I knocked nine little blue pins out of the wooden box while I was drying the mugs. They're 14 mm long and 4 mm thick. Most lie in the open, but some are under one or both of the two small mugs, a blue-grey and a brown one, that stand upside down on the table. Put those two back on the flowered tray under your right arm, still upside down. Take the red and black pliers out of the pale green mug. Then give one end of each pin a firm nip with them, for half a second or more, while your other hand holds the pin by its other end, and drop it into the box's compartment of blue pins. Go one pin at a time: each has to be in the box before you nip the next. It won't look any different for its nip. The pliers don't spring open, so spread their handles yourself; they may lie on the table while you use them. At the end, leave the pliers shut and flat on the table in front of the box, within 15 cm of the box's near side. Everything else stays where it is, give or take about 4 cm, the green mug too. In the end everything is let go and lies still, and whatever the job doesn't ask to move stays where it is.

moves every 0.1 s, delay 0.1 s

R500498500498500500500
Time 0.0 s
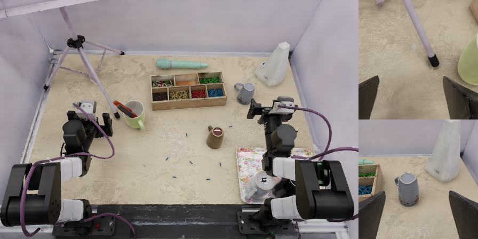C561 R585693383502491600600498498087 L432718374507530595600497494087

R500495500497500500500
R500489500494499500500
R500480501493499499500
R500475502491499499500
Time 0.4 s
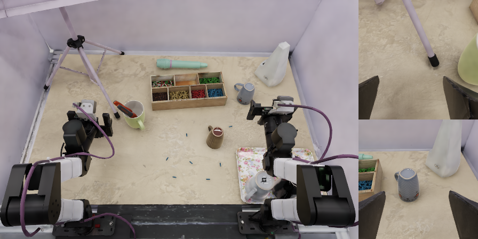C561 R585693383502495600600498498087 L432718374507530595600497494087

R500480501487499499500
R500489500483499499500
R500494499480499499500
R499496497478499498500
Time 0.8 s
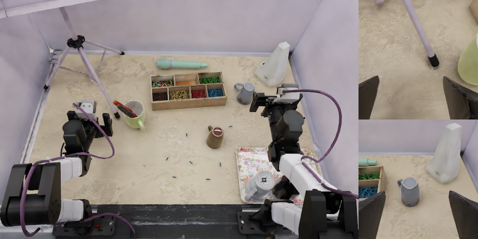C561 R584683384500502600600498500087 L432718374507530595600497494087

R498495495477499498500
R494497491475498498500
R491500488473498498500
R484509484471498498500
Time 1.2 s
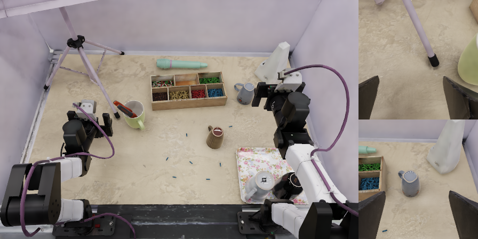C561 R584678384499523597600496502087 L432718374507530595600497494087

R477517481469497497500
R474530478466498497500
R475535476465500496500
R475534475466501496500
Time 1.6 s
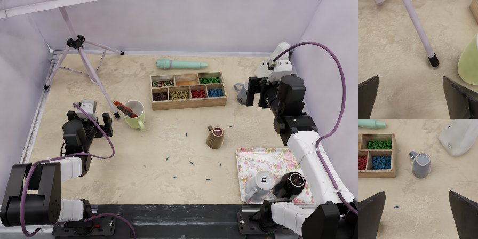C561 R574681381494549587599495510087 L432718374507530595600497494087

R475531474467502497500
R476529474468503497500
R477527474469503496500
R477527474469503496500
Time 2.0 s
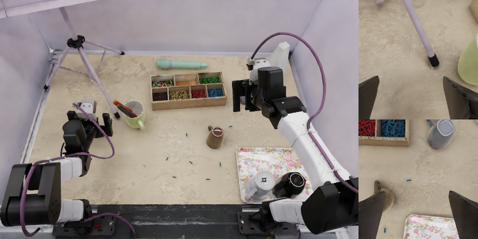C561 R564689376493573568599496515087 L432718374507530595600497494087

R477526474470503496500
R478526474470503496500
R479526473470503496500
R480527474470502496500
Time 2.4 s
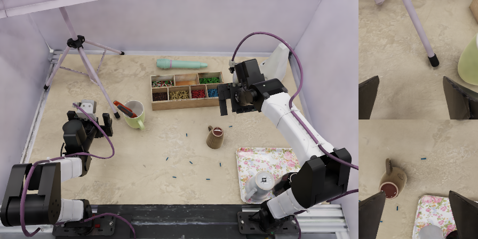C561 R555697371495589545598497517087 L432718374507530595600497494087

R481526474471502496500
R486519477477502497500
R489515479480502498500
R491511481483502498500
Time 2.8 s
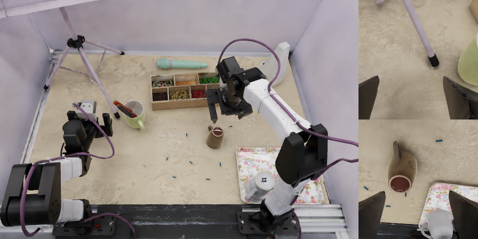C561 R549705367498597523598498518087 L432718374507530595600497494087

R491510484485501499500
R491510485486501499500
R493508485488501499500
R493505488490501499500
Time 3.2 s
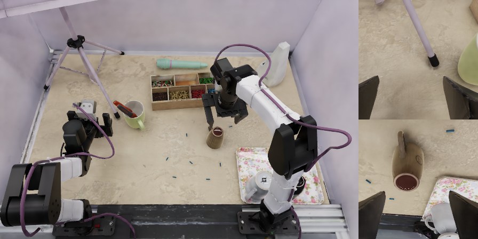C561 R547709365499599512598499519087 L432718374507530595600497494087

R494504489491501499500
R494505489490501498500
R494506489490501498500
R495504489491501498500
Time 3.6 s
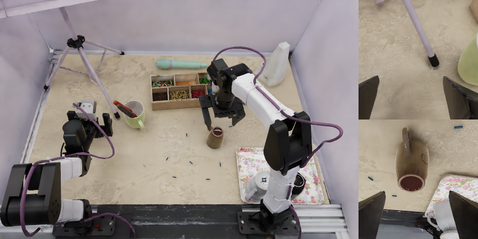C561 R545711364499600505598500519087 L432718374507530595600497494087

R497501489493501498500
R499498490495501499500
R500497492496501499500
R500498493497501499500
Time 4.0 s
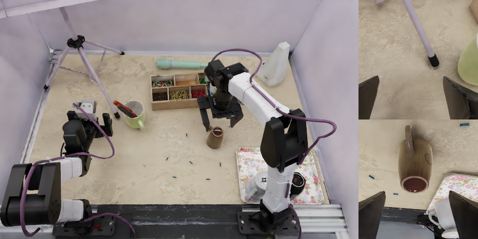C561 R544712363499600502598501519087 L432718374507530595600497494087

R500498493497501499500
R500498494497501499500
R500499495
R500500497
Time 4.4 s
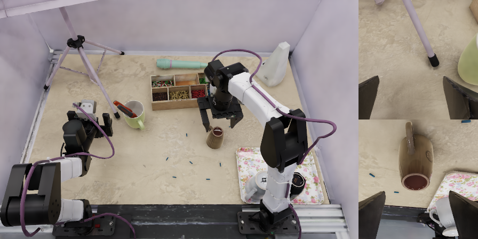C561 R544711362499600501598501519087 L432718374507530595600497494087

hold
hold
hold
hold
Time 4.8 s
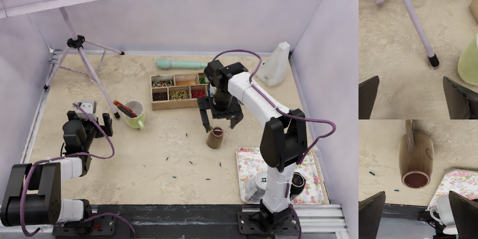C561 R544711361500600500598500518087 L432718374507530595600497494087

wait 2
R500512500
R500523499
R500534498
R499538499
R497535503
R497530505503500501500
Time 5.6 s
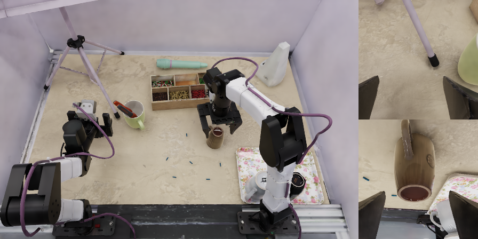C561 R545721359501600496598499518087 L432718374507530595600497494087

R497522506503500501500
R497519505503500501500
R498517504
R499516502
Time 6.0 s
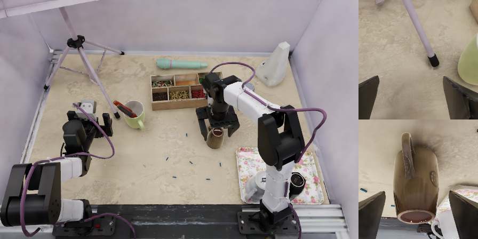C561 R544726360501600498598500519087 L432718374507530595600497494087

R500515501
R500515501
R500514500
R500514500
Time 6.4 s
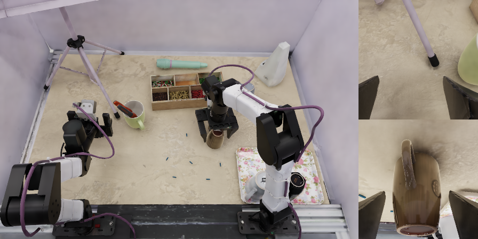C561 R544729360500600499598500519087 L432718374507530595600497494087

R500511500
R500508500
R501506501
R501505500
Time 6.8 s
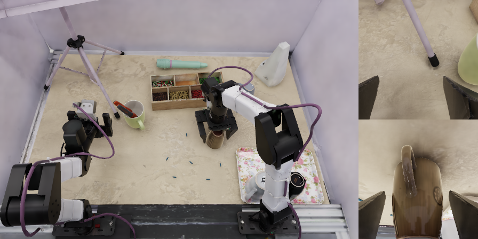C561 R544731360500600499598500519087 L432718374507530595600497494087

R501505499
R502505499
R501504499
R501502500
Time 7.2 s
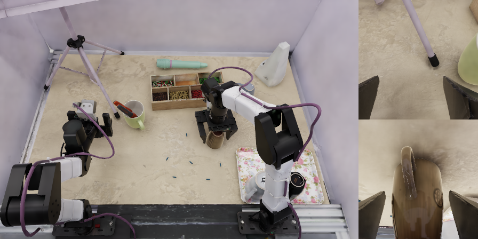C561 R544732360500600499598500519087 L432718374507530595600497494087

hold
hold
hold
hold
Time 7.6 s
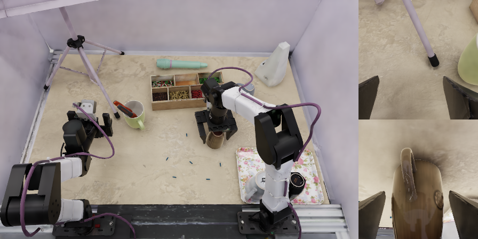C561 R544732360500600499598500519087 L432718374507530595600497494087

R501500500500500500460
R501500500500500500460
R501500500500500500460
R501500500500500500460
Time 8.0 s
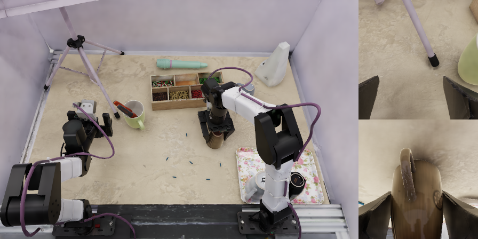C561 R544732360500600499598500519064 L432718374507530595600497494087

R501500500500500500460
R501500500500500500460
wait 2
R500488500
R500477499
R507459496
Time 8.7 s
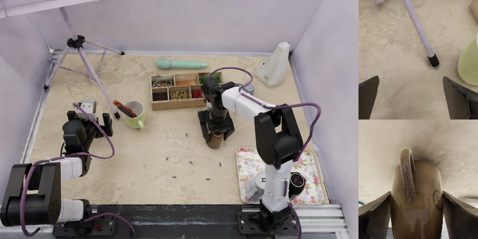C561 R544732360500600499598500519064 L432718374507530595600497494087

R513442494
R525446489502501501490
R536454484503502501490
R544469478503502501490
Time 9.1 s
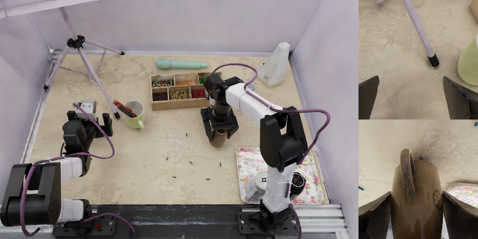C561 R548722358500600500599500516064 L432718374507530595600497494087

R534482480
R531488480
R531489483501498501490
R538489480502499501490
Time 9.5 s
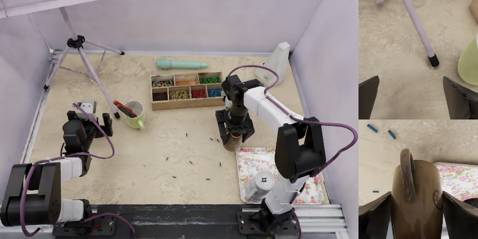C561 R559720351501600496599499514064 L432718374507530595600497494087

R530486488504500501490
R529486489504499501490
R530488487504498501490
R538491481503498501490
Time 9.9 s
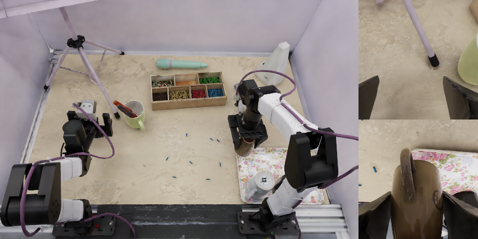C561 R569719346501600497599499511064 L432718374507530595600497494087

R531490486503499501490
R529490488504498501490
R530492487503497501490
R537494480502498501490
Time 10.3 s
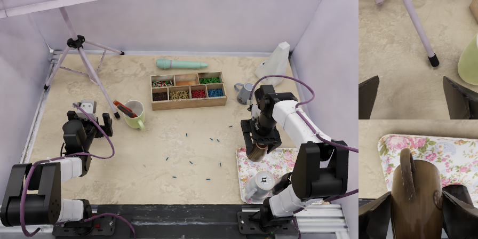C561 R580719340501600497600500509064 L432718374507530595600497494087

R529492486503498501490
R520502491503497501490
R511512495503495501490
R510520495502496501490
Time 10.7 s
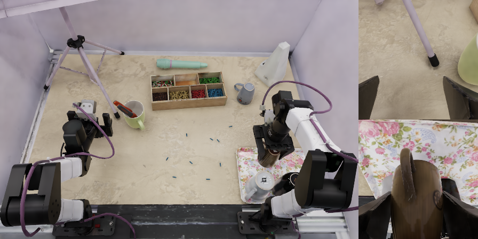C561 R588720336500600497600500507064 L432718374507530595600497494087

R510518499503497501490
R508510505505498500490
R505508508505498500490
R502508508504498500490
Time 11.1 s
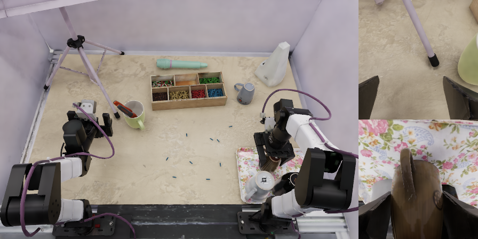C561 R591726333500600497600500509064 L432718374507530595600497494087

R502508506503498500490
R501508505
R501508504
R501508504
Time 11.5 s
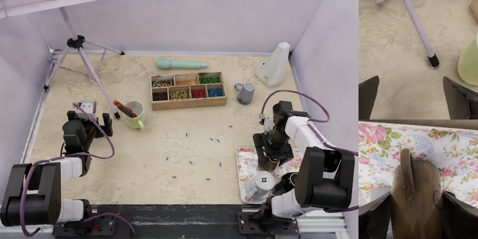C561 R591729334501600498600500509064 L432718374507530595600497494087

R501508504
R501505504
R501502504
R501500504
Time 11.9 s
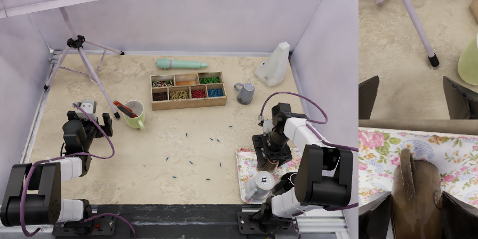C561 R591731334501600498600500509064 L432718374507530595600497494087

R501500504
R501500504
R501500504
R501500504
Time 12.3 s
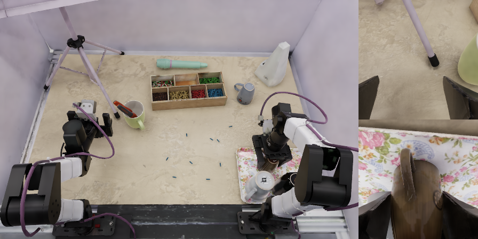C561 R591731334501600498599500510064 L432718374507530595600497494087

R500500504
R500500503501501501514
R500499503501501501514
R500499503501501500514
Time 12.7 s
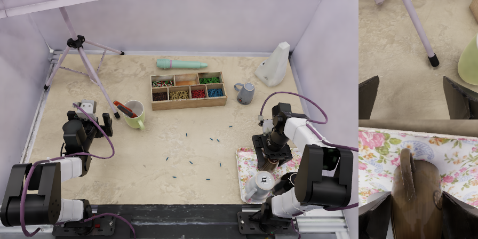C561 R591732335500600499599500510076 L432718374507530595600497494087

hold
R499497499
R499497499
R499497498
R499497498
R499498499
R500486499
R500474499
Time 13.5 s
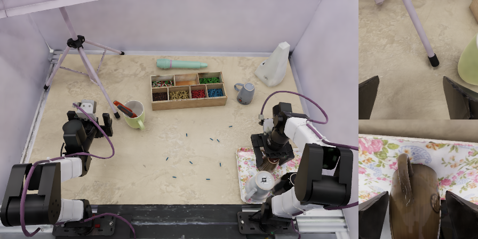C561 R591732336500600500599500510077 L432718374507530595600497494087

R500454499
R499439497
R498437506501498501500
R496443513501496502500
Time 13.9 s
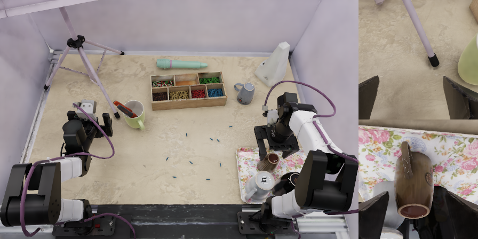C561 R592715340501600505599499510077 L432718374507530595600497494087

R494467521501494503500
R493488528501492503500
R492505533500490504500
R493508526500492503500
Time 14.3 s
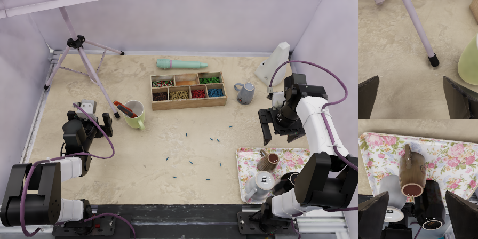C561 R591706348500600509599499513077 L432718374507530595600497494087

R494505533504492503500
R494503539508491503500
R493503550510490503500
R494505541509491502500
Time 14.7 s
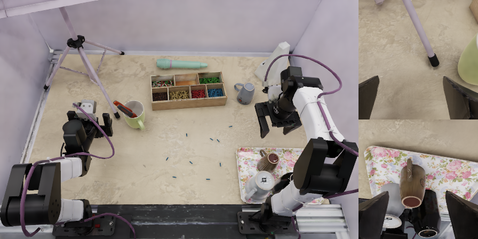C561 R590706358496599512598502520077 L432718374507530595600497494087

R493505542509491502500
R493504544509490503500
R493503553511490503500
R494505544509491503500
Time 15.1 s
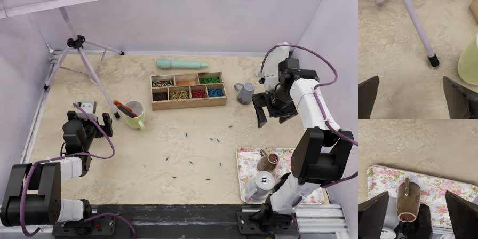C561 R589707370493598518596502527077 L432718374507530595600497494087

R493506542509491503500
R492504544509490503500
R491503553511489503500
R492504543509491503500
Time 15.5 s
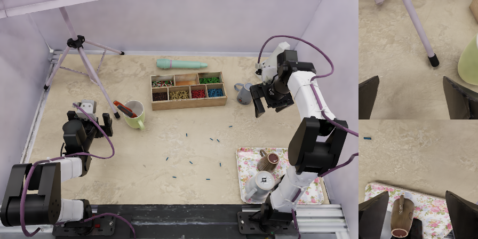C561 R588708381490597524594502533077 L432718374507530595600497494087

R492505541509491503500
R492504538509491503500
R492502541510491502500
R492504539509492502500
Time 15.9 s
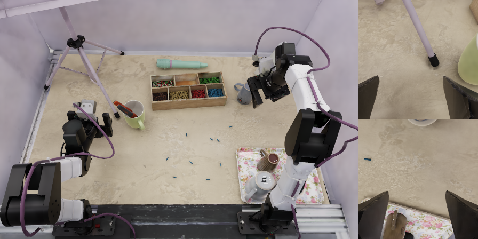C561 R587708392486595529592502539077 L432718374507530595600497494087

R492504531507493502500
R492503527506494502500
R493503523506494502500
R493503521506495502500
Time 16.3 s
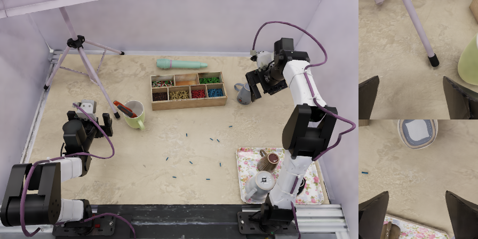C561 R587709398484594532591501542077 L432718374507530595600497494087

R493503519505495502500
R493503520505495502500
R494503520505495501500
R494504519505495501500
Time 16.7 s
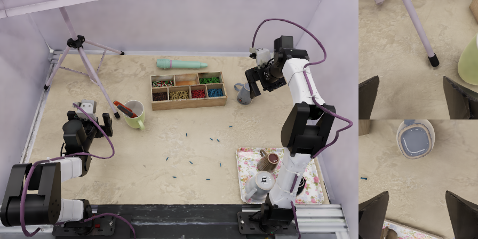C561 R586709402483592534590501544077 L432718374507530595600497494087

R494504515504496501500
R494503513504496501500
R494503511504497501500
R494502510504497501500
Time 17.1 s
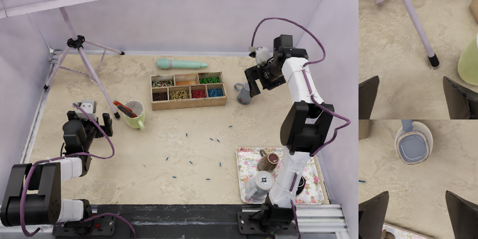C561 R586709403482592534589501545077 L432718374507530595600497494087

R494502510503497501500
R494502510503497501500
R495503508503497501500
R496502506
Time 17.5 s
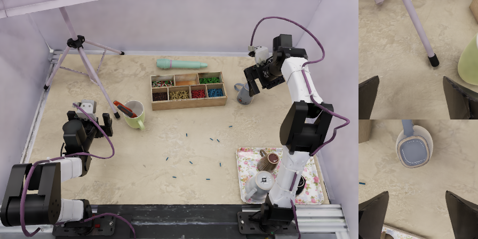C561 R585710404481592535589500546077 L432718374507530595600497494087

R499501503
hold
R500502498
R500503497
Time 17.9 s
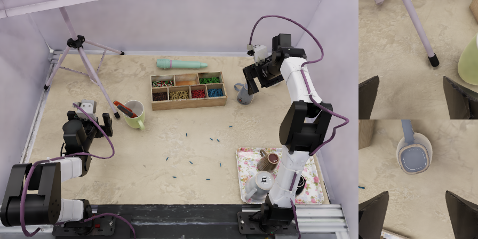C561 R585709406480590538588499548077 L432718374507530595600497494087

R500503497
R501503497
R500502497
R500501498
hold
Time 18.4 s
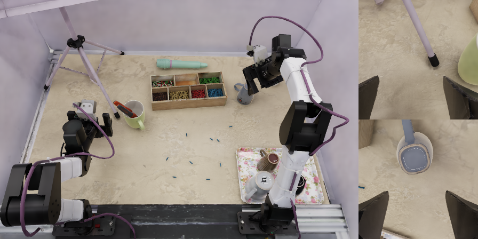C561 R585710406480591537588500548077 L432718374507530595600497494087

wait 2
R498508502499501500509
R497515505499501500509
R493529510499501500506
R491539515
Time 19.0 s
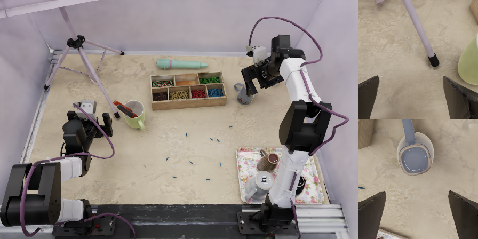C561 R584712406480591536587500549086 L432718374507530595600497494087

R492535514
R494531515
R496523515503502499500
R498520516503502499500
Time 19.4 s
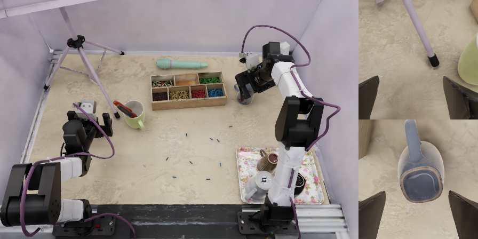C561 R581723409479592534587502549086 L432718374507530595600497494087

R498519514502502499500
R498517511501503499500
R499513510501503499500
R500509509502503499500
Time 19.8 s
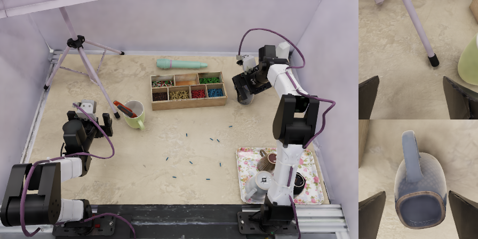C561 R580729411479591534587502550086 L432718374507530595600497494087

R500509508502503499500
R501510508501503499500
R500512507
R500512506
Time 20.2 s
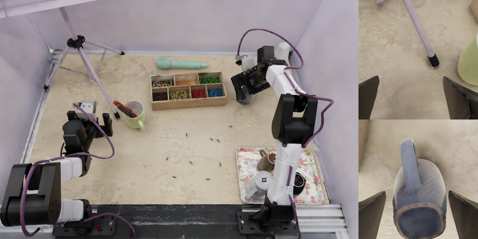C561 R579731413478591536587501549086 L432718374507530595600497494087

R500507505
R501502506501502499500
R502499506502502499500
R503499505502502499500
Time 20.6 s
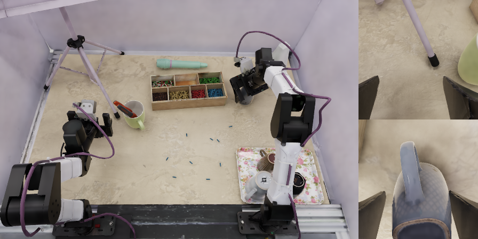C561 R578733413478591535587502549086 L432718374507530595600497494087

R502499505502502499500
R503500504501502499500
R502500503
R502500502
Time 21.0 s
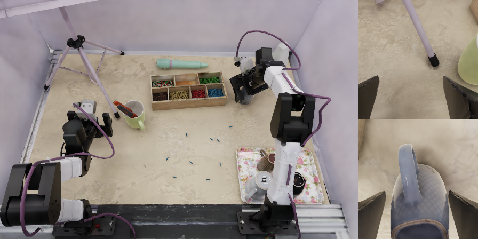C561 R579733413479591536587501549086 L432718374507530595600497494087

R501500502
R501500502
R500499502
R500498502
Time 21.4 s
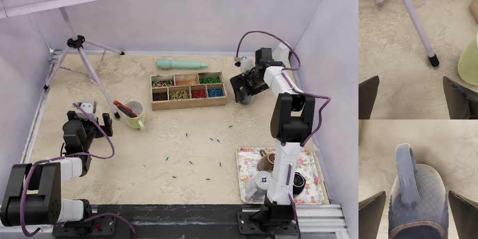C561 R579734413480591535588501548086 L432718374507530595600497494087

R500497502
R500497502
R500497502
hold
hold
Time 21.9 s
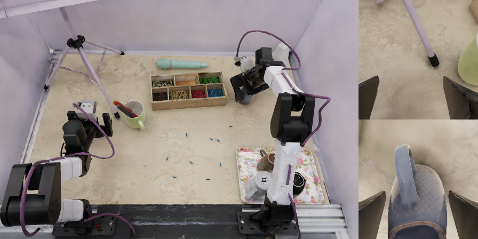C561 R579733414480591536588500548086 L432718374507530595600497494087

hold
hold
hold
R500500499500500500460
R500501499500500500460
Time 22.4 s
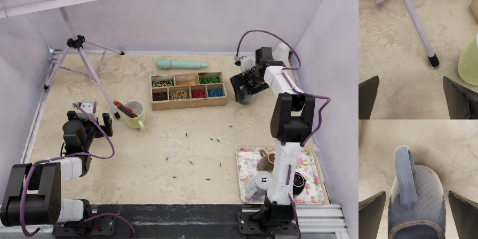C561 R579733414480591536588500548074 L432718374507530595600497494087

R500501499500500500460
R500501499500500500460
R500501499500500500460
R500501499500500500460
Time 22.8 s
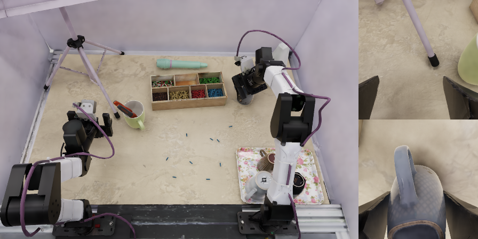C561 R579733414480591536588500548068 L432718374507530595600497494087

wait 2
R500488499
R500476499
R500453499
R500431500
R507430488501505500490
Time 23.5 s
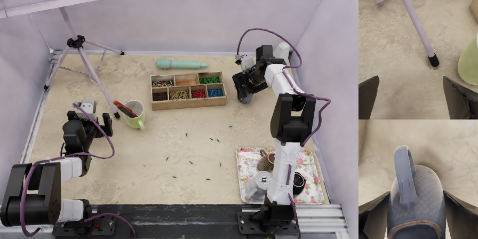C561 R579725415480591536588500548068 L432718374507530595600497494087

R514442470500509500490
R522467451496513500490
R526474447497515500490
R526474463502514499490
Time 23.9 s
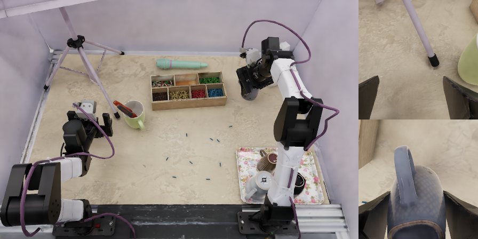C561 R581717404482593533591503541068 L432718374507530595600497494087

R527476470505514499490
R526478474507514499490
R522481477507513499490
R525480475507514499490
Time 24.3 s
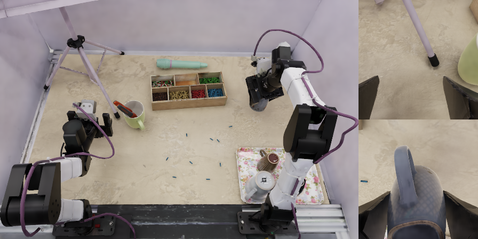C561 R588716392486593533595503530068 L432718374507530595600497494087

R526480475508515498490
R523482477507513499490
R524482474506514499490
R526482473507514498490
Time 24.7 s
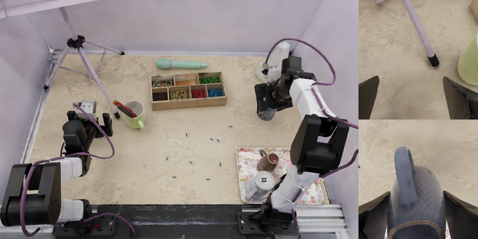C561 R593715384491593535598502519068 L432718374507530595600497494087

R523485475506513498490
R524485471505514498490
R525485472506514498490
R523488474505513498490
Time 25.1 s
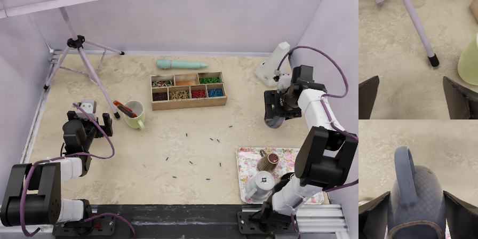C561 R600714373496592538600502506068 L432718374507530595600497494087

R525489470504513498490
R525488470505514498490
R522490472504512498490
R523490469504513498490
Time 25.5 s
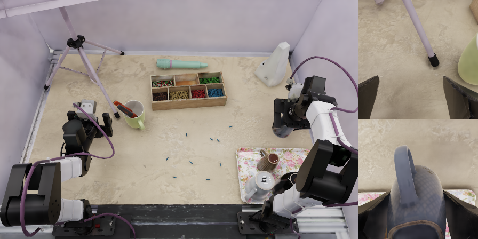C561 R606714364501592538600502495068 L432718374507530595600497494087

R524490469504513498490
R521492471503512499490
R523492468503513499490
R522493466502513499490
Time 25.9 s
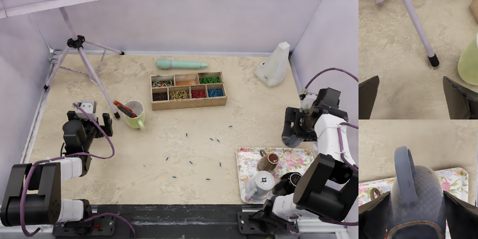C561 R614713354507591540598501481068 L432718374507530595600497494087

R519495467501511499490
R519499466501511499490
R518503465501510499490
R516506467500509499490
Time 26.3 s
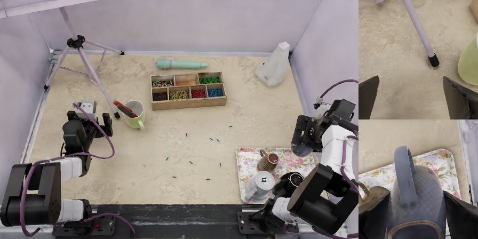C561 R620714343513592538594501467068 L432718374507530595600497494087

R511515479501505499490
R506521493502501498490
R504526499503499498490
R505523503504499498490
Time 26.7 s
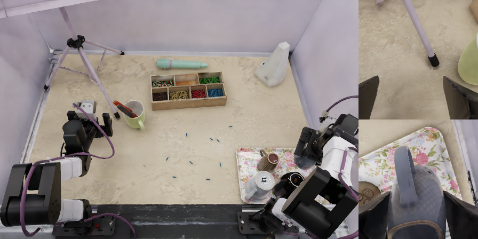C561 R622720336514593535592501461068 L432718374507530595600497494087

R508515506505499497490
R508512507504499497490
R507510507504499498490
R506510506503499498490
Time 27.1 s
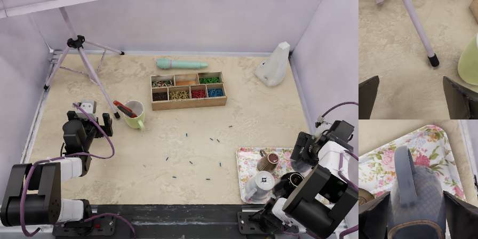C561 R622726336515592536592500461068 L432718374507530595600497494087

R505509504502499499490
R505509504
R505508504
R504508503
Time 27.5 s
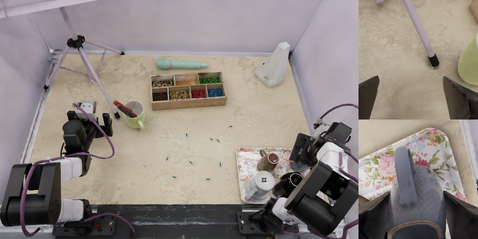C561 R622730337515592536592500461068 L432718374507530595600497494087

R503506502
R503503502
R504501503
R503500503
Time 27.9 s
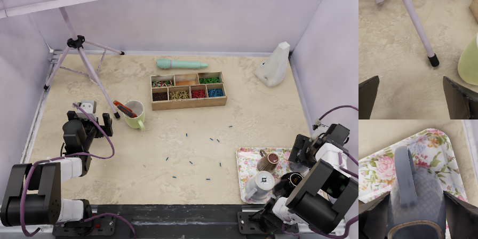C561 R622731337516592537592500461068 L432718374507530595600497494087

R503500502
R502499501
R502499501
R502500501
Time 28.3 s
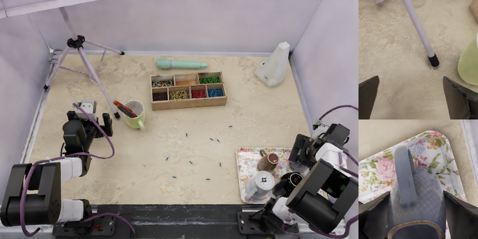C561 R623732337516591537592500461068 L432718374507530595600497494087

R502500501
hold
hold
hold
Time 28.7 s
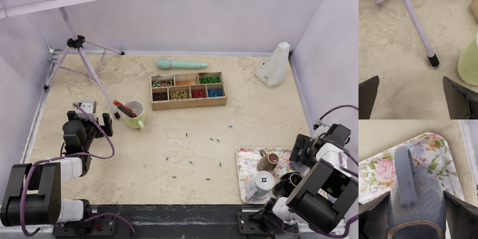C561 R623731338516591538592500462068 L432718374507530595600497494087

hold
R500500500500500500514 L500496499499501501491
R500500500500500500510 L499493499497502502491
R500500500500500500510 L499485497495504503494
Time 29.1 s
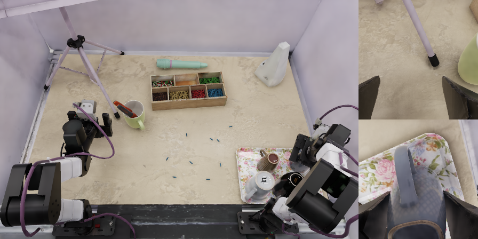C561 R623731338516591539592500462078 L432718373507531595600497494078

L499477498494507505500
R499491498 L498472497492509506500
R499482498 L499476493488511506500
R499465498 L500481489484512507500
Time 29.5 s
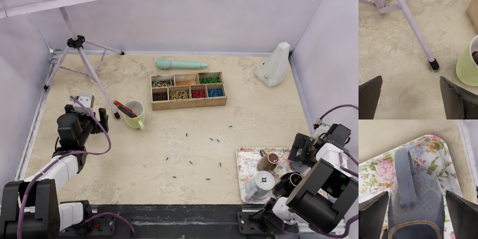C561 R623731338516591538592500462078 L431709374509532594600501490078

R500449500 L502484486481513507500
R500439500 L502483484480514508500
R496439495 L502481482480514508500
R492451490497500502500 L502480480480515508500
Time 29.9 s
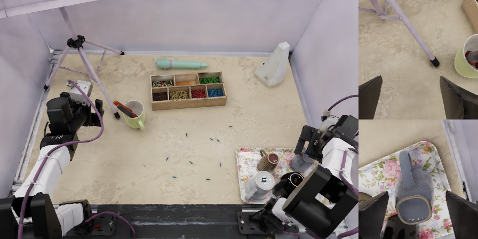C561 R626715341518589542592499462078 L430697374515545588598508479078

R490461488496500503500 L502479478480515508500
R489477488496500503500 L503479478478516508500
R491487489496500503500 L504481478477516508500
R493493491497500502500 L510484478475517508500
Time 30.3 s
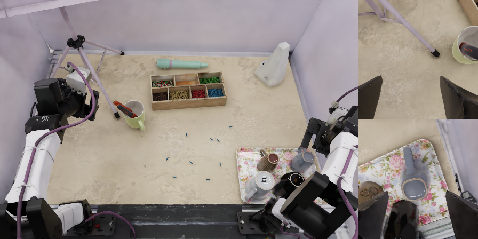C561 R624707339517590540592500462078 L429685373520557579593513467078

R495493494 L515487476474518509500
R497492496 L526493477473519509500
R498492497 L535497478473520510500
R499492498 L541505479473518511500
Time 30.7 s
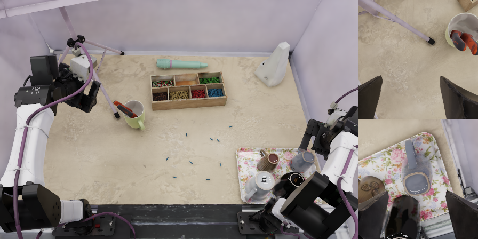C561 R623707338515591538592500462078 L434678372526573564585514450078

R499494499 L538509480475515511500
R500497499 L528511481479511510500
L521510483482509509500
L516508485485507508500
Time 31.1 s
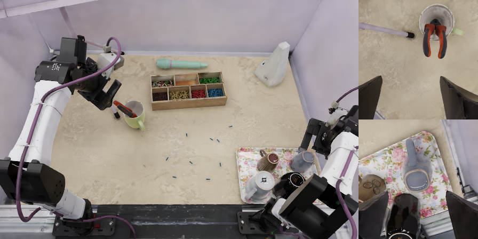C561 R623705338516591538592500462078 L445679371527584547577511437078

L515505488487507507500
L514505489489507506500
L511504489490506505500
L506503489492504504500
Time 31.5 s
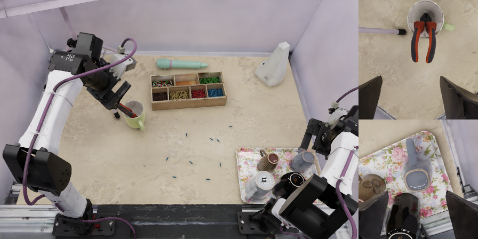C561 R623705337516591538593500462078 L451680371525590537572509431078

L504504489493504504500
L502506490493504504500
L503508491492505504500
L503509492492505503500
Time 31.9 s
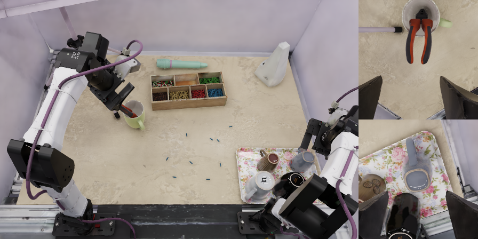C561 R623705337516591538593500462078 L452682370522592532570508429078

L503508492493505503500
L502505491495504502500
L501501491496503502500
L501500492496503501500
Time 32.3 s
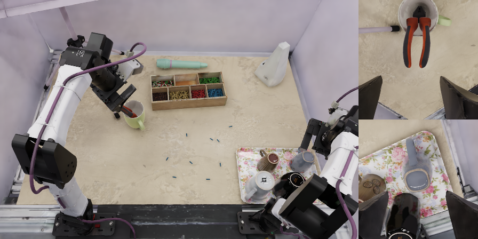C561 R623705337516591538593500462078 L453684370522593529568507427078

L501500492496502501500
L501500492496502501500
L501500493497502501500
L501500494
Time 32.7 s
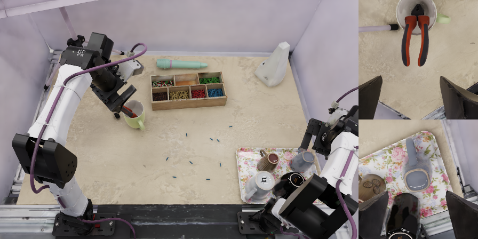C561 R623705337516591538593500462078 L453684369521594527567506426078

L500500497
hold
hold
hold
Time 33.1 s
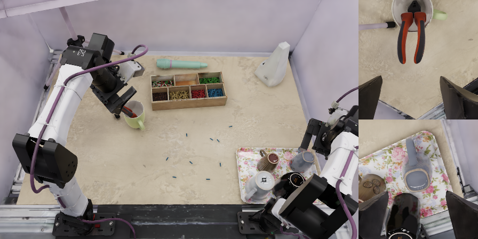C561 R623705337516591538593500462078 L453684368521595525566505425078

hold
L505504506498499500500
L509507511496498502500
L512518513495498502500
L511525510495497502500
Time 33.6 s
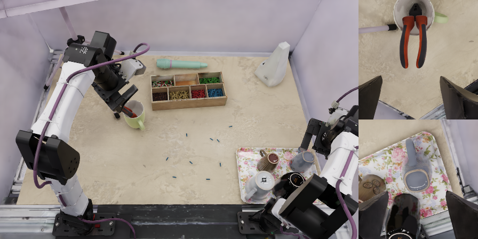C561 R623705338516591539593500462078 L454685370521595524566505425078

L507527505496497501500
L505524506499496501500
L504520506500496500500
L504519506500497500500
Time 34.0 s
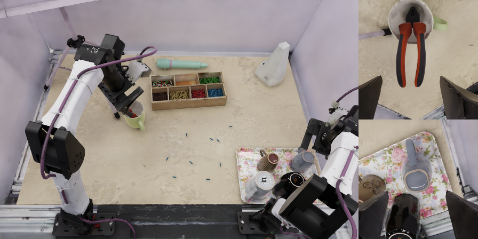C561 R623705338516591539593500462078 L457691372519596520566503425078

L503517506
L503517505
L503518504
L503517504
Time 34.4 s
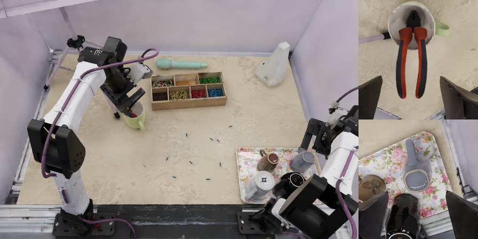C561 R623705338516591539593500462078 L457695373519596520566503425078

L503517503
L502515503
L502513502
L501510502
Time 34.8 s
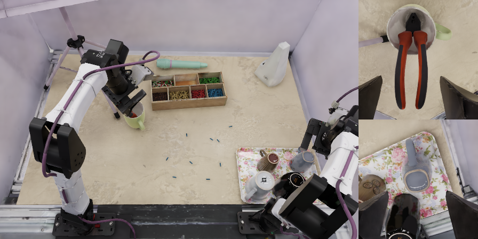C561 R623705338516591539593500462078 L458697374519596520566503425078

L501508501
L501508500
L501508500
L501508499
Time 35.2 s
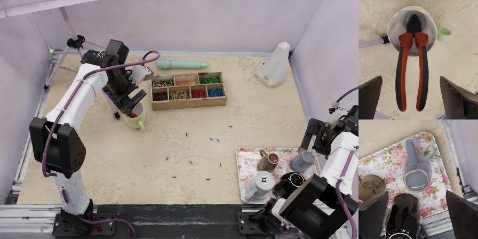C561 R623705338516591539593500462078 L458697374519596521566503425078

L500507499
L500504500
hold
hold
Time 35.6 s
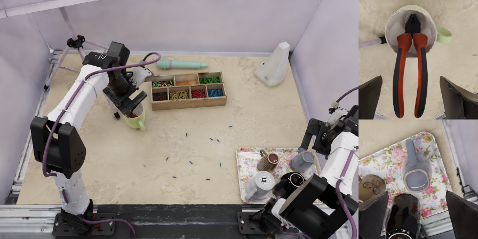C561 R623705338516591539593500462078 L458699374518596520568503426078

hold
hold
hold
L500500500500500500460
L500500500500500500460
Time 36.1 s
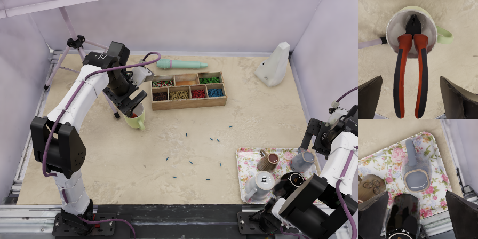C561 R623705338516591539593500462078 L458699374518596520568503426072

L500500500500500500460
L500500500500500500460
L500500500500500500460
L500500500500500500460
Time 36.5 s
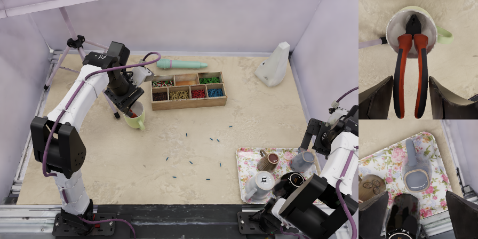C561 R623705338516591539593500462078 L458699374518596520568503427047

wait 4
L501491501
L502481503
L503467503
L503453503
L501442497505500499490
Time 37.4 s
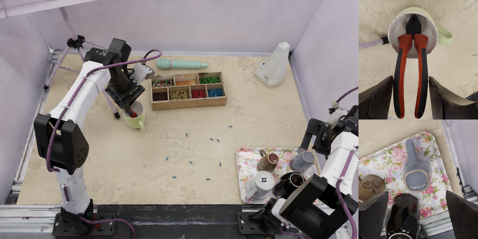C561 R623705338516591539593500462078 L459695377518597519568502426047

L499439491506500498490
L496443483508500497490
L496443481511500497490
L496448482512500496490
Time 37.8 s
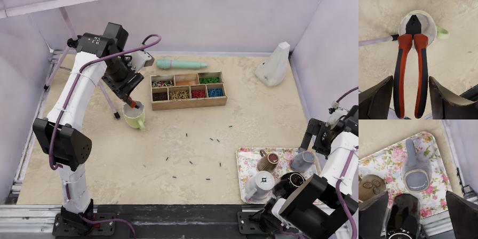C561 R623705338516591539593500462078 L459682376519595524568505427047

L496444483514500496490
L497450489514500495490
L498460492512500496490
L499472494508500497490
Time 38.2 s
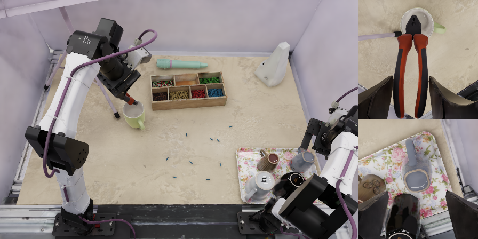C561 R623705338516591539593500462078 L459674373521593531568509427047

L499477495507500498490
L500478496507500497490
L500478498507500497490
L500479498507500497490
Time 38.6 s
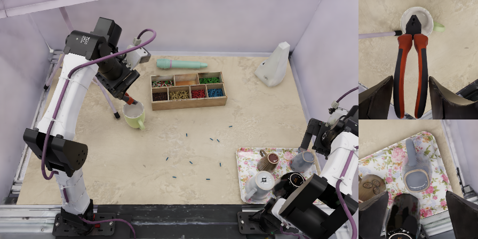C561 R623705338516591539593500462078 L458673372520593530568509427047

L500481498506500498490
L500489498504500498490
L501497500
L501504502
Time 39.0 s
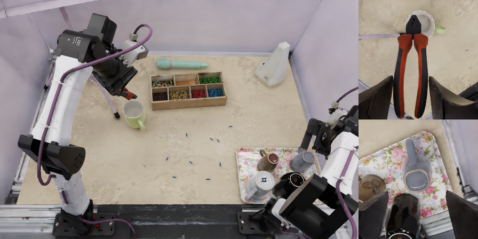C561 R623705338516591538593500462078 L458666371522590537568513428047

L502507503
L502507503
L502507503
L501507503
L502506503
L501505503
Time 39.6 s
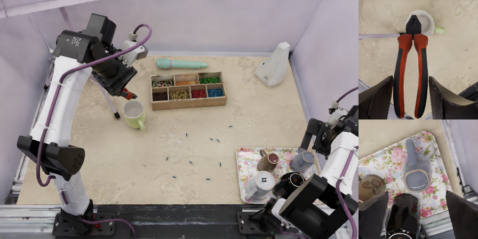C561 R623705338516591538593500462078 L458667371523590537568512428047

L501504503
L501503503
L500503502
hold
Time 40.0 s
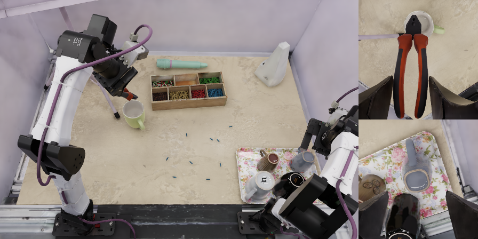C561 R623705338516591538593500462078 L458668372523590536568512428047

hold
hold
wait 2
R492498490500500500494 L504497488500503498490
R485496480500500500494 L508496477501507496490
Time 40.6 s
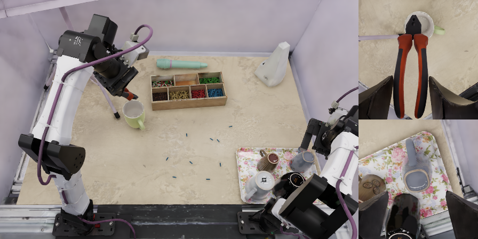C561 R623705337516591538593500462077 L459669372523591536568511428047

R474494472500498500488 L511492463501510493490
R467491468500496499488 L515483454505513491490
R462492467499493499488 L519475451507515488490
R470497475498494501488 L516479466507512491490
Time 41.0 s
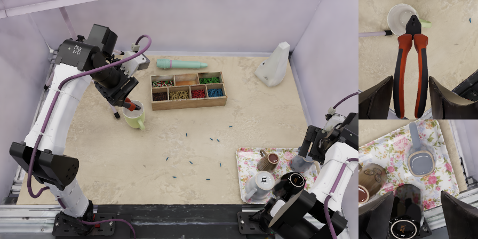C561 R616704329517590540593499463061 L461669360531590532563506422047

R465501482496489501488 L515492471506514490490
R459505488496485501488 L515507474504515490490
R455506489495482501488 L514515472503517490490
R456505490496483500488 L513518479505518488490
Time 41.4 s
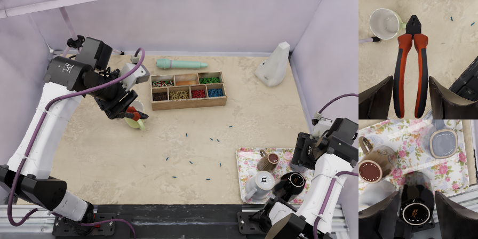C561 R605704326510591541598498478044 L464672350541587528555501416047

R461504491496485499488 L513521489508518486490
R461507492495486499488 L512529496508518485490
R463506492495487499488 L510534502507518485490
R466506493496489499489 L510534506508518485490
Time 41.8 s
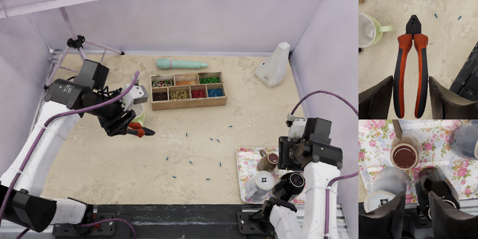C561 R592706325503592540600497500027 L465684345553582521543496410047

R468505493497490499493 L511532507509518484490
R477504493497494499500 L511519506509515486490
R475504494498492498500 L511518504509515487490
R471504495497490498500 L511519504509515486490
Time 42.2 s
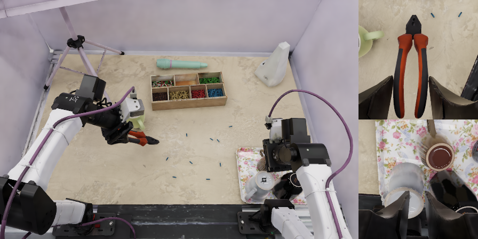C561 R582707325498593538599497513020 L465696346561577517532495405047

R468505495497488498500 L511524502507515487490
R464506497497487498500 L509524500505512489490
R463507499497487498500 L510519501504509491490
R467505501499489498500 L509513502504507492490
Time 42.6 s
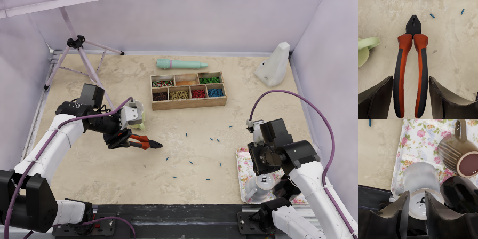C561 R570709323492594533594496534020 L466706346567573514523497403047

R465504503500488498500 L506513500502505492490
R462503504501487499500 L503515500502504493490
R464500505502488500500 L502514498501503493490
R460499507502486501500 L498516496500503493490
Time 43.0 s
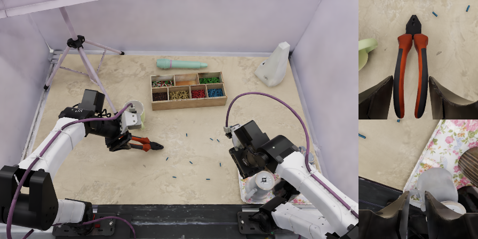C561 R561713321491596526587495548020 L466711347569571515521499402047

R457496509503486501500 L492521494499503495490
R459495509503486502500 L490522493498503496490
R456496508503485502500 L488527491497502498490
R455497508502484502500 L486533490496502500490
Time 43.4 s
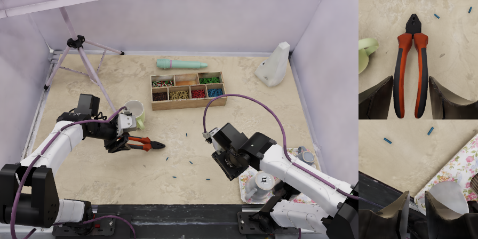C561 R549716321488597521577495563020 L464714347575564516520501402047

R457495507502484502500 L486532489496501501490
R454497506502482502500 L486535488495501501490
R452497504501480503500 L488535488496502501490
R456496503501481503500 L490532489496502501490
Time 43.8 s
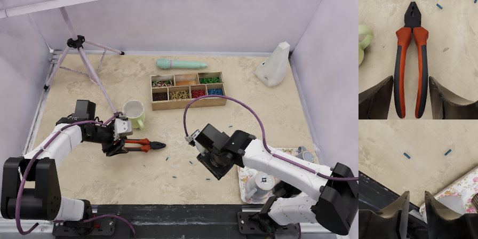C561 R537718322487597518566495575020 L461722347576563516520502402047

R453497503500480503500 L491533489495501501490
R452497502499479503500 L492533489496501500490
R455496501499481503500 L492530489496501500490
R452498500499479503500 L494522489495501501490
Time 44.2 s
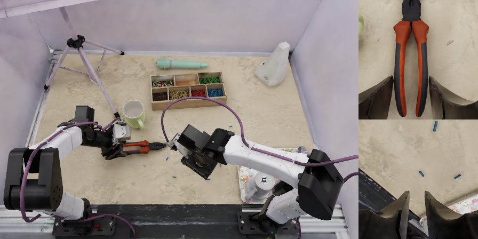C561 R525719322484598513550496586020 L459730346577562516519501402047

R452498499498478502500 L496514489495501502490
R456497499499480502500 L496509489495501502490
R459503498498481502500 L496508489495500502490
R467507496498483502500 L497508489495500502490
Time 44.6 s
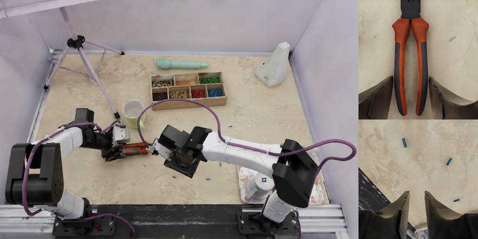C561 R514721323483598509536497593020 L459731347577561516519502402047

R468508497498484502500 L497509488494500502490
R469507497499486503500 L497508489495500502490
R475500498500489503500 L497508489495500502490
R482500498500493504500 L497507490495500502490
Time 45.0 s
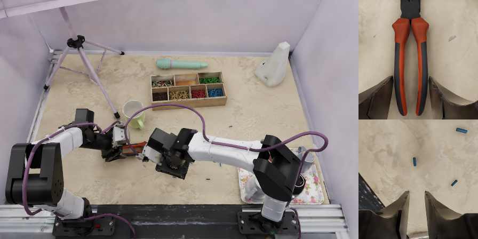C561 R508726323484599505524499597020 L459732346577562516518502402047

R487501498500495504500 L497506491495500502490
R489504498500496503500 L497505492495499501490
R492507497500497502500 L498505492495499501490
R494509496 L498505493495499501490
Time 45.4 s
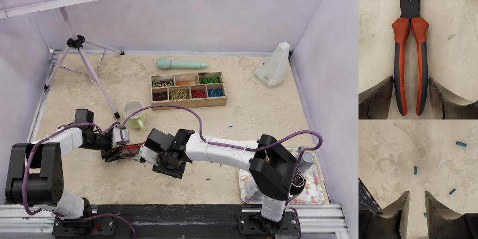C561 R505727323481598505520499598020 L458732346577562515518502402047

R496510495 L499504494496499501490
R496510495 L499503495497500501490
R497508494 L500502496
R497505494 L500501497
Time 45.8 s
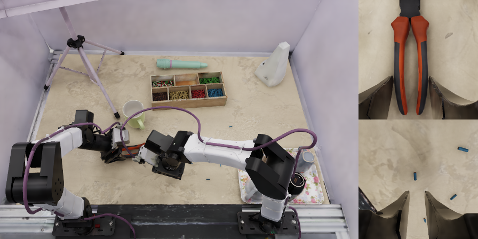C561 R504730323481598505520499598020 L458733345577562514518500402047

R497502494
R496500495
R497500494
R498500495
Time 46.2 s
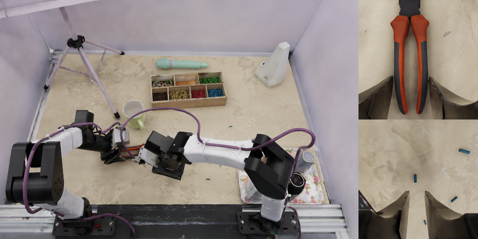C561 R504731323481598505520499598020 L458733344577563513518498402047

R498500496
hold
hold
hold
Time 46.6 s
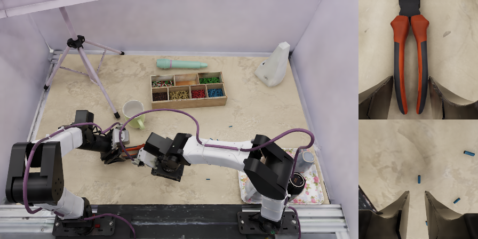C561 R504731322480598504519499598020 L458733344577563513518498402047

L500500501500500500530
L500500501500500500530
L500500501500500500529
L504493508504500497500
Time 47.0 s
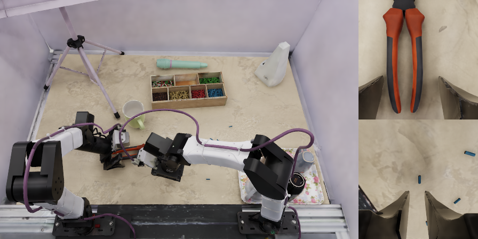C561 R504731322480598504518500598020 L457735342575565510519494402075

L504493509505500497500
L503493510505500497500
L503493510505500497500
L503493510505500497500
L504493509505500497500
L504486510505500497500
L504479509505500497500
L503472510505500497500
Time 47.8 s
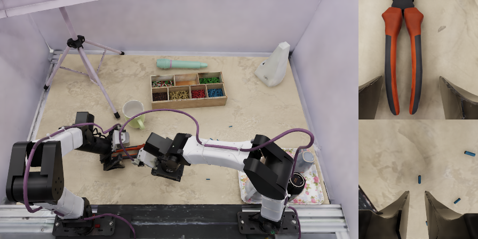C561 R504731322480598504518500598020 L457735341575566510519494402076

L504465512506500497500
L504467517508500497500
L505472518509500496500
L505479517508500496500
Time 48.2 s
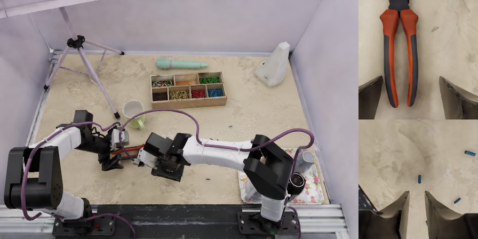C561 R504731322481598504518500598020 L457731340574567509519492402076

L505481517508500496500
L505481518509501496500
L505481519509501496500
L505483518509501496500
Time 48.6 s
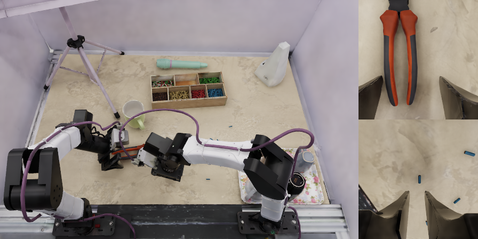C561 R504731322480598504518500598020 L457730340574567509519492402076

L505487513507501496500
L505492507504501496500
L504495505503500497500
L503497504
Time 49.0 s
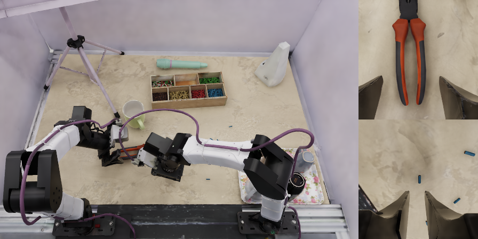C561 R504731322480598504518500598020 L457726343576564512519497402076

L501499503
hold
hold
L500501498
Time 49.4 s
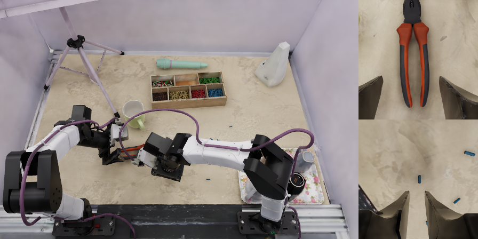C561 R504731322480598504518500598020 L458726344576563514519499402076

L500502498
L500502498
L499502498
L499502498
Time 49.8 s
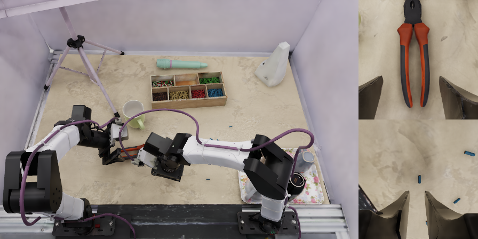C561 R504731322480598504518500598020 L458726345576563514519499402076

L499502498
L500502498
L500501498
L500502498
L499502498
L499501498
R500509502 L500502498499500500460
R500518503500502500500 L501502498499500500460
R500518503 L501502498499500500460
R501515503 L502502498499499500462
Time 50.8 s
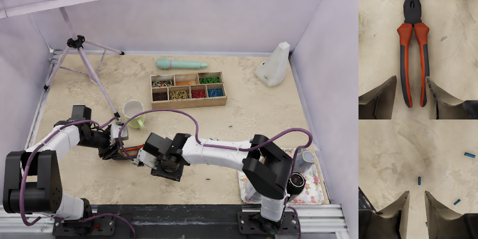C561 R503733322480598504518500598020 L458726344576563514519498402033

R503510502 L503502498499498500467
R504507502 L503502498500497500486
R504507501 L504501500
R505507501 L503500502
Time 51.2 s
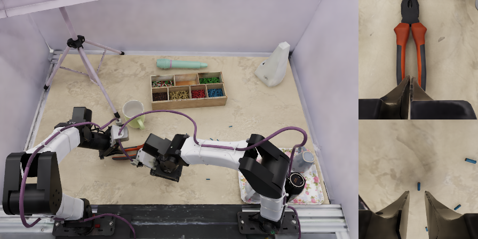C561 R502733322480598504518499598020 L458726343576563514521497402000

R504506500 L503500503501498501500
R502504501 L502504502
R501501501 L501507501
L500511502
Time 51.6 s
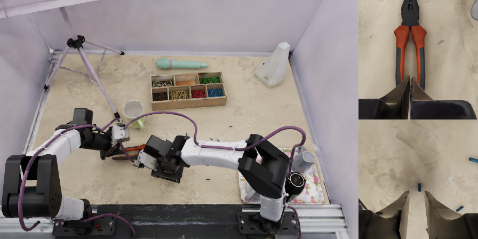C561 R503735322480598504519499598020 L460727343576562516523497403000

L499513503
L499511503
L499512503
L499513503
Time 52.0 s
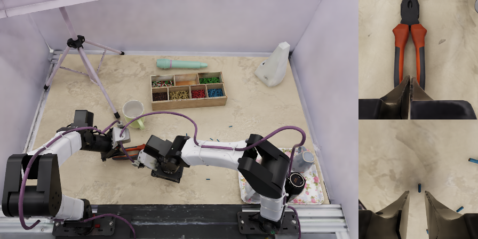C561 R503735322480598504519500598020 L460729343576562517523498403000

L499512502
L499513501
L499512502
L499512502
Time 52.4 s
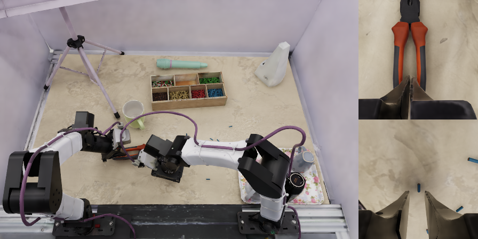C561 R503735322480598504519500598020 L460731343577562517523498403000

L499511502
L499509502
L499507502
L499506501
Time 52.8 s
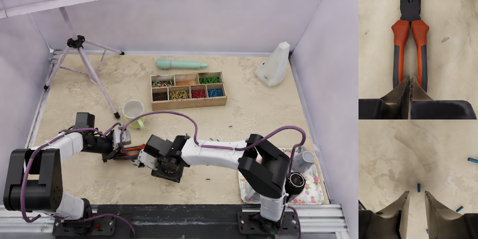C561 R503735322480598504519500598020 L460732343577562517523498403000

L499506500
L499506500
L499506500
L499504500
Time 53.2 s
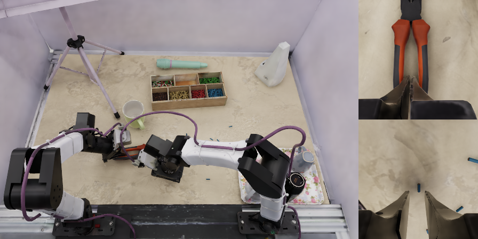C561 R503735322480598504519500598020 L460733343576563517523498403000

L499502500
hold
hold
hold
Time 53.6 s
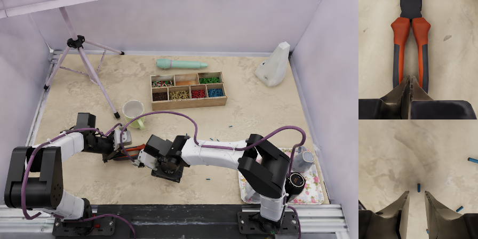C561 R503735322480598504519500598020 L459734343575564517523498403000

R501503500 L500499500500500500526
R502506501 L500500500500500500526
R501505502500501500500 L501499500500500500522
R499503503
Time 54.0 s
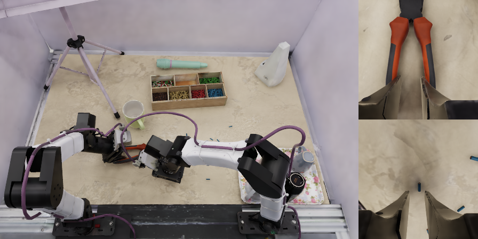C561 R504736322481598504520500598020 L459734343575564517523498403025

R496502503
R496502502
R496502502
R495502502
R496501502
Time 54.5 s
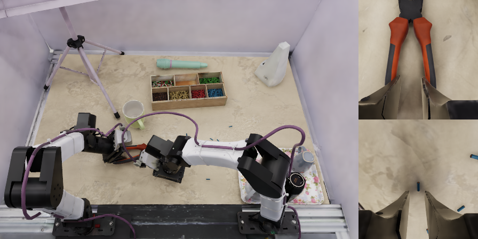C561 R505736322481598504520500598020 L459734343575564516523498403026

R497501501
R498501501
hold
hold
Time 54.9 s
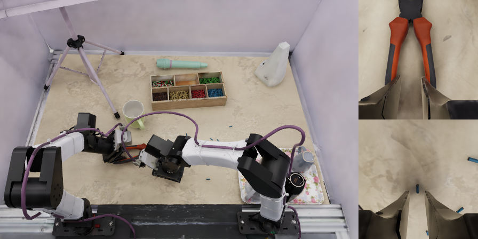C561 R504736323480598505520500598020 L459734343575564516523498403026

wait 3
R499501500
R499503500
R499503500
R499502500
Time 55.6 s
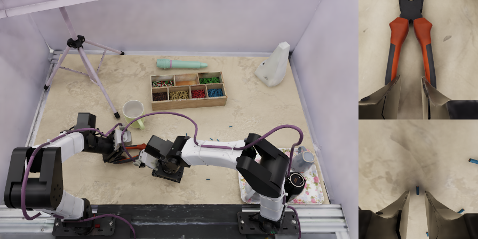C561 R504737323481598504520500598020 L459734343575564517523498403026

hold
hold
R500501500500500500494 L500500500500500500488
R500501500500500500494 L500500500500500500488
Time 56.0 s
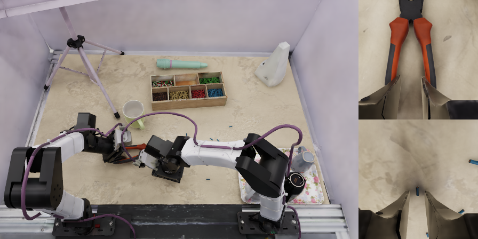C561 R504737323481598504520500598019 L459734343575564517523498403024

R500501500500500500490 L500493500500500500492
R500501499500500500492 L500486500
R500501499499500500493 L500479500
R500502498499499500495 L500475501
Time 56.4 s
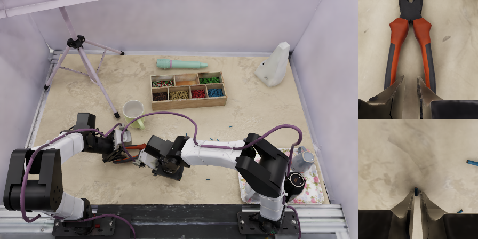C561 R504737323480598506521499598004 L459732343575564517523499403014

R500489498 L500480502
R500476498 L500488500
R499473512499493502500 L500495498
R497471528499488504500 L500497499
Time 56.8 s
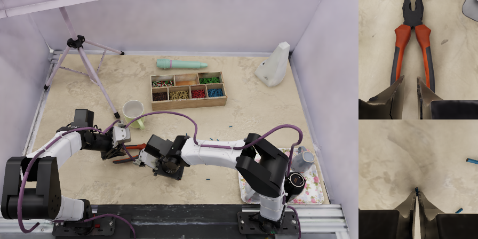C561 R504735323481598504520500598002 L459727343575564517523499403014

R497475534500485505504 L500497501
R499482539500482505500 L500496502
R498491537500478505500 L500497502
R498496534499476504500 L500498502
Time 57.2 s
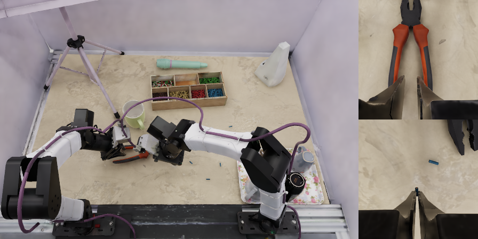C561 R502730335475597504513499599002 L459727343575564517523498403014

R498496535499476505500
R496494531499478505500
R495493526499480505500
R496494519499482504500
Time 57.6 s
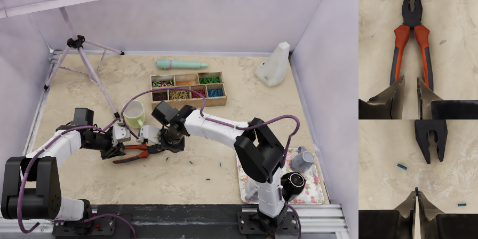C561 R502731347471596499496500600002 L459726344575564517523498403014

R497494513499484504500
R496497508499487503500
R495499504499490502500
R494501503499492502500
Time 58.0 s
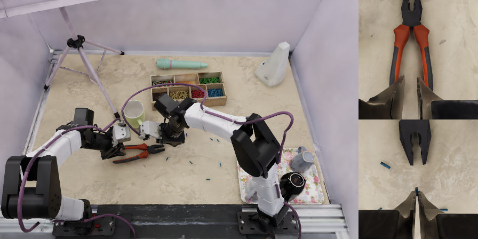C561 R501731353469595495484500599002 L459727343575564517523498403014

R494502502499493502500
R493501503499494502500
R492500504499495503500
R493498504500495503500
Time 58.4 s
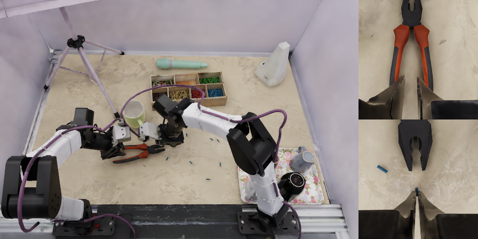C561 R501734353470595493481501598002 L459727343575564517523498403014

R495496503500496503500
R495494503500497503500
R495493502500497503500
R495493502500497503500
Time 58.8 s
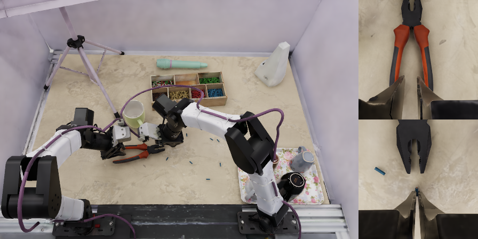C561 R500735353470595492480501598002 L459727343575564517523498403014

R495493502500497503500
R496494502500498502500
R498496500
R500499498
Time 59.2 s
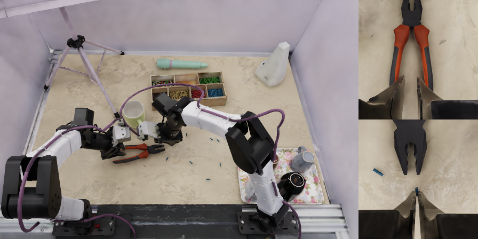C561 R499733355467594493478500597003 L459727343575564517523498403014

R502500497
R502501498
R501501498
hold
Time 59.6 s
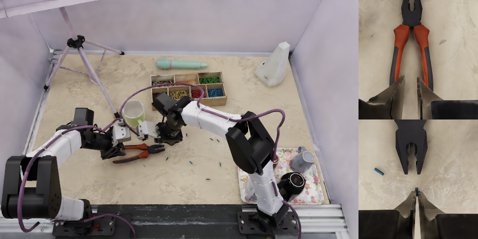C561 R499733354467594492477501597003 L459727343575564517523498403014

hold
hold
R498501499500500501500 L498500500500500500540
R497502498500500503500 L495500499500500500540
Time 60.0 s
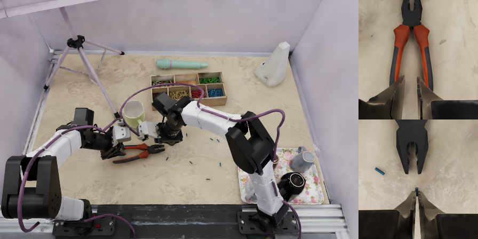C561 R499733354468594492477501597002 L459727343575564517523498403026

R495503497500500504500 L492500498500499500540
R493504495499501506500 L491500496500500500534
R493504495499501506500 L490500496500500500529
R492503495499501507500 L490500495500500499515
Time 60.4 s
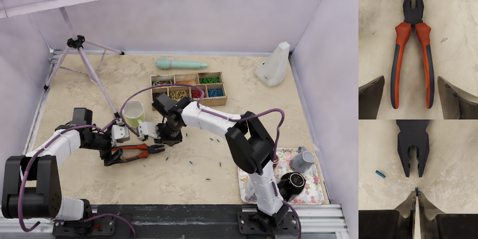C561 R498735353465593490477502597003 L458727344575564517524498403085

R492500497500501506500 L494504495
R492500497501501505500 L496508495
R493499498501502503500 L499511495
R494499498501502503500 L500514495
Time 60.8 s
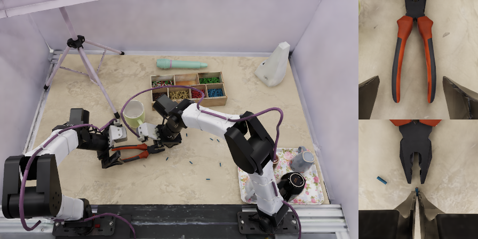C561 R497735353463592490477502597003 L456728344574564518525498403086

R496499498 L500514494
R496500498 L500514493
R496500497 L500514493
R496501497 L500512494
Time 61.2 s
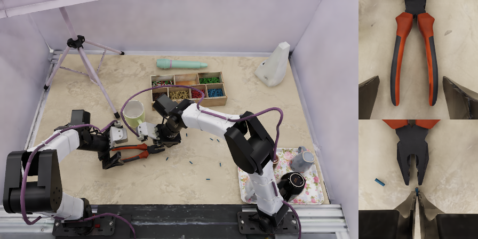C561 R496735353461592491478501597003 L456731344574564518524498403086

R496501496 L500511493
R496501496 L500509493
R496502496 L500507493
R496502496 L500506493
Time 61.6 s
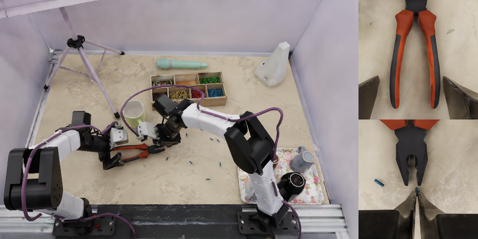C561 R496735353461592491478501598002 L456732344574564518524499403086

R496501496 L500506492
R497501496 L500505492
R498500496 L500505491
R499499499 L500504492
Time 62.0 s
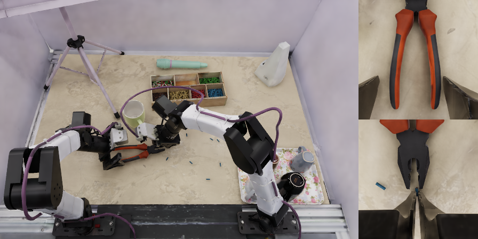C561 R495736352461592491478501598003 L456733343575564518524498403086

R499498500 L501502495
R500497500
R500498500
R500498500
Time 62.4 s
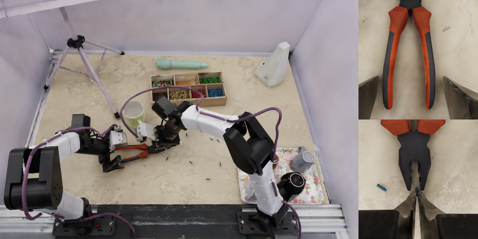C561 R495736352461591491479501598003 L456734342576563517524498403086

R500497501
R500498500
R500498500
R500498500
R500498500
R500498500
R500498500
R500498500
R500498500
R500498500
R500498500
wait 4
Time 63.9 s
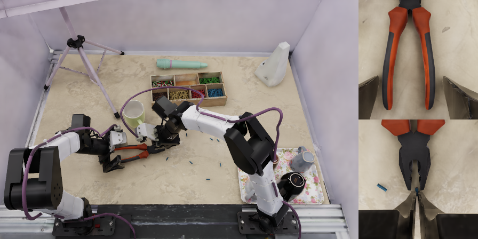C561 R495736352460591491479500598003 L456734342576563517524498403086

hold
hold
L500500501500500501460
L500500501500500501460
L500500501500500501460
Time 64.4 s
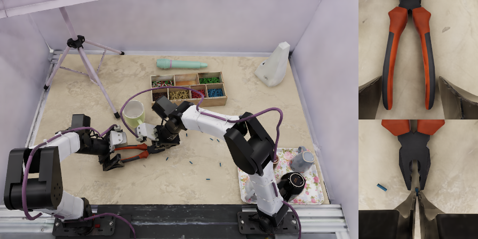C561 R495736352460591491479500598002 L456734342576563517524498403052

L499500501500500501460
L499500501500500501460
L499500501500500501460
hold
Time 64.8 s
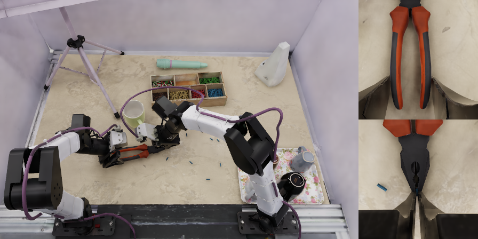C561 R495736352460591491479500598002 L456734342576563517524498403052

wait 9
L499500501500500500525
L499500501500500500525
L499500501500500500523
hold
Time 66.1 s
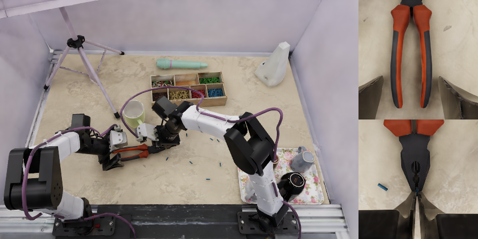C561 R495736352460591491479501598003 L456734343575564517524498403076

L502500498
L502500498
L502500499
R506492504 L502500499
R512485505 L502500499
R519474512500505500500 L502500499
R523465517500510500500 L502500499
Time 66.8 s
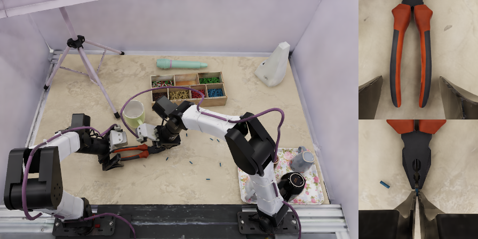C561 R497733352461591490478501598003 L455734343575564517524498403076

R523465521500512500500 L502499499
R524469527500514500500 L502499499
R525474530500516500500
R528477533499517499500
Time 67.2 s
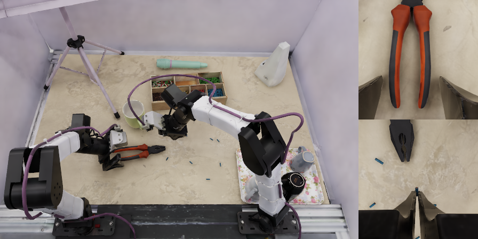C561 R503723359459591495488500599003 L456734342575564517524498403076

R522484526499514499500
R522482528500514499500 L500495500
R523484529500515499500 L500491500
R527481534500517498500 L500486500
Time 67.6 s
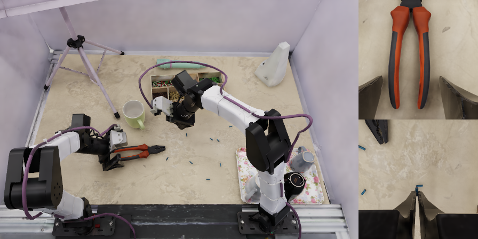C561 R508718366458591500499500600003 L456734342576563516524497403076

R523487529500514498500 L500486502
R526490530499515497500 L500484502
R526495529497515497500 L500484501
R530494535497517497500 L500482501
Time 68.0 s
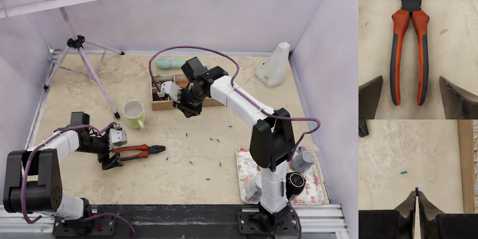C561 R514709375456590507513498599002 L456730342576563516524496403076

R525502529497514497500 L499485501
R528508529495515496500 L500490501
R529511529494515495500 L500494500
R531509536495517496500 L500496500
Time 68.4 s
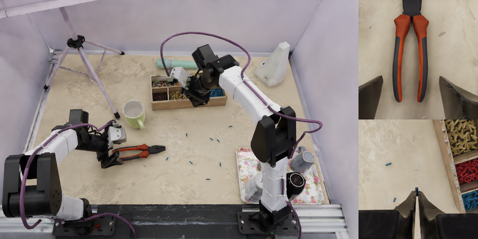C561 R521704384457589513525498597002 L456728342576563516523497403076

R527511529496514496500 L499496501
R531514528496515496500 L499496502
R531516529496515496500 L499496502
R534517537496517497500 L500497502
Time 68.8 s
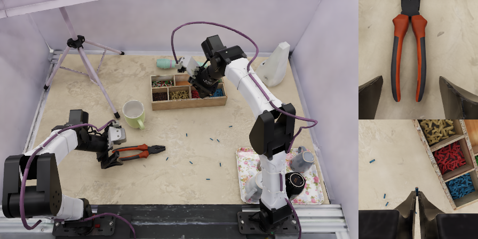C561 R528703393459589518536498593002 L456727342576563516523497403076

R529518531496515497500 L500498502
R532521531496516497500
R532522529497516497500
R533521534499517498500
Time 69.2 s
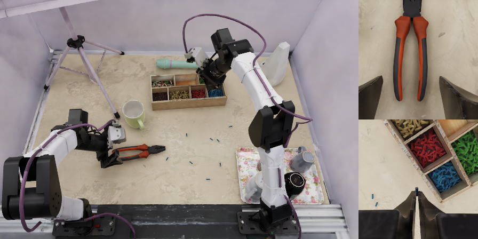C561 R535703402461589522547499588002 L456726342576563517523498403076

R527520528499514498500
R524528524497514498500
R518532519496513498500
R514536517496513497500
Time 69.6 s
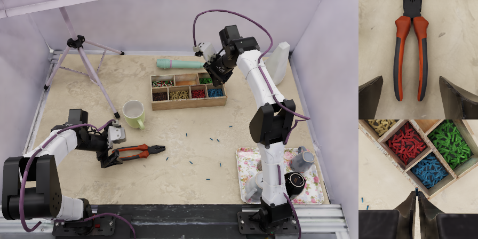C561 R541706407464590525557500582003 L456726342576563517523498403076

R513535518497512497500
R513532518499512498500
R512531516499510498500
R511532513499509498500
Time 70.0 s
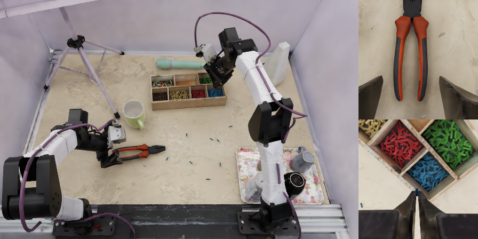C561 R542710409466590526561501579002 L456726342576563517523498403076

R510529512500508498500
R510528512500508498500
R510524512501508498500
R509517514502508499500
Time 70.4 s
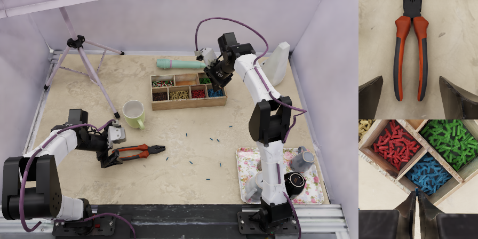C561 R543716409467591525565502576002 L456726342576563517523498403076

R509515512502507498500
R509511511502506498500
R510511510501505498500
R510511509501505498500
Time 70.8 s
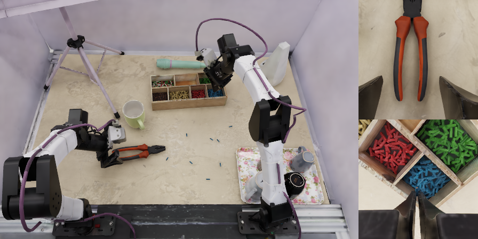C561 R543717410468591527566502575003 L456726342576563517523498403076

R509510509501504499500
R509510508501504499500
R506510505
R503509502
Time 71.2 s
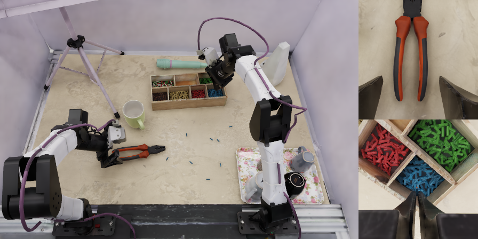C561 R545718412469591529569500572002 L456726342576563517524498403076

R499506500
R498505499
R498505498
R498505498
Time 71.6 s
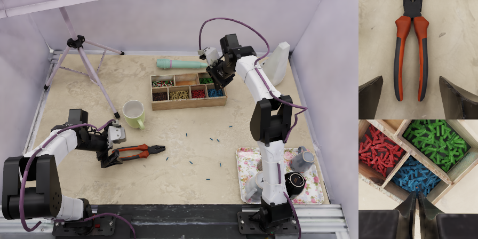C561 R546719413470590530570499572003 L456726343576563517524498403076

R499504498
R499502499
hold
hold
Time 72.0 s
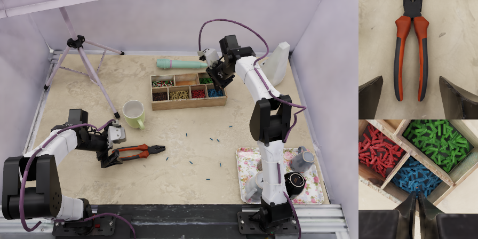C561 R546720412470591529570500572003 L456726343576563517524498403076

R499498499
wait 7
R500499500499500500518 L501500500500500500460
R500499500500500500518 L502500501500500500460
R500487500502500501515 L505500501500501501460
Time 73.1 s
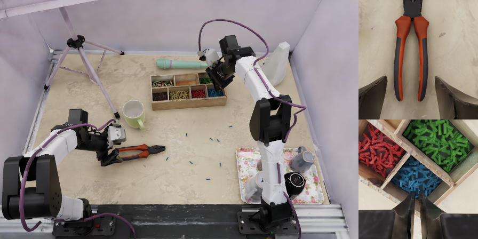C561 R546720412470591529570500572019 L456726343576563517524498403038

R499476501505500501500 L506500502500501501462
R499461500507500502500 L508500502500502500467
R499447499510500503500 L507500503500501500486
R500447500510500503500 L505500502
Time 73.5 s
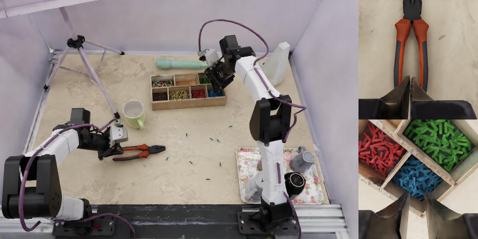C561 R546720412470591528570500572020 L457727343576563516523498403000

R500447488509501502500 L505500502
R500454475506501500500 L505500502
R501468460501503499500 L504503502
R500475456500504497500 L503506501
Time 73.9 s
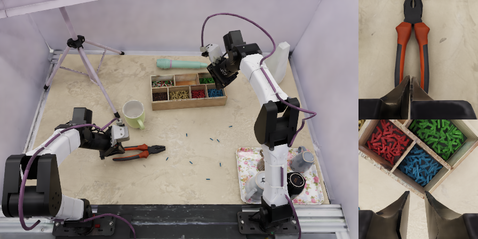C561 R547710407470590532570498571020 L459727344576563516523497403000

R498481468501503498500 L502506500
R498490472501504497500 L502508498
R500498471501505497500 L502510497
R501503470500505497500 L502512495
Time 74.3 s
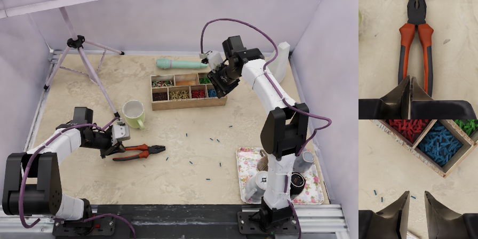C561 R546708395472592528571500571020 L459727345576563517523499403000

R500505471501505497500 L501514493
R498507476502505498500 L501515492
R499513474502505497500 L501515491
R499517473501505497500 L501514491
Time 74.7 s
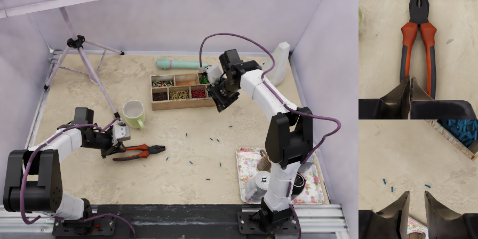C561 R547715381478595521573502568020 L459729346576563517523499403000

R499519474501505497500 L501513491
R499519476502505497500 L501512492
R499510487504505498500 L501511492
R499510489504504498500 L501510492
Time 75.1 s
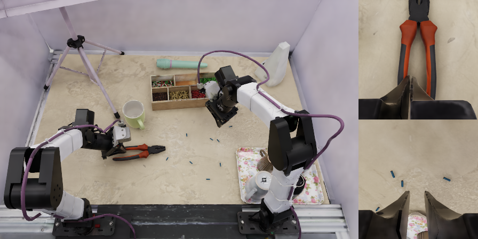C561 R547724372482597516575503566020 L459731346576563517523499403000

R499509491505504498500 L501509492
R500512487503504498500 L501509491
R499510487503504498500 L501510491
R498505494504503499500 L501509490
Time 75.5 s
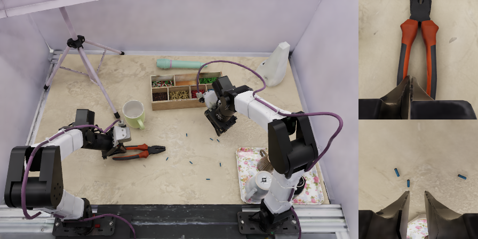C561 R548730366485598514577503564020 L459732346576563518523500403000

R499503497505503499500 L501509490
R499501499505503499500 L501508490
R499501499504503499500 L501508490
R499500499504502499500 L501506492
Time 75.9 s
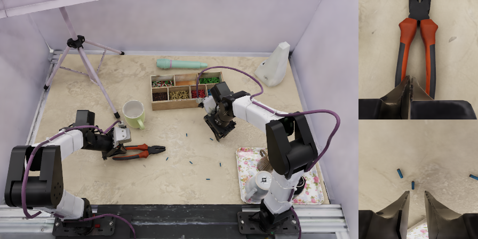C561 R548734363486598513578503562020 L459733345576563517523498403000

R499501498504502499500 L501503496
R500502497503502499500 L501501498
R500502497503502499500
R500499500504501499500
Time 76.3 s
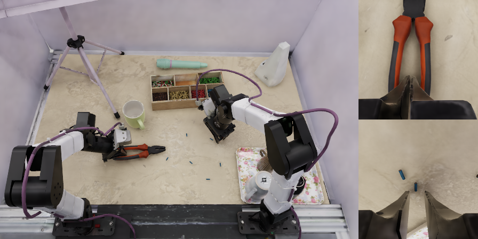C561 R548736361487598512579503562020 L459734344576563516523498403000

R500497501504501499500
R500496502504501499500
R500495502504501500500
R500495502504501500500
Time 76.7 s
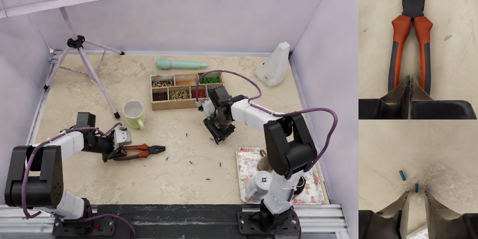C561 R547736361487598513579502561020 L459734344576563516523498403000

R500495502503501500500
R500494502503501500500
R499495503
R500497502
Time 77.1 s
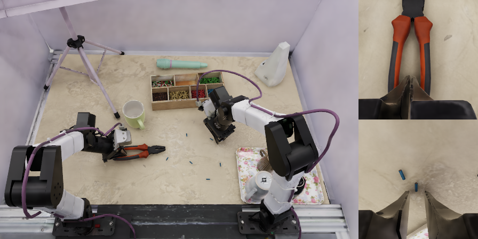C561 R547735362487598515579501561020 L459734344576563516523498403000

hold
hold
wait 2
R500504499 L500500500500501500526
R499507498 L500500500500501500526
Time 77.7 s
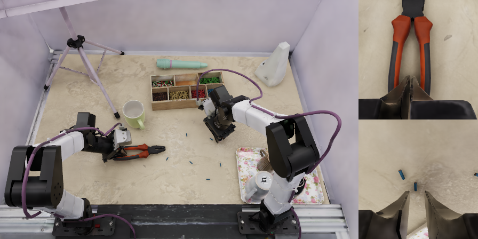C561 R547735362487598516579500561020 L459734344576563516523498403002

R499507498500501499500 L500500500500501500522
R498506499
R498504500
R499503501
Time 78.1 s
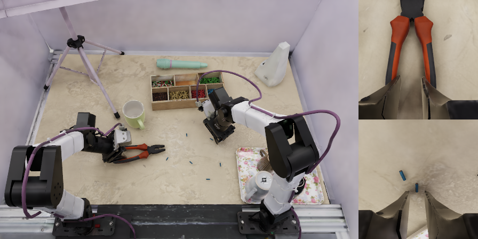C561 R547736361488598517580500560020 L459734344576564516522498403026

R500503500
R500503500
R500503500 L500498502
R500503500 L500498502
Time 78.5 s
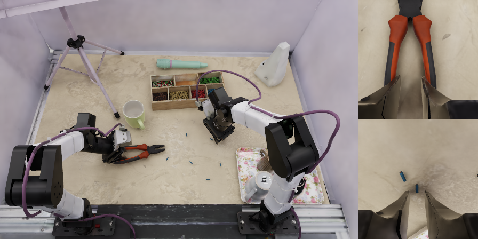C561 R547736361488598517580500560020 L459734343576564515522497402026

R500503500 L500498503
R500503499 L500498503
R500503499 L500498503
R500503499 L500498503
R500503499 L500498503
L500499502
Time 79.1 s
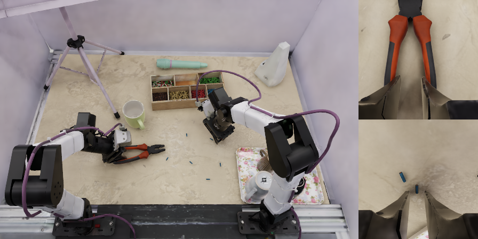C561 R547736361488598517580500560020 L459734343576564515522497402026

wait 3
R500501500
R500502500
R500502500
R500502500
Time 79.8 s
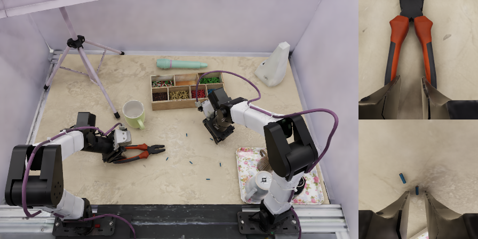C561 R547737362488598517580500560020 L459734343576564515522497402026

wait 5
R500502499
hold
hold
hold
hold
R500502500499500501494 L500500500500500500488
R500502500499500501494 L501500500500500500488
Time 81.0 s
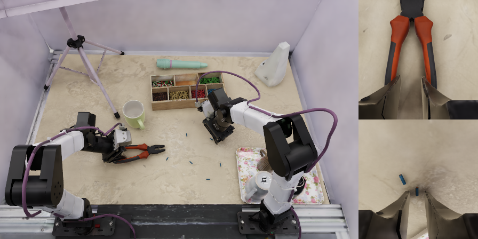C561 R547737362488598517580499560019 L459734344576564515522498402024

R500502499499500501490 L501492500500500500492
R500502499499500500492 L500485499
R501502499499500500493 L500478499
R500502498499500501495 L500473499
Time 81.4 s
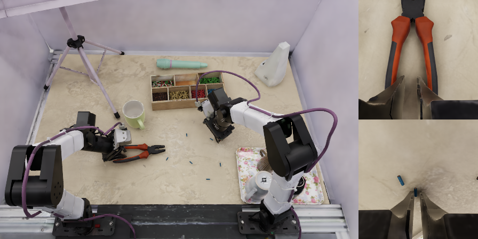C561 R547737362489598518580498560004 L459732344576564516522498402014

R499490497 L500479497
R499478497 L501488494
R488473495498492502500 L501495492496500500500
R477468494499485503500 L501497493497500500500
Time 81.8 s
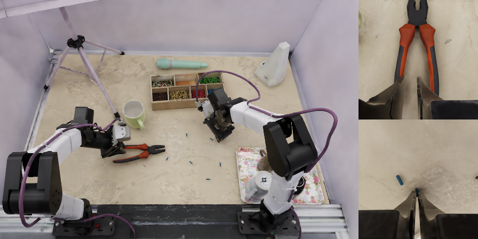C561 R548737361490598515580499560002 L459728345576563517522500402014

R465470497502478505504 L501497495
R460475496503473505500 L501496496
R460481495502472505500 L501496497
R461483497502471505500 L501496498
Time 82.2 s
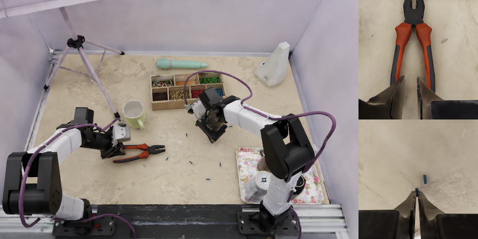C561 R538733359484598513568501573002 L459727344576564516522498402014

R460486498502471505500 L500498500
R461488496502470505500
R461488495502470505500
R460487496502470505500
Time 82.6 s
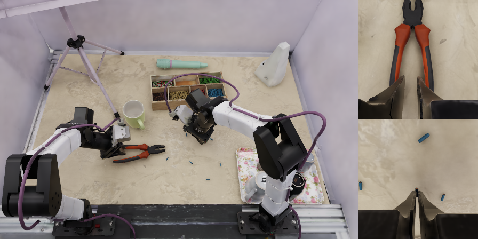C561 R527732357478597509546502589002 L459726344576564515522498402014

R459487497502470506500
R459488497502470506500
R459488495502470506500
R460488494502470505500
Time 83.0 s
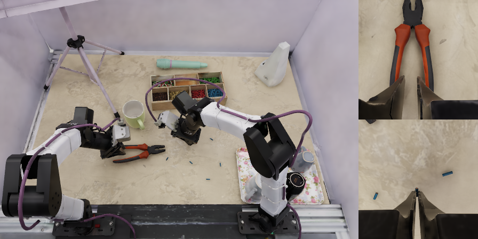C561 R514733355472596503517502599003 L459726344576564515522498402014

R470487496501477504500
R474488496501479504500
R478488497500482504500
R477489497501482504500
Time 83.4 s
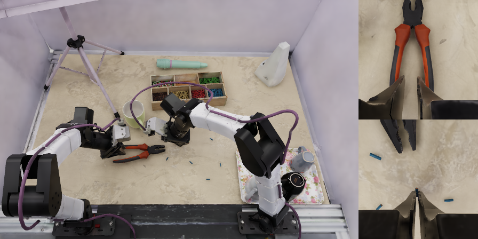C561 R506733354470595498497501600003 L459727344576564515522498402014

R480488497500485504500
R483491497500489504500
R487493498500492503500
R489495499500494503500
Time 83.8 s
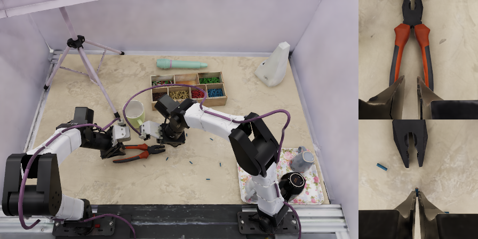C561 R502734353470595495487501599003 L459727344576564515522498402014

R487495500501494503500
R486494501501495504500
R485494502501495504500
R485492503502496505500
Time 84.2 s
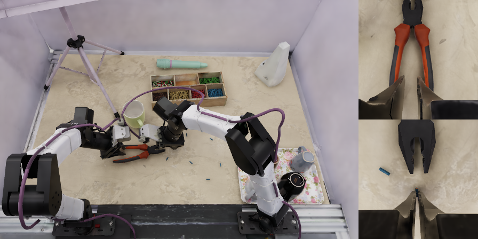C561 R502737351471596493484503599003 L459727344576564515522498402014

R486490504502496505500
R487489504502496505500
R489489503501497504500
R489489503501497504500
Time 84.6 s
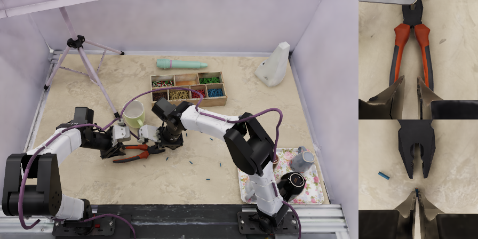C561 R501737351471595493483502599003 L459727344576564515522498402014

R489489503501497504500
R491490502501497504500
R495492501500498503500
R499495499
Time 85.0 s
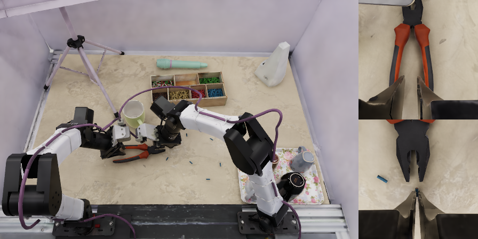C561 R498735352468594493481501598003 L459727344576564515522498402014

R500496500
R501496500
R501496500
R502497500
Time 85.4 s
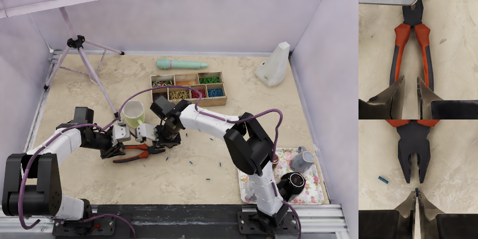C561 R497735352467594492480501598003 L459727344576564515522498402014

R502497500
R501497501
R501497501
R501497501
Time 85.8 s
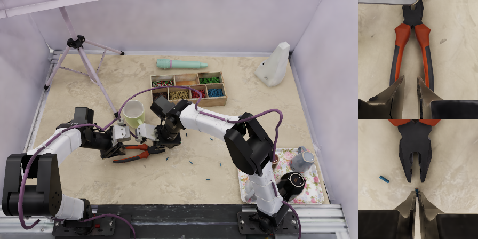C561 R498735352468594492480501598003 L459727344576564515522498402014

R500497501
R500497501
R500497501
R500497501
R500498501
R500498501
R500498501
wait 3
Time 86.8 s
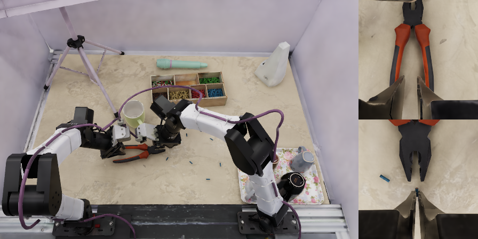C561 R498734352467594492480501598003 L459727344576564515522498402014

hold
hold
R500501500500500501500 L498500499500500500540
R499501499500500503500 L496500499500500500540
R498501499499500506500 L494500498500500500540
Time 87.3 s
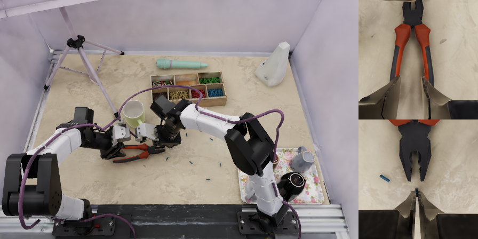C561 R498734352467594493480501598003 L459727344576564515522498402053

R498502497498500509500 L492500497500500500534
R498504498498501510500 L491500495499500500529
R498505500498501510500 L491500494498501499515
R496505501499501507500 L495505494
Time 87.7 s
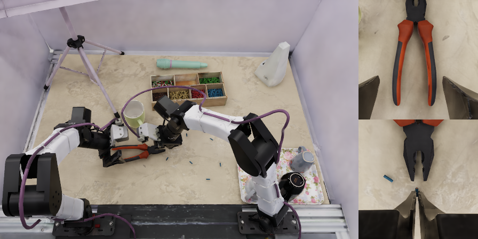C561 R498734351460591491481501598003 L457727344575564517522500403086

R494505501499500505500 L497509494
R494506500499500503500 L500512493
R495507499 L501513493
R496507498 L501513493
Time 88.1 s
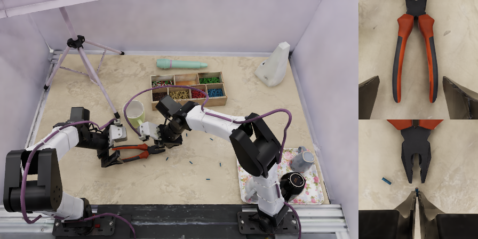C561 R497734351457590492481500598003 L456729345575564515521499402086

R496508498 L501514492
R496509498 L501514491
R497509499 L501512492
R497509498 L501511492
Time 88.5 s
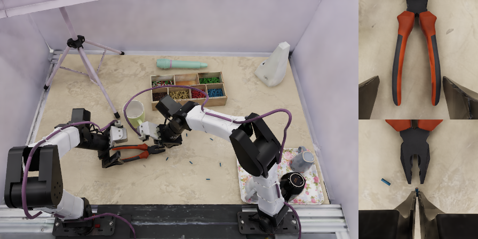C561 R496733352457590492481499598003 L456731345575564516521499402086

R497510498 L501510491
R497510498 L501509490
R497510498 L501507490
R497510498 L501506490
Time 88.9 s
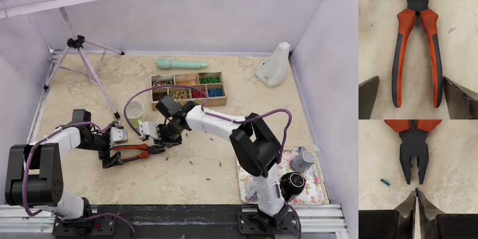C561 R496733352456590492481499598003 L456732345575564516521499402086

R498510498 L501506490
R498510498 L501506490
R498510498 L501505491
R499510497 L501502495
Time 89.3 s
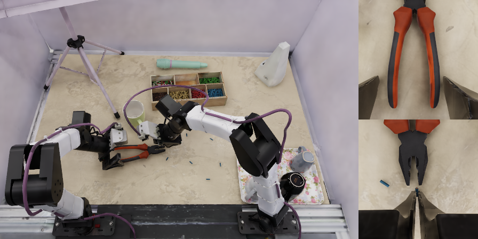C561 R495733352455589493481499598003 L456734343575564515521498402086

R500510497 L501500498
R501508497
R502505497
R501502498
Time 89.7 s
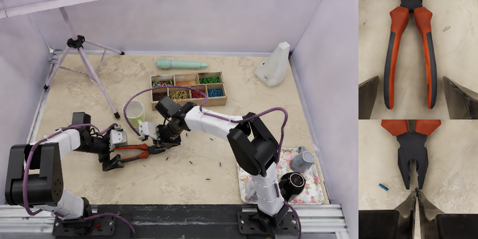C561 R495735352456589491482500598003 L456734343576563515521498402086

hold
R501500498
hold
hold
hold
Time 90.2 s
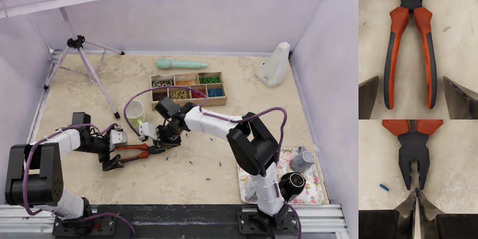C561 R495736351456589491482501598003 L456734343576563515521498402086

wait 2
R499499499
R499499498
R499499498
R499499499
R499498500
R500498501
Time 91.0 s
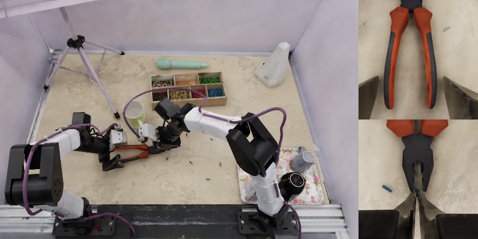C561 R495736351457590490481501598003 L456734343576563515521498402086

R499498501
R499498501
R499498501
R500498501
R499498501
R500498501
R499498501
R499498501
R500498501
R500498501
R500498501
R500498501
R500498501
R500498501
R500498501
R500498501
R500498501
hold
R500498501
hold
R500498501
L500500500501500501460
L500500500501500501460
L500500500501500501460
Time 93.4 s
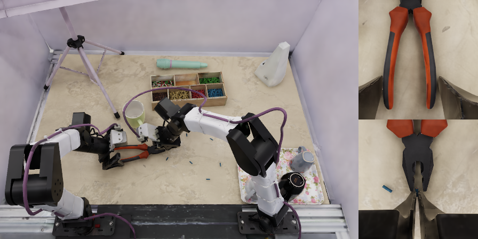C561 R495736351456590491481501598002 L456734343576563514521497402052

L500500500501500500460
L500500500501500500460
L500500500501500500460
hold
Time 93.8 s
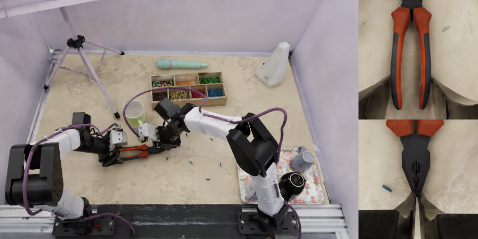C561 R495736351456590491482501598002 L456734343576563515521497402052

hold
hold
hold
hold
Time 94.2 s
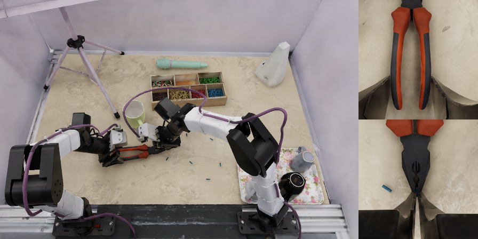C561 R495736351456590491482501598002 L456734343576563515521498402052

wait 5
L500500500500500500525
L500500500500500500525
L500500500500500500523
hold
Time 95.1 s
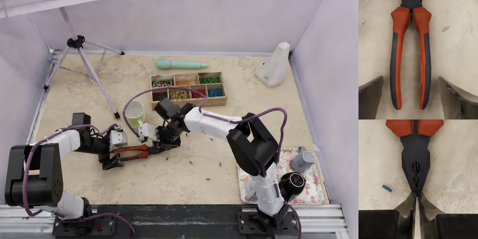C561 R495736351456590491482501598003 L456734343576563515521498402075

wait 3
R506493502
R513486504
R519475509500505500500
R524467514500509500500
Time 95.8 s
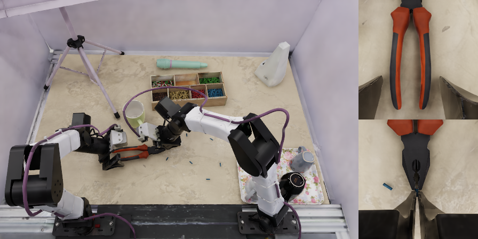C561 R496734351456589492482500598002 L456734343576563515521498402076

R525469516499511499500
R526474521498513498500
R526478526497514497500
R529481530497516497500
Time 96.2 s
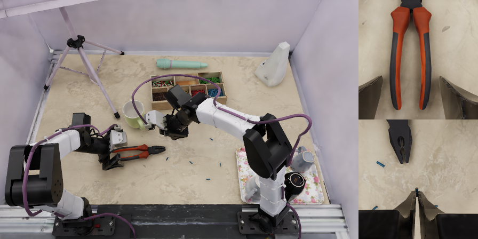C561 R502722358453588498492498600003 L456734343576563515521498402076

R524488522497513496500
R524490522497513496500 L500495500
R524489523496513496500 L500490500
R527486530497515496500 L500486500
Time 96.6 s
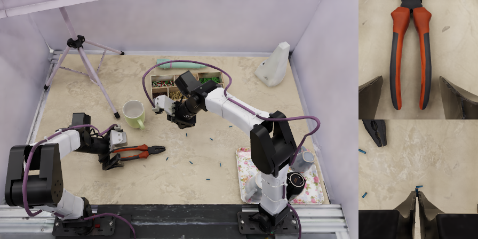C561 R508716366453588503504498600003 L456733343576563515521499402076

R523493525497512496500 L500488500
R526500525495513495500 L500486501
R526505523493513494500 L500485502
R529503529493515495500 L500482503
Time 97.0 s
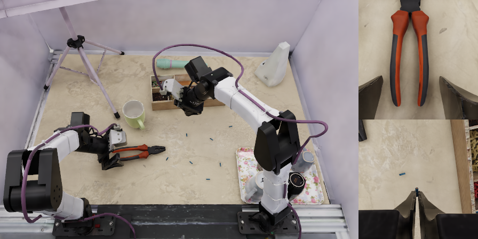C561 R514708375453587510514496599003 L456731342576563515521498402076

R524507523493513495500 L500484503
R528510524493514495500 L500489502
R528512525493514495500 L500494501
R531512531493516495500 L500496501
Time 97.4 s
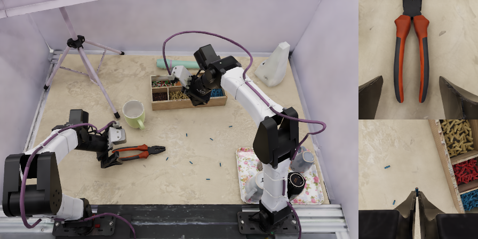C561 R521704385455588516527497596003 L456728342576563515521499402076

R526514524493513495500 L500495502
R528517525493513495500 L500495503
R529519524493513495500 L500496503
R532520531493515496500 L500498502
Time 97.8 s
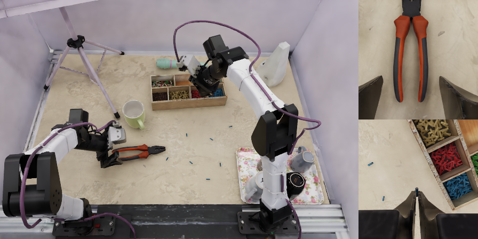C561 R528702394457588520538497593003 L456727343576563515521499402076

R527521524493513496500
R530523525494514496500
R529525524494514497500
R531523530496516497500
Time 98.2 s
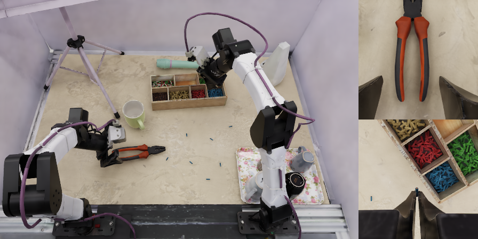C561 R535703402460588525548497587003 L456726343576563515521498402076

R525523523496513498500
R523532517494513497500
R516537511492512497500
R512540511493511497500
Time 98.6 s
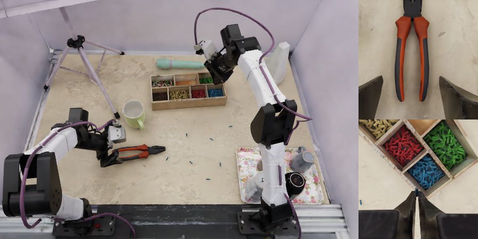C561 R541704408463588529557497582003 L456726343576563515521498402076

R510541512493510497500
R510536511495510497500
R510533510497509497500
R508531509498508498500
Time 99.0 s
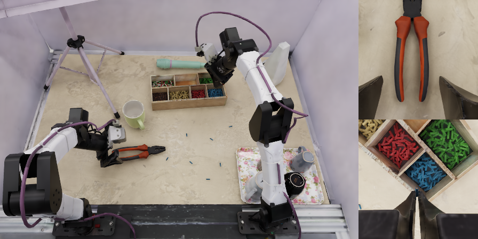C561 R543710410466590528563500578002 L456727343576563515521498402076

R508532507497507498500
R507527507498507498500
R507523509499507498500
R507524507499506498500
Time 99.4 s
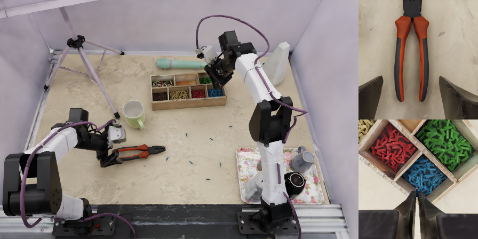C561 R543714411467590528565500576002 L456727343576563515521498402076

R507521505498505498500
R507520504498504498500
R507515505499504498500
R507515504499504498500
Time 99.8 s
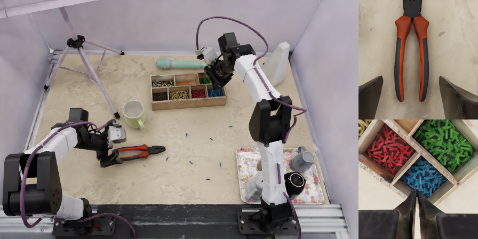C561 R543716411468590529566500575003 L456727343576563515521498402076

R507516503498504498500
R507515503498503498500
R506512503498503499500
R504512502
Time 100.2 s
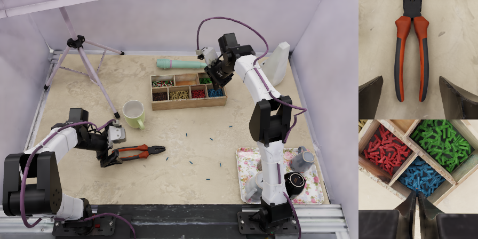C561 R544717412469590530568499573003 L456727343576563515521498402076

R502511501
R500511500
R499507499
R499502499
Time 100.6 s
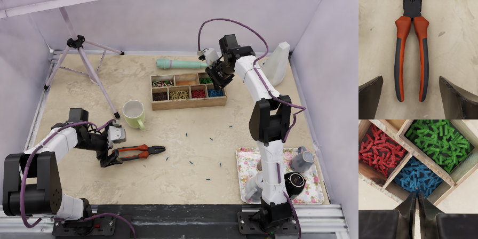C561 R545720412470591528569501572003 L456727343576563515521498402076

R499498500
R499497500
R499497500
R499497500
R499497500
R499497500
R499497500
R499497500
R499498500
R499498500
R499498500
R499498500
R499498500
R499498499
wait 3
R500499499500500500518 L502500500500500500460
R500499499500500500518 L503500500500500500460
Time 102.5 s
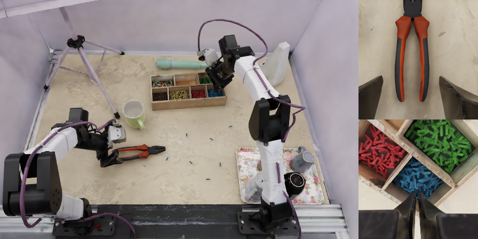C561 R545720412470591528569500572004 L456727343576563515521498402070

R500488499502500501515 L505500501499500500460
R500477500505500501500 L506500501499500500462
R500462499507500502500 L507500500499500500467
R500448498510500502500 L507500500499500501486
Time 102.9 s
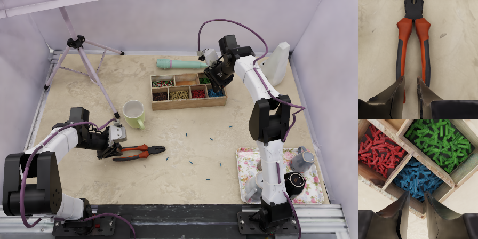C561 R545719412470591529569500572020 L457726343576563515521498402000

R499448484508499501500 L506501500
R497455472505498500500 L506501500
R497472458500498498500 L503504500
R494486453497497496500 L501507500
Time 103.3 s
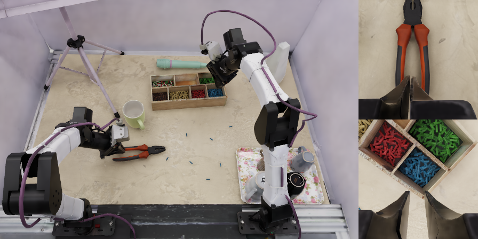C561 R545705407468588534569496573020 L459726344577563515520498402000

R494496465497498496500 L499508499
R495504467497498495500 L499511497
R497510466497499495500 L499514495
R499512466497499495500 L499515494
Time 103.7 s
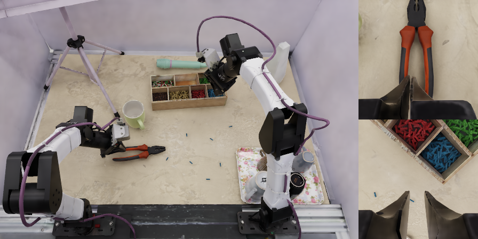C561 R544707394471592527566499575020 L459727346577562516521500402000

R497513469499499495500 L499516492497500501500
R495515474501499496500 L499517491497500501500
R496522473500499495500 L499516491497500501500
R496526472499499495500 L499516491
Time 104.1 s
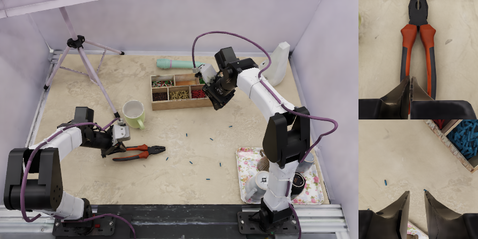C561 R543712384474594521563500577020 L459729346577562516521499402000

R495528474500499496500 L499514492
R496529474500499496500 L499514492
R497518484502500497500 L499512492
R497516487502500497500 L499511491
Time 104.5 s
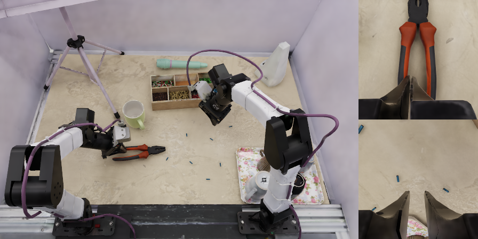C561 R542723372478597513561503579020 L459731346577562516521499402000

R497516489502500497500 L499511491
R498519485501500497500 L499510491
R498518484501500497500 L499511491
R498513489 L499510491
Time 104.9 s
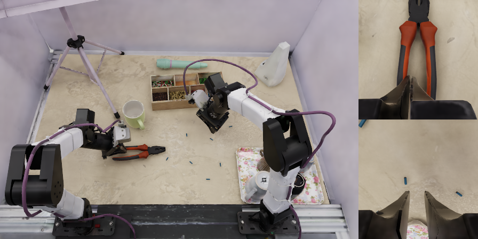C561 R541728368480597512560502580020 L459731346577562516521499402000

R499509493502500498500 L499510491
R499507496503500499500 L499509490497499502500
R499507496 L499509490497499502500
R500509494501500498500 L499509490
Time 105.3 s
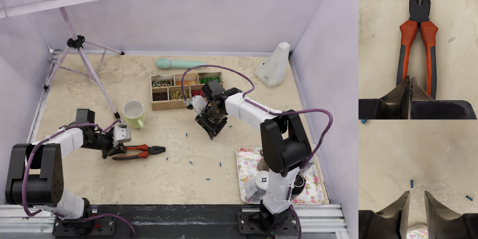C561 R540732365481598511559502581020 L459732346577562516521500402000

R500507494 L499508490
R500507495 L499506492
R501509494501501498500 L499503495
R501507495 L499501498
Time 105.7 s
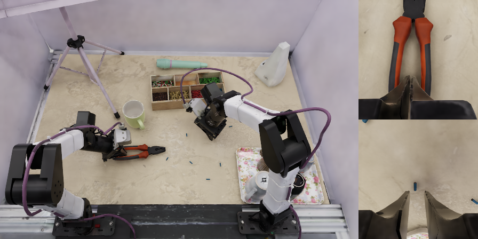C561 R540734363482598510559502581020 L459734344576563515521497402000

R501504497
R501503498
R502503497
R502503497
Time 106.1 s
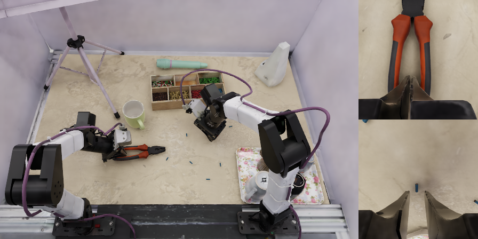C561 R540735363482598511559502581020 L459734344575564515521498402000

R502503497
R502502498
R501500499
hold
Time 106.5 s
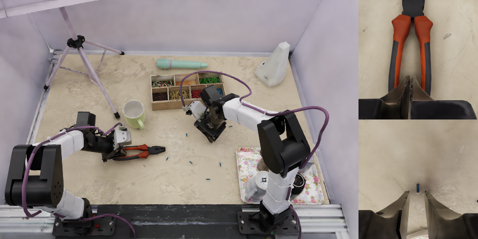C561 R540736362483598511559501581020 L459734344575564515521498402000

R500498501
R499497501
hold
hold
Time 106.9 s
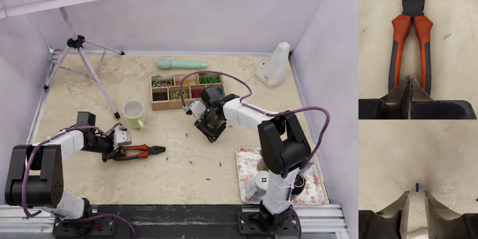C561 R540736363483598512560500580020 L459734344575564515521498402000

hold
R500502500500501500500 L501500500500501499526
R501505500500502500500 L501500500500500499526
R501506500 L501500500500500499522
R501506500
R501505499
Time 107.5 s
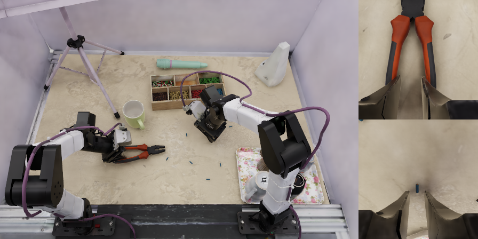C561 R540736363483598513561500580020 L459734344575564515521498402026

R501504499
R502504499
R502504498
R502504498
R501504499
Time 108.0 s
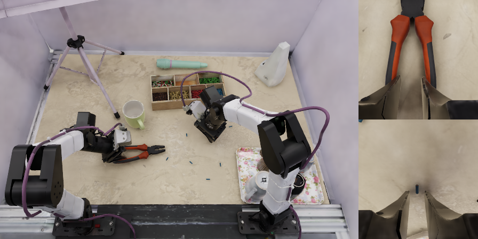C561 R540736363483598513561500579020 L459734343575564515521498402026

R501503500
R501502500
R501502500
R501502500
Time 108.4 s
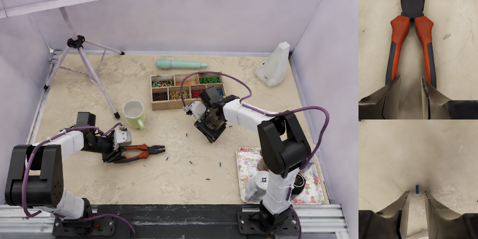C561 R540736363483598513561500579020 L459734344576564515521498402026

R501502500
R501502500
R501502500
hold
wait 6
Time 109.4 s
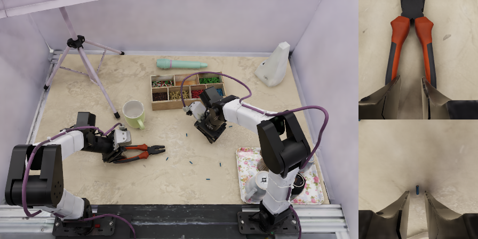C561 R540737362484598512561500579020 L459734344576563515521498402026

hold
hold
R500501500
R500502501
R500502501
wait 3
R500501501500499500494 L500500500500500500488
R500502501500499500494 L500500500500500500488
R500502500500499500490 L500493500500500500492
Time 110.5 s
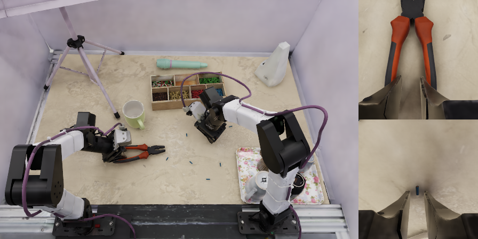C561 R541737363484598512561500579017 L459734344576563515521498402018

R499501500500499500492 L500485500
R499501499499499500493 L500478500
R499501498499499501495 L500471502
R499489497 L499474505
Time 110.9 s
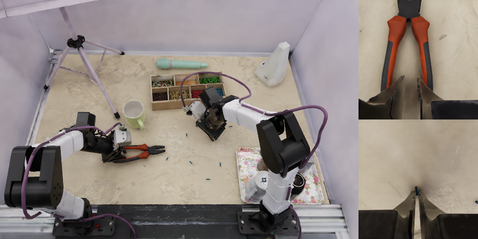C561 R541737363485598514561498580003 L459731343576564514521496402014

R498478497 L499482503
R486473494499492502500 L500490501
R473468493500485503500 L500492501
R461473491501479505504 L500491503
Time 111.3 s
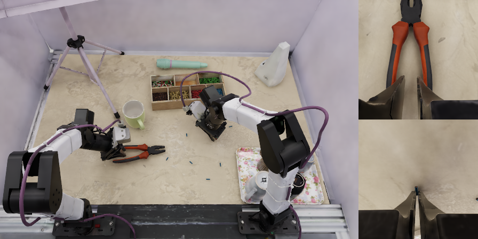C561 R540735363485598511559500581003 L459729343576564514521496402014

R454479486501474506500 L500491503
R454486485501472506500 L500492504
R455490486501472505500 L501494503
R455493488501472505500 L500496502
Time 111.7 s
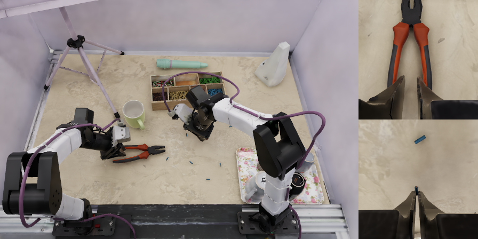C561 R527731359478597508538501592003 L459727343576564514521497402014

R454493488501472506500
R454493487501472506500
R455491488501472506500
R467491491500479505500
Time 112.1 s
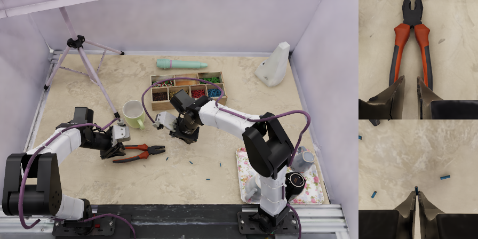C561 R512731355472596502509501600003 L459727343576563515521497402014

R471492491500481504500
R476493491500484504500
R475494492500484504500
R477494491500486504500
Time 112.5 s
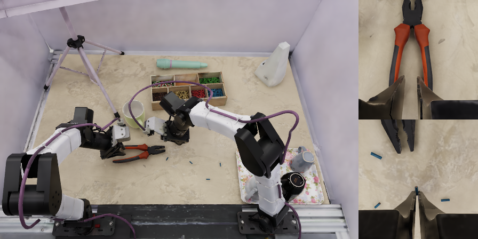C561 R505731354470595498495500600003 L459727343576563515521497402014

R482496493500490503500
R486498495500493502500
R488499496500495502500
R488499497500496502500
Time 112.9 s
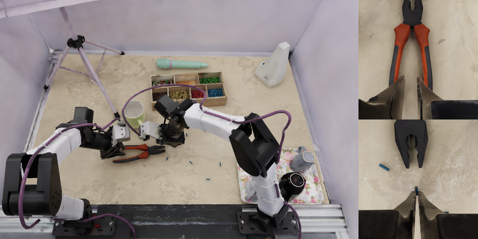C561 R501733352470595495486501599003 L459727343576563515521497402014

R487499497500496503500
R486498498500496504500
R485497499501496504500
R486495500501497504500
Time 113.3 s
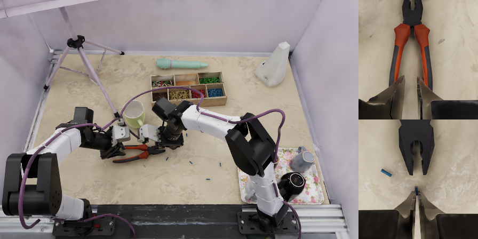C561 R501736351471595493484502599003 L459727343576563515521497402014

R487492501502498504500
R489491501502498504500
R489490502502498504500
R490491502501498504500
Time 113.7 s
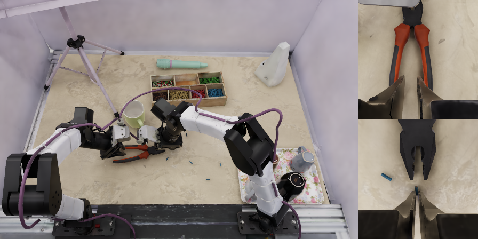C561 R500736351471595493483502599003 L459727343576563515521497402014

R490491501501498504500
R491491501501499504500
R494494499
R497495499
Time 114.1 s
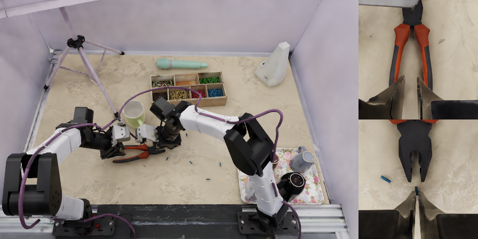C561 R498735351468595493482501598003 L459727343576563515521497402014

R498496501
R499496501
R500496501
R500496501
R500496501
R501496501
R501496501
R501497501
R501497501
R501498501
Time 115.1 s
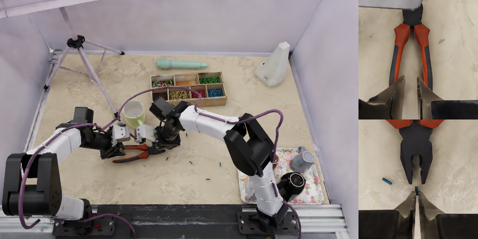C561 R497735351467594493481501598003 L459727343576563515521497402014

hold
hold
hold
hold
L498500500500501500540
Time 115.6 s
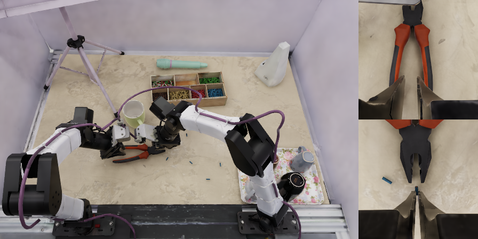C561 R497734351467594494481500598003 L459727343576563515521497402014

R501502499 L496500499500501500540
R501502499 L494500498500501500540
R501502499 L491502496498500500534
R501503499 L490503494497500500529
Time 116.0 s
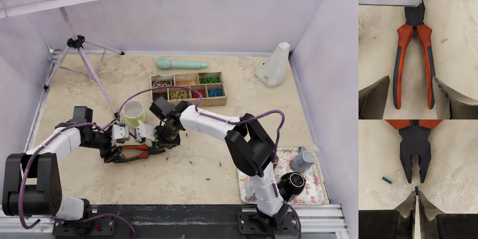C561 R497734351467594494481500598003 L459726344576563516520500402065

R501503499 L491503493497500500515
R500504499 L495508493496500500500
R499504498 L497513492496500500500
R499505498 L499517492495500500500
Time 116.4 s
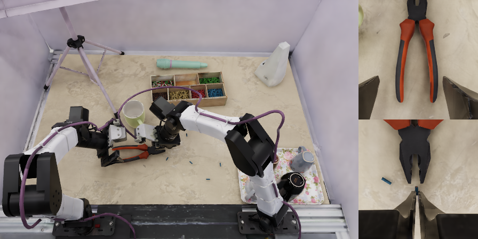C561 R497734351466594494481500598003 L456726345576563517520502402086

R498506499 L499519492495500500500
R498506498 L499521492495499500500
R498506498 L499521490495499500500
R497507497 L499521490495499500500
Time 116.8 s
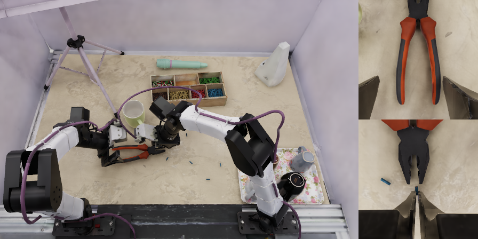C561 R497734352466594494481499598003 L456728345576563516519502402086

R498507497 L499519490495499500500
R497508497 L499518490495499500500
R497508497 L499517490495499500500
R497508497 L499515490495499500500
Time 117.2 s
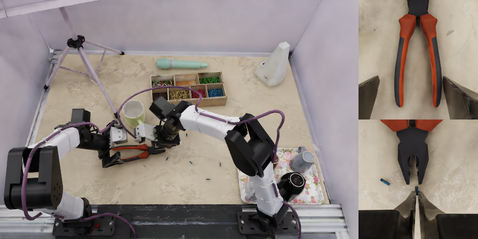C561 R496734352466594495481499598003 L456730345576563517519502402086

R497508497 L499513489494499500500
R498508497 L499512489494499500500
R498508497 L499512489494499500500
R498508497 L499511490495499500500
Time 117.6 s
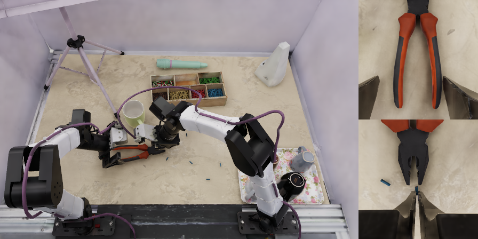C561 R496734351466594494481499598003 L456732344576563516519501402086

R499508498 L498507493496499500500
R500507500 L498502497
R500504501
R500500502
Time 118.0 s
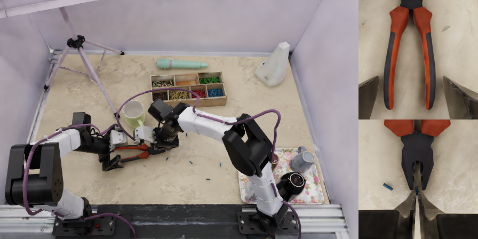C561 R496737350467594493481501598003 L456734343576563514520498402086

R499498502
R499497502
R499497502
R499498502
R500498502
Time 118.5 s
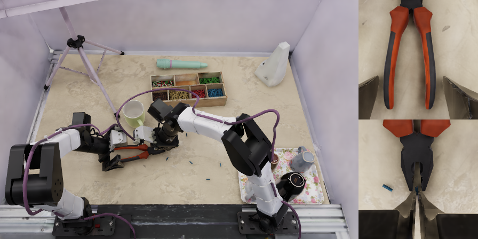C561 R496736350467594493482501598003 L456734343576563514520498402086

hold
hold
hold
hold
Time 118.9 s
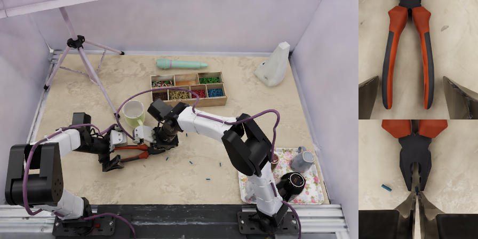C561 R495736351467594493482500598002 L456734342576564514520497402086

hold
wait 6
L500499502501500500460
L500500502501500500460
L500500502501500500460
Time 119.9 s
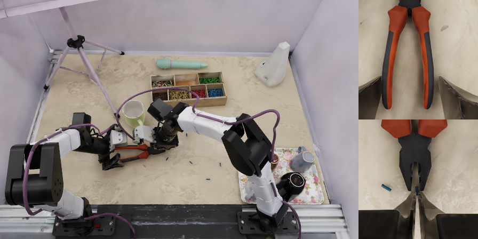C561 R495736351467594494482500598002 L456734342576564514520497402052

L500500502501500500460
L500500502501500500460
L500499502501500500460
hold
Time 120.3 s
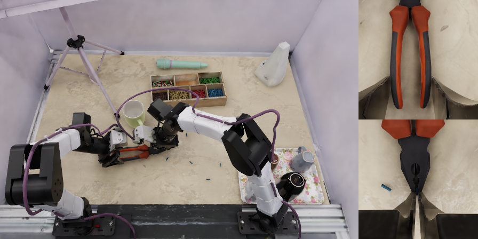C561 R495736351467594494482500598002 L456734342576564514520497402052

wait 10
L500500501501500500524
L500500501501500500524
L500500501501500500523
hold
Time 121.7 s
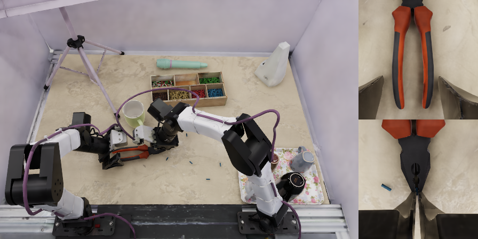C561 R496736351467594494482500598002 L456734343576563515520499402074

L500501497
L500501496
L500501496
R506493501 L500501496
R513485503500501500500 L500501496
R519474509500505500500 L500500496
R523463515501510501500 L500501496
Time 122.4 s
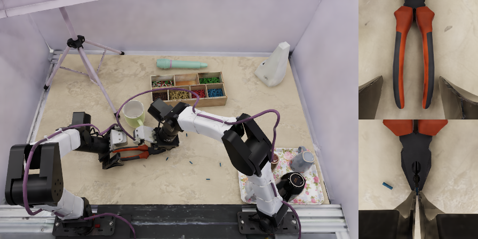C561 R498735351469595492482502598002 L456734343576563515520499402075

R522458519502511503500 L500501497
R521459525502513503500 L501500498
R522464528502514503500
R525469531501516502500
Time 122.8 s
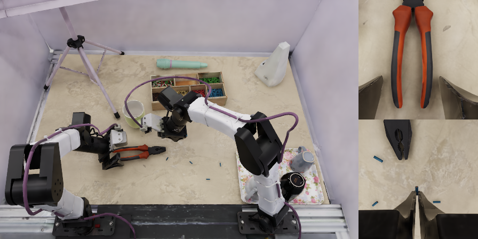C561 R504725358466594498493500600002 L456734343576563515520498402075

R521478522500512501500
R520477522500512501500 L501496499
R519476524501513502500 L501491499
R523474530501515502500 L500487499
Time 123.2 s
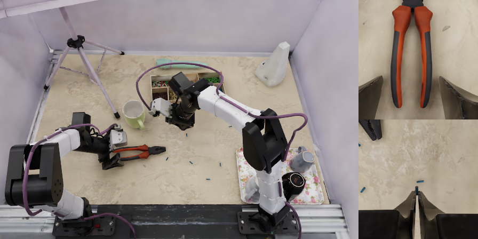C561 R510719366465594502504500600002 L456733342576564514520498402075

R519481524500512501500 L500488501
R521483525500513501500 L500487503
R521487524498513500500 L500487502
R524488529498514500500 L500485502
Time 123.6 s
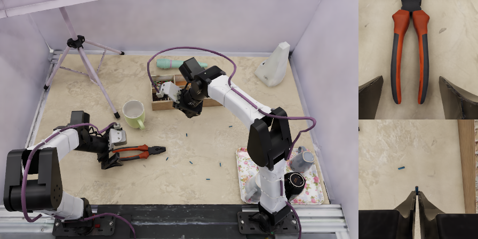C561 R516712375463593508515497599003 L456730342576564514520498402075

R520495523497512500500 L500487502
R524501524496513499500 L500491503
R524504523496513499500 L501495502
R526501531497515500500 L501497502
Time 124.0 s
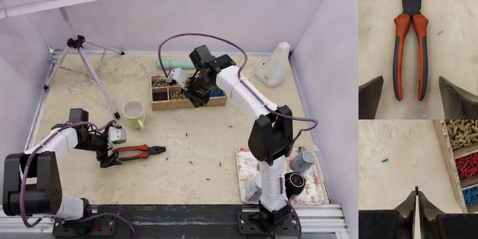C561 R522706385463592514528497596003 L456727342576564514520497402075

R521503524497512500500 L500497503
R524505526497513500500 L500497504
R525508526497513500500 L500498504
R528509532497515500500 L500499503
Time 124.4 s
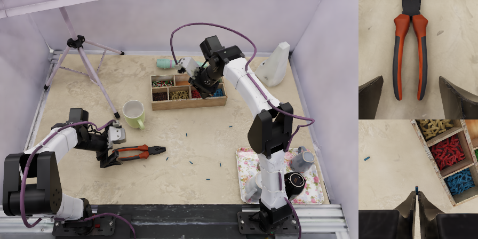C561 R529705394464591518539497592003 L456727343576564514520498402075

R523510524497512500500
R525512525498513501500
R525513525499514501500
R526512531501515502500
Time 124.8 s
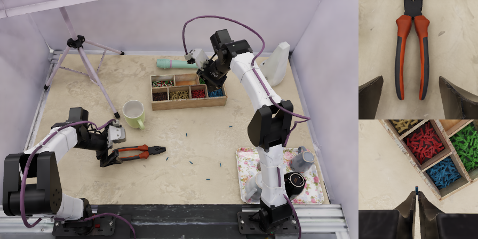C561 R537705401465591521548498588003 L456726343576564515520498402075

R520512526501512501500
R517519521499512501500
R510524517498511500500
R508526517499511500500
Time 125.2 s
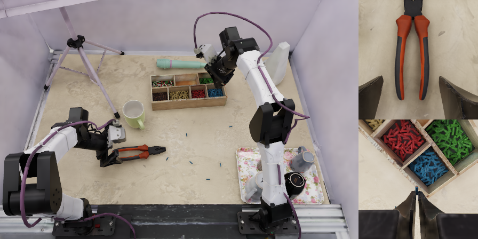C561 R543708407467591524558500581003 L456727343576564514520498402075

R506525517499510500500
R506522516501510500500
R507522513501509500500
R506521512501508499500
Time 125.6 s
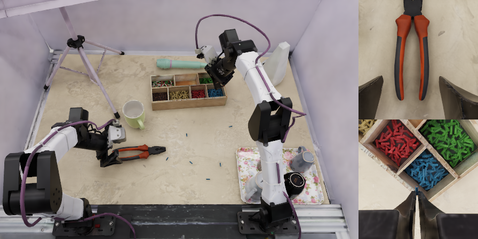C561 R544713409467591525563501578002 L456727343576564514520498402075

R505520509501507499500
R504516510502507500500
R505518509502506500500
R505513509502506500500
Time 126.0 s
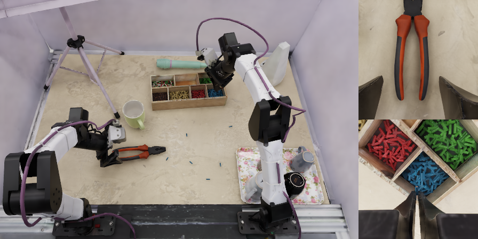C561 R544718409469592524566503575002 L456727343576564514520497402075

R505507510503505499500
R504503510504504499500
R504503508503504499500
R504503507503504499500
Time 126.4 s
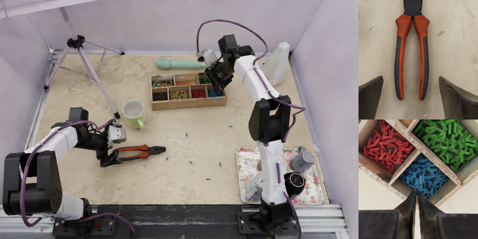C561 R544719410469591526567502574003 L456727343576564514520497402075

R504503506502503499500
R504503505502503499500
R503501505502503500500
R503501504
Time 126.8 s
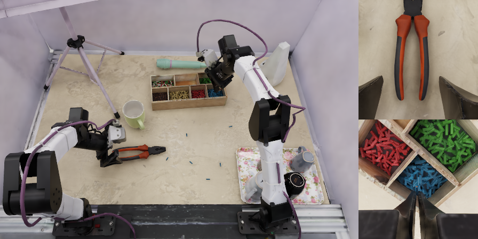C561 R545720411470591527568501573003 L456727343576564514520497402075

R502499503
R501496502
R500496500
R499497499
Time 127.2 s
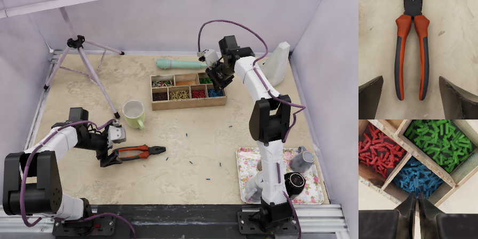C561 R545721412470591528570500572003 L456727343576564514520498402075

R499496499
R499495499
R499495499
R499495499
R499496499
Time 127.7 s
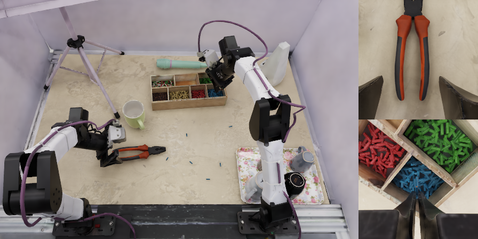C561 R545721412470591528570500572003 L456727343576563514520498402075

R500498499
hold
hold
R500502499
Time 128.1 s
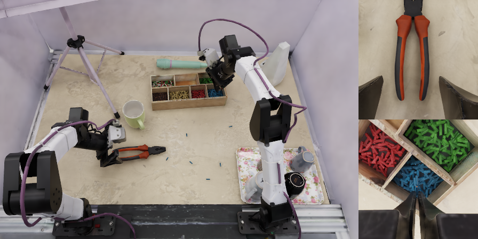C561 R545720412470591529570500572003 L456727343576563514520498402075

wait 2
R499501500499499500518 L502500500500501500460
R499501500499499500518 L504500500500501500460
R499489500502499501515 L506500501500501500460
R499476501504499501500 L507499501500501500463
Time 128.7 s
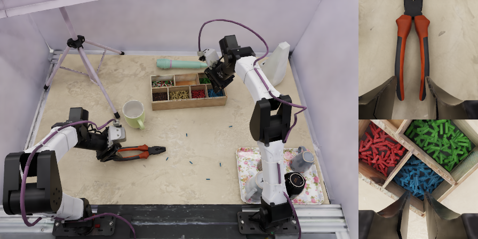C561 R545720412470591528570500572020 L456727343576563515520498402032

R498462500507500502500 L509499501500501500468
R497448499510501503500 L509500501500501500486
R496453500509501503500 L507500501
R489464488505506502500 L506500500
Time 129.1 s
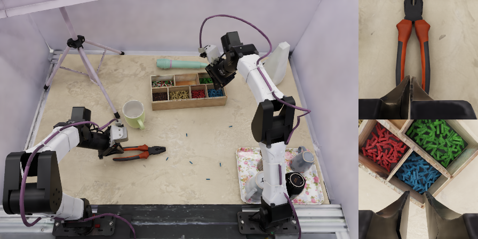C561 R545709412469588535570496572020 L458726344576563514519499402000

R481481476500512501500 L506500500
R483495476497512500500 L505501499
R476499474497514500500 L504504498
R475498476498517500500 L502506498
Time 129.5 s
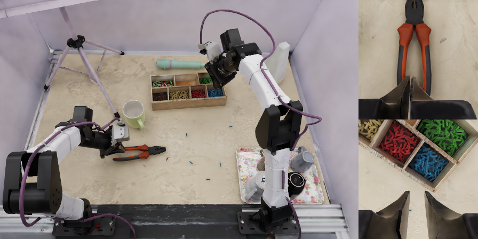C561 R541704404470589536575499566020 L459726344576563514519499402000

R482500479498517500500 L502507497
R479501477499519500500 L502511495
R478503476499521500500 L502513494
R478506476499521499500 L502515493497500501500
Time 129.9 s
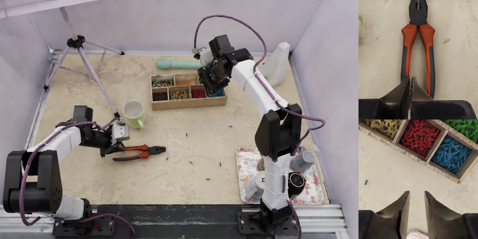C561 R535705394476591535584501554020 L459727346576562516520501402000

R476509475499522500500 L502516491496500501500
R476513474499523500500 L502516491497500501500
R478515475498523500500 L502515491497500501500
R477515475499524499500 L502514491497500501500
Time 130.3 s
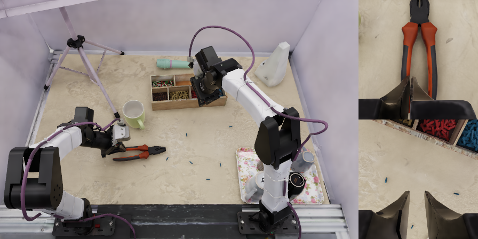C561 R528709383483593533592503539020 L459729346576562516520500402000

R476516475499524499500 L501514491497501501500
R478516474499524499500 L501513491497501501500
R478516473499524499500 L501513491
R478516473499525499500 L501511491
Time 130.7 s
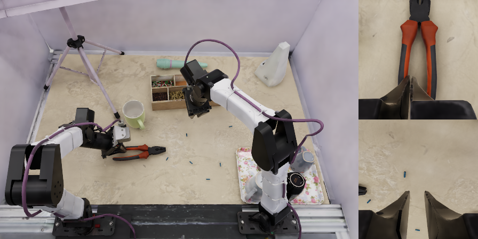C561 R520714373490595531598503522020 L459731346577563515520499402000

R479516474499524499500 L501511491
R479517472499524499500 L501509490
R480520469498524498500 L501509490
R482521469497524497500 L501508490
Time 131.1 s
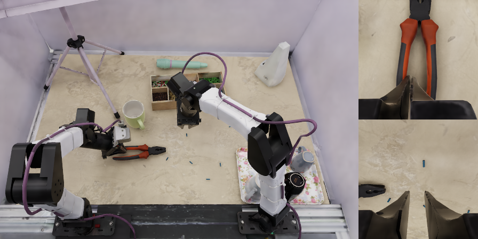C561 R513717365494595530600505505020 L459732346577563515520499402000

R482523468497524497500 L501508490
R483526467496525496500 L501506492
R486530467494524494500 L501504495
R489534468494523493500 L500502499
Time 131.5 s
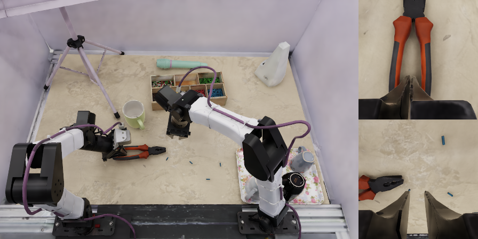C561 R505719355496596528599509486020 L459733344577563514520497402000

R492538472494521492500
R495536477495519492500
R498533481496516492500
R502530485496513492500
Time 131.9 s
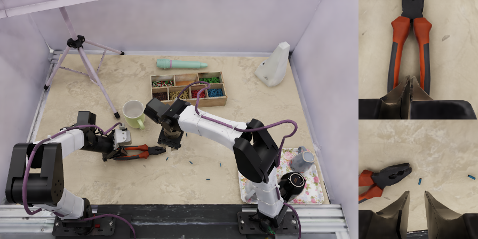C561 R498725346500597523594508467020 L460734344577563513519497402000

R504529488497510492500
R506528489497508492500
R506529489497507491500
R506529489497506492500
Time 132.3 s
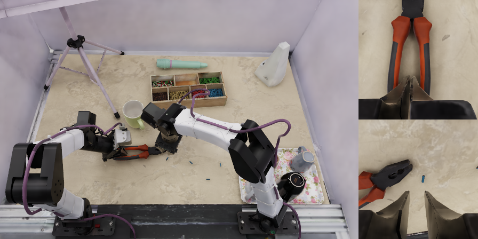C561 R497727344502598521591507459020 L459734344576563513519497402000

R505529489497505492500
R505528489497505492500
R504526491497504493500
R505524492497503493500
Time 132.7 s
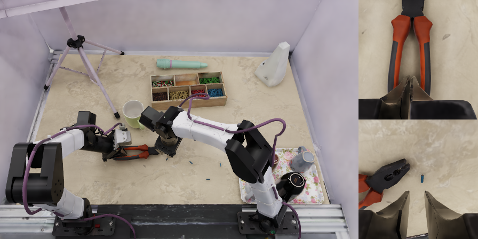C561 R497729343504598520590505456020 L459734344576563513519497402000

R506521493498502493500
R506520494498501493500
R506520494498501493500
R506520494498500493500
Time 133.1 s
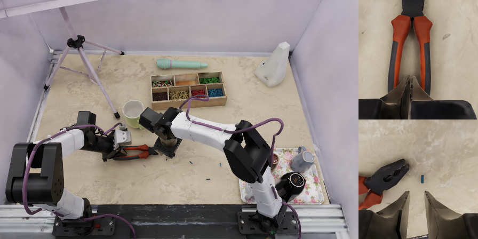C561 R496731342505598519589505454020 L459734344576563513519497402000

R506517495498500494500
R506510497499500495500
R505503500
R504500502
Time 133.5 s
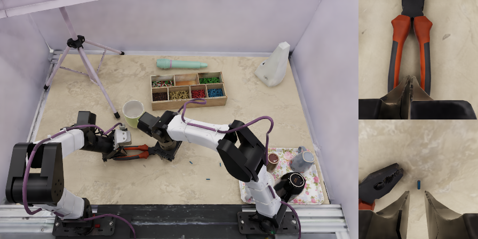C561 R497735341509598517589500454020 L459734344576563513519497402000

R503500501
R502500500
hold
hold
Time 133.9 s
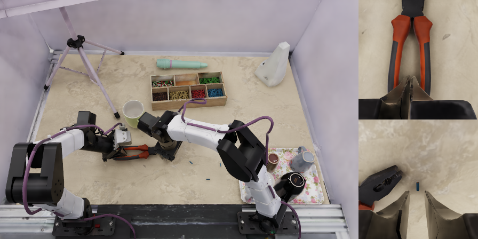C561 R497735341510598518589500454020 L459734344576563513519497402000

hold
hold
hold
R499502500 L500499500500500500526
R499505500 L500499500500500500526
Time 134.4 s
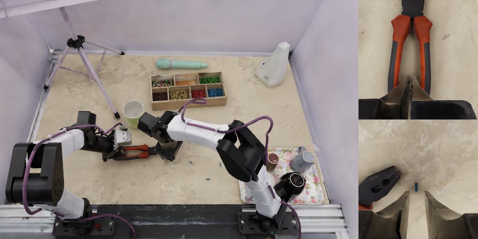C561 R498735341510598517589499454020 L459734344576563513519497402004

R500505500 L500499500500500500522
R499505500 L500499500
R500504500
R499503501
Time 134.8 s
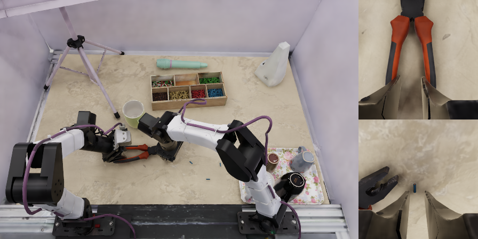C561 R498736341511598517589498454020 L459734344576563513519497402026

R499502501
R499502501
R499502501
R499502501
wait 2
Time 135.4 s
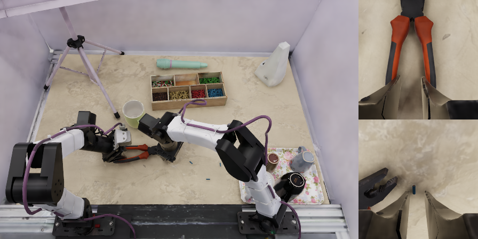C561 R498737341511598517589498454020 L459734344576563513519497402026

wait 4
R499501500
R498502501
R498502501
R498501501
R498501501
R498501501
R498501501
R498501501
R498501501
R498501501
R498501501500501500494 L500500501501500500488
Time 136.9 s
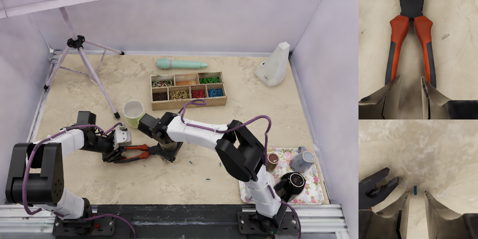C561 R498737341511598517589499454020 L459734343576564513519497402026

R498501501500501500494 L500500501501500500488
R498501501500501500490 L500493500500500500491
R499501501500501500492 L500486500
R499501500500501500493 L501480500
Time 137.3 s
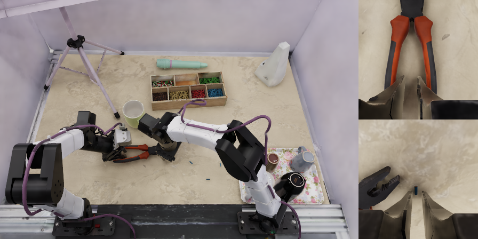C561 R498737341511598517589498454007 L459732344576563514519498402014

R498501501501500501495 L501477499
R497490502 L500486496
R497478502501499502500 L500495494497500500500
R497475504501491502500 L500502493496499500500
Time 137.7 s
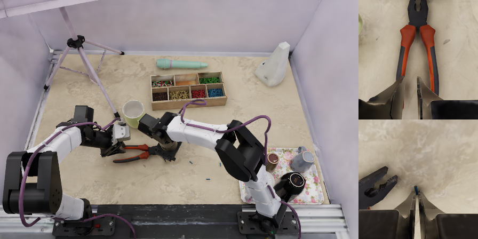C561 R498737341511598517589498454003 L459726345576563515519501402014

R498474504502483502500 L500503494497499500500
R502478503502475501504 L500503495
R503479504502471502500 L500503495
R503479505503469503500 L500504495
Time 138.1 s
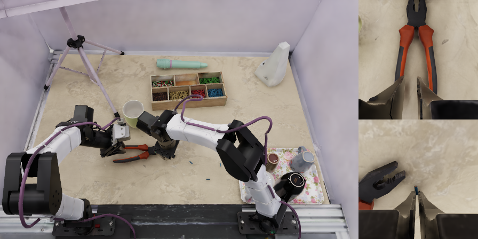C561 R497735341509598518595497468003 L459726345576563515519501402014

R502478506503468505500 L500504495497500500500
R501478506503467506500 L500504495
R499477507503467507500 L500504495
R498478508503467507500 L500503497
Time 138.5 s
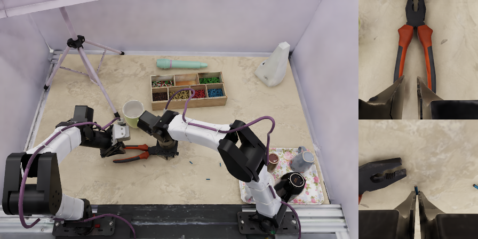C561 R498734342504598520600497496003 L459726344576563515519499402014

R498479507503467507500 L500503498
R498479507503467507500 L500502499
R498479507503467508500 L500502499
R497479507504466508500 L500502499
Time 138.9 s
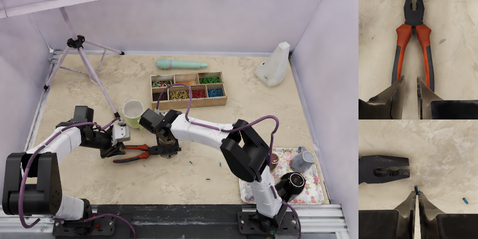C561 R499734343497598520597498525003 L459726344576563514519499402014

R497479508504466509500
R496479508504466509500
R495479508504466509500
R495479508504466509500
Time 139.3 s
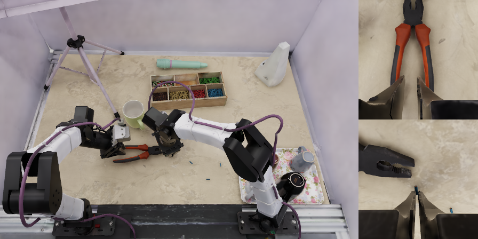C561 R500734345489598518586500551003 L459726344576564514519498402014

R495479507504466509500
R495479507504466509500
R495478507504466509500
R495478507504466509500
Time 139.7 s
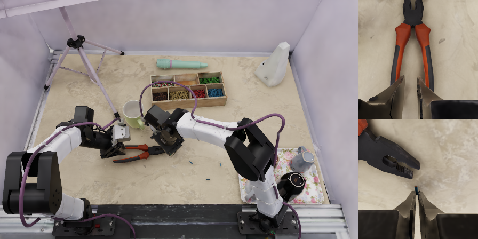C561 R500735346484598514570501571003 L459726344576564514519498402014

R495479507504466509500
R495479507504466510500
R495479507504466510500
R494480506503466510500
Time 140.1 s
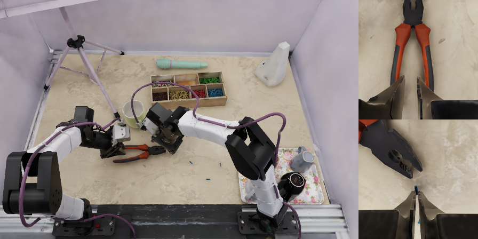C561 R501735347479597509547502588003 L459726344576564514519498402014

R494480506503466510500
R494481505503466510500
R494482505503466509500
R494483504503466509500
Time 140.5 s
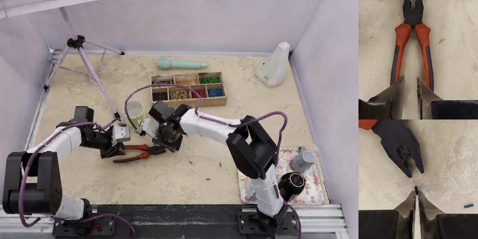C561 R501735349474597502516502599003 L459726344576564514519498402014

R493485504502467508500
R491488503501474508500
R490491502501481507500
R491497500500487506500
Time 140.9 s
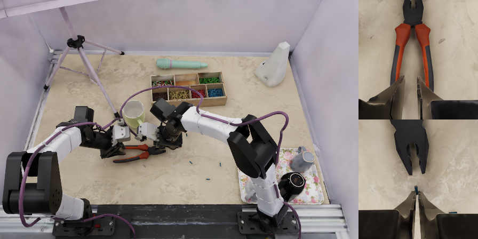C561 R500733350471596498492500600003 L459726344576564514519498402014

R492500499499491505500
R491500499499492505500
R491497499499494506500
R490494500499495506500
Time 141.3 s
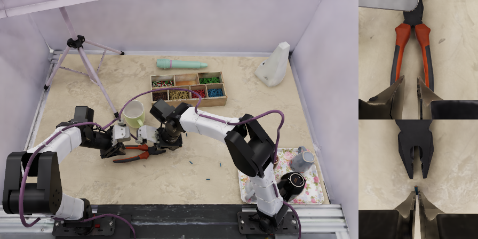C561 R500736350473596496487501599003 L459726344576564514519498402014

R490491500500496507500
R490491500500496507500
R490490500500497507500
R490490500500497507500
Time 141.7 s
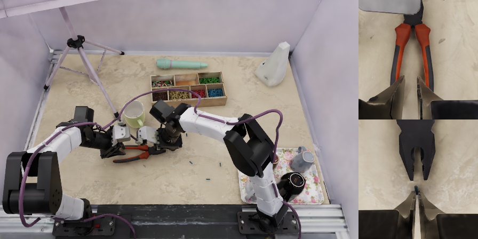C561 R500736350472596495486501599003 L459726344576564514519498402014

R492491500500497506500
R494491501500498505500
R496492501501499503500
R498492502
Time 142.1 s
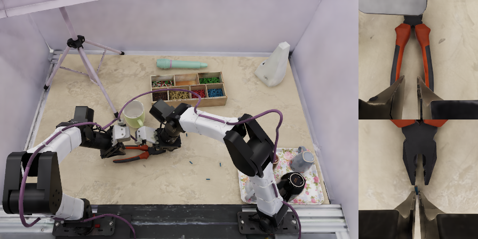C561 R498736349469595493483502598003 L459726344576564514519498402014

R500493503
R500493502
R500494502
R500496502
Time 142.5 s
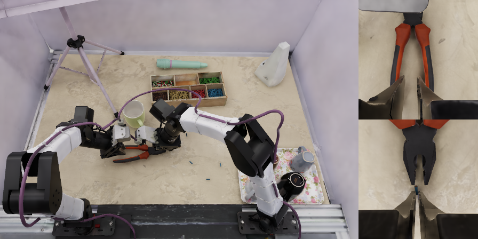C561 R498735350468594493483501598003 L459726344576564514519498402014

hold
hold
hold
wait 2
L498500500500500500540
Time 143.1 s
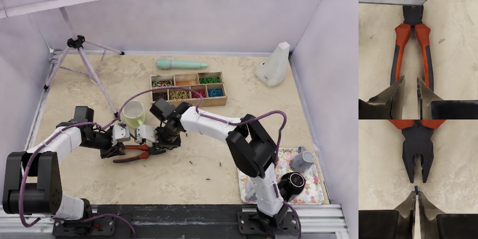C561 R498734350467594494483500599003 L459726344576564514519498402014

R501502501 L496500499500500500540
R501502501 L494500498500500500540
R501503501 L492500498500500500534
R501503502 L491500499501500500529
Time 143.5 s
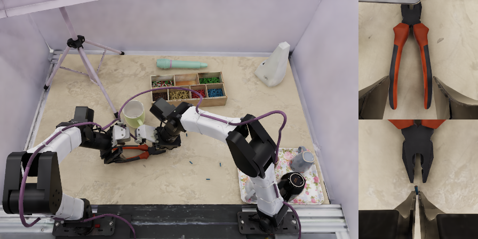C561 R498734350467594494483500599003 L459727343576564512518497402071

R501503502 L490499499501500500515
R500504501 L493503500
R498504500 L495508500
R497505500 L497511501
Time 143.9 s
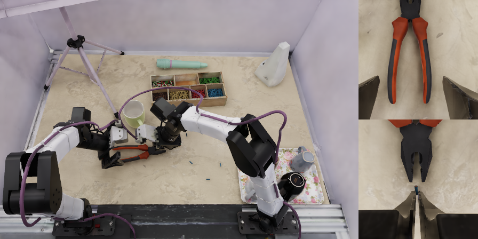C561 R498734350467594495483500599003 L457727342576564512518497402086

R497506499 L497512502
R496506499 L497510506
R496507499 L497508508504499499500
R496507498 L497508508504499499500
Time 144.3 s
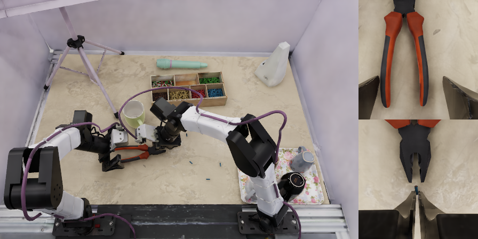C561 R498734351467594495483499599003 L457731341576564510518495402086

R496507498 L497506508504499499500
R496508498 L497504508504499499500
R496508498 L497503508504499499500
R497509498 L497501507504499499500
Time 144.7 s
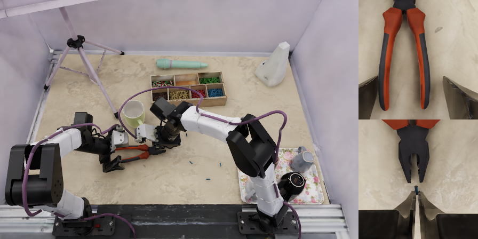C561 R497734351466594496483499599003 L457734341576564511518495402086

R498509498 L498501507503499499500
R498510497 L498499506503499499500
R498510497 L498499506503499499500
R498509497 L498499506
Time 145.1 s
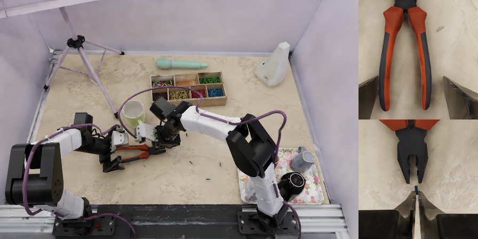C561 R497735351467594495483499599003 L457734341576564511518496402086

R498505497 L498499506
R498501498 L498499505
R498498498 L499499503
R499499499 L500499502
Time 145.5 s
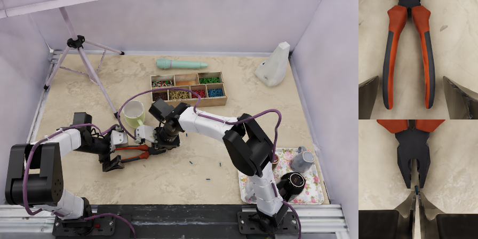C561 R497736351468594495484500599003 L456734342576564513519498402086

hold
L502499500
L502499500
L501498500
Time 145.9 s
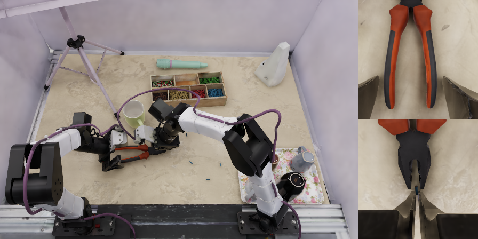C561 R497736351468594495484500599003 L456734343576564513519498402086

L501499499
hold
hold
L500499499500500500460
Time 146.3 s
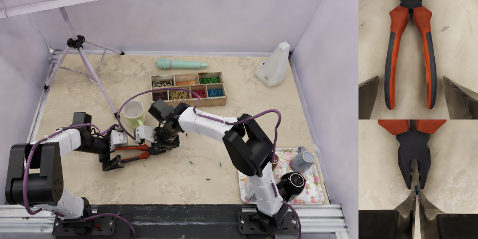C561 R497736351468594495484500599003 L456734343576563513519498402086

L500500499500500500460
L500500499500500500460
L500500499499500500460
L500500500500500500460
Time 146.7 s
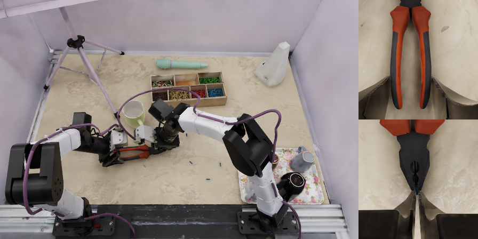C561 R497736351468594495484500599003 L456734343576563513519498402052

L500500500500500500460
hold
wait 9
L500500500500500500524
L500500500500500500524
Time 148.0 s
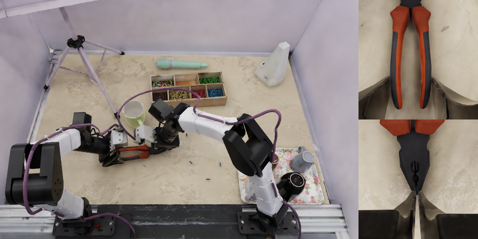C561 R497736351468594495484500599003 L456734343576563513519498402053

L500500500500500500523
hold
hold
hold
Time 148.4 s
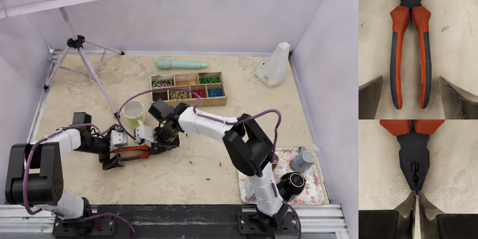C561 R497736351468594495484500599003 L456734343576563513519498402075

hold
R507492501
R513485503499501500500
R520474509500505501500
R525462514500509501500
R526459517500511502500
R527463522499513501500
R526467526499514501500
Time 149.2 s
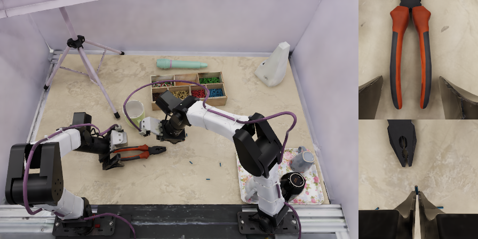C561 R502728355466594498490499600003 L456734343576563513519498402075

R527469530498515501500
R522476521498512501500
R521477521498512501500 L500495500
R522478521498512501500 L500490500
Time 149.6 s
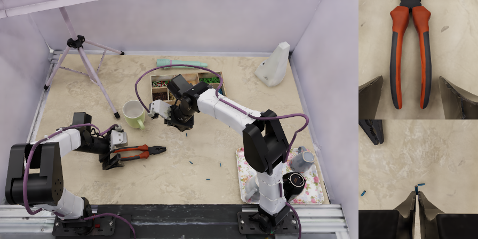C561 R509721365465594503504498600003 L456734343576563513519498402075

R524474528498514501500 L500486500
R520479523499511501500 L500486501
R522483524497512500500 L500483504
R524490521495512499500 L500481506
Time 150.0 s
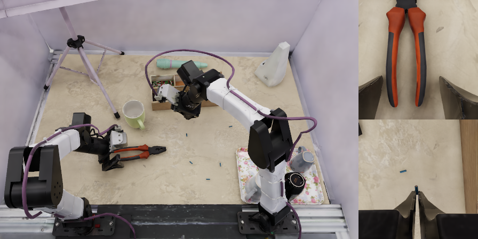C561 R515713374463592510515495599003 L457732341576563512519496402075

R526488526495514500500 L499478507
R522495520495512499500 L500480507
R525499521495513499500 L500485506
R525501522494513499500 L500490505
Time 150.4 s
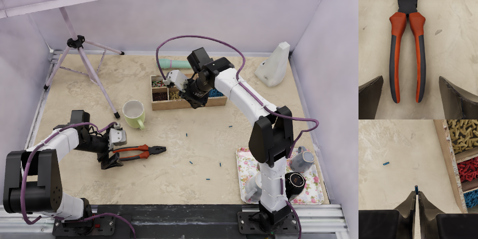C561 R521707383463592515526495596003 L457729341576563513519497402075

R528500529495515500500 L500492506
R524501523495512500500 L500492507
R528505523495513500500 L500492507
R527507523495513500500 L500493507
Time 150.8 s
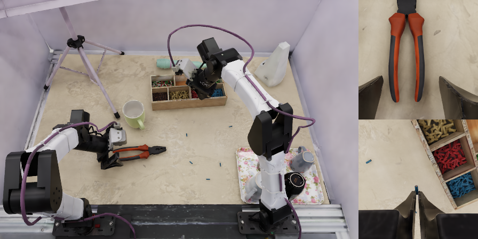C561 R529705393464591519538496592003 L456728342576563513519497402075

R529508529495514500500 L500495504
R524509522495511500500 L500497501
R527512522496512500500
R528513522497513501500
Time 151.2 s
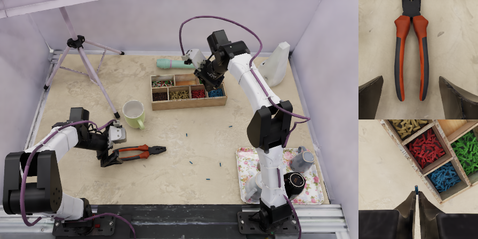C561 R534705401465591523547496588003 L456727343576563513519498402075

R528511527499514502500
R523511523499512501500
R519518518497512501500
R512523513496511501500
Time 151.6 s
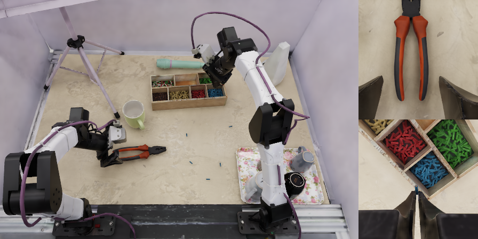C561 R542707407466590526556497583003 L456726342576563513519498402075

R510526512496511500500
R508525512497510500500
R508523511499509500500
R509521510499508500500
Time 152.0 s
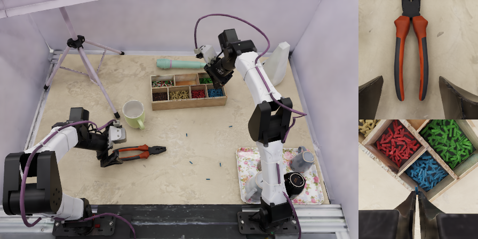C561 R543712409467591526562500579003 L456726342576563513519498402075

R509521508499507499500
R508517507500507499500
R508518507500507499500
R508518505500507499500
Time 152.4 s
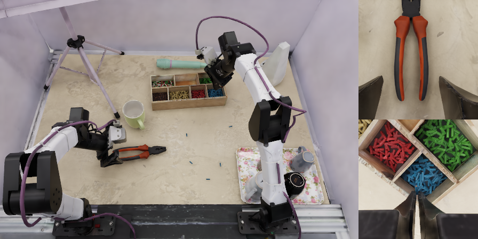C561 R543717410468591526565501576003 L456726342576563513519498402075

R508511507501506500500
R507506507501505500500
R507500507502504500500
R507499506502503499500
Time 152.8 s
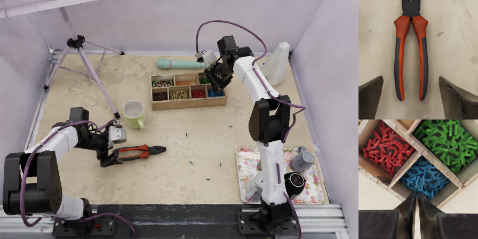C561 R544720410469591526567502574003 L456726342576563513519498402075

R507500505501503499500
R507500504501503499500
R507500504501503499500
R505500503
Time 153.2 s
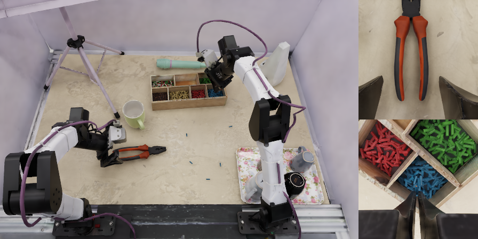C561 R545720411470591528568501573003 L456726342576563513519498402075

R502500501
hold
hold
R499500498
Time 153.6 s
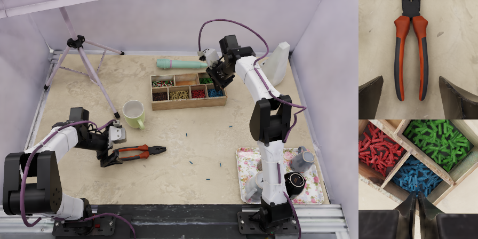C561 R546720412471591529569500572003 L456726342576563513519498402075

hold
R499499499
R499499499
hold
R499499499
R499498500
R499498500
R500498500
R500498500
R500498500
R499498500
R499498500
R500498500
R500498500
R500498500500500501518 L502501501500500500460
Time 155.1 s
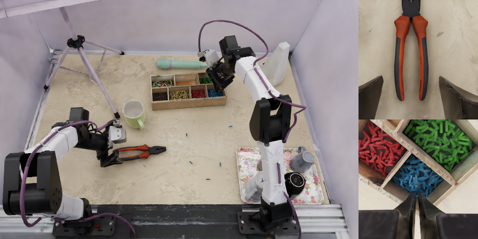C561 R546721412471591528570500572003 L456726342576563513519498402075

R499498500500500501518 L503500501500500500460
R499486500502500501515 L505501502500500500460
R499475500505499502500 L506501502499499500463
R499461500507499502500 L508501502500499500468
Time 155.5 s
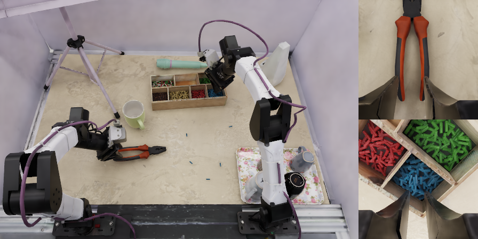C561 R546720412471591529570500572020 L457726343576563514519498402023

R499451498509499503500 L508501502499499501486
R498463498506499502500 L506501501
R497474484503496501500 L505502500
R496486470499493499500 L503502501
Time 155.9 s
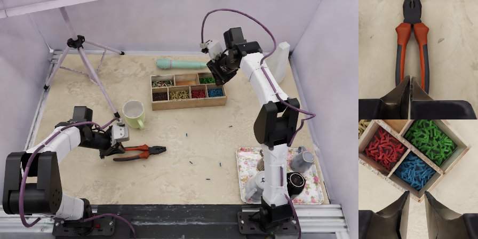C561 R546707412469587537570495572020 L459726343577563513519497402000

R495494457497490497500 L502505501
R491494454498488497500 L501508500
R489496468500489498500 L500509499
R489502470500489498500 L499512498
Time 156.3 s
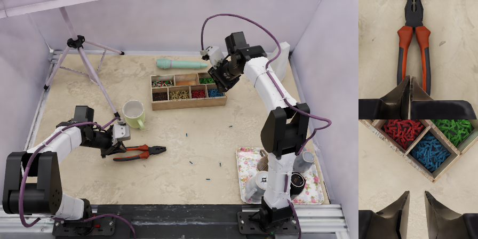C561 R546703397469590531564495577020 L460726345577562515520499402000

R490508470500488497500 L499516496
R492512468498489497500 L499518494
R490512466499488497500 L499520492497499502500
R490512467500488497500 L499519493497499502500
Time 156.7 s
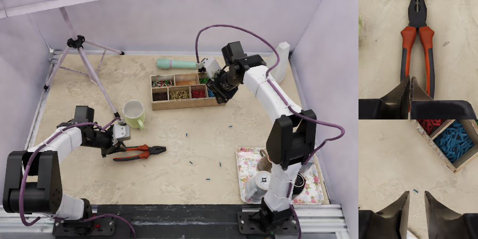C561 R544705387469591527557495582020 L460727345577562516520500402000

R491516463499487497500 L499518493497499502500
R490518462499487496500 L499518494498500502500
R491519463499487496500 L499518494497500502500
R491520462499487496500 L499517493497500502500
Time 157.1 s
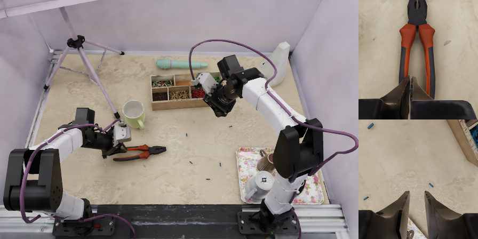C561 R542708374468592521547496588020 L460729345577562516520500402000

R494515476500490497500 L499515493497500502500
R495515476500491496500 L499514493
R495517474500491496500 L499514493498500502500
R494522464499489495500 L499514493498500502500
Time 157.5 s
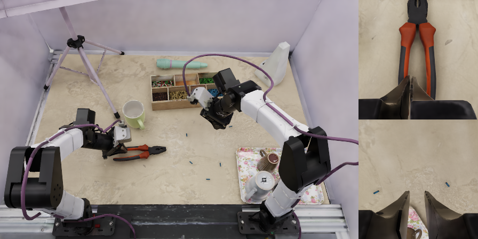C561 R541712364469593518539496592020 L460730345577562516520500402000

R495517472499491496500 L499514492497500502500
R495515474499491496500 L499512492497500502500
R495516473499491496500 L499512492497500502500
R495522463498489494500 L499511492497500502500
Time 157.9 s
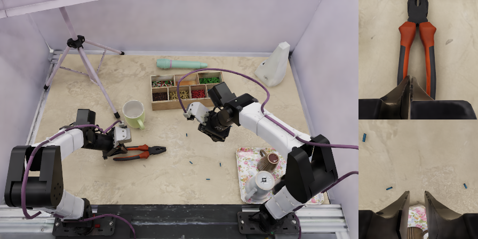C561 R539716352470594513529496596020 L460731345577562516520500402000

R496518471498491495500 L499511492497500502500
R497517473499491495500 L499510493498500502500
R497518472499492495500 L499507496
R496522463498490494500 L498504499
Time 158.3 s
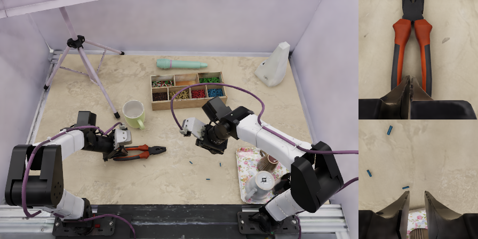C561 R538720342472595509521497598020 L460733344577562514520498402000

R496517471498492495500 L498502501
R497518475498493495500 L498501501
R498519478498495496500
R499522475497494495500
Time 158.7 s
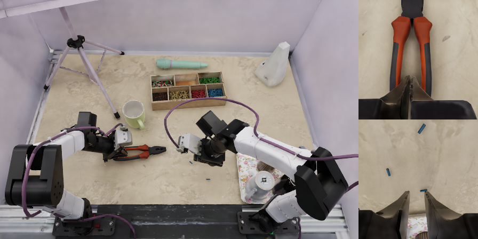C561 R536725332474596505509497600020 L460734344576563515520498402000

R498520475497495495500
R499516483498497496500
R499515488499498496500
R500514491499498497500
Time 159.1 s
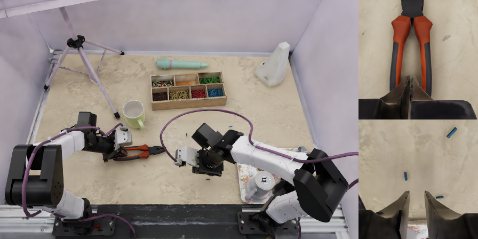C561 R535729325476597502503499600020 L460734344576564515520498402000

R501514492499499497500
R501514492499499496500
R501513493499499496500
R501513493498498496500
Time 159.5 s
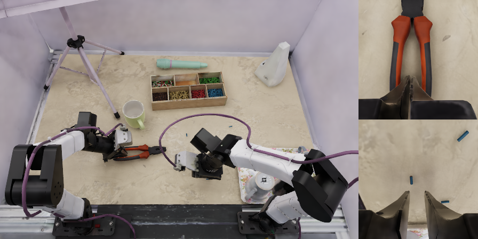C561 R535731323476597502501499600020 L460734344576564515520498402000

R502514493498499496500
R503513493498499496500
R503512494498500496500
R503510496498500496500
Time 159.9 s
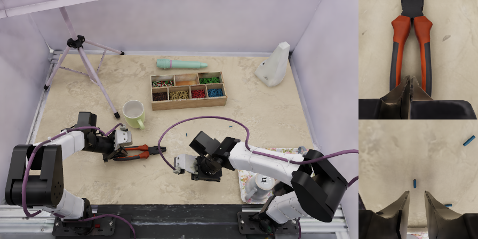C561 R534733322476597501499498600020 L460734344576564515520498402000

R503509497498501496500
R504508497498500496500
R504509497498501495500
R504509497498500495500
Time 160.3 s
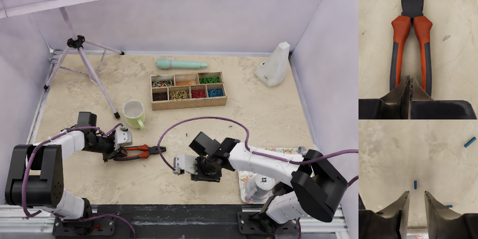C561 R534733322476597502499498600020 L460734344576564515520498402000

R504507497498500496500
R503504499
hold
hold
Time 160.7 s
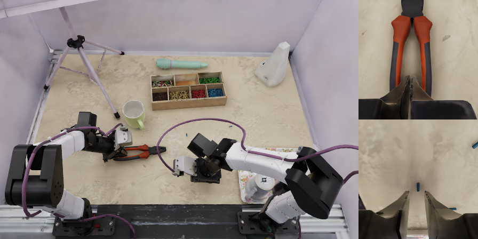C561 R535735321479598500499500600020 L460734343576564514520498402000

hold
R501503501 L501499500500500500526
R501506501499501500500 L501499500500500500526
R501507502 L500499500500500500522
R500505502
R499502503
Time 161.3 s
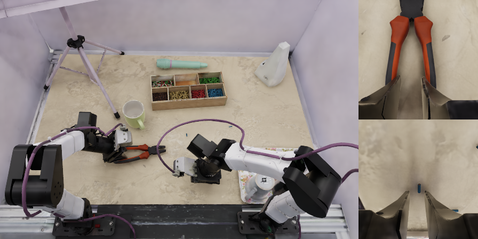C561 R535737320481598499499501600020 L460734343576564514520498402026

R499500503
R500500503
R500500502
R500500502
R500500502
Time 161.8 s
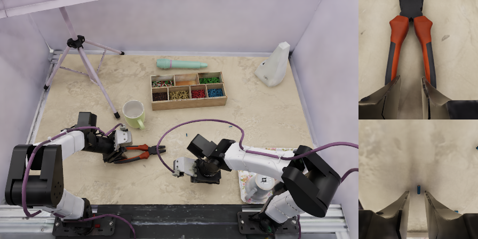C561 R535737321480598499499501600020 L460734343576564514520498402026

hold
hold
hold
R500501500500501500500
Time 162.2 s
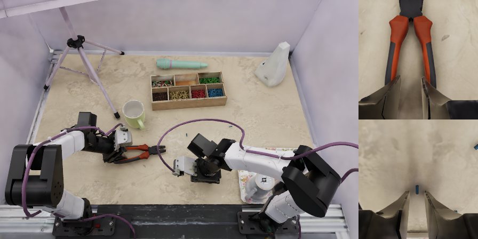C561 R535737321480598500499500600020 L460734343576564514520498402026

R500502500
R500502500
hold
hold
hold
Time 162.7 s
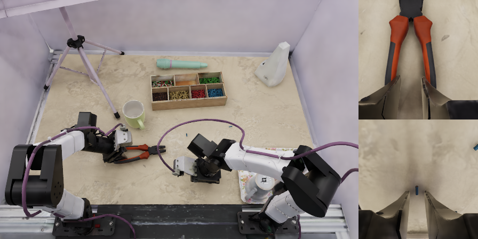C561 R535737321480598500500500600020 L460734343576564514520498402026

hold
hold
R500502500
hold
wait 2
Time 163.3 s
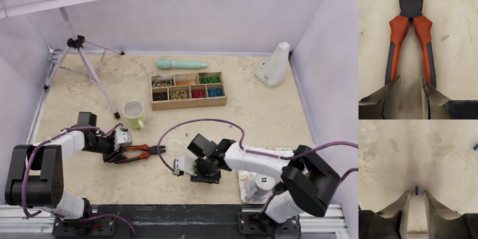C561 R535737321480598500501500600020 L460734343576564514520498402026

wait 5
R500502500500500500494 L500500501500500500488
R501502500500500500494 L500500501500500500488
R500502499500500500490 L500493501500500500492
R500502497499500500492 L500487499
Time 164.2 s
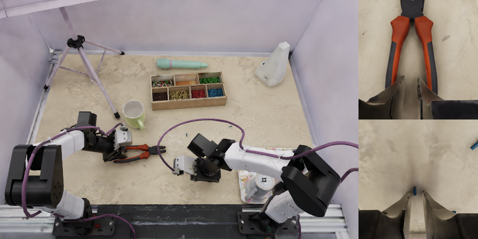C561 R535737322480598501501499600013 L460733344576564514520498402014

R501502497499500500493 L500480499
R501502496498499499495 L500478497
R501490494 L500486496
R501478494 L500495493496500500500
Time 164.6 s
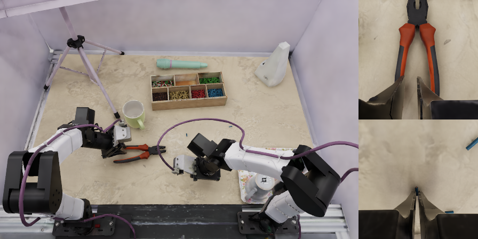C561 R535737323479598503501498600003 L460726345576563517520502402014

R490474504497497501500 L500502492496500500500
R476471516498496503500 L500503494496500500500
R467474525500494506504 L500502496
R465484527500493505500 L500502496
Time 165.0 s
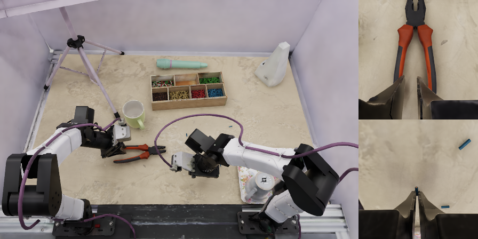C561 R530732326479598501501499600003 L460726344576564515520499402014

R467490526499491505500 L500502498
R464491528499490505500 L500502499
R471489522500492505500
R470489523500492506500
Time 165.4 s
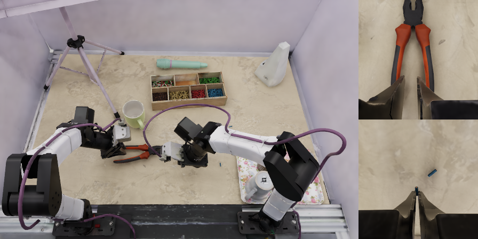C561 R521732334477597498495501600003 L460726344576564514520498402014

R469488523500491506500
R462488530500491507500
R470490524500492506500
R472490521500492505500
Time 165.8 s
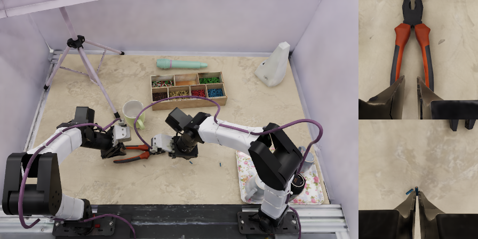C561 R512732342473596497490501600003 L460727343576564514520498402014

R474490518500492505500
R471489520500492505500
R474489518500493505500
R480489514500494504500
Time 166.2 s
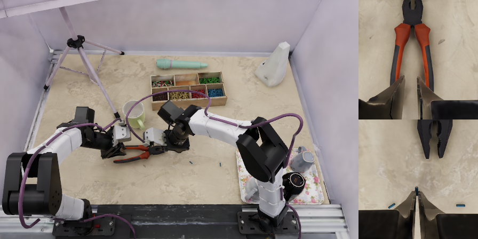C561 R505733348471595495486501599003 L460727343576564514520498402014

R484492509500494504500
R487494505500495503500
R488496503500496503500
R488496503500496503500
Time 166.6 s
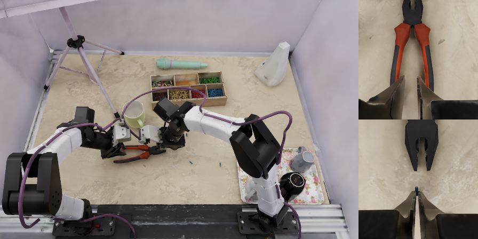C561 R502734350470595494484501599003 L460727343576564514520498402014

R487495504500496504500
R485495504501496505500
R485494504501496505500
R485492505502497505500
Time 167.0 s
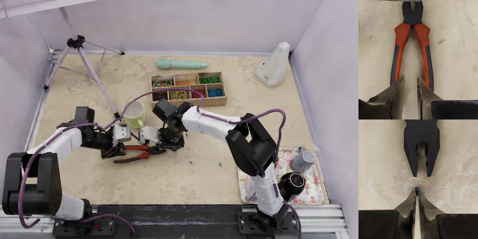C561 R502737350471595492483503599003 L460727343576564514520498402014

R486490505502497505500
R487489505502497505500
R488489505502497505500
R487489504502497505500
R487489504502497504500
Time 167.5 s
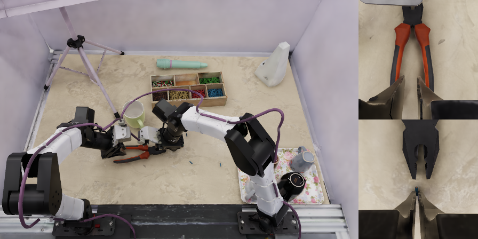C561 R501737350471595492483503599003 L460727343576564514520498402014

R489490504502497504500
R494493502501498503500
R498498499
R500499498
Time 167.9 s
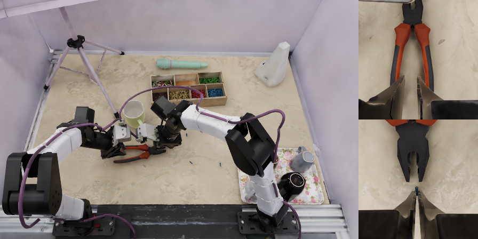C561 R498734352467594493481501598003 L460727343576564514520498402014

hold
hold
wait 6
L498500499500500500540
R500500499 L496500499500500500540
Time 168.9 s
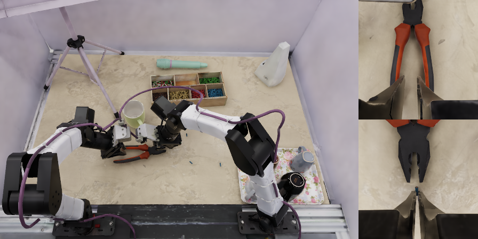C561 R498734351467594493481501598002 L460727344576564514520498402026

R500500498 L494500498500500500540
R500501498 L492500497500500500534
R500501497 L491500496500500499529
R499501498 L492500494499500499515
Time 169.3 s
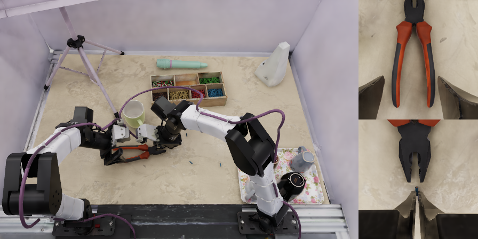C561 R498735351467594492481501598002 L458727344575564515521498402079

R497500498 L495504494
R495500499 L499508494
R495501500 L500512494
R495501500 L501513494
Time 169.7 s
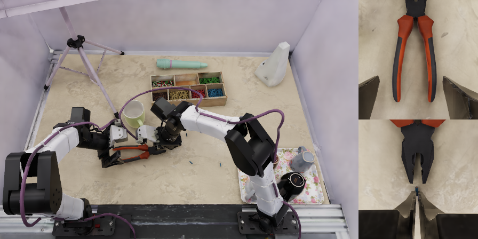C561 R498735350467594492480501598002 L457728344575564515521498402086

R495502500 L501514494
R495502501 L501514493
R495502500 L501515493
R496503501 L501513493
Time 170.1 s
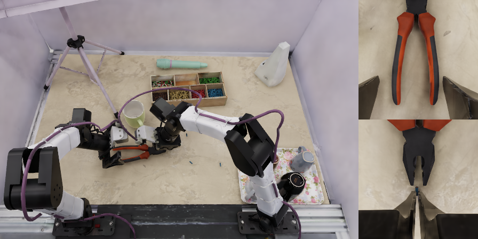C561 R497735350467594492480501598002 L457731344575564515521498402086

R496503501 L501511492
R496503501 L501510492
R496503501 L501508492
R496503501 L501507492
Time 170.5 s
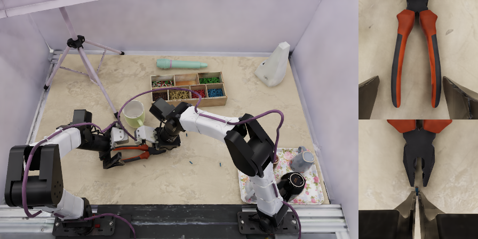C561 R497735350467594492480501598003 L457732345575564515521499402086

R497503502 L501506491
R498503502 L501505491
R499502503 L501506490
R499500503 L501505490
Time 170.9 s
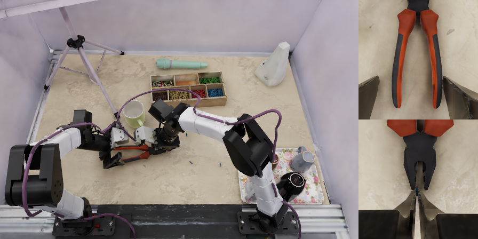C561 R497736350467594492481502598003 L457733344575564515521499402086

R499498503 L501504491
R499499502 L501501495
L501500498
hold
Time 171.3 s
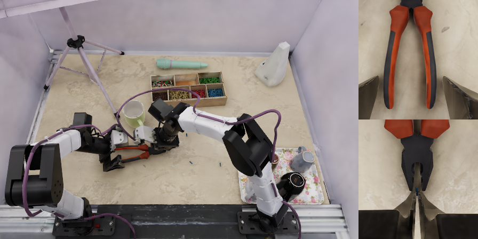C561 R496736350467594493481501598003 L457734342576564514520497402086

hold
L500499500500500500460
L500499501500500500460
L500500501500500500460
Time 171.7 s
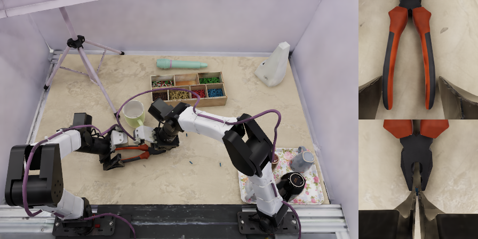C561 R496736350467594493481500598003 L457734342576563514520497402052

L500500500500500500460
L500500500500500500460
L500500500500500500460
hold
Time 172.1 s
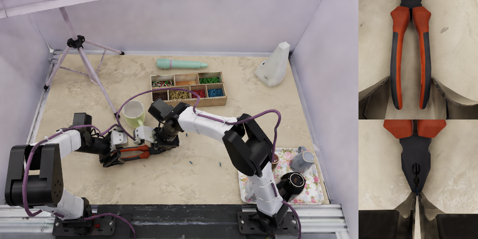C561 R496736350467594493481500598002 L457734342576563514520497402052

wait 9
L500500500500500500525
L500500500500500500525
L500500500500500500523
hold
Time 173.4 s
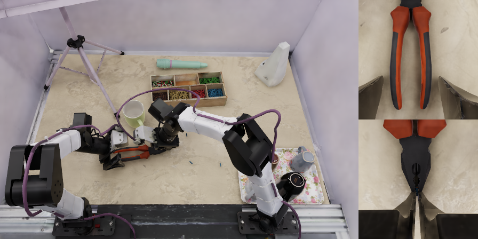C561 R496736350467594493481500598003 L457734342576563514520497402075

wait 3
R507492501500501500500
R514485503
R520473509500504501500
R526462514500506501500
R528455517501508502500
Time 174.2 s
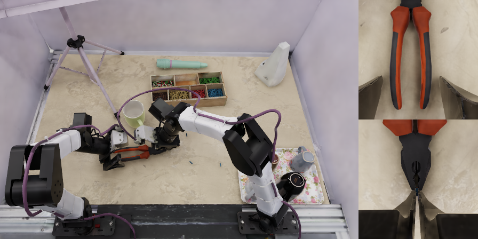C561 R498735351468594492482502598003 L457734342576563514520497402076

R527452525502508504500
R525453529503508505500
R526457532502508505500
R522466523501506503500
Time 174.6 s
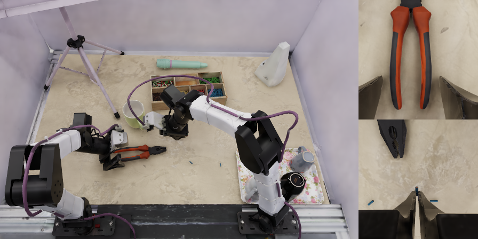C561 R506726361465594497493501600003 L457734342576563514520497402076

R523466523501506503500 L500495500
R523467523501506503500 L500490500
R526465528501507503500 L500486500
R522471523501506503500 L500485501
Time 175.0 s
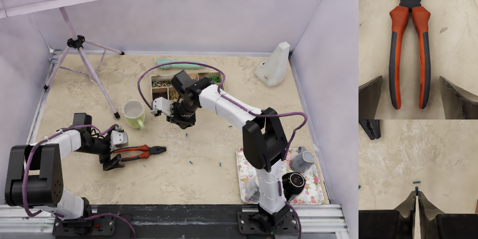C561 R511719369462592501500499600002 L457733341576563513520496402076

R525475523500506502500 L500482504
R525480521498506501500 L500480505
R527479526498507502500 L500479504
R523485521498506501500 L500482504
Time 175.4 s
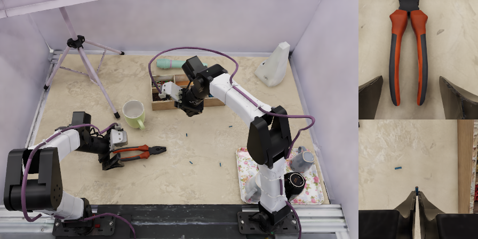C561 R516712377459591505506497600003 L457731342576563514520496402076

R527489521497506501500 L500486503
R527492521497506501500 L500490502
R530490528497507502500 L500492503
R526492520498506501500 L500492504
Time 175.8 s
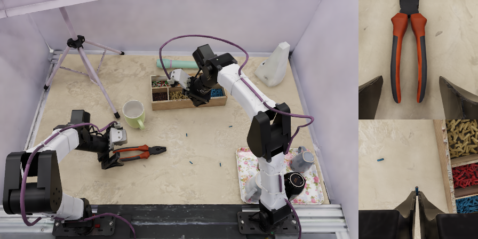C561 R523708388458590509515497599002 L457729341576563513520496402076

R528495521498506501500 L500491505
R528497520497506501500 L500492505
R530497528498507502500 L500495503
R525499521498506502500
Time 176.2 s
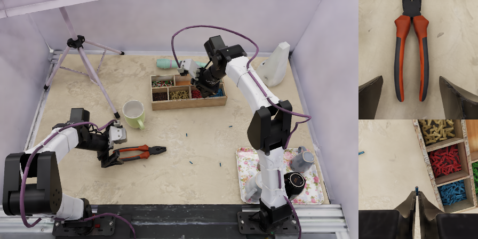C561 R530707398457589513522497598002 L457726343576563514520498402076

R529502519498507502500
R529502519500507503500
R528500526502507504500
R522500520502505503500
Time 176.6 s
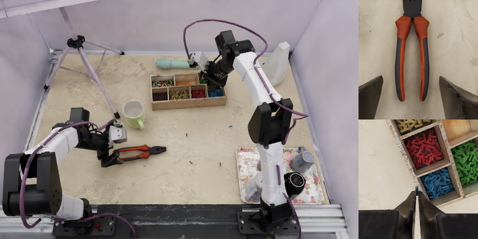C561 R539709404456588515529498596003 L457726343576563514520498402076

R517507517501505503500
R511512509499505502500
R508514509498505502500
R507518508497505502500
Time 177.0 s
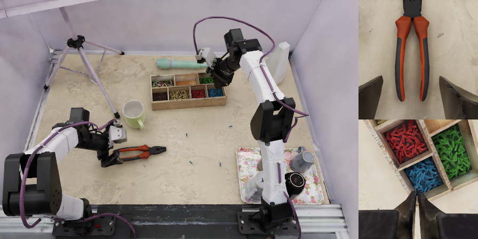C561 R543711409455588519534497594002 L457726343576563514520498402076

R506515505497504502500
R507510505499505502500
R506505505500505502500
R506506503500505502500
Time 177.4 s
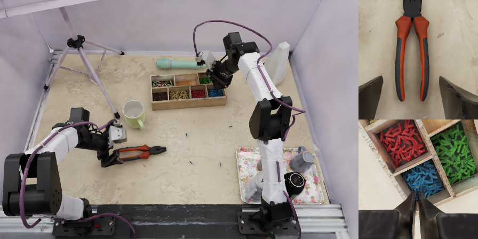C561 R543717410456588516536501593002 L457726343576563514520498402076

R505503503501504502500
R506504503501504502500
R506500504502505502500
R506495505502504502500
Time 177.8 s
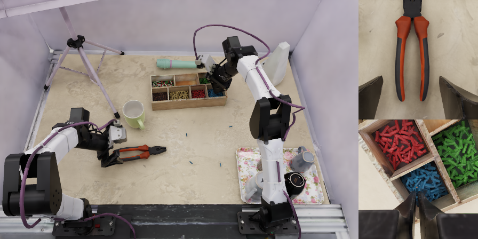C561 R544722410456588516537502593003 L457726343576563514520498402076

R505490504503504502500
R505487504503503502500
R505487503503503502500
R505487502502503502500
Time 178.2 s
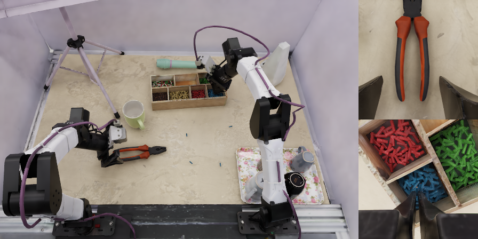C561 R544723411456588517538501593003 L457726343576563514520498402076

R505487501502503502500
R505486501502502501500
R503486501
R500487501
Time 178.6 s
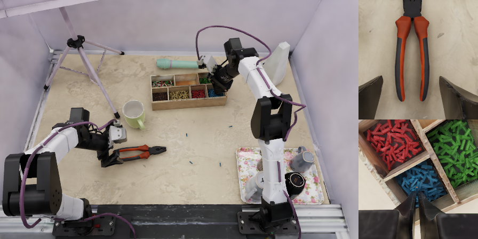C561 R545722411455588518540502592003 L457726343576563514520498402076

R499491500
R499495500
hold
hold
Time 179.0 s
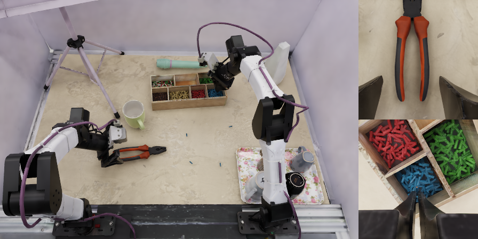C561 R545720411455587520540500592003 L457726343576563514520497402076

hold
hold
hold
R499503499
R499504499
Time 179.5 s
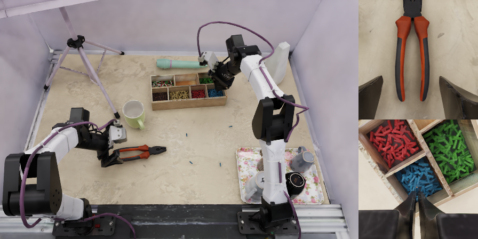C561 R545719411455587520540500592003 L457726343576563514520498402076

R500505499
R500504499
R500504499
R500504499
R501504499
R501504499
R501504499
R500504499
R500504499499500500518 L501500500500500500460
R500504499499500500518 L503500500500500500460
R501493500501500501515 L505500500500500500460
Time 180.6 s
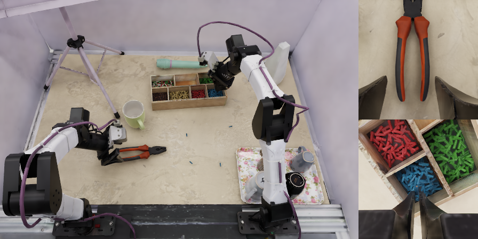C561 R545719411455587520540500592019 L457726343576563515520498402038

R500483500503500501500 L506500500500500500462
R500469499506500502500 L508501499500500500467
R499455499509500503500 L508501499499500501486
R504449488509496501500 L507501499
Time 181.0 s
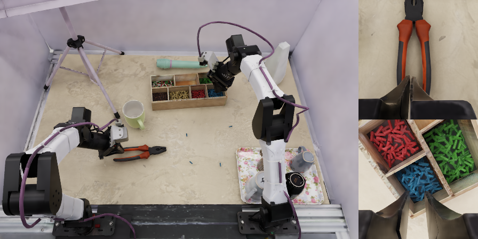C561 R545718411455587520540500592020 L459727343576563514520498402000

R509447479508492499500 L506500500
R514459467505488496500 L503503500
R518473460502485493500 L501506500
R521492456499482491500 L499510499
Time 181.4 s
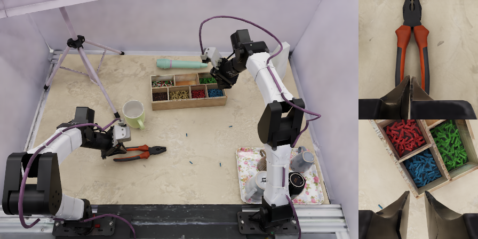C561 R547707405455586522534494594020 L460726343577562514520498402000

R523502457499480489500 L499513499
R519502469500484491500 L499512499
R519509475501484490500 L499512499
R518515480502484490500 L499511500
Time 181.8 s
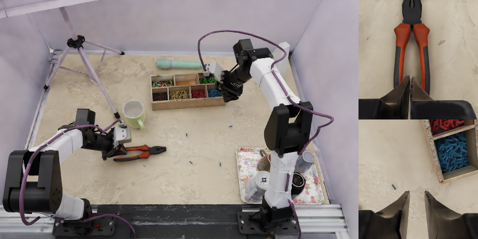C561 R551710392459591509516497599020 L460729343577562514520497402000

R517517481502485491500 L498510499
R515521485504484490500 L498510499
R514522490505484491500 L498509499
R512521491506484491500 L498509499
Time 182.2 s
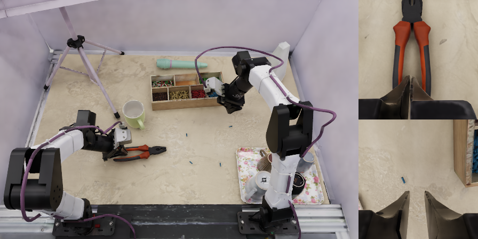C561 R556720383466594499502502600020 L460731343577562514520497402000

R512520494506485491500 L498508499
R510517496506486492500 L498507499
R507512497506487493500 L498506499
R505508499506488494500 L498506499
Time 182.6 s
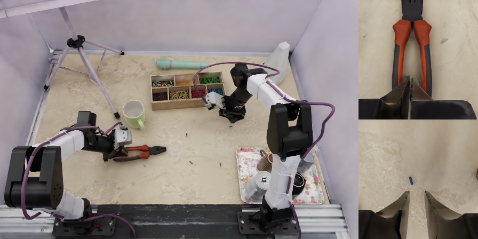C561 R559729379472596494492503600020 L460732343577562514520498402000

R504504500505490495500 L498506498
R504502501505491495500 L498505498
R503501500504493496500 L498505498
R503501499504493496500 L498504498
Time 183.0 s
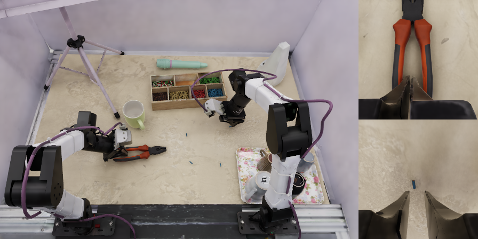C561 R560734378476597494483502599020 L460733343577562514520498402000

R503501498503494496500 L498504499
R503501499503494496500 L498503499
R503500499503494496500 L499503500
R502498500503495497500 L499502499
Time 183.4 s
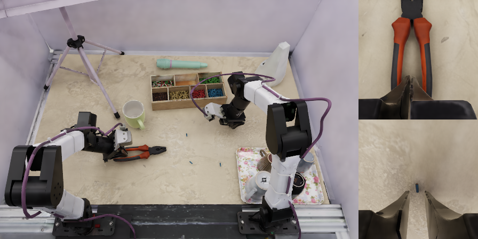C561 R561736377478597493479502598020 L460733343576563514520498402000

R501497500503496497500
R501495501503497497500
R501494501502498498500
R501493501502498498500
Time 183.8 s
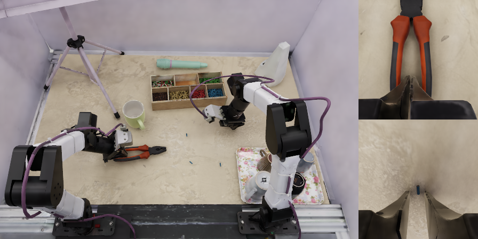C561 R561737377479597493478502597020 L460734343576564514520498402000

R501493501502498498500
R501494501502498498500
R500494501
R500495501
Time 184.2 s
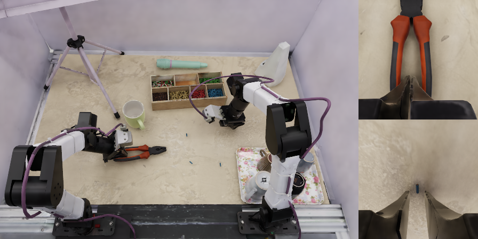C561 R561736377480598494476501597020 L460734343576564514520498402000

R500498500
hold
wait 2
R500503499 L500500500500500499526
R500506499 L500500500500500499526
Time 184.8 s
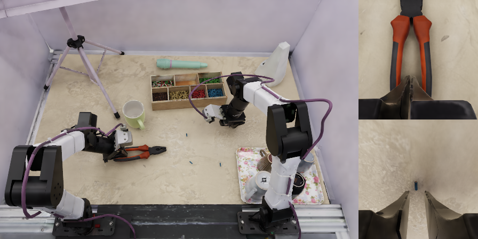C561 R561735377481598495476500597020 L460734343576564514520498402002

R500507499 L500500500500500499522
R500507498
R500506499
R500505499
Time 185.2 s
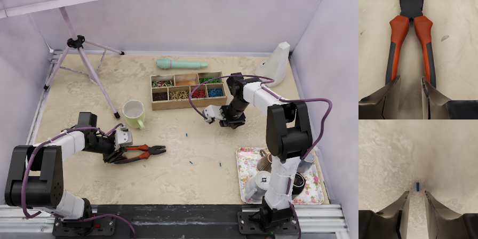C561 R561736377481598495476501597020 L460734343576564514520498402026

R500505499
R500505499
R500504499
R500503500
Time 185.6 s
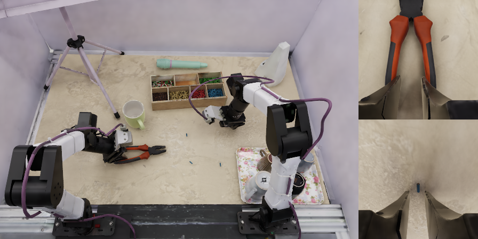C561 R561736377481598495476500597020 L460734343576564514520497402026

R500503499
R500502499
R500502499
hold
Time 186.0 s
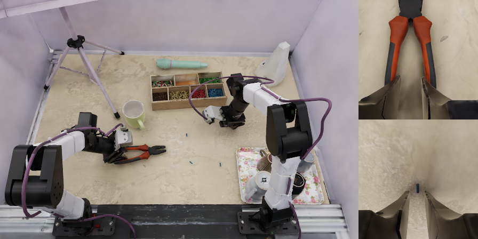C561 R561736377481598495476500597020 L460734343576563514520497402026

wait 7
R499503500
R499504501
R499504501
R499503501
R499502501
R499501501
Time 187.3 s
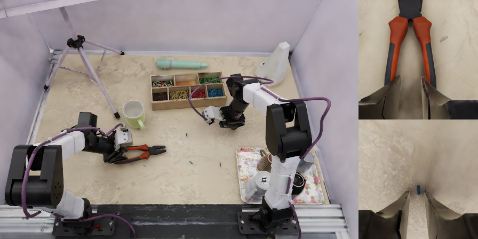C561 R561737377481598494476501597020 L460734343576563514520497402026

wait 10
R499501501500499500494 L500500500500499501488
R499501501500499500494 L500500500500500500488
R499501501500499500490 L500492500500499500492
R500501499499499500492 L499485500
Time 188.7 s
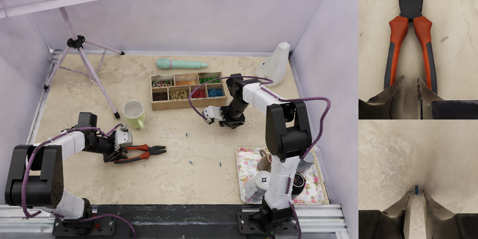C561 R561737378480598495476500597012 L460734343576563514520498402014

R500501498499499500493 L500478500
R500501496499499500495 L500472501
R500489495 L500476503
R500478495 L500483502
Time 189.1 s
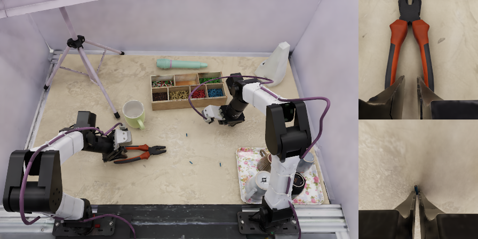C561 R561737379480598497475498597003 L460729343576563515520499402014

R487474489498501501500 L500490500
R475470487 L500492500
R470472486500502503504 L500492502
R465473485501504504500 L500492503
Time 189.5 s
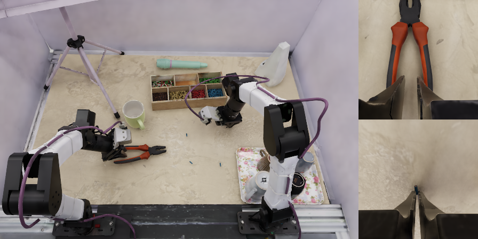C561 R555736374481598491472504596003 L460729342576563514520497402014

R464473487503506504500 L500492503
R462474487504507505500 L500494502
R458476486504507505500 L500497501
R457479485504507506500
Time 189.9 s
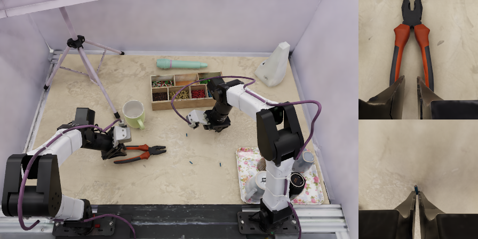C561 R544734369480597489472505596003 L460727343576563515521498402014

R458482485503508506500
R459483486503508506500
R459482487504508506500
R458482487504508506500
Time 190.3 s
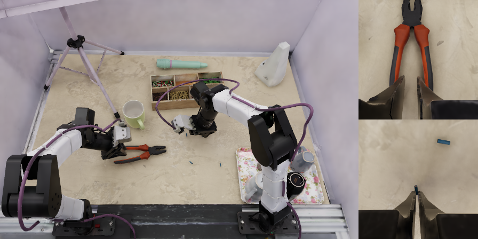C561 R531734363478597488473505596003 L460727343576563515521497402014

R456483488504508507500
R455483489503508507500
R454483491503508508500
R455484494503508508500
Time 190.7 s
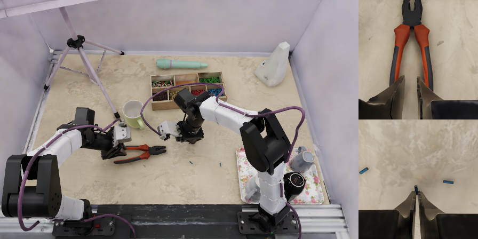C561 R518733355475596489474505596003 L460726343576563515521498402014

R458487496503508507500
R465491497502508506500
R471492499502507505500
R476491502502506505500
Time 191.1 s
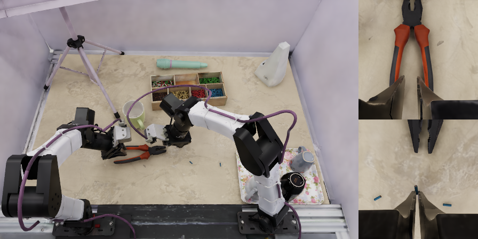C561 R506732350472595489476504597003 L460726343576563515521497402014

R480493505503506505500
R484495507503505505500
R487497507503505505500
R488498508503504504500
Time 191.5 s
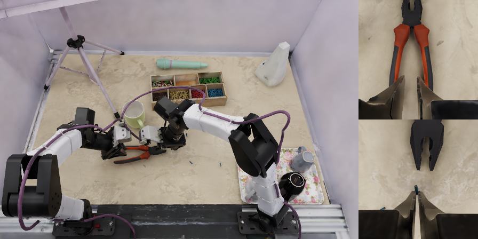C561 R502733349471595490478504597003 L460727343576563514521497402014

R489498507503504504500
R489499506503503504500
R489498507503503504500
R492496507503503504500
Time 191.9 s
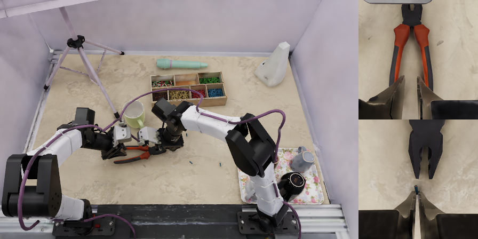C561 R500735349470595490478503598003 L460727343576563514521497402014

R494495507503504503500
R495493507503504503500
R496493507502503503500
R497493507502503503500
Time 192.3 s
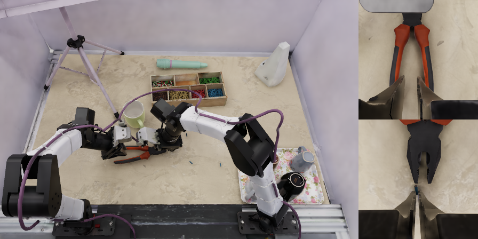C561 R499736349470595491479503598003 L460727343576563515521497402014

R497493507502503503500
R497493507502503503500
R498493506502502502500
R499494505
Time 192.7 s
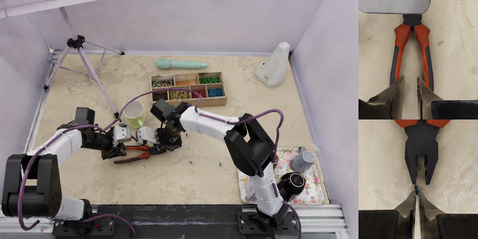C561 R499736350469595492480502598003 L460727343576563515521498402014

R499494503
R499494503
R499494502
R499494502
R499494502
R499494502
R499494502
R499495502
R499496502
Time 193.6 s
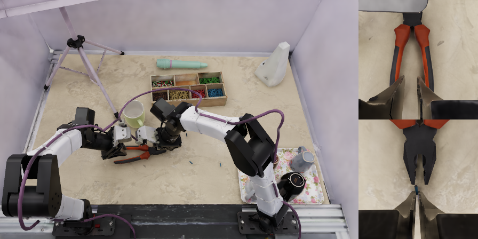C561 R498735350468594492480501598003 L460727343576563515521498402014

hold
hold
R502502499
R502502499
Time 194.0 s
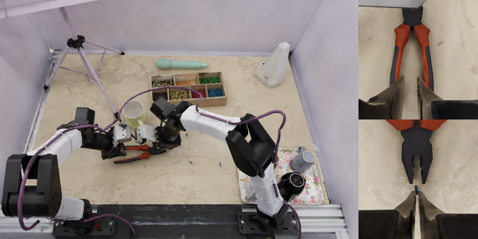C561 R498734350467594493480500598003 L460727343576563515521498402014

R502502499
R502502499
R502502499
R502502499 L498500499500500501540
R502502500 L496500499500500501540
R502503500 L493500498500500500540
R502503500 L490500497500500500534
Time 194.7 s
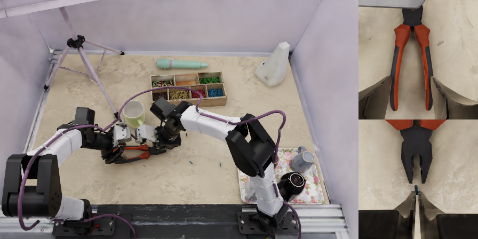C561 R498734351467594493480500598003 L460727343576563515521498402057

R503503500 L489500496500499500529
R503504500 L491500494499500500515
R502504500 L496504494
R501505500 L498509494
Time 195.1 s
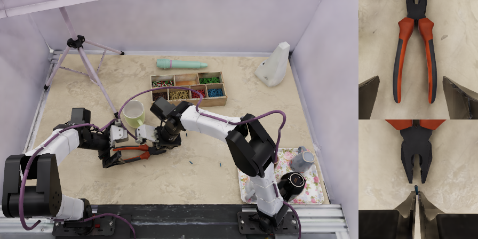C561 R498734351467594493481500598003 L457727344575564517522499402086

R500506500 L499512494
R499506499 L499514494
R498506499 L499515494
R498507499 L500515493
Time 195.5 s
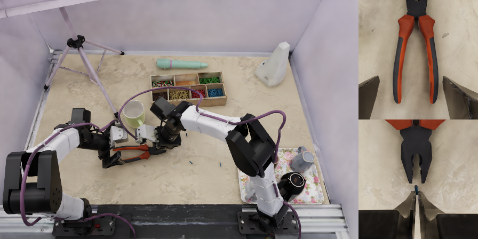C561 R498734351467594493481500598003 L457729344575564516522499402086

R497507499 L500516493
R497507499 L500513493
R496508499 L500512493
R496508499 L500510492
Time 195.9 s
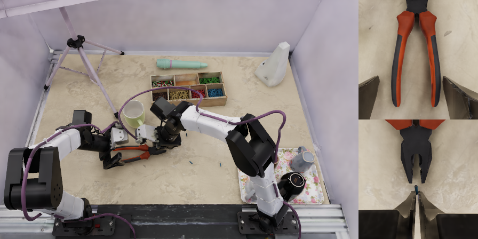C561 R498734351467594493481500598003 L457731344575564516522499402086

R496508500 L500509492
R497508500 L500508491
R497508500 L500507491
R497508500 L500507490
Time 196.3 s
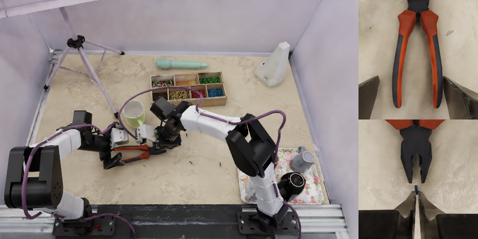C561 R498734351467594493481500598003 L457732345575564517522500402086

R497508500 L500507490
R497508500 L500505491
R498508500 L500502496
R499507499
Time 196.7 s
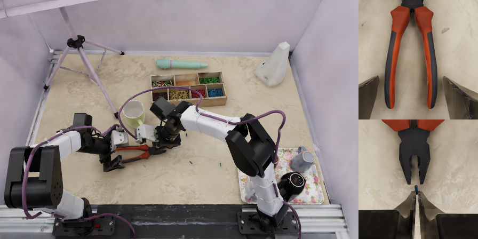C561 R497735351467594494481500598003 L457734342575564515522498402086

R499504499
hold
R498499500
R498499500
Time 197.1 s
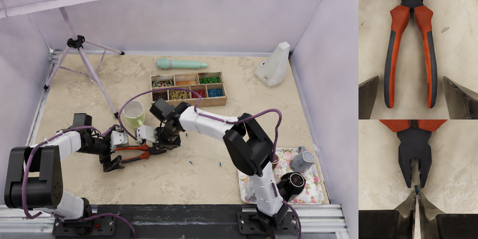C561 R497736351468594493481501598003 L457734342576564515521498402086

R498499500
hold
hold
hold
hold
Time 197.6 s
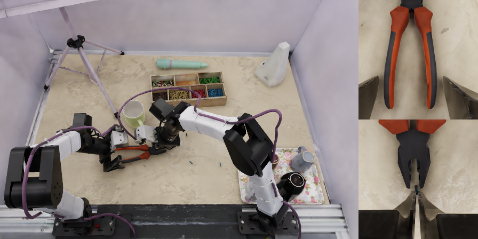C561 R497736351467594493481500598003 L457734342576563515521498402086

hold
L500500499500500500460
L500500500500500500460
L500500500500500500460
L500500500500500500460
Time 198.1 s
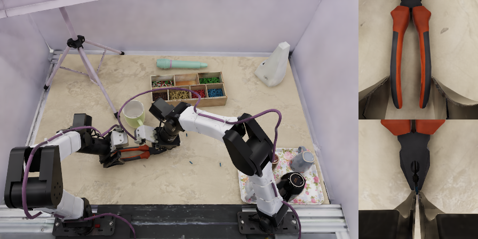C561 R497736351467594493481500598003 L457734342576563515521498402052

L500500500500500500460
L500500500500500500460
hold
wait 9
L500500500500500500525
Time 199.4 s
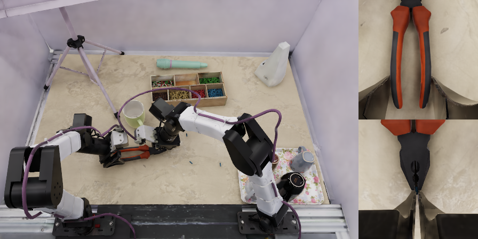C561 R497736351467594493481501598002 L457734342576563515521498402052

L500500500500500500525
L500500500500500500523
hold
hold
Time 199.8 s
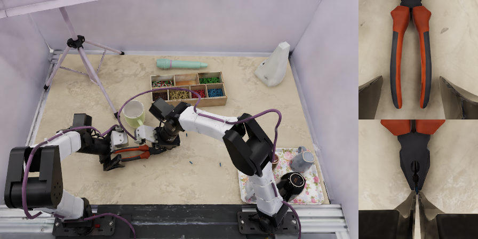C561 R497736351467594493481501598002 L457734342576563515521498402076

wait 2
R507492501500501500500
R514485503
R520474509500506501500
R526463514500510501500
R527456518501512502500
R526453525502514503500
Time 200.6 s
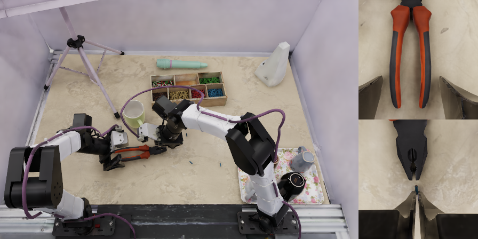C561 R501734353468595493485502599002 L457734342576563515521498402076

R525456529502515503500
R528461531501516502500
R524471522500513501500
R525472522500514501500 L500495500
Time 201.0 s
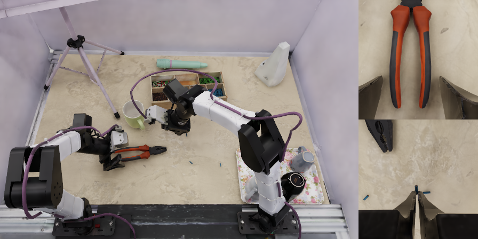C561 R507724363465594500497499600002 L457734342576563515521498402076

R525473523499514501500 L500490500
R528470529500516502500 L500486500
R524476524500513501500 L500486501
R526482523498513500500 L499482504
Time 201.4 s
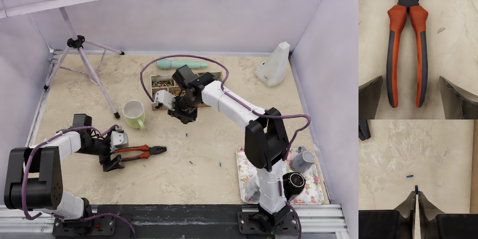C561 R513715374463593507511497599002 L457733340576564514521496402076

R526485521497513500500 L499479506
R527484527497515500500 L499477507
R524490520497513500500 L500480506
R528493522496514500500 L500485505
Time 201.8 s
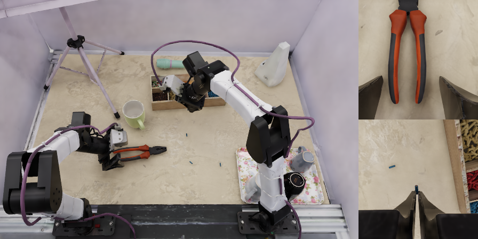C561 R519709382462592512522496597002 L457729341576564514521497402076

R529496522496514499500 L500489504
R531494529497516500500 L500491505
R526496522497513500500 L499491506
R529499522497514500500 L499490507
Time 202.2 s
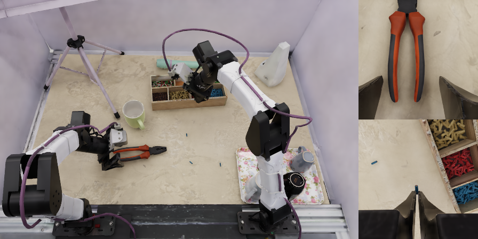C561 R525707390463592516532497595002 L457729340576564514521496402076

R529501523496514500500 L500491506
R533502530497516500500 L500494504
R528504523497513500500 L500498501
R531506522498514500500
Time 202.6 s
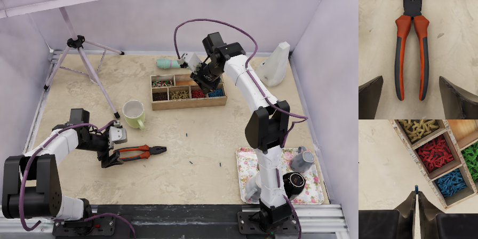C561 R533707401464591521545497589002 L457726342576563515521498402076

R530506522499515501500
R530504528501516502500
R524504522501513502500
R521512518500513501500
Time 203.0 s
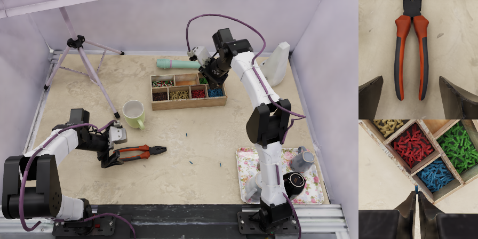C561 R540708407466591525555498584002 L457726342576563515521498402076

R515516513498512500500
R511519513498511500500
R510522512497510500500
R509515510499509500500
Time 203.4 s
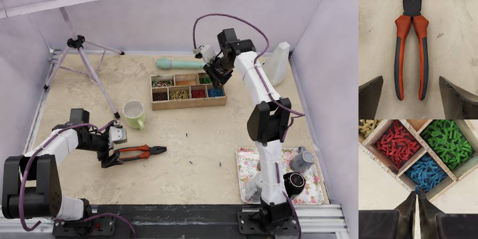C561 R542713409468591524560500580002 L457726342576563515521498402076

R509508510501508501500
R508504510503508501500
R508507508502507501500
R509508505502507501500
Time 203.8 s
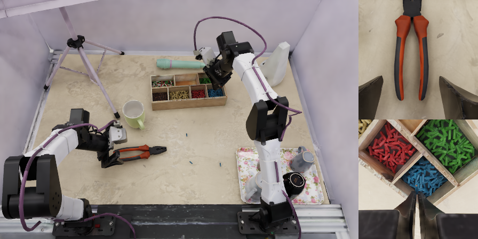C561 R543718411469592524564501577002 L457726342576563515521498402076

R509505506502507501500
R509503507503507501500
R508494508505506501500
R507492507504505501500
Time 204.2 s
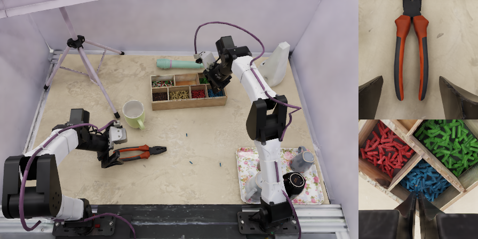C561 R543722411470592524566502575002 L457727342576563515521498402076

R507489505504505501500
R507485506504504501500
R507485506504504501500
R507486505504504501500
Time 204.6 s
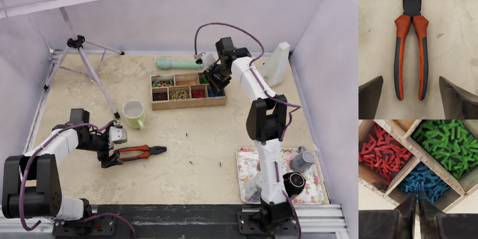C561 R543724411470592524567502574002 L457727342576563515521498402076

R507486505504503501500
R505487503504502501500
R502490501
R499496500
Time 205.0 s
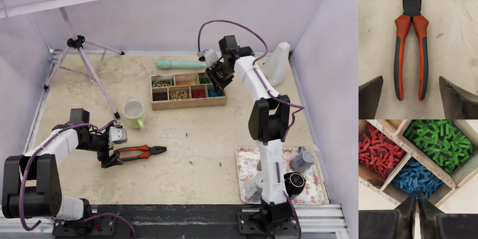C561 R546720412470591529569500572002 L457727342576563515521498402076

R498501499
R499505499
R499506498
R499506498
R499506498
R499505499
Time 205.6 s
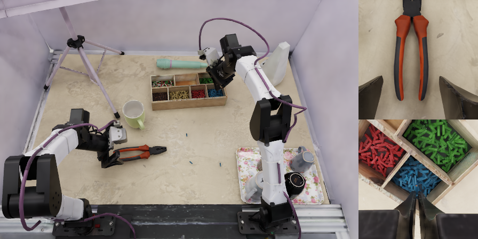C561 R546719413470591529569500572002 L457727342576563515521498402076

R499504499
R499504500
R500504500
R500504500
R500503500
R500503500
R500503500
R500503500
R500503500
R500503500
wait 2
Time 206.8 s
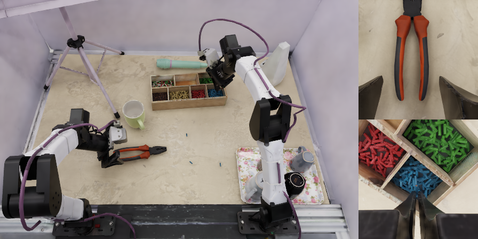C561 R546720412470591529569500572002 L457727342576563515521498402076

hold
hold
R499498500
R499498500500500500518 L501500500500500500460
R500498500500500500518 L503500500500500500460
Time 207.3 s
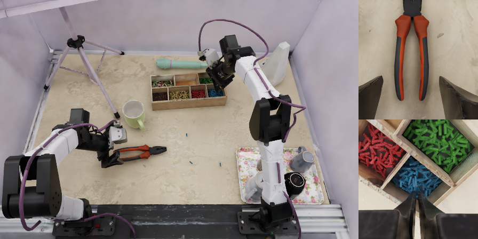C561 R546720413470591529569500572005 L457727342576563515521498402064

R500487500502500500515 L505500501500500500460
R500478499504500501500 L508500501500500500462
R500464498506500501500 L508500501499500500468
R500450497509500502500 L510501500499501500486
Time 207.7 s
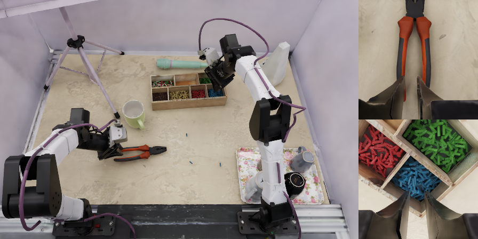C561 R546719413470591529569500572020 L458726343576563516522499402000

R499450497509500502500 L507501499
R495448486509500502500 L506501500
R491453474506500501500 L506502499
R486466460503500499500 L505504499
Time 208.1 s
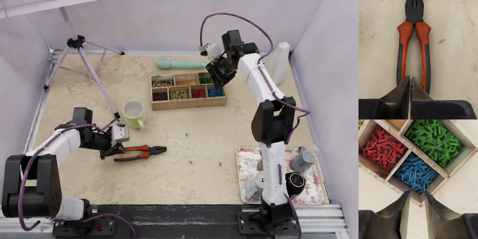C561 R546710410469589532569498572020 L459726344576563516522498402000

R481475455501500498500 L504507499
R484483466 L502508498
R486489469502502499500 L502511497
R489494469502503498500 L502513495
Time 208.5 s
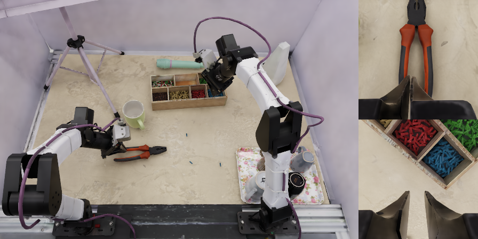C561 R540707397470591529567499575020 L460727345576562516522499402000

R490496467501503498500 L502514494
R486495466502503499500 L502515492
R484497467503503499500 L502515492
R485503464502503499500 L502515492
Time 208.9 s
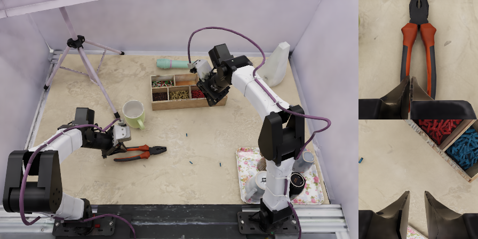C561 R537710385473593524567500575020 L460729345577562517522500402000

R485506463502503498500 L502514491
R485508464502503499500 L501513491
R486509464502503499500 L501512492
R490502477503504500500 L501511492
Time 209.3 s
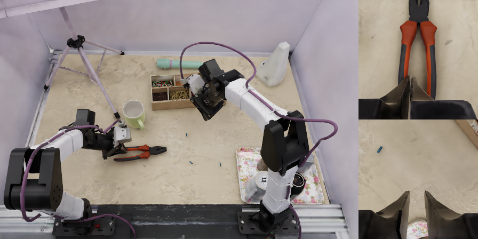C561 R532716372477595520566500575020 L460731345577562517522499402000

R490503477503504500500 L501511492
R489504475503504500500 L501510491
R488510465501504499500 L501511491
R490505472501503499500 L501510491
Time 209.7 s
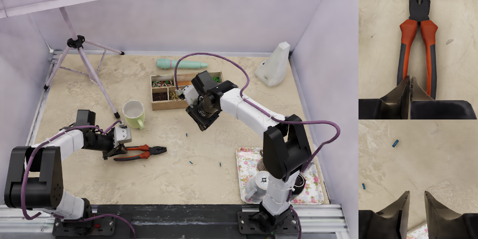C561 R529720363479596518566500575020 L460732345577562517522500402000

R489505474502503500500 L501509491
R490507473502504499500 L501508491
R490511465501504498500 L501508491
R490507472501503499500 L501508491
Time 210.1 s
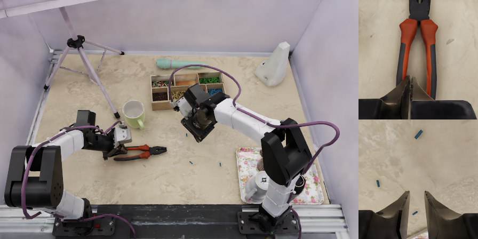C561 R526724355481597516566501575020 L460732345577562517522500402000

R491508475502504500500 L501506492
R493509480502505500500 L501504496
R494511478502504500500 L500502499
R493510479502503500500 L499502500
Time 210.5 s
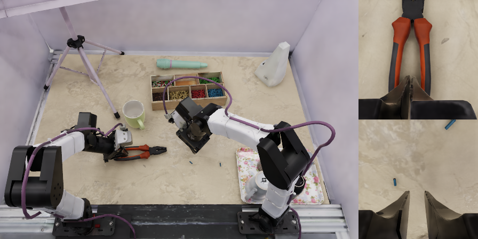C561 R522729345484598513566501575020 L461733343577562515521498402000

R494506484502503500500 L498502499
R497505489503504500500 L498502499
R498505492503503500500
R500507492502503500500
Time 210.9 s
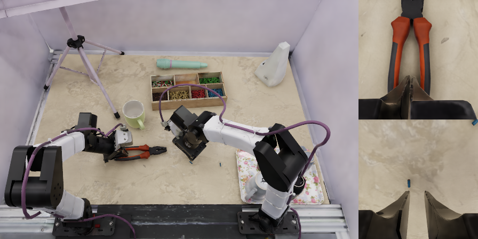C561 R520732341484598512566501575020 L460734343576563515521498402000

R501507493502503500500
R501507494502503500500
R501508493
R500508492501502499500
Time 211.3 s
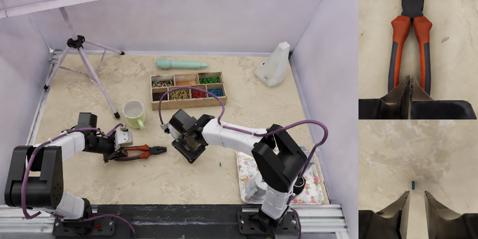C561 R519734339484598512567502575020 L460734343576563515521498402000

R501506494
R502505495
R504505497
R504505497
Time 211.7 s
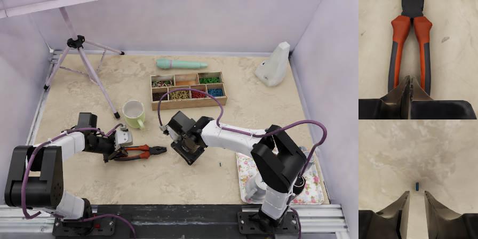C561 R519734338484598512567502574020 L460734343576563515521498402000

R505505497
R504505497
R504504497
R502502498
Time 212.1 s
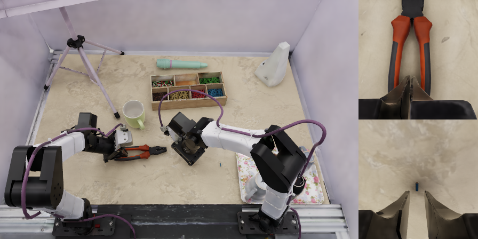C561 R520735338485598512567501574020 L460734343576563515521498402000

hold
hold
R500498501
R500498500
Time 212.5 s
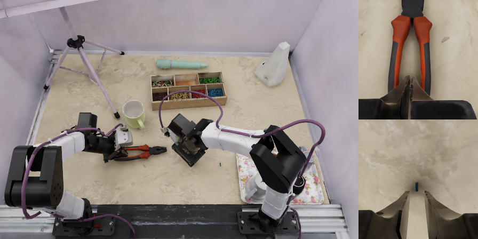C561 R520736337486598513568500573020 L460734343576563515521498402000

hold
hold
R500498500
R499498500
R500498500
R500498500
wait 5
R500503500 L500500500500500500526
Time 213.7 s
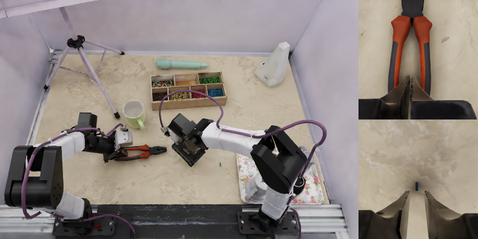C561 R520735338485598514568500573020 L460734343576563515521498402000

R500506500 L500500500500500500526
R500507500500501500500 L500499500500500500522
R499506500
R498504501
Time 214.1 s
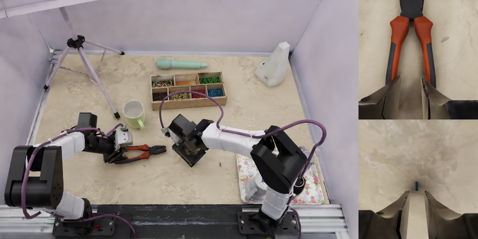C561 R520736337485598513568500573020 L460734343576563515521498402026

R498503502
R498503501
R498503501
R499503501
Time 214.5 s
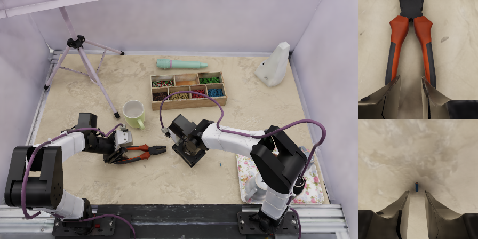C561 R520736337485598514568500573020 L460734343576563515521497402026

R499503501
R500503500
R501503500
R501503500
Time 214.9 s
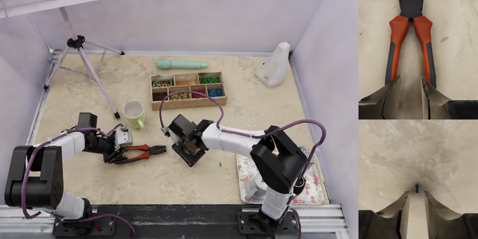C561 R520736338484598514569500573020 L460734343576563515521497402026

R501503499
R501503499
R501502499
hold
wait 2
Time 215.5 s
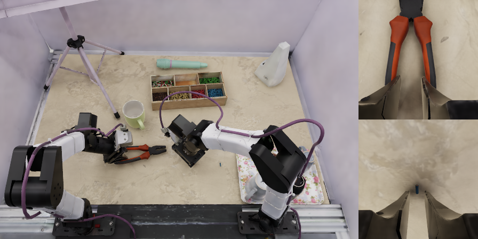C561 R520737338485598514569500573020 L460734343576563515521497402026

R500502500
R500503500500501500500
R500503501
hold
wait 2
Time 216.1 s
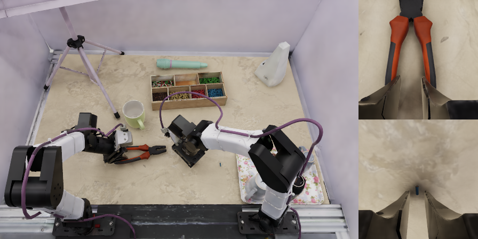C561 R520737338485598514569500572020 L460734343576563515521497402026

R500501500500500500494 L501500501500500500488
R500501500500500500494 L500500501500500500488
R500501500500500500490 L500493501500500500492
R499501499499500500492 L500486501
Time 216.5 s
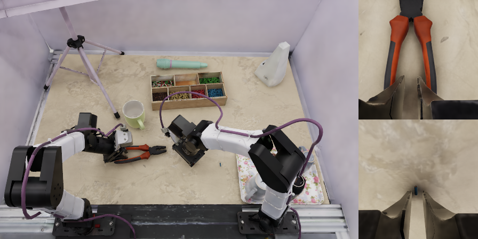C561 R520737338486598515569499572013 L460734343576563515521497402014

R499501499499500501493 L500478502
R498501498498500501495 L500474503
R498490497 L500482501
R498479497 L500492498
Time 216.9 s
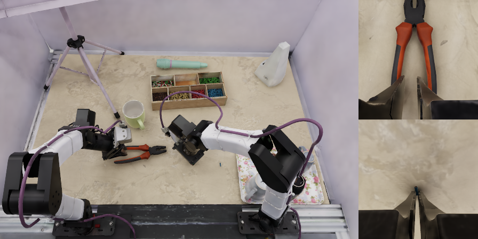C561 R520737339487598516570497572003 L460728344576563516521500402014

R493473501498492502500 L500499496
R488468506499486503500 L500501497
R483472511501478505504
R483479511501474505500
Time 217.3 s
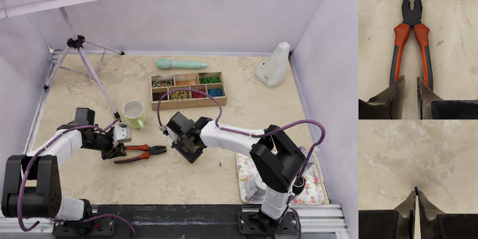C561 R517732340483598514564500577003 L460727343576563515521497402014

R485487510500471504500 L500500502
R484491511500470503500 L500500502
R483493513500470503500
R482492513501469504500
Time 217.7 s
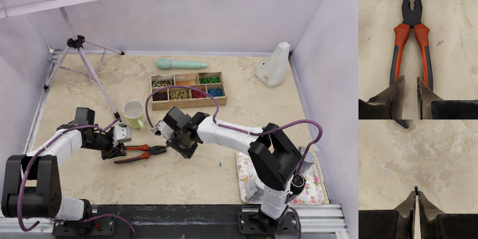C561 R512731342478597510542501591003 L460726343576563515521497402014

R482491513501469505500
R483490513501469505500
R483490514501469505500
R484490514500470505500
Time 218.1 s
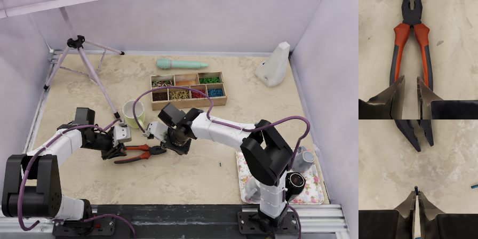C561 R507731345473596505520501598003 L460727343576563514521497402014

R484493513500471505500
R485494511500473505500
R489494508499478504500
R492496504499484503500
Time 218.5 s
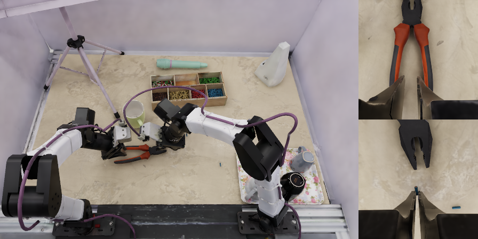C561 R502732349469595499495500600003 L460727343576563514521497402014

R494497503499489503500
R495498502499493502500
R494499502499494503500
R493499503499495503500
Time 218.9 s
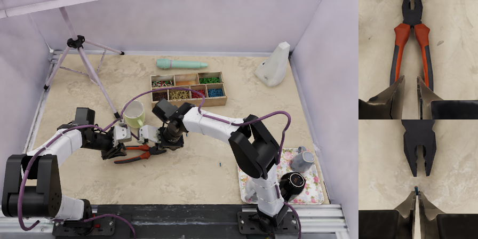C561 R501735349470595495485501599003 L460727343576563515521497402014

R492498503500496503500
R492495504500496504500
R492493504500497504500
R493491505500497504500
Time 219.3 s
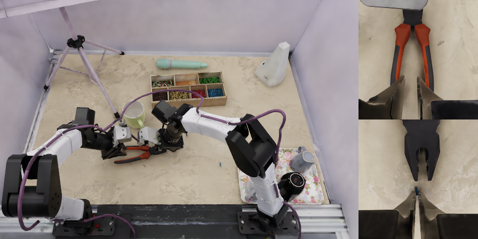C561 R501736349470595494484501599003 L460727343576563515521498402014

R493491504500498504500
R493491504500498504500
R493490504501498504500
R494491503501498503500
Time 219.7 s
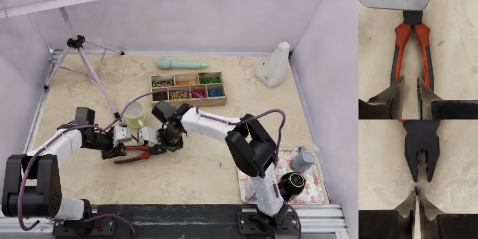C561 R500736350469595494483501598003 L460727343576563515521498402014

R496494502
R499495501
R500497500
R502498499
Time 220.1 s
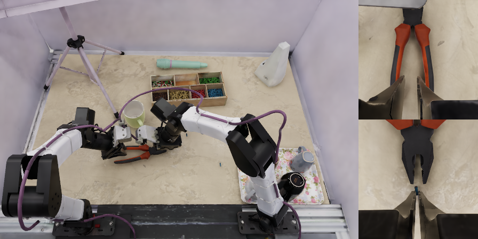C561 R498735350467594494481500598003 L460727343576563515521498402014

R502499499
R502499499
R502499499
R502499499
R502499500
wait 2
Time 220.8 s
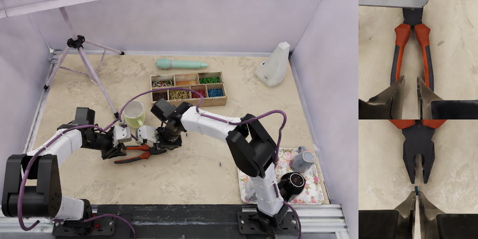C561 R499735350468594493481501598003 L460727343576563515521498402014

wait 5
L499500499500500500540
R500499501 L496500499500500500540
R500500502 L494500498500500500540
R499500502 L492500497500500500534
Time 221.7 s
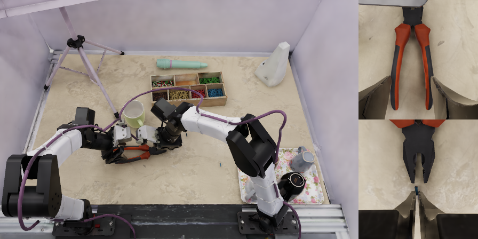C561 R499735350468594493481501598003 L460727343576563515521498402055

R499500502 L491500496500500500529
R499501502 L492499495500501500515
R498501502 L495504495
R497502502 L498508495
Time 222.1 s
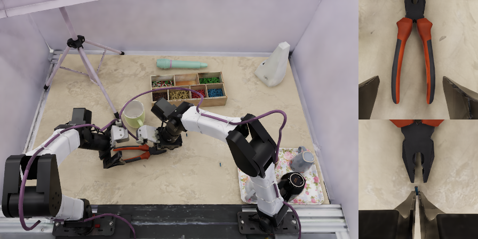C561 R499735350468594493482501598003 L458727343575564516522498403086

R496503501 L499511496
R495503501 L499513496
R495505501 L499514496
R495505501 L499515494
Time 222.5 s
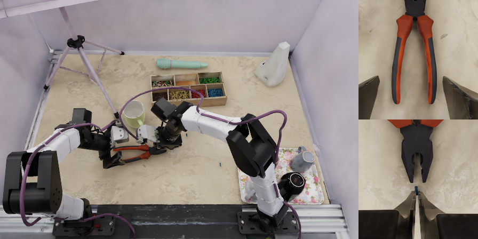C561 R498734351467594494482500598003 L457729344575564515522498402086

R495506500 L500515493
R495507499 L500512493
R495508499 L500511494
R495509499 L500510494
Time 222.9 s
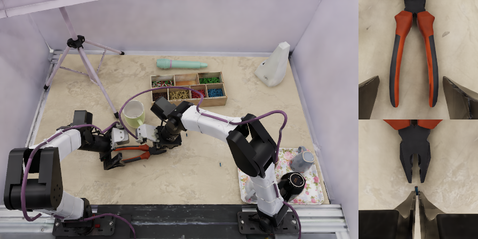C561 R498734351467594494482499598003 L457732344575564515522498402086

R496509499 L500509493
R497509499 L500507493
R497509499 L500506493
R497509500 L500506493
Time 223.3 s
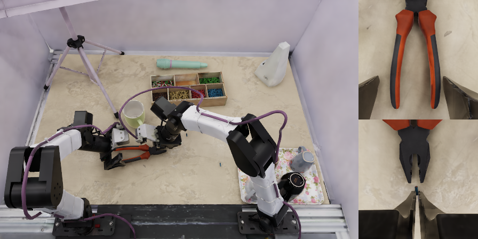C561 R498734351467594494482499598003 L457732344575564516522499402086

R497509500 L500506492
R497507499 L500505493
R498504499 L500502495
R497500500
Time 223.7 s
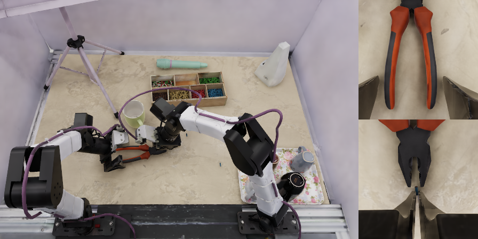C561 R498736351468594493482501598003 L457734342575564515521498402086

R498499500
hold
hold
hold
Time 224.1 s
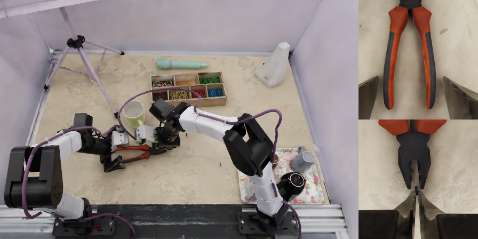C561 R497736351468594494482500598003 L457734342576564515521498402086

R499500499
R497499497
R497500497
R498500498
R499499500
hold
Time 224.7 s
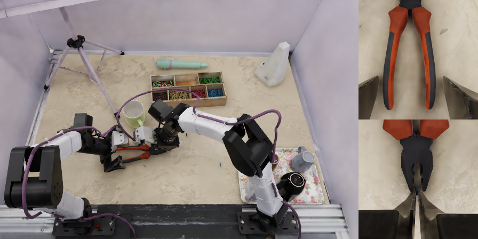C561 R496736350468594494482500598003 L457734342576563515521498402086

hold
L500500500500500500460
L500500500500500500460
L500500500500500500460
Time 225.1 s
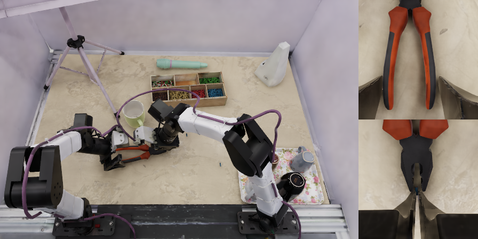C561 R496736350468594494482500598003 L457734342576563515521498402064

L500500500500500500460
L500500500500500500460
L500500500500500500460
hold
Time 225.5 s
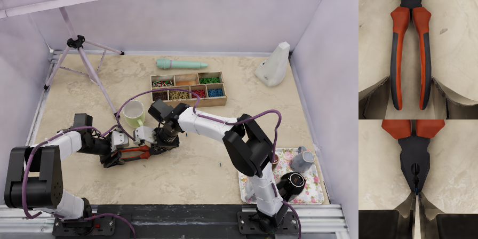C561 R496736350468594494482500598003 L457734342576563515521498402052

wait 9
L500500500500500500524
L500500500500500500524
L500500500500500500523
R501501498
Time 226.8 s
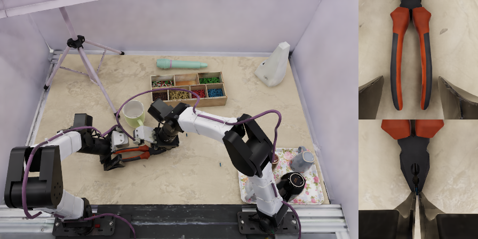C561 R496736351467594494482500598003 L457734342576563515521498402075

R501502498
R501502498
R501502498
R508494500
R515487502
R521475508499505501500
R526464514500509501500
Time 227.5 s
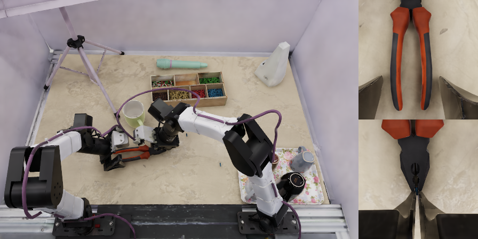C561 R497735351468594493483501599003 L457734342576563515521498402075

R526458517501510502500
R524456523502512502500
R523459527502513502500
R524463531502514502500
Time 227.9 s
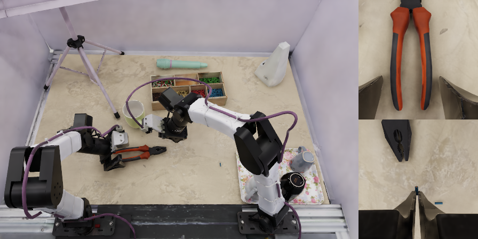C561 R504726358466594497494501600003 L457734342576563515521498402075

R521471522501511501500
R522472522501511501500 L500495500
R521471523501511501500 L500490500
R524468530502513502500 L500486500
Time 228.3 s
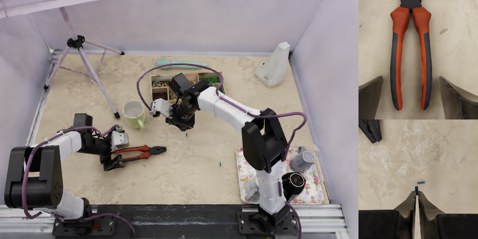C561 R510721366465594501506501600003 L457733342576563515521498402075

R520474524502511501500 L500487501
R523479524500511501500 L500485503
R523483523499511500500 L500483505
R525481529499513500500 L500479507
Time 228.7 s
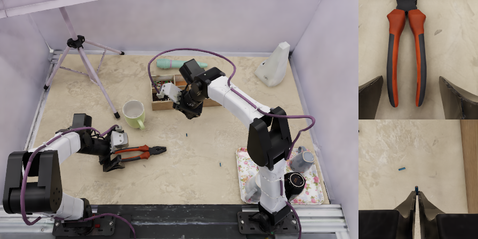C561 R516713375463593508517498599003 L457731340576564514521497402075

R521488523498511499500 L500482507
R524494522497512499500 L500487505
R525497522497512499500 L500492504
R529495529497514499500 L500494504
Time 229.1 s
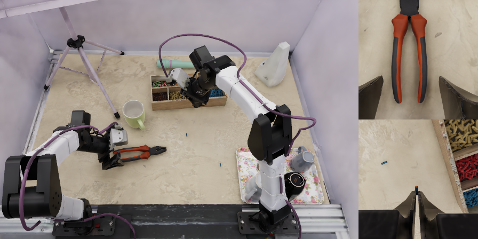C561 R522708385463592513529498596003 L457728341576564514521497402075

R524496524498511499500 L500494505
R526499524498511499500 L500494506
R527503522497511499500 L500494506
R529503529498513500500 L500496504
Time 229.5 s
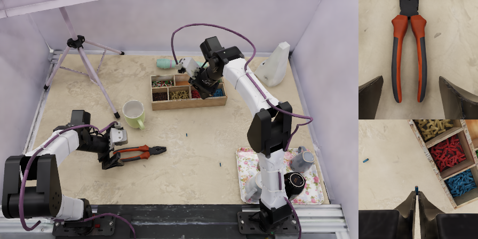C561 R529706394464592517540499592003 L457727342576563515521498402075

R524503523499511499500 L500498501
R527506524499512500500
R526506524500513500500
R527506530502514501500
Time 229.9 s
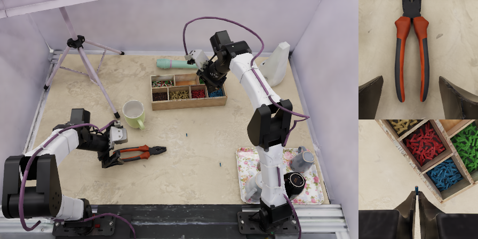C561 R536707402465591521550499587003 L457727342576563515521498402075

R522506523501511500500
R519512518500511499500
R512516514500509499500
R510519512499509499500
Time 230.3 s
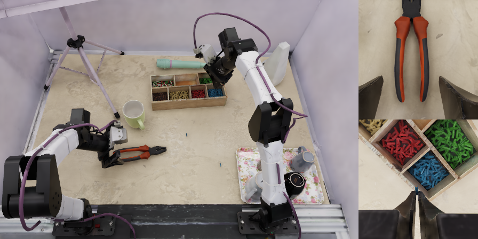C561 R542710408466591525559501580003 L457727342576563515521498402075

R509520512499509499500
R509522510499508498500
R509521509500507498500
R509519507501506498500
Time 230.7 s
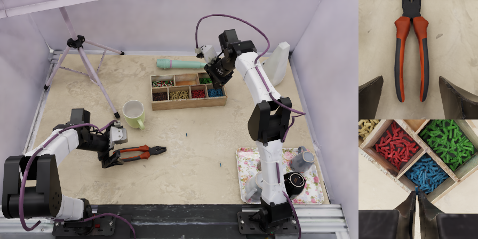C561 R543714410466591525564503577003 L457727342576563515521498402075

R508516507502506498500
R508512508503506498500
R508506510504506498500
R507501510505505498500
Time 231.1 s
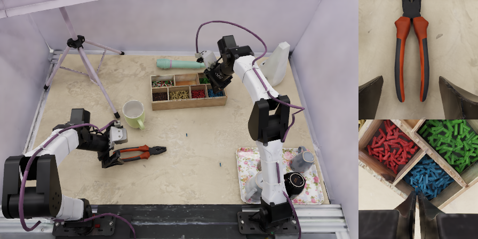C561 R543720409467592523566504575003 L457726342576563515521498402075

R507497509505504498500
R508497507504503498500
R507495506504503498500
R507494506503502498500
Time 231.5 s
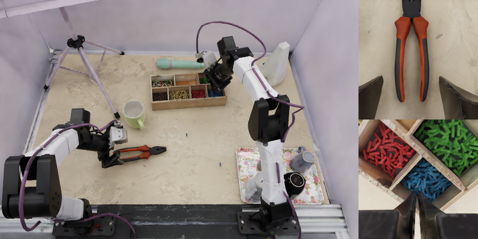C561 R543721410468591525567504574003 L457726342576563515521498402075

R507494505503502498500
R507494504503502498500
R505494504503501499500
R502494502
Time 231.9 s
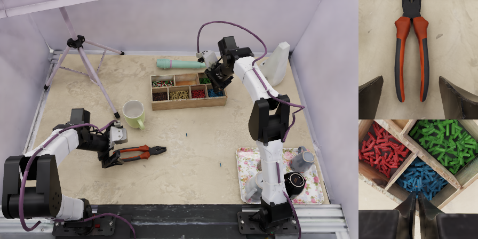C561 R545722411470592526569502573002 L457726342576563515521498402075

R500492501
R499491501
R499493500
R499496500
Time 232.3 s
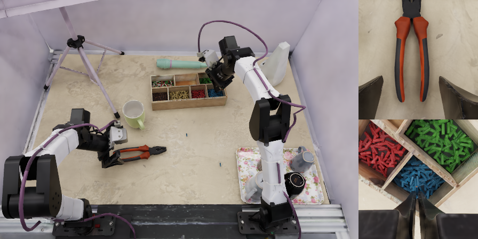C561 R545720412470591528569500572002 L457726342576563515521498402075

hold
R499502499
R499503499
R499502499
R499502499
R499502499
R499502499
R499502499
R499502499
R499502499
R499502499
R499502499
R500502499
R500502499499500500518 L502500501500500500460
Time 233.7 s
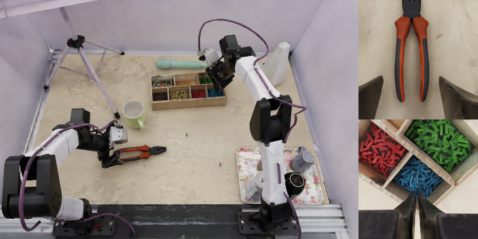C561 R545720412470591529569500572002 L457726342576563515521498402075

R500502499499500500518 L503500501500500500460
R499490500502500500515 L505500501500500500460
R499478500504500501500 L506500501500499500463
R499463499506500502500 L507501501500499500468
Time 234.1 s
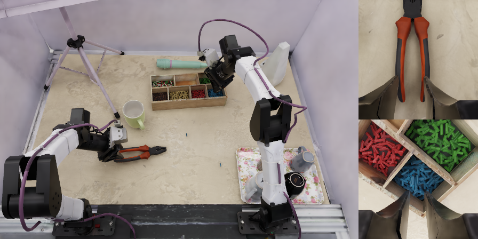C561 R545720412470591529569500572020 L457726342576563516522498402014

R499449498509501503500 L509501501500500501486
R499453498508501502500 L507503499
R491459488505505501500 L506505498
R484472476500510500500 L504505498
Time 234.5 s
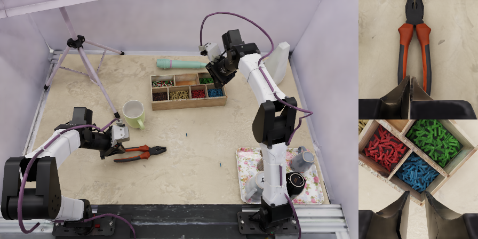C561 R545708412468588536569496572020 L459725343576563516522499402000

R477485464496514499500 L503508498
R472491458494516498500 L502511497
R480492470496514498500 L501511497
R483498475497517498500 L501513496
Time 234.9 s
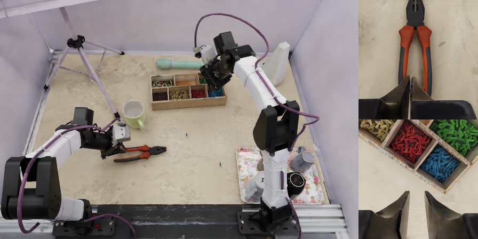C561 R536705400471590532575500566020 L460726344576562517522499402000

R486506474496519497500 L501515497
R488510473496519497500 L501517496
R483513475497519497500 L501517496
R480515478499519498500 L501517497
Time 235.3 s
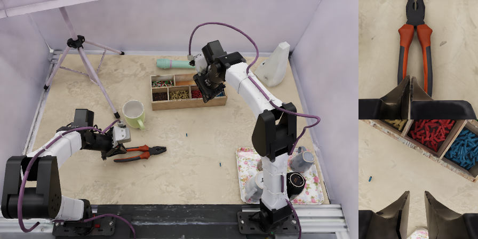C561 R532710390479594528583502556020 L460728344576562517522500402000

R481518478499520498500 L500516497
R487512487500516498500 L500514497
R487512488500516498500 L500514496
R487514488501517498500 L500514496
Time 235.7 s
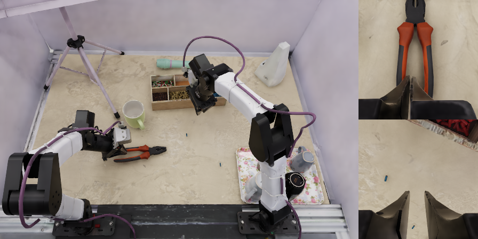C561 R527717382484595525589503546020 L460729344577562517522500402000

R485523480499519497500 L500515496
R487518483499515497500 L500514496497500502500
R486517486500515498500 L500512496
R488516491501516498500 L500511496
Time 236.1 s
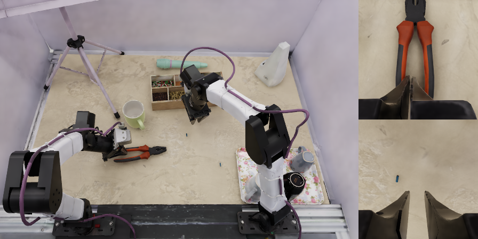C561 R522723375489597522594502535020 L460731344577562517522499402000

R490522489499516497500 L500511496
R490521488499514497500 L500512495498500502500
R492520491499511497500 L500512495497500502500
R496522493499510496500 L500510495
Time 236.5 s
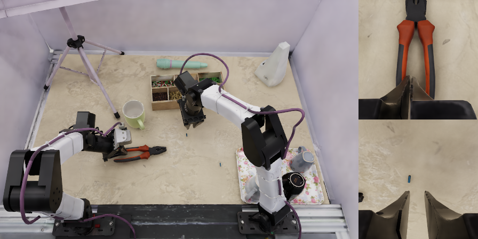C561 R518726371491597522597503525020 L460732344577562517522499403000

R498521496499509496500 L500507498
R499522497499508495500 L500506498
R500522496498507495500 L500506498
R500523495498506495500 L500505498
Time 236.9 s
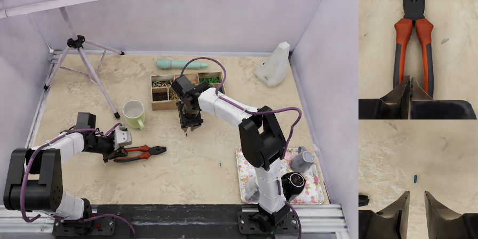C561 R516729369492597521598504518020 L461733343577562516522498402000

R501522495498506495500 L499504498
R500522495498506495500 L498503499
R501520497499505495500 L499502500
R502518498499504495500 L499501500
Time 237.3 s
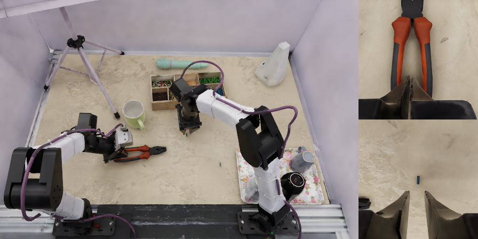C561 R516731367493598520599504515020 L460734343576563516522498402000

R504515499500503495500
R504514500500503495500
R504514500500502495500
R504513500500502495500
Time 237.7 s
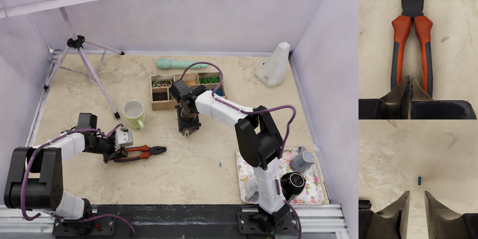C561 R515732367494598520599504513020 L460734343575564516522498403000

R504512500499502495500
R503508500500501496500
R502503500
R500498501
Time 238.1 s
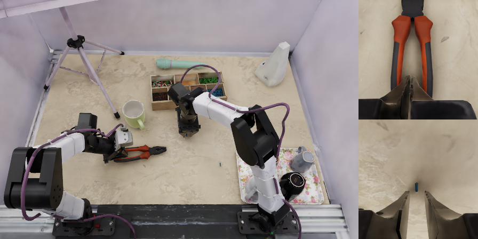C561 R516736367498598519599499512020 L460734343575564516522498403000

R500497501
R500497500
R499497500
R499497500
R499497500
R499497500
R499497500
R500497500
R499497500
R499497500
R500497500
R500497500
R499497500
R499497500
R499497501
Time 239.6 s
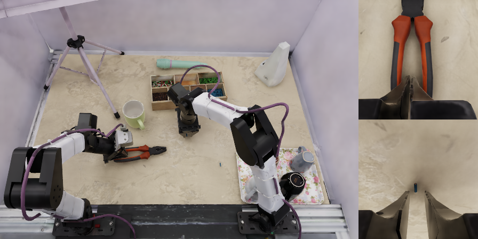C561 R517736367499598520599499512020 L460734343575564516522498403000

R499497501
R499498501
R498500501 L500499500500500500526
R497503500 L500499500500500500526
R497504500 L500500500500500500522
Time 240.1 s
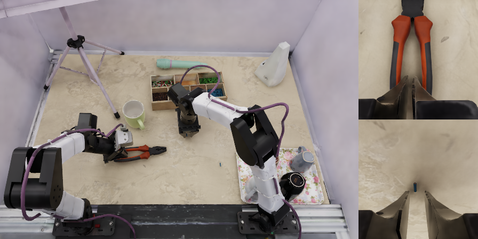C561 R517736367499598519599498512020 L460734343575564516522498403014

R498504501 L500499500
R498504501
R499504501
R499504501
R499504502
R499504501
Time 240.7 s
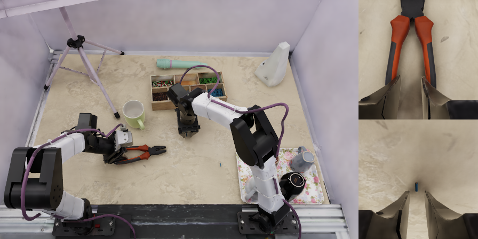C561 R516736367499598520599499512020 L460734343575564515522497403026

R500504500
R501504499
R502504498
R502503498
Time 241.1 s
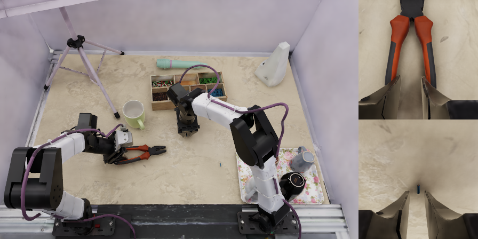C561 R516736367498598521599499512020 L460734342575564515522497403026

R502503498
R501502499
R501502499
hold
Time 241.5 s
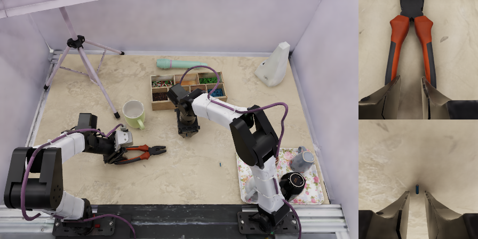C561 R516737367498598520599499512020 L460734342575564515522497403026

hold
R500502500
R500503500
R500503500
R500503500
R500503500
R501503500
R501503500
R501503499
R501503500
R501502500
R500502500
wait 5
R501502500499501500500
R501502501
R500502501
R499502500
R499502500
R499502500
R499502500
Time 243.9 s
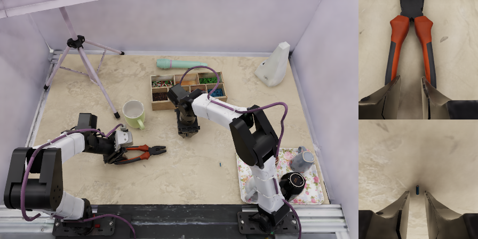C561 R516737367498598520599499512020 L460734342575564515522497403026

R499502500
R499502500
R499502500
R499502500500501501494 L500500500501500500488
R499502500500501501494 L500500500501500500488
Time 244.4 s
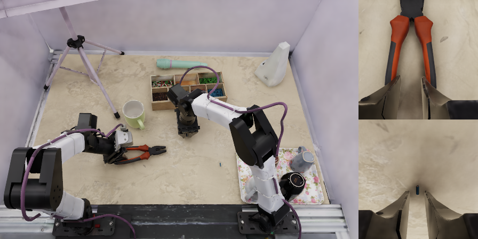C561 R516737367498598520599499512019 L460734342575564515522497403024

R500502500500500500490 L500493500501500500491
R499502500500500501491 L500487500
R499502500500500501492 L500481500
R498502500500500501495 L500477499
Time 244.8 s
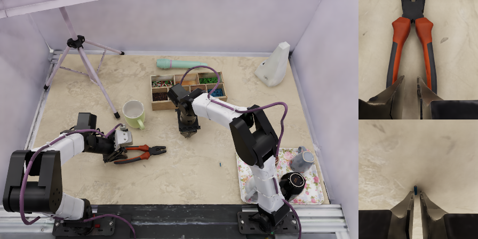C561 R517737367499598520599499511005 L460732343575564517522499403014

R498491500 L500484497
R497479500 L500493494496500500500
R495475498501492502500 L500500493495500500500
R493471496502485502504 L500502494496500500500
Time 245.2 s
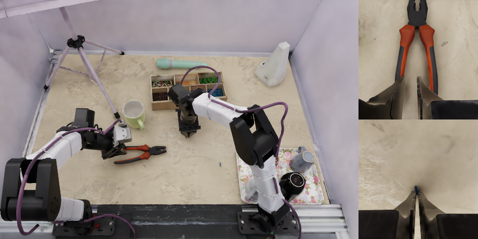C561 R516736367498598519599500511003 L460726344575563518522501403014

R492474493502477502500 L500501496497500500500
R491474491503472502500 L500501497
R489474491504469503500
R489474492505468504500
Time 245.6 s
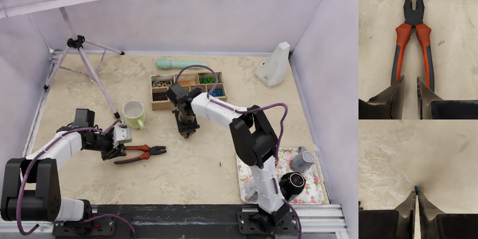C561 R514736364494599516595501530003 L460726343575564517522499403014

R489474493506468505500
R490475493507468505500
R489475494507468506500
R488475494507468506500
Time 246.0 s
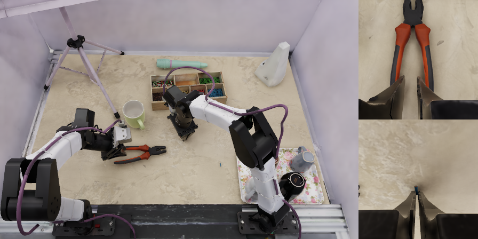C561 R513736362489598514586503551003 L460726343575564516522498403014

R487475495507468506500
R487476494507468506500
R487476493507467507500
R487476493507467507500
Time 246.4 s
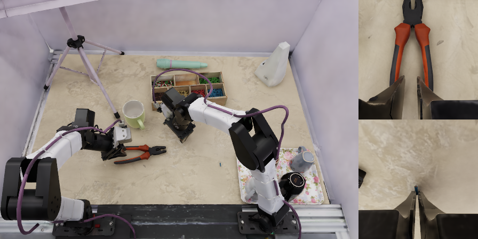C561 R510736360483598511569504572003 L460727343575564516522498403014

R487476493507467507500
R486475494507467507500
R486476493506467507500
R486476492506467507500
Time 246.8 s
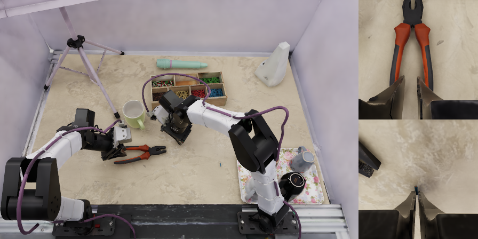C561 R507735357477597506544505590003 L460727343575564516522498403014

R487476492506467507500
R487476491506467507500
R487477490505467507500
R487477489505467507500
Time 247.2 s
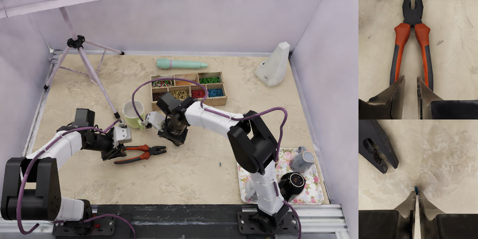C561 R504735355473596501518504598003 L460727343575564516522498403014

R488479489504468507500
R488481489504469506500
R490481491504476505500
R491484493503483505500
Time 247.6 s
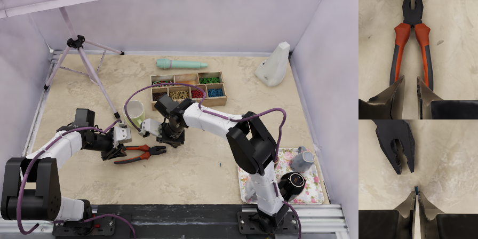C561 R502735353470595495496503600003 L460727343575564516522498403014

R491487494502488504500
R492489495502491504500
R491492495502492503500
R491495495502492503500
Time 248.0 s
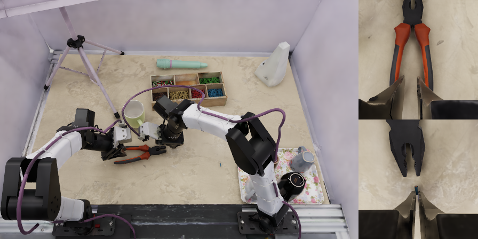C561 R501735352470595494487502599003 L460727343575564516522498403014

R491495496502493503500
R493495497501494503500
R495495497501495503500
R495494497501496503500
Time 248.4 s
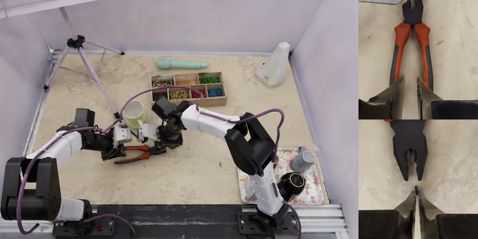C561 R500736352469595493484502599003 L460727343575564516522498403014

R495493497501496502500
R496493496501496502500
R497494496500496502500
R498494497500497501500
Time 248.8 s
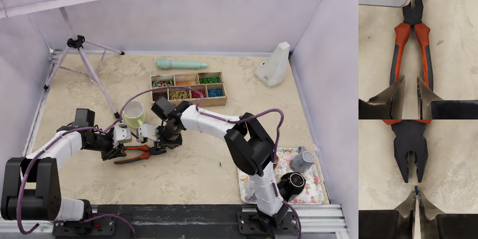C561 R499736351468595493481501598003 L460727343575564516522498403014

R499494498
R500494499
R501494499
R501494500
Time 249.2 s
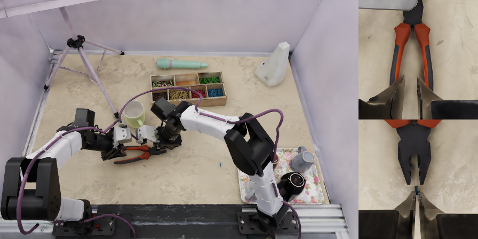C561 R498736351468594492480501598003 L460727343575564516522498403014

R501494500
R500494501
R499494502
R499495502
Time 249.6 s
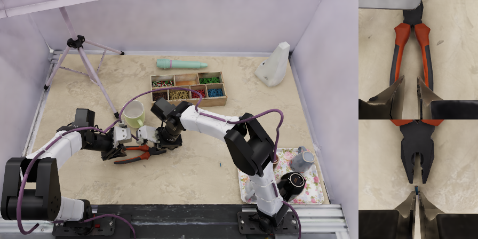C561 R499735350469595492480502598003 L460727343575564516522498403014

R498496502
R498497502
R499499502
R499500502
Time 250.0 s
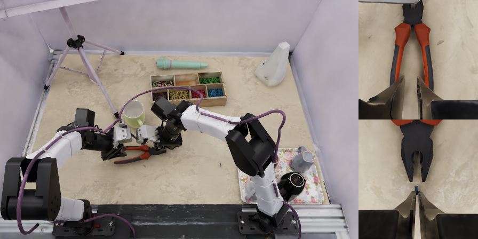C561 R499734351468594492480501598003 L460727343575564516522498403014

R499500502
R499500502
R499499502
hold
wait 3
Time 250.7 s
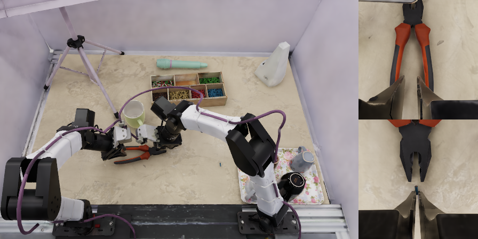C561 R498734351468594492480501598003 L460727343575564516522498403014

R500502500 L498500500500500500540
R501502500 L496500499500500500540
R500502499 L494500498500500500540
R500503499 L493500497500501500534
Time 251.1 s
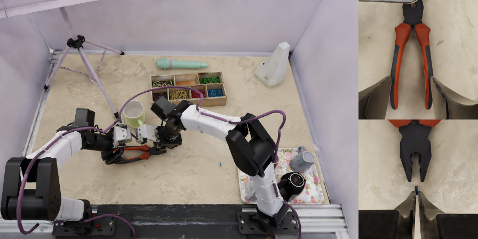C561 R498734351468594492480501598003 L460727343575564516522499402057

R500503499500501500500 L492500496499500499529
R500503499 L492499495499501499515
R499504499 L495504494
R498505498 L498508494
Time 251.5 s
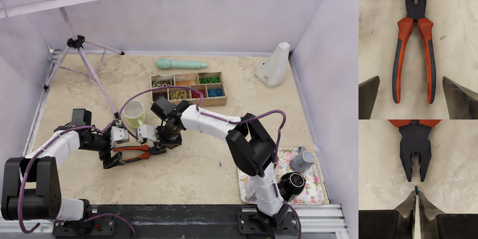C561 R498734351468594492480501598003 L457727343575564517523500403086

R497505498 L500512494
R497506498 L501513494
R496506498 L501513494
R496507498 L501514493
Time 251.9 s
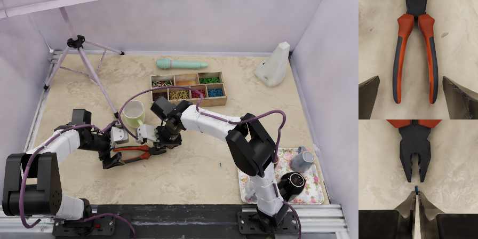C561 R498734351467594493479501598003 L457729343575564516522499402086

R496507498 L501514493
R497507498 L501512493
R497508498 L501511492
R496508498 L501509492
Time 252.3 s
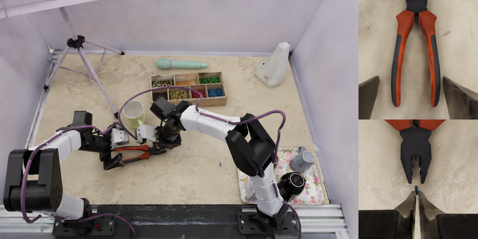C561 R498734351467594493479500598003 L457732344575564517522499402086

R497508499 L501508492
R498508498 L501507491
R499508499 L501506491
R500508499 L501506490
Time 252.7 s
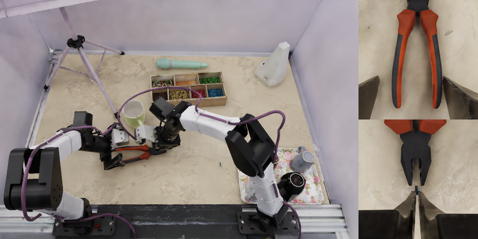C561 R497734350467594493480500598003 L457732344575564517522500402086

R500508499 L501506490497500498500
R501508499 L501504491
R502508499 L500502495
R502506499
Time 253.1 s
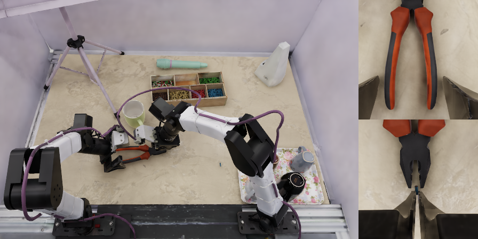C561 R496735350467594493480500598003 L457734342576563516522498402086

R502503500
hold
hold
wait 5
L500500499500500501460
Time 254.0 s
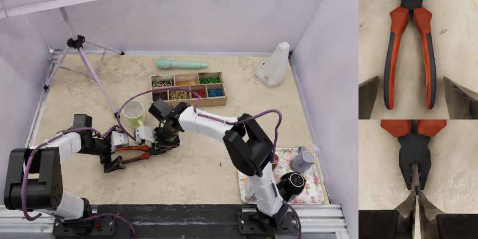C561 R497736351467594493480500598003 L457734342576563516522498402086

L500500499500500501460
L500500500500500501460
L500500500500500501460
L500500500500500501460
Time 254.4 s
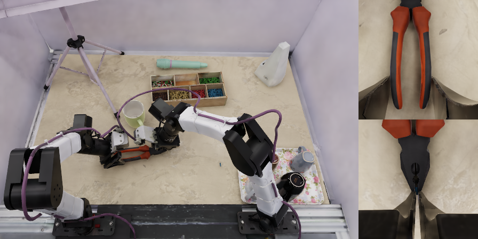C561 R497736351467594493480500598003 L457734342576563516522498402052

L500500500500500501460
hold
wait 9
L499500501500500500525
L499500501500500500525
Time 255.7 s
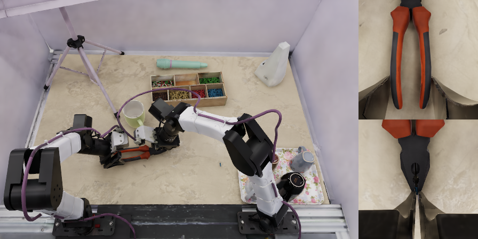C561 R496736351467594493480500598003 L457734342576563516522498402052

L499500501500500500523
R499498501
R498496502
R498497502
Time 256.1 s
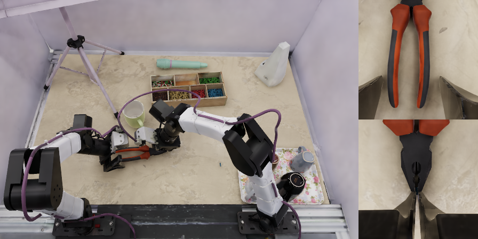C561 R497737350468594492480501598003 L457734341575564516522498403076

R498497502
R505489503
R511482505501501501500 L501499501
R517471511501505501500
R523460517501510502500 L501499501
R522453521502512503500 L501499501
R521451528503514504500 L502499501
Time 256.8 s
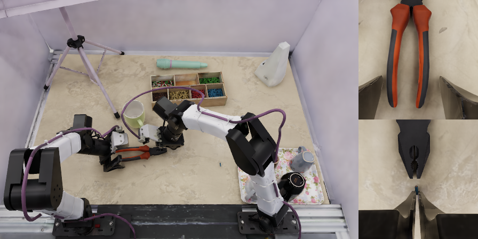C561 R502734352470595492484503599003 L457734341575564516522498403076

R519454532504515505500 L502499501
R522459534503516504500
R518468525502513503500
R518467526502513503500 L501494501
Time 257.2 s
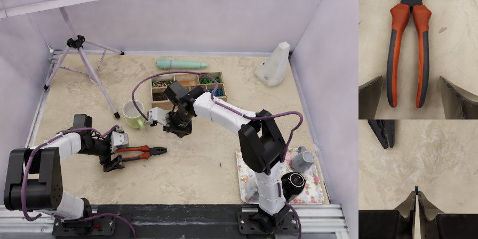C561 R509725361467594498497501600003 L457734341575564515522497403076

R518467527502513503500 L501489501
R521464533502515503500 L500485501
R517471527502512503500 L500486501
R520476527501513502500 L500484501
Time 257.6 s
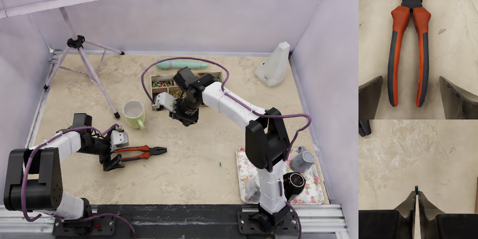C561 R515716372464593505511498599003 L457732342576564515522497403076

R521482525499513501500 L501484499
R523480531499515501500 L501482500
R518485526499512501500 L501485500
R522490526499513501500 L500490499
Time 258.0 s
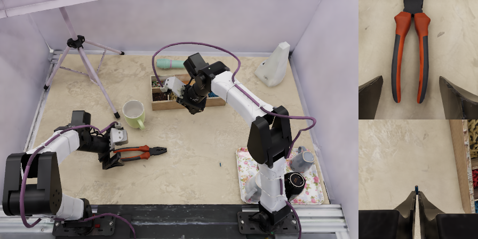C561 R519710379463593510520498598003 L457729342576564515522497402076

R524492526498514501500 L500494498
R527491533499516501500 L500496499
R522492527499513501500 L501496500
R524496527499514501500 L500496501
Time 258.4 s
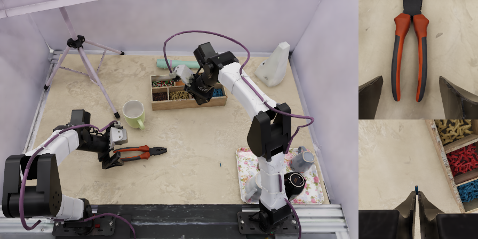C561 R527708390464592515534498594003 L457728341576564515522496403076

R524498526499513501500 L500496501
R527499533499515501500 L500496501
R522499526499512501500 L500498501
R526501527500514502500
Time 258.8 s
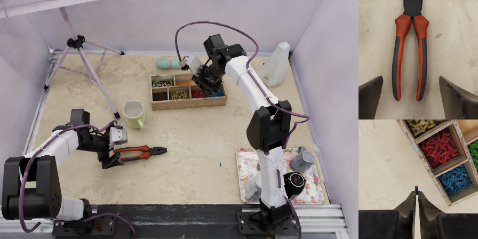C561 R534708399465592519545498589003 L457727342576563516522498402076

R526503526501515502500
R526502531503515502500
R520501527503513502500
R515508523502512502500
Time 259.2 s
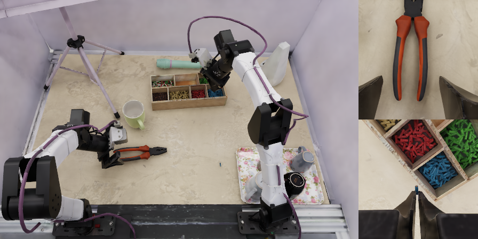C561 R542709406467592523555499583003 L457726342576563516522498402076

R509513516500511502500
R506515516501511502500
R506515516501510501500
R507515515502509501500
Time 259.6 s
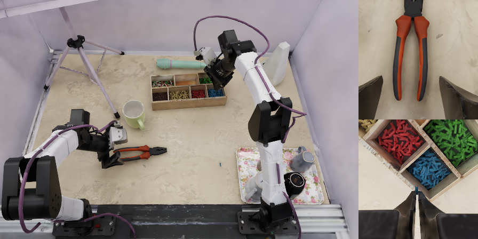C561 R543713408468592524561501579003 L457726342576563516522498402076

R506514512502508501500
R505514510502507501500
R504510510503507501500
R503506511504507501500
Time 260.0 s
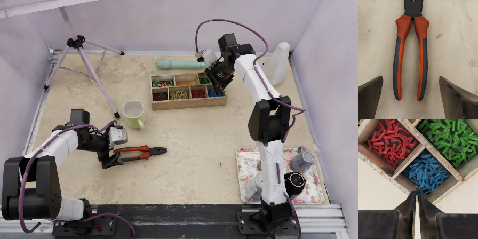C561 R544719409470592523565502576003 L457726342576563516522498402076

R503505512504507502500
R503501511504506502500
R503497511505505502500
R503496509504504501500
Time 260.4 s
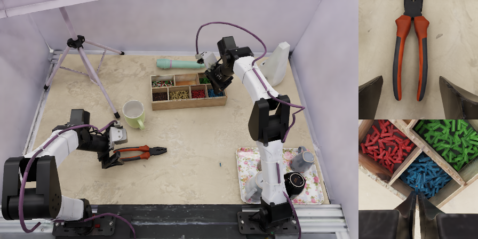C561 R544721410470592524567502574002 L457727342576563515522498402076

R503495508504503501500
R503493508504503501500
R503493508504503501500
R503493507503503501500
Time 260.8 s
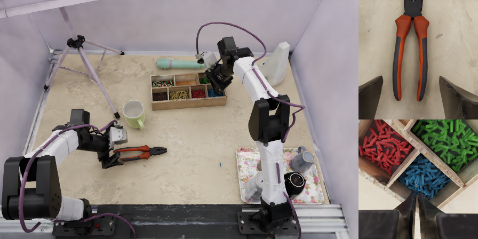C561 R545722410470592526568501573002 L457727342576563515522498402076

R503494505503502501500
R501494503
R499494501
R499492500
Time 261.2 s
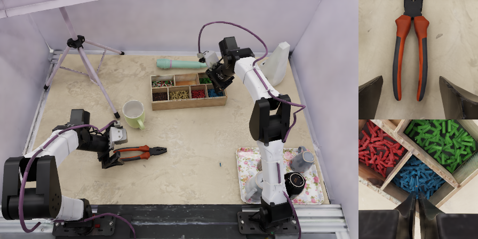C561 R546722411470592527569501572002 L457727342576563515522498402076

R499491500
R499492500
R499495500
hold
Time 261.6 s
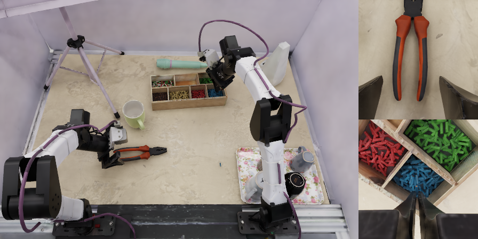C561 R546720412470591529569500572002 L457727342576563515522498402076

R499502499
R499502499
R499502499
R499502499
R499502499
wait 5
R500501500499500500518 L502500500500501500460
R500501500499500500518 L503500501500501500460
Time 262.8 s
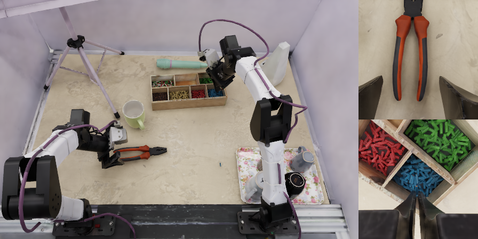C561 R546720412470591529569500572004 L457727342576563515522498402070

R500490500502500500515 L505500502500501500460
R500479500504500501500 L506499503500502500462
R500464500506500502500 L508499504501502500467
R500450499509500503500 L508499505501502500486
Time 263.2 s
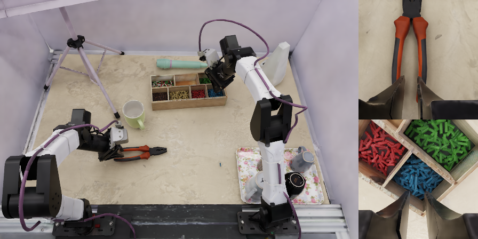C561 R546718412470590530569499572020 L458727342576563514520497402000

R500451485507503502500 L507499505
R500457473504506501500 L506499505500501500500
R501473460500510500500 L504502505
R500485458498513499500 L503505504
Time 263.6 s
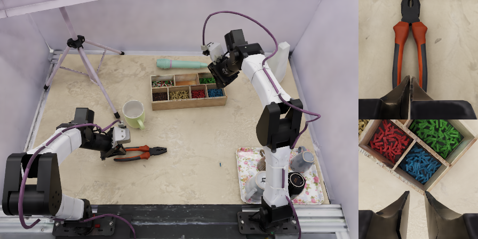C561 R547705405470589535572497569020 L460727342576563512518497402000

R497495471498510499500 L502505503
R497501473498511499500 L502507502
R499505472498513499500 L501509500
R501507470498512499500 L501510499
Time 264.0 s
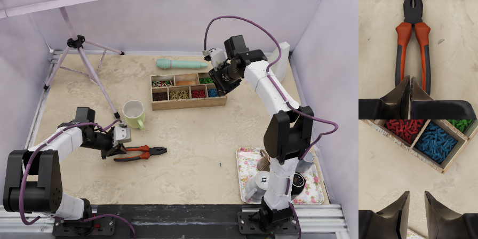C561 R547705393474591533578500563020 L460728344576563513518499402000

R499505469499513499500 L501511497
R497506471500513500500 L501513495
R498512468499514499500 L501514494
R499516467498515499500 L501514494
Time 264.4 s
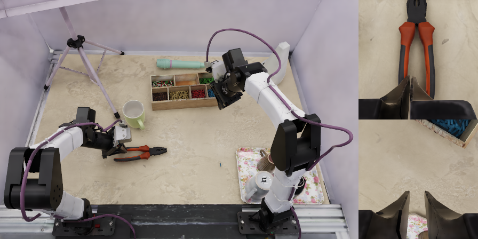C561 R547708380479593531584501554020 L460730345576563513518499402000

R499518467498515499500 L501512494
R499519467498516499500 L501511494
R499519466498516498500 L501510494
R499519466498516498500 L501510494
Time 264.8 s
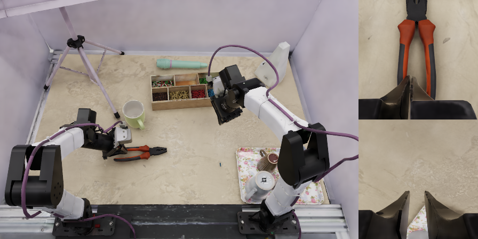C561 R548715367484595528590502543020 L460731345577563513518499402000

R500519466498516498500 L501510494
R500520466498516498500 L501509493
R501521466498516498500 L501508493
R500521465498516498500 L501507493
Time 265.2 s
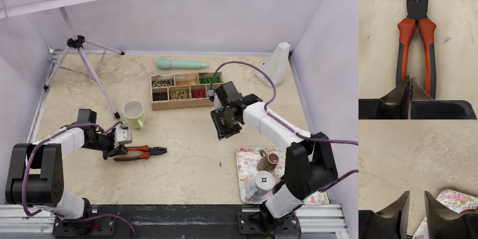C561 R548720356489596525594502533020 L460732345577563513518500402000

R501522467498516498500 L501507493
R501521472498515498500 L501507493
R501520479499514498500 L501506494
R501517484499512498500 L501503496
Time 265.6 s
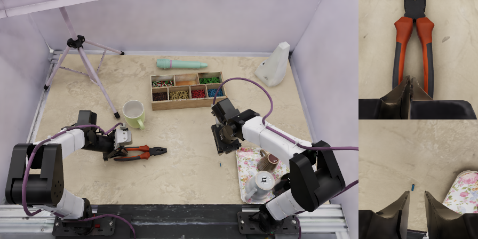C561 R548727343493597521598502521020 L460733343577563513518498402000

R500514488500510498500 L500502499
R500511492500508498500
R501510494501507498500
R502510495500506498500
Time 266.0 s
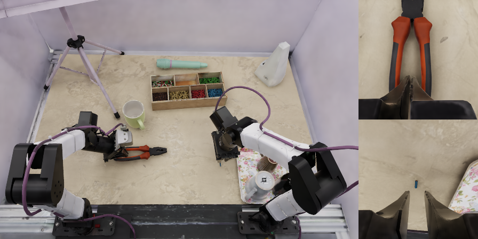C561 R548731339495598520599502514020 L461734343577563513518498402000

R502511495500505497500
R502510495500504497500
R502510495500504497500
R503511494500504497500
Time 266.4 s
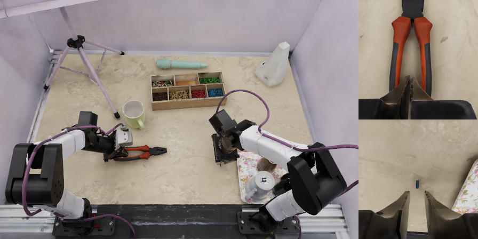C561 R548733337496598520599502510020 L461734343577563513518498402000

R503508497500504497500
R502506499500503497500
R502504500500502497500
R503504500
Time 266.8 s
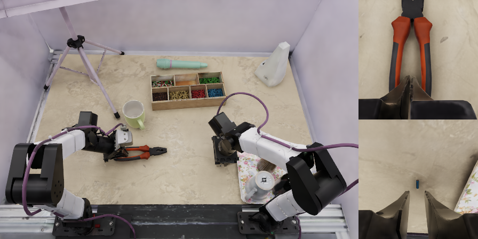C561 R548734336496598520600502508020 L461734343577563513518498402000

R503504500
R503504500
R503504500
R502504500
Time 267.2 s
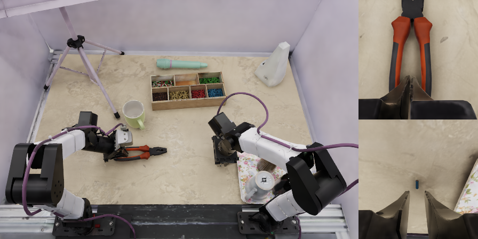C561 R548734336497598520600501508020 L461734343577563513518498402000

R502504499
R501503499
hold
hold
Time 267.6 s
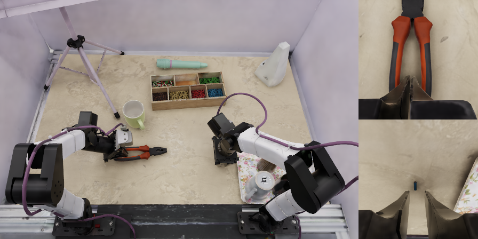C561 R549735336499598520600500507020 L461734343576563513518498402000

hold
R499503500500501501500 L500500500500500500526
R498506500 L500499500500500500526
R498507500500502501500 L500500500500500500522
R499506499
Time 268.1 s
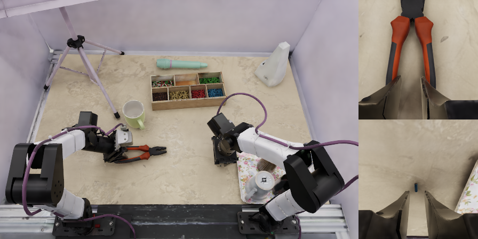C561 R548736337499598520600500507020 L460734343576563513518498402025

R499503499
hold
hold
R500501498
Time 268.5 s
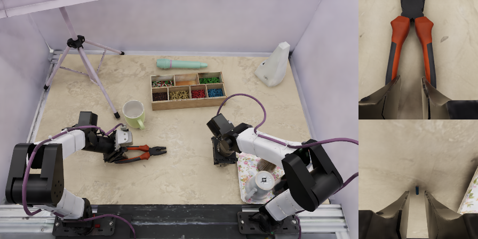C561 R548737337499598520600500505020 L460734343576563513518498402026

R501501498
hold
hold
hold
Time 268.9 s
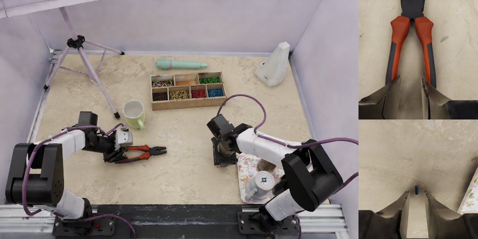C561 R548737336499598520600500505020 L460734343576563513518498402026

hold
R499501500
R499502500500498500500
hold
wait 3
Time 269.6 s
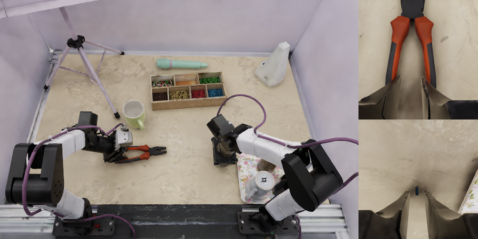C561 R548737336499598520600500505020 L460734343576563513518498402026

hold
R501502499
R500502499
R501502499
R501502499
hold
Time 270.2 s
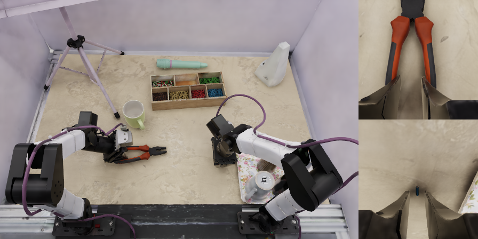C561 R548737336499598520600500507020 L460734343576563513518498402026

hold
hold
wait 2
R501502499500501500494 L500500500500500500488
R501502499500501500494 L500499500500500500488
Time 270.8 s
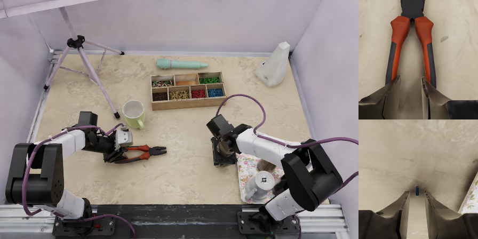C561 R548737336499598520600500507019 L460734343576563513518498402024

R500502499500501500490 L500492500500500500492
R499502499499501501491 L500485500
R499502499499501501492 L500478500
R498502499499502501495 L500471503
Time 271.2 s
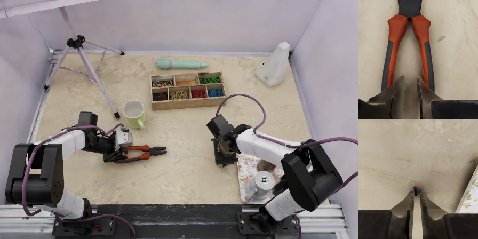C561 R549737337500598521600498508005 L460734342576564511518496402014

R497490499 L500474506
R496479499 L500481505
R489474502500494503500 L500489503
R481469506501487504504 L500491504
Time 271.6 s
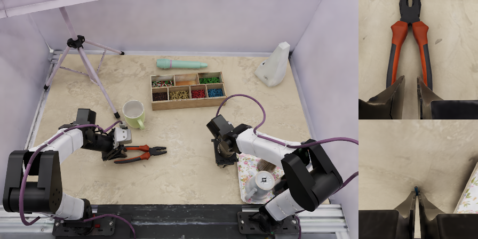C561 R549736336501598519600497509003 L460729342576564511518496402014

R474472510503480505500 L500491506
R473478510503476504500 L500491507
R473485509502474503500 L500491507503500500500
R474490508501473503500 L500494505
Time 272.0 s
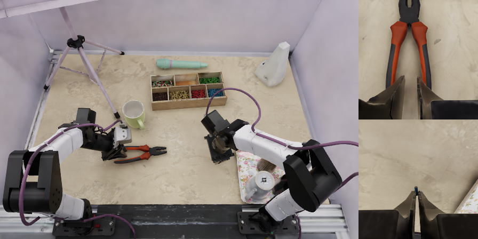C561 R541731338493598521596500529003 L460728343576564512518496402014

R473491510501473503500 L500496502
R471490512502473504500
R468489514504472505500
R467489514504472506500
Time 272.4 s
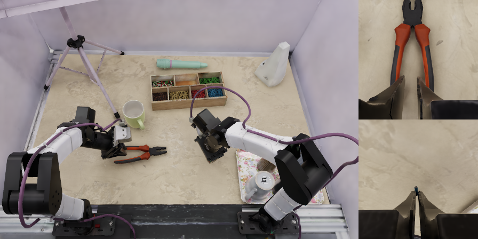C561 R536732339489598517587501550003 L460727343576563513518497402014

R467489514504471506500
R466489515504472506500
R466488516504471506500
R466488515504471507500
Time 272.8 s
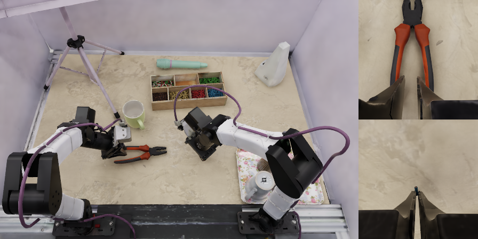C561 R529732341483598514570502571003 L460727343576563513518497402014

R466488514503471507500
R466488513503471507500
R466488513503471506500
R467489511503471506500
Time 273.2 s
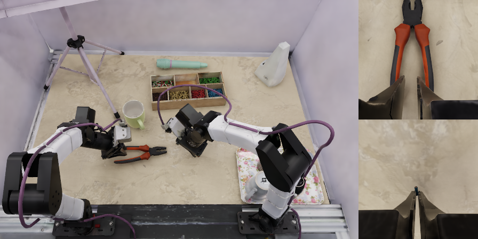C561 R520732344477597510548502588003 L460727343576563513518497402014

R469489510502471505500
R470489508501471505500
R471489507501471505500
R471489506501471505500
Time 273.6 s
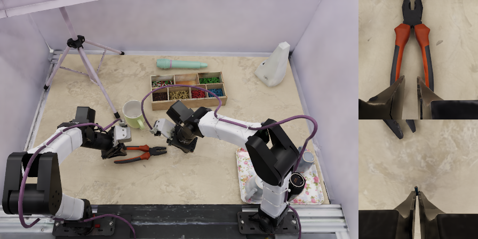C561 R512732348472596505523501597003 L460727343576563513518497402014

R472490504500472504500
R474491504500475504500
R479492502500479503500
R485494499499485503500
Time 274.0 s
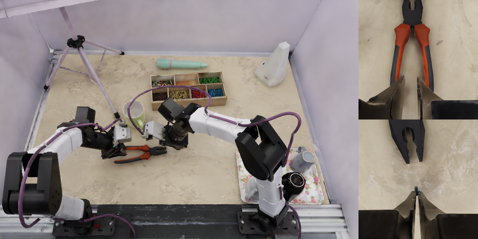C561 R504733350469595499495500600003 L460727343576563513518497402014

R488494498499490503500
R488495498499494503500
R488496499499496503500
R487496500499496503500
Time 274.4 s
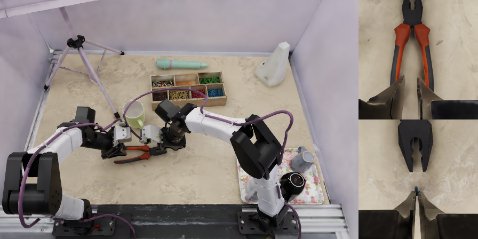C561 R503735350470595496488500599003 L460727343576563513518497402014

R486496501499497504500
R487493502500498504500
R488490502500499505500
R489489502500499505500
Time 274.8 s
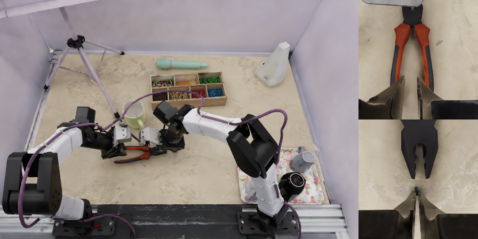C561 R502737349471596495485501599003 L460727343576563513518497402014

R489489503500499505500
R490489503500499505500
R490489503500499505500
R491490503500500504500
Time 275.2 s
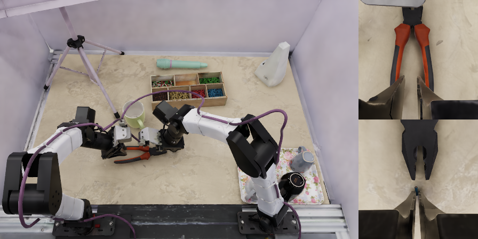C561 R501736349469595494484501599003 L460727343576563513518497402014

R494492502
R497495501
R500498499
R501498499
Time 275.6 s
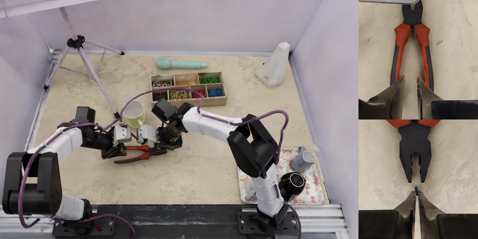C561 R499735350467594494484500599003 L460727343576563513518497402014

R501498499
R502499500
R501499499
R501499500
R501499500
R501499500
hold
L498500500500500500540
L496500499500500500540
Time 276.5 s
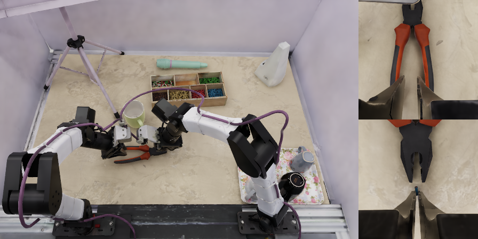C561 R499734350467594494484501599003 L460727343576563513518497402020

R500500500 L494500498500500500540
R499500500 L492500497500500500534
L491500496500500500529
R499501500500499500500 L490500496499499500515
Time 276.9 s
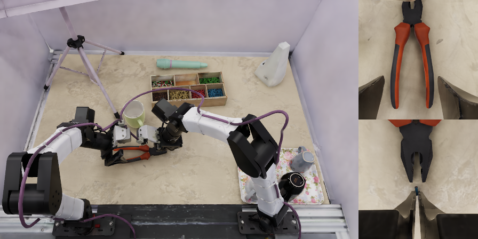C561 R499734350467594494484501599003 L459727343576564513518498402085

R498502500 L493504496
R497502500 L496508496
R496504499 L497512497
R496505498 L498515496
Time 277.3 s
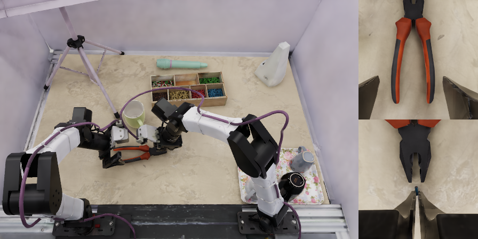C561 R499734350466594494484500599003 L458727343576564514518499402086

R496506498 L498518495
R497507498 L498519494
R497508499 L498519493
R498509498 L498517493
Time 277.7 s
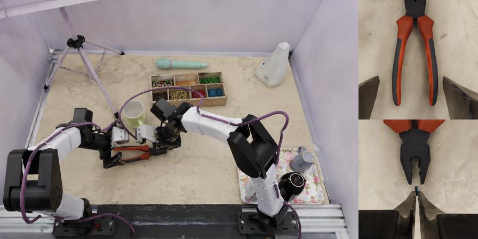C561 R498733350466594495484500599003 L458729344576564514518500402086

R498510498 L498515493
R499510498 L498514493
R499510499 L498513492
R499510499 L498512491
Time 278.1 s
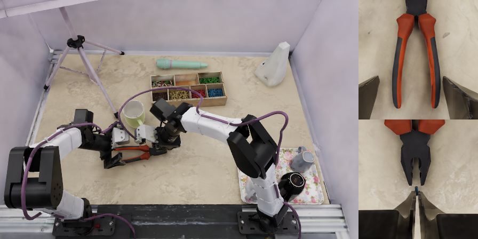C561 R497733350466594495483500599003 L458731344576564514518500402086

R499509499 L498511491
R499508499 L498510491
R499505500 L498510491497500499500
R499501501 L498509492
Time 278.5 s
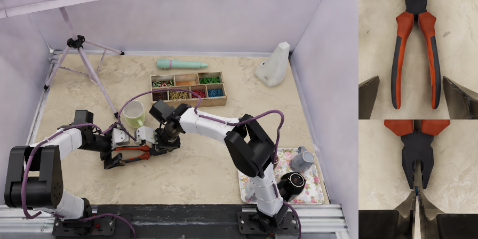C561 R497736349468594493483502599003 L458733343576564514518499402086

R499500502 L499505495
L501501498
L502499500
L502498500
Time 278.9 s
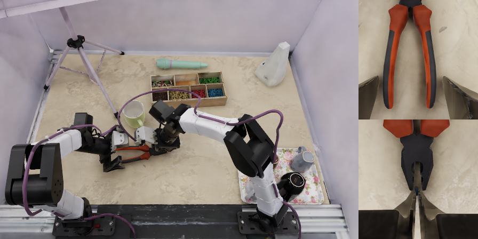C561 R497736349467594493483501599003 L457734342576564513518498402086

L502498500
L502498500
L502498500
L502498500
L501498500
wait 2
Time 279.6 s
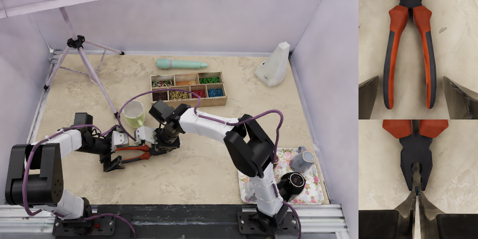C561 R497736349467594494483501599003 L457734342576564513518498402086

L500499500500500500460
L500499500500500500460
L500499500500500500460
L500499500500500500460
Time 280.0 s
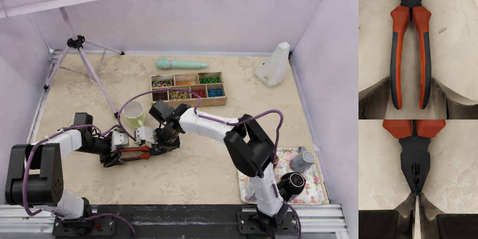C561 R497736349467594494483501599003 L457734342576563513518498402052

L500499500500500500460
L500500500500500500460
hold
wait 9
L500499500500500500525
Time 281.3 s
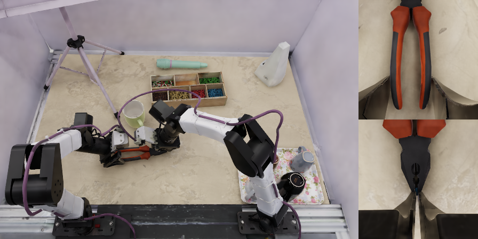C561 R497736349467594494483501599003 L457734342576563513518498402052

L500500500500500500525
L500500500500500500523
hold
hold
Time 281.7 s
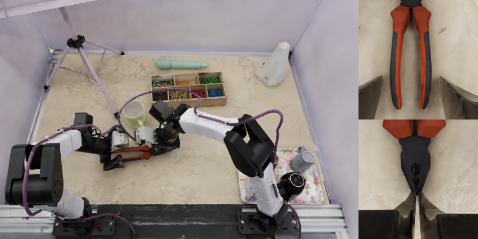C561 R497736349467594494483501599003 L457734342576563513518498402076

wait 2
R507492501
R513485502500501500500
R520474508500505500500
R525462514500509501500
R525456517501511502500
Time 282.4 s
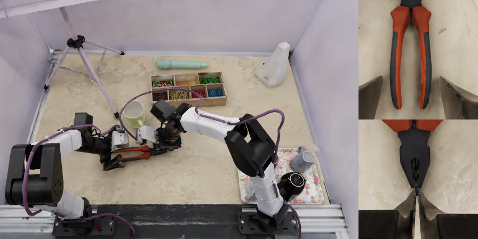C561 R501734351468595494486502599003 L457734342576563513518498402076

R523455523502513502500
R521458527502514503500
R522460532501515503500
R519468524501512502500
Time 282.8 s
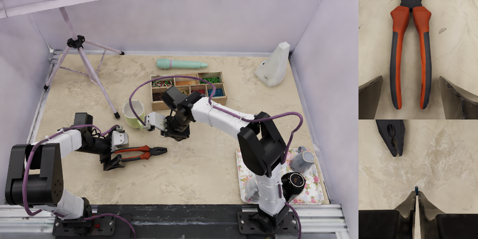C561 R507726359466594499498500600003 L457734342576563513518498402076

R519467525501512502500
R519468525501512502500
R521465530501514502500
R517472525501512502500
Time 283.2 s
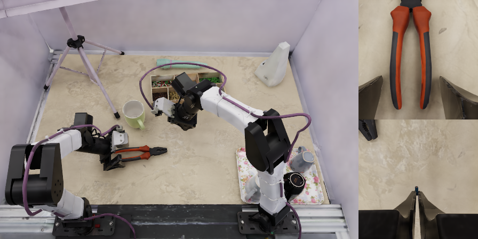C561 R513719368464593504509499600003 L457734342576563513518498402076

R520476525499513501500
R521481523498513500500
R524479529498514500500
R520486522498512500500
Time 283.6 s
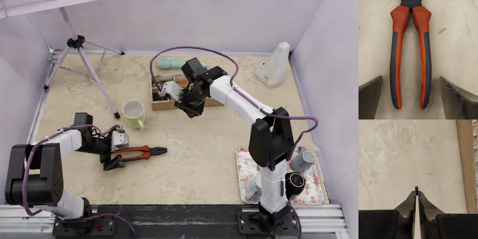C561 R518711378463592511521497598003 L457734342576563513518498402076

R523490523497512500500 L502498500500500503500
R524493523496513499500 L504497501499500505500
R526491531497515500500 L505495501499500507500
R522493524497512500500 L503498502498499507500
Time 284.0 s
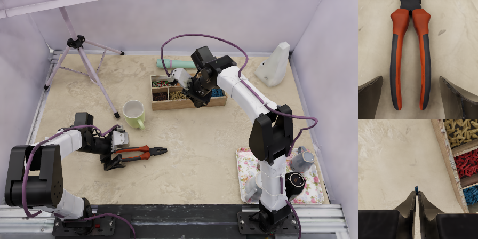C561 R524708385463592514530497595003 L458733342576564512518498402076

R525497523497513500500 L502498504498498511500
R525499523497513500500 L503498506498497514500
R528499530498514501500 L505497506497498517500
R523500524498512500500 L502497507498497515500
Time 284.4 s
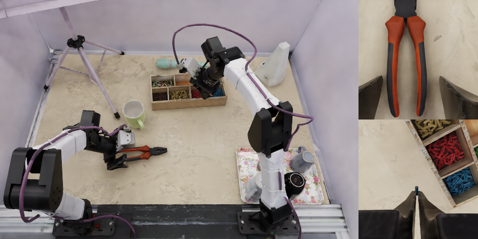C561 R531707396464592519542498591003 L462732341571570509515498401076

R526502524498513501500 L499502508498496516500
R525503525499513501500 L499507506497495518500
R526503529500514502500 L502509506497496519500
R520502522500512501500 L500508507498496515500
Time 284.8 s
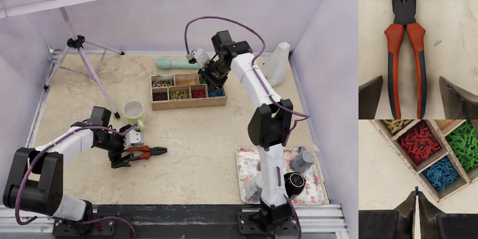C561 R539708405465591524552498585003 L465732342562578507514498401076

R517510515499512501500 L497510508498495514500
R511514509498511500500 L494510507499494513500
R509517509498511500500 L497508508499496512500
R507518510498510500500 L498507508500496510500
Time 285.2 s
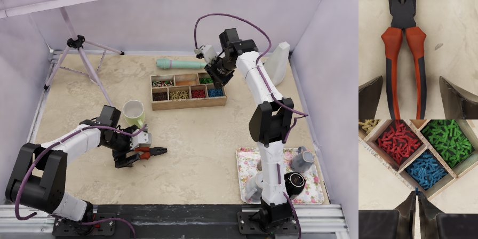C561 R543711409467591526560499580002 L466734341555583506516496401076

R507519509499509500500 L497505509501496508500
R507519508499508499500 L495504508501497507500
R507516507500507499500 L496503508502497506500
R505511508501507500500 L496502508502498505500
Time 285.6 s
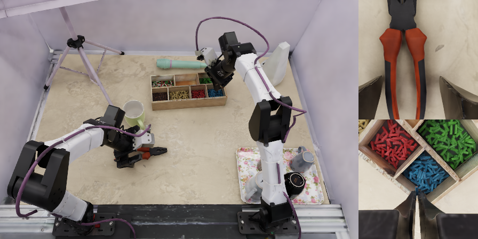C561 R544716409468591525564501577002 L466734342552585506517496402076

R505512508501506500500 L497502508501498504500
R505511507501506500500 L498501507501498503500
R506508507502506500500 L499501506
R505505506502505500500 L499500502
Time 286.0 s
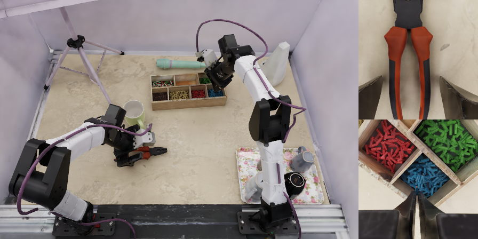C561 R544720410468591525566502575002 L465735343549587507519497402076

R505501506502504499500
R504495507503504500500
R504494507503504500500
R504494506503504500500
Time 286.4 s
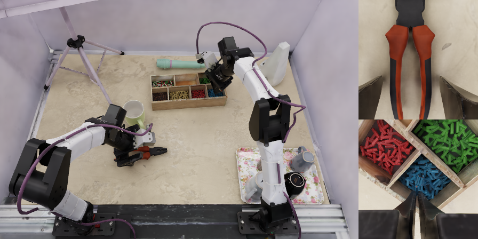C561 R544721410469592526567502574002 L465735343548587507519497402076

R504494505502503500500
R503495503
R502495501
R500495501
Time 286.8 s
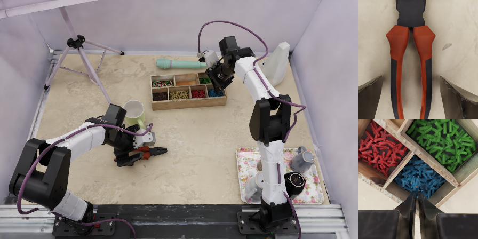C561 R545721411470591527569501572002 L465735343548587507519498402076

R499495500
R499495500
R499496500
R499496500
R499496500
R499496500
R499496500
R499496500
R499496500
R499496500
R499497500
R499498500
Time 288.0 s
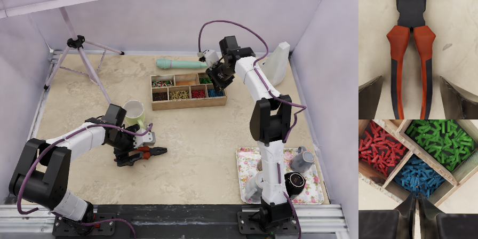C561 R545720411470591528569501572003 L465735344548587508519498402076

hold
hold
hold
R500500500500500500518 L500500500500500500460
R500500500500500500518 L500500500500500500460
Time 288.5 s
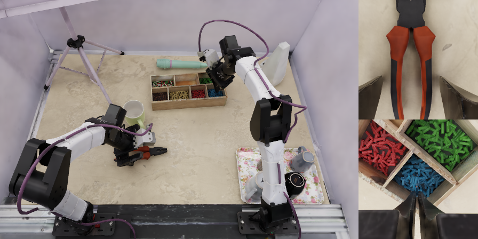C561 R545720411470591528569501572005 L465735344548587507519498402064

R500500500500500500514 L500500500500500500460
L500500500500500500460
L500500500500500500460
L500500500500500500460
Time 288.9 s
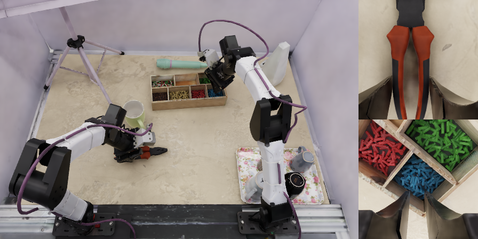C561 R545720411470591528569501572020 L465735344548587507519498402047

hold
R500489501502500500500
R500477501505500501500
R501462500507500502500 L501489500
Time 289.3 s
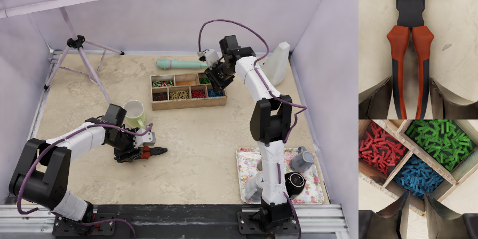C561 R545719412470591529569500572020 L465735344548587507519498402047

R501452499509500502500 L501477500
R509456488506501502500 L516474498
R516467478503502501500 L531474499
R517485476 L531482498
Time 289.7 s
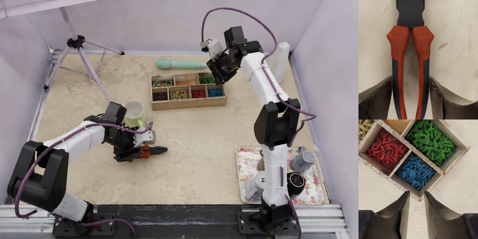C561 R546702410467586539570494572020 L468730343549587507517498402047

R522497472495504499500 L533491497
R524504471494504499500 L533495499500495501490
R522510472493504499500 L530495504502495501490
R525506469493504499500 L538496505503495500490
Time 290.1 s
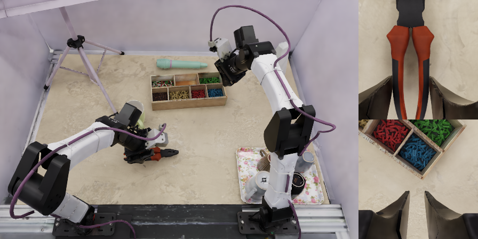C561 R553698401469587538572496569020 L479728339548588504515496401047

R525500469494505499500 L540497508503494500490
R522503471494504499500 L536497511504494500490
R523504468493504499500 L541496516504495499490
R525505465492504499500 L541495522504494498490
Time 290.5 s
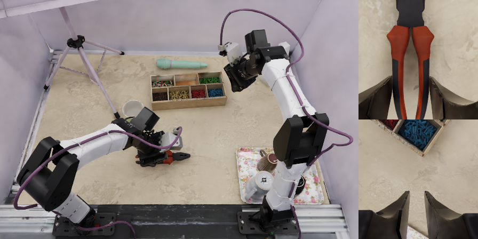C561 R559694394471588539575495566020 L489729337546589503516495401047

R522508468492504499500 L537494524505495498490
R522507469492503499500 L535495533505495498490
R519507471493503499500 L530495541505496498490
R515511475492502499500 L524495540505496498490
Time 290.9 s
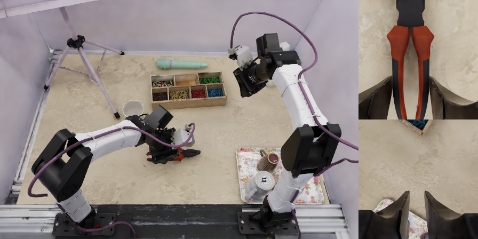C561 R566691386474589538578497562020 L499729343547588505518496402047

R510513482492501500500 L517496543504496499490
R505515489493499500500 L510497544503497500490
R503517492494499500500 L506496542503497500490
R502517494494499500500 L505497547503497499490
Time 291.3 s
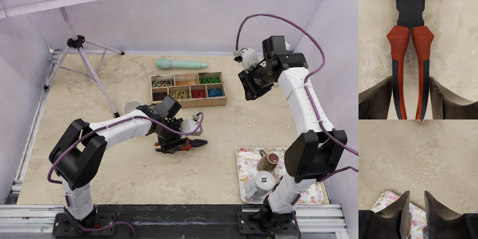C561 R568690383474589537579497561020 L504729354547588507521497402047

R501516494494499500500 L504497545
R501515495495499500500 L505497538
R501514495495499500500 L506500538
R501512496496499500500 L505502531
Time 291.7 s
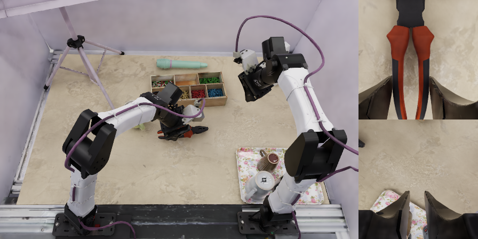C561 R569692382475590535579499562020 L505729366546588510523498403047

R500507499 L506503529
R500505501 L505502527
R499505501 L503500518
R500505501 L502502512
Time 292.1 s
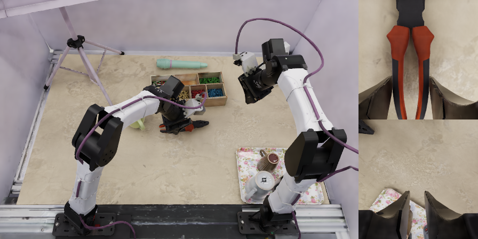C561 R569693381474591534578499562020 L506731372546588509523498403047

R500504501 L502504508
R500503501 L503506508
L503508508
L503509508
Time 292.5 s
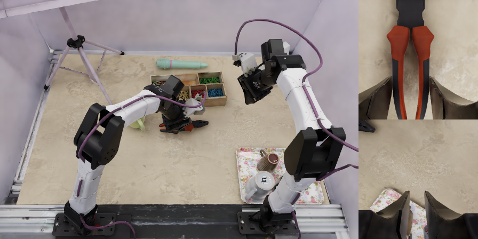C561 R569694382474591532578500562020 L506733372545589508523497403047

L503510509502500497490
L503510509503500497490
L502509508502500498490
L501509506
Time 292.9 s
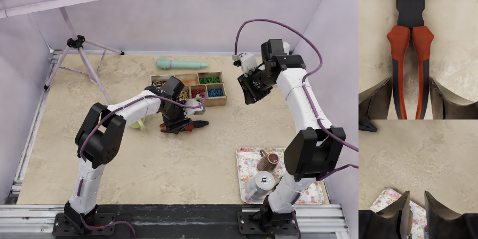C561 R569694382474591532578500562020 L507734373546588509523498403047

L501507506
L500506506
L500506505
L500506505
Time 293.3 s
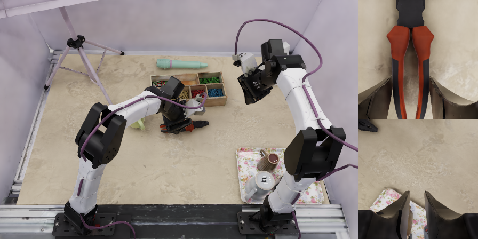C561 R569694382474591532578500562020 L507734373546588509523498403047

L500506505
L498505503
L497504501
L497503500
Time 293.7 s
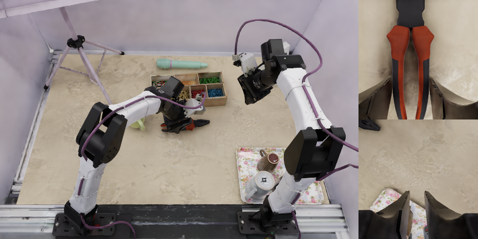C561 R569694382474591532578500562020 L508735375548587510522499403047

L497503499
L497503498
L497503498
L497502498
L497502498
L497502498
L497502498
L497502498
L497502498
L497502498
L497502498
L497502498500500501524
L497502498500500501524
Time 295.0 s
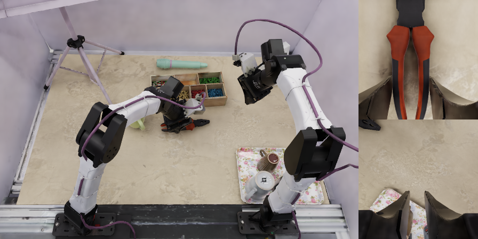C561 R569694382474591532578500562020 L508735375548587510522499402047

L498502499500500501522
L501498502
L501498502
L501498502
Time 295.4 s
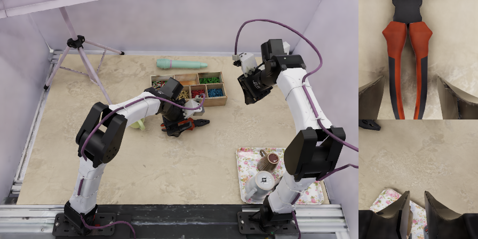C561 R569694382474591532578500562020 L507736374547588509522499402070

L501498502
L501498502
L501498502
L501486501
L501474501
L501453501
L503433503
L504427503
L502430500
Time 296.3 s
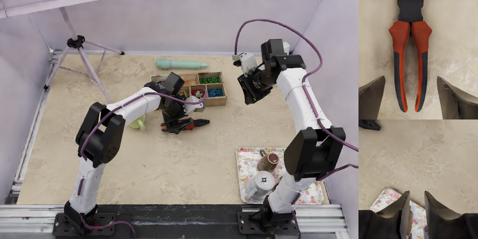C561 R569694382474591532578500562020 L507726376546588509522499403070

L499451495
L498470492
L498483492
L500485495
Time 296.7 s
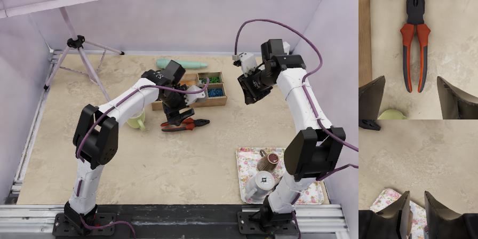C561 R569694382474591533578500562020 L507717375546588509522498403070

L502484498
L503484499
L503483500502500497500
L504484501502500497500
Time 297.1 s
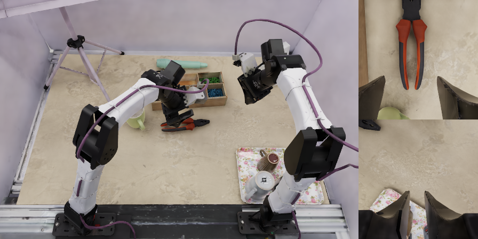C561 R569694382474591533578500562020 L506717375545589508522497403070

L504488501502500497500
L503495500
L502501498
L502505498
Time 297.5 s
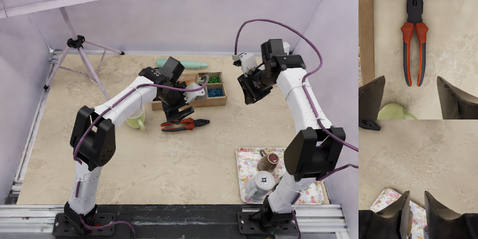C561 R569694382474591533578500562020 L507712376547587511522500403070

L502505498
L502505498
L501505499
L501505499
L500505500
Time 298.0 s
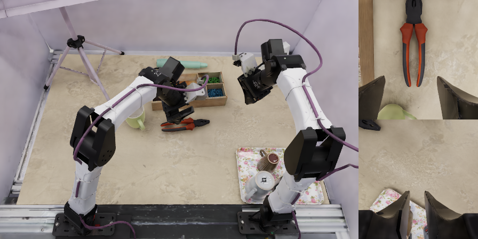C561 R569694382474591533578500562020 L507712375548587511522500402070

L500505500
L500505500
L500505499
L500504499
L499503500
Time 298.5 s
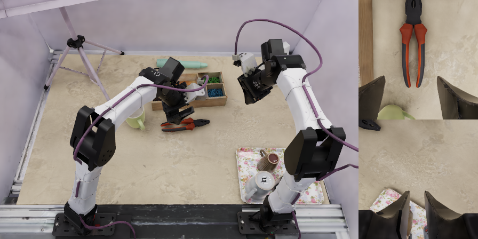C561 R569694382474591533578500562020 L507713375548587510522499403070

L499502500
L500502500
hold
hold
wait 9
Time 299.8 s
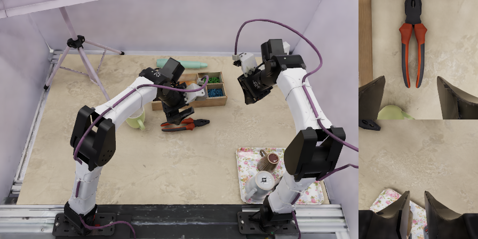C561 R569694382474591533578500562020 L507713375548587510522499403070

done
